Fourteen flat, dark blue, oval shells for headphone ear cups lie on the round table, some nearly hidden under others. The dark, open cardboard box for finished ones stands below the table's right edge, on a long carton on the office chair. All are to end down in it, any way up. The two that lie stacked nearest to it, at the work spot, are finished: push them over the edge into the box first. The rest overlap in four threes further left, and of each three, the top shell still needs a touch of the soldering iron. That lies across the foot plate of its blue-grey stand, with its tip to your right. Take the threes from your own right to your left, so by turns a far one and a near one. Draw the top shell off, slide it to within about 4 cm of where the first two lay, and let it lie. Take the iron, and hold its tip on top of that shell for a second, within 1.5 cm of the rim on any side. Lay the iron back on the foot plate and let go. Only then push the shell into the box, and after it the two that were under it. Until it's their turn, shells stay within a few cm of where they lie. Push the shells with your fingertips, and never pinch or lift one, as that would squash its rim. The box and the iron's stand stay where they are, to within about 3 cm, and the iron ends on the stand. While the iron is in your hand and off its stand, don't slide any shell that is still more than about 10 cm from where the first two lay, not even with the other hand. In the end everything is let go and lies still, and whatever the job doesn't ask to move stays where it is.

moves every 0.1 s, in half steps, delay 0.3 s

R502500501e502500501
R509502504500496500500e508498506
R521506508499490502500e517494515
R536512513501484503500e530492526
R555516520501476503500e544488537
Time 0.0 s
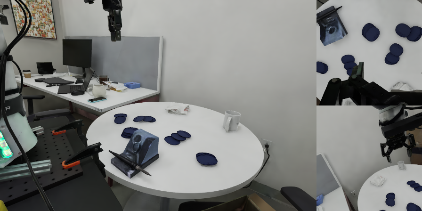C520 R459501427506600502456501590084e385409332

R572520525503470504500e558488549
R589528527503466504500e572488558
R604536529502462505500e586488565
R615544528502458505500e599492571
R628554526503454504500e610498575
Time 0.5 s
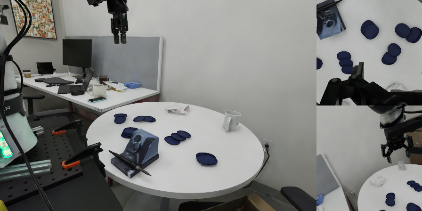C520 R467505430504600504444499583084e392408337

R639564522501450503500e618504577
R647576515502448501500e625514576
R652586509502446501500e633522575
R658596501502446501500e636532572
R658606492501444498500e638542569
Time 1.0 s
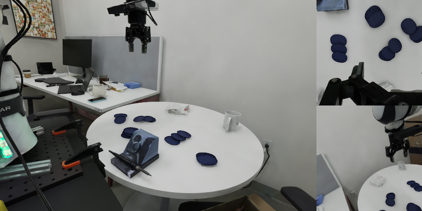C520 R488516432500600506423496564084e409409348

R658616483501444498500e641552563
R657626471502442496500e641562554
R656632461502442496500e640572547
R650638450500444496500e635578538
R643642442498444495500e630586531
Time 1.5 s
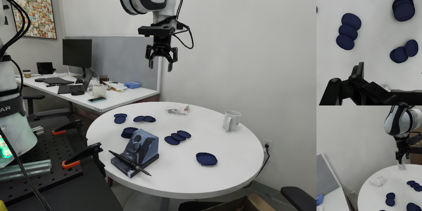C520 R513536427497600507407495536084e431416358

R633644434498446495500e622590525
R622644429498446495500e612594518
R611640426496448494500e603594513
R599634422496450494500e593594506
R588626426496454494500e581590503
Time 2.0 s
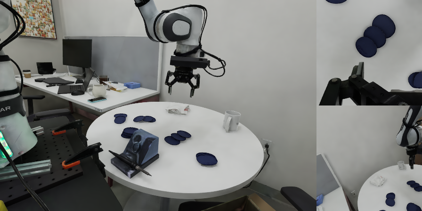C520 R533560415497600505400496508084e450428363

R576614428496458494500e571584497
R567602433496460494500e560578496
R556588441498464495500e550570494
R547572450498470495500e540558495
R539556461498476495500e531546495
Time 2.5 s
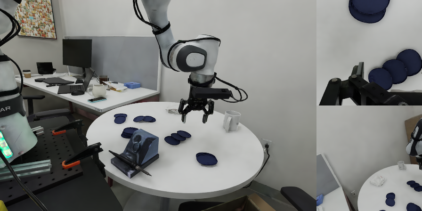C520 R546583400497600501402498481084e465442363

R532536476500482496500e521534497
R526518488500488496500e513520497
R521504497500492496500
R518498500500494496500
R514496498
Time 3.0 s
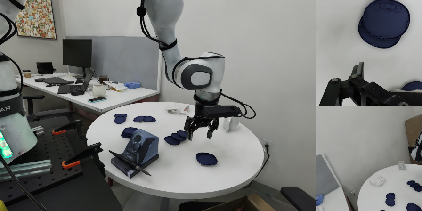C520 R550595392498600500405498469084e470450363

R513498497
R511500496
R508500497
R504502497
R503502499
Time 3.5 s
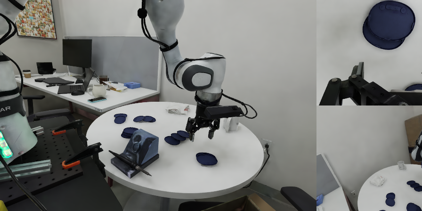C520 R552594392500600500406500467084e471451363

hold
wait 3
R496514507500502500460
R494530513500502500460
R493544514500502500460
R495550515500502500461
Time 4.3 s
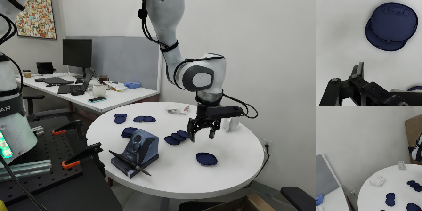C520 R552594392500600500406500467081e471452363

R496544516500502500471
R499536515500502500480
R500528513500502500490
R501516512
R501512512
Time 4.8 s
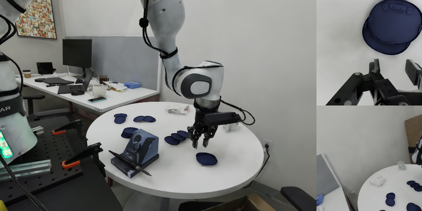C520 R551602392500600500406500466032e473456364

R499508511
R499508511
R497508510
R497510510
R497510510
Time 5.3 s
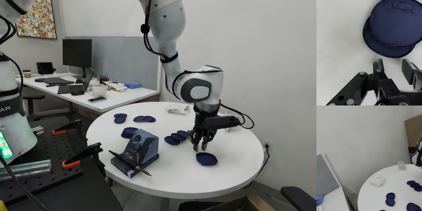C520 R552605393500600500406500466032e474459364

R497510510
R497510510
R497510510
R497510510
R497510510
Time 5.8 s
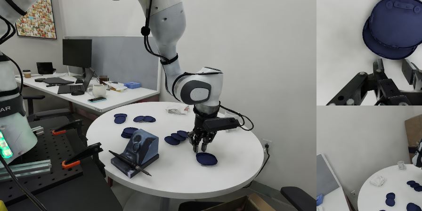C520 R552607393500600500406500466032e475460364

R497510510
R497510510
R497510510
R497510510
R497510510
R497510510
R496510509
R495510506
R496510504
R494510504
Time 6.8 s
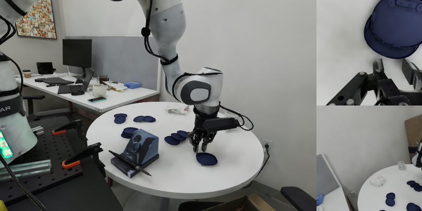C520 R552607393500600500406500466032e475460364

R494510504
R494510504
R494510504
R494510504
R494510504
R494510504
R494482504
R494456504
R494456504
R496458500
R493462496
R490466493
R488470492
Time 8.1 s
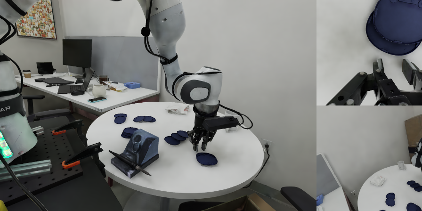C520 R553605395501600501406501466032e474460365

R488470492
R487472491
R487478491
R488486492
R492494494
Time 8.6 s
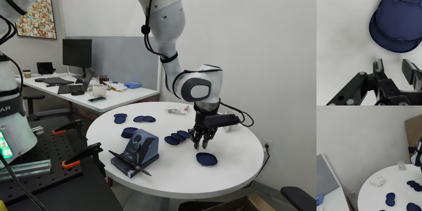C520 R553603395501600501406501467032e474458365

R496502494
R500506496
R503506499
R505504503
R505504503
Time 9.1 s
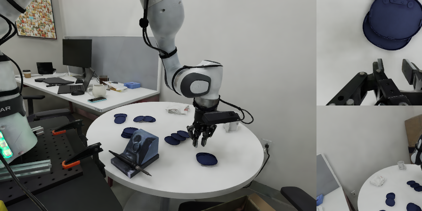C520 R551601394499600500405499467032e473456364

R505504503
R505504503
R505504503
R505504503
R505504503
R505510503
R505518503
R505520503
R505522503
R507518504
R507514504
R507510504
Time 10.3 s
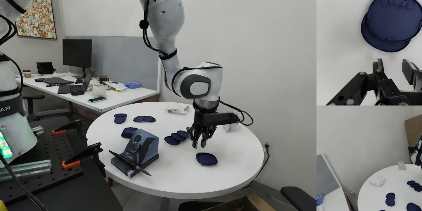C520 R550603394499600500405499467032e473457364

R507510504
R507508504
R507510504
R505510503
R505510503
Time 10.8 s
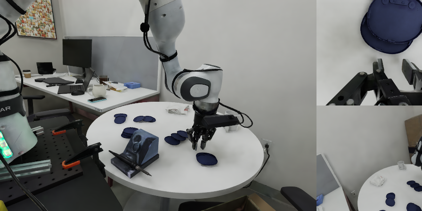C520 R551604394499600499405499467032e474458365

R505508503
R507508504
R507508504
R507508504
R505508503
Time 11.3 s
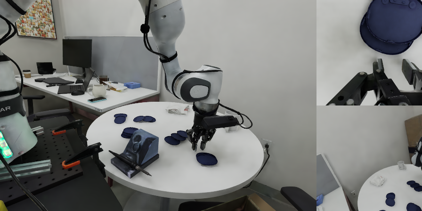C520 R550605394498600499405498467032e474459365

R504506502
R502504501
hold
hold
R500500500
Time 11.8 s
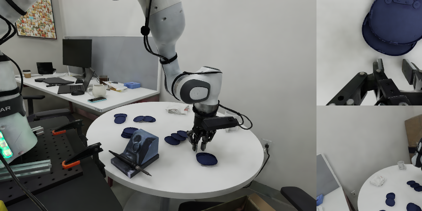C520 R551606394500600500405500467032e474460365

R504500493502502501500
R505500485
R511500470501504503500
R515500456501504503500
R520500441501506503500
R522502428501506503500
R523502418500506504500
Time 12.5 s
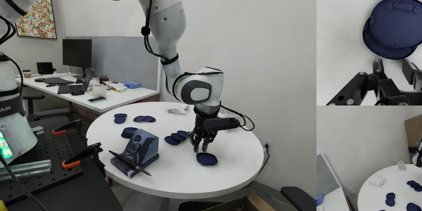C520 R553606391500600500405500470032e475460363

R523502413500506504500
R522500411500504504500
R520500411499504506500
R518500411499504506500
R515500411499502506500
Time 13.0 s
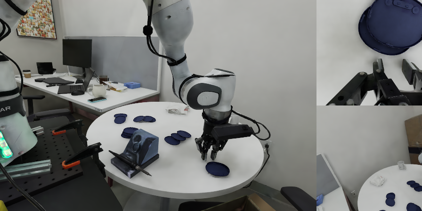C520 R558606376501600501403501476032e477461356

R515500411
R512500412
R510500422502498505500
R508500430
R504494446502498505500
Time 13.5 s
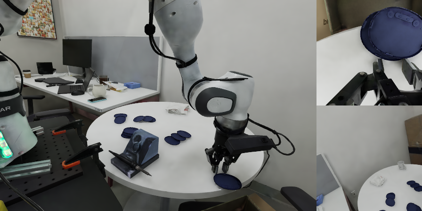C520 R563606359500600500402500479032e479461349

R503488459502498505500
R501454476502496505500
R498422486501496507500
R492426494501496507500
R487438498501496507500
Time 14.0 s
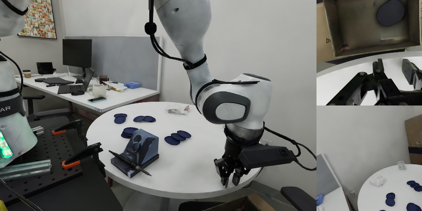C520 R566605348501600501402501480032e479461343

R480462499499496506500
R474482498499496506500
R471490499499496506500
R472490497499496506500
R479488498
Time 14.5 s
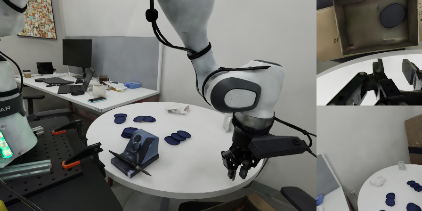C520 R568597347500600501402500480032e478457342

R485486499
R492488498
R496494498
hold
hold
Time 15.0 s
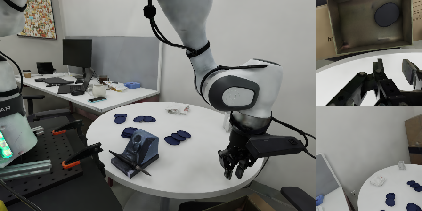C520 R565596347498600501402498478032e477456342

R503504499
R504504500
R506504501
R506504501
R505504503
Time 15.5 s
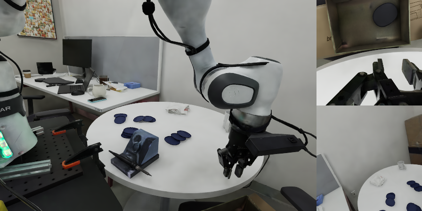C520 R564595347497600500402498478032e477455343

R505504503
R506504501
R504504500
R504504500
R504504500
R505504527501496498500e502506510
R499506600501484498500e499506542
R484508702501466498500e494508589
R455510806501446498500e481510636
R458508754499456497500e481508614
R428508784499448497500e467510629
R399508787500444496500e455510632
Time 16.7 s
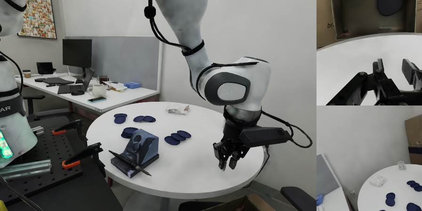C520 R561596375497600501408498462032e475456354

R423506703500460496500e464508594
R400508714500456496500e454510598
R397508688500460496500e453510586
R415508648500466496500e460508567
R447506592500478496500e475506541
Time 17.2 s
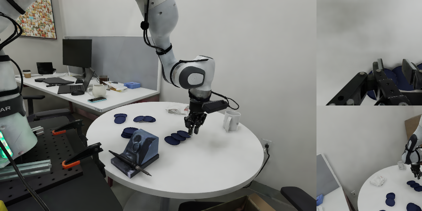C520 R542597424498600500424498435032e467457376

R484504537500490496500
R513502497
R521502484
R517502488
R511502496
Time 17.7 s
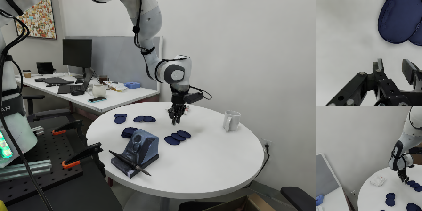C520 R532598440498600499433498426032e462458385

R507502499
hold
hold
R498500504
R496500503
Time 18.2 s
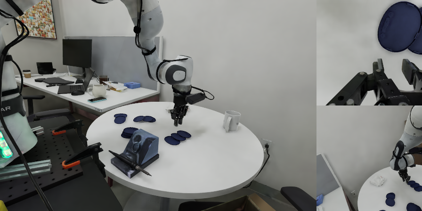C520 R534598439500600499433499426032e463458385

hold
hold
hold
hold
hold
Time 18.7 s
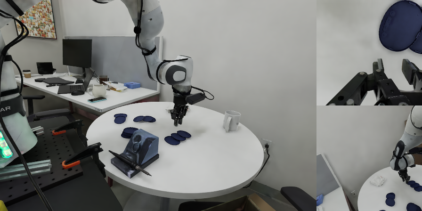C520 R533598440499600500433500426032e463458384

R498514499
R498528499
R498536499
R500536500
R501528503
R504516504
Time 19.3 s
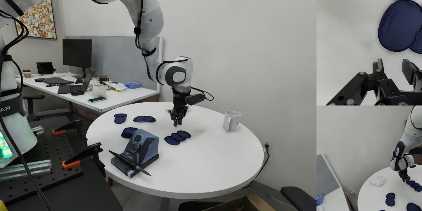C520 R533601439499600500433499426032e463459385

R504508504
R504504504
R504502504
R503504504
R503504504
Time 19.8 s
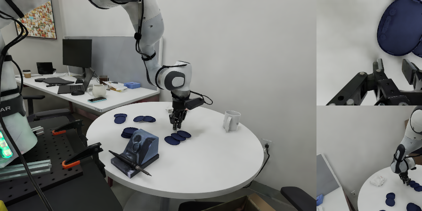C520 R533604439499600500433499426032e464462385

R504506502
R504506502
R504504502
R504504502
R504504502
R504504502
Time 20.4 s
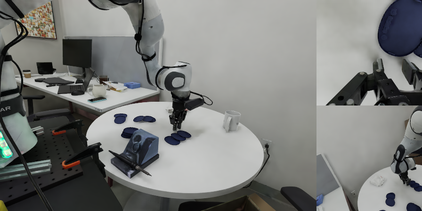C520 R533605439499600500433499426032e465463386

R504504502
hold
hold
hold
R500500500
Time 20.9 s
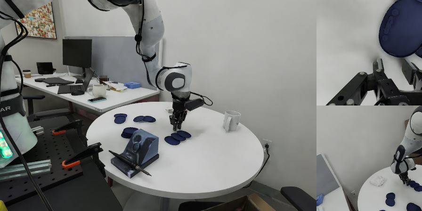C520 R533606439499600500433500426032e465463386

R505500494499510502500
R513500491499518502500
R529502481498532504500
R539504475498540504500
R551504465497548505500
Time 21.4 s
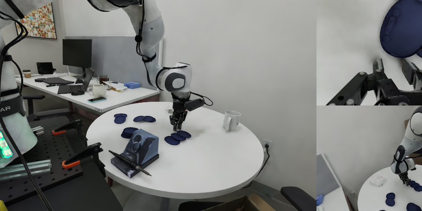C520 R534606439500600500429500429032e465465385

R558504460499552506500
R558502451500554504500
R557500444500556504500
R543492432500554504500
R530482426502552505500
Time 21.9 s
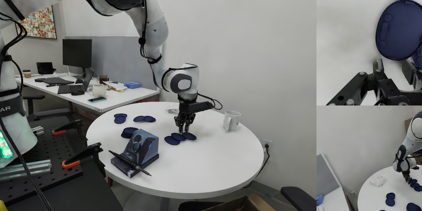C520 R545606432500600500412500453032e467467384

R511482414502540505500
R496478409502532505500
R484480403502522505500
R477480402503516504500
R480480401503510504500
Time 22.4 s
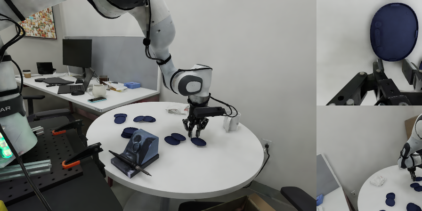C520 R553606419500600500403500477032e470467380

R483482400504506502500
R486482406
R488484411
R487482427
R486482442
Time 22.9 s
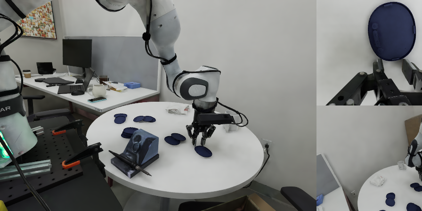C520 R554606401500600500401500485032e472463373

R485482459
R484482470504496502500
R483446480504496502500
R483410485504496502500
R481368497504496502500
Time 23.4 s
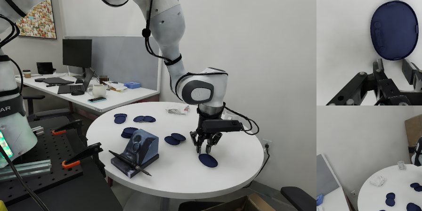C520 R555606389500600499401500486032e473460368

R476338504503496504500
R467368504502496505500
R461410498501496507500
R459456493499496506500
R461486489499496506500
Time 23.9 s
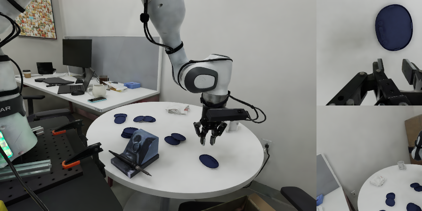C520 R558589390502600501401502486032e470452366

R467496490499496506500
R473492491497496505500
R480488495
R487484500
R490486502
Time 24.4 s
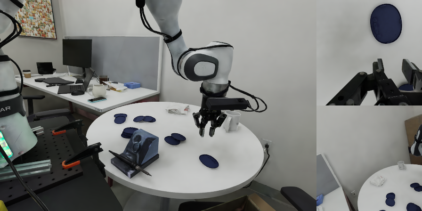C520 R554585389500600501401500485032e467446366

R495492502
hold
R501504498
R503506499
R504506502
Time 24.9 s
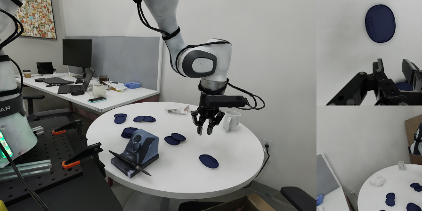C520 R552583389499600501401499484032e465444366

R505504503
R505504503
R505504503
R505504503
R505504503
R505504503
R502506496498498499500e502502501
R491512482495492497500e496498504
R472520462486484493500e487490512
R452526436477476488500e474480521
R427526414470466485500e461468530
R401518402468456484500e447456534
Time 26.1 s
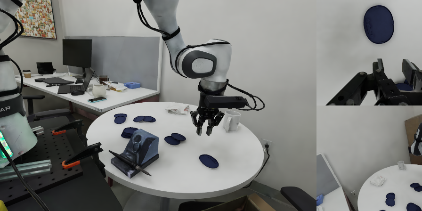C520 R551584388498600499402498482032e465444367

R378504399468450484500e435442532
R357490402474444485500e425432525
R335478414479442488500e420426518
R317472427487442494500e416424512
R304468445494444499500e416426503
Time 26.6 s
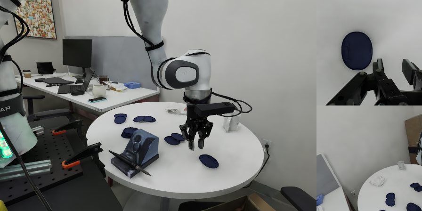C520 R538592370510597480409500458032e459441373

R301466464503448504500e419428496
R306466482509454504500e426434488
R324468495513460506500e435442483
R352468502513470506500e445450480
R391472508512478504500e459460480
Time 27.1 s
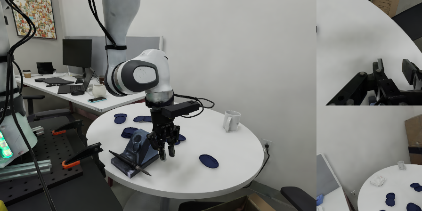C520 R505590357519596477430497429032e448433377

R434474512511488501500e470468479
R462480517511496501500
R479484516509496500500
R487484513507498499500
R487486513507498499500
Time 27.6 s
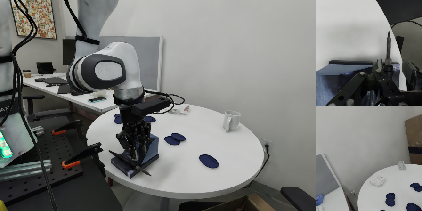C520 R490588356518597482438497422032e442428377

R487488512507498499500
R488488510507498499500
R492490507
R496494504
hold
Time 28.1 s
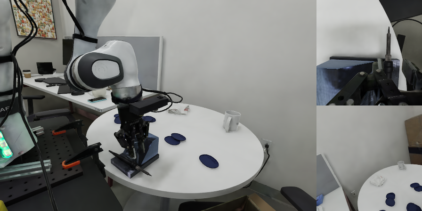C520 R488587358519597484439499421032e441427376

hold
R504502497
R503504495
R504504497
R504504497
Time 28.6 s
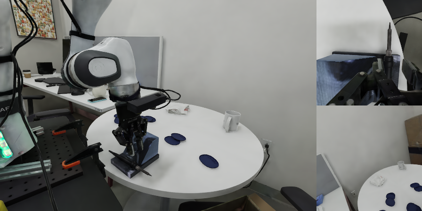C520 R488586358519597486439500421032e440425374

R503504499
R503504499
R502504501
R502504501
R496516504
R487530507
R485546508
R486554506
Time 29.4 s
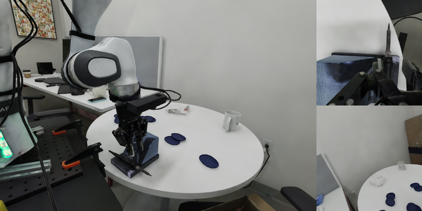C520 R488586358519597486439500421032e442427375

R490554502497506501500
R497550501498508499500
R502544501498508499500
R504538500499508497500
R504530500499508497500
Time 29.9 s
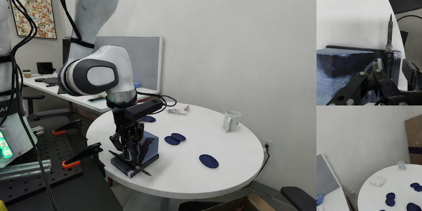C520 R485593359518597486441499419032e445433380

R504526500499508497500
R504526502499508497500
R504520502499510497500
R504516502499510497500
R504514502499508497500
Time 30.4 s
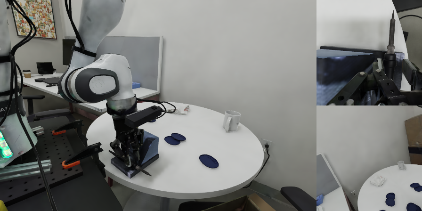C520 R485598359518597486441499419032e448438383

R504512502501508498500
R501510503501508498500
R501510503501508498500
R501510503501508498500
R501510503500508500500
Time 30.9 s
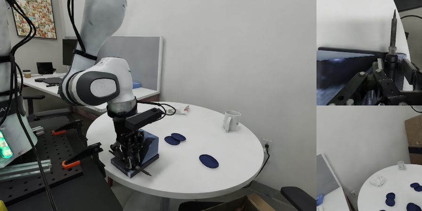C520 R485599359519597486441499419032e449440384

R502510501500508500500
R502508501498508499500
R500508500498508499500
R499508502498508499468
R499508502498508499468
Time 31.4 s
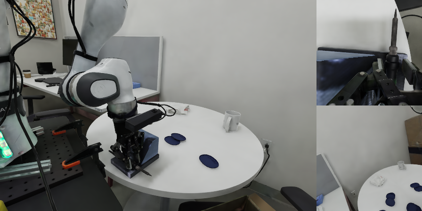C520 R485600359519597486441499419032e450440384

R499506502498506499471
R499504502498504499479
R499504502498502499479
R499504502498502499479
R499504502
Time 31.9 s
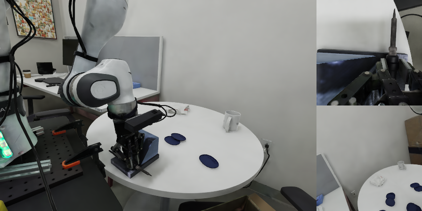C520 R485600359519597486439500421021e450441385

R499504502
R499504502
R499504502
R499504502
R499504502
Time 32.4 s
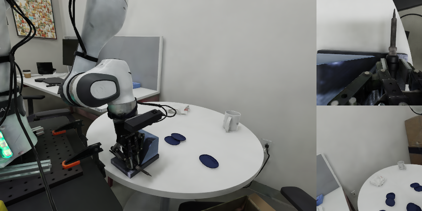C520 R485600359519597485438500422021e450441385

R499504502
R499504502
R499504502
R499504502
R499504502
R499504502
R499504502
R499504502
R499504502
R499504502
R499504502
R499486502
R499466502
R504428504502500505490
R508392506506502510490
R522362518514502516490
R534344526522502522490
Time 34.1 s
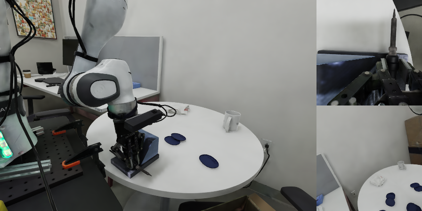C520 R486598359518597484438499422021e448435378

R552362530527500522490
R576382527525498521490e451416310
R588406521522498518490e466452371
R594434527520496519490e494484421
R594460536519494521490
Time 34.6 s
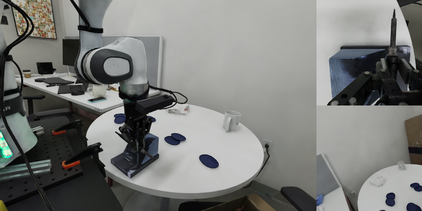C520 R493581366506600494434499425021e443421358

R585480536517494520490
R584496537517494520490
R587504537517496520490
R588508535517496520490
R590512534517496520490
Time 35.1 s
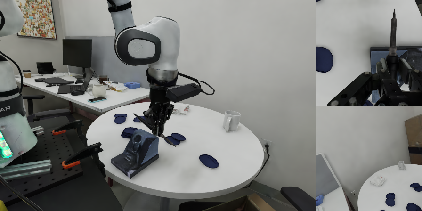C520 R508573373496600504432501426021e444419346

R595514534517496520490
R591516532517496520490
R589530531516496517490
R588542530513496513490
R581550527513496511490
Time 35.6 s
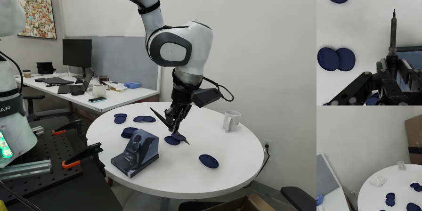C520 R524575381484598514431499428021e457429345

R566556520510494507490
R552554512506494505490
R539548506505494503490
R530538502504492502490
R526526497502492501490
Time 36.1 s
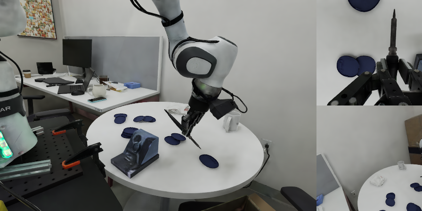C520 R535583387479596520430500429021e467439344

R519514494500490500490
R513510491498490499490
R508510488498490499490
R507512486498490499490
R506514483498490499490
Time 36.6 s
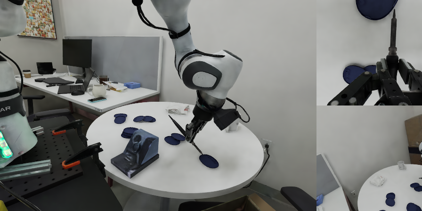C520 R538590389479595522429500429021e472447344

R507516481498490499490
R509510482496490498490
R510506480497490496490
R510500480497490496490
R508498479497490496490
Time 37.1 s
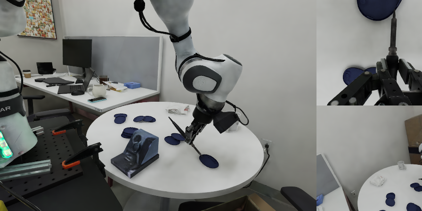C520 R538593390478595522429500429021e473449345

R508496479497490496490
R508496479497490496490
R507496481496492498490
R503496486496496498490
R500496491
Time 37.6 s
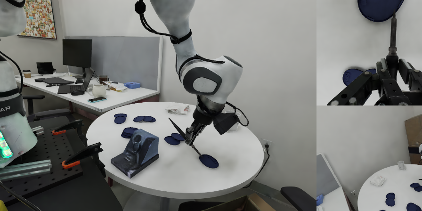C520 R539593389478595522431501428021e474450345

R497496496
R496496498
R496494500
R496494498
R496494498
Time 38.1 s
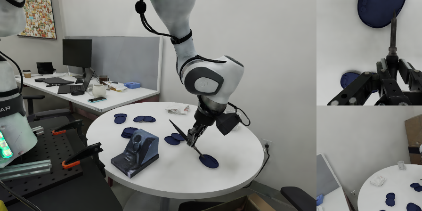C520 R540593387478596520432500426021e474449345

R496496498
R496498498
R496500500
R496500500
R496500500
hold
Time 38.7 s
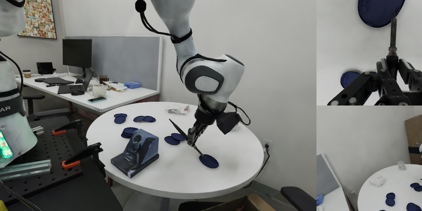C520 R539593387478596520432500426021e474449345

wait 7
R503506504
R504512506
R505514507
R505518507
R505520507
R505522507
R507524508
R508522506
R510522507
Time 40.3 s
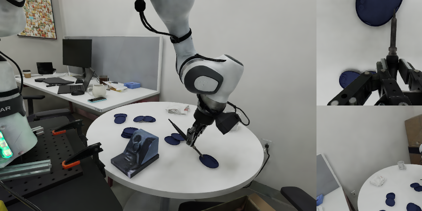C520 R539593387478595520432499426021e474449345

R512520508
R513520506
R513520506
R514520507
R514518507
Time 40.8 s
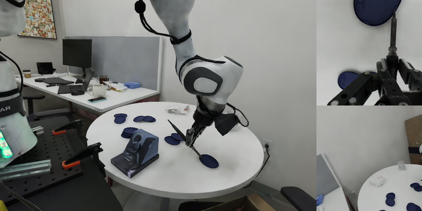C520 R538594387477595520432499426021e474450345

R514518507
R514516507
R511514505
R510508503
R506502501
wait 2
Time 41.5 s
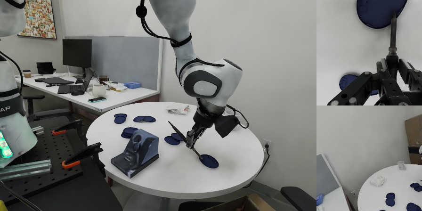C520 R540596388478595520432500427021e475451346

R496498498
R496498498
R496498498
R496498498
R496498498
R496498498
R496498500
R496498500
R496498500
R496498500
R496498500
R496498500
R496498500
R494488499
R494478499
R487474498
R481470497
R483482498
R485492499
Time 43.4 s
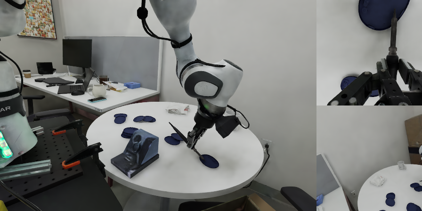C520 R540596388479596520432500427021e475451346

R491498500
R495502502
R499504502
R501504503
R502506501
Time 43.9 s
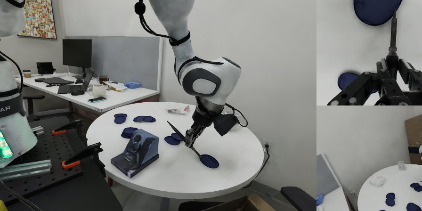C520 R538595388478596519432499426021e474450346

R504506502
R504508502
R505508503
R505510503
R505510503
R507510504
R508508502
R508508502
R508508502
R508508502
R510506503
R508506502
R505504503
R505502503
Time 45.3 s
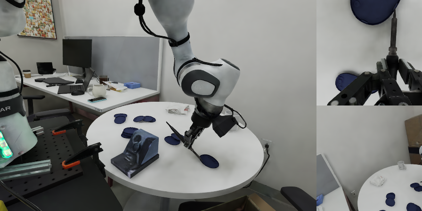C520 R537596388478596519432499427021e474450346

R504500502
R504498502
hold
hold
hold
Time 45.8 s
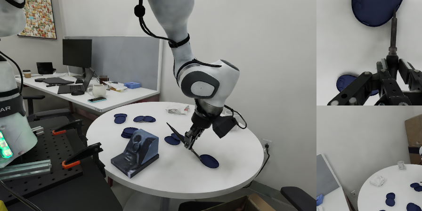C520 R538597388478596519432499427021e474451346

hold
hold
R499500502
hold
R499502502
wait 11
R500482500
R498464499
R489428495
R478392487
R450372471492498494490
R422364455485496486490
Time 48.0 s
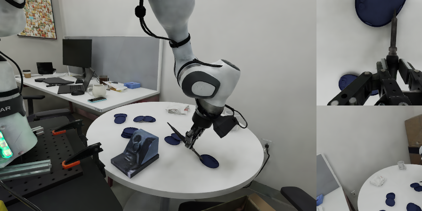C520 R539594389479595521432501427021e472447345

R394390443481496484490
R381416438478496480490
R382442437478498480490
R385464434477498479490
R388474433477500479490
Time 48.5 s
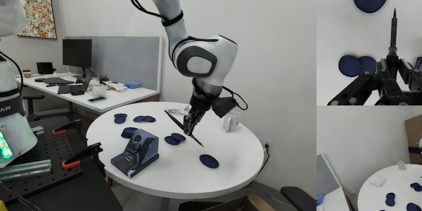C520 R531578385484597517434502425021e463435345

R395478437478502480490
R396478439479502479490
R398476440480502477490
R402474442480502477490
R400482446482502478490
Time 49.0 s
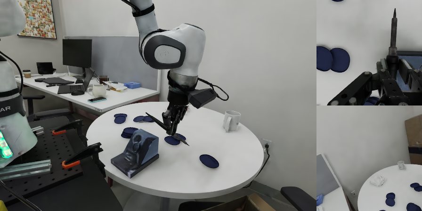C520 R514576376492599507437500423021e451423346

R401488448482502478490
R404494455485502477490
R411514463487502478490
R419532475491504478490
R429540485492504480490
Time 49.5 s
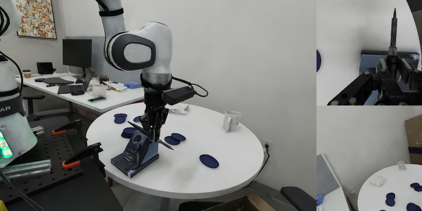C520 R498578364505600493439497420021e443419351

R443558494496504487490e517558649
R457568496496504489490e528576650
R470568496499504493490
R483562494498506495490
R492550494500506496490
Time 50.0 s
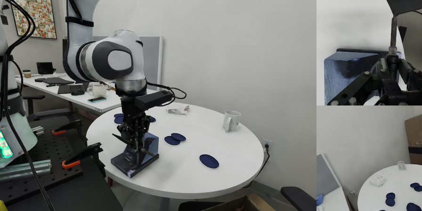C520 R487586360513598488440498420021e443424366

R501538498503506495490
R502528505504506496490
R499522511504506496490
R497520514504506496490
R497518514504508496490
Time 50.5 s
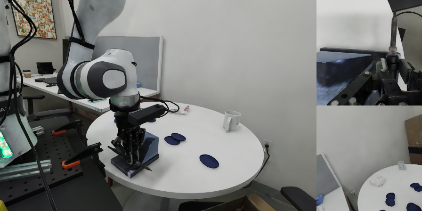C520 R485596358514598486441497420021e449435379

R497512514504508497490
R497506514505506498490
R497502514505506498490
R497498514506506496490
R496498513506508496490
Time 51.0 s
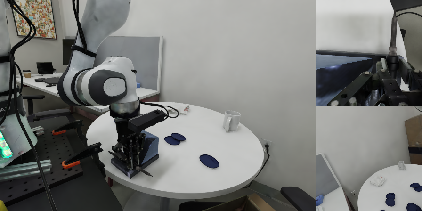C520 R486599358514598485441497420021e451439382

R496498513506508496490
R496498513505508498490
R496500513505508498490
R496500513505508498490
R496500513505508498490
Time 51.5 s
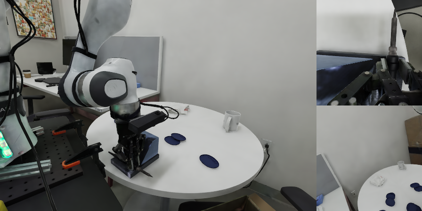C520 R486600358515598486441497419021e451440383

R496502513505508498490
R496502513505508498490
R496502513505506498490
R496502513505502498514
R496502513505502498511
R494502513505500498511
R496500509503502499505
R496498503
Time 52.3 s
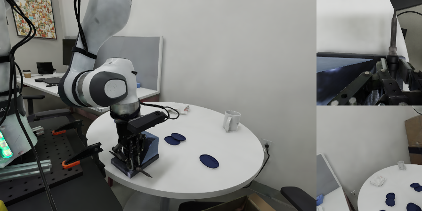C520 R486600359515598487439499421030e451441383

R500494500
R500494500
R500494500
R500494500
R501494498
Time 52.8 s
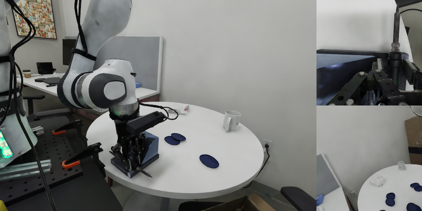C520 R485601359515598488438500422033e452441384

R501494498
R499494497
R499496497
R498496499
R496496500
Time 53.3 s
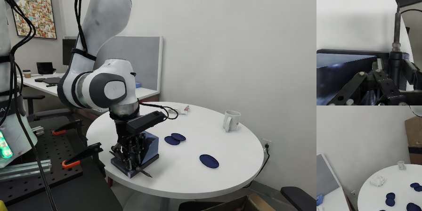C520 R485600359515598487438500422033e451441384

R496496500
R496498500
R496498498
hold
hold
hold
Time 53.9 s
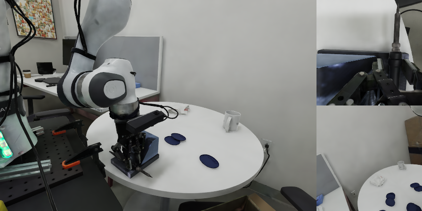C520 R485600360515598488438500422033e451441384

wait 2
R499482497
R498462495
R495424493
R492390494
R513374506505506503500
R531366522509514504500
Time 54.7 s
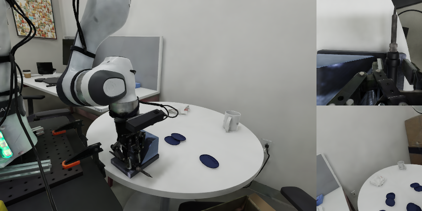C520 R486595358515598486437499422033e447434377

R558396536512520504500
R581424538514520503500
R592452535513520502500
R596482536509518504500
R596500541506518505500
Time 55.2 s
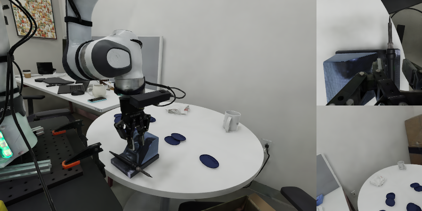C520 R491578362512599488430500428033e439419361

R596512545506518505500
R599518547506518505500
R601524548508520506500
R599528547507520508500
R601534548507520508500
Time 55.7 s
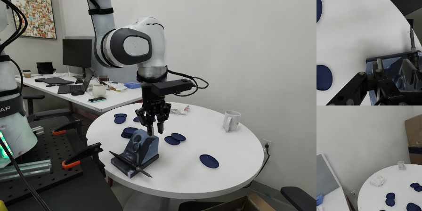C520 R508573369509599491420502440033e440418353

R603540549508520506500
R600544550508520506500
R598556551510520507500
R596568550510522507500
R591574550510524507500
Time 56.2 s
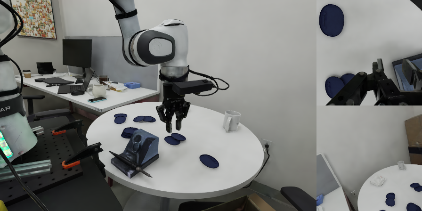C520 R524573376506600493413502450033e449424356

R590586549510524507500
R587592550510526507500
R581596547512526508500
R562580537510520507500
R555574534509516504500
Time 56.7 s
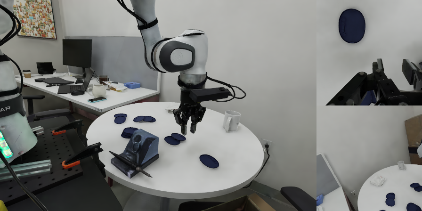C520 R537580382503600496409501460033e458432359

R548568533507512504500
R546562534507510504500
R541560534507510504500
R535556529507508504500
R526550524507508504500
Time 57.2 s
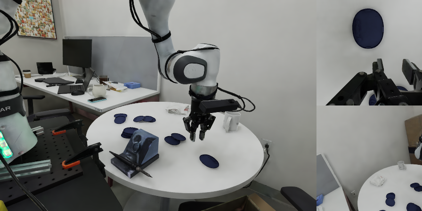C520 R546588385501600497406500466033e466443361

R521546521507508504500
R519544521507508504500
R518544522505506503500
R518544522505506503500
R518544522505506503500
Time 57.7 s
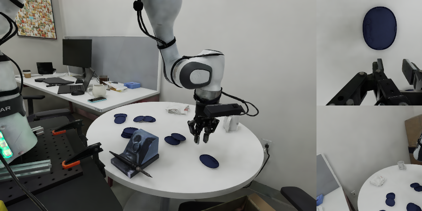C520 R551592388501600498406500467033e469448362

R514542521505506503500
R509538518505506503500
R505536516505506503500
R502534514504506504500
R502532514504506504500
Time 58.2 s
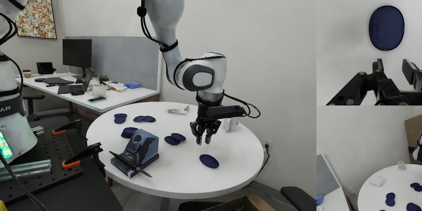C520 R553594389501600498406500467033e471451363

R502530514505506503500
R503528513505506503500
R503522508504504502500
R503512504
hold
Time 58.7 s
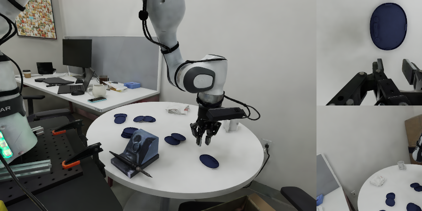C520 R553597390500600499405499469033e472453363

R502496501
R500492500
R498494499
R496496498
R496496498
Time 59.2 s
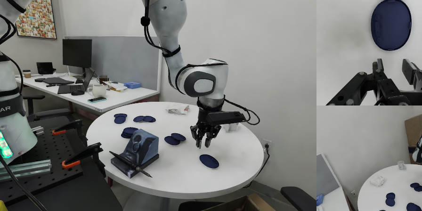C520 R554599391499600500405499470033e473455363

R496496498
R496496498
R496496498
R496496498
R496508498
R496518498
R496522498
R498528499
R503532499
R504528500
R506526501
R510522503
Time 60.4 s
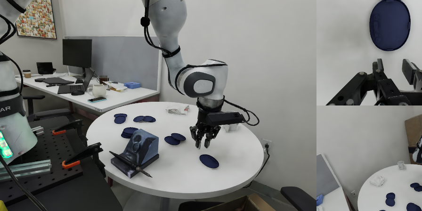C520 R553600390498600500405498470033e473456363

R512520504
R512518504
R512518504
R512520504
R513520502
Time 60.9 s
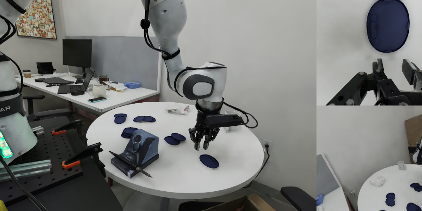C520 R552602390498600499405498470033e474457363

R512520504
R512516504
R512514504
R512514504
R510514503
R510514503
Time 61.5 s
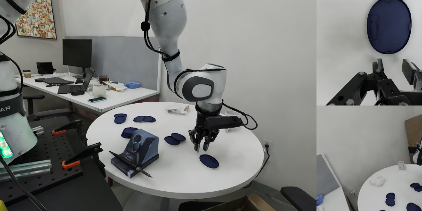C520 R552603390499600500405498470033e474458363

R510514503
R510512503
R510512503
R510512503
R510512503
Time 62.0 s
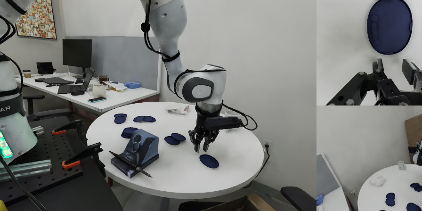C520 R552604390499600500405498470033e474458363

R506510501
R504508500
R503504499
hold
hold
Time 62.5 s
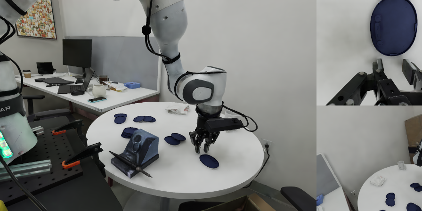C520 R553606390499600500405499470033e475460363

hold
R498498499
hold
hold
R498500499
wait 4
R501500489502502501500
R504500482
R512500463502506501500
R516500450502506501500
R520500432502508501500
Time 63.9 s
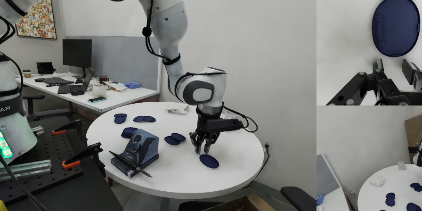C520 R554606389500600500404500471032e476461362

R524500420502508501500
R526500412501510503500
R528500409503510504500
R526500408503510504500
R524502407503510504500
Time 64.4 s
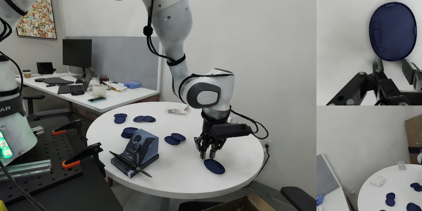C520 R558606378500600500403500476032e477461358

R521502408502508505500
R519504409502506505500
R515504420
R511506428
R508500444
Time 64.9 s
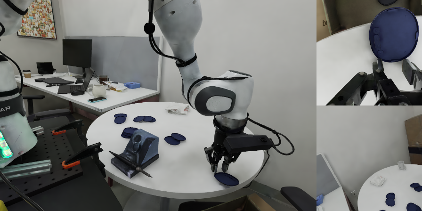C520 R563605358500600500401500483032e479461349

R506494456
R504460470
R503426481
R499428493
R492442498
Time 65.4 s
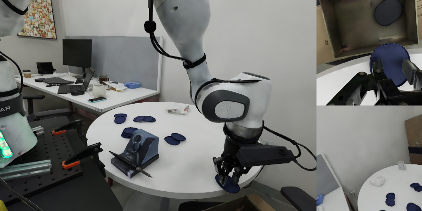C520 R565604347500600500401500484033e479460344

R485464499
R479484498
R479492498
R480492499
R485490499
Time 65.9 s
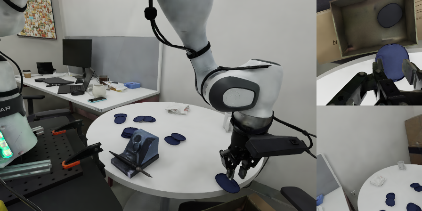C520 R567597347500600500401500484033e477456343

R489490499
R494492499
R498496499
hold
hold
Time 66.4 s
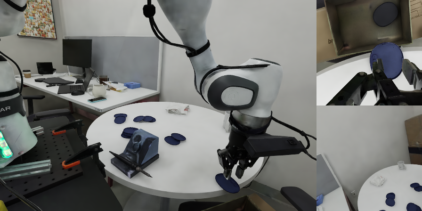C520 R564596347498600501401498483033e477455343

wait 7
R496508543e500504518
R482516625497498496500e497504550
R473522666e495504569
R477520640496498496500e494504562
R486514582495500493500
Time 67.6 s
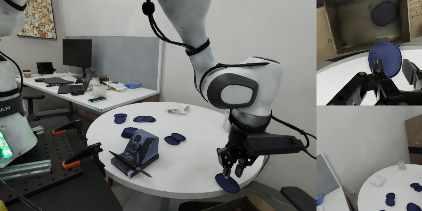C520 R563596354497600502402498482033e476455346

R500508522496504494500
R506504487496506494500
R510504480496506496500
R508504488496504496500
R504504497497502496500
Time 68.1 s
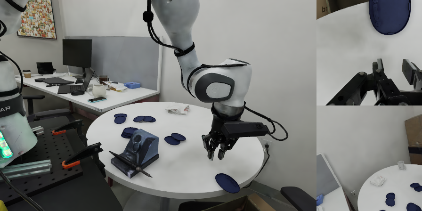C520 R560598369498600502402498480033e476455352

R503504504
R500504504
R499502506
R499500506
R500500504
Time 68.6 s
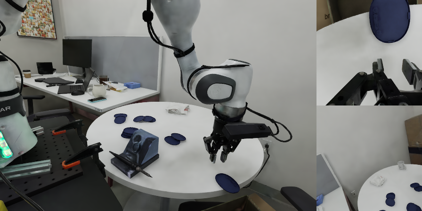C520 R561598367499600500402499482032e476455351

hold
hold
hold
R506504487500502500500
R512508477500504500500
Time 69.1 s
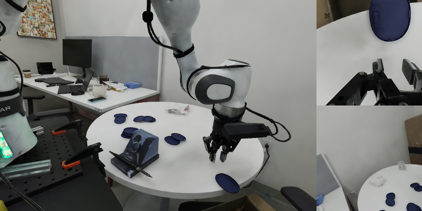C520 R560598368499600500402499482032e476456351

R513520473
R515532474500506500500
R513534482
R513534491
R513526496
R513516497
R513510497
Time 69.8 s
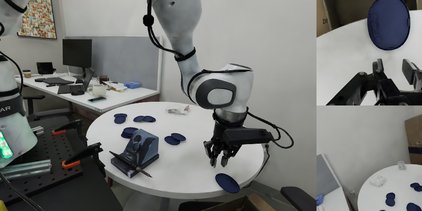C520 R561603364499600500401499484032e477458350

R513506497
R513506497
R511506496
R511506496
R511508496
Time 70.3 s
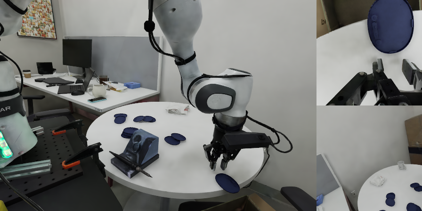C520 R561604365499600500401499484032e478460350

R511508496
R511508496
R511506496
R511506496
R511506496
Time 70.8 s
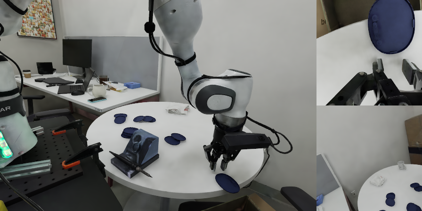C520 R561605365499600500401499484032e478460350

R509506496
R508504497
R506504496
R504502497
R503502499
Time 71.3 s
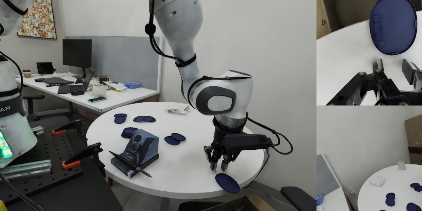C520 R562606364499600500401499484032e479461350

R502502492
R502502487
R504500475502502501500
R506500465502504501500
R508500453
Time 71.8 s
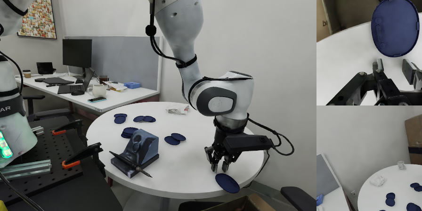C520 R562606363500600500401500484032e479462350

R509500446
R507500445
R506500447
R504494455
R501488462
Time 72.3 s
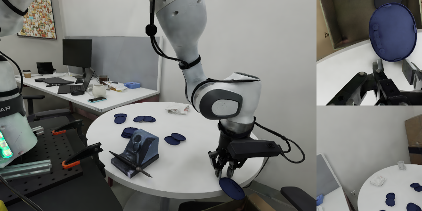C520 R564606354500600500401500489032e479462346

R500452473501494503500
R497418483503494504500
R493422492502494505500
R486436497502494505500
R478460500502494505500
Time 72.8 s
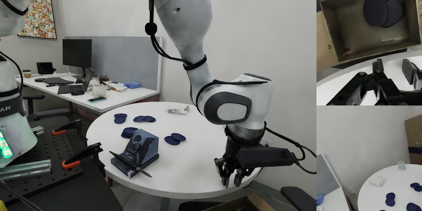C520 R567602347501600500401501489032e479461343

R470480501502494505500
R470488501501494507500
R472488502502494505500
R479486503502494505500
R486486502
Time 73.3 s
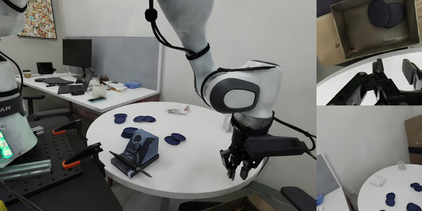C520 R568598347501600500401501489032e478457342

R492490503
R497494501
hold
R502504501
R502506501
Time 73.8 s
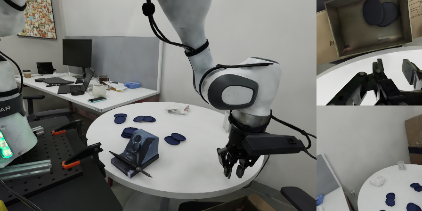C520 R565595347499600500401499486032e477455342

R504504502
R504504500
R504504500
R504504500
R504504500
R504504500
R504504504501502498500e502504501
R504504513501506498500e502504505
R501504530500510500500e501504512
R501502547498516499500e500502522
R498502566498524499500e499502533
R495500582496530498500e496500545
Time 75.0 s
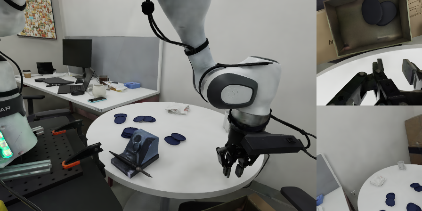C520 R564595349498600501401499488032e476454343

R489500598496536500500e494500553
R486498609494540499500e491498558
R481498615495544497500e488496564
R477496618495546497500e486494564
R472496620495548497500e482492567
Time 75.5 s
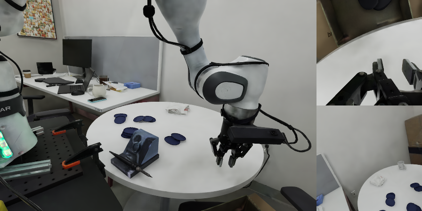C520 R562595366498600502400498506032e476454349

R466494622495550497500e480492566
R462492622493552496500e476490566
R456492619493552496500e473488567
R454490615494550495500e470486565
R450488609494550495500e469484563
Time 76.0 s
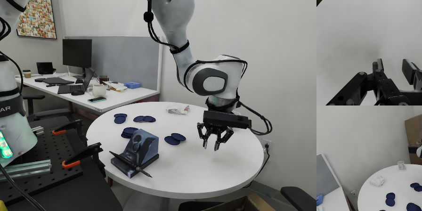C520 R556595390497600502406496533032e473454360

R450488600494548495500e467484557
R450486591494546495500e467482553
R453486581494542495500e467482548
R455486572495538493500e467482544
R460488558495534493500e470482539
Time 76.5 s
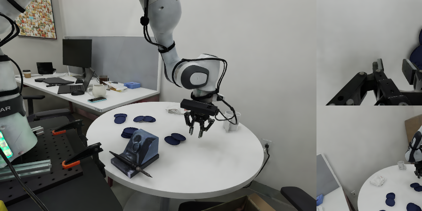C520 R547595413496600503419496558032e469454370

R466488546495530493500e472484533
R473488531495524493500e476484526
R484488514495518493500e479484519
R493488501495512493500e485486513
R499490493495508493500
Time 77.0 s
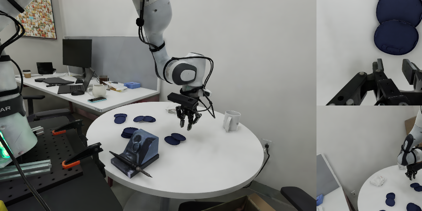C520 R540595425497600503429496570032e466453376

R501490489495506493500
R501490489495506493500
R500490491494504495500
R497492492494504495500
R497494496
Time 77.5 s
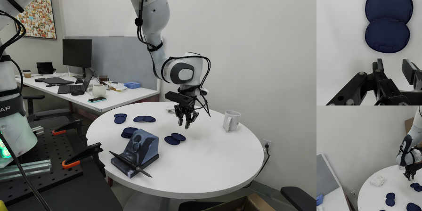C520 R539594426498600502432497573032e465453377

R498496499
hold
hold
R504502497
hold
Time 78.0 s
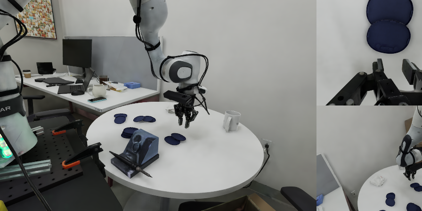C520 R539593426500600500433500574032e464452378

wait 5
R505514507
R511524514
R515540519
R522554524502498501500
R520558523
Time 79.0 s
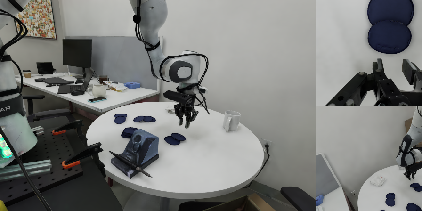C520 R539593425500600499433500575032e464452378

R519558521
R516550517
R515540514
R513528513
R512520513
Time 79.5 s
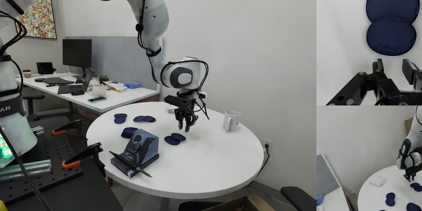C520 R540601426499600499433500574032e466457380

R512516513
R510514512
R510514512
R508514511
R508514511
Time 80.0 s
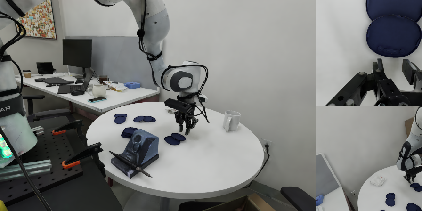C520 R541603427500600499433500574032e467461380

R508514511
R508514511
R507514508
R506512505
R504508502
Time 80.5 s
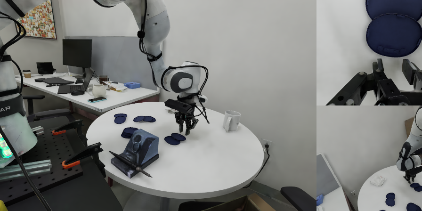C520 R541604428500600500433500574032e467462381

R502504501
R502502501
hold
R501500498
R501502498
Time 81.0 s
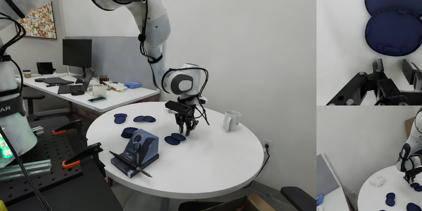C520 R542606428500600500433500574032e468463381

hold
R493494492
R487486487
R473482478
R461478467
R449476459
R443476454
R441476453
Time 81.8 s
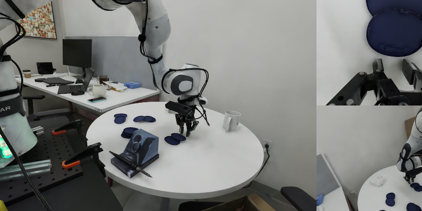C520 R541606427500600501433500575032e468463380

R441478453
R447480458
R453480461
R462444468
R469408473
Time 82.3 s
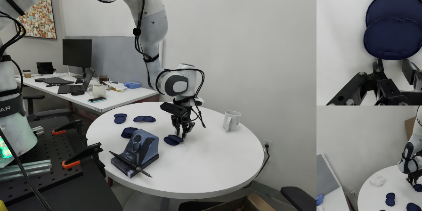C520 R534606421500600501433500574032e466456378

R474412480
R473428482
R470456480497498505500
R470478479496498507500
R474486480495498506500
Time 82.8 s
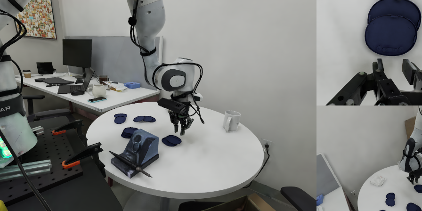C520 R533597420502600502433500574032e464450377

R478488482496498504500
R484486488
R489486490
R495490493
R499494497
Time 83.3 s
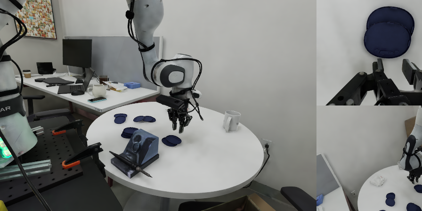C520 R530596418500600500432500574032e462447376

hold
R504504500
R504506500
R504504500
R504504502
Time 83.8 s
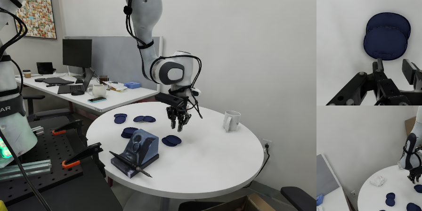C520 R529594417499600500432500574032e462445375

R504504502
R503504504
R503504504
R503504504
R501506503e501504503
R500506504500492500500e501504503
R497506505500482500500e501504503
R495506506500472500500e500502504
R489506508500462500500e498500504
R484506510502452501500e497500505
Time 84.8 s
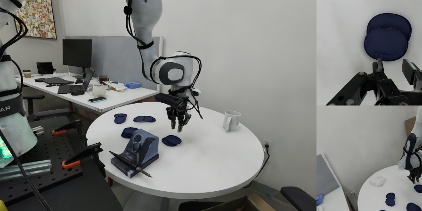C520 R529594417499600499429500570032e461445375

R479506510502442501500e496498504
R475506510503436499500e493496505
R472506511503430499500e493494505
R470506512503426499500e491494504
R470504512505422498500e491492504
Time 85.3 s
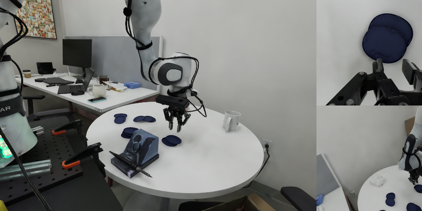C520 R526596418498600498409499542032e461446376

R469504513505420498500e491492504
R469502513505420498500e490490502
R469500513505422498500e490490502
R469498513505424498500e490488502
R471496514505426498500e490488502
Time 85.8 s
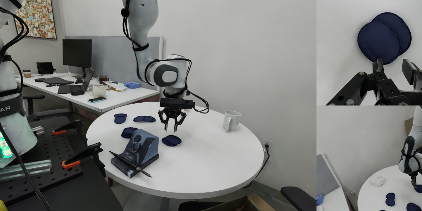C520 R521598419498600498400498498032e460446378

R471494513505430498500e489486499
R474494512505438498500e490486497
R475492510505446498500e490486497
R478490509505454498500e491484496
R483488507505464498500e491484496
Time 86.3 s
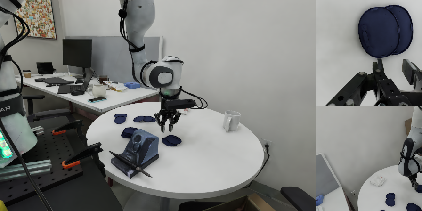C520 R516600421499600497413497450032e459446380

R487486507505474498500e492484494
R490486506505486498500e493484492
R493484505505494498500
R493484505505498498500
R493484505505500498500
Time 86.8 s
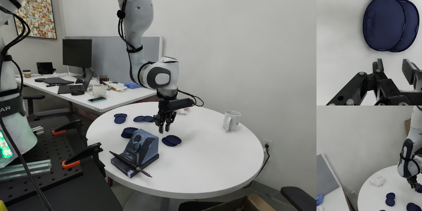C520 R514600421499600497425497434032e458446380

R493486505505500498500
R494486504
R495490502
R497494501
hold
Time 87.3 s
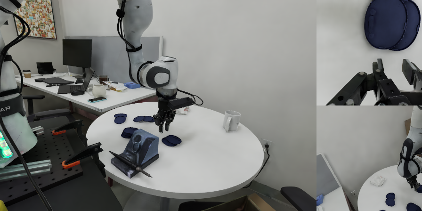C520 R513599422500600498426499433032e458445380

hold
R503504499
R503504499
R502504501
R501504503
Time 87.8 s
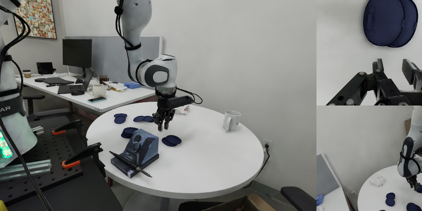C520 R513598422499600500425499433032e458444379

R501504503
R501504503
R502504501
R502504501
R502516501
R504526500
R504528502
R505530503
R509528504
R511522505
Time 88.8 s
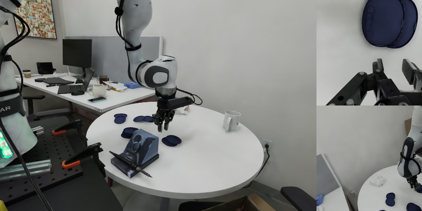C520 R512600422499600500425499434032e458444379

R511516505
R511512505
R512510504
R512510504
R510510503
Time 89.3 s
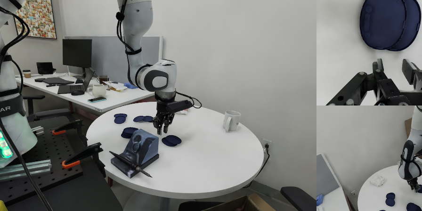C520 R512603422499600500425499434032e459447380

R510510503
R510510503
R510510503
R510510503
R510510503
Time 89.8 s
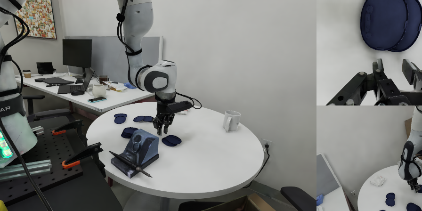C520 R512604422499600500425499434032e460448380

R510508503
R510508503
R510508503
R510508503
R508508502
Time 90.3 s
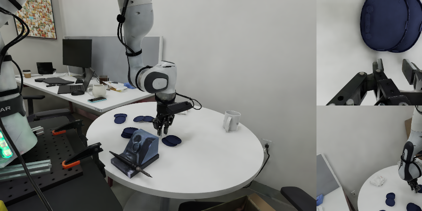C520 R512604422499600500425499434032e460448380

R506508501
R503506499
R503504499
hold
R501500498
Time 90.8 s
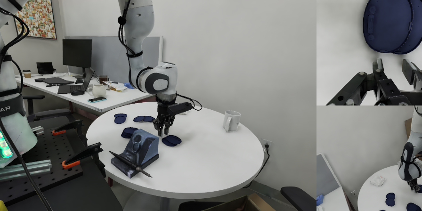C520 R513606422499600500425499434032e461449381

hold
R499500497
hold
hold
R498502499
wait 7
R505500494
R511500487
R529500465
R547500445499500502500
R546500449
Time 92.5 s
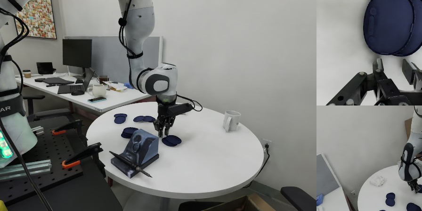C520 R514606421499600500425499434032e462450380

R554500442
R556502441
R557502439
R560504434
R562504430499500506500
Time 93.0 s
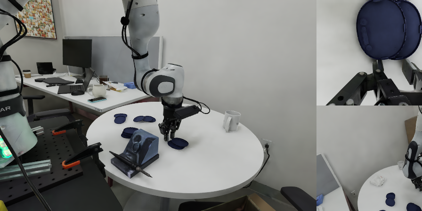C520 R522606412500600500425500434032e465450376

R561504432501500507500
R562502433501500507500
R564502434502500505500
R562502439
R562504439502498505500
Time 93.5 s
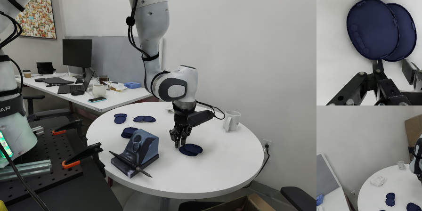C520 R534606398500600500425500434032e469452368

R560504438501498507500
R560504438501498507500
R562504437
R565504436
R564504438
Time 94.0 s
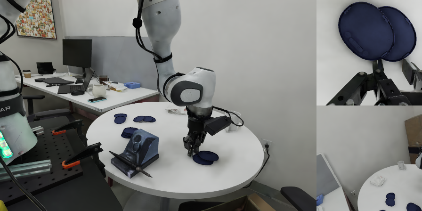C520 R547606383500600500425500434032e474456360

R565506436
R566506435
R565506436
R566506435
R568506435
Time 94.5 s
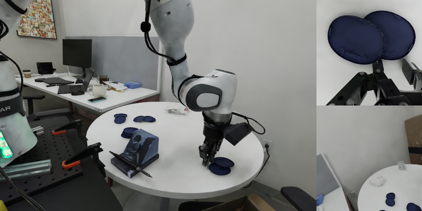C520 R558606369500600500425500434032e478460353

R565506436
R560504443
R555504447
R546494461
R538486470
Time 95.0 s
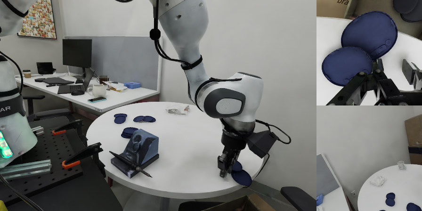C520 R570606357499600500425499434032e480466347

R528452480
R518422487
R508430493
R497444496
R490466497
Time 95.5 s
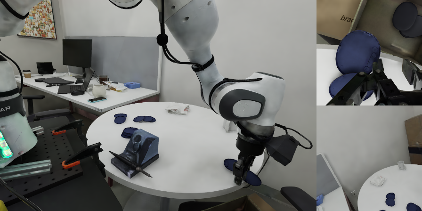C520 R576603351500600500425500434032e481468344

R486482497
R486492497
R490494497
R492496498
R496496500
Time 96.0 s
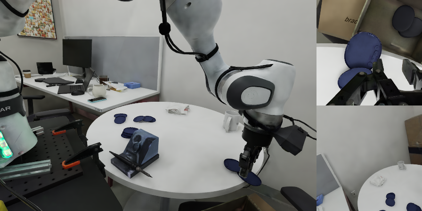C520 R577596351498600500425499433032e481465343

hold
hold
hold
hold
hold
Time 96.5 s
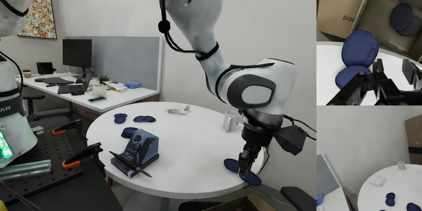C520 R576596351497600501426498433032e480464343

hold
R503500517499504497500e500500509
R503496557499514497500e499500529
R503490611499524497500e495500555
R501486655497534496500e492502579
R500484670497536496500e489504589
R500486639497530496500e489506575
R506492579497520496500e494508548
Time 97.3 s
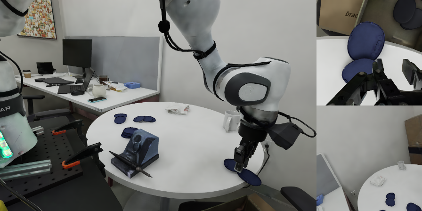C520 R575595362498600501420499440032e480464346

R510498525499514497500
R514500494499510497500
R515500487501508498500
R513500496
R513500502
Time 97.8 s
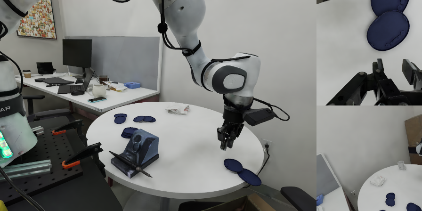C520 R574593379499600499414499449032e478463356

R512502504
R509504504
R505506503
R504508502
R504508502
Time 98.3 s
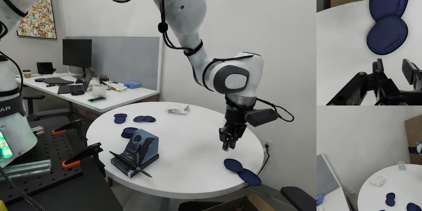C520 R575592379499600501413500451032e478463355

R502508501
R501504503
hold
hold
hold
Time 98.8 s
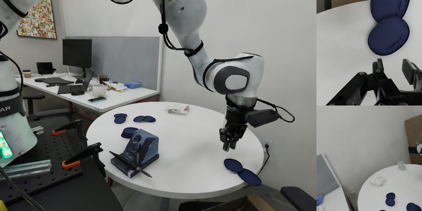C520 R575593379499600501413500451032e479464356

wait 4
R494510508
R488520516
R484534523
R481546529500498500500
R488550523
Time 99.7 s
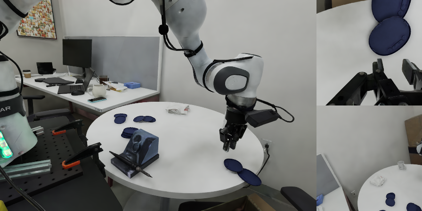C520 R575594380499600500413500451032e479465356

R496550516
R504542509
R510532503
R513522502
R513514502
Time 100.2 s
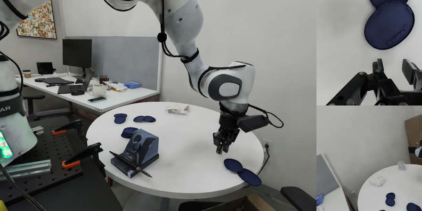C520 R571602383497600500413498450032e479469358

R513510502
R513508502
R511508501
R510508503
R508510502
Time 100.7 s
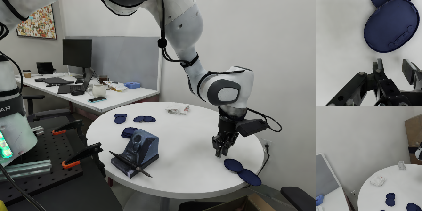C520 R571604383497600500413498450032e480471358

R510510503
R510510503
R510508503
R510508503
R510508503
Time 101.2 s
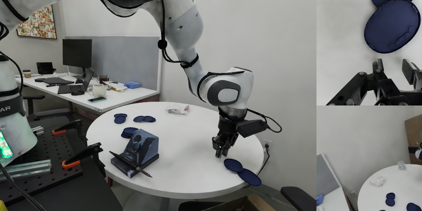C520 R571605383497600500413498450032e480472359

R508508502
R506508501
R504506500
R504504500
R504502500
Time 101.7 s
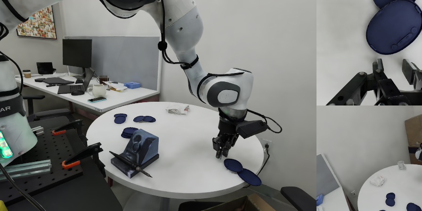C520 R572606383499600500413499450032e480472359

hold
R505502494
R508502484499500502500
R516502468
R522502455
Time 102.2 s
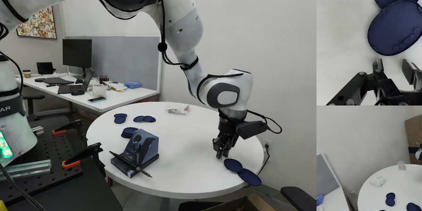C520 R573606384499600500413500450032e480473358

R529504438
R534504427502498505500
R534502427501496507500
R532500431501494507500
R524498452502492505500
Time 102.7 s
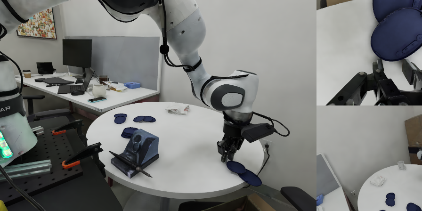C520 R578606375501600500412500453032e481476355

R515498470502492505500
R508494479502492505500
R507488481502492505500
R504452482502492505500
R502418483502494505500
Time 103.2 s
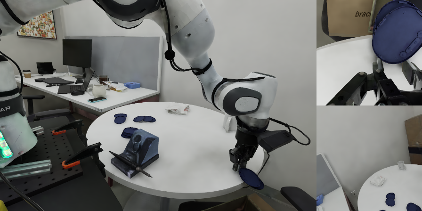C520 R583606367500600499412500453032e483479351

R496424487502494505500
R487438489501494507500
R479464492501492507500
R472484493501492507500
R470492492501492507500
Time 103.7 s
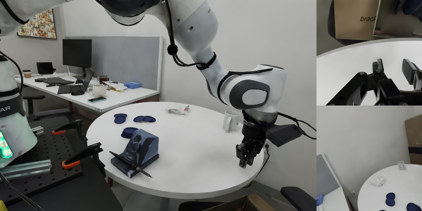C520 R587597365501600500412501453032e482477350

R472492493501492507500
R479488494501494507500
R484486496502496505500
R491490500
R495494502
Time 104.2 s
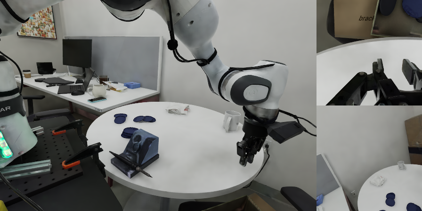C520 R584597364499600499413499451032e482474350

R499500502
R502504501
R504506500
R504504500
R504504500
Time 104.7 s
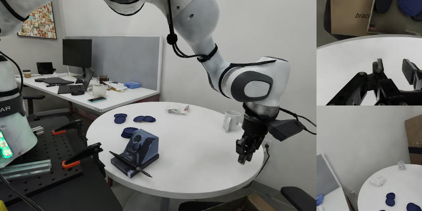C520 R583595364497600500413498450032e482472350

R504504500
R504504500
R504504500
R504504500
R501504507e500504504
R491506527498492499500e497496514
R473508558499482497500e493484528
R451508594499468497500e484468546
R423508627499456497500e475450564
R394504650497446496500e463430578
R363496662497438496500e451412585
R334490663498430495500e438398588
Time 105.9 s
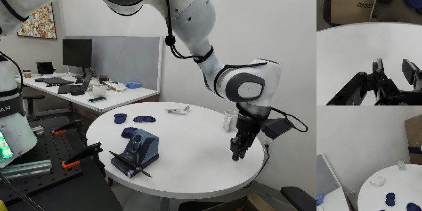C520 R578598375497600501420498440032e480470354

R305484653498424495500e426386586
R279480638498420495500e413380580
R259474617497418496500e404378573
R247470591498416495500e395378564
R243464564498416495500e389380552
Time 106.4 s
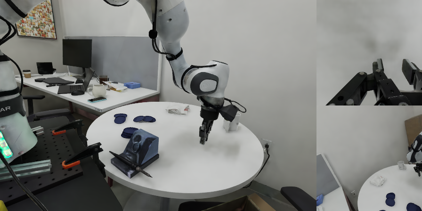C520 R551601410497600501453499412032e472460369

R246460539500418496500e386386541
R257458513500422496500e387392529
R274454492501426494500e391400517
R298454475503434495500e398410507
R326456465503442495500e407420498
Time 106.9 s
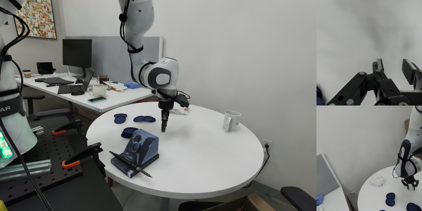C520 R504600428497600499505499400032e456445382

R359458461503452495500e419432491
R396460462503462495500e435444488
R435466470503474495500e451456487
R469470478503486495500e467468486
R492476485503494495500
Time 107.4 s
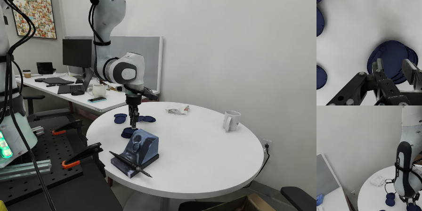C520 R470597426497600498541500409032e443435385

R505480489503498495500
R508484493503498495500
R510486494503500495500
R507486495
R504490497
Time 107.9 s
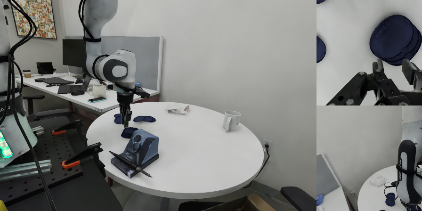C520 R466595424498600499546500411032e439431384

R500494500
hold
hold
hold
hold
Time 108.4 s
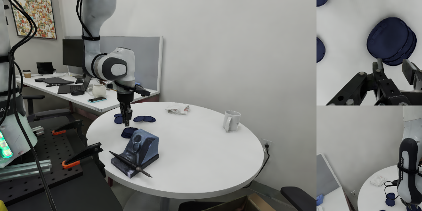C520 R467593423500600500547500411032e438430384

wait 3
R488514492
R478526482
R471538477
R468548475
R475548483e527534522
R484544492e528534521
R494534499
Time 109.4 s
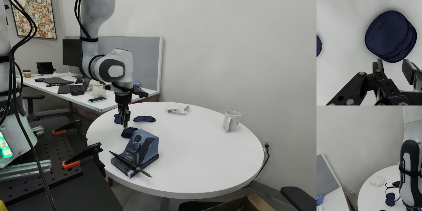C520 R463597420500600499547500412032e438431385

R499524502
R504518504
R505514507
R505514507
R505514507
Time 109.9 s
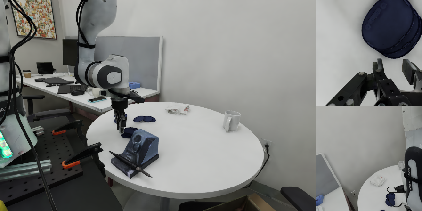C520 R461601418500600499547499412032e440435387

R504516506
R504516506
R504516506
R504516506
R505514507
R505514507
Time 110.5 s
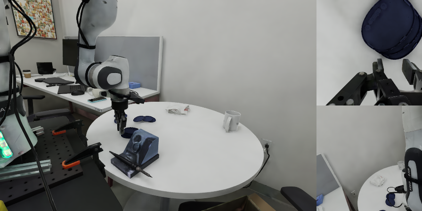C520 R461602418500600499547499412032e440435388

R505514507
R504514506
R504514504
R503510504
R502506501
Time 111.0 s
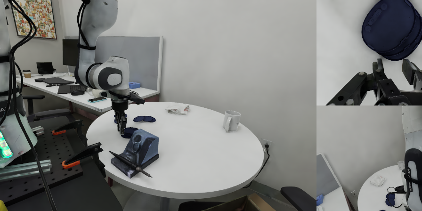C520 R461603419500600499547499411032e441436388

R502502501
R506500505
R512500513499500502500
R523500521
R531502527
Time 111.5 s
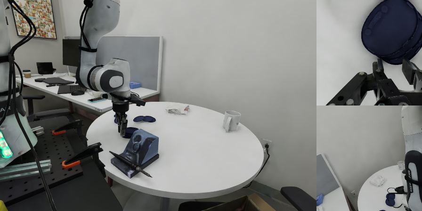C520 R463604419500600500546499411032e443438389

R537502529e527510487
R539504533496498504500e529512487
R539502533496498504500
R541502534
R529500528
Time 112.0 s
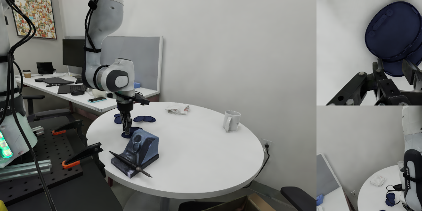C520 R469604424500600500546500411032e445439388

R519500521
R512494517496498503500
R511488514496496504500
R506452510496496504500
R504418509496496504500
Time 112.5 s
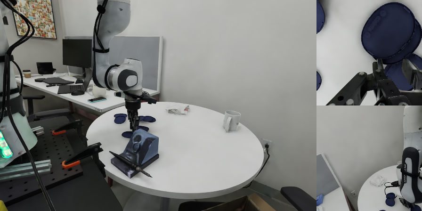C520 R476604429500600500545500411032e448440386

R499420502496496503500
R496434496496494503500
R487456489496494503500e486464471
R481476484496494504500
R479484483496494504500
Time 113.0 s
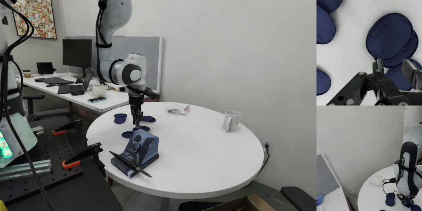C520 R479596433501600500544500410032e448437383

R481486484496496504500
R486486488
R490486493
R496490496
R499494497
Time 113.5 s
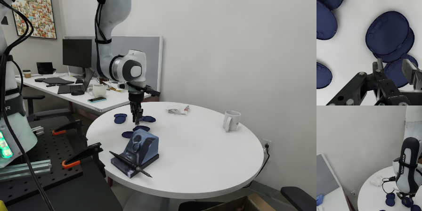C520 R477594431499600499545500411032e447434381

hold
hold
R501504503
R501504503
R501504503
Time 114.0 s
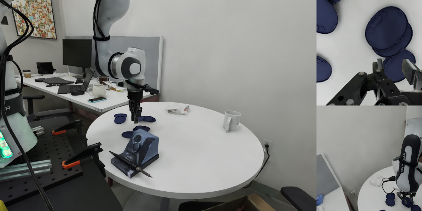C520 R477593430499600498547499412032e446433380

R501504503
R501504503
R501504503
R501504503
R504512491501502498500
R510522480501504498500
R513534469501506498500
R517542462504508497500
R516548468504506496500
R512548477504504496500
R508542488
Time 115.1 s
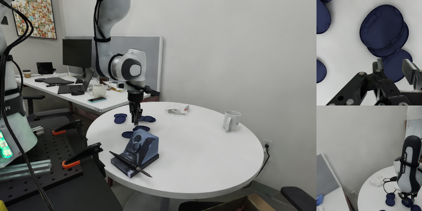C520 R478595427498600497545499411032e448435380

R505534498
R507524504
R510516507
R512512508
R512510508
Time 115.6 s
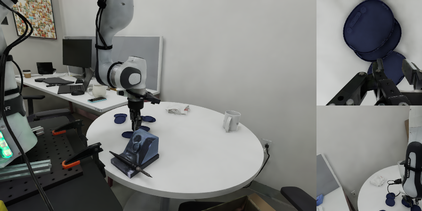C520 R478602423498600498542500409032e451438382

R512510508
R510512507
R510512507
R510512507e507514508
R510512507e505512507
R510512507
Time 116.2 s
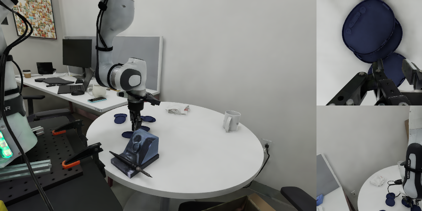C520 R478603423498600499542500409032e451439382

R508508506
R505506503
R502504501504504497500
R499502497504504497500
R495502493504504497500
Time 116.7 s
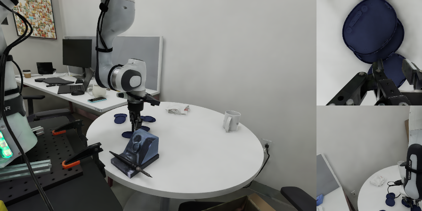C520 R478604423498600498545499411032e452440382

R489502490
R483502489
R482500487
R487498489502504496500
R489498490503504495500
R491498491503504495500
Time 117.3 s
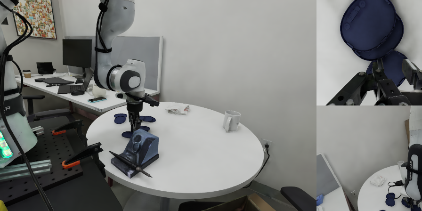C520 R476605421497600499545500410032e452440382

R493496492503504495500
R490498493501504494500
R491498496501502494500
R493496496
R493496496
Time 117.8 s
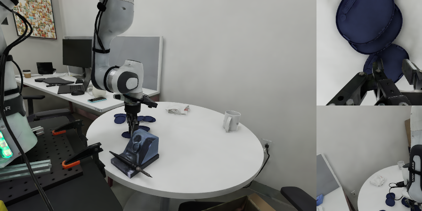C520 R474605419497600499544500410032e452440382

R493496496
R493496496
R493496496
R493496496
R495496497
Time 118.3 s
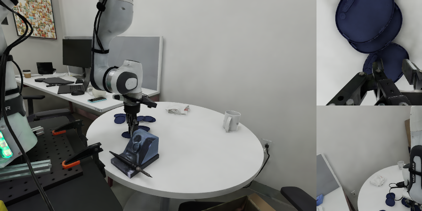C520 R474605419499600500545500410032e451440383

hold
R502496501
R505496503
R507498504
R505498503
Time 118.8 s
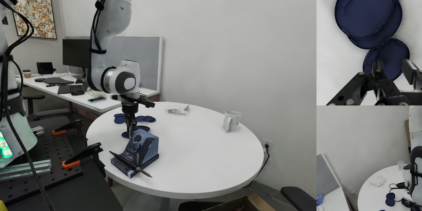C520 R473605419500600499543499410032e450440384

R504500502
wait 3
R502486501
R502470501
R502446501
R497428496
R493438492
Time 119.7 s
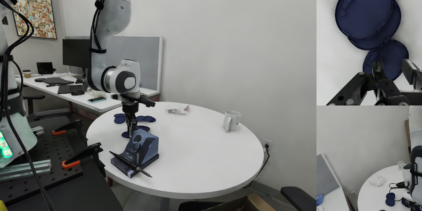C520 R474604419501600500543500410032e449438383

R492456489
R491476487
R488492487496500504500
R489498490497500505500
R491500491497500505500
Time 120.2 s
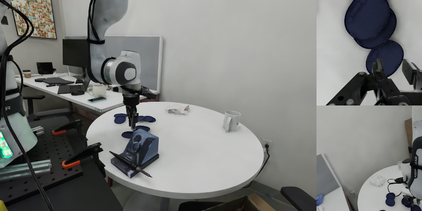C520 R475595420502600501543500410032e447433379

R495498493
R498498495
hold
hold
hold
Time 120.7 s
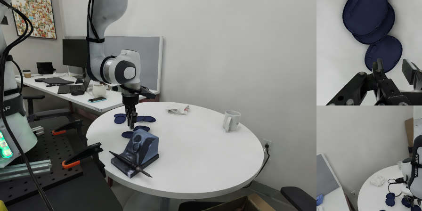C520 R473595419500600500542500409032e447432377

hold
hold
hold
Re499500502
R502500501500504500500e498500504
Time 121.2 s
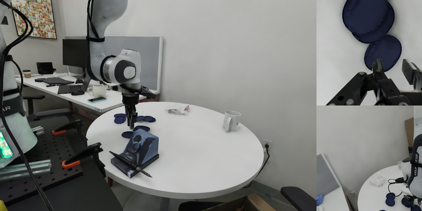C520 R473595419500600500543500410032e447431377

R504500504498510499500e498502504
R506500505498516499500e500502504
R509500509498524499500e499504506
R513502511499534497500e500504509
R515502514499542497500e500506509
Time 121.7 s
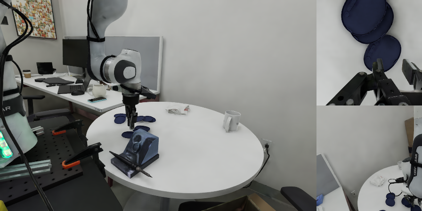C520 R474595419499600500540500408032e447431377

R518504518499550497500e501508512
R520504519497554496500e500510513
R523506521496560498500e501512516
R522508522496564498500e500514518
R523508525497568496500e501516521
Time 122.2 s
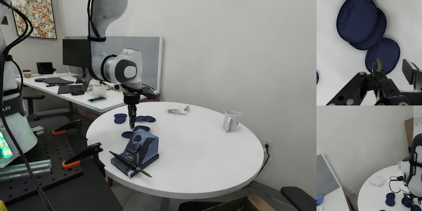C520 R476594420500600500516500401032e446431377

R524510528497572496500e502518523
R524514528497576496500e503520526
R527516527497578496500e502522528
R529518528497582496500e504524529
R528518529497584496500e505524530
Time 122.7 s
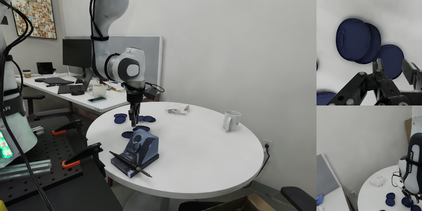C520 R478593422500600499479499402032e446431377

R530518530497586496500e505526530
R530518530499588497500e505526530
R529518532499588497500e505526531
R529518532499588497500e505526531
R529518532497588496500e505526531
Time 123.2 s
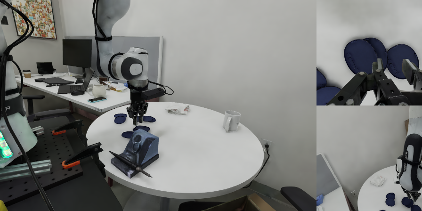C520 R482592426500600499435499424032e446432379

R529518532497588496500e505528531
R528518534497588496500e503528530
R528518534499586497500e503528530
R526518533499586497500e503528530
R527518531499584497500e503528530
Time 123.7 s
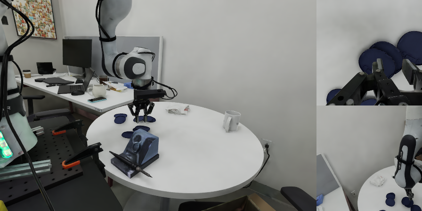C520 R486592431500600499405499468032e446434381

R525518530497582496500e503528530
R525518530497578496500e503528530
R525518530499574497500e502526528
R523518529498570499500e502526528
R522520527498568499500e502526528
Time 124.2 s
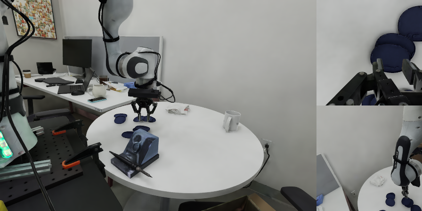C520 R489591436500600500402500521032e446435383

R521520526498564499500e502526528
R522520524497558496500e502526528
R520520523496552498500e501524525
R519518521496546498500e501524525
R518518518496542498500e502522523
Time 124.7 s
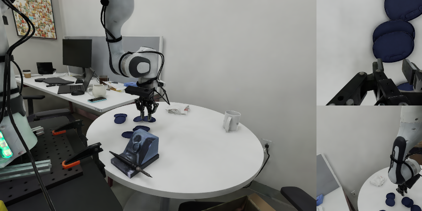C520 R491591439499600501415498553032e446436385

R516518517497536496500e500522522
R513520513497528496500e501520521
R513520511496520498500e501520521
R512520508496514498500e502520519
R513520506496510498500
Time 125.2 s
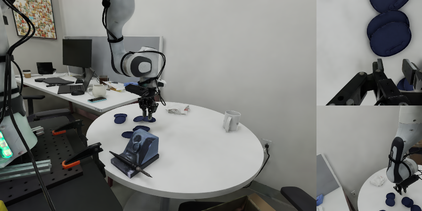C520 R492591441499600502429498571032e446437386

R511520505496508498500
R511520505496508498500
R509518504496506498500
R506514505
R503508504
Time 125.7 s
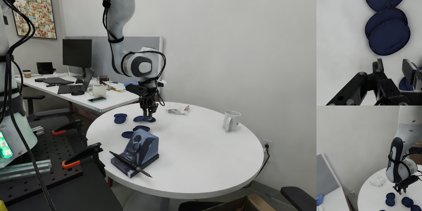C520 R493591442499600501433498574032e446438386

hold
R501496498
R502494496
R500494496
R500496496
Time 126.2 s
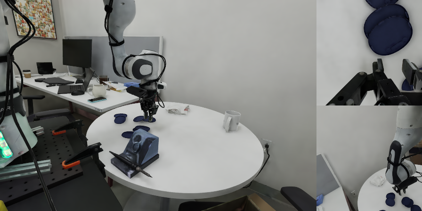C520 R494594443499600500434500575032e446440388

R497496496
R497496496
R497496496
R497496496
R497496496
R507510504
R515526510
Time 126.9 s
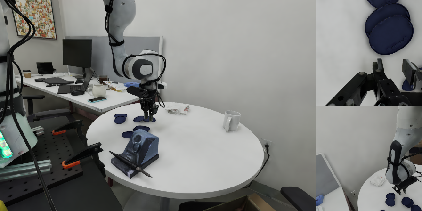C520 R494594443500600500434500575032e447442389

R520540514
R521552515
R521556515
R518554513
R516548512
R513538513
R513530513
R514526512
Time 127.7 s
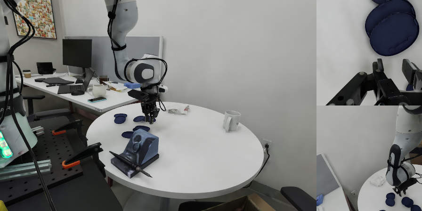C520 R495600443499600499434500575032e448445391

R513522511
R513522511
R511522510
R511522510
R511522510
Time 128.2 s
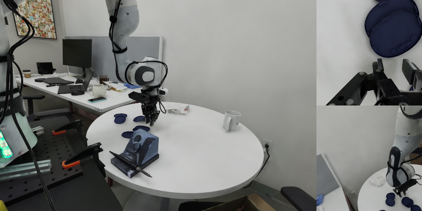C520 R496602444499600498434500575032e449447392

R513522511
R513522511
R513522511
R513522511
R511522510
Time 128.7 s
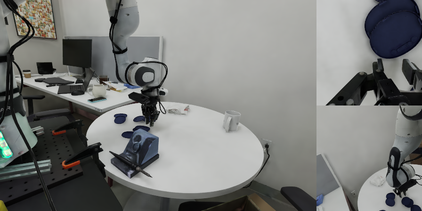C520 R496602444498600498434500575032e449448392

R511522510
R511522510
R513520511504500496500
R513520511504500496500
R513520511504500496500
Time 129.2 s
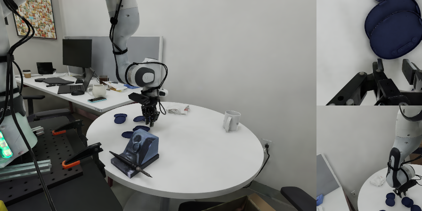C520 R496603443498600498434500575032e450448392

R513520511
R509520509
R507516508
R504510504
R503502504
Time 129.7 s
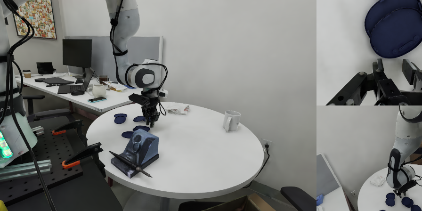C520 R497605444500600499434500575032e450449393

R502498501
hold
hold
R496500498
hold
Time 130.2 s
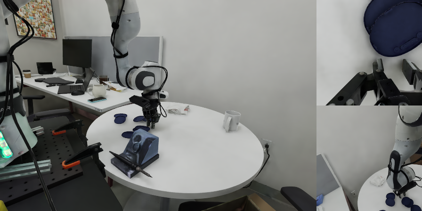C520 R497606445500600500434500575032e451451393

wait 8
R490492493
R486484488
R473480478
R464478469
R456478463
R453480463
R452480463
R452480463
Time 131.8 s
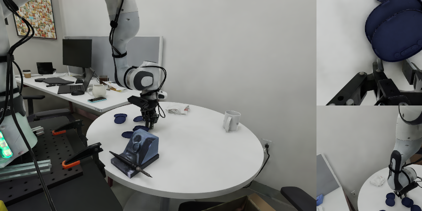C520 R494606442500600500434500575032e450449393

R453480461
R454482462
R464482469
R471484477
R478484482
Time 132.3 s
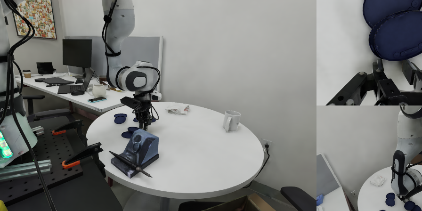C520 R486606435500600500434500575032e448446392

R479484483
R482448487
R486412488
R490414493
R491430491
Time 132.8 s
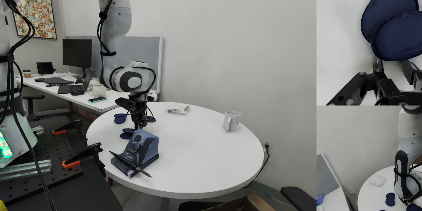C520 R482606431499600499434500575032e446443390

R490456488
R490476488
R491486491
R495488493
R496488496
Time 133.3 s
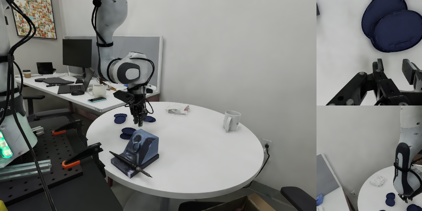C520 R481597431501600501434500575032e443436387

R499488497
R501492498
R501496498
hold
hold
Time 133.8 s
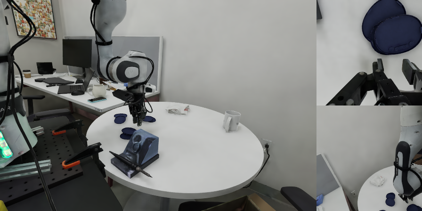C520 R481595430500600500434500575032e442435386

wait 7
R488502492498494504500
R478502482496486504500
R459502466491476509500
R444498454490468511500
R435494447489462513500
R432488444488460514500
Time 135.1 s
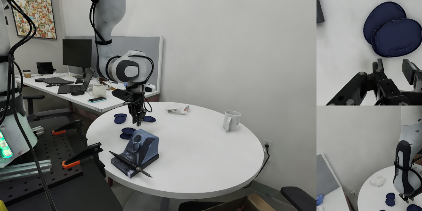C520 R478596428499600498432501573032e442434386

R436492448490466511500
R444498452493474510500
R461510465497482505500
R473522478500488504500
R488522492502490501500
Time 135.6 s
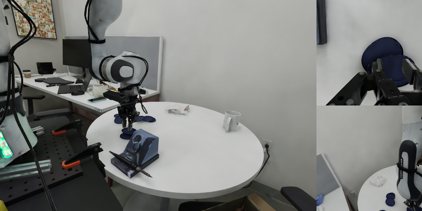C520 R467597419493599489420501560032e440433385

R496526503504492500500
R499524506504492500500
R504520506504492500500
R504516509504492500500
R508514511505492498500
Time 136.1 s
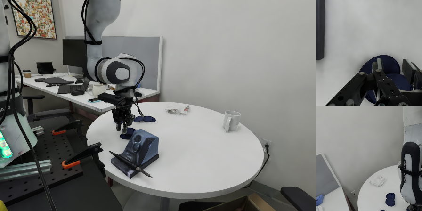C520 R463600415491599487418500558032e441433385

R508514511505494498500
R508514511505494498500
R508514511504494500500
R508514511504494500500
R508514511504494500500
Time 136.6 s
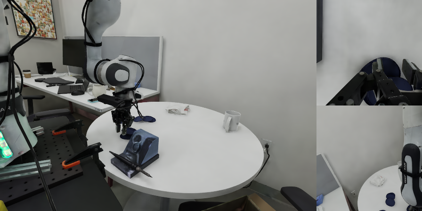C520 R463601415491599487418500557032e441434386

R508514511504494500500
R510514512504494500500
R510514512505494498500
R510514512505494498500
R508514511505494498500
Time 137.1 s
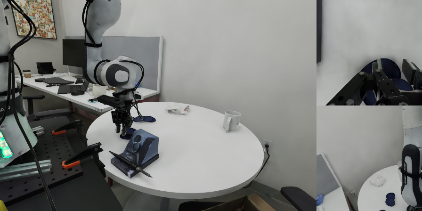C520 R463601415491599487418500557032e441435386

R508512511503494499500
R508512511503494499500
R510512512503494499500
R509512509503494499500
R511510510503494499500
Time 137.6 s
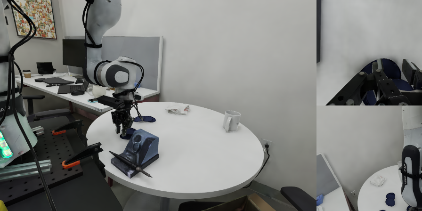C520 R463602415491599487418500557032e442435387

R509508509
R509504509
R508502511
R508500511
R508500511
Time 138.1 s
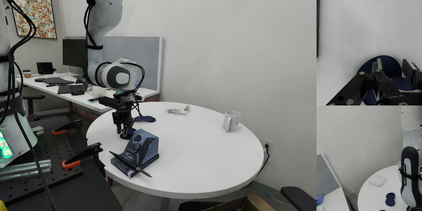C520 R464603417492599488417500556032e442437388

R508500511
R507500513
R507498513
R507498513
R505498512
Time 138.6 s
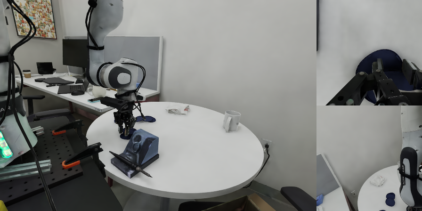C520 R466604419493599489417500555032e443437388

R504498511
R503498508
R501498507
R500498504
R496498503
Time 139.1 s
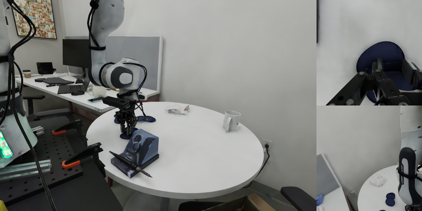C520 R468604421493599490417500555032e443438389

R496498500
R494498499
R494498499
R494498499
R494498499
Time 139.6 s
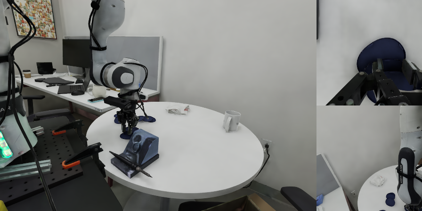C520 R468604422493599489417500555032e443438389

R496498500
R497498501
hold
hold
hold
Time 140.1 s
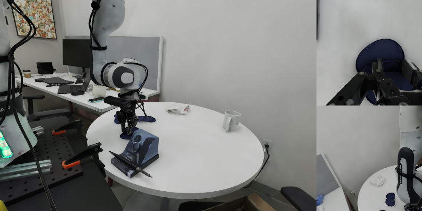C520 R467604422492599488416500555032e443438389

hold
R502498501
R504498504
R507498508
R508498511
R511500514
R510500516
R512502517
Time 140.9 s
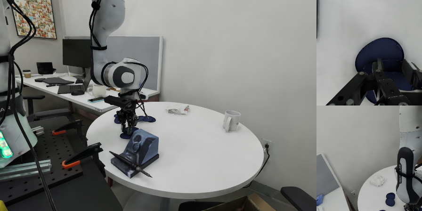C520 R468603423492599488416500555032e443438389

R512504517
R512506517
R512508517
R511508519
R511508519
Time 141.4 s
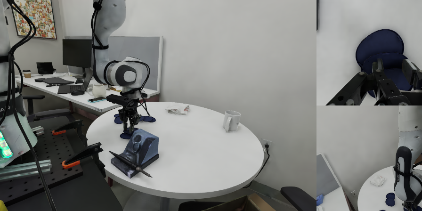C520 R470602425493599488416500555032e443438389

R511508519
R511508519
R512508517
R510508516
R507502513
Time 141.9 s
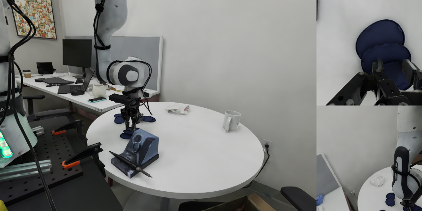C520 R472602429493599488416500554032e444439390

R506496510
R504466506
R501440503
R499442502
R498452499
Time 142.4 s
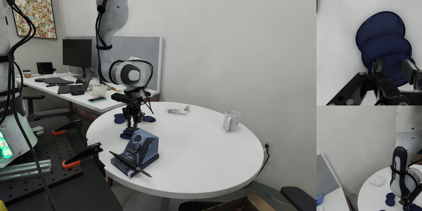C520 R474601431492599488416500555032e443439389

R492470494
R490486488
R490492488
R493494492
R497494496
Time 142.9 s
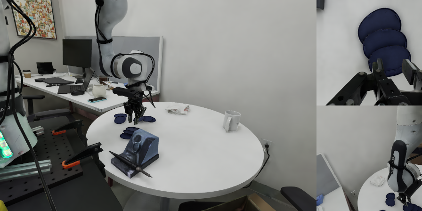C520 R474595432492599488416500555032e442436387

R500494500
hold
hold
hold
R501504503
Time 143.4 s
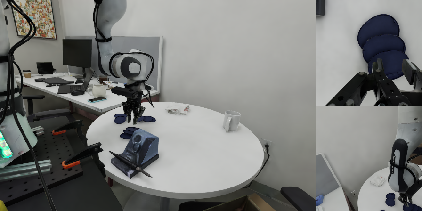C520 R473594431492599488417500555032e441434386

R501504503
R501504503
R501504503
R501504503
R501504503
R502504501
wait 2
R496508489499490502500
R492512476496482503500
R488520465494470504500
R486524457492464503500
R490530462493470501500
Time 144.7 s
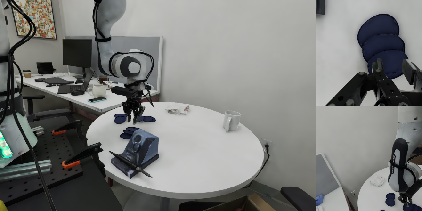C520 R472595429491599487414499551032e442435386

R495532469496478500500
R504530479496486498500
R508526488496490498500
R511520492496494498500
R513514497
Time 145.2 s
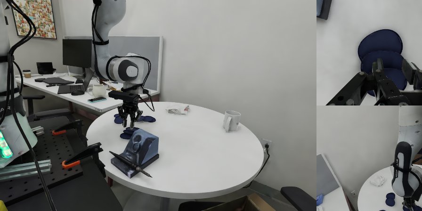C520 R469600424491598484408498539032e443436387

R515510501
R517508502
R517508502
R515510501
R515510501
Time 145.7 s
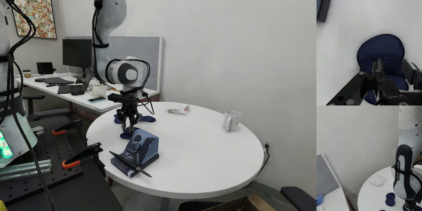C520 R469602423491598483408498538032e443438388

R515510501
R515510501
R515508501
R515508501
R515508501
R515508501
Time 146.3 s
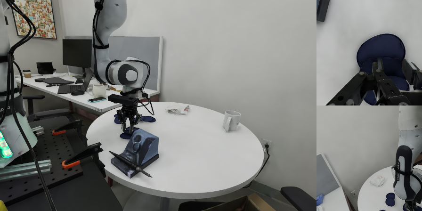C520 R469602423491598483408498538032e444438388

R513508502
R508506502
R504504502
hold
R497502501
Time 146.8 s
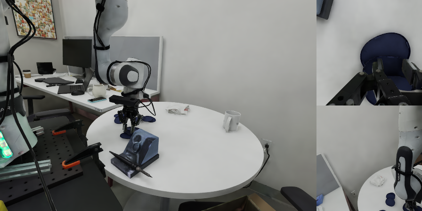C520 R471603423492598482407499536032e444439389

R498502504
R499502506
R500502509
R501504512
R502504514
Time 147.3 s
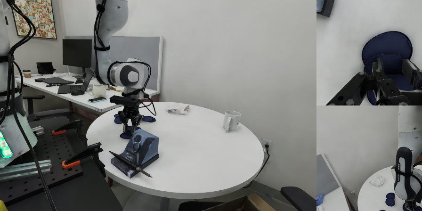C520 R471604424493598482407500536032e444440390

R504504515
R504504515
R504504515
R502504514
R502504514
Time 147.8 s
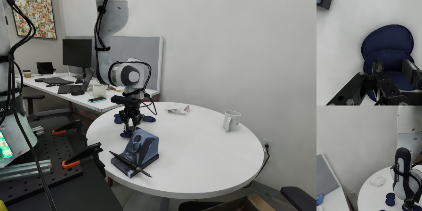C520 R472604427494598483407500536032e444441390

R499504515
R499504515
R497504514
R496504513
R495496511
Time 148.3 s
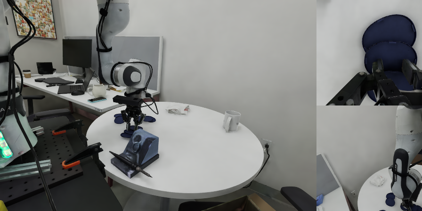C520 R474604429494598483406501535032e444442391

R494488508
R493456505
R492422503
R491424500
R488434496
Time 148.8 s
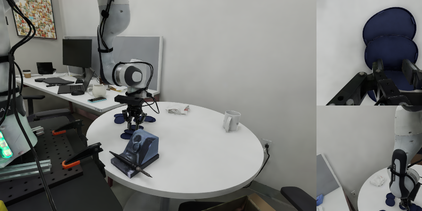C520 R475604431494598483406501535032e444442391

R485456490
R480472486500504504500
R482482487500504504500
R489488490
R496494496
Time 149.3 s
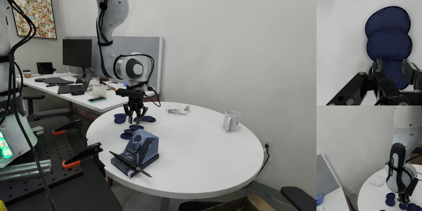C520 R475596433494598482406501535032e442438389

hold
hold
R503502504
R503504504
R503504504
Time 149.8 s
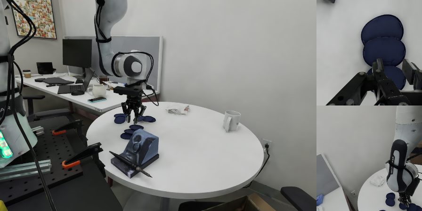C520 R473595431493598482407500537032e442435387

R503504504
R503504504
R503504504
R503504504
R503504504
R503504504e501504503
R502504505502492501500e501504503
R499506506504484502500e500504504
R496506509504476504500e499504506
R493508514507468504500e498506508
R493508519509462504500e496506509
R491510522511454505500e494506513
R490512524512448504500e493508514
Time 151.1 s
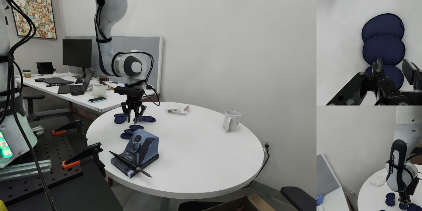C520 R473595432492598483404497528032e442436387

R488512528512442504500e490508515
R488512530514436503500e489508517
R488512530514432503500e489508517
R488512530514430503500e488508516
R487512527514428503500e488508516
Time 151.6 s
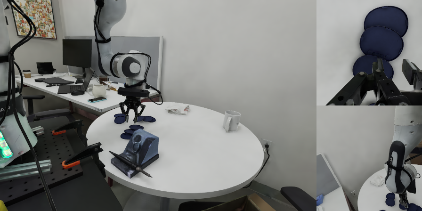C520 R471595435493599486400492495032e441436388

R488510525513428500500e488506516
R488510525513428500500e486506515
R488510523514428498500e486506515
R489508521513430497500e486504515
R490508520513434497500e486504515
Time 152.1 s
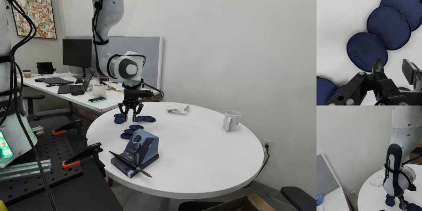C520 R468597440495599491413491452032e440437391

R492506516511438496500e485504513
R493506514511442496500e485504513
R494506513510446494500e486502511
R496506509510454494500e486502511
R496504507507462495500e487502509
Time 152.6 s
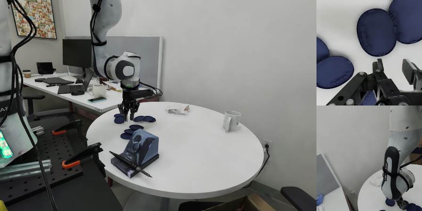C520 R466598445496600496442495419032e438438393

R498504504505470494500e488502510
R501502503505478494500e489500508
R503502499505486494500e490500506
R502502496503492495500
R503502495503496495500
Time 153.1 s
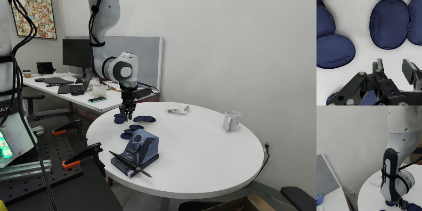C520 R465598447497600499460498408032e437439393

R502502496
R502502496
hold
hold
hold
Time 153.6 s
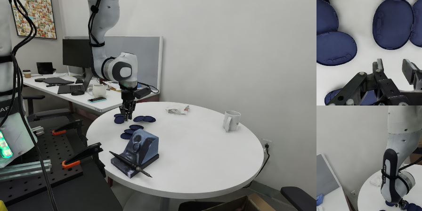C520 R465598446499600499462499407032e437439394

hold
hold
hold
hold
hold
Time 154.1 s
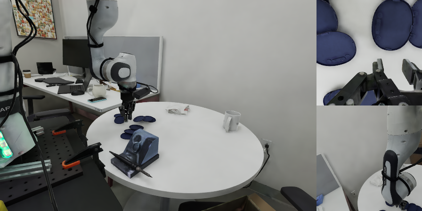C520 R465599446500600500463500407032e436439395

R501508503
R501518503
R501518503
R502524505
R503526508
R504524509500502500500
R505524512
R505522512
R505520512
R505516512
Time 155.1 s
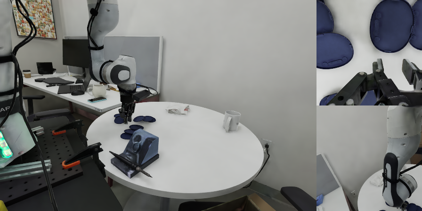C520 R465602446500600500462500407032e437441396

R504514511
R504512509
R504512509
R504512509
R504510509
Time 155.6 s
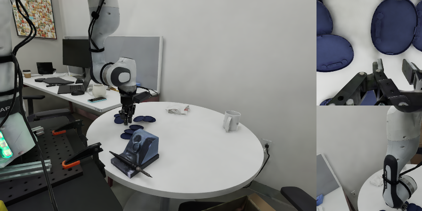C520 R465604446500600500462500407032e437443397

R504508509
R503508508
R503506508
R503506508
R502504505
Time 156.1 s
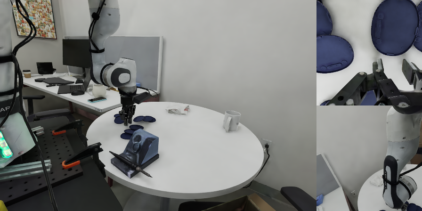C520 R465604446500600500462500407032e438444397

R501504503
hold
hold
hold
hold
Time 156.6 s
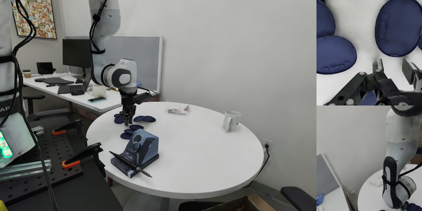C520 R466605447500600500462500407032e438444398

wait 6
R498500499
hold
R498502499
hold
R499504497
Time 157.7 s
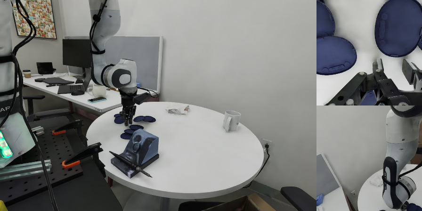C520 R466606447500600500462500408032e438445398

R501504498
R501504498
R499506497
R498506499
R498506499
R500504500
R510504498499504502500
R518502495499508502500
R546502487499514502500
R569502478498518504500
R562502479498516504500
R572502473500518504500
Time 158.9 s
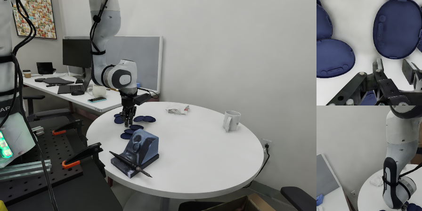C520 R468606446500600499458500409032e440445398

R574500468500518504500
R581500462499520506500
R567500469499514506500
R566500461499512506500
R564502456500512504500
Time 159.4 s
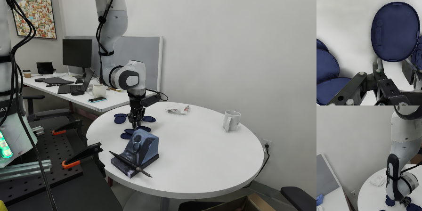C520 R482606440500600499447500415032e445446394

R569502447500512504500
R556502454500508504500
R560502452500504504500
R563500449500504504500
R571500444500504504500
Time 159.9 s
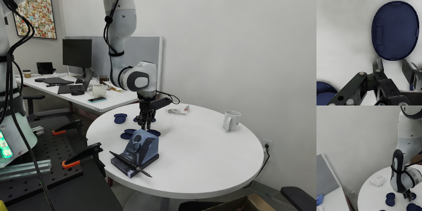C520 R494606433500600499439500421032e450447390

R559502453501502507500
R563502451501502507500
R563502449502500505500
R568502444502500505500
R556502454
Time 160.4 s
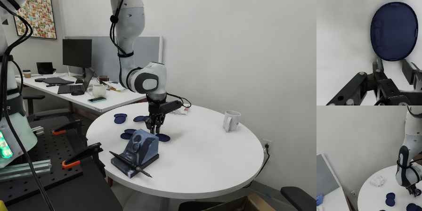C520 R505606423500600499435499424032e456448385

R558502451502500505500
R561502450
R566502444
R555502452502498505500
R560502447
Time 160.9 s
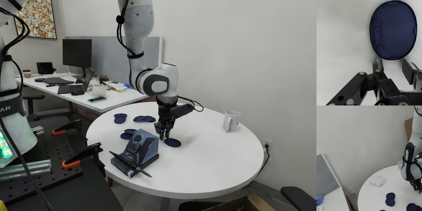C520 R518606413500600499432499427032e462449379

R562504444
R568504440502496505500
R557504448502496505500
R558504446
R562504444502496505500
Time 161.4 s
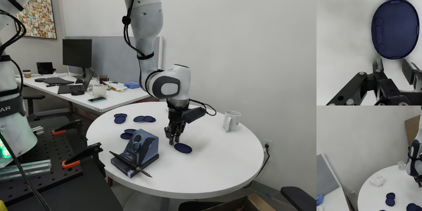C520 R528606404500600499431499428032e466451374

R569504438501496503500
R557504448501496503500
R551502452501494503500
R546502456502494505500
R537500467502494505500
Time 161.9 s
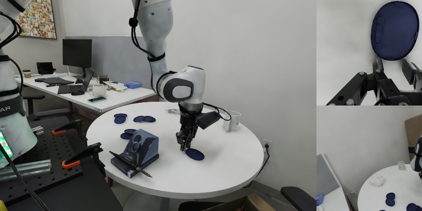C520 R540606392500600499430499429032e470454368

R529500472502494505500
R526458475502494505500
R524418474502492505500
R512380484502492505500
R497354492501492503500
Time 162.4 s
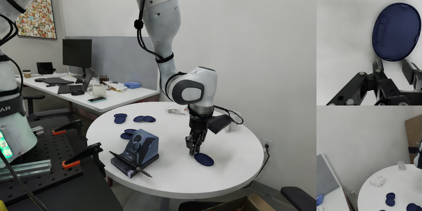C520 R546605387500600499429499429032e471453364

R486382493500494504500
R475422492500494504500
R470462488499494506500
R473486487500494504500
R477494488498494504500
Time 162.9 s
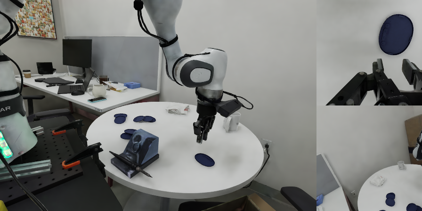C520 R550587388500600500430500429032e468446362

R480492490498494504500
R488490492499494502500
R492488494
R496490496
R497494496
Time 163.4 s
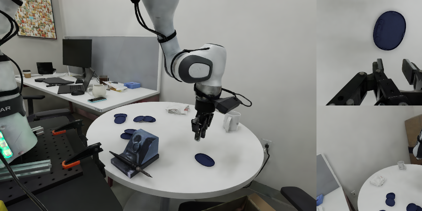C520 R547587387499600499431498428032e466443362

hold
hold
R503504499
R502504501
R504504502
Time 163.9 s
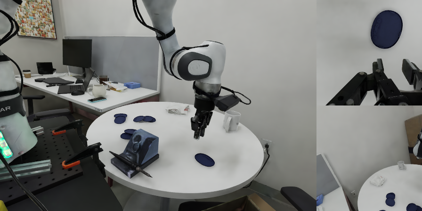C520 R546585386498600499432498427032e465442361

R503502504
R504502502
R504502502
R504502502
R504502502
R499506497e501502503
R486514484493498496500e495498511
R464522464486498493500e485492521
R438530440479496489500e472482533
R415530424473496482500e456472547
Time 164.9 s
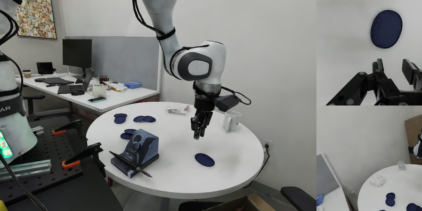C520 R546586385498600498432497426032e465441362

R390520416473496478500e441460556
R371502413476496477500e428448556
R352484415483496476500e417440550
R340470422489496477500e410434542
R329460435497498479500e408434532
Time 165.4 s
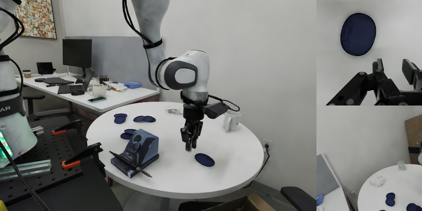C520 R530594370506598482437490423032e460439368

R325454451504500482500e409436522
R331452467511502487500e415440514
R346452481514504489500e424446505
R374456493515504492500e436452497
R413462499514506494500e452462494
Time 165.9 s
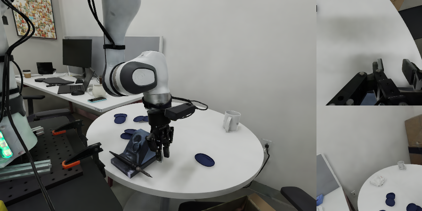C520 R501592358516596479440492420032e449432375

R453468504512506495500e467472490
R483474507510508494500
R501478507508508493500
R506482510506506492500
R505484512505506494500
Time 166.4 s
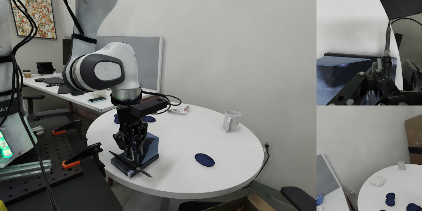C520 R487588356516597483440496420032e442428376

R504486513505506494500
R502488510504504496500
R501490507
R499494502
hold
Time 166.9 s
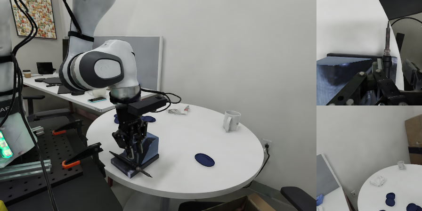C520 R488587357518597484439498421032e441427376

hold
hold
hold
hold
R497516501
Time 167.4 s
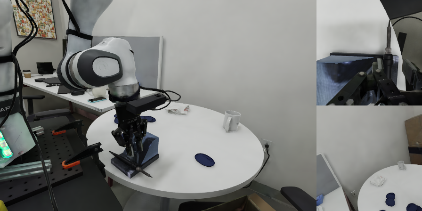C520 R487586358519597485438500421032e441427376

R493530501
R491546500
R492558498497502501500
R496560496
R504558493
R510552494
R513548493
R513540493
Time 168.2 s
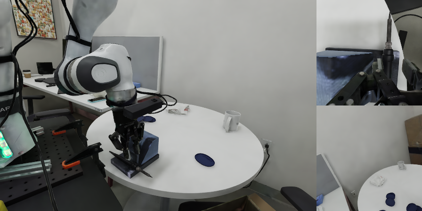C520 R484592359518597486439500421032e443432380

R512538495
R509536496
R509532496
R509530496
R509526496
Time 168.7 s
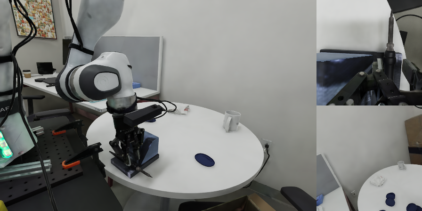C520 R485596358518597485439499421032e446437384

R509524496
R506522496
R506522496
R506522496
R506522496
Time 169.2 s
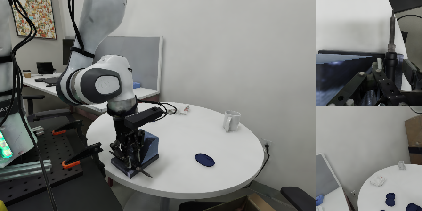C520 R485598358518597485439499421032e448439386

R506522496
R506520496
R506520496500504500467
R506520496500504500467
R506516496500502500470
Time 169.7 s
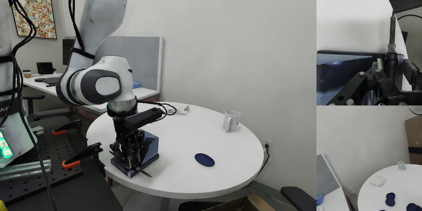C520 R485598358518597485439499421032e448440386

R504512497500500500479
R504512497500500500479
R504512497498498499479
R504512497
R504512497
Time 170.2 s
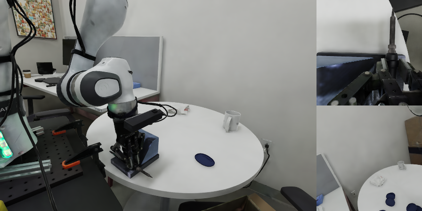C520 R485599358518597485437500422021e449441386

R504512497
R504512497
R504512497
R504512497
R504512497
R504512497
R504512497
R504512497
R504512497
R504512497
R504512497
R504512497
R504512497
R504512497
R504512497
R504494497
R504476497
R511440501500498504490
R515404505504498509490
R530372517512498517490
R540352527520498523490
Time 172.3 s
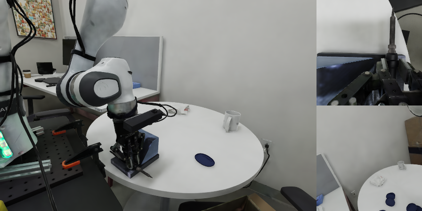C520 R486598358518597485436500423021e449436379

R557360533522498524490e433366248
R578372532522496522490e435404298
R581388529519496521490e442436361
R586416538518494522490e468468412
R585440549517492524490
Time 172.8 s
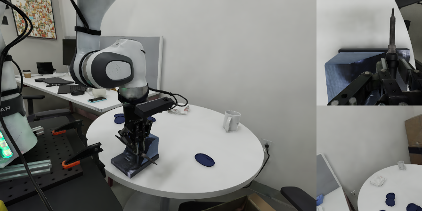C520 R492584364508599494434501425021e446423359

R577464552517492524490
R570486553515492523490
R567502554516494526490
R565510553514494525490
R570516553517494524490
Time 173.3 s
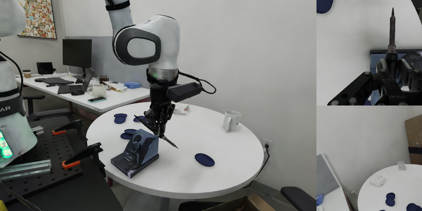C520 R510572372497600505433502426021e445419343

R573520554519494525490
R570520553517494524490
R569536550516494521490
R565548548513494518490
R556556546512492517490
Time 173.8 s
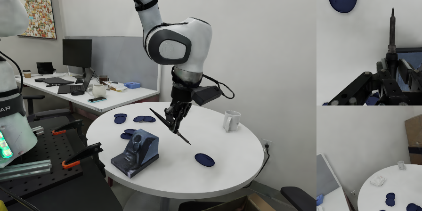C520 R522573379487598514432501427021e454426341

R541562538507492513490
R527558531504492509490
R515552523503490508490
R506542519499490506490
R504534513498488504490
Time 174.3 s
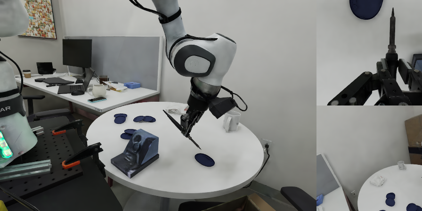C520 R534582385481596521430502428021e466438340

R500522509496488503490
R496520503496488503490
R494520499495488502490
R493522496495488502490
R493524496495488502490
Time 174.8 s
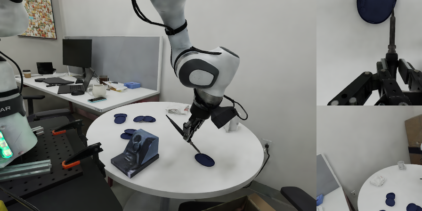C520 R536588388480595523430502429021e471444340

R495522497495488502490
R495518497496488500490
R495512497496488500490
R495508497496488500490
R495506497496488500490
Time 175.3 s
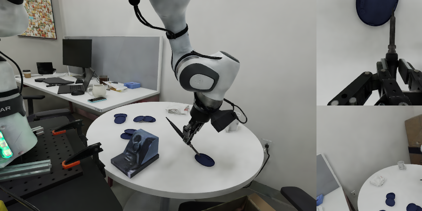C520 R536591388479595523430501429021e472446340

R495504497496488500490
R492504498496488500490
R492504498496490500490
R494502499497494501490
R496500498
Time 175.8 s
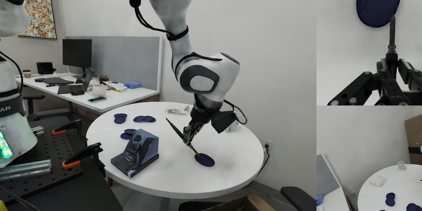C520 R536591388479595522432501427021e473447341

R497498496
R497496496
R497496496
R498496499
hold
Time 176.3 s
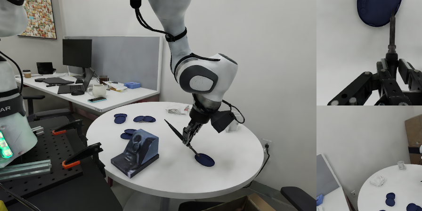C520 R535592388478596520434500425021e473447342

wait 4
R498504499
R496510498
R496510498
R496514498
R496516498
R496518498
R498518499
R500518500
R502518501
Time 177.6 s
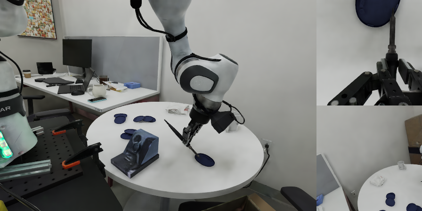C520 R535592388477595520434500425021e473447342

R502516501
R504516500
R504514500
R504514500
R506514501
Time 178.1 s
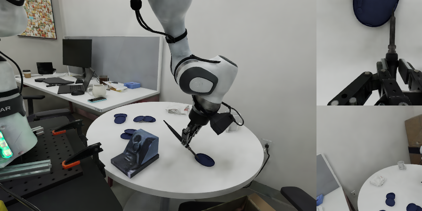C520 R534594388477595520434499425021e473448342

R506514501
R506512501
R506510501
R506506501
R504504500
R504504502
hold
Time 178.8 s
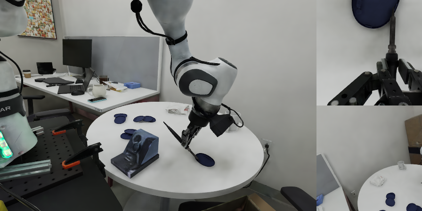C520 R534595388477595520433500425021e474449342

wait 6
R500482500
R500464500
R491428496
R481394493
R453372479492498494490
R422362463485498490490
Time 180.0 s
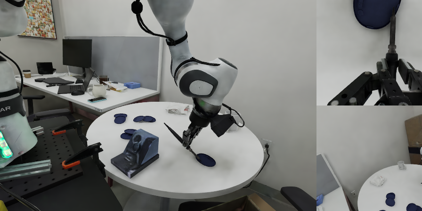C520 R536593388479596520434501425021e471446342

R419392464486498493490
R405418457483500489490
R399442452482502487490
R398458449482504487490
R392466444481504484490
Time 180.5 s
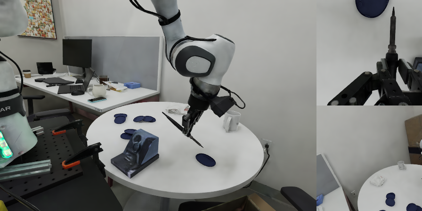C520 R530577385484598515437502423021e462434342

R389470440479506483490
R395472441481506484490
R393474442480506481490
R393476442480504481490
R398478445482506482490
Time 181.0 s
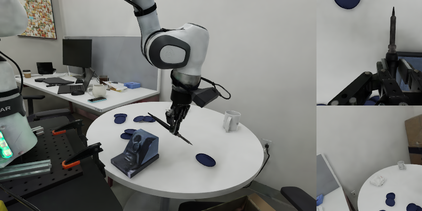C520 R515576377493600507438501421021e451424344

R399488447482506482490
R401498448483506480490
R409504455485506481490
R411522463487508482490
R419534469489508481490
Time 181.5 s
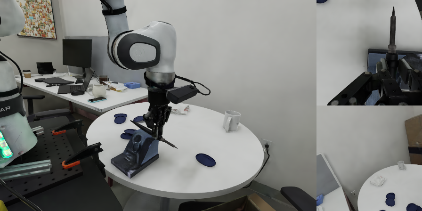C520 R500577367504600496440499420021e444419348

R434538476491508482490e491534643
R445554481493508487490e507560666
R455564482494508490490e515578673
R468564484495508493490
R484558483496508496490
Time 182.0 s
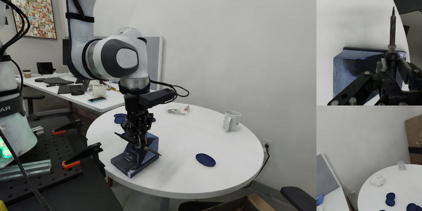C520 R489583362513599491441500419021e443422359

R495548484497510496490
R506536487497510496490
R508526493500510496490
R507520499500510496490
R504518504502510496490
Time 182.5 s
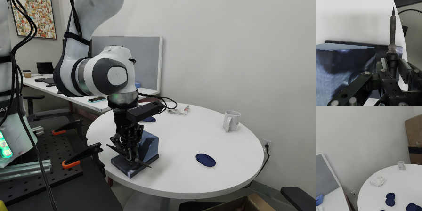C520 R484594360514598488442498419021e447434380

R502518505502510496490
R501512507502510496490
R502508505502510496490
R502504505501512498490
R502502505501512498490
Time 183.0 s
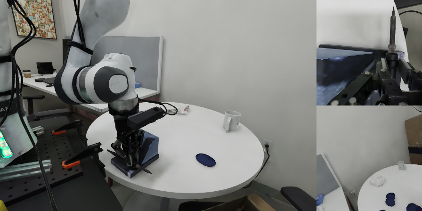C520 R485598359515598488442499418021e449439384

R501500507501512498490
R500500504501510498490
R500500504501510498490
R500500504501510498490
R500502504501510498490
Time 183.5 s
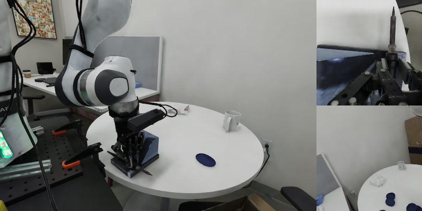C520 R485599359515598488442499419021e450441385

R500502504501510498490
R500502504501510498490
R500502504501510498490
R500502504501508498514
R500502504499506497511
R500502504499506497511
R500500504501504498505
R499498502
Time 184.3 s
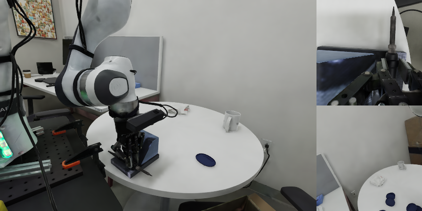C520 R485599359515598488440499420027e450441385

hold
R501496498
R501496498
R502496496
R500496496
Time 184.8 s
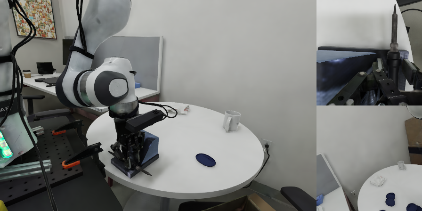C520 R485599360515598488438500421032e450442386

R500496496
R499496497
hold
hold
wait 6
R498480499
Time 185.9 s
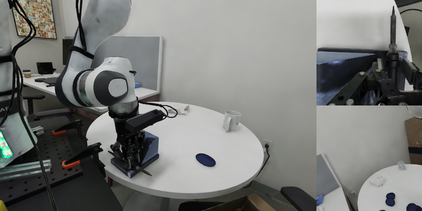C520 R485599360515598488438500422032e448438384

R497462496
R494428495
R491398491
R506378501498502504500
R520366514504506506500
R547390532505508507500
R572414536508508506500
R581438527507508504500
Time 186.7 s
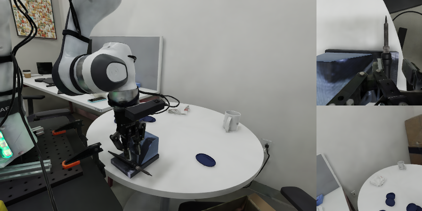C520 R486586359514598487436499423032e443427372

R583468530504508506500
R581494538503506508500
R578506541502506510500
R585514545502506510500
R587520545504508511500
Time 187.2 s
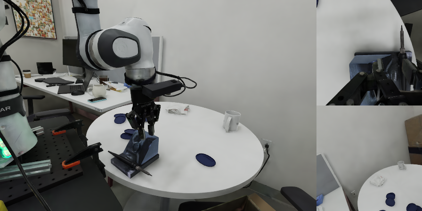C520 R500573367512599492431503428032e438416352

R585522545504508511500
R588530548504508511500
R589538551504508511500
R584542551505506512500
R581556552505508512500
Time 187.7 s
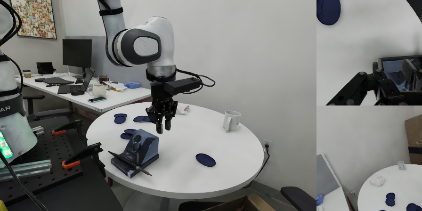C520 R513572373509599494427503431032e443419352

R580566551506508514500
R574572548505508512500
R573582547507508513500
R570588548507508513500
R564590547507508513500
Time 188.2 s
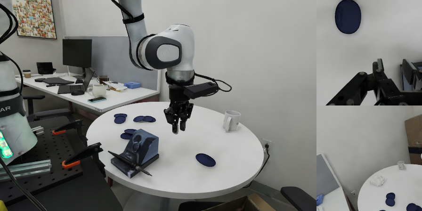C520 R529578380506600496423502436032e454428355

R547572539505506512500
R540566536506504510500
R534558535504502509500
R530552533504502509500
R526550533504500509500
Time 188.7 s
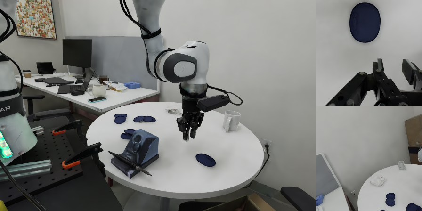C520 R538587384503600498421501439032e463437357

R521546530504500509500
R513540527504500506500
R510538525504500506500
R508536524504500506500
R508536524504500506500
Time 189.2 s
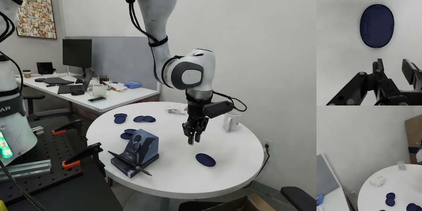C520 R543593386503600498421501439032e468444358

R509536527503500508500
R507536526503500508500
R504532524503500508500
R500528522504500506500
R495526520504500506500
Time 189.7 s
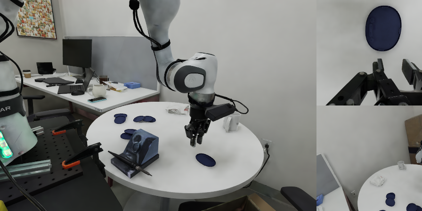C520 R546595387503600499420501439032e470447359

R493522519504500506500
R493522519504500506500
R493522519504500506500
R494520517504500506500
R497514510
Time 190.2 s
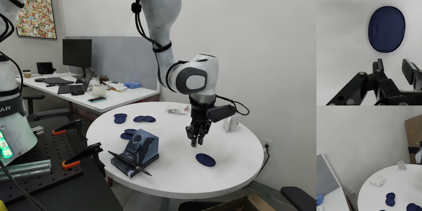C520 R546596388502600499420501439032e471448359

R500508504
hold
hold
R499496497
R498496499
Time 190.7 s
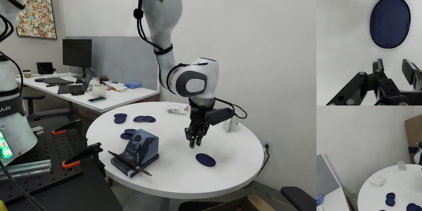C520 R546599390500600500420500439032e472450359

R497496501
R497496501
R498496499
R496496498
R496496498
R496496498
R499506497
R501516498
R503526499498502499500
R504534497
R507536499
R512534499
R515528501
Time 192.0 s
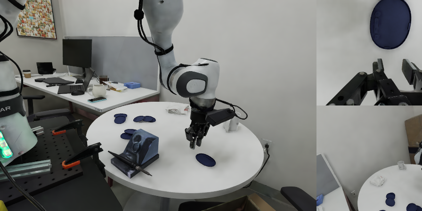C520 R545600390499600500420499439032e472451359

R515524501
R515520501
R515518501
R513518500
R513518500
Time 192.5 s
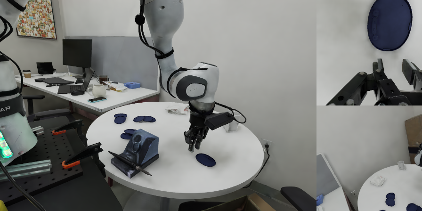C520 R545603390498600500420499440032e473453359

R513518500
R513518500
R513518500
R513518500
R513518500
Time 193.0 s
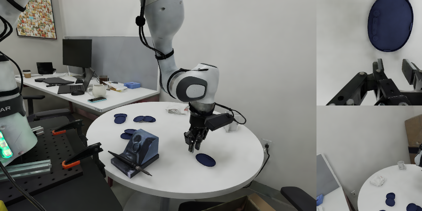C520 R545603390498600500420498440032e473454360

R515518501
R515516501
R515516501
R513516500
R513516500
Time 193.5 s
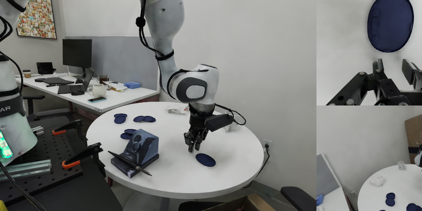C520 R545604390498600500420498440032e474455360

R513516502
R508512502
R511508496498502499500
R513502488499502502500
R521498475
R526498461
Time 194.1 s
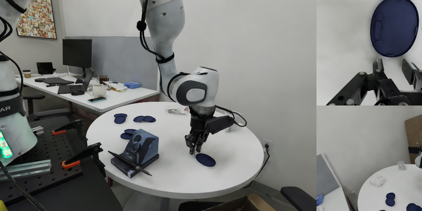C520 R546606390500600500420500440032e475457360

R534500445
R537500434501500507500
R545502424501498507500
R546502420503498508500
R549500424504496506500
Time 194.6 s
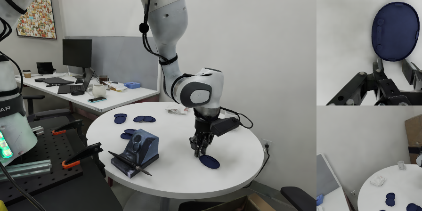C520 R552606384501600499419500441032e476459358

R548504426504496506500
R546504429504496506500
R547504432504496506500
R547502432504496506500
R548504430504498504500
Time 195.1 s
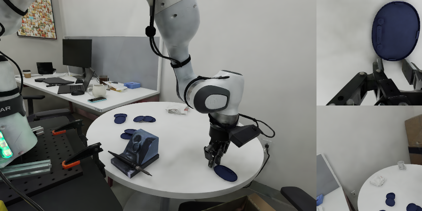C520 R562607369500600499419500442032e479462351

R543502436504498504500
R500500500500500500500
R500500500
R503498495
R502498492
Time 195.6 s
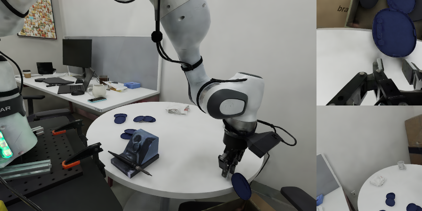C520 R568607361501600499419500441032e481466347

R501498494
R498498495
R498498495
R498498495
R498482495
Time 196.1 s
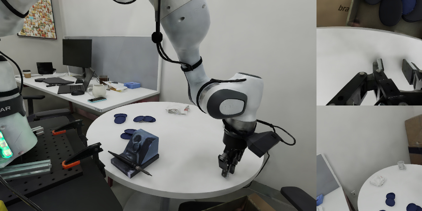C520 R569607361501600498419500441032e481466347

R497468496
R496444498
R495422497
R488430496
R479446496
R472466497
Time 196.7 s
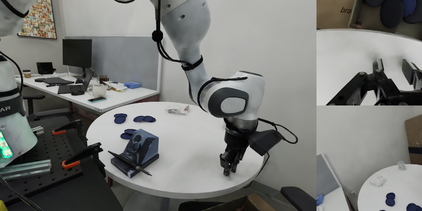C520 R572602360503600498419501441032e480464347

R470482496
R470486496
R476486499
R486486502
R492488503
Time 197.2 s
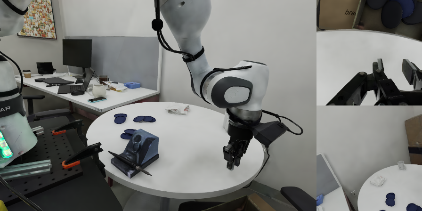C520 R571598360502600498419500442032e479460347

R498494504
hold
R504504502
R504506500
R504506500
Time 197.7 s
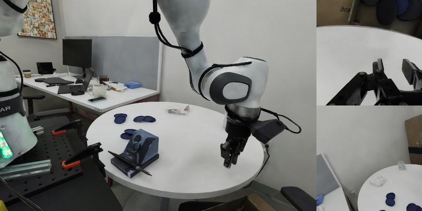C520 R568596360500600499419499442032e478458346

R504506500
R504506500
R504506500
R504506500
R504504500
R504504500
R506502501
R506502501
R505502507e500502504
R496502521501504498500e499498511
R485500544501508498500e494492521
R471500573499514497500e488486537
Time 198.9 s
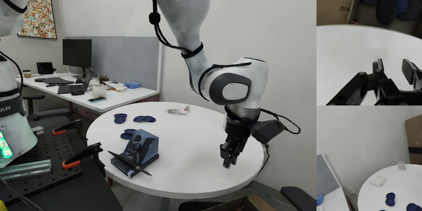C520 R568596360500600499419499442032e478458347

R450500600499520497500e483476552
R430498624496526498500e474468565
R410494636496530498500e465458574
R391486642496534498500e455446581
R375480643496538498500e446438582
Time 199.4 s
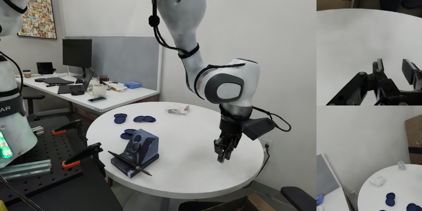C520 R563599376499600501415500448032e476457353

R360476638496542498500e438432583
R347474632496544498500e430430582
R337472620496544496500e423428578
R328472607496546496500e416428574
R321470594496546496500e412428568
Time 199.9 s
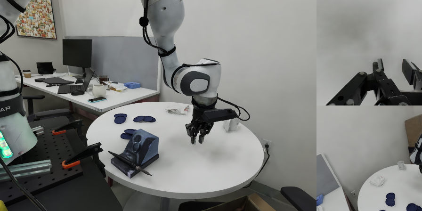C520 R541599407498600502406499466032e469452367

R319470580496546496500e409430562
R323468564496546496500e408432555
R330468550496544496500e408434546
R339468536497542496500e411438536
R352468523498540495500e414442529
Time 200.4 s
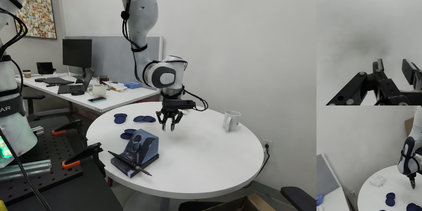C520 R509598429498600501401498490032e458445379

R367468512498538495500e420446521
R385468503498534495500e428450514
R403470497498530495500e436456508
R427472490498524495500e447462503
R453474488500518496500e458468499
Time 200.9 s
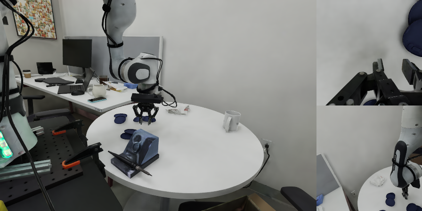C520 R484597437497600500401497510032e447439386

R474478485500514496500e470474496
R489480486500510496500
R496482487500508496500
R496482487500506496500
R495482488500506496500
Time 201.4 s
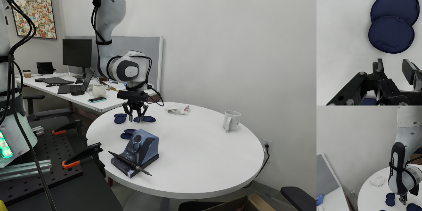C520 R476596437497600500401497516032e442436388

R494482490500506496500
R494484490500506496500
R494488495
R496492496
hold
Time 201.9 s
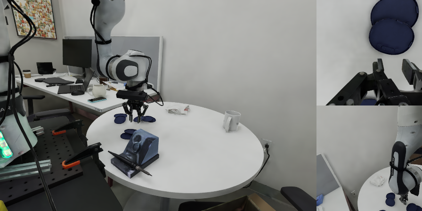C520 R476594436499600500402499519032e441435387

hold
R504504500
R504504502
R503504504
R501504503
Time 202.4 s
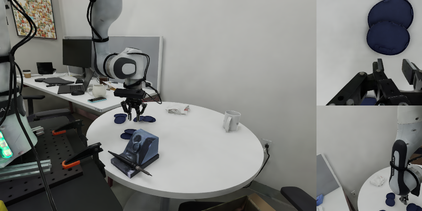C520 R476593435500600500402500520032e439433387

R501504503
R503504504
R503504504
R503504504
R503516513500498500500
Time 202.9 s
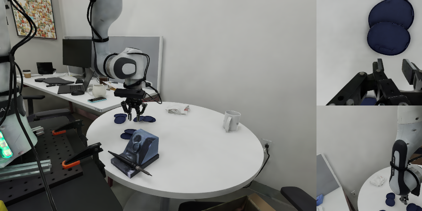C520 R476593435500600500402500519032e439434387

R503526521500496500500
R503538526500494500500
R501546530500494500500
R498544526
R498542521
R498536517
R500532513
R501524512
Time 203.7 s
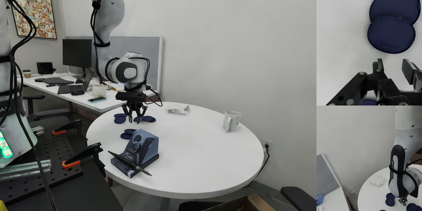C520 R476599438500600500401500517032e441438390

R500522509
R498522508
R498518508
R498516508
R498512508
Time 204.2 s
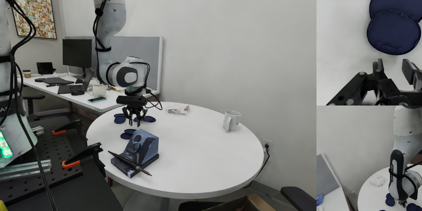C520 R476603439500600500401500516032e442442393

R499510506
R497510505
R497510505
R497508505
R497506505
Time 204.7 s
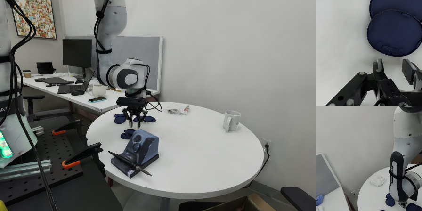C520 R476604439500600500401500516032e443443393

R497506505
R497504505
R497504505
R497504505
R498502504
hold
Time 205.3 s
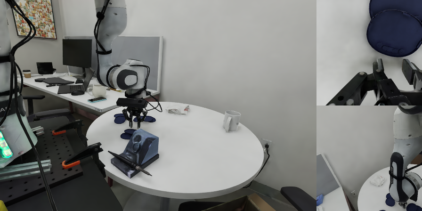C520 R476605439500600500401500516032e443444394

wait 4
R500502500
hold
hold
R500504500
R500504500
R500504500
R500504500
hold
hold
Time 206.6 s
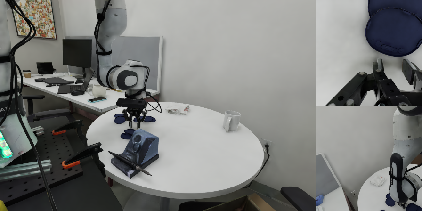C520 R476606440500600500401500516032e443445394

R500502500
hold
R498492490
R498484481
R495478464
R491474446
R491474437
R491472433
R490474439
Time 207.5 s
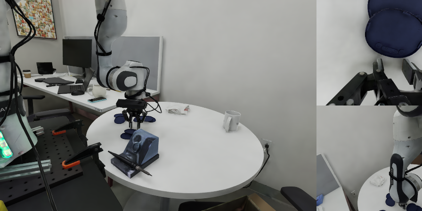C520 R475606437500600500401500517032e444444394

R491476446499494502500
R493442456499492502500
R495408464499492502500
R495412473500492500500
R492428476499492502500
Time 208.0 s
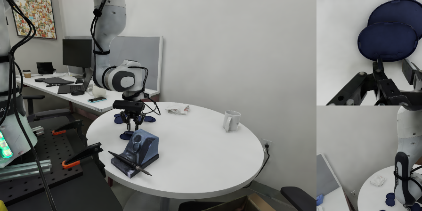C520 R474605430500600500402500519032e443441391

R488452474496492503500
R487472473496492504500
R490484475496492504500
R491486478496492504500
R495486484496492503500
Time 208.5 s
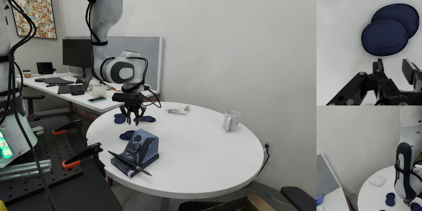C520 R475596430501600501402501519032e441434386

R496486489
R498490495
R498496499
hold
hold
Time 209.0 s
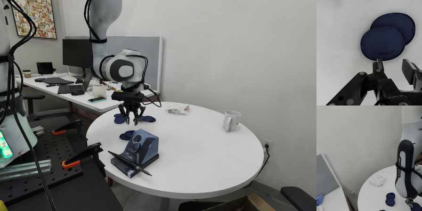C520 R474594427500600500401500515032e440432385

R502504501
R502504501
R502504501
R502504501
R502504501
R502504501
R502504501
R502504501e504504502
R500504500500496500500e504504502
R498506499500490500500e504504502
R496506498500482500500e502502501
R496506496502474501500e502502501
R494504495503466499500e500502500
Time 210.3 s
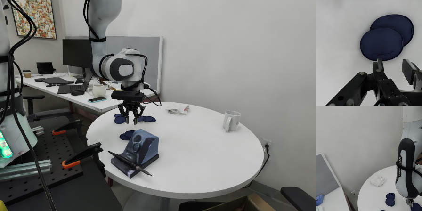C520 R474594427499600499401500514032e440432384

R491504491503460499500e500500500
R487504491503454499500e497500501
R485504490503448499500e497500501
R485504490503444499500e497498501
R485504490503440499500e497498501
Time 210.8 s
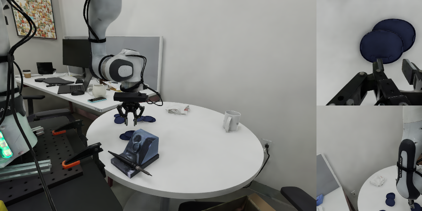C520 R472595425499600498401499489032e440432384

R484504488504436497500e497498501
R482504487505432498500e497498501
R482504487505428498500e496498500
R480504486504426497500e495498502
R482502487504424497500e495498502
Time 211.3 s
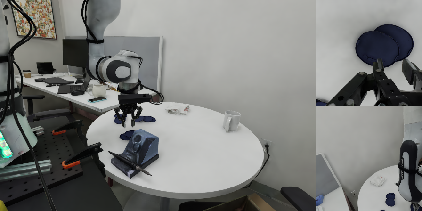C520 R469596422499600498412498452032e440432384

R480502486504424497500e495498502
R480502486503422499500e495498502
R480502486503422499500e495498502
R482500487505422498500e493496501
R481500488505424498500e493496501
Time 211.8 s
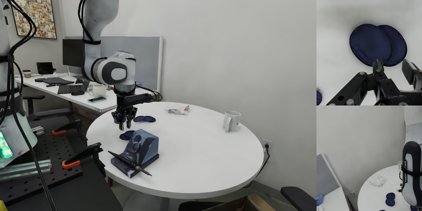C520 R466597418499600497440497420032e440432384

R481500488505426498500e492496503
R481500488505430498500e492496503
R483498489504432497500e492496503
R483498489504436497500e492496503
R486498488504440497500e492496503
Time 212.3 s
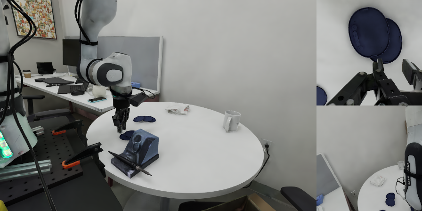C520 R462598415499600498484498401032e440432384

R488496487504444497500e492496503
R489496490504448497500e490496502
R493496492504454497500e490496502
R494494495504460497500e490496502
R493494496504468496500e490496502
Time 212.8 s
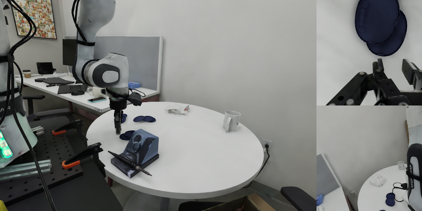C520 R459599412498600498525498403032e440432384

R494494499504476496500e490496502
R496494500504484497500e490496502
R497494501504488497500e490496502
R499492502504494497500
R498492504
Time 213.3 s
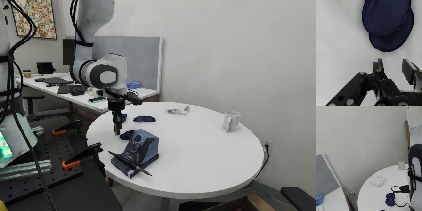C520 R458599411498600498540499408032e440432384

R501492503
R501492503
R500494500
R499494502
R497494501
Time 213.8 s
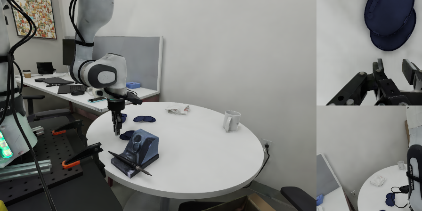C520 R458599411499600499543500410032e440432385

R499494502
R499496502
hold
hold
hold
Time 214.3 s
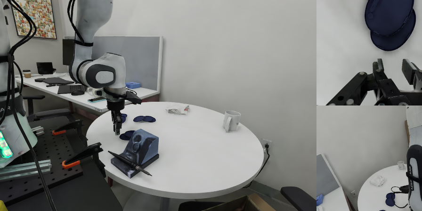C520 R458599411499600500543500410032e439432385

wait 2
R503512499
R502522501
R502528501
R504534502
R504538504
R505534507
R507530508
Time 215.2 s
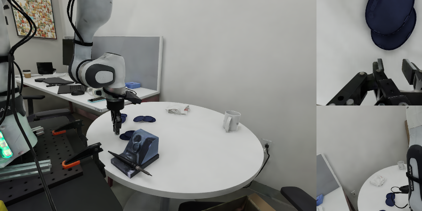C520 R458600411499600500543500410032e440432385

R507526508
R507524508
R507522508
R507522508
R507522508
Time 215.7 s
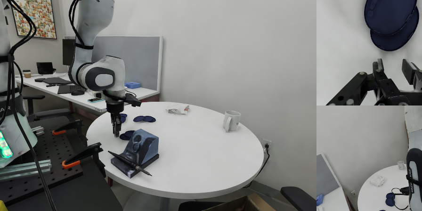C520 R458602411499600500543500410032e441434387

R505522507
R505522507
R505522507
R505522507
R505522507
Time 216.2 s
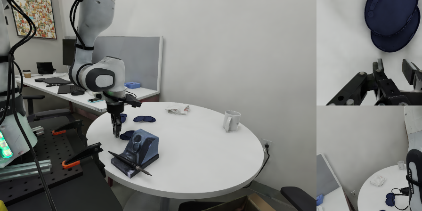C520 R458603411499600500543500410032e441435387

R505522507
R505520507
R505520507
R507520508
R507520508
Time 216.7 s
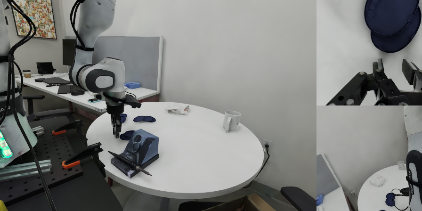C520 R458603411499600500543500410032e442436388

R506520505
R503516504
R502510501
R500504500
hold
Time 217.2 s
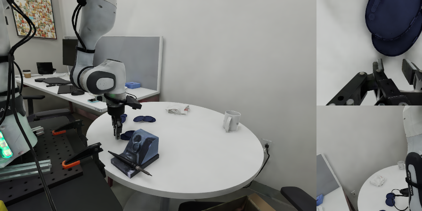C520 R458606412499600500543500410032e443438389

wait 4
R500498500
R500500500
hold
hold
hold
R506502505497502501500
R515502510
R526502520497512501500
R531504527496520503500e515506492
R532506534496532504500e516508495
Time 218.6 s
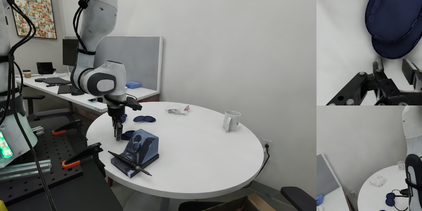C520 R459606412500600500543500410032e443439390

R535506538496540504500
R538508537496546503500
R538508537496550503500
R539510535496552503500
R539510535496554504500
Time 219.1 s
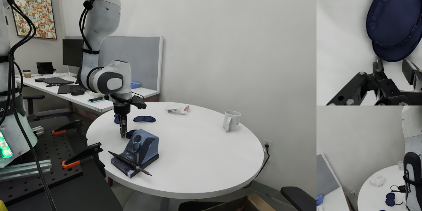C520 R465605419501600500527500404032e443439390

R541512534497554505500
R543512535498556504500
R546512529498556504500
R549512527497558505500
R554512522496558504500
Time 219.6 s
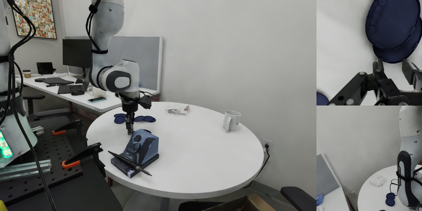C520 R474605425501600500496500400032e444441391

R555512520496560504500
R556512517498560504500
R555512514498560504500
R557512506497560505500
R560512501497560505500
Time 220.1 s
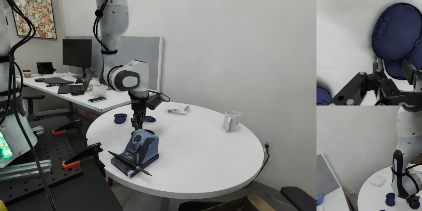C520 R485605430501600500458500409032e445444392

R567510482499552506500
R571510466499542506500
R573508452499536506500
R557508457501528507500
R554508451501520507500
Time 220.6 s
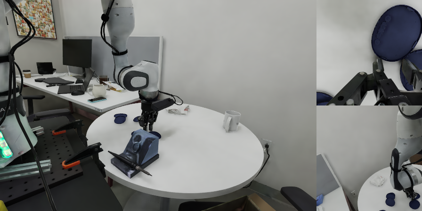C520 R496605429501600500434500425032e448446392

R550508444501512507500
R554508436501506507500
R544508444501502507500
R548508439501500507500
R551508438501498507500
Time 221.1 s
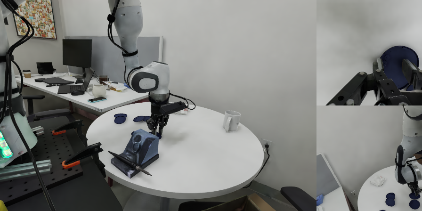C520 R508605419501600500425501433032e453447388

R556508432501498507500
R546508443499498506500
R548508439499496506500
R552508436499496506500
R557510430501496507500
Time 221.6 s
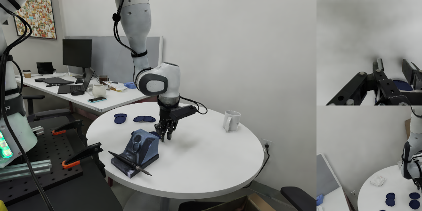C520 R518605407501600500424500435032e458448382

R547510441501496507500
R552510436501496507500
R553510435502496505500
R557510430502496505500
R547510441502496505500
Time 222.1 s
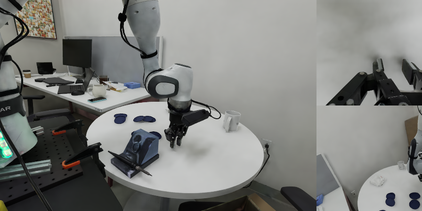C520 R528605396500600499424500435032e463449377

R548510439501496507500
R552510436501496507500
R559510431501496507500
R549510442502496505500
R552512436502496505500
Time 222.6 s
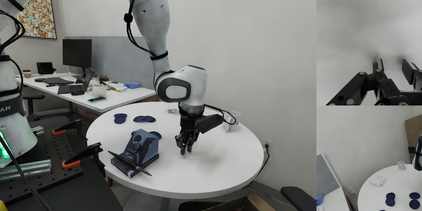C520 R538605385501600500424500435032e468451370

R553512435502496505500
R558512428501496507500
R550512440501496507500
R552512436502496505500
R554514436502496505500
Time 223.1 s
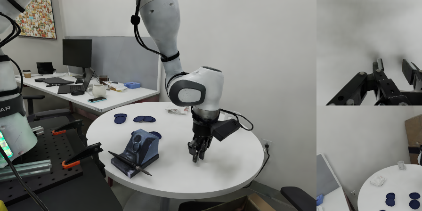C520 R548605374501600499424500435032e472454365

R560514429502496505500
R548514439502496505500
R553514435502496505500
R554512433502496505500
R548512439502496505500
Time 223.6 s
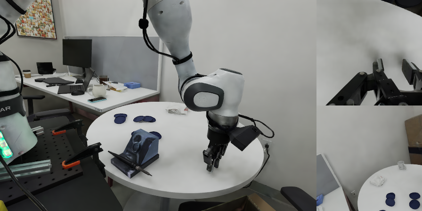C520 R558605362501600499424500435032e476459359

R538510450502496505500
R528510462502496505500
R526470466501496507500
R527428464501498507500
R520432470502498505500
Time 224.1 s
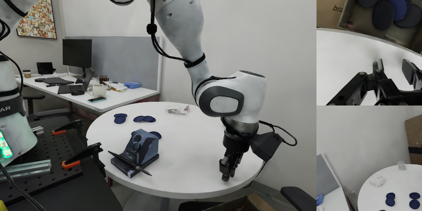C520 R567605353501600499425500434032e478462354

R507448477504498506500
R492474485504498506500
R484492488503496508500
R483500489503496508500
R483502489503496508500
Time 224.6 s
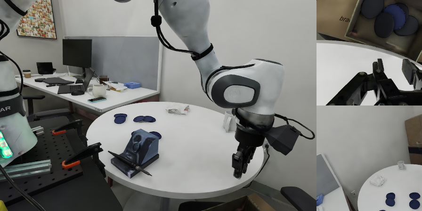C520 R572596350501600499424500435032e478461353

R488500492502498505500
R494498495
R497496501
R498496504
R500496504
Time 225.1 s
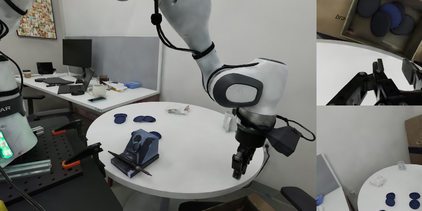C520 R570596348498600499425498434032e478460352

hold
hold
hold
hold
R496502509e498498504
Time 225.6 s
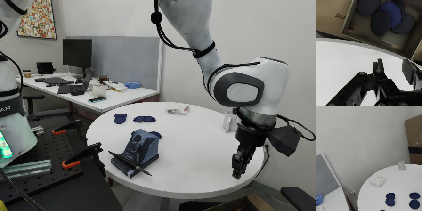C520 R570596349498600500426498433032e477459352

R484504541e494492517
R465508588498504499500e487484536
R439510641498506499500e477474560
R409512687495510497500e463462584
R380510719494510495500e450454600
R348510733492512494500e438446607
R321506730495512493500e427442607
R364500651495510493500e441452573
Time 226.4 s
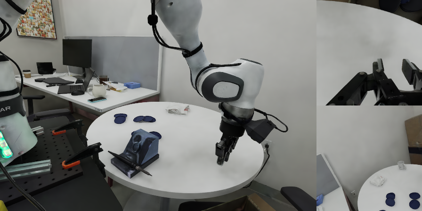C520 R560598374496600501426497433032e474457360

R353496634497510492500e437452565
R342492625499510493500e433450558
R317492630499510493500e426448559
R303490627501510494500e419450560
R312490608501508494500e421454555
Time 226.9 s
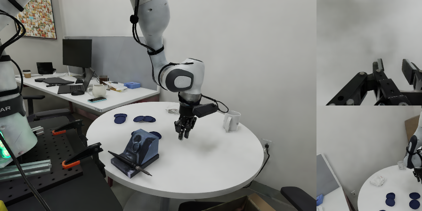C520 R531600412497600499424497435032e463450376

R349488575501508494500e433460540
R403488539501508494500e453470523
R455490509502510492500e473480509
R491492496502510492500
R507494490501508494500
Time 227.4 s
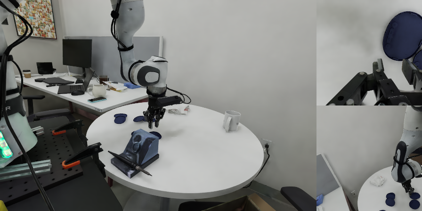C520 R495600435497600499424497435032e453444385

R511496492501508494500
R512496495503508495500
R512498495503508495500
R509498496502506496500
R506498496
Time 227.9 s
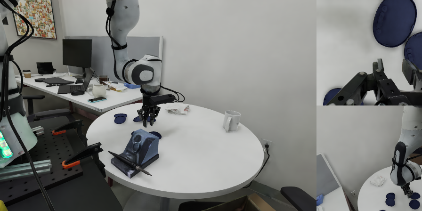C520 R494599434498600499423498436032e451442386

hold
hold
hold
hold
hold
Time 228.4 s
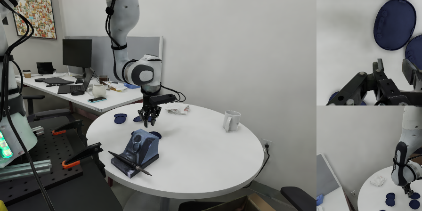C520 R495599433499600500422499438032e451442386

R499514502
R499528502
R499536502
R501542503
R503538504
R505532507
R509524509
R511522510
R511520510
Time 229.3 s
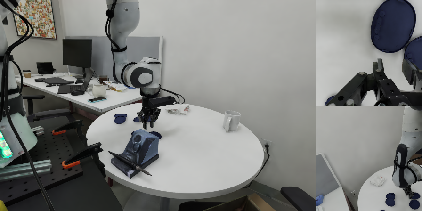C520 R494602432499600500422499438032e451444386

R511522510
R509522509
R509522509
R508522511
R510522512
R510522512
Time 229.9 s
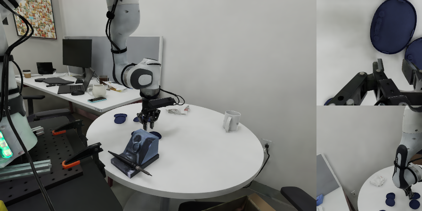C520 R494603432499600500422499438032e452444387

R510522512
R509520509
R509520509
R509520509
R509520509
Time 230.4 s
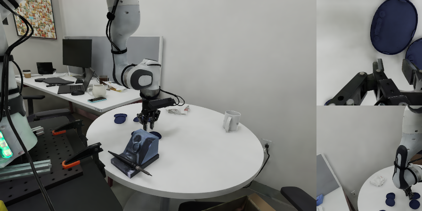C520 R494604432499600500422499438032e452445387

R509518509
R505514507
R510508498
R513502488
R500500500
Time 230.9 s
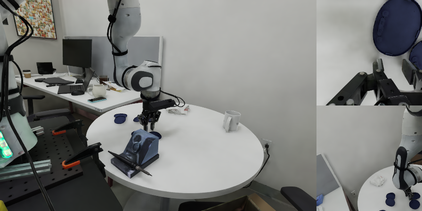C520 R495606433499600500422499438032e453447388

R500500500
R496500503
R495500502
R495500502
R495500502
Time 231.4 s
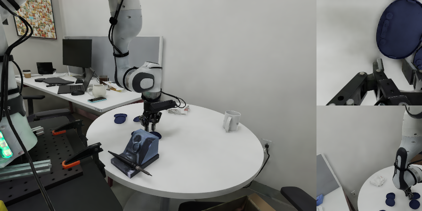C520 R496606433499600500421500438032e453447388

R495484502e490486497
R493452501e479462488
R493436501e473450482
R492438498e473450482
R486450493
R479464488
R479474485
R479480485
R480480486
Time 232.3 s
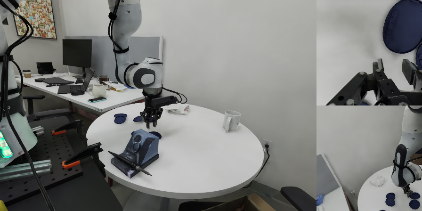C520 R498601435501600502422502438032e452444387

R485480490
R490482493
R496488496
R499496497
R504502497
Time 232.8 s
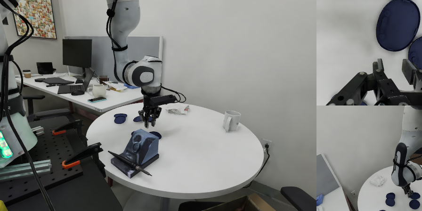C520 R495599434499600500422500438032e451443386

R505506498
R504506500
R504506502
R503506504
R503506504
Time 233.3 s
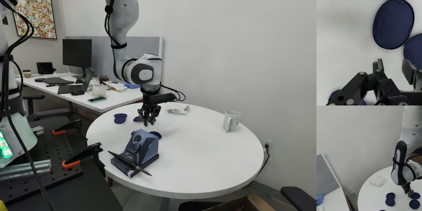C520 R495598433499600500422499438032e450441385

R503506504
R503506504
R503506504
R503504504
R504504504
R504502504
R504502504
hold
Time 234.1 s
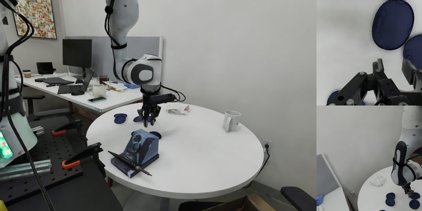C520 R495598433499600500422499438032e450441386

hold
hold
hold
hold
R500508500
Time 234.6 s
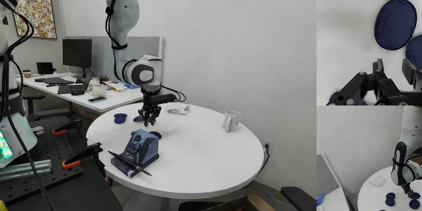C520 R495599434499600500422499438032e451442386

R500516500
R500522500
R502522501
R504522502
R504520502
R504518502
R503514504
R503510504
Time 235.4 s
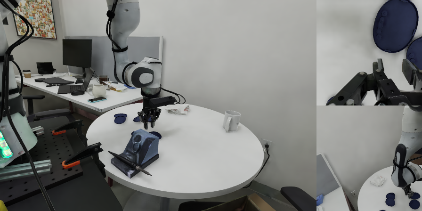C520 R495603433499600499422499438032e452444387

R503506504
R503506504
R503506504
R503506504
R503504504
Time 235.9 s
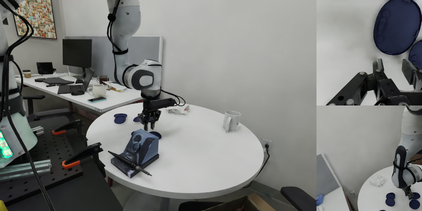C520 R495604433499600499422499438032e452446388

R502502501
R502502501
hold
hold
hold
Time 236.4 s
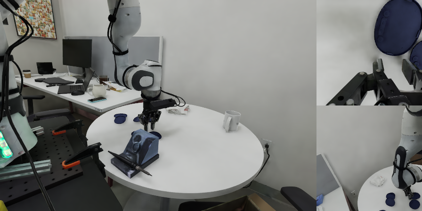C520 R495605433499600500422499438032e452446388

hold
hold
R500502500
hold
R498502499
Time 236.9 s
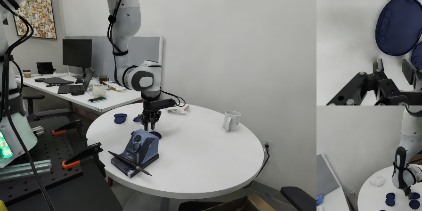C520 R496605433499600500422499438032e453447388

R500504500
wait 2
R500502500
R500502500
R502502501
R502502501
R502502501
R507502495
R512500486
R524500474
R534498463
R547500445
R558500433
R564500425
R550500440
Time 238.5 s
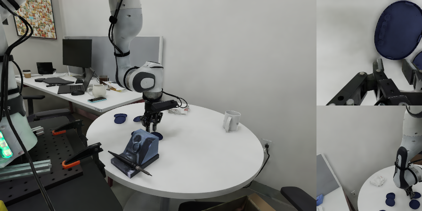C520 R501606428500600500422500438032e455447386

R549500442
R550500444500498504500
R554500440
R543500450
R546500444
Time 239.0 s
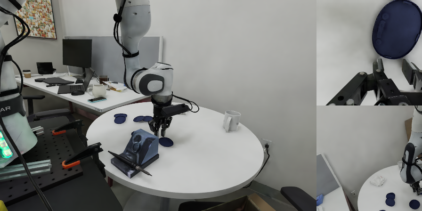C520 R512606416500600500421500438032e461448379

R546500443
R552500436
R541500449
R543500445
R546502444
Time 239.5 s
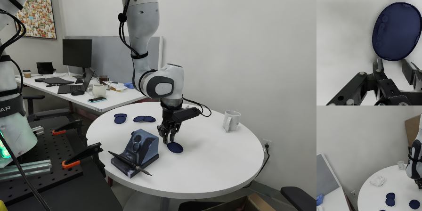C520 R521606405500600500421500438032e465449373

R551502438
R541502449
R545502446
R546500444
R554500437
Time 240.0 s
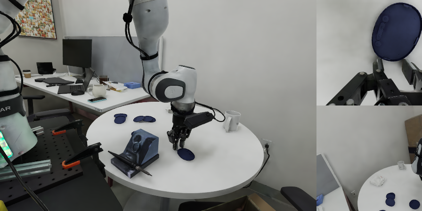C520 R532606393500600500421500438032e469451366

R543500450
R547502445
R548502444
R555502438
R546502449
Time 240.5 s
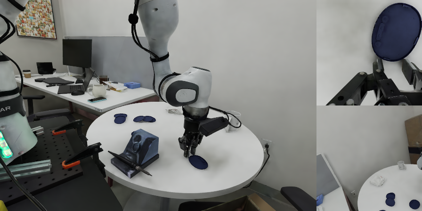C520 R542606382500600500421500438032e473453359

R547502445
R550502444
R555502438
R546504449
R547504445
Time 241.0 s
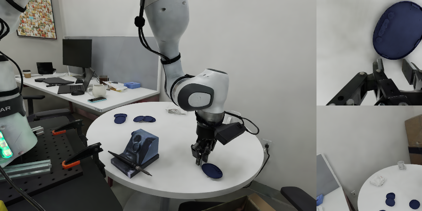C520 R551606372500600500422500438032e476456354

R551504443
R559504435502500505500
R549502446
R545502451
R538502459
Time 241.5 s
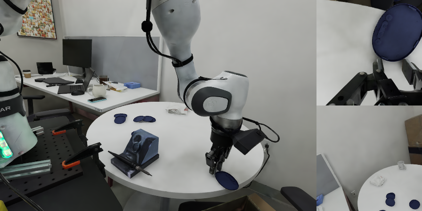C520 R562606359500600500422500438032e479461348

R533494465
R530488470
R521452477
R514422485
R504428491
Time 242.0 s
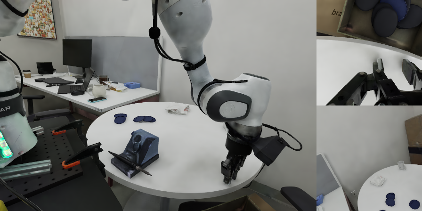C520 R568606352500600500421500438032e480464344

R494442495
R486464497502498505500
R479482496502498505500
R478488496501500507500
R478490496501500507500
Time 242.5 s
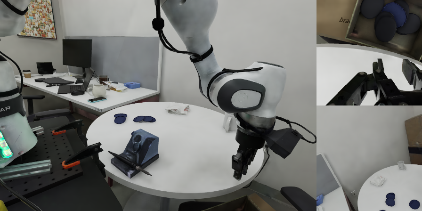C520 R573597350501600500422501438032e479462343

R482486496
R487486496
R492490498
R496494500
hold
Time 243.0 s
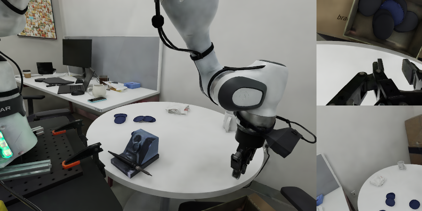C520 R571596350498600501422499438032e479460342

hold
R502504501
R503504499
R503504499
R504502500
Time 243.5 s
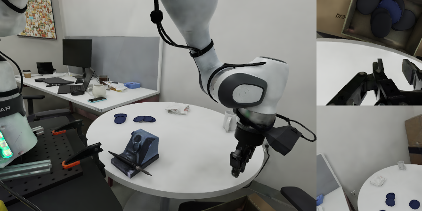C520 R570596350497600501422498437032e478459343

R504502500
R504502500
R504502500
R504502500
R497504519499498497500e499500511
R473508572499492497500e494490535
R436514647499484497500e483474570
R382518723499474497500e466456608
R395510684499478497500e467458593
R350502707497472496500e447440610
R302496710497466496500e426426617
R338492645498474495500e437436587
R288490656498470495500e415426599
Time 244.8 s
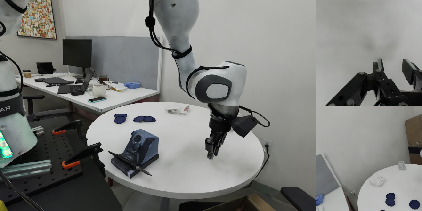C520 R551601388497600501433499426032e473455358

R251484642498466495500e395420599
R304482592500474496500e413434571
R275478584500472496500e397430572
R271472560500470496500e390430564
R265472542501470494500e386430555
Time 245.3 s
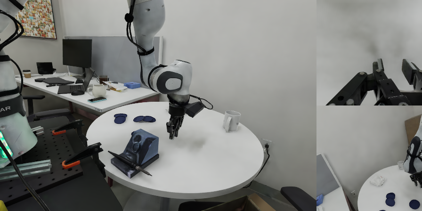C520 R515603418497600500448498414032e462447375

R288470522501474494500e391436544
R349470503501482494500e413448526
R423472489501492494500e447462507
R481476484
R510480485
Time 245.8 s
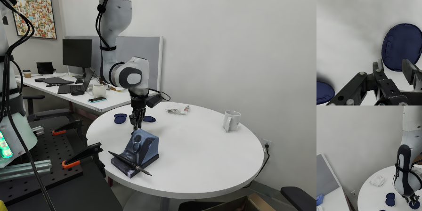C520 R473602429497600499466498406032e447439386

R517484488
R512488495
R508488497
R505490498
R503492499
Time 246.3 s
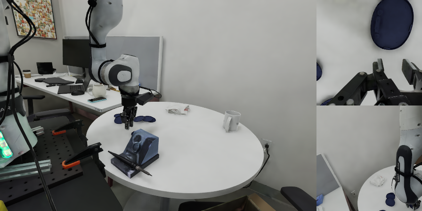C520 R470600428499600499466499406032e442436387

R503496499
hold
hold
hold
hold
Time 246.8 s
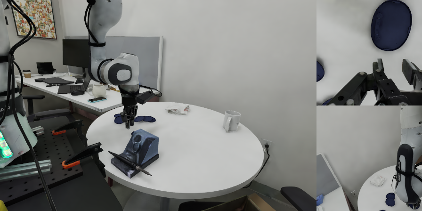C520 R471598427500600500466500406032e442435387

R499512502
R497520501
R497526501500498500500
R497528501
R499532502
R501532503
R502530505
R504528506
R504524509
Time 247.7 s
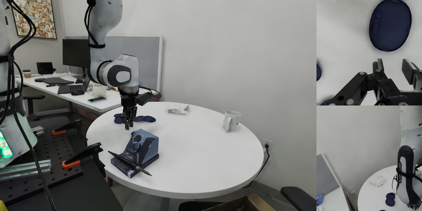C520 R470601426500600500467500406032e442437388

R506522510
R506522510
R506522510
R506522510
R506520510
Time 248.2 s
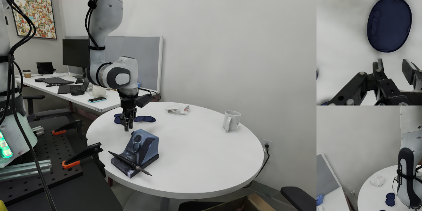C520 R470602426500600500467500406032e443438389

R506518510
R504516509
R504516509
R505516507
R504512506
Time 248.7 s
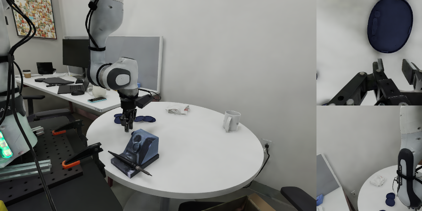C520 R470603426500600500467500406032e443439389

R503508504
hold
hold
R499496497
R499496497
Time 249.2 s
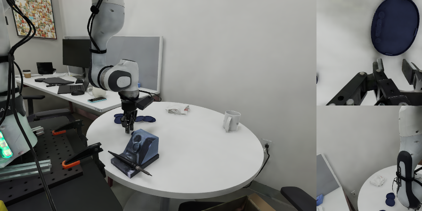C520 R470605428500600500467500406032e444441390

R499496497
R499496497
R499496497
R498496499
R498496499
R498496499
R498496499
R498498499
R499500497
R498502499
hold
R498504499
R498504499
R498504499
R498506499
R498506499
R498506499
R498506499
R508506497499502502500
R517506493498504504500
R546506485498510504500
R572506478498516504500
R571506479498514504500
R580508477497518505500
R583510477497520505500
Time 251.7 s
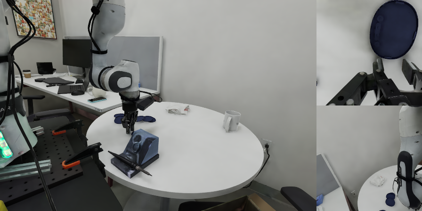C520 R475605425501600500463500407032e446441389

R587510478497522505500
R592510472499522506500
R594510469499524506500
R591510465499522506500
R588510459499522506500
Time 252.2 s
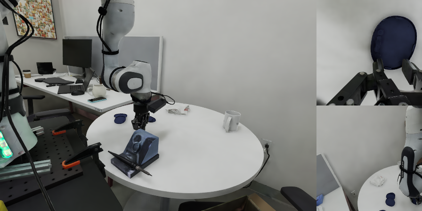C520 R491605420501600500453500412032e452443384

R584510452499520506500
R579508450499518506500
R578510447499516506500
R579510445499516506500
R578508447502514505500
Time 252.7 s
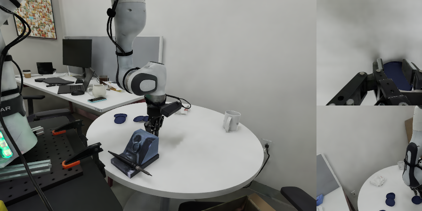C520 R505605413501600499443500418032e458445379

R579508445502512505500
R579508445501510507500
R576508446501510507500
R576508446501508507500
R577508444502508505500
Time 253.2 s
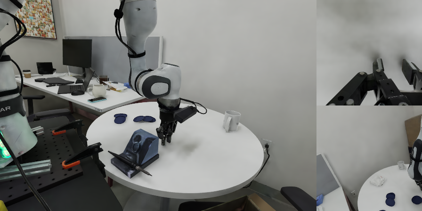C520 R519605401501600499437500422032e464447373

R575510444502506505500
R576510442502506505500
R577510440501506507500
R576510442501504507500
R577510440502504505500
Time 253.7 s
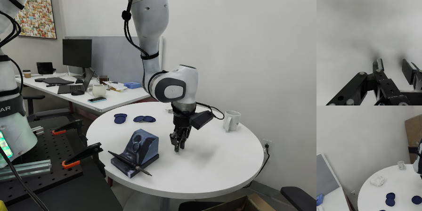C520 R534605389501600499434500425032e469450365

R578510438502504505500
R575510439502504505500
R576510437502504505500
R576510437502504505500
R575510439502502505500
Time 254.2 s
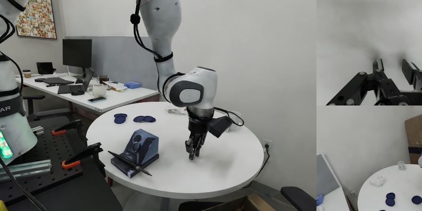C520 R546606378501600499433500426032e473454359

R576510437504502506500
R577512435504502506500
R573512438504502506500
R575512439504502506500
R575510439502502505500
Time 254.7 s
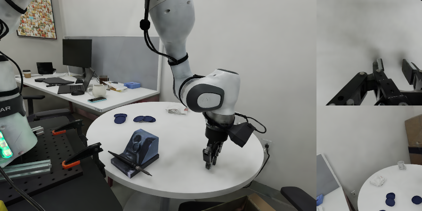C520 R560605365500600499433499426032e478460353

R568510449503502504500
R554508460
R539506470502502505500
R533500474504502506500
R530494475504502506500
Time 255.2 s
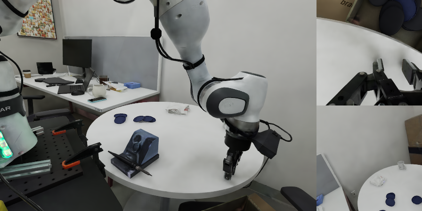C520 R570606356501600499432499426032e480465348

R526460475504502506500
R520428478503502504500
R512434486503502504500
R501448489504502506500
R491470491503502508500
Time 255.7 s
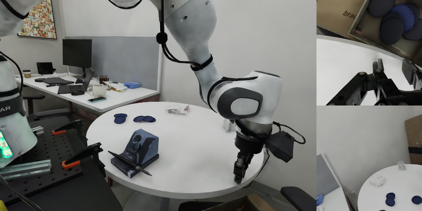C520 R576601352501600499432500426032e481467346

R487488491503502508500
R487494491503502508500
R487496491504502506500
R490494493
R495492497
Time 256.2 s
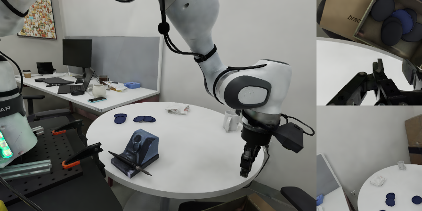C520 R577597351500600499432499426032e480465345

R496492503
R499494506
R499498506
R498500504
hold
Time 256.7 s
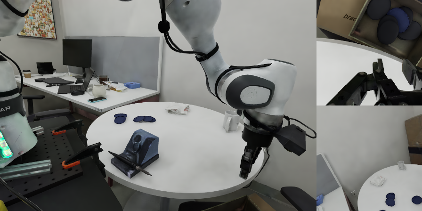C520 R576596350498600500432499427032e480464344

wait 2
R494502513e498496508
R479504547498496499500e495488524
R453504599498490499500e485472548
R419504658496486498500e473454576
R381504704496482496500e458436602
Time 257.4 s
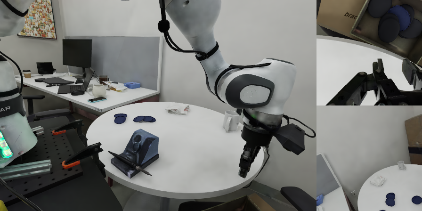C520 R574597354497600501433499426032e479463348

R337500729496480496500e439420617
R370496663494486495500e449434589
R341490653495486493500e435426586
R313486642497484492500e421418582
R269484644497480492500e404410586
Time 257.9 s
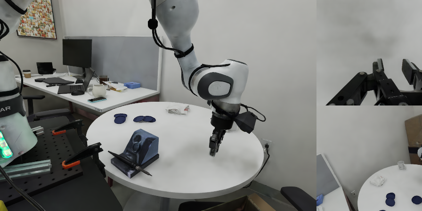C520 R552599391496600501444499417032e473455361

R319484604496486494500e421428565
R305478591496486494500e412428561
R302474569499486493500e408428550
R293472553500484491500e403428543
R296472542500486491500e403432539
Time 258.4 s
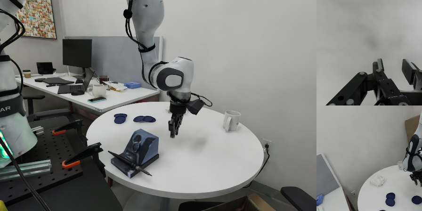C520 R515599416496600500457498410032e460444375

R330472527500488491500e415442527
R386472513502494492500e437456514
R447476503502498492500e462472504
R491482500501502494500
R513488502503504495500
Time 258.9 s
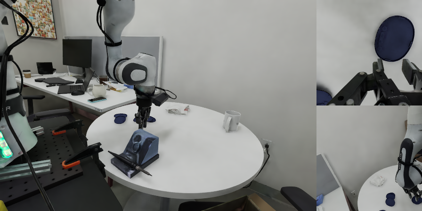C520 R482597423497600499466498406032e448436382

R519492507503504495500
R516494508503504495500
R516494508503504495500
R513496509503504495500
R510496507
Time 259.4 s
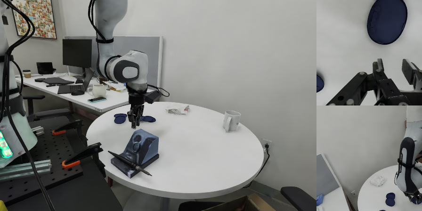C520 R479595422497600499467498406032e445433382

R507498504
R504500502
hold
hold
hold
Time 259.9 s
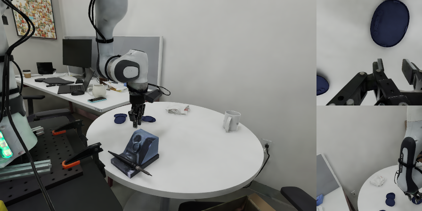C520 R481595423499600500465500406032e445434382

R498530499500496500500
R497558496500492500500
R497564496500492500500
R500564496499492502500
R504550500499492502500
R507534504500494500500
R508524506
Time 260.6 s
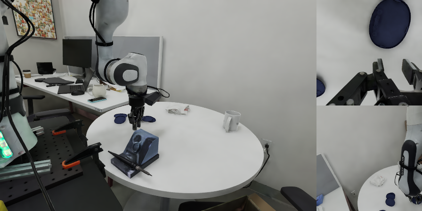C520 R479600422500600500467500406032e447436383

R509520504
R507518504
R505520503
R505520503
R505520503
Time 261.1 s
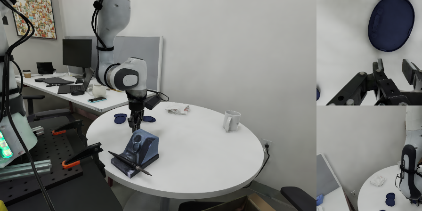C520 R480602422500600500467500406032e448439385

R505520503
R505520503
R505520503
R505520503
R505518503
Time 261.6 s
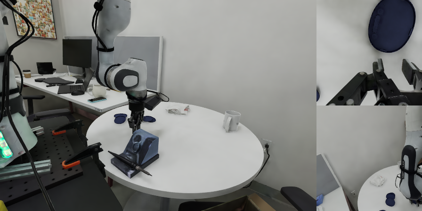C520 R480603422500600500467500406032e448439385

R505518503
R505518503
R505518503
R504516502
R504512502
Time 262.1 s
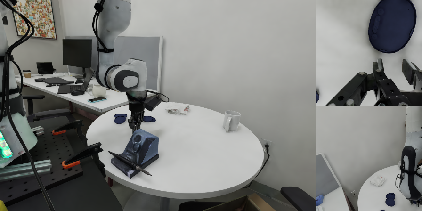C520 R480604422500600500467500405032e449441386

R511508501499504502500
R519502498496512503500
R546500492498526504500
R567500486498538504500
R558500486497536505500
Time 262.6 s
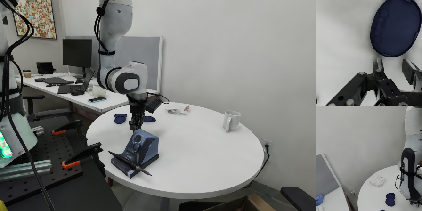C520 R482606423500600500468500405032e451443386

R563498478497538505500
R564498474497538505500
R568498471497540505500
R570500459499540506500
R567498451499540506500
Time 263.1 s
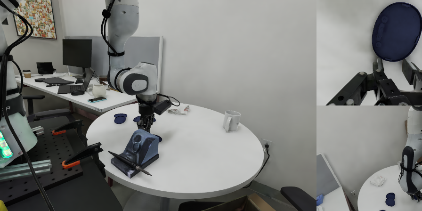C520 R496606419501600500451500413032e455445383

R563498446499538506500
R562498444499534506500
R563498446499532506500
R561498450501530507500
R560498447501528507500
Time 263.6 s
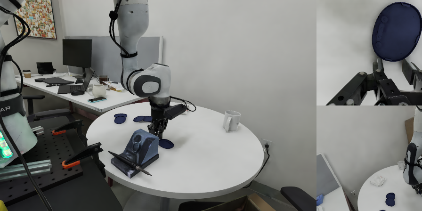C520 R511606409501600499436500423032e460447378

R559498444501528507500
R555496443502526505500
R553496439502524505500
R551496438502520505500
R547496436501518507500
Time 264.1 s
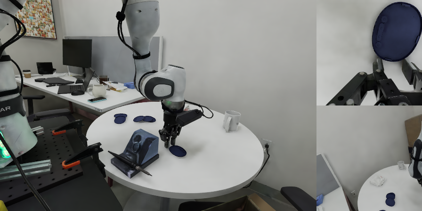C520 R523606398501600499427500432032e465448372

R548496435501516507500
R547498432503514508500
R545498436504514506500
R545498433504512506500
R545498433504510506500
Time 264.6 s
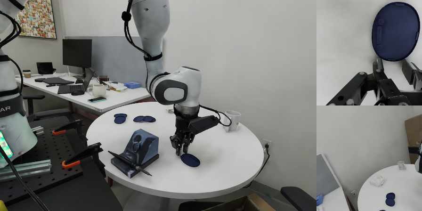C520 R535606383501600499420500440032e470450365

R544498435504510506500
R545498433504508506500
R545498433504508506500
R544498435504506506500
R545498433504506506500
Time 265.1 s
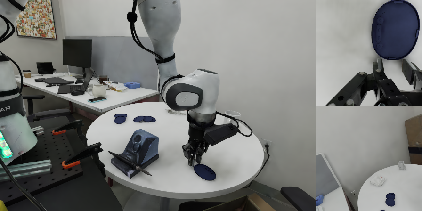C520 R544606369501600499417500444032e473453358

R545498433504506506500
R544498435504504506500
R538498441504504504500
R534498450504502504500
R528456458504502504500
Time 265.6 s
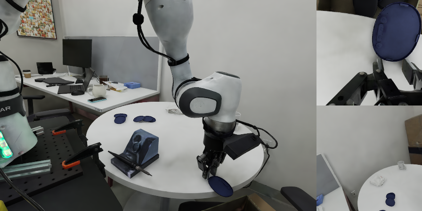C520 R554606353500600498416499446032e476456350

R524414465504502506500
R515416483504502506500
R502430496504502506500
R489456508504502506500
R481476511504502506500
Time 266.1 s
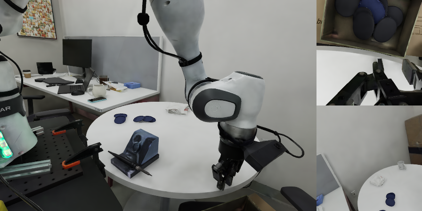C520 R561600344501600498416500446032e477456346

R478486509504502506500
R478488509504502506500
R480486508504502506500
R487486509
R492486507
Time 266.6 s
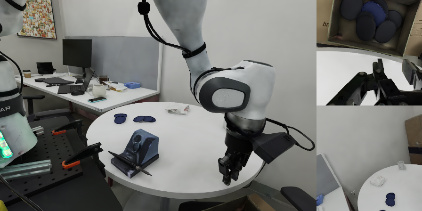C520 R561598344500600499415499447032e476453345

R496492504
R496498503
hold
R501504498
R503504499
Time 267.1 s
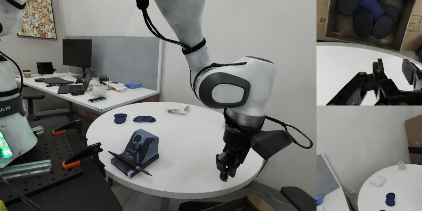C520 R559595345498600500415498447032e475452345

R505502498
R504502500
R504502500
R504502500
R504502500
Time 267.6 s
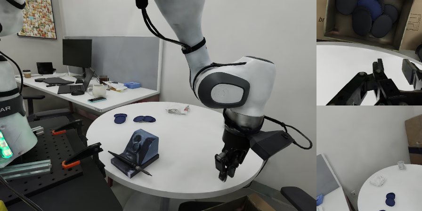C520 R558596345497600501415498447032e475451346

R504502500
R505502507e501504503
R505504531e500504513
R503504566499502497500e499504529
R498504608499506497500e497506550
R492506650496510498500e493506572
R481506687495514497500e487508594
R468508717493516496500e480510608
R450510734493518496500e473512616
R433512746493520496500e464512621
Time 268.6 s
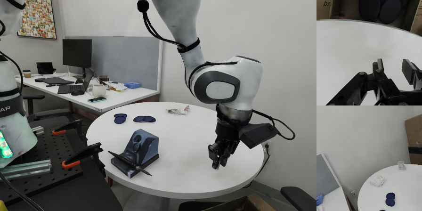C520 R557596365497600503414498448032e473451353

R414512750492522494500e455514623
R395514752492522494500e447516624
R375516746492522494500e438518621
R357518737492522494500e430518617
R347518723493522492500e424520612
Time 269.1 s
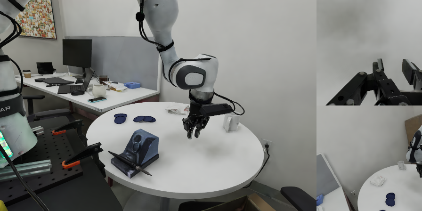C520 R541596413496600502410497457032e466452373

R338518705496522491500e420520603
R334516685496520491500e418518593
R337516662497520492500e420518581
R346516638497518492500e423518569
R363516613497518492500e430518559
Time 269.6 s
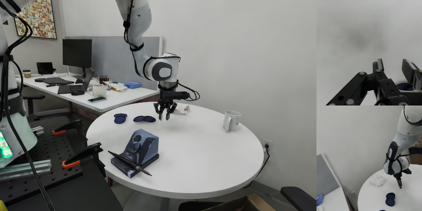C520 R507597457496600501406497466032e453453392

R387514589497516492500e440516548
R416514565497514492500e453516537
R450514542497510492500e469514527
R482514522499508493500e483514516
R504512511499506493500
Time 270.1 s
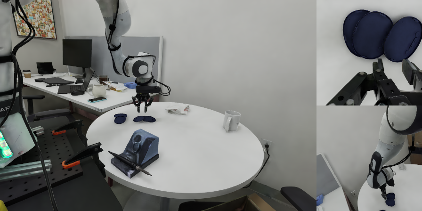C520 R476597480496600500404496474032e440453403

R513512504499506493500
R513512504499504493500
R513512504499504493500
R513512504499504493500
R512512504499504493500
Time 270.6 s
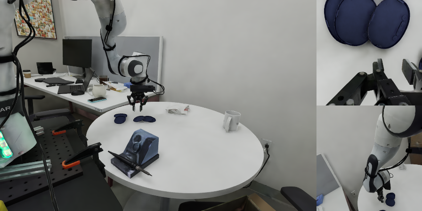C520 R474597481496600500403497475032e437454404

R507508504
R503504504
hold
hold
hold
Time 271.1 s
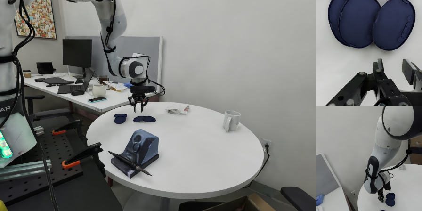C520 R476599482500600500403500477032e437455405

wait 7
R490512493499496502500
R483526489499492502500
R481532488499490502500
R482536491502490501500
R487528496502492501500
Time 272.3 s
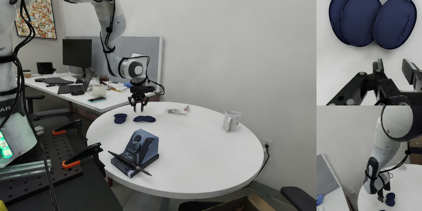C520 R476599482500600500403500477032e437456406

R492520498502492501500
R493512501502494501500
R495510502502494501500
R496508504502494501500
R496510504502494501500
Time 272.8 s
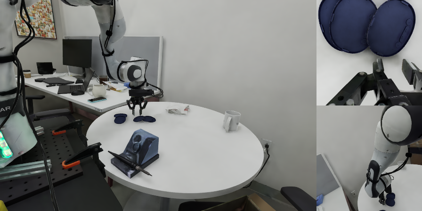C520 R474604480500600499403500475032e437458406

R496510504502494501500
R497510505502494501500
R497510505502494501500
R497510505502494501500
R499510506502494501500
R499510506504494502500
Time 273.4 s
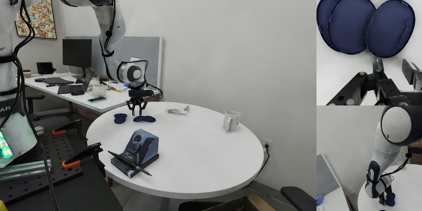C520 R473605480500600499403500475032e437458407

R499508506
R499506506
R499504506
R499504506
R501498498501494503500
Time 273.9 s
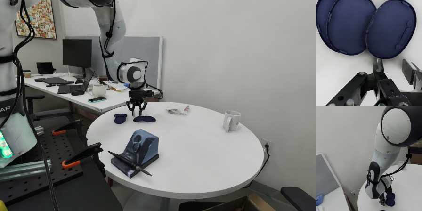C520 R473606480500600499404500473032e437459407

R503492490501490503500
R509484469501478503500
R514480449501468503500
R511476423501464503500
R506474402499462502500
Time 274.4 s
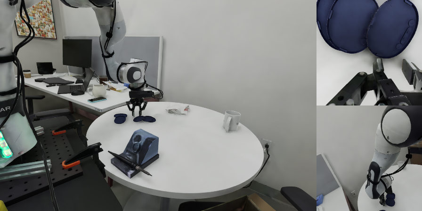C520 R474606480500600500405500468032e438458406

R503474390499460502500
R501476386500460500500
R519480395500462500500
R537484402500464500500
R554486413499466502500
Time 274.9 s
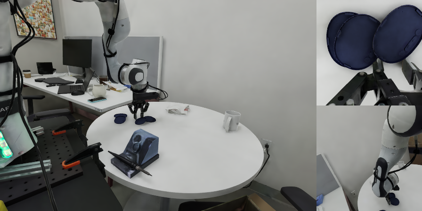C520 R478606465499600500417500445032e445454400

R543486436499476502500
R547486441501484503500
R548488444499488502500
R557490439500490500500
R544490448500492500500
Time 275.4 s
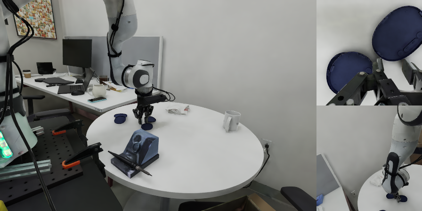C520 R488606453499600500427499432032e451452393

R546490443
R548490439499498502500
R554490431
R542490443499502502500
R543492441
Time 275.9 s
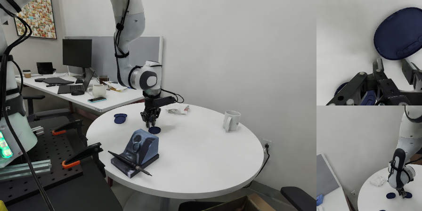C520 R500606443499600500429500429032e457452387

R544494439499504502500
R552496432499506502500
R540496442
R544496439
R546496438498504504500
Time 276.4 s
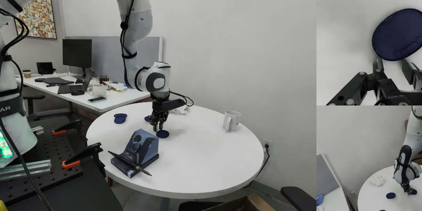C520 R510606432500600500428500431032e462452381

R554498433498504504500
R543498445498504504500
R545500442498504504500
R544500439497504505500
R549500433497504505500
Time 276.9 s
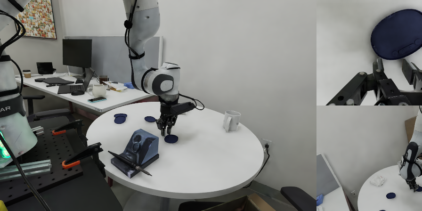C520 R520606421500600501426500433032e466452375

R539500444499504506500
R543500441
R544502439
R549502433
R538502445
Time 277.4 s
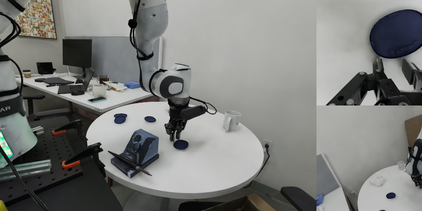C520 R529606411500600501424500435032e469453369

R541502444500502504500
R543502441
R548502435
R537502447
R538502445499502506500
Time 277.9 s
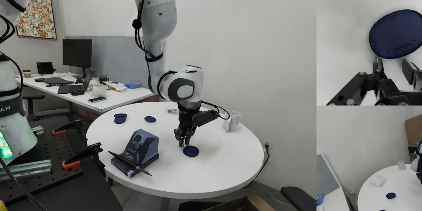C520 R538606400500600501424501435032e473454362

R537502447499502506500
R528502462
R521456470
R516410477
R507412486
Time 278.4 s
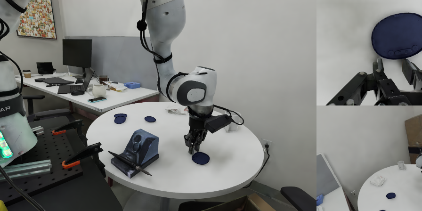C520 R547606388500600500423500436032e475455356

R496426489
R484454492
R474480494499500506500
R471490495499500506500
R474492494499502506500
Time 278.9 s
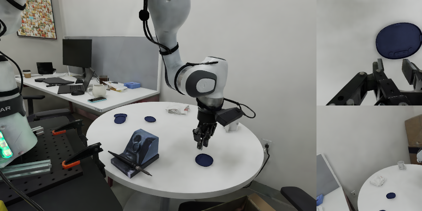C520 R552596387501600500423501436032e474452354

R480488495
R488486496
R494488499
R498492499
R500498500
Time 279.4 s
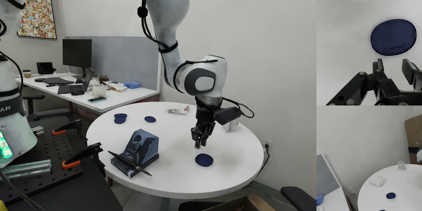C520 R549595386498600500423498436032e473450353

hold
R502506501
R502506501
R502504501
R504504502
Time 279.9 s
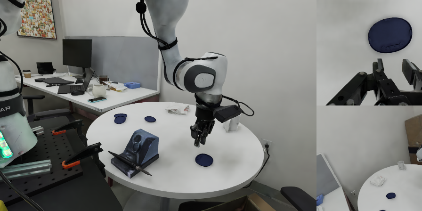C520 R548594386497600500423498436032e472449355

R504504500
R504504500
R504504500
R499506497498498499500e501502503
R483512489495496497500e494496513
R460518473487490496500e483484530
R434520454479486492500e469470549
R413512437473480487500e451454567
R393492424469478482500e433436576
R379468415470478479500e414422578
R366446411475480479500e400410571
R355430414484484479500e387406560
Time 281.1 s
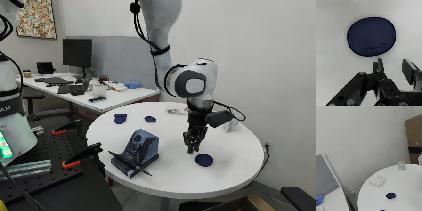C520 R538600378500599489429493430032e468446360

R345420425492488480500e384404545
R339418442500490482500e383408529
R334420460505494485500e386412513
R339428478512496490500e395420499
R353438494515500492500e410430489
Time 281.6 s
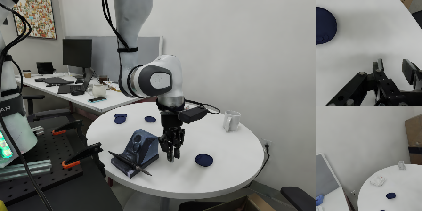C520 R515593361513596477437490423032e454435372

R379450505516502495500e427444481
R415460509515502496500e445458480
R452470512511500496500e465470480
R480478513509500496500
R496482516507502495500
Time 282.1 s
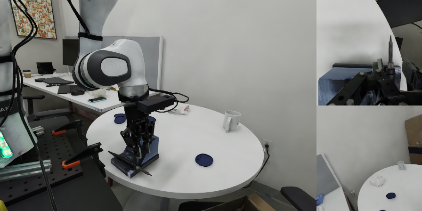C520 R489585356517597482439496421032e440426374

R501486516506502496500
R503488517506504496500
R501488516506504496500
R502490514506502496500
R499492511
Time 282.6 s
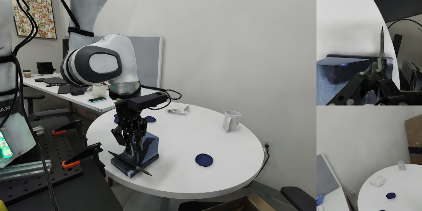C520 R488584356518597483439497421032e438423373

R497496505
hold
hold
hold
hold
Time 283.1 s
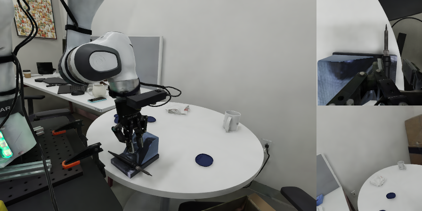C520 R487582358519597485438500421032e437423373

hold
R496518503
R493534505
R489556508497498501500
R489570504
R495570497
R504566493
R511560492
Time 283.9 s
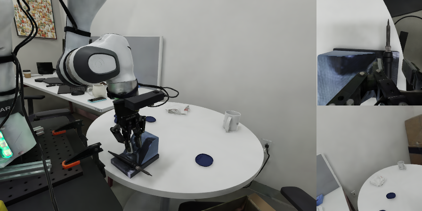C520 R485587360519597486439501420032e440426376

R513554493
R512544495
R512540495
R509538496
R509534496
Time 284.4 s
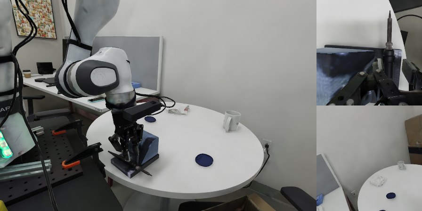C520 R484593360519597485440500420032e444434383

R507530495
R506526496
R506524496
R506524496
R506522496
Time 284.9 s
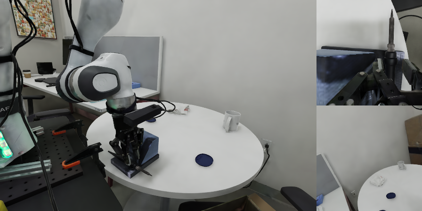C520 R485596360519597485440499420032e446437385

R506522496
R506522496
R506522496
R506522496
R506522496
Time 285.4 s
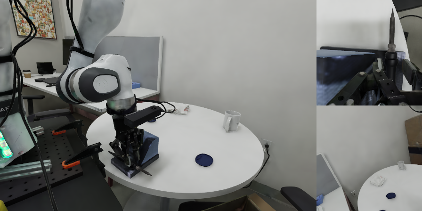C520 R485597360519597485440499420032e447438386

R506522496
R504520496
R504520496
R504520496
R504518497500502500468
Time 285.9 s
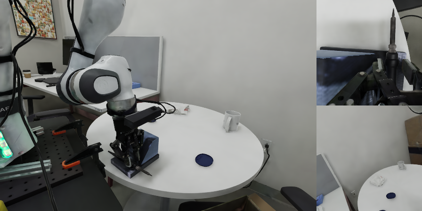C520 R485598360519597485440499420032e447439386

R504516497500500500468
R504512497500498500470
R504508497500498500479
R504508497499498502479
R504506497497498501479
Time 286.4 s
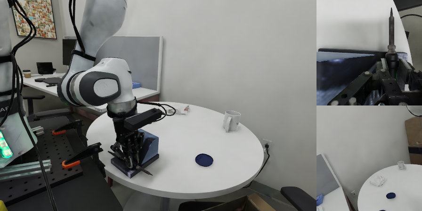C520 R485599360519597485439500421021e449441386

R504506497
R504506497
R504506497
R504506497
R504506497
R504506497
R504506497
R504506497
R504506497
R504506497
R504506497
R504506497
R504506497
R504506497
R504506497
R504506497
R504506497
R504488497
R504468497
R508428502502498505490
R513390506504498509490
R525360521512498517490
R532342534520500523490
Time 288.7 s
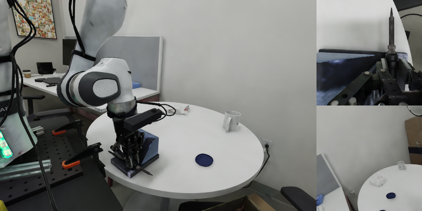C520 R486598359519597485438500422021e448437381

R547358541523500525490e426368262
R566374542522498522490e437410317
R576396540519496521490e450446381
R580426551518496522490e479478434
R577454561517494524490
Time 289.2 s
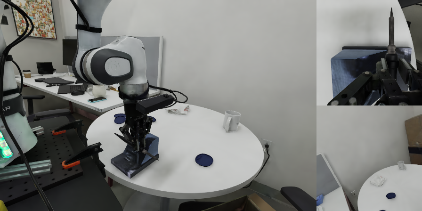C520 R494580366508600495435501424021e443421358

R571478560515494523490
R566494560514494525490
R566506560514494525490
R567508558514496525490
R571514560515496523490
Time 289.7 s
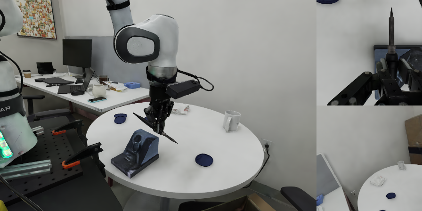C520 R508571375498600505434502425021e443418347

R573516561515496523490
R571516560515496523490
R567532558513494522490
R564546554513494520490
R557556551510494516490
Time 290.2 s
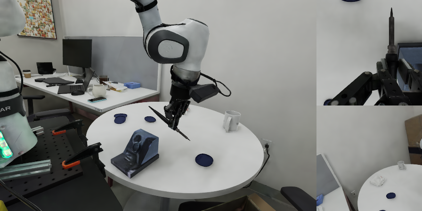C520 R523573386486598515432501427021e455428346

R544564542507494513490
R529562532504492509490
R517554524503492508490
R508542520501490507490
R505532516500490504490
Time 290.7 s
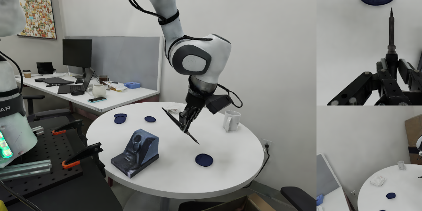C520 R534583393481596520431502428021e466439346

R500520513498490504490
R495516511496490503490
R492514507496490503490
R491516504496490503490
R492518503496490503490
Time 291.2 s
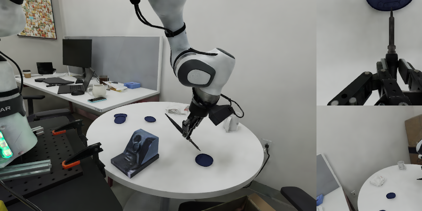C520 R536589395480595522430502428021e471445347

R492520503495490502490
R493514501496490500490
R493510501496490500490
R494504499496490500490
R494502499496490500490
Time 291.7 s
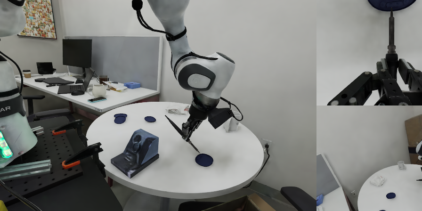C520 R536592395479595523430501428021e472447347

R494500499496490500490
R492500498496490500490
R492500498496490500490
R493500496496492500490
R496498496496494500490
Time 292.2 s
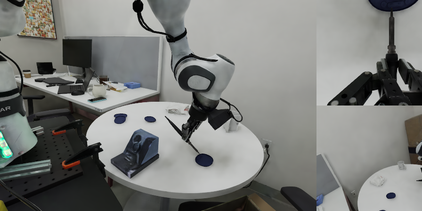C520 R536592396479595522431501428021e473448347

R496496494
R498494495
R497494496
R497494496
R496494498
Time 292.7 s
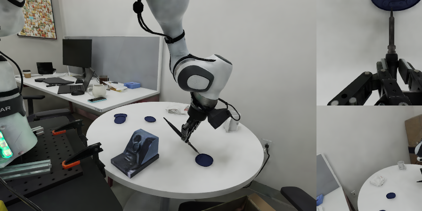C520 R535593396478596519434500425021e473448349

R498494499
R498496499
hold
hold
R496500500
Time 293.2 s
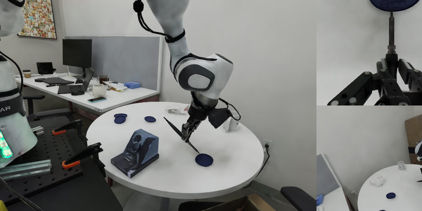C520 R535592395478596519434500425021e472448349

R496502500
R495506497
R493512496
R495512497
R497514496
R501516498
R504516500
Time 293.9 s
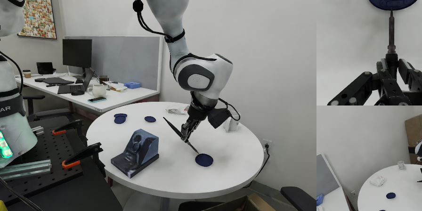C520 R534593395477596519434499425021e472448349

R506516501
R508518502
R508518502
R508520502
R508520502
R508518502
R510518503
R510518503
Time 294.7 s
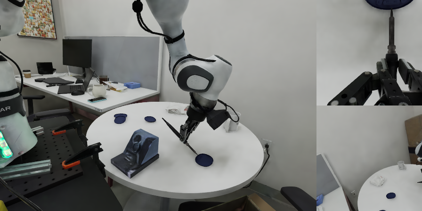C520 R533593394476595518434498425021e472448349

R510516503
R509512504
R507506504
R507502504
R505502503
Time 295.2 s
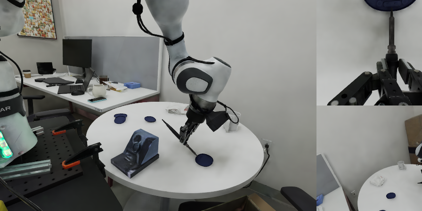C520 R533595394478596519434499425021e473449349

R504502502
hold
hold
hold
hold
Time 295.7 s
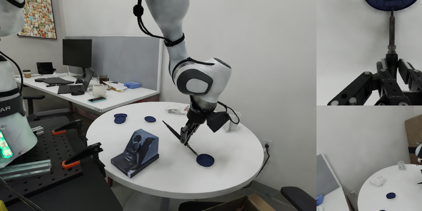C520 R534596395478596519434500425021e473449349

hold
R499480502
R499462502
R491424496
R479390488
R451368469493500496490
R423358453487500489490
R421392456487500491490
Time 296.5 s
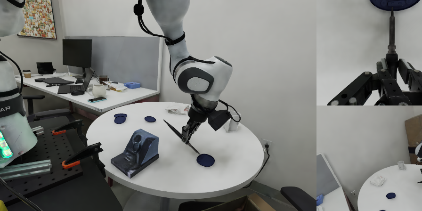C520 R536592395480596520434501425021e471446349

R409418450485500490490
R403444443484502488490
R401460438482504487490
R397470433481504484490
R397474429480504481490
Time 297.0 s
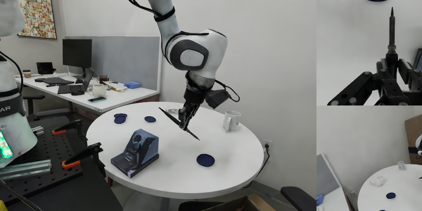C520 R528575390485598515437502423021e460431347

R400474432480506481490
R397476433482506482490
R396476435482506482490
R402476436483506480490
R403486438483506480490
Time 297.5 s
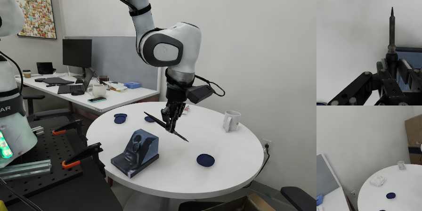C520 R514575379494600506438500421021e449423347

R404496441486506479490
R409504446487506480490
R414522453487506480490
R422536459489506481490
R433542469491508482490
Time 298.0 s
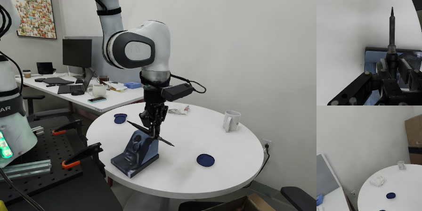C520 R498577367506600494440499420021e442418352

R445560477493508487490e515556646
R456568480494508490490e525574651
R470566483495508493490
R487560482496508494490
R497550483498510495490
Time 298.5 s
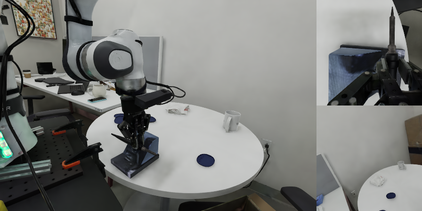C520 R486586362513599489441499419021e443424365

R506538487498510495490
R511528492500510496490
R509522500500510496490
R509518504500510496490e506530532
R506516505502510496490
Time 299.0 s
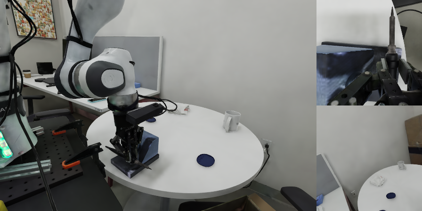C520 R484595359514598488442498419021e448434379

R506512505502508496490
R504506506502508496490
R504502506502508496490
R503500508502508496490
R503498508502508496490
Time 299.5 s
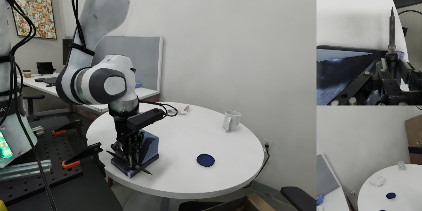C520 R484599359514598487441498419021e450438382

R503498508502508496490
R503498508502508496490
R503500508502508496490
R503500508502508496490
R503502508502508496490
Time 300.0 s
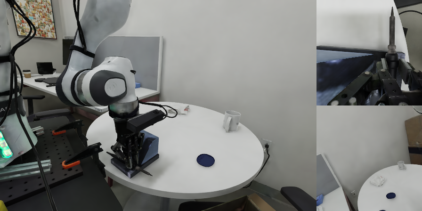C520 R484599359514598487441498419021e451440383

R503502508502508496490
R503502508502508496490
R503502508502508496490
R503502508502508496514
R503502508502508496511
R503502508502508496511
R504500506502508496505
R502498505501508498500
R504496502
R503494499
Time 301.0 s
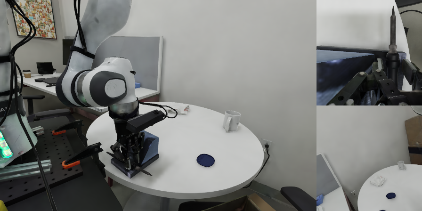C520 R484600359515598488440499420032e451440384

R502494496
R502494496
R502494496
R499494497
R499494497
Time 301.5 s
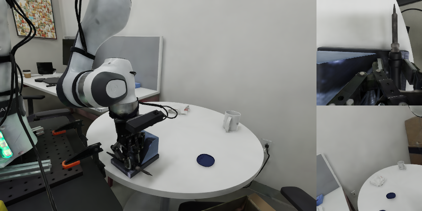C520 R485600360515598488438500422032e450441385

R498496499
R498496499
R498496499
R496496498
R496498498
R496498498
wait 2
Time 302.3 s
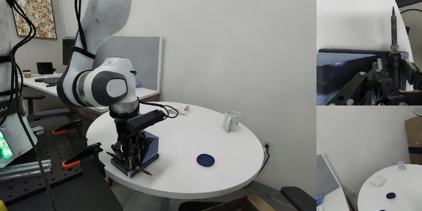C520 R485599360515598487438500422032e450440384

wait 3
R499484497
R497466496
R495428493
R493398492
R506376505504500502500
R522366520509504504500
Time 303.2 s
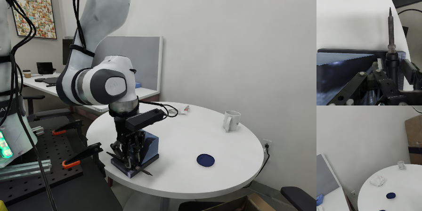C520 R485597359515598486437499422032e448435379

R547392537511506505500
R572418540513506504500
R583446535511506501500
R590474536507506504500
R589498542506506505500
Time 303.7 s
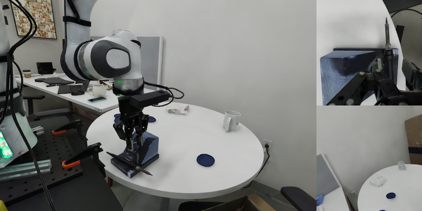C520 R491577362511599489435499424032e438419359

R587510545504504504500
R592516548504506504500
R597524548505506507500
R594526549505506507500
R598536549505506507500
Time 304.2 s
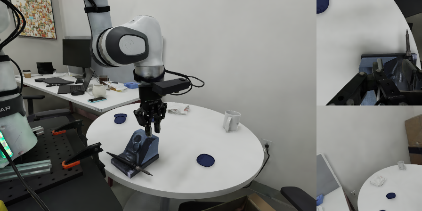C520 R504572367510599492432501427032e438416351

R600544550505508507500
R594548549505508507500
R591562550507508508500
R591574550507508508500
R586578547507508508500
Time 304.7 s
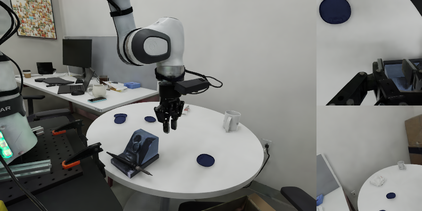C520 R519573374506600494429500430032e446421353

R585590545507508508500
R581596545507508508500
R577598543507508508500
R556580535506506505500
R551576532506504505500
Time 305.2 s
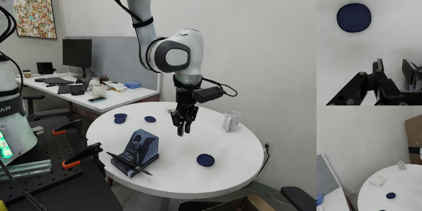C520 R532580380502600497425500433032e457431355

R543568530505502503500
R541562529
R538560528
R531556527
R522550522
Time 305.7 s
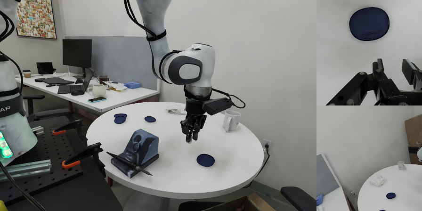C520 R541589384501600499424500435032e466440357

R519548521
R517546520
R517546520
R517546520
R516546521
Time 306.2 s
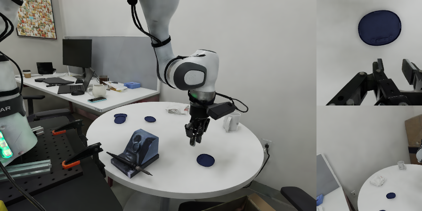C520 R544592385501600499424500435032e469445358

R513542520
R509538518
R505536516
R504532515
R503530513
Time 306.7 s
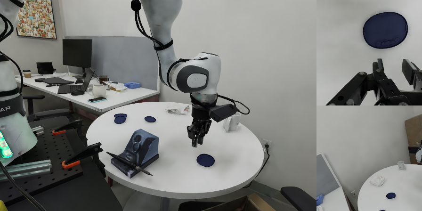C520 R546595386501600499424500435032e470448358

R503522508
R503512504
hold
R500496500
R500492500
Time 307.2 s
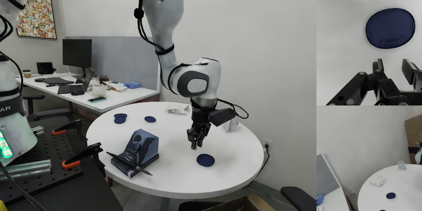C520 R546599388499600500424499435032e472451359

R498494499
R496494498
R496494498
R496494498
R496494498
R496494498
R496496498
R495498497
R495498497
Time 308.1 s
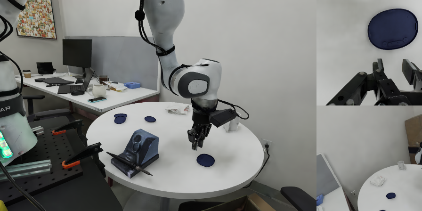C520 R547599388500600500424500435032e472451359

R496500498
hold
hold
hold
hold
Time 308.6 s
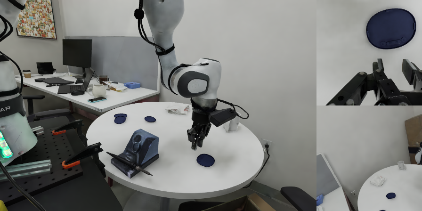C520 R547599388500600500424500435032e472451359

R502514501
R502526501
R502534501
R504540502
R506536501
R508530502
R513524502
R513520502
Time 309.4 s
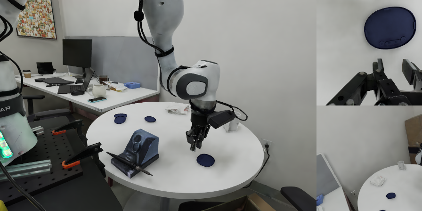C520 R545602388500600500424500435032e473452359

R514520503
R514520503
R514520503
R514520503
R514520503
R514520503
R511516501
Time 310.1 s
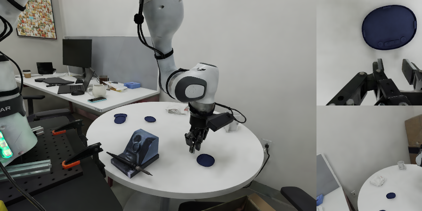C520 R545603388500600500424500435032e473453359

R506510501
R504506500
R503502499
hold
hold
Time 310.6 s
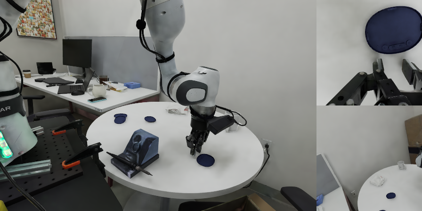C520 R546606388500600501424500435032e474456359

hold
R501502498
R506502492499500502500
R512502484498502504500
R521502470
R529504459
R538504445
R547504436
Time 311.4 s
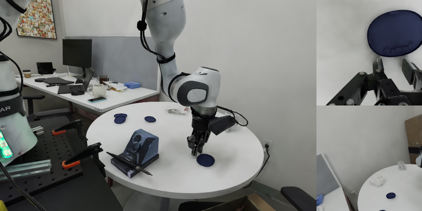C520 R549606386500600500423500436032e475457358

R553504430
R556504427
R558504428502500505500
R559504431502500505500
R558506433502500505500
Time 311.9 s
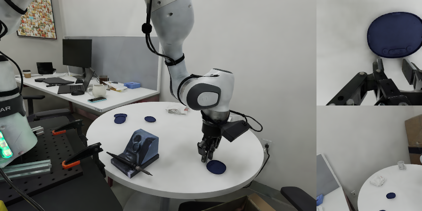C520 R557606375500600500423500436032e478460353

R558506437504500506500
R556506441504500504500
R554504444504500504500
R543502459504500504500
R530500475504500504500
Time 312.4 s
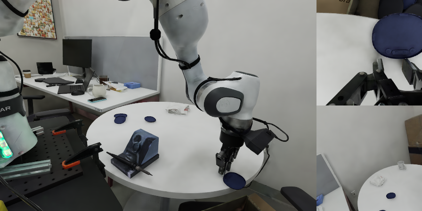C520 R570606359500600499424500436032e481466346

R523494485504500506500
R520488487504500506500
R515454492504502506500
R513422493504502504500
R503430499504502504500
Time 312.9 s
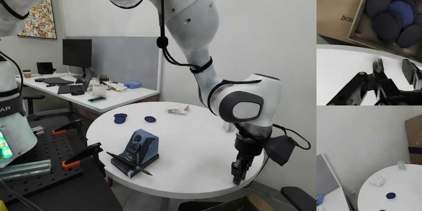C520 R576606352500600499424500435032e482469342

R492444503504502506500
R484466505504500506500
R479482507504500506500
R477490506504500506500
R477490506504502506500
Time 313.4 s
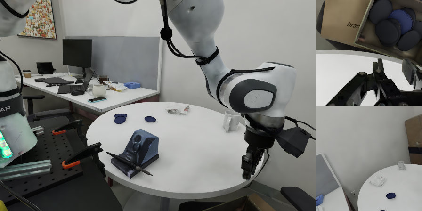C520 R580597351501600499424500435032e481467341

R479488505504502506500
R485488504
R491490500
R496494500
hold
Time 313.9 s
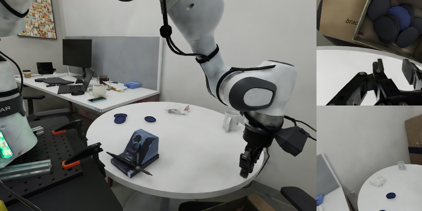C520 R577596352498600501423499436032e481466341

hold
R502504501
R504504500
R504502500
R504502500
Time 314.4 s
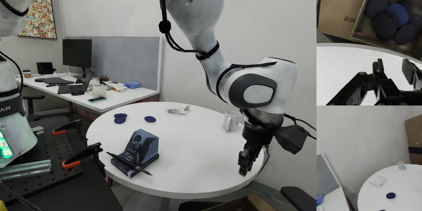C520 R576595352498600501424499436032e480465344

R504502500
R504502500
R504502500
R502502514e501504507
R495504560500496500500e499500529
R480506626498492499500e495496560
R457508700498488499500e488490597
R424510766496486498500e474484632
R433508706495492497500e476484606
R406506726494492495500e463478620
R375502737494492495500e446470627
R329500772494488495500e425464646
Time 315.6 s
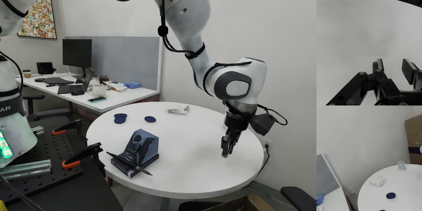C520 R568597387496600503430499428032e478464355

R361496703494492495500e437466614
R331494709495490493500e419464618
R308494697496490491500e405462614
R270496701497490492500e388460616
R325494641496494494500e410466587
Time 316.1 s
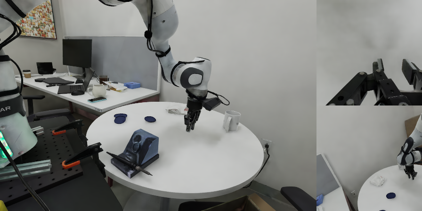C520 R541599434496600501438498421032e468462379

R317492626497494492500e402466581
R326492603497494492500e404468566
R323492591499494493500e404468557
R338492574499496493500e411472549
R386492546499498493500e429476534
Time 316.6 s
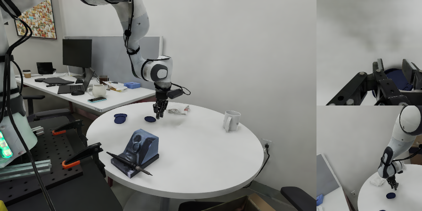C520 R499600469496600500447498415032e451458397

R445490517499502493500e456480516
R490490497499506493500
R514490489501508494500
R517492488501506494500
R508492493501506494500
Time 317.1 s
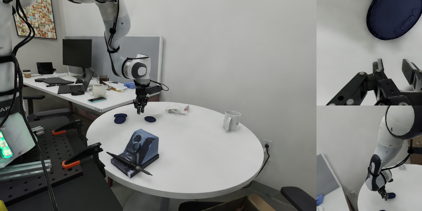C520 R479600478497600499450498413032e441456403

R504494497503506495500
R502494496502504496500
R501494498
R501496498
hold
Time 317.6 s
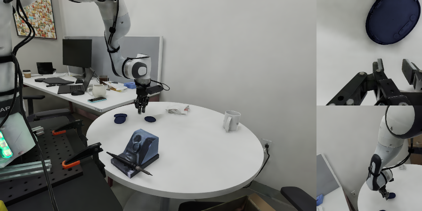C520 R481599477498600500448499414032e440455403

hold
hold
hold
hold
hold
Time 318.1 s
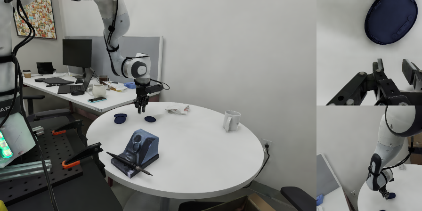C520 R481598477499600500448500415032e440454403

R511524496498502499500
R521544495
R518546495
R515542501
R511530510
R509522513
R510516516
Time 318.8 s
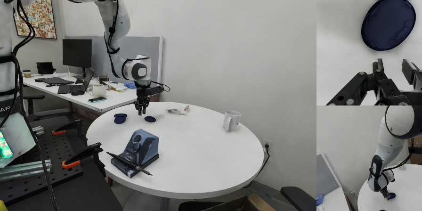C520 R482602475500600499447499415032e440456404

R509516513
R509516513
R507518513
R507518513
R507518513
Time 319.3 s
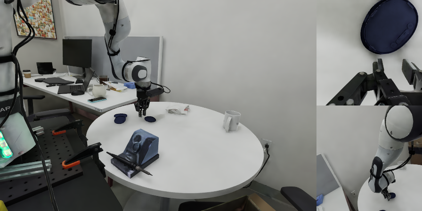C520 R482603475500600499447499415032e441457404

R507518513
R507518513
R508516511
R505512507
R504508506
R504504504
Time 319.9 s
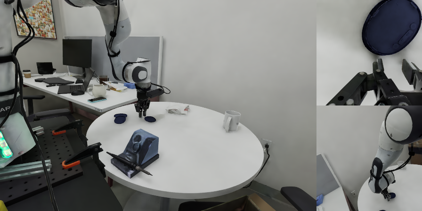C520 R483605476500600499447499415032e441459405

R512502499502504501500
R517502493502506501500
R538500478501510503500
R555500467501514503500
R571500455501516503500
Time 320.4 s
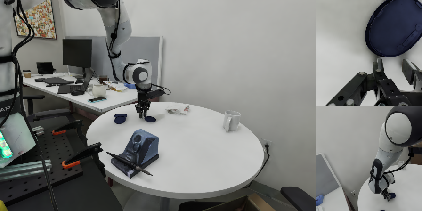C520 R485606476500600499446500416032e443460404

R578500447501518503500
R580500444500516504500
R560500456500512504500
R555500456500512504500
R554500455499512506500
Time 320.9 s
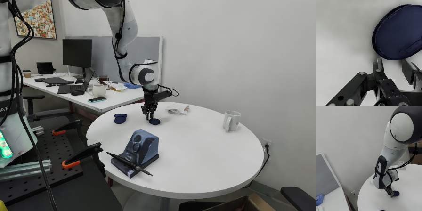C520 R497606468501600500439500421032e447461401

R560502447499514506500
R549502455499510506500
R550500449499510506500
R552500445499510506500
R557500439498512508500
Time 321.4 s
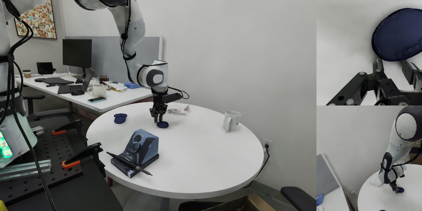C520 R510606460501600500431501428032e453461397

R546498449500508509500
R546498447500510509500
R546498443501510507500
R550500436501512507500
R540500446501508507500
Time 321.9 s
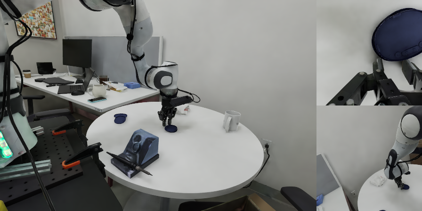C520 R523606449501600499424500435032e458462392

R540500442501508507500
R541500440501510507500
R545500433501510507500
R537500444501508507500
R537500440501508507500
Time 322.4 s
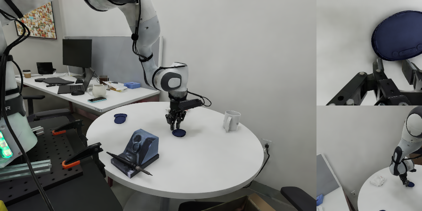C520 R533606437501600499419500442032e463463388

R537500436501510507500
R540500428501510507500
R532500440503508508500
R531500437503508508500
R533500434503508508500
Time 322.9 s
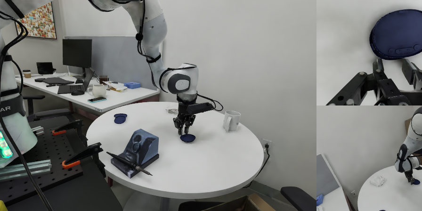C520 R542606426501600499414500448032e466463383

R537500427504508506500
R528500440504506506500
R528500436504506506500
R527500433504506506500
R530498426504506506500
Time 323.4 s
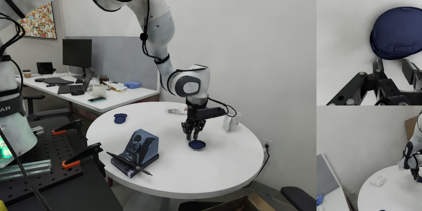C520 R550606413501600499411500455032e470464378

R522498437504504506500
R522500433504504506500
R521500430504504506500
R525500423503506508500
R519500436503504508500
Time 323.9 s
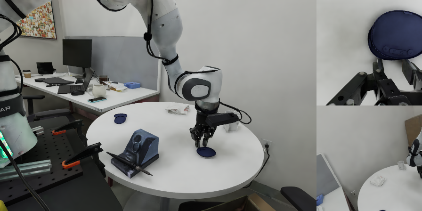C520 R557606398501600499408501461032e474464371

R520500434504504506500
R519500431504502506500
R520500423504502506500
R517500435504502506500
R518500433506500505500
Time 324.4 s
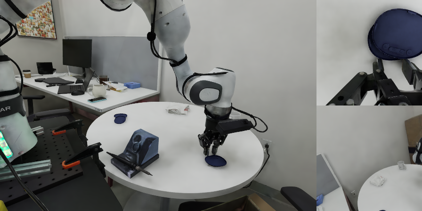C520 R563606384500600498406500465032e476465365

R517500430506500505500
R519502422506500505500
R514500436505500507500
R515500434505498507500
R516500432506498505500
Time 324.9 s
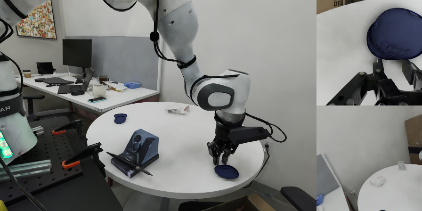C520 R567606370501600499405500468032e478466359

R519500427504498504500
R514502436504498504500
R511456447506496505500
R510412458506496505500
R503414477506494505500
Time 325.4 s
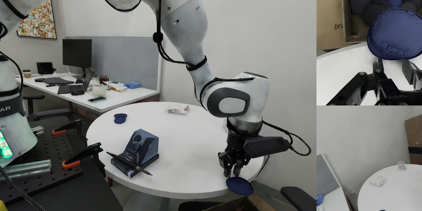C520 R572606355500600498405500470032e480467353

R495428493506496505500
R484456505505496507500
R476480508505496507500
R471492508505496507500
R474492507505496507500
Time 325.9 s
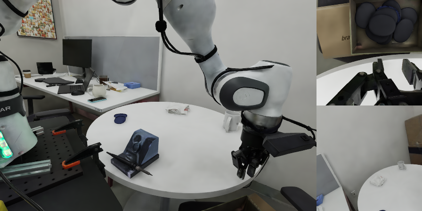C520 R576596349501600499405501470032e480464349

R479490507504496504500
R486488506
R491488504
R494492504
R498498504
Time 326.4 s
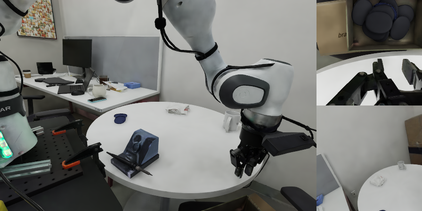C520 R573595349498600501405499468032e479462349

hold
R502504501
R503504499
R505504498
R505502498
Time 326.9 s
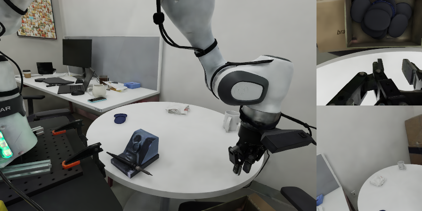C520 R572594350498600501405498468032e478460350

R505502498
R505502498
R505502498
R505502498
R501504516500498500500e501504507
R486506564498490499500e495498529
R462510640498478499500e485488562
R423514723498464499500e469478598
R375516791496450498500e449464629
R392508721495462497500e455464600
R349502736495456497500e435454608
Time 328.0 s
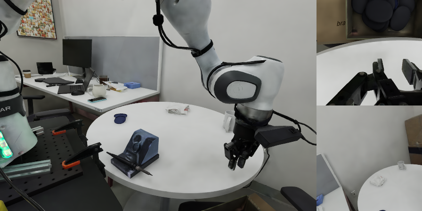C520 R567597371497600502410498457032e475459358

R303498744496448496500e414444609
R339492675497460496500e430450577
R284492701497452496500e406442590
R234490703498444495500e385438592
R287490644498456495500e410448565
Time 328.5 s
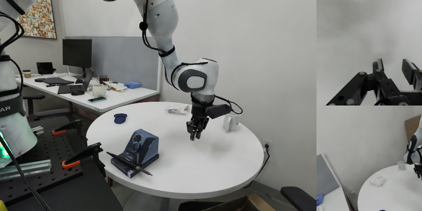C520 R541600416497600500426498433032e466456378

R240488645498450495500e387444569
R212486625498444495500e374442560
R281484581500456496500e406452536
R257482567502454496500e394450534
R257480544502452496500e393450523
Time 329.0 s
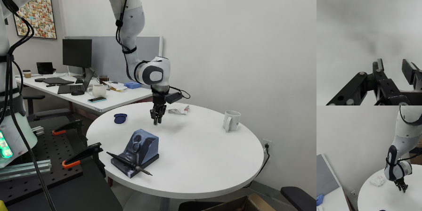C520 R490601453498600499456498410032e445449395

R256480528504452497500e394452516
R280480516504458497500e403456510
R343480500504470497500e428464500
R419480493502484496500e463472493
R476482490502494496500
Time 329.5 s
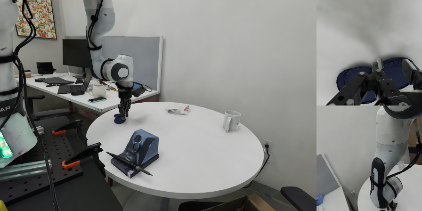C520 R449601462498600499482498402032e429444402

R504484493
R509486496
R504488497
R501488498
R498490499
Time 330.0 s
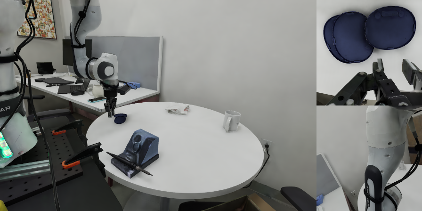C520 R438600461499600498490498401032e422441403

R498492499
R496494500
R495498502
hold
hold
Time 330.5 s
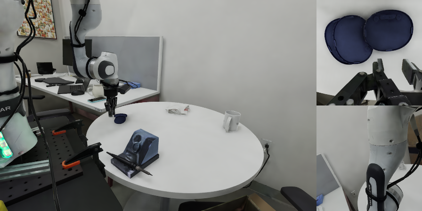C520 R439598461500600499489500401032e422440402

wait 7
R503524499500494500500
R504544497500490500500
R504546497500490500500
R504540502500492500500
R505528507500492500500
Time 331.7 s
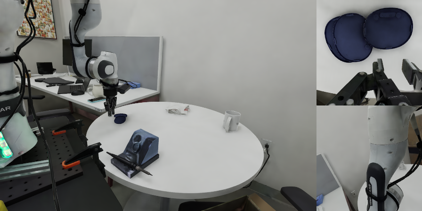C520 R438600460500600499490500400032e423441402

R505518512502494501500
R505512512502494501500
R506512510502494501500
R507512508500494500500
R507514508500494500500
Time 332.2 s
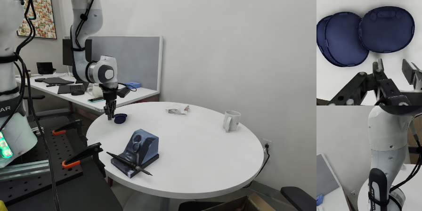C520 R438603460500600500491500400032e423443404

R504514509500494500500
R504514509500494500500
R505512507500494500500
R505512507500494500500
R505512507500494500500
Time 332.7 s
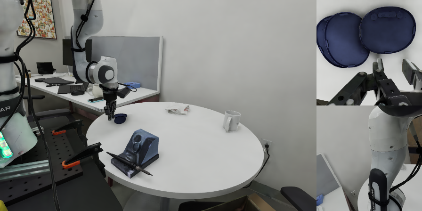C520 R438604460500600499491499400032e424444404

R504512509500494500500
R505510507
R504508504
R513506502
R518504500499502502500
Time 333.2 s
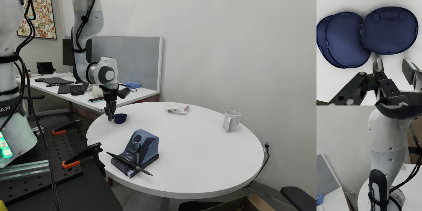C520 R438605461500600499492499400032e424445404

R538502499497508501500
R554502495496512503500
R572502494496518503500
R586504494496524503500
R593504497496530503500
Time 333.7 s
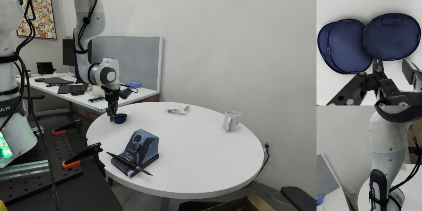C520 R444606461500600500489500401032e427446404

R595504503496532503500
R595504507496534503500
R568504507496528503500
R566504497496530503500
R567502486494532504500
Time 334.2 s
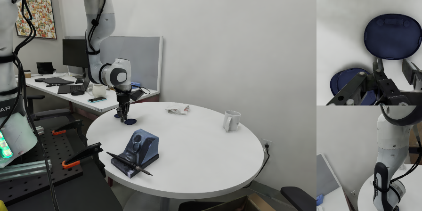C520 R462606461500600501473501404032e434448402

R578500478494538504500
R560500483496532503500
R562500475496532503500
R559500467496532503500
R568500458496534504500
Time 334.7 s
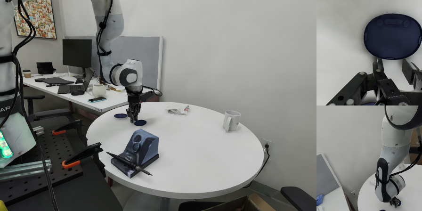C520 R475606459500600500459500409032e439450401

R553500466496528504500
R555500461496526504500
R557500457496526503500
R564500452498528504500
R549500460498524504500
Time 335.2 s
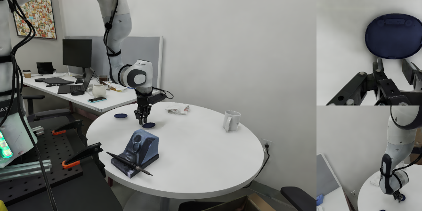C520 R489606452500600500445500417032e445451398

R551498456498522504500
R553498452498520504500
R558498446497520505500
R546498458497516505500
R546500452497514505500
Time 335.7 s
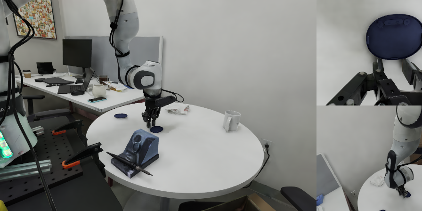C520 R499606444500600501436500423032e450451394

R548500448498514504500
R554500440498514504500
R542500452498510504500
R544500448500508504500
R546500444499508506500
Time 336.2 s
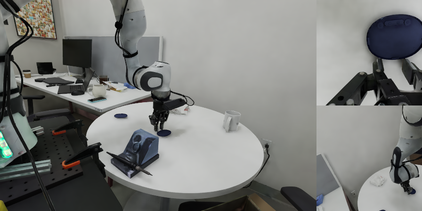C520 R511606433500600500428500430032e455452389

R552500436499508506500
R541500449499508506500
R542500447500506504500
R543500445500506504500
R548500439500506504500
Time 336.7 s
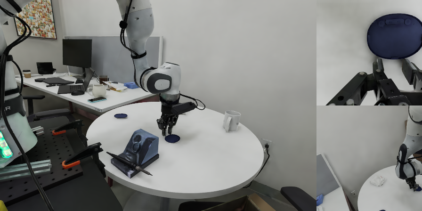C520 R521606421500600500425500434032e460452384

R538500450500504504500
R540500446499504506500
R542500443499504506500
R547500436500504504500
R538502450
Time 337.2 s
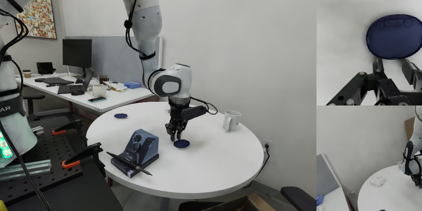C520 R530606410500600500423500436032e465453378

R540502446
R541502444
R547502436
R538500450
R539502448499502506500
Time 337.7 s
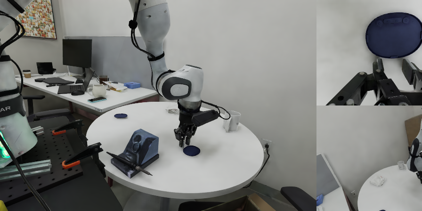C520 R538606400500600500422500437032e468454373

R537502452
R528502467
R522456473
R517410479
R508412488
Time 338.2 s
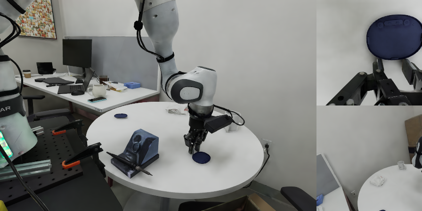C520 R547606388500600500421500438032e471455368

R497426496
R485454499
R477478497
R475488496
R476490495
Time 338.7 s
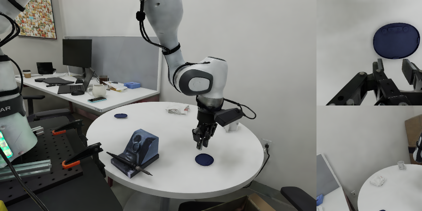C520 R552596387500600501421501439032e470452366

R481486497
R489486499
R493488501
R497492501
hold
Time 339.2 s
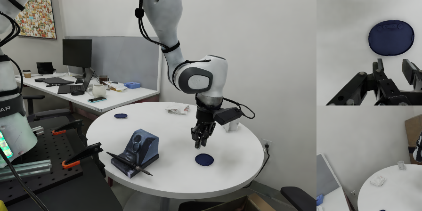C520 R549595386498600500422498438032e470450365

hold
R501504503
R503504504
R504504502
R504504502
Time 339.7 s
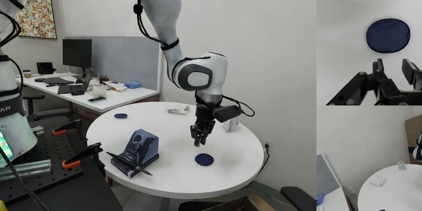C520 R548594386497600500422498438032e469449365

R504504500
R504504500
R504504502
R500506496499500497500e501502503
R488508483493498496500e494496508
R472508462486494493500e485486517
R452508440478490487500e471472526
R431500423473486482500e457458532
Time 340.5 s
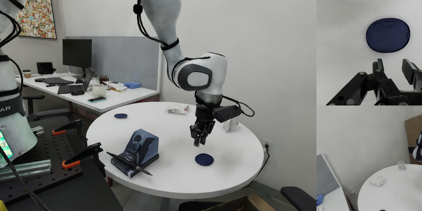C520 R548594385497600499422497438032e468448367

R408486412470484480500e443442534
R386470410472484479500e430430532
R366458415477484479500e420420527
R347450426485484481500e411416521
R331448440495484484500e410416511
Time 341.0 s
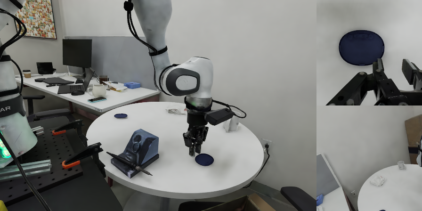C520 R536597369508598481428492431032e461444372

R318448457502486487500e411418503
R314452474511488492500e416424494
R318456490515492496500e422430486
R333462504518494500500e434438480
R362466512517496502500e445448477
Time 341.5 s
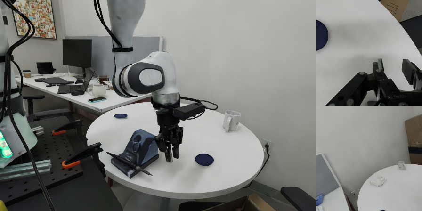C520 R512591357518595475436492424032e450435377

R401472515515496501500e460460478
R442478518513500500500e475472479
R471484519512502499500
R488488519510502498500
R493492519508502497500
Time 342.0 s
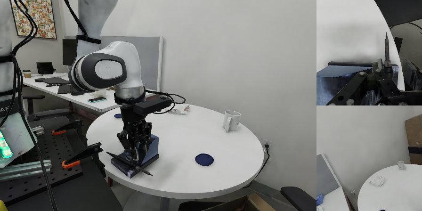C520 R489587355518597481439496421032e441427376

R493492519508502497500
R493494519507502499500
R492494516505502498500
R496494512
R497496505
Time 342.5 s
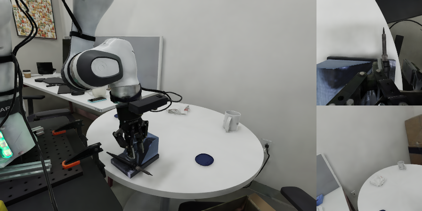C520 R488586357518597484439498421032e440426375

hold
hold
hold
hold
hold
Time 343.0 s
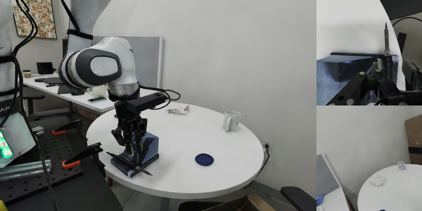C520 R487585358519597485438500421032e440426375

R496514503500496500500
R490528506500494500500
R487546507499490502500
R487558503499490502500
R492558498497492501500
R498558495497494501500
R505554494
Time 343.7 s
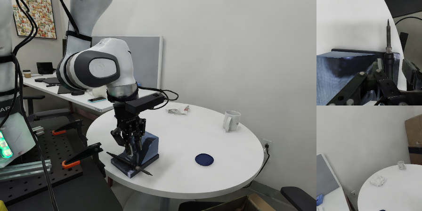C520 R485588360520597487441501419032e441428378

R509550496
R511540496
R509536496
R509536496
R506532496
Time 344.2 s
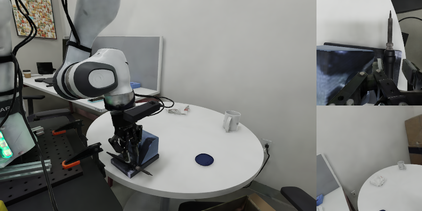C520 R484594359520597486444500417032e445435384

R506530496
R506528496
R506526496
R505524498
R505524498
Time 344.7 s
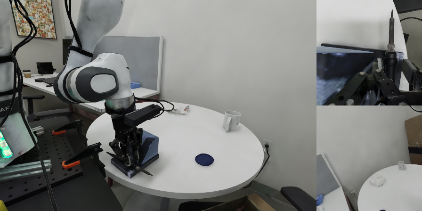C520 R485596359520597486444500417032e447438386

R505522498
R505522498
R506522496
R506522496
R504522496
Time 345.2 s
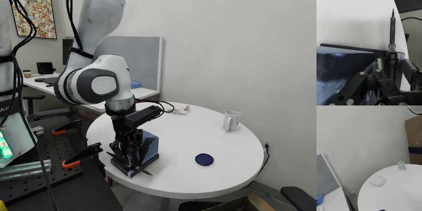C520 R485597359520597486444500417032e447439387

R504520497
R504520497
R504520497
R505520498500502500468
R506518496500502500468
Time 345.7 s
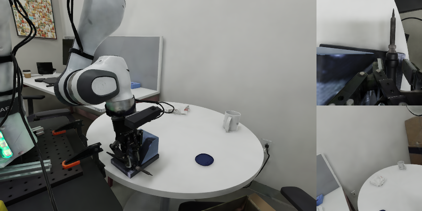C520 R485598359520597486444500417032e448440387

R504512496500502500470
R502504496500500500479
R502502496499500502479
R502502496499500502479
hold
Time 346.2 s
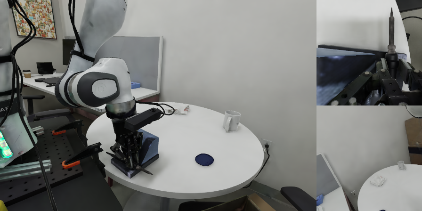C520 R485599359520597487443500418021e449440386

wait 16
R502482496
R502462496
R508422502502502505490
R510384507506502510490
R523356525513502518490
R530340538520504523490
R547358546523502525490e419370268
R568374547522500522490e429414328
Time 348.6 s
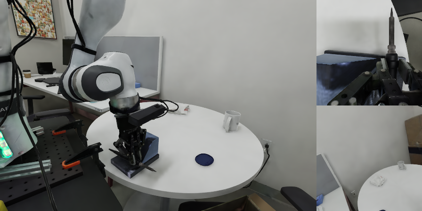C520 R488590361515598487440499420021e445430373

R577396547518500522490e446448393
R579428557517498524490e478480445
R576456567517496524490
R570482566515496523490
R565500566515496523490
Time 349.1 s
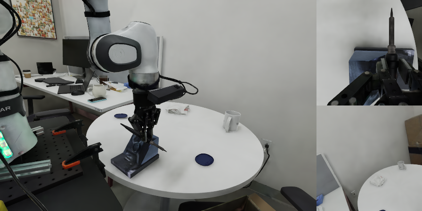C520 R501573369503600499436502423021e441417350

R565510566516496526490
R568514565516498526490
R572516567517498524490
R573518568517498524490
R571520569517496524490
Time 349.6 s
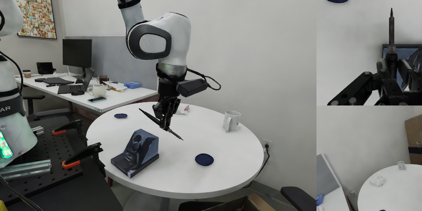C520 R514570379493599508434501425021e445420347

R567534567516496521490
R564548565515496519490
R558558563512496517490
R537548547509494513490
R523552538506494510490
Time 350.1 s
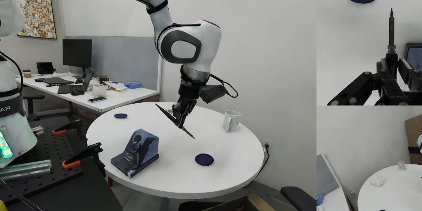C520 R529574389483597517432501427021e459431347

R513548531504492509490
R506546528504492506490
R505542527502492505490
R501536525500490504490
R498526521500490504490
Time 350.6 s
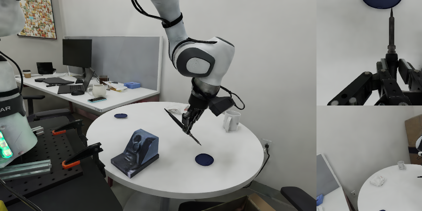C520 R535582393481596520431501428021e467440348

R495522520498490504490
R493520514499490502490
R490520511499490502490
R488522510499490502490
R489524508497490501490
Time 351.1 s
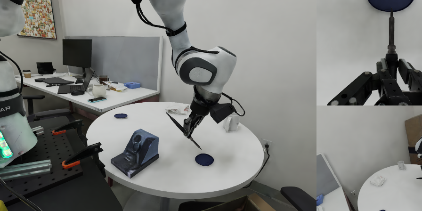C520 R537588395479596521431501428021e471445348

R491520509497490501490
R491516509497490501490
R494510508498490499490
R492508507498490499490
R492506507498490499490
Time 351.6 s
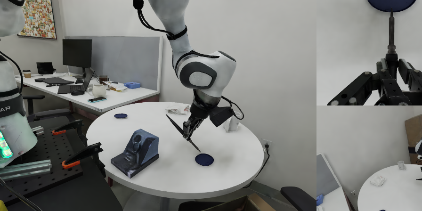C520 R537590395478595521430500428021e472447349

R492504507498490499490
R493504505498492499490
R494504504498494499490
R497502501
hold
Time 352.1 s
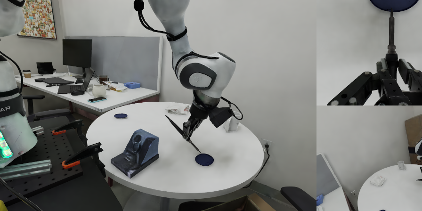C520 R536591396478595520433500426021e472448349

hold
hold
hold
hold
hold
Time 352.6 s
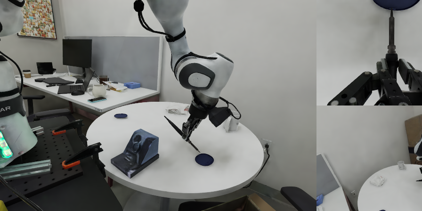C520 R536591396478596519434500425021e472448351

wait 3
R496504500
R495510497
R495510497
R495514497
R496514498
R498514499
R498512499
R501512498
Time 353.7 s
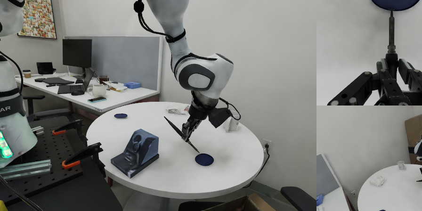C520 R535593396478596519434500425021e472448351

R501510498
R501508498
R501508498
R503508499
R503506499
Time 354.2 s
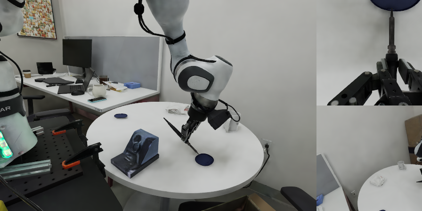C520 R535594396478596519434500425021e473449351

R501506498
R501504498
hold
hold
hold
hold
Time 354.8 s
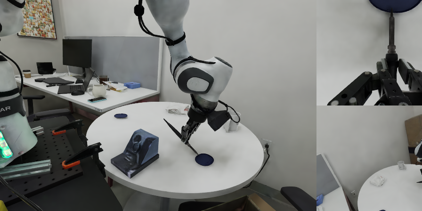C520 R535595396478596520434500425021e473449350

hold
hold
hold
hold
hold
hold
R501502503
hold
R500504500
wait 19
R500480500
R500460500
R491422496
R480386490
R451364473491498496490
R423354457485496490490
R420386458484498492490
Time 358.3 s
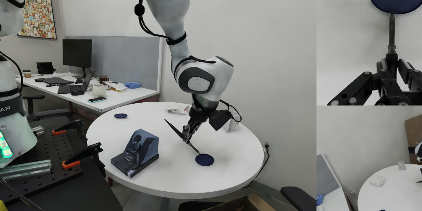C520 R537591396480596521433502425021e471446350

R409414450483498489490
R403442443480500486490
R401458438479500483490
R396468430479502483490
R396470430478502482490
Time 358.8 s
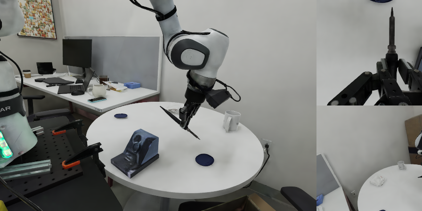C520 R529574391485597516436503423021e460431348

R398472431478502482490
R399472434478502480490
R398474436480502481490
R401474439483502480490
R401484439483502480490
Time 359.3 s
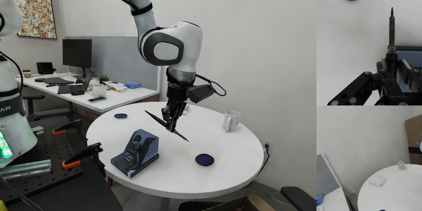C520 R514574380493600506437501422021e449422348

R404494441483502480490
R406502447485502481490
R413518455487502480490
R420532463487504480490
R427540471489504481490
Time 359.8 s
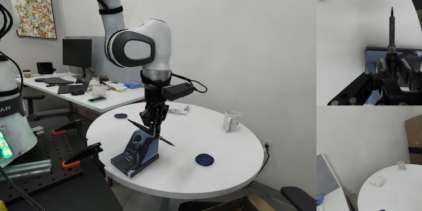C520 R499576368504600495439499421021e441418351

R438556480493504487490e515552641
R452566485494504490490e524570653
R466568488495504493490
R479564488496504496490
R492554489497506496490
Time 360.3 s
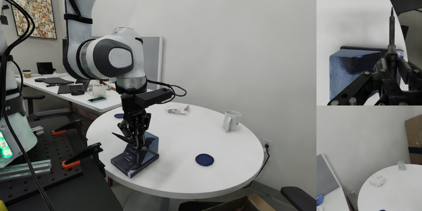C520 R487585361514598489440500420021e442423364

R501542494499506497490
R505530498500506496490
R504524506500506496490
R502520510501506498490
R500520513501506498490
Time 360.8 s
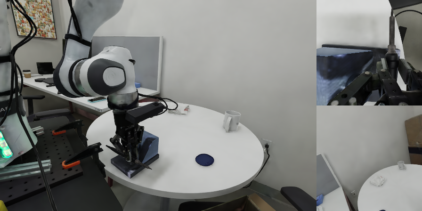C520 R484594358515598487440499420021e447433379

R500514513501506498490
R501508512504506497490
R499504511504506497490
R499502511503508499490
R499502511501508498490
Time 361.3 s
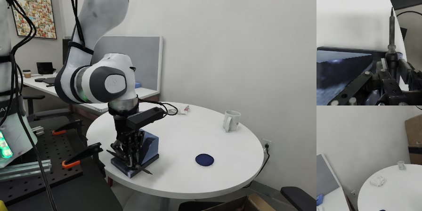C520 R485597358515598487441498419021e449438383

R498500513503508499490
R499500511503508499490
R497500510503506499490
R497500510503506499490
R497500510503506499490
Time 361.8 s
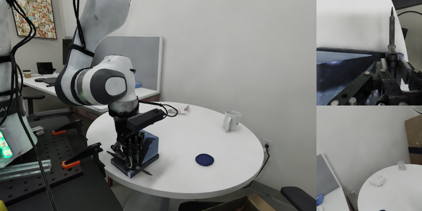C520 R485598358515598487441498420021e450439384

R499500511503508499490
R499498511504508497490
R499498511504508497490
R499496511504506497514
R497496510503506499511
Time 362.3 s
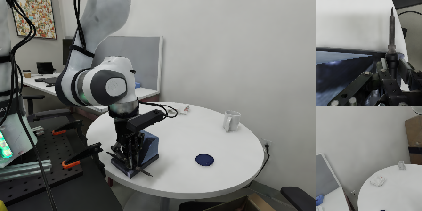C520 R485599358515598487441498420021e450440384

R497496510503506499511
R496496507500504500511
R497496505
R497496505
R499496502
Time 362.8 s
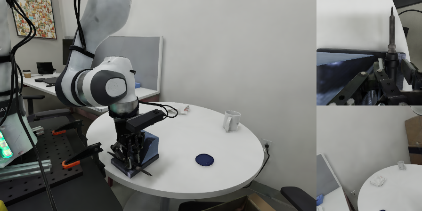C520 R485599359515598488438500421032e450440384

hold
R499496497
R499496497
R499496497
R499496497
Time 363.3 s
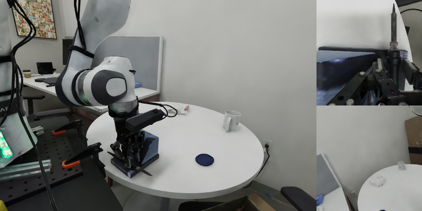C520 R485599360515598488438500421032e450440385

R499498497
hold
hold
hold
hold
R497480496
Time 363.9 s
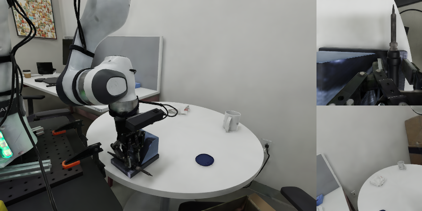C520 R485599360515598487438499422032e449439384

R496462496
R495424493
R492392494
R510374507506508501500
R527366522510516503500
R553394537513520504500
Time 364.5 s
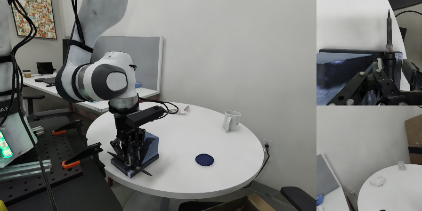C520 R485591358515598485437497422032e444430375

R575422542514520503500
R585450536513518502500
R589480537510518503500
R590500545508518506500
R590510545506516505500
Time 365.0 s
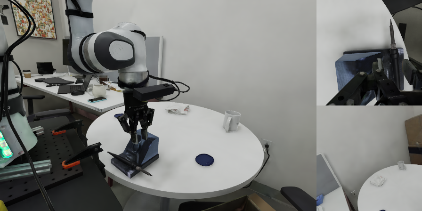C520 R493575363512599488428500431032e436416356

R595518547506516505500
R598524546508518506500
R595528547508518506500
R598534549507518508500
R600540550507518508500
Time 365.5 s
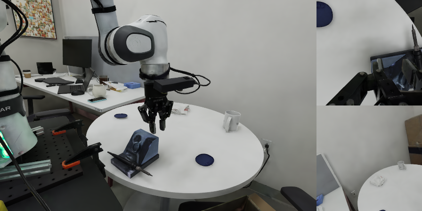C520 R508571371509599491420502440032e439417354

R596546550508518506500
R596560550510520507500
R591572550510520507500
R586580547510522507500
R584590546510522507500
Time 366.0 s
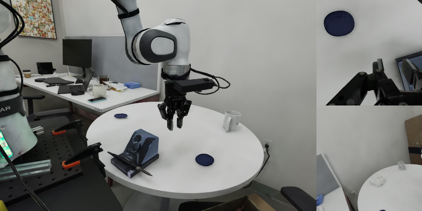C520 R525573379505600494413501451032e449424357

R581596547510524507500
R577598547510524507500
R557580537508520506500
R552576535509514504500
R545568531507512504500
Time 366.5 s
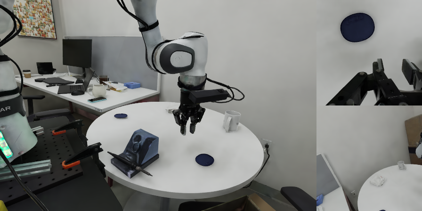C520 R537582384502600497408500460032e458434360

R543564530507510504500
R537560529507510504500
R531558527507508504500
R522550522505508503500
R519546521505506503500
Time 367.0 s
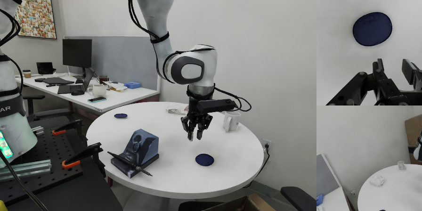C520 R544589388501600498407500464032e465442363

R517544520505506503500
R517544520505506503500
R516546521505506503500
R516546521505506503500
R511544519505506503500
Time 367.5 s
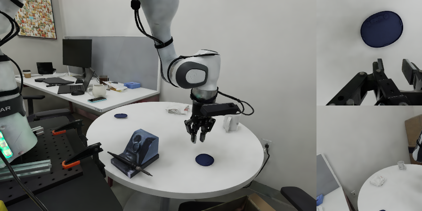C520 R547592389501600498406500465032e468447364

R507540517505506503500
R504536515505506503500
R502532514505506503500
R500530513505506503500
R500530513505506503500
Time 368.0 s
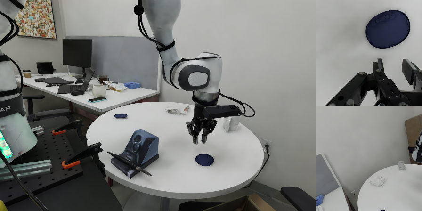C520 R549594390501600498406500465032e470450364

R499528511505504503500
R502522505
R504512502
R504502500
R504496502
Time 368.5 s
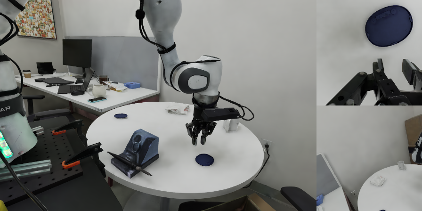C520 R549598392499600500406499467032e471451364

R502494501
R499496502
R498496499
R496496498
R496496498
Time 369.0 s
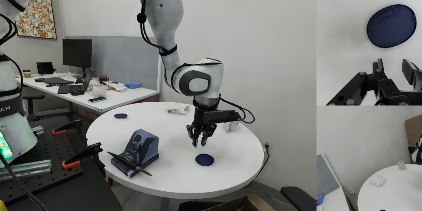C520 R550598392499600500405500468032e472453364

R496496498
R496496498
R496498498
R496510496
R496524496
R496530496
R500534496
R502532496
R505526498
R507520499
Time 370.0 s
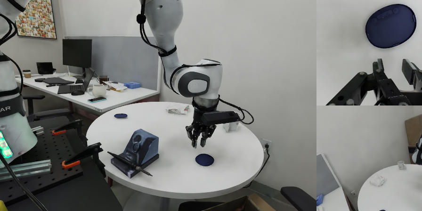C520 R549600391500600500406500467032e472453364

R509516500
R509516500
R509516500
R509518500
R509518500
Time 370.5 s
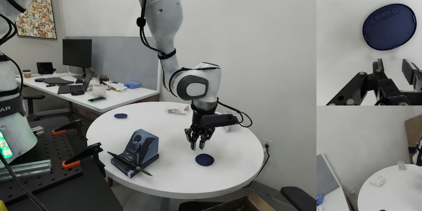C520 R548602391499600500406500467032e472455364

R511518501
R511516501
R511516501
R511516501
R513516502
R511516501
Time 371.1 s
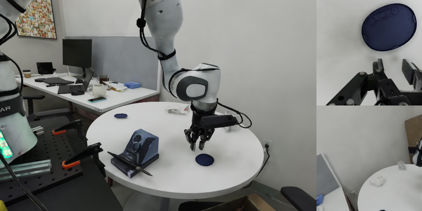C520 R548603391499600500406500467032e473456364

R509512500
R507508499
R504504500
hold
R503498490499502502500
R504498482
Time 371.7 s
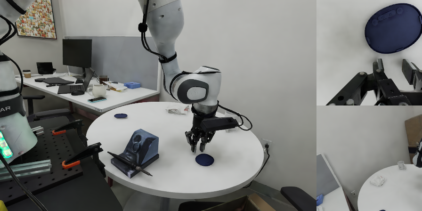C520 R550606391500600500406500467032e474458364

R509498464499506502500
R512498453501506503500
R517498435501506503500
R520498423500506504500
R521500417500508504500
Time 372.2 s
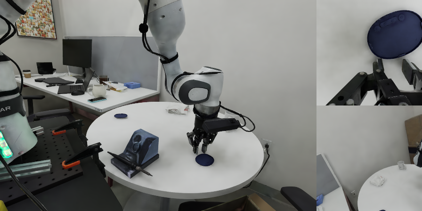C520 R552605388500600501405500469032e474458362

R519500413500508504500
R516500414499506506500
R516500414499504506500
R515500416499504506500
R515500416499502506500
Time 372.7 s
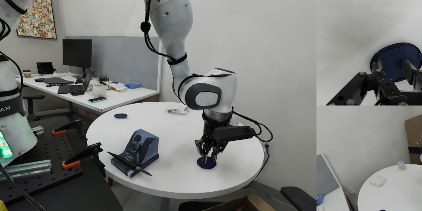C520 R557605370501600501403501474032e477459354

R512502417499502506500
R512500421
R507500441
R503498459
R501492471
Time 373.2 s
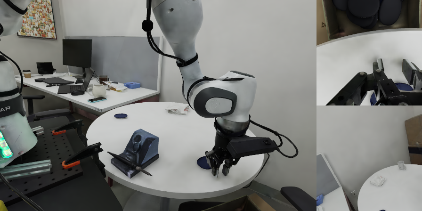C520 R562605354500600500403500476032e478460347

R499488475
R497452479
R495420482
R492422489
R485436495
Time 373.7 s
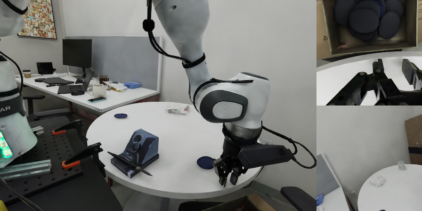C520 R564604347500600501403500476032e478459344

R476460499501500507500
R470480501501500507500
R469490500499500506500
R470490501499500506500
R477486502
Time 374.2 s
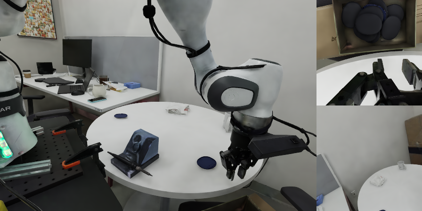C520 R566597346500600501403500476032e477455343

R484486501
R493488501
R497494501
hold
R502504501
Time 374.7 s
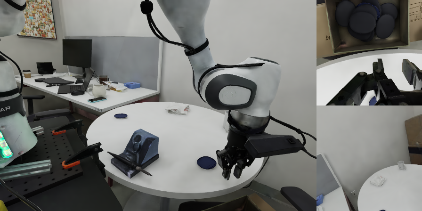C520 R563595346498600501403498476032e476454343

R502504501
R504504502
R504504502
R504504500
R504504500
R504504500
R505504498
R496508554499498497500e500504522
R466518671499490497500e493502572
R428528779498486495500e480500622
R433526742498488495500e481500609
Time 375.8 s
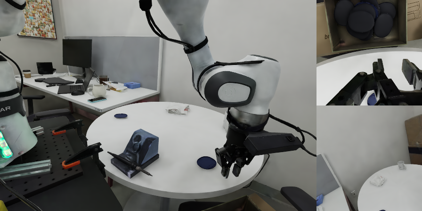C520 R562595347497600501403498475032e475453346

R430522704498492495500e478498598
R459512596e486498551
R488506519
R505502480497504496500
R512500472497504496500
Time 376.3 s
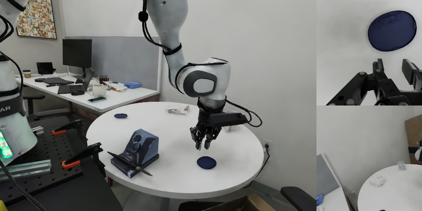C520 R549598391498600501406498466032e473453360

R509498482
R506498492
R504498496
hold
hold
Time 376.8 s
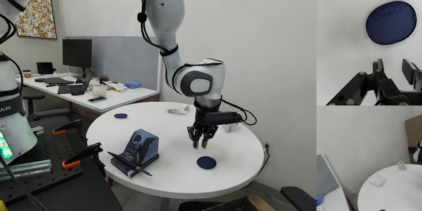C520 R550599388499600499406498467032e472453362

hold
hold
hold
hold
R499512497
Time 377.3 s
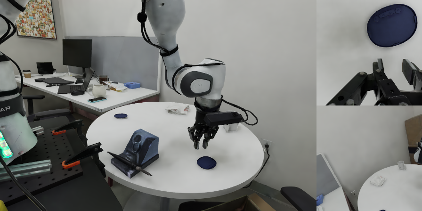C520 R550599388499600499405499468032e472453362

R500524496
R501532494502502501500
R504536496
R504532500
R507526504
R510520507
R510516507
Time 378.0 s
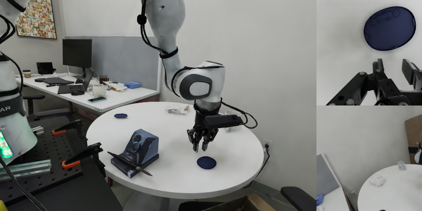C520 R549602386499600499405499468032e473454362

R512516508
R513516506
R513516506
R513516506
R513516506
R513516506
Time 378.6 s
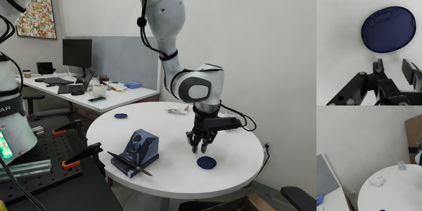C520 R549603386499600499405499468032e474455361

R513516506
R509512504
R505508503
R503504504
hold
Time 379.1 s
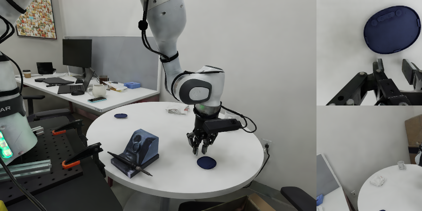C520 R550605387499600500405499469032e474457362

R499500502
hold
hold
R500502491
R504502482
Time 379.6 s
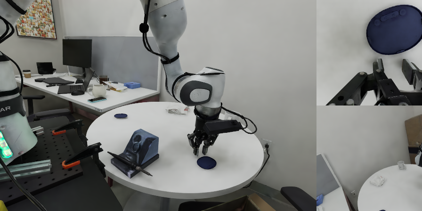C520 R551606387499600500405499469032e475458361

R510500467500502500500
R514500453
R520500436
R524500425501500503500
R527500415
R527500411
R524502411
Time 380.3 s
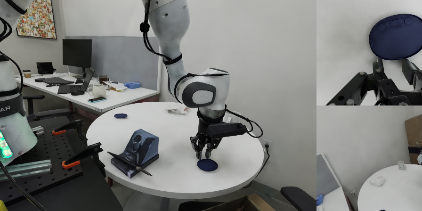C520 R554606377500600500404500472032e476458357

R522502415
R520502419
R520502419
R518502428
R517500435
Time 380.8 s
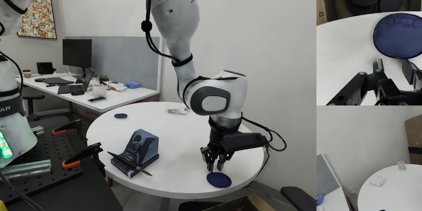C520 R560606360500600500404500472032e478460349

R512494450
R510488462
R505454476
R501422485
R496426494502496505500
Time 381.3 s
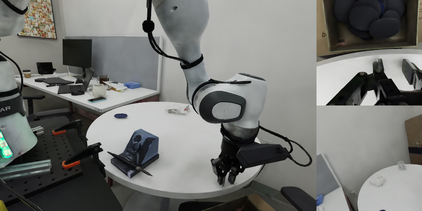C520 R563606348500600500404500473032e479460343

R490440497502496505500
R482462500502496505500
R475482501499496506500
R473490500499496506500
R475490501499496506500
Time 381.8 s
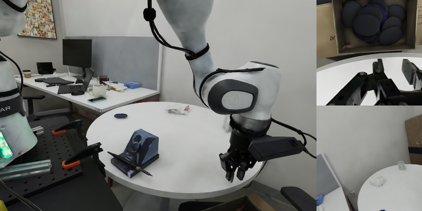C520 R567597346501600500404501473032e478457342

R479488501
R487486500
R493488501
R497494501
hold
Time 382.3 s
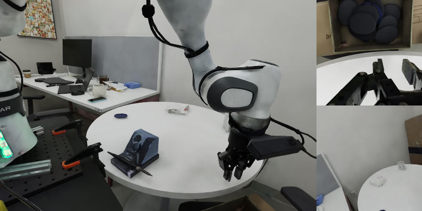C520 R564597346498600500404498471032e477455342

R502504501
R502504501
R504504500
R505504498
R504504497
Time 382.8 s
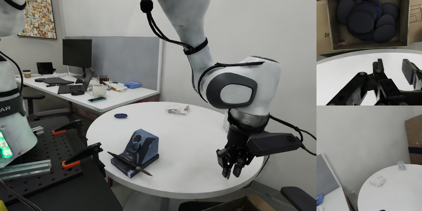C520 R563595347497600500404498471032e476454342

R504504497
R505504498
R504504500
R504504500
R503504513e503504504
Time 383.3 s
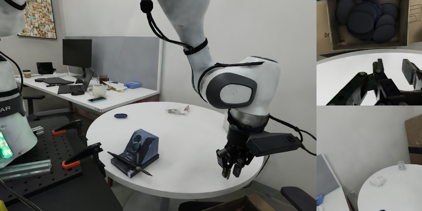C520 R563595346497600500404498471032e476454343

R498504544501494498500e500502518
R490506591501488498500e498502539
R477506649501480498500e494498566
R458508705501472498500e485496593
R432508748501468498500e475492613
R404508778499464497500e461490628
R423504699500476496500e468490591
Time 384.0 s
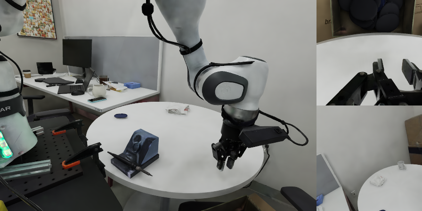C520 R559596368497600500409497459032e474454353

R398502704500472496500e455486594
R371500710500468496500e442482598
R326498742500460496500e422478616
R358494686500472496500e434478588
R327490691500468496500e419476591
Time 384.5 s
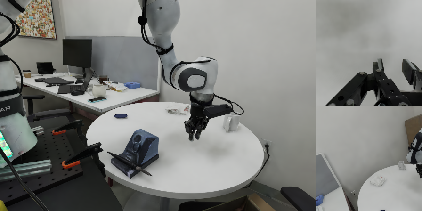C520 R540599414497600500421497438032e466453374

R300488682502464496500e408472586
R262490686502458496500e388472590
R315488634502470496500e412474564
R295488624502470496500e403474561
R289488605502468496500e399474550
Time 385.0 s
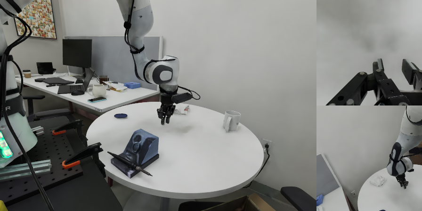C520 R508600451498600499439498421032e453452391

R269488597502466496500e389474548
R253490587502466496500e382474544
R265488568502468496500e387476533
R302488542502474496500e404476522
R355486522504480497500e428478509
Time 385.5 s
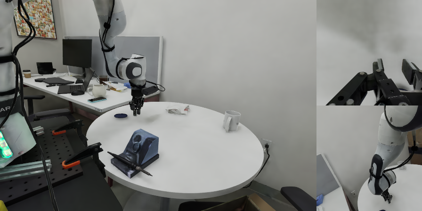C520 R464600475498600499460498408032e434450403

R414486506504488497500e458480499
R466486496e483482494
R496486494
R508486493
R505488494
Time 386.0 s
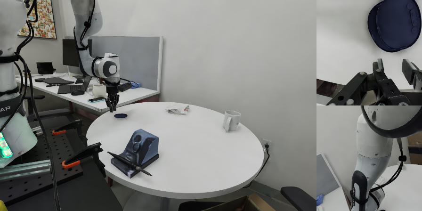C520 R433600482499600499476498403032e419449409

R501488494
R498488495
R498488495
R499490497
R498494499
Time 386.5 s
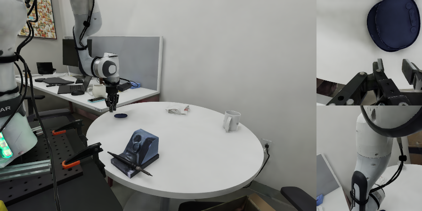C520 R435600482499600499475499403032e419448408

hold
hold
R499504502
R501504503
R501504503
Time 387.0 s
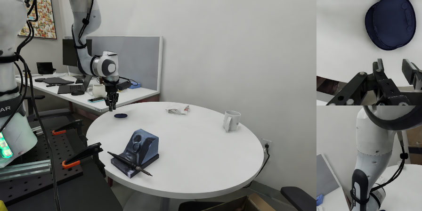C520 R434598481500600500474500403032e419447407

R501504503
R501504503
R499504502
R501504503
R501512503
R502520505
R502520505
R504522506
R504524509
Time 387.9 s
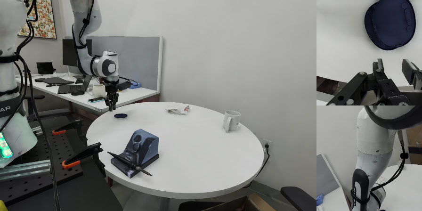C520 R434599481499600500474500403032e419447408

R504520511
R504518511
R504514511
R504512511
R504512511
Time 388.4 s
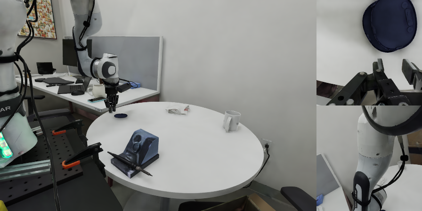C520 R434601480499600500474499403032e419449408

R504512509
R504512509
R504512509
R504512509
R504510509
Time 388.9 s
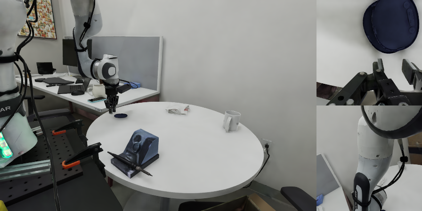C520 R434602481499600500474499403032e420450409

R503510508
R503510508
R503510508
R503510508
R503508508
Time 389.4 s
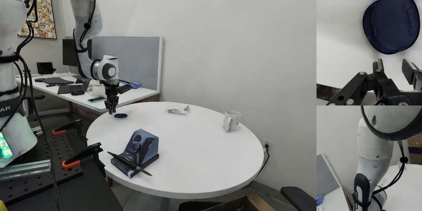C520 R434603481499600500474500404032e420450409

R504506506
R504506506
R502506505
R502506505
R501504503
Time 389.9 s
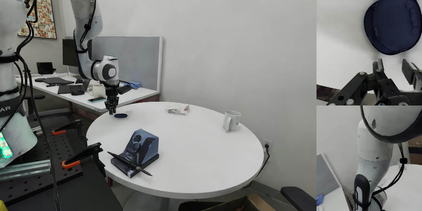C520 R435604481499600500474500404032e420451410

hold
hold
hold
hold
R501500498
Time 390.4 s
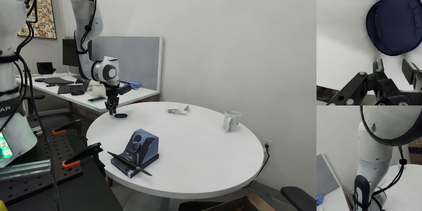C520 R435605482499600500474500404032e420452410

R501502498
R501504498
R501504498
R500506500
R500506500
R502506501
R502504501
R502504501
R502504501
hold
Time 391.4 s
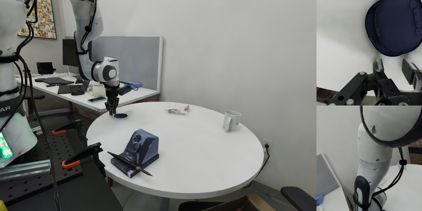C520 R435606482499600500474499404032e420453410

hold
R510502498500504500500
R519502498500506500500
R545500491500512500500
R565500486500516500500
R582500478499518502500
R591500474499520502500
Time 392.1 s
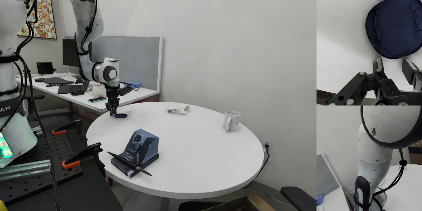C520 R437606481500600500473500404032e422453410

R592500472498520504500
R570500477498516504500
R566500475498516504500
R565498472498516504500
R574498468498516504500
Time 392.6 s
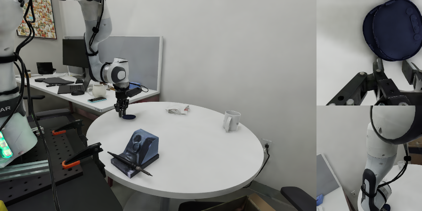C520 R455606477500600500461500408032e429454408

R561498472497514505500
R565498468497514505500
R567498464497516505500
R571498460497516505500
R558498464497514505500
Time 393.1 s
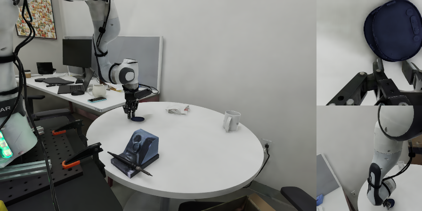C520 R469606472501600501452501412032e435454405

R557498461497514505500
R559498458496514507500
R566498452496516507500
R555498461497514505500
R557498457497514505500
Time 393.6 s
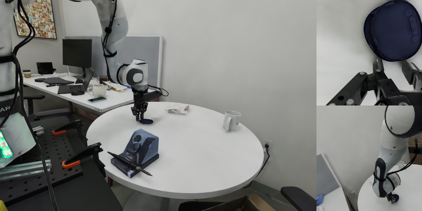C520 R482606465501600501444501417032e441454402

R556500454497514505500
R562500448497516505500
R551498456497514505500
R553498452499514506500
R552498450499514506500
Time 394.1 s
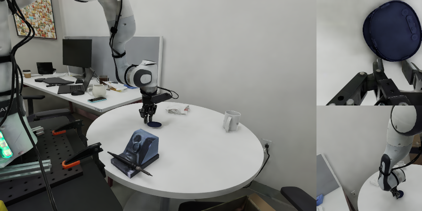C520 R495606457501600500436501423032e447455399

R558498442499516506500
R546498452498514508500
R548498448498514508500
R549498446499514506500
R554498440499516506500
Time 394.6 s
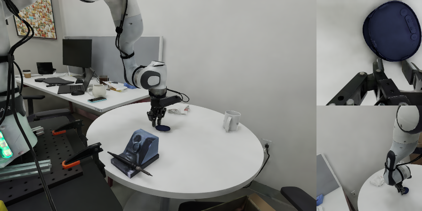C520 R507606447501600500429500429032e452455395

R543498450499512506500
R543498445499512506500
R544498444501514507500
R547498436501514507500
R538498445501512507500
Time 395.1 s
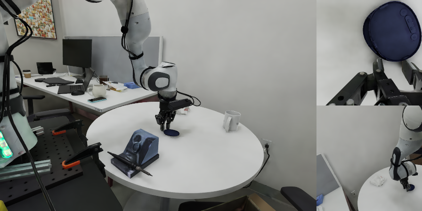C520 R518606436501600499423500436032e457456390

R538500441501512507500
R539500439501512507500
R543498432501514507500
R535498444502512505500
R534498441502510505500
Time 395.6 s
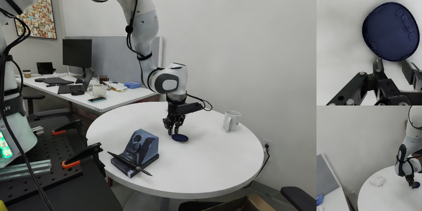C520 R529606423500600500417500444032e462456384

R531498437502510505500
R535498430502512505500
R529498441501510507500
R529498436501510507500
R529500434502510505500
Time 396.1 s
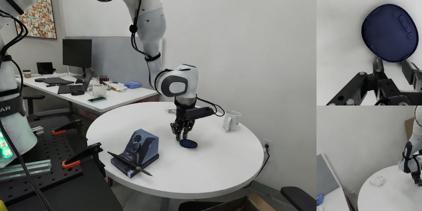C520 R538606410500600500413500450032e466457379

R532500427502510505500
R524500438502508505500
R525500436502508505500
R524498434504508506500
R526498426504508506500
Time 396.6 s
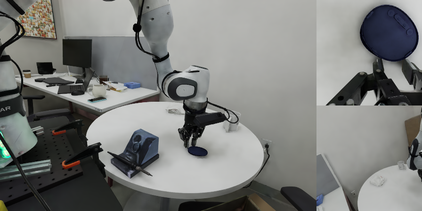C520 R544606398500600499411500455032e469457373

R521498439504506506500
R521498435504506506500
R520498432504506506500
R524498425504506506500
R518498437504504506500
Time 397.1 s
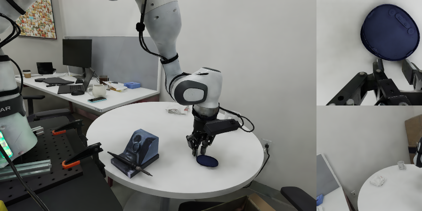C520 R550606384500600499408500460032e473458367

R519500436504504506500
R520500434504502506500
R521500426504502506500
R517500439504502504500
R519500436504502504500
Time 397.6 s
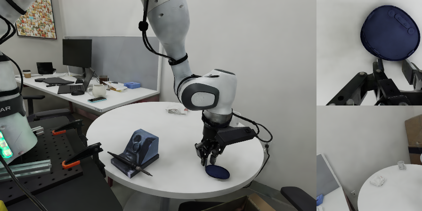C520 R555606369500600499407500463032e475458360

R520500432504502504500
R522500428504502506500
R519500440504502506500
R516456450504500504500
R513410460504500504500
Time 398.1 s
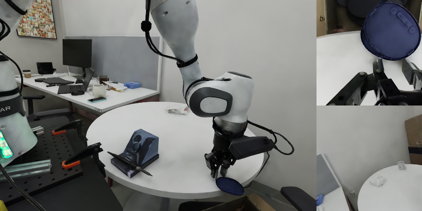C520 R561606353500600499407500464032e477459353

R505414480504498504500
R496428496504498504500
R486454506504498506500
R475478510504498506500
R473488509504498506500
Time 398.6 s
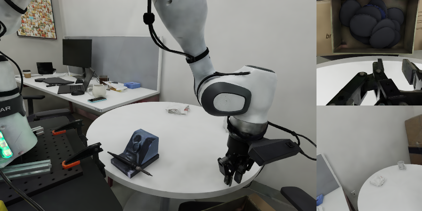C520 R566597345501600499406501465032e477457349

R474490507504498506500
R480486508504500506500
R487486509
R494488508
R497494505
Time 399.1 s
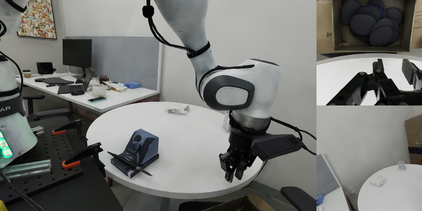C520 R564596345499600500407499464032e476455349

hold
hold
R501504498
R504504497
R504504497
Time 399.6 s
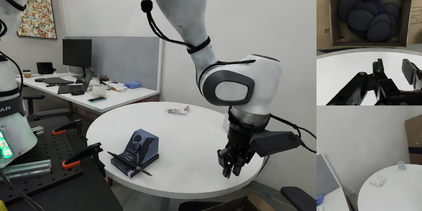C520 R562594346497600501407498464032e475453349

R504502497
R504502497
R504502497
R505502498
R504504500
R504504500
R504504500
R500490500499500497540
R496476500499500497540
R485448499499500497540
R476420499501500498540
R462394496500500500531
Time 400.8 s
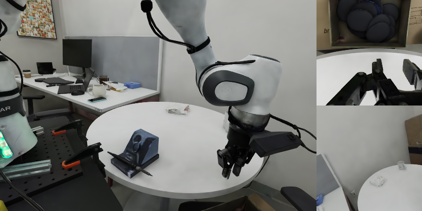C520 R562594346497600501407498464044e475452349

R450376497502500501521
R444380497501500503512
R441388497
R445412497
R453432497
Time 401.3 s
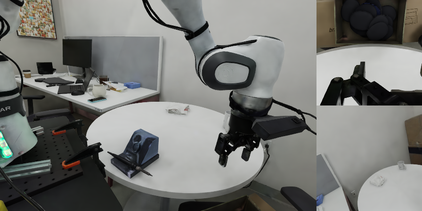C520 R561580346499600501406500465084e469444349

R462458495
R470476494
R476488495
R480492495
R483492494
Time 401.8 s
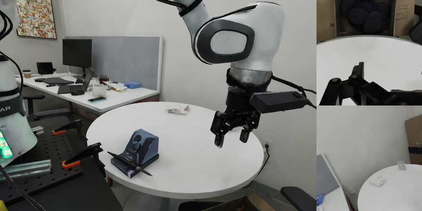C520 R556568346499600502406500465084e462434349

R485490495
R487490496
R490490497
R494492499
R498496499
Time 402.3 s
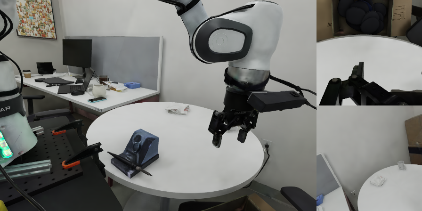C520 R555568345498600501407499464084e461433349

hold
hold
R502504501
R502504501
R502504501
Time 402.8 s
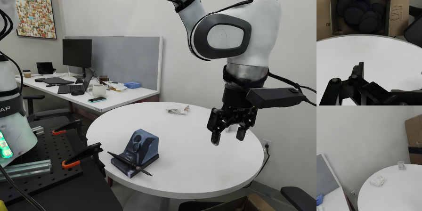C520 R554567345498600501407498464084e460432348

R504504502
R504504502
R504504502
R504504502
R504504502
R504504502
R504502502
R504502500
R504502500
R504500500
R504500500
R504500500
R504500500
hold
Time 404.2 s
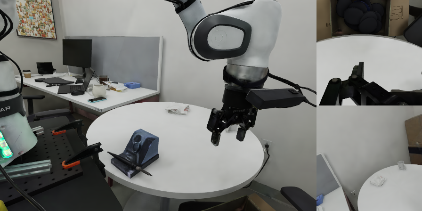C520 R554567345498600501407498464084e461432348

done
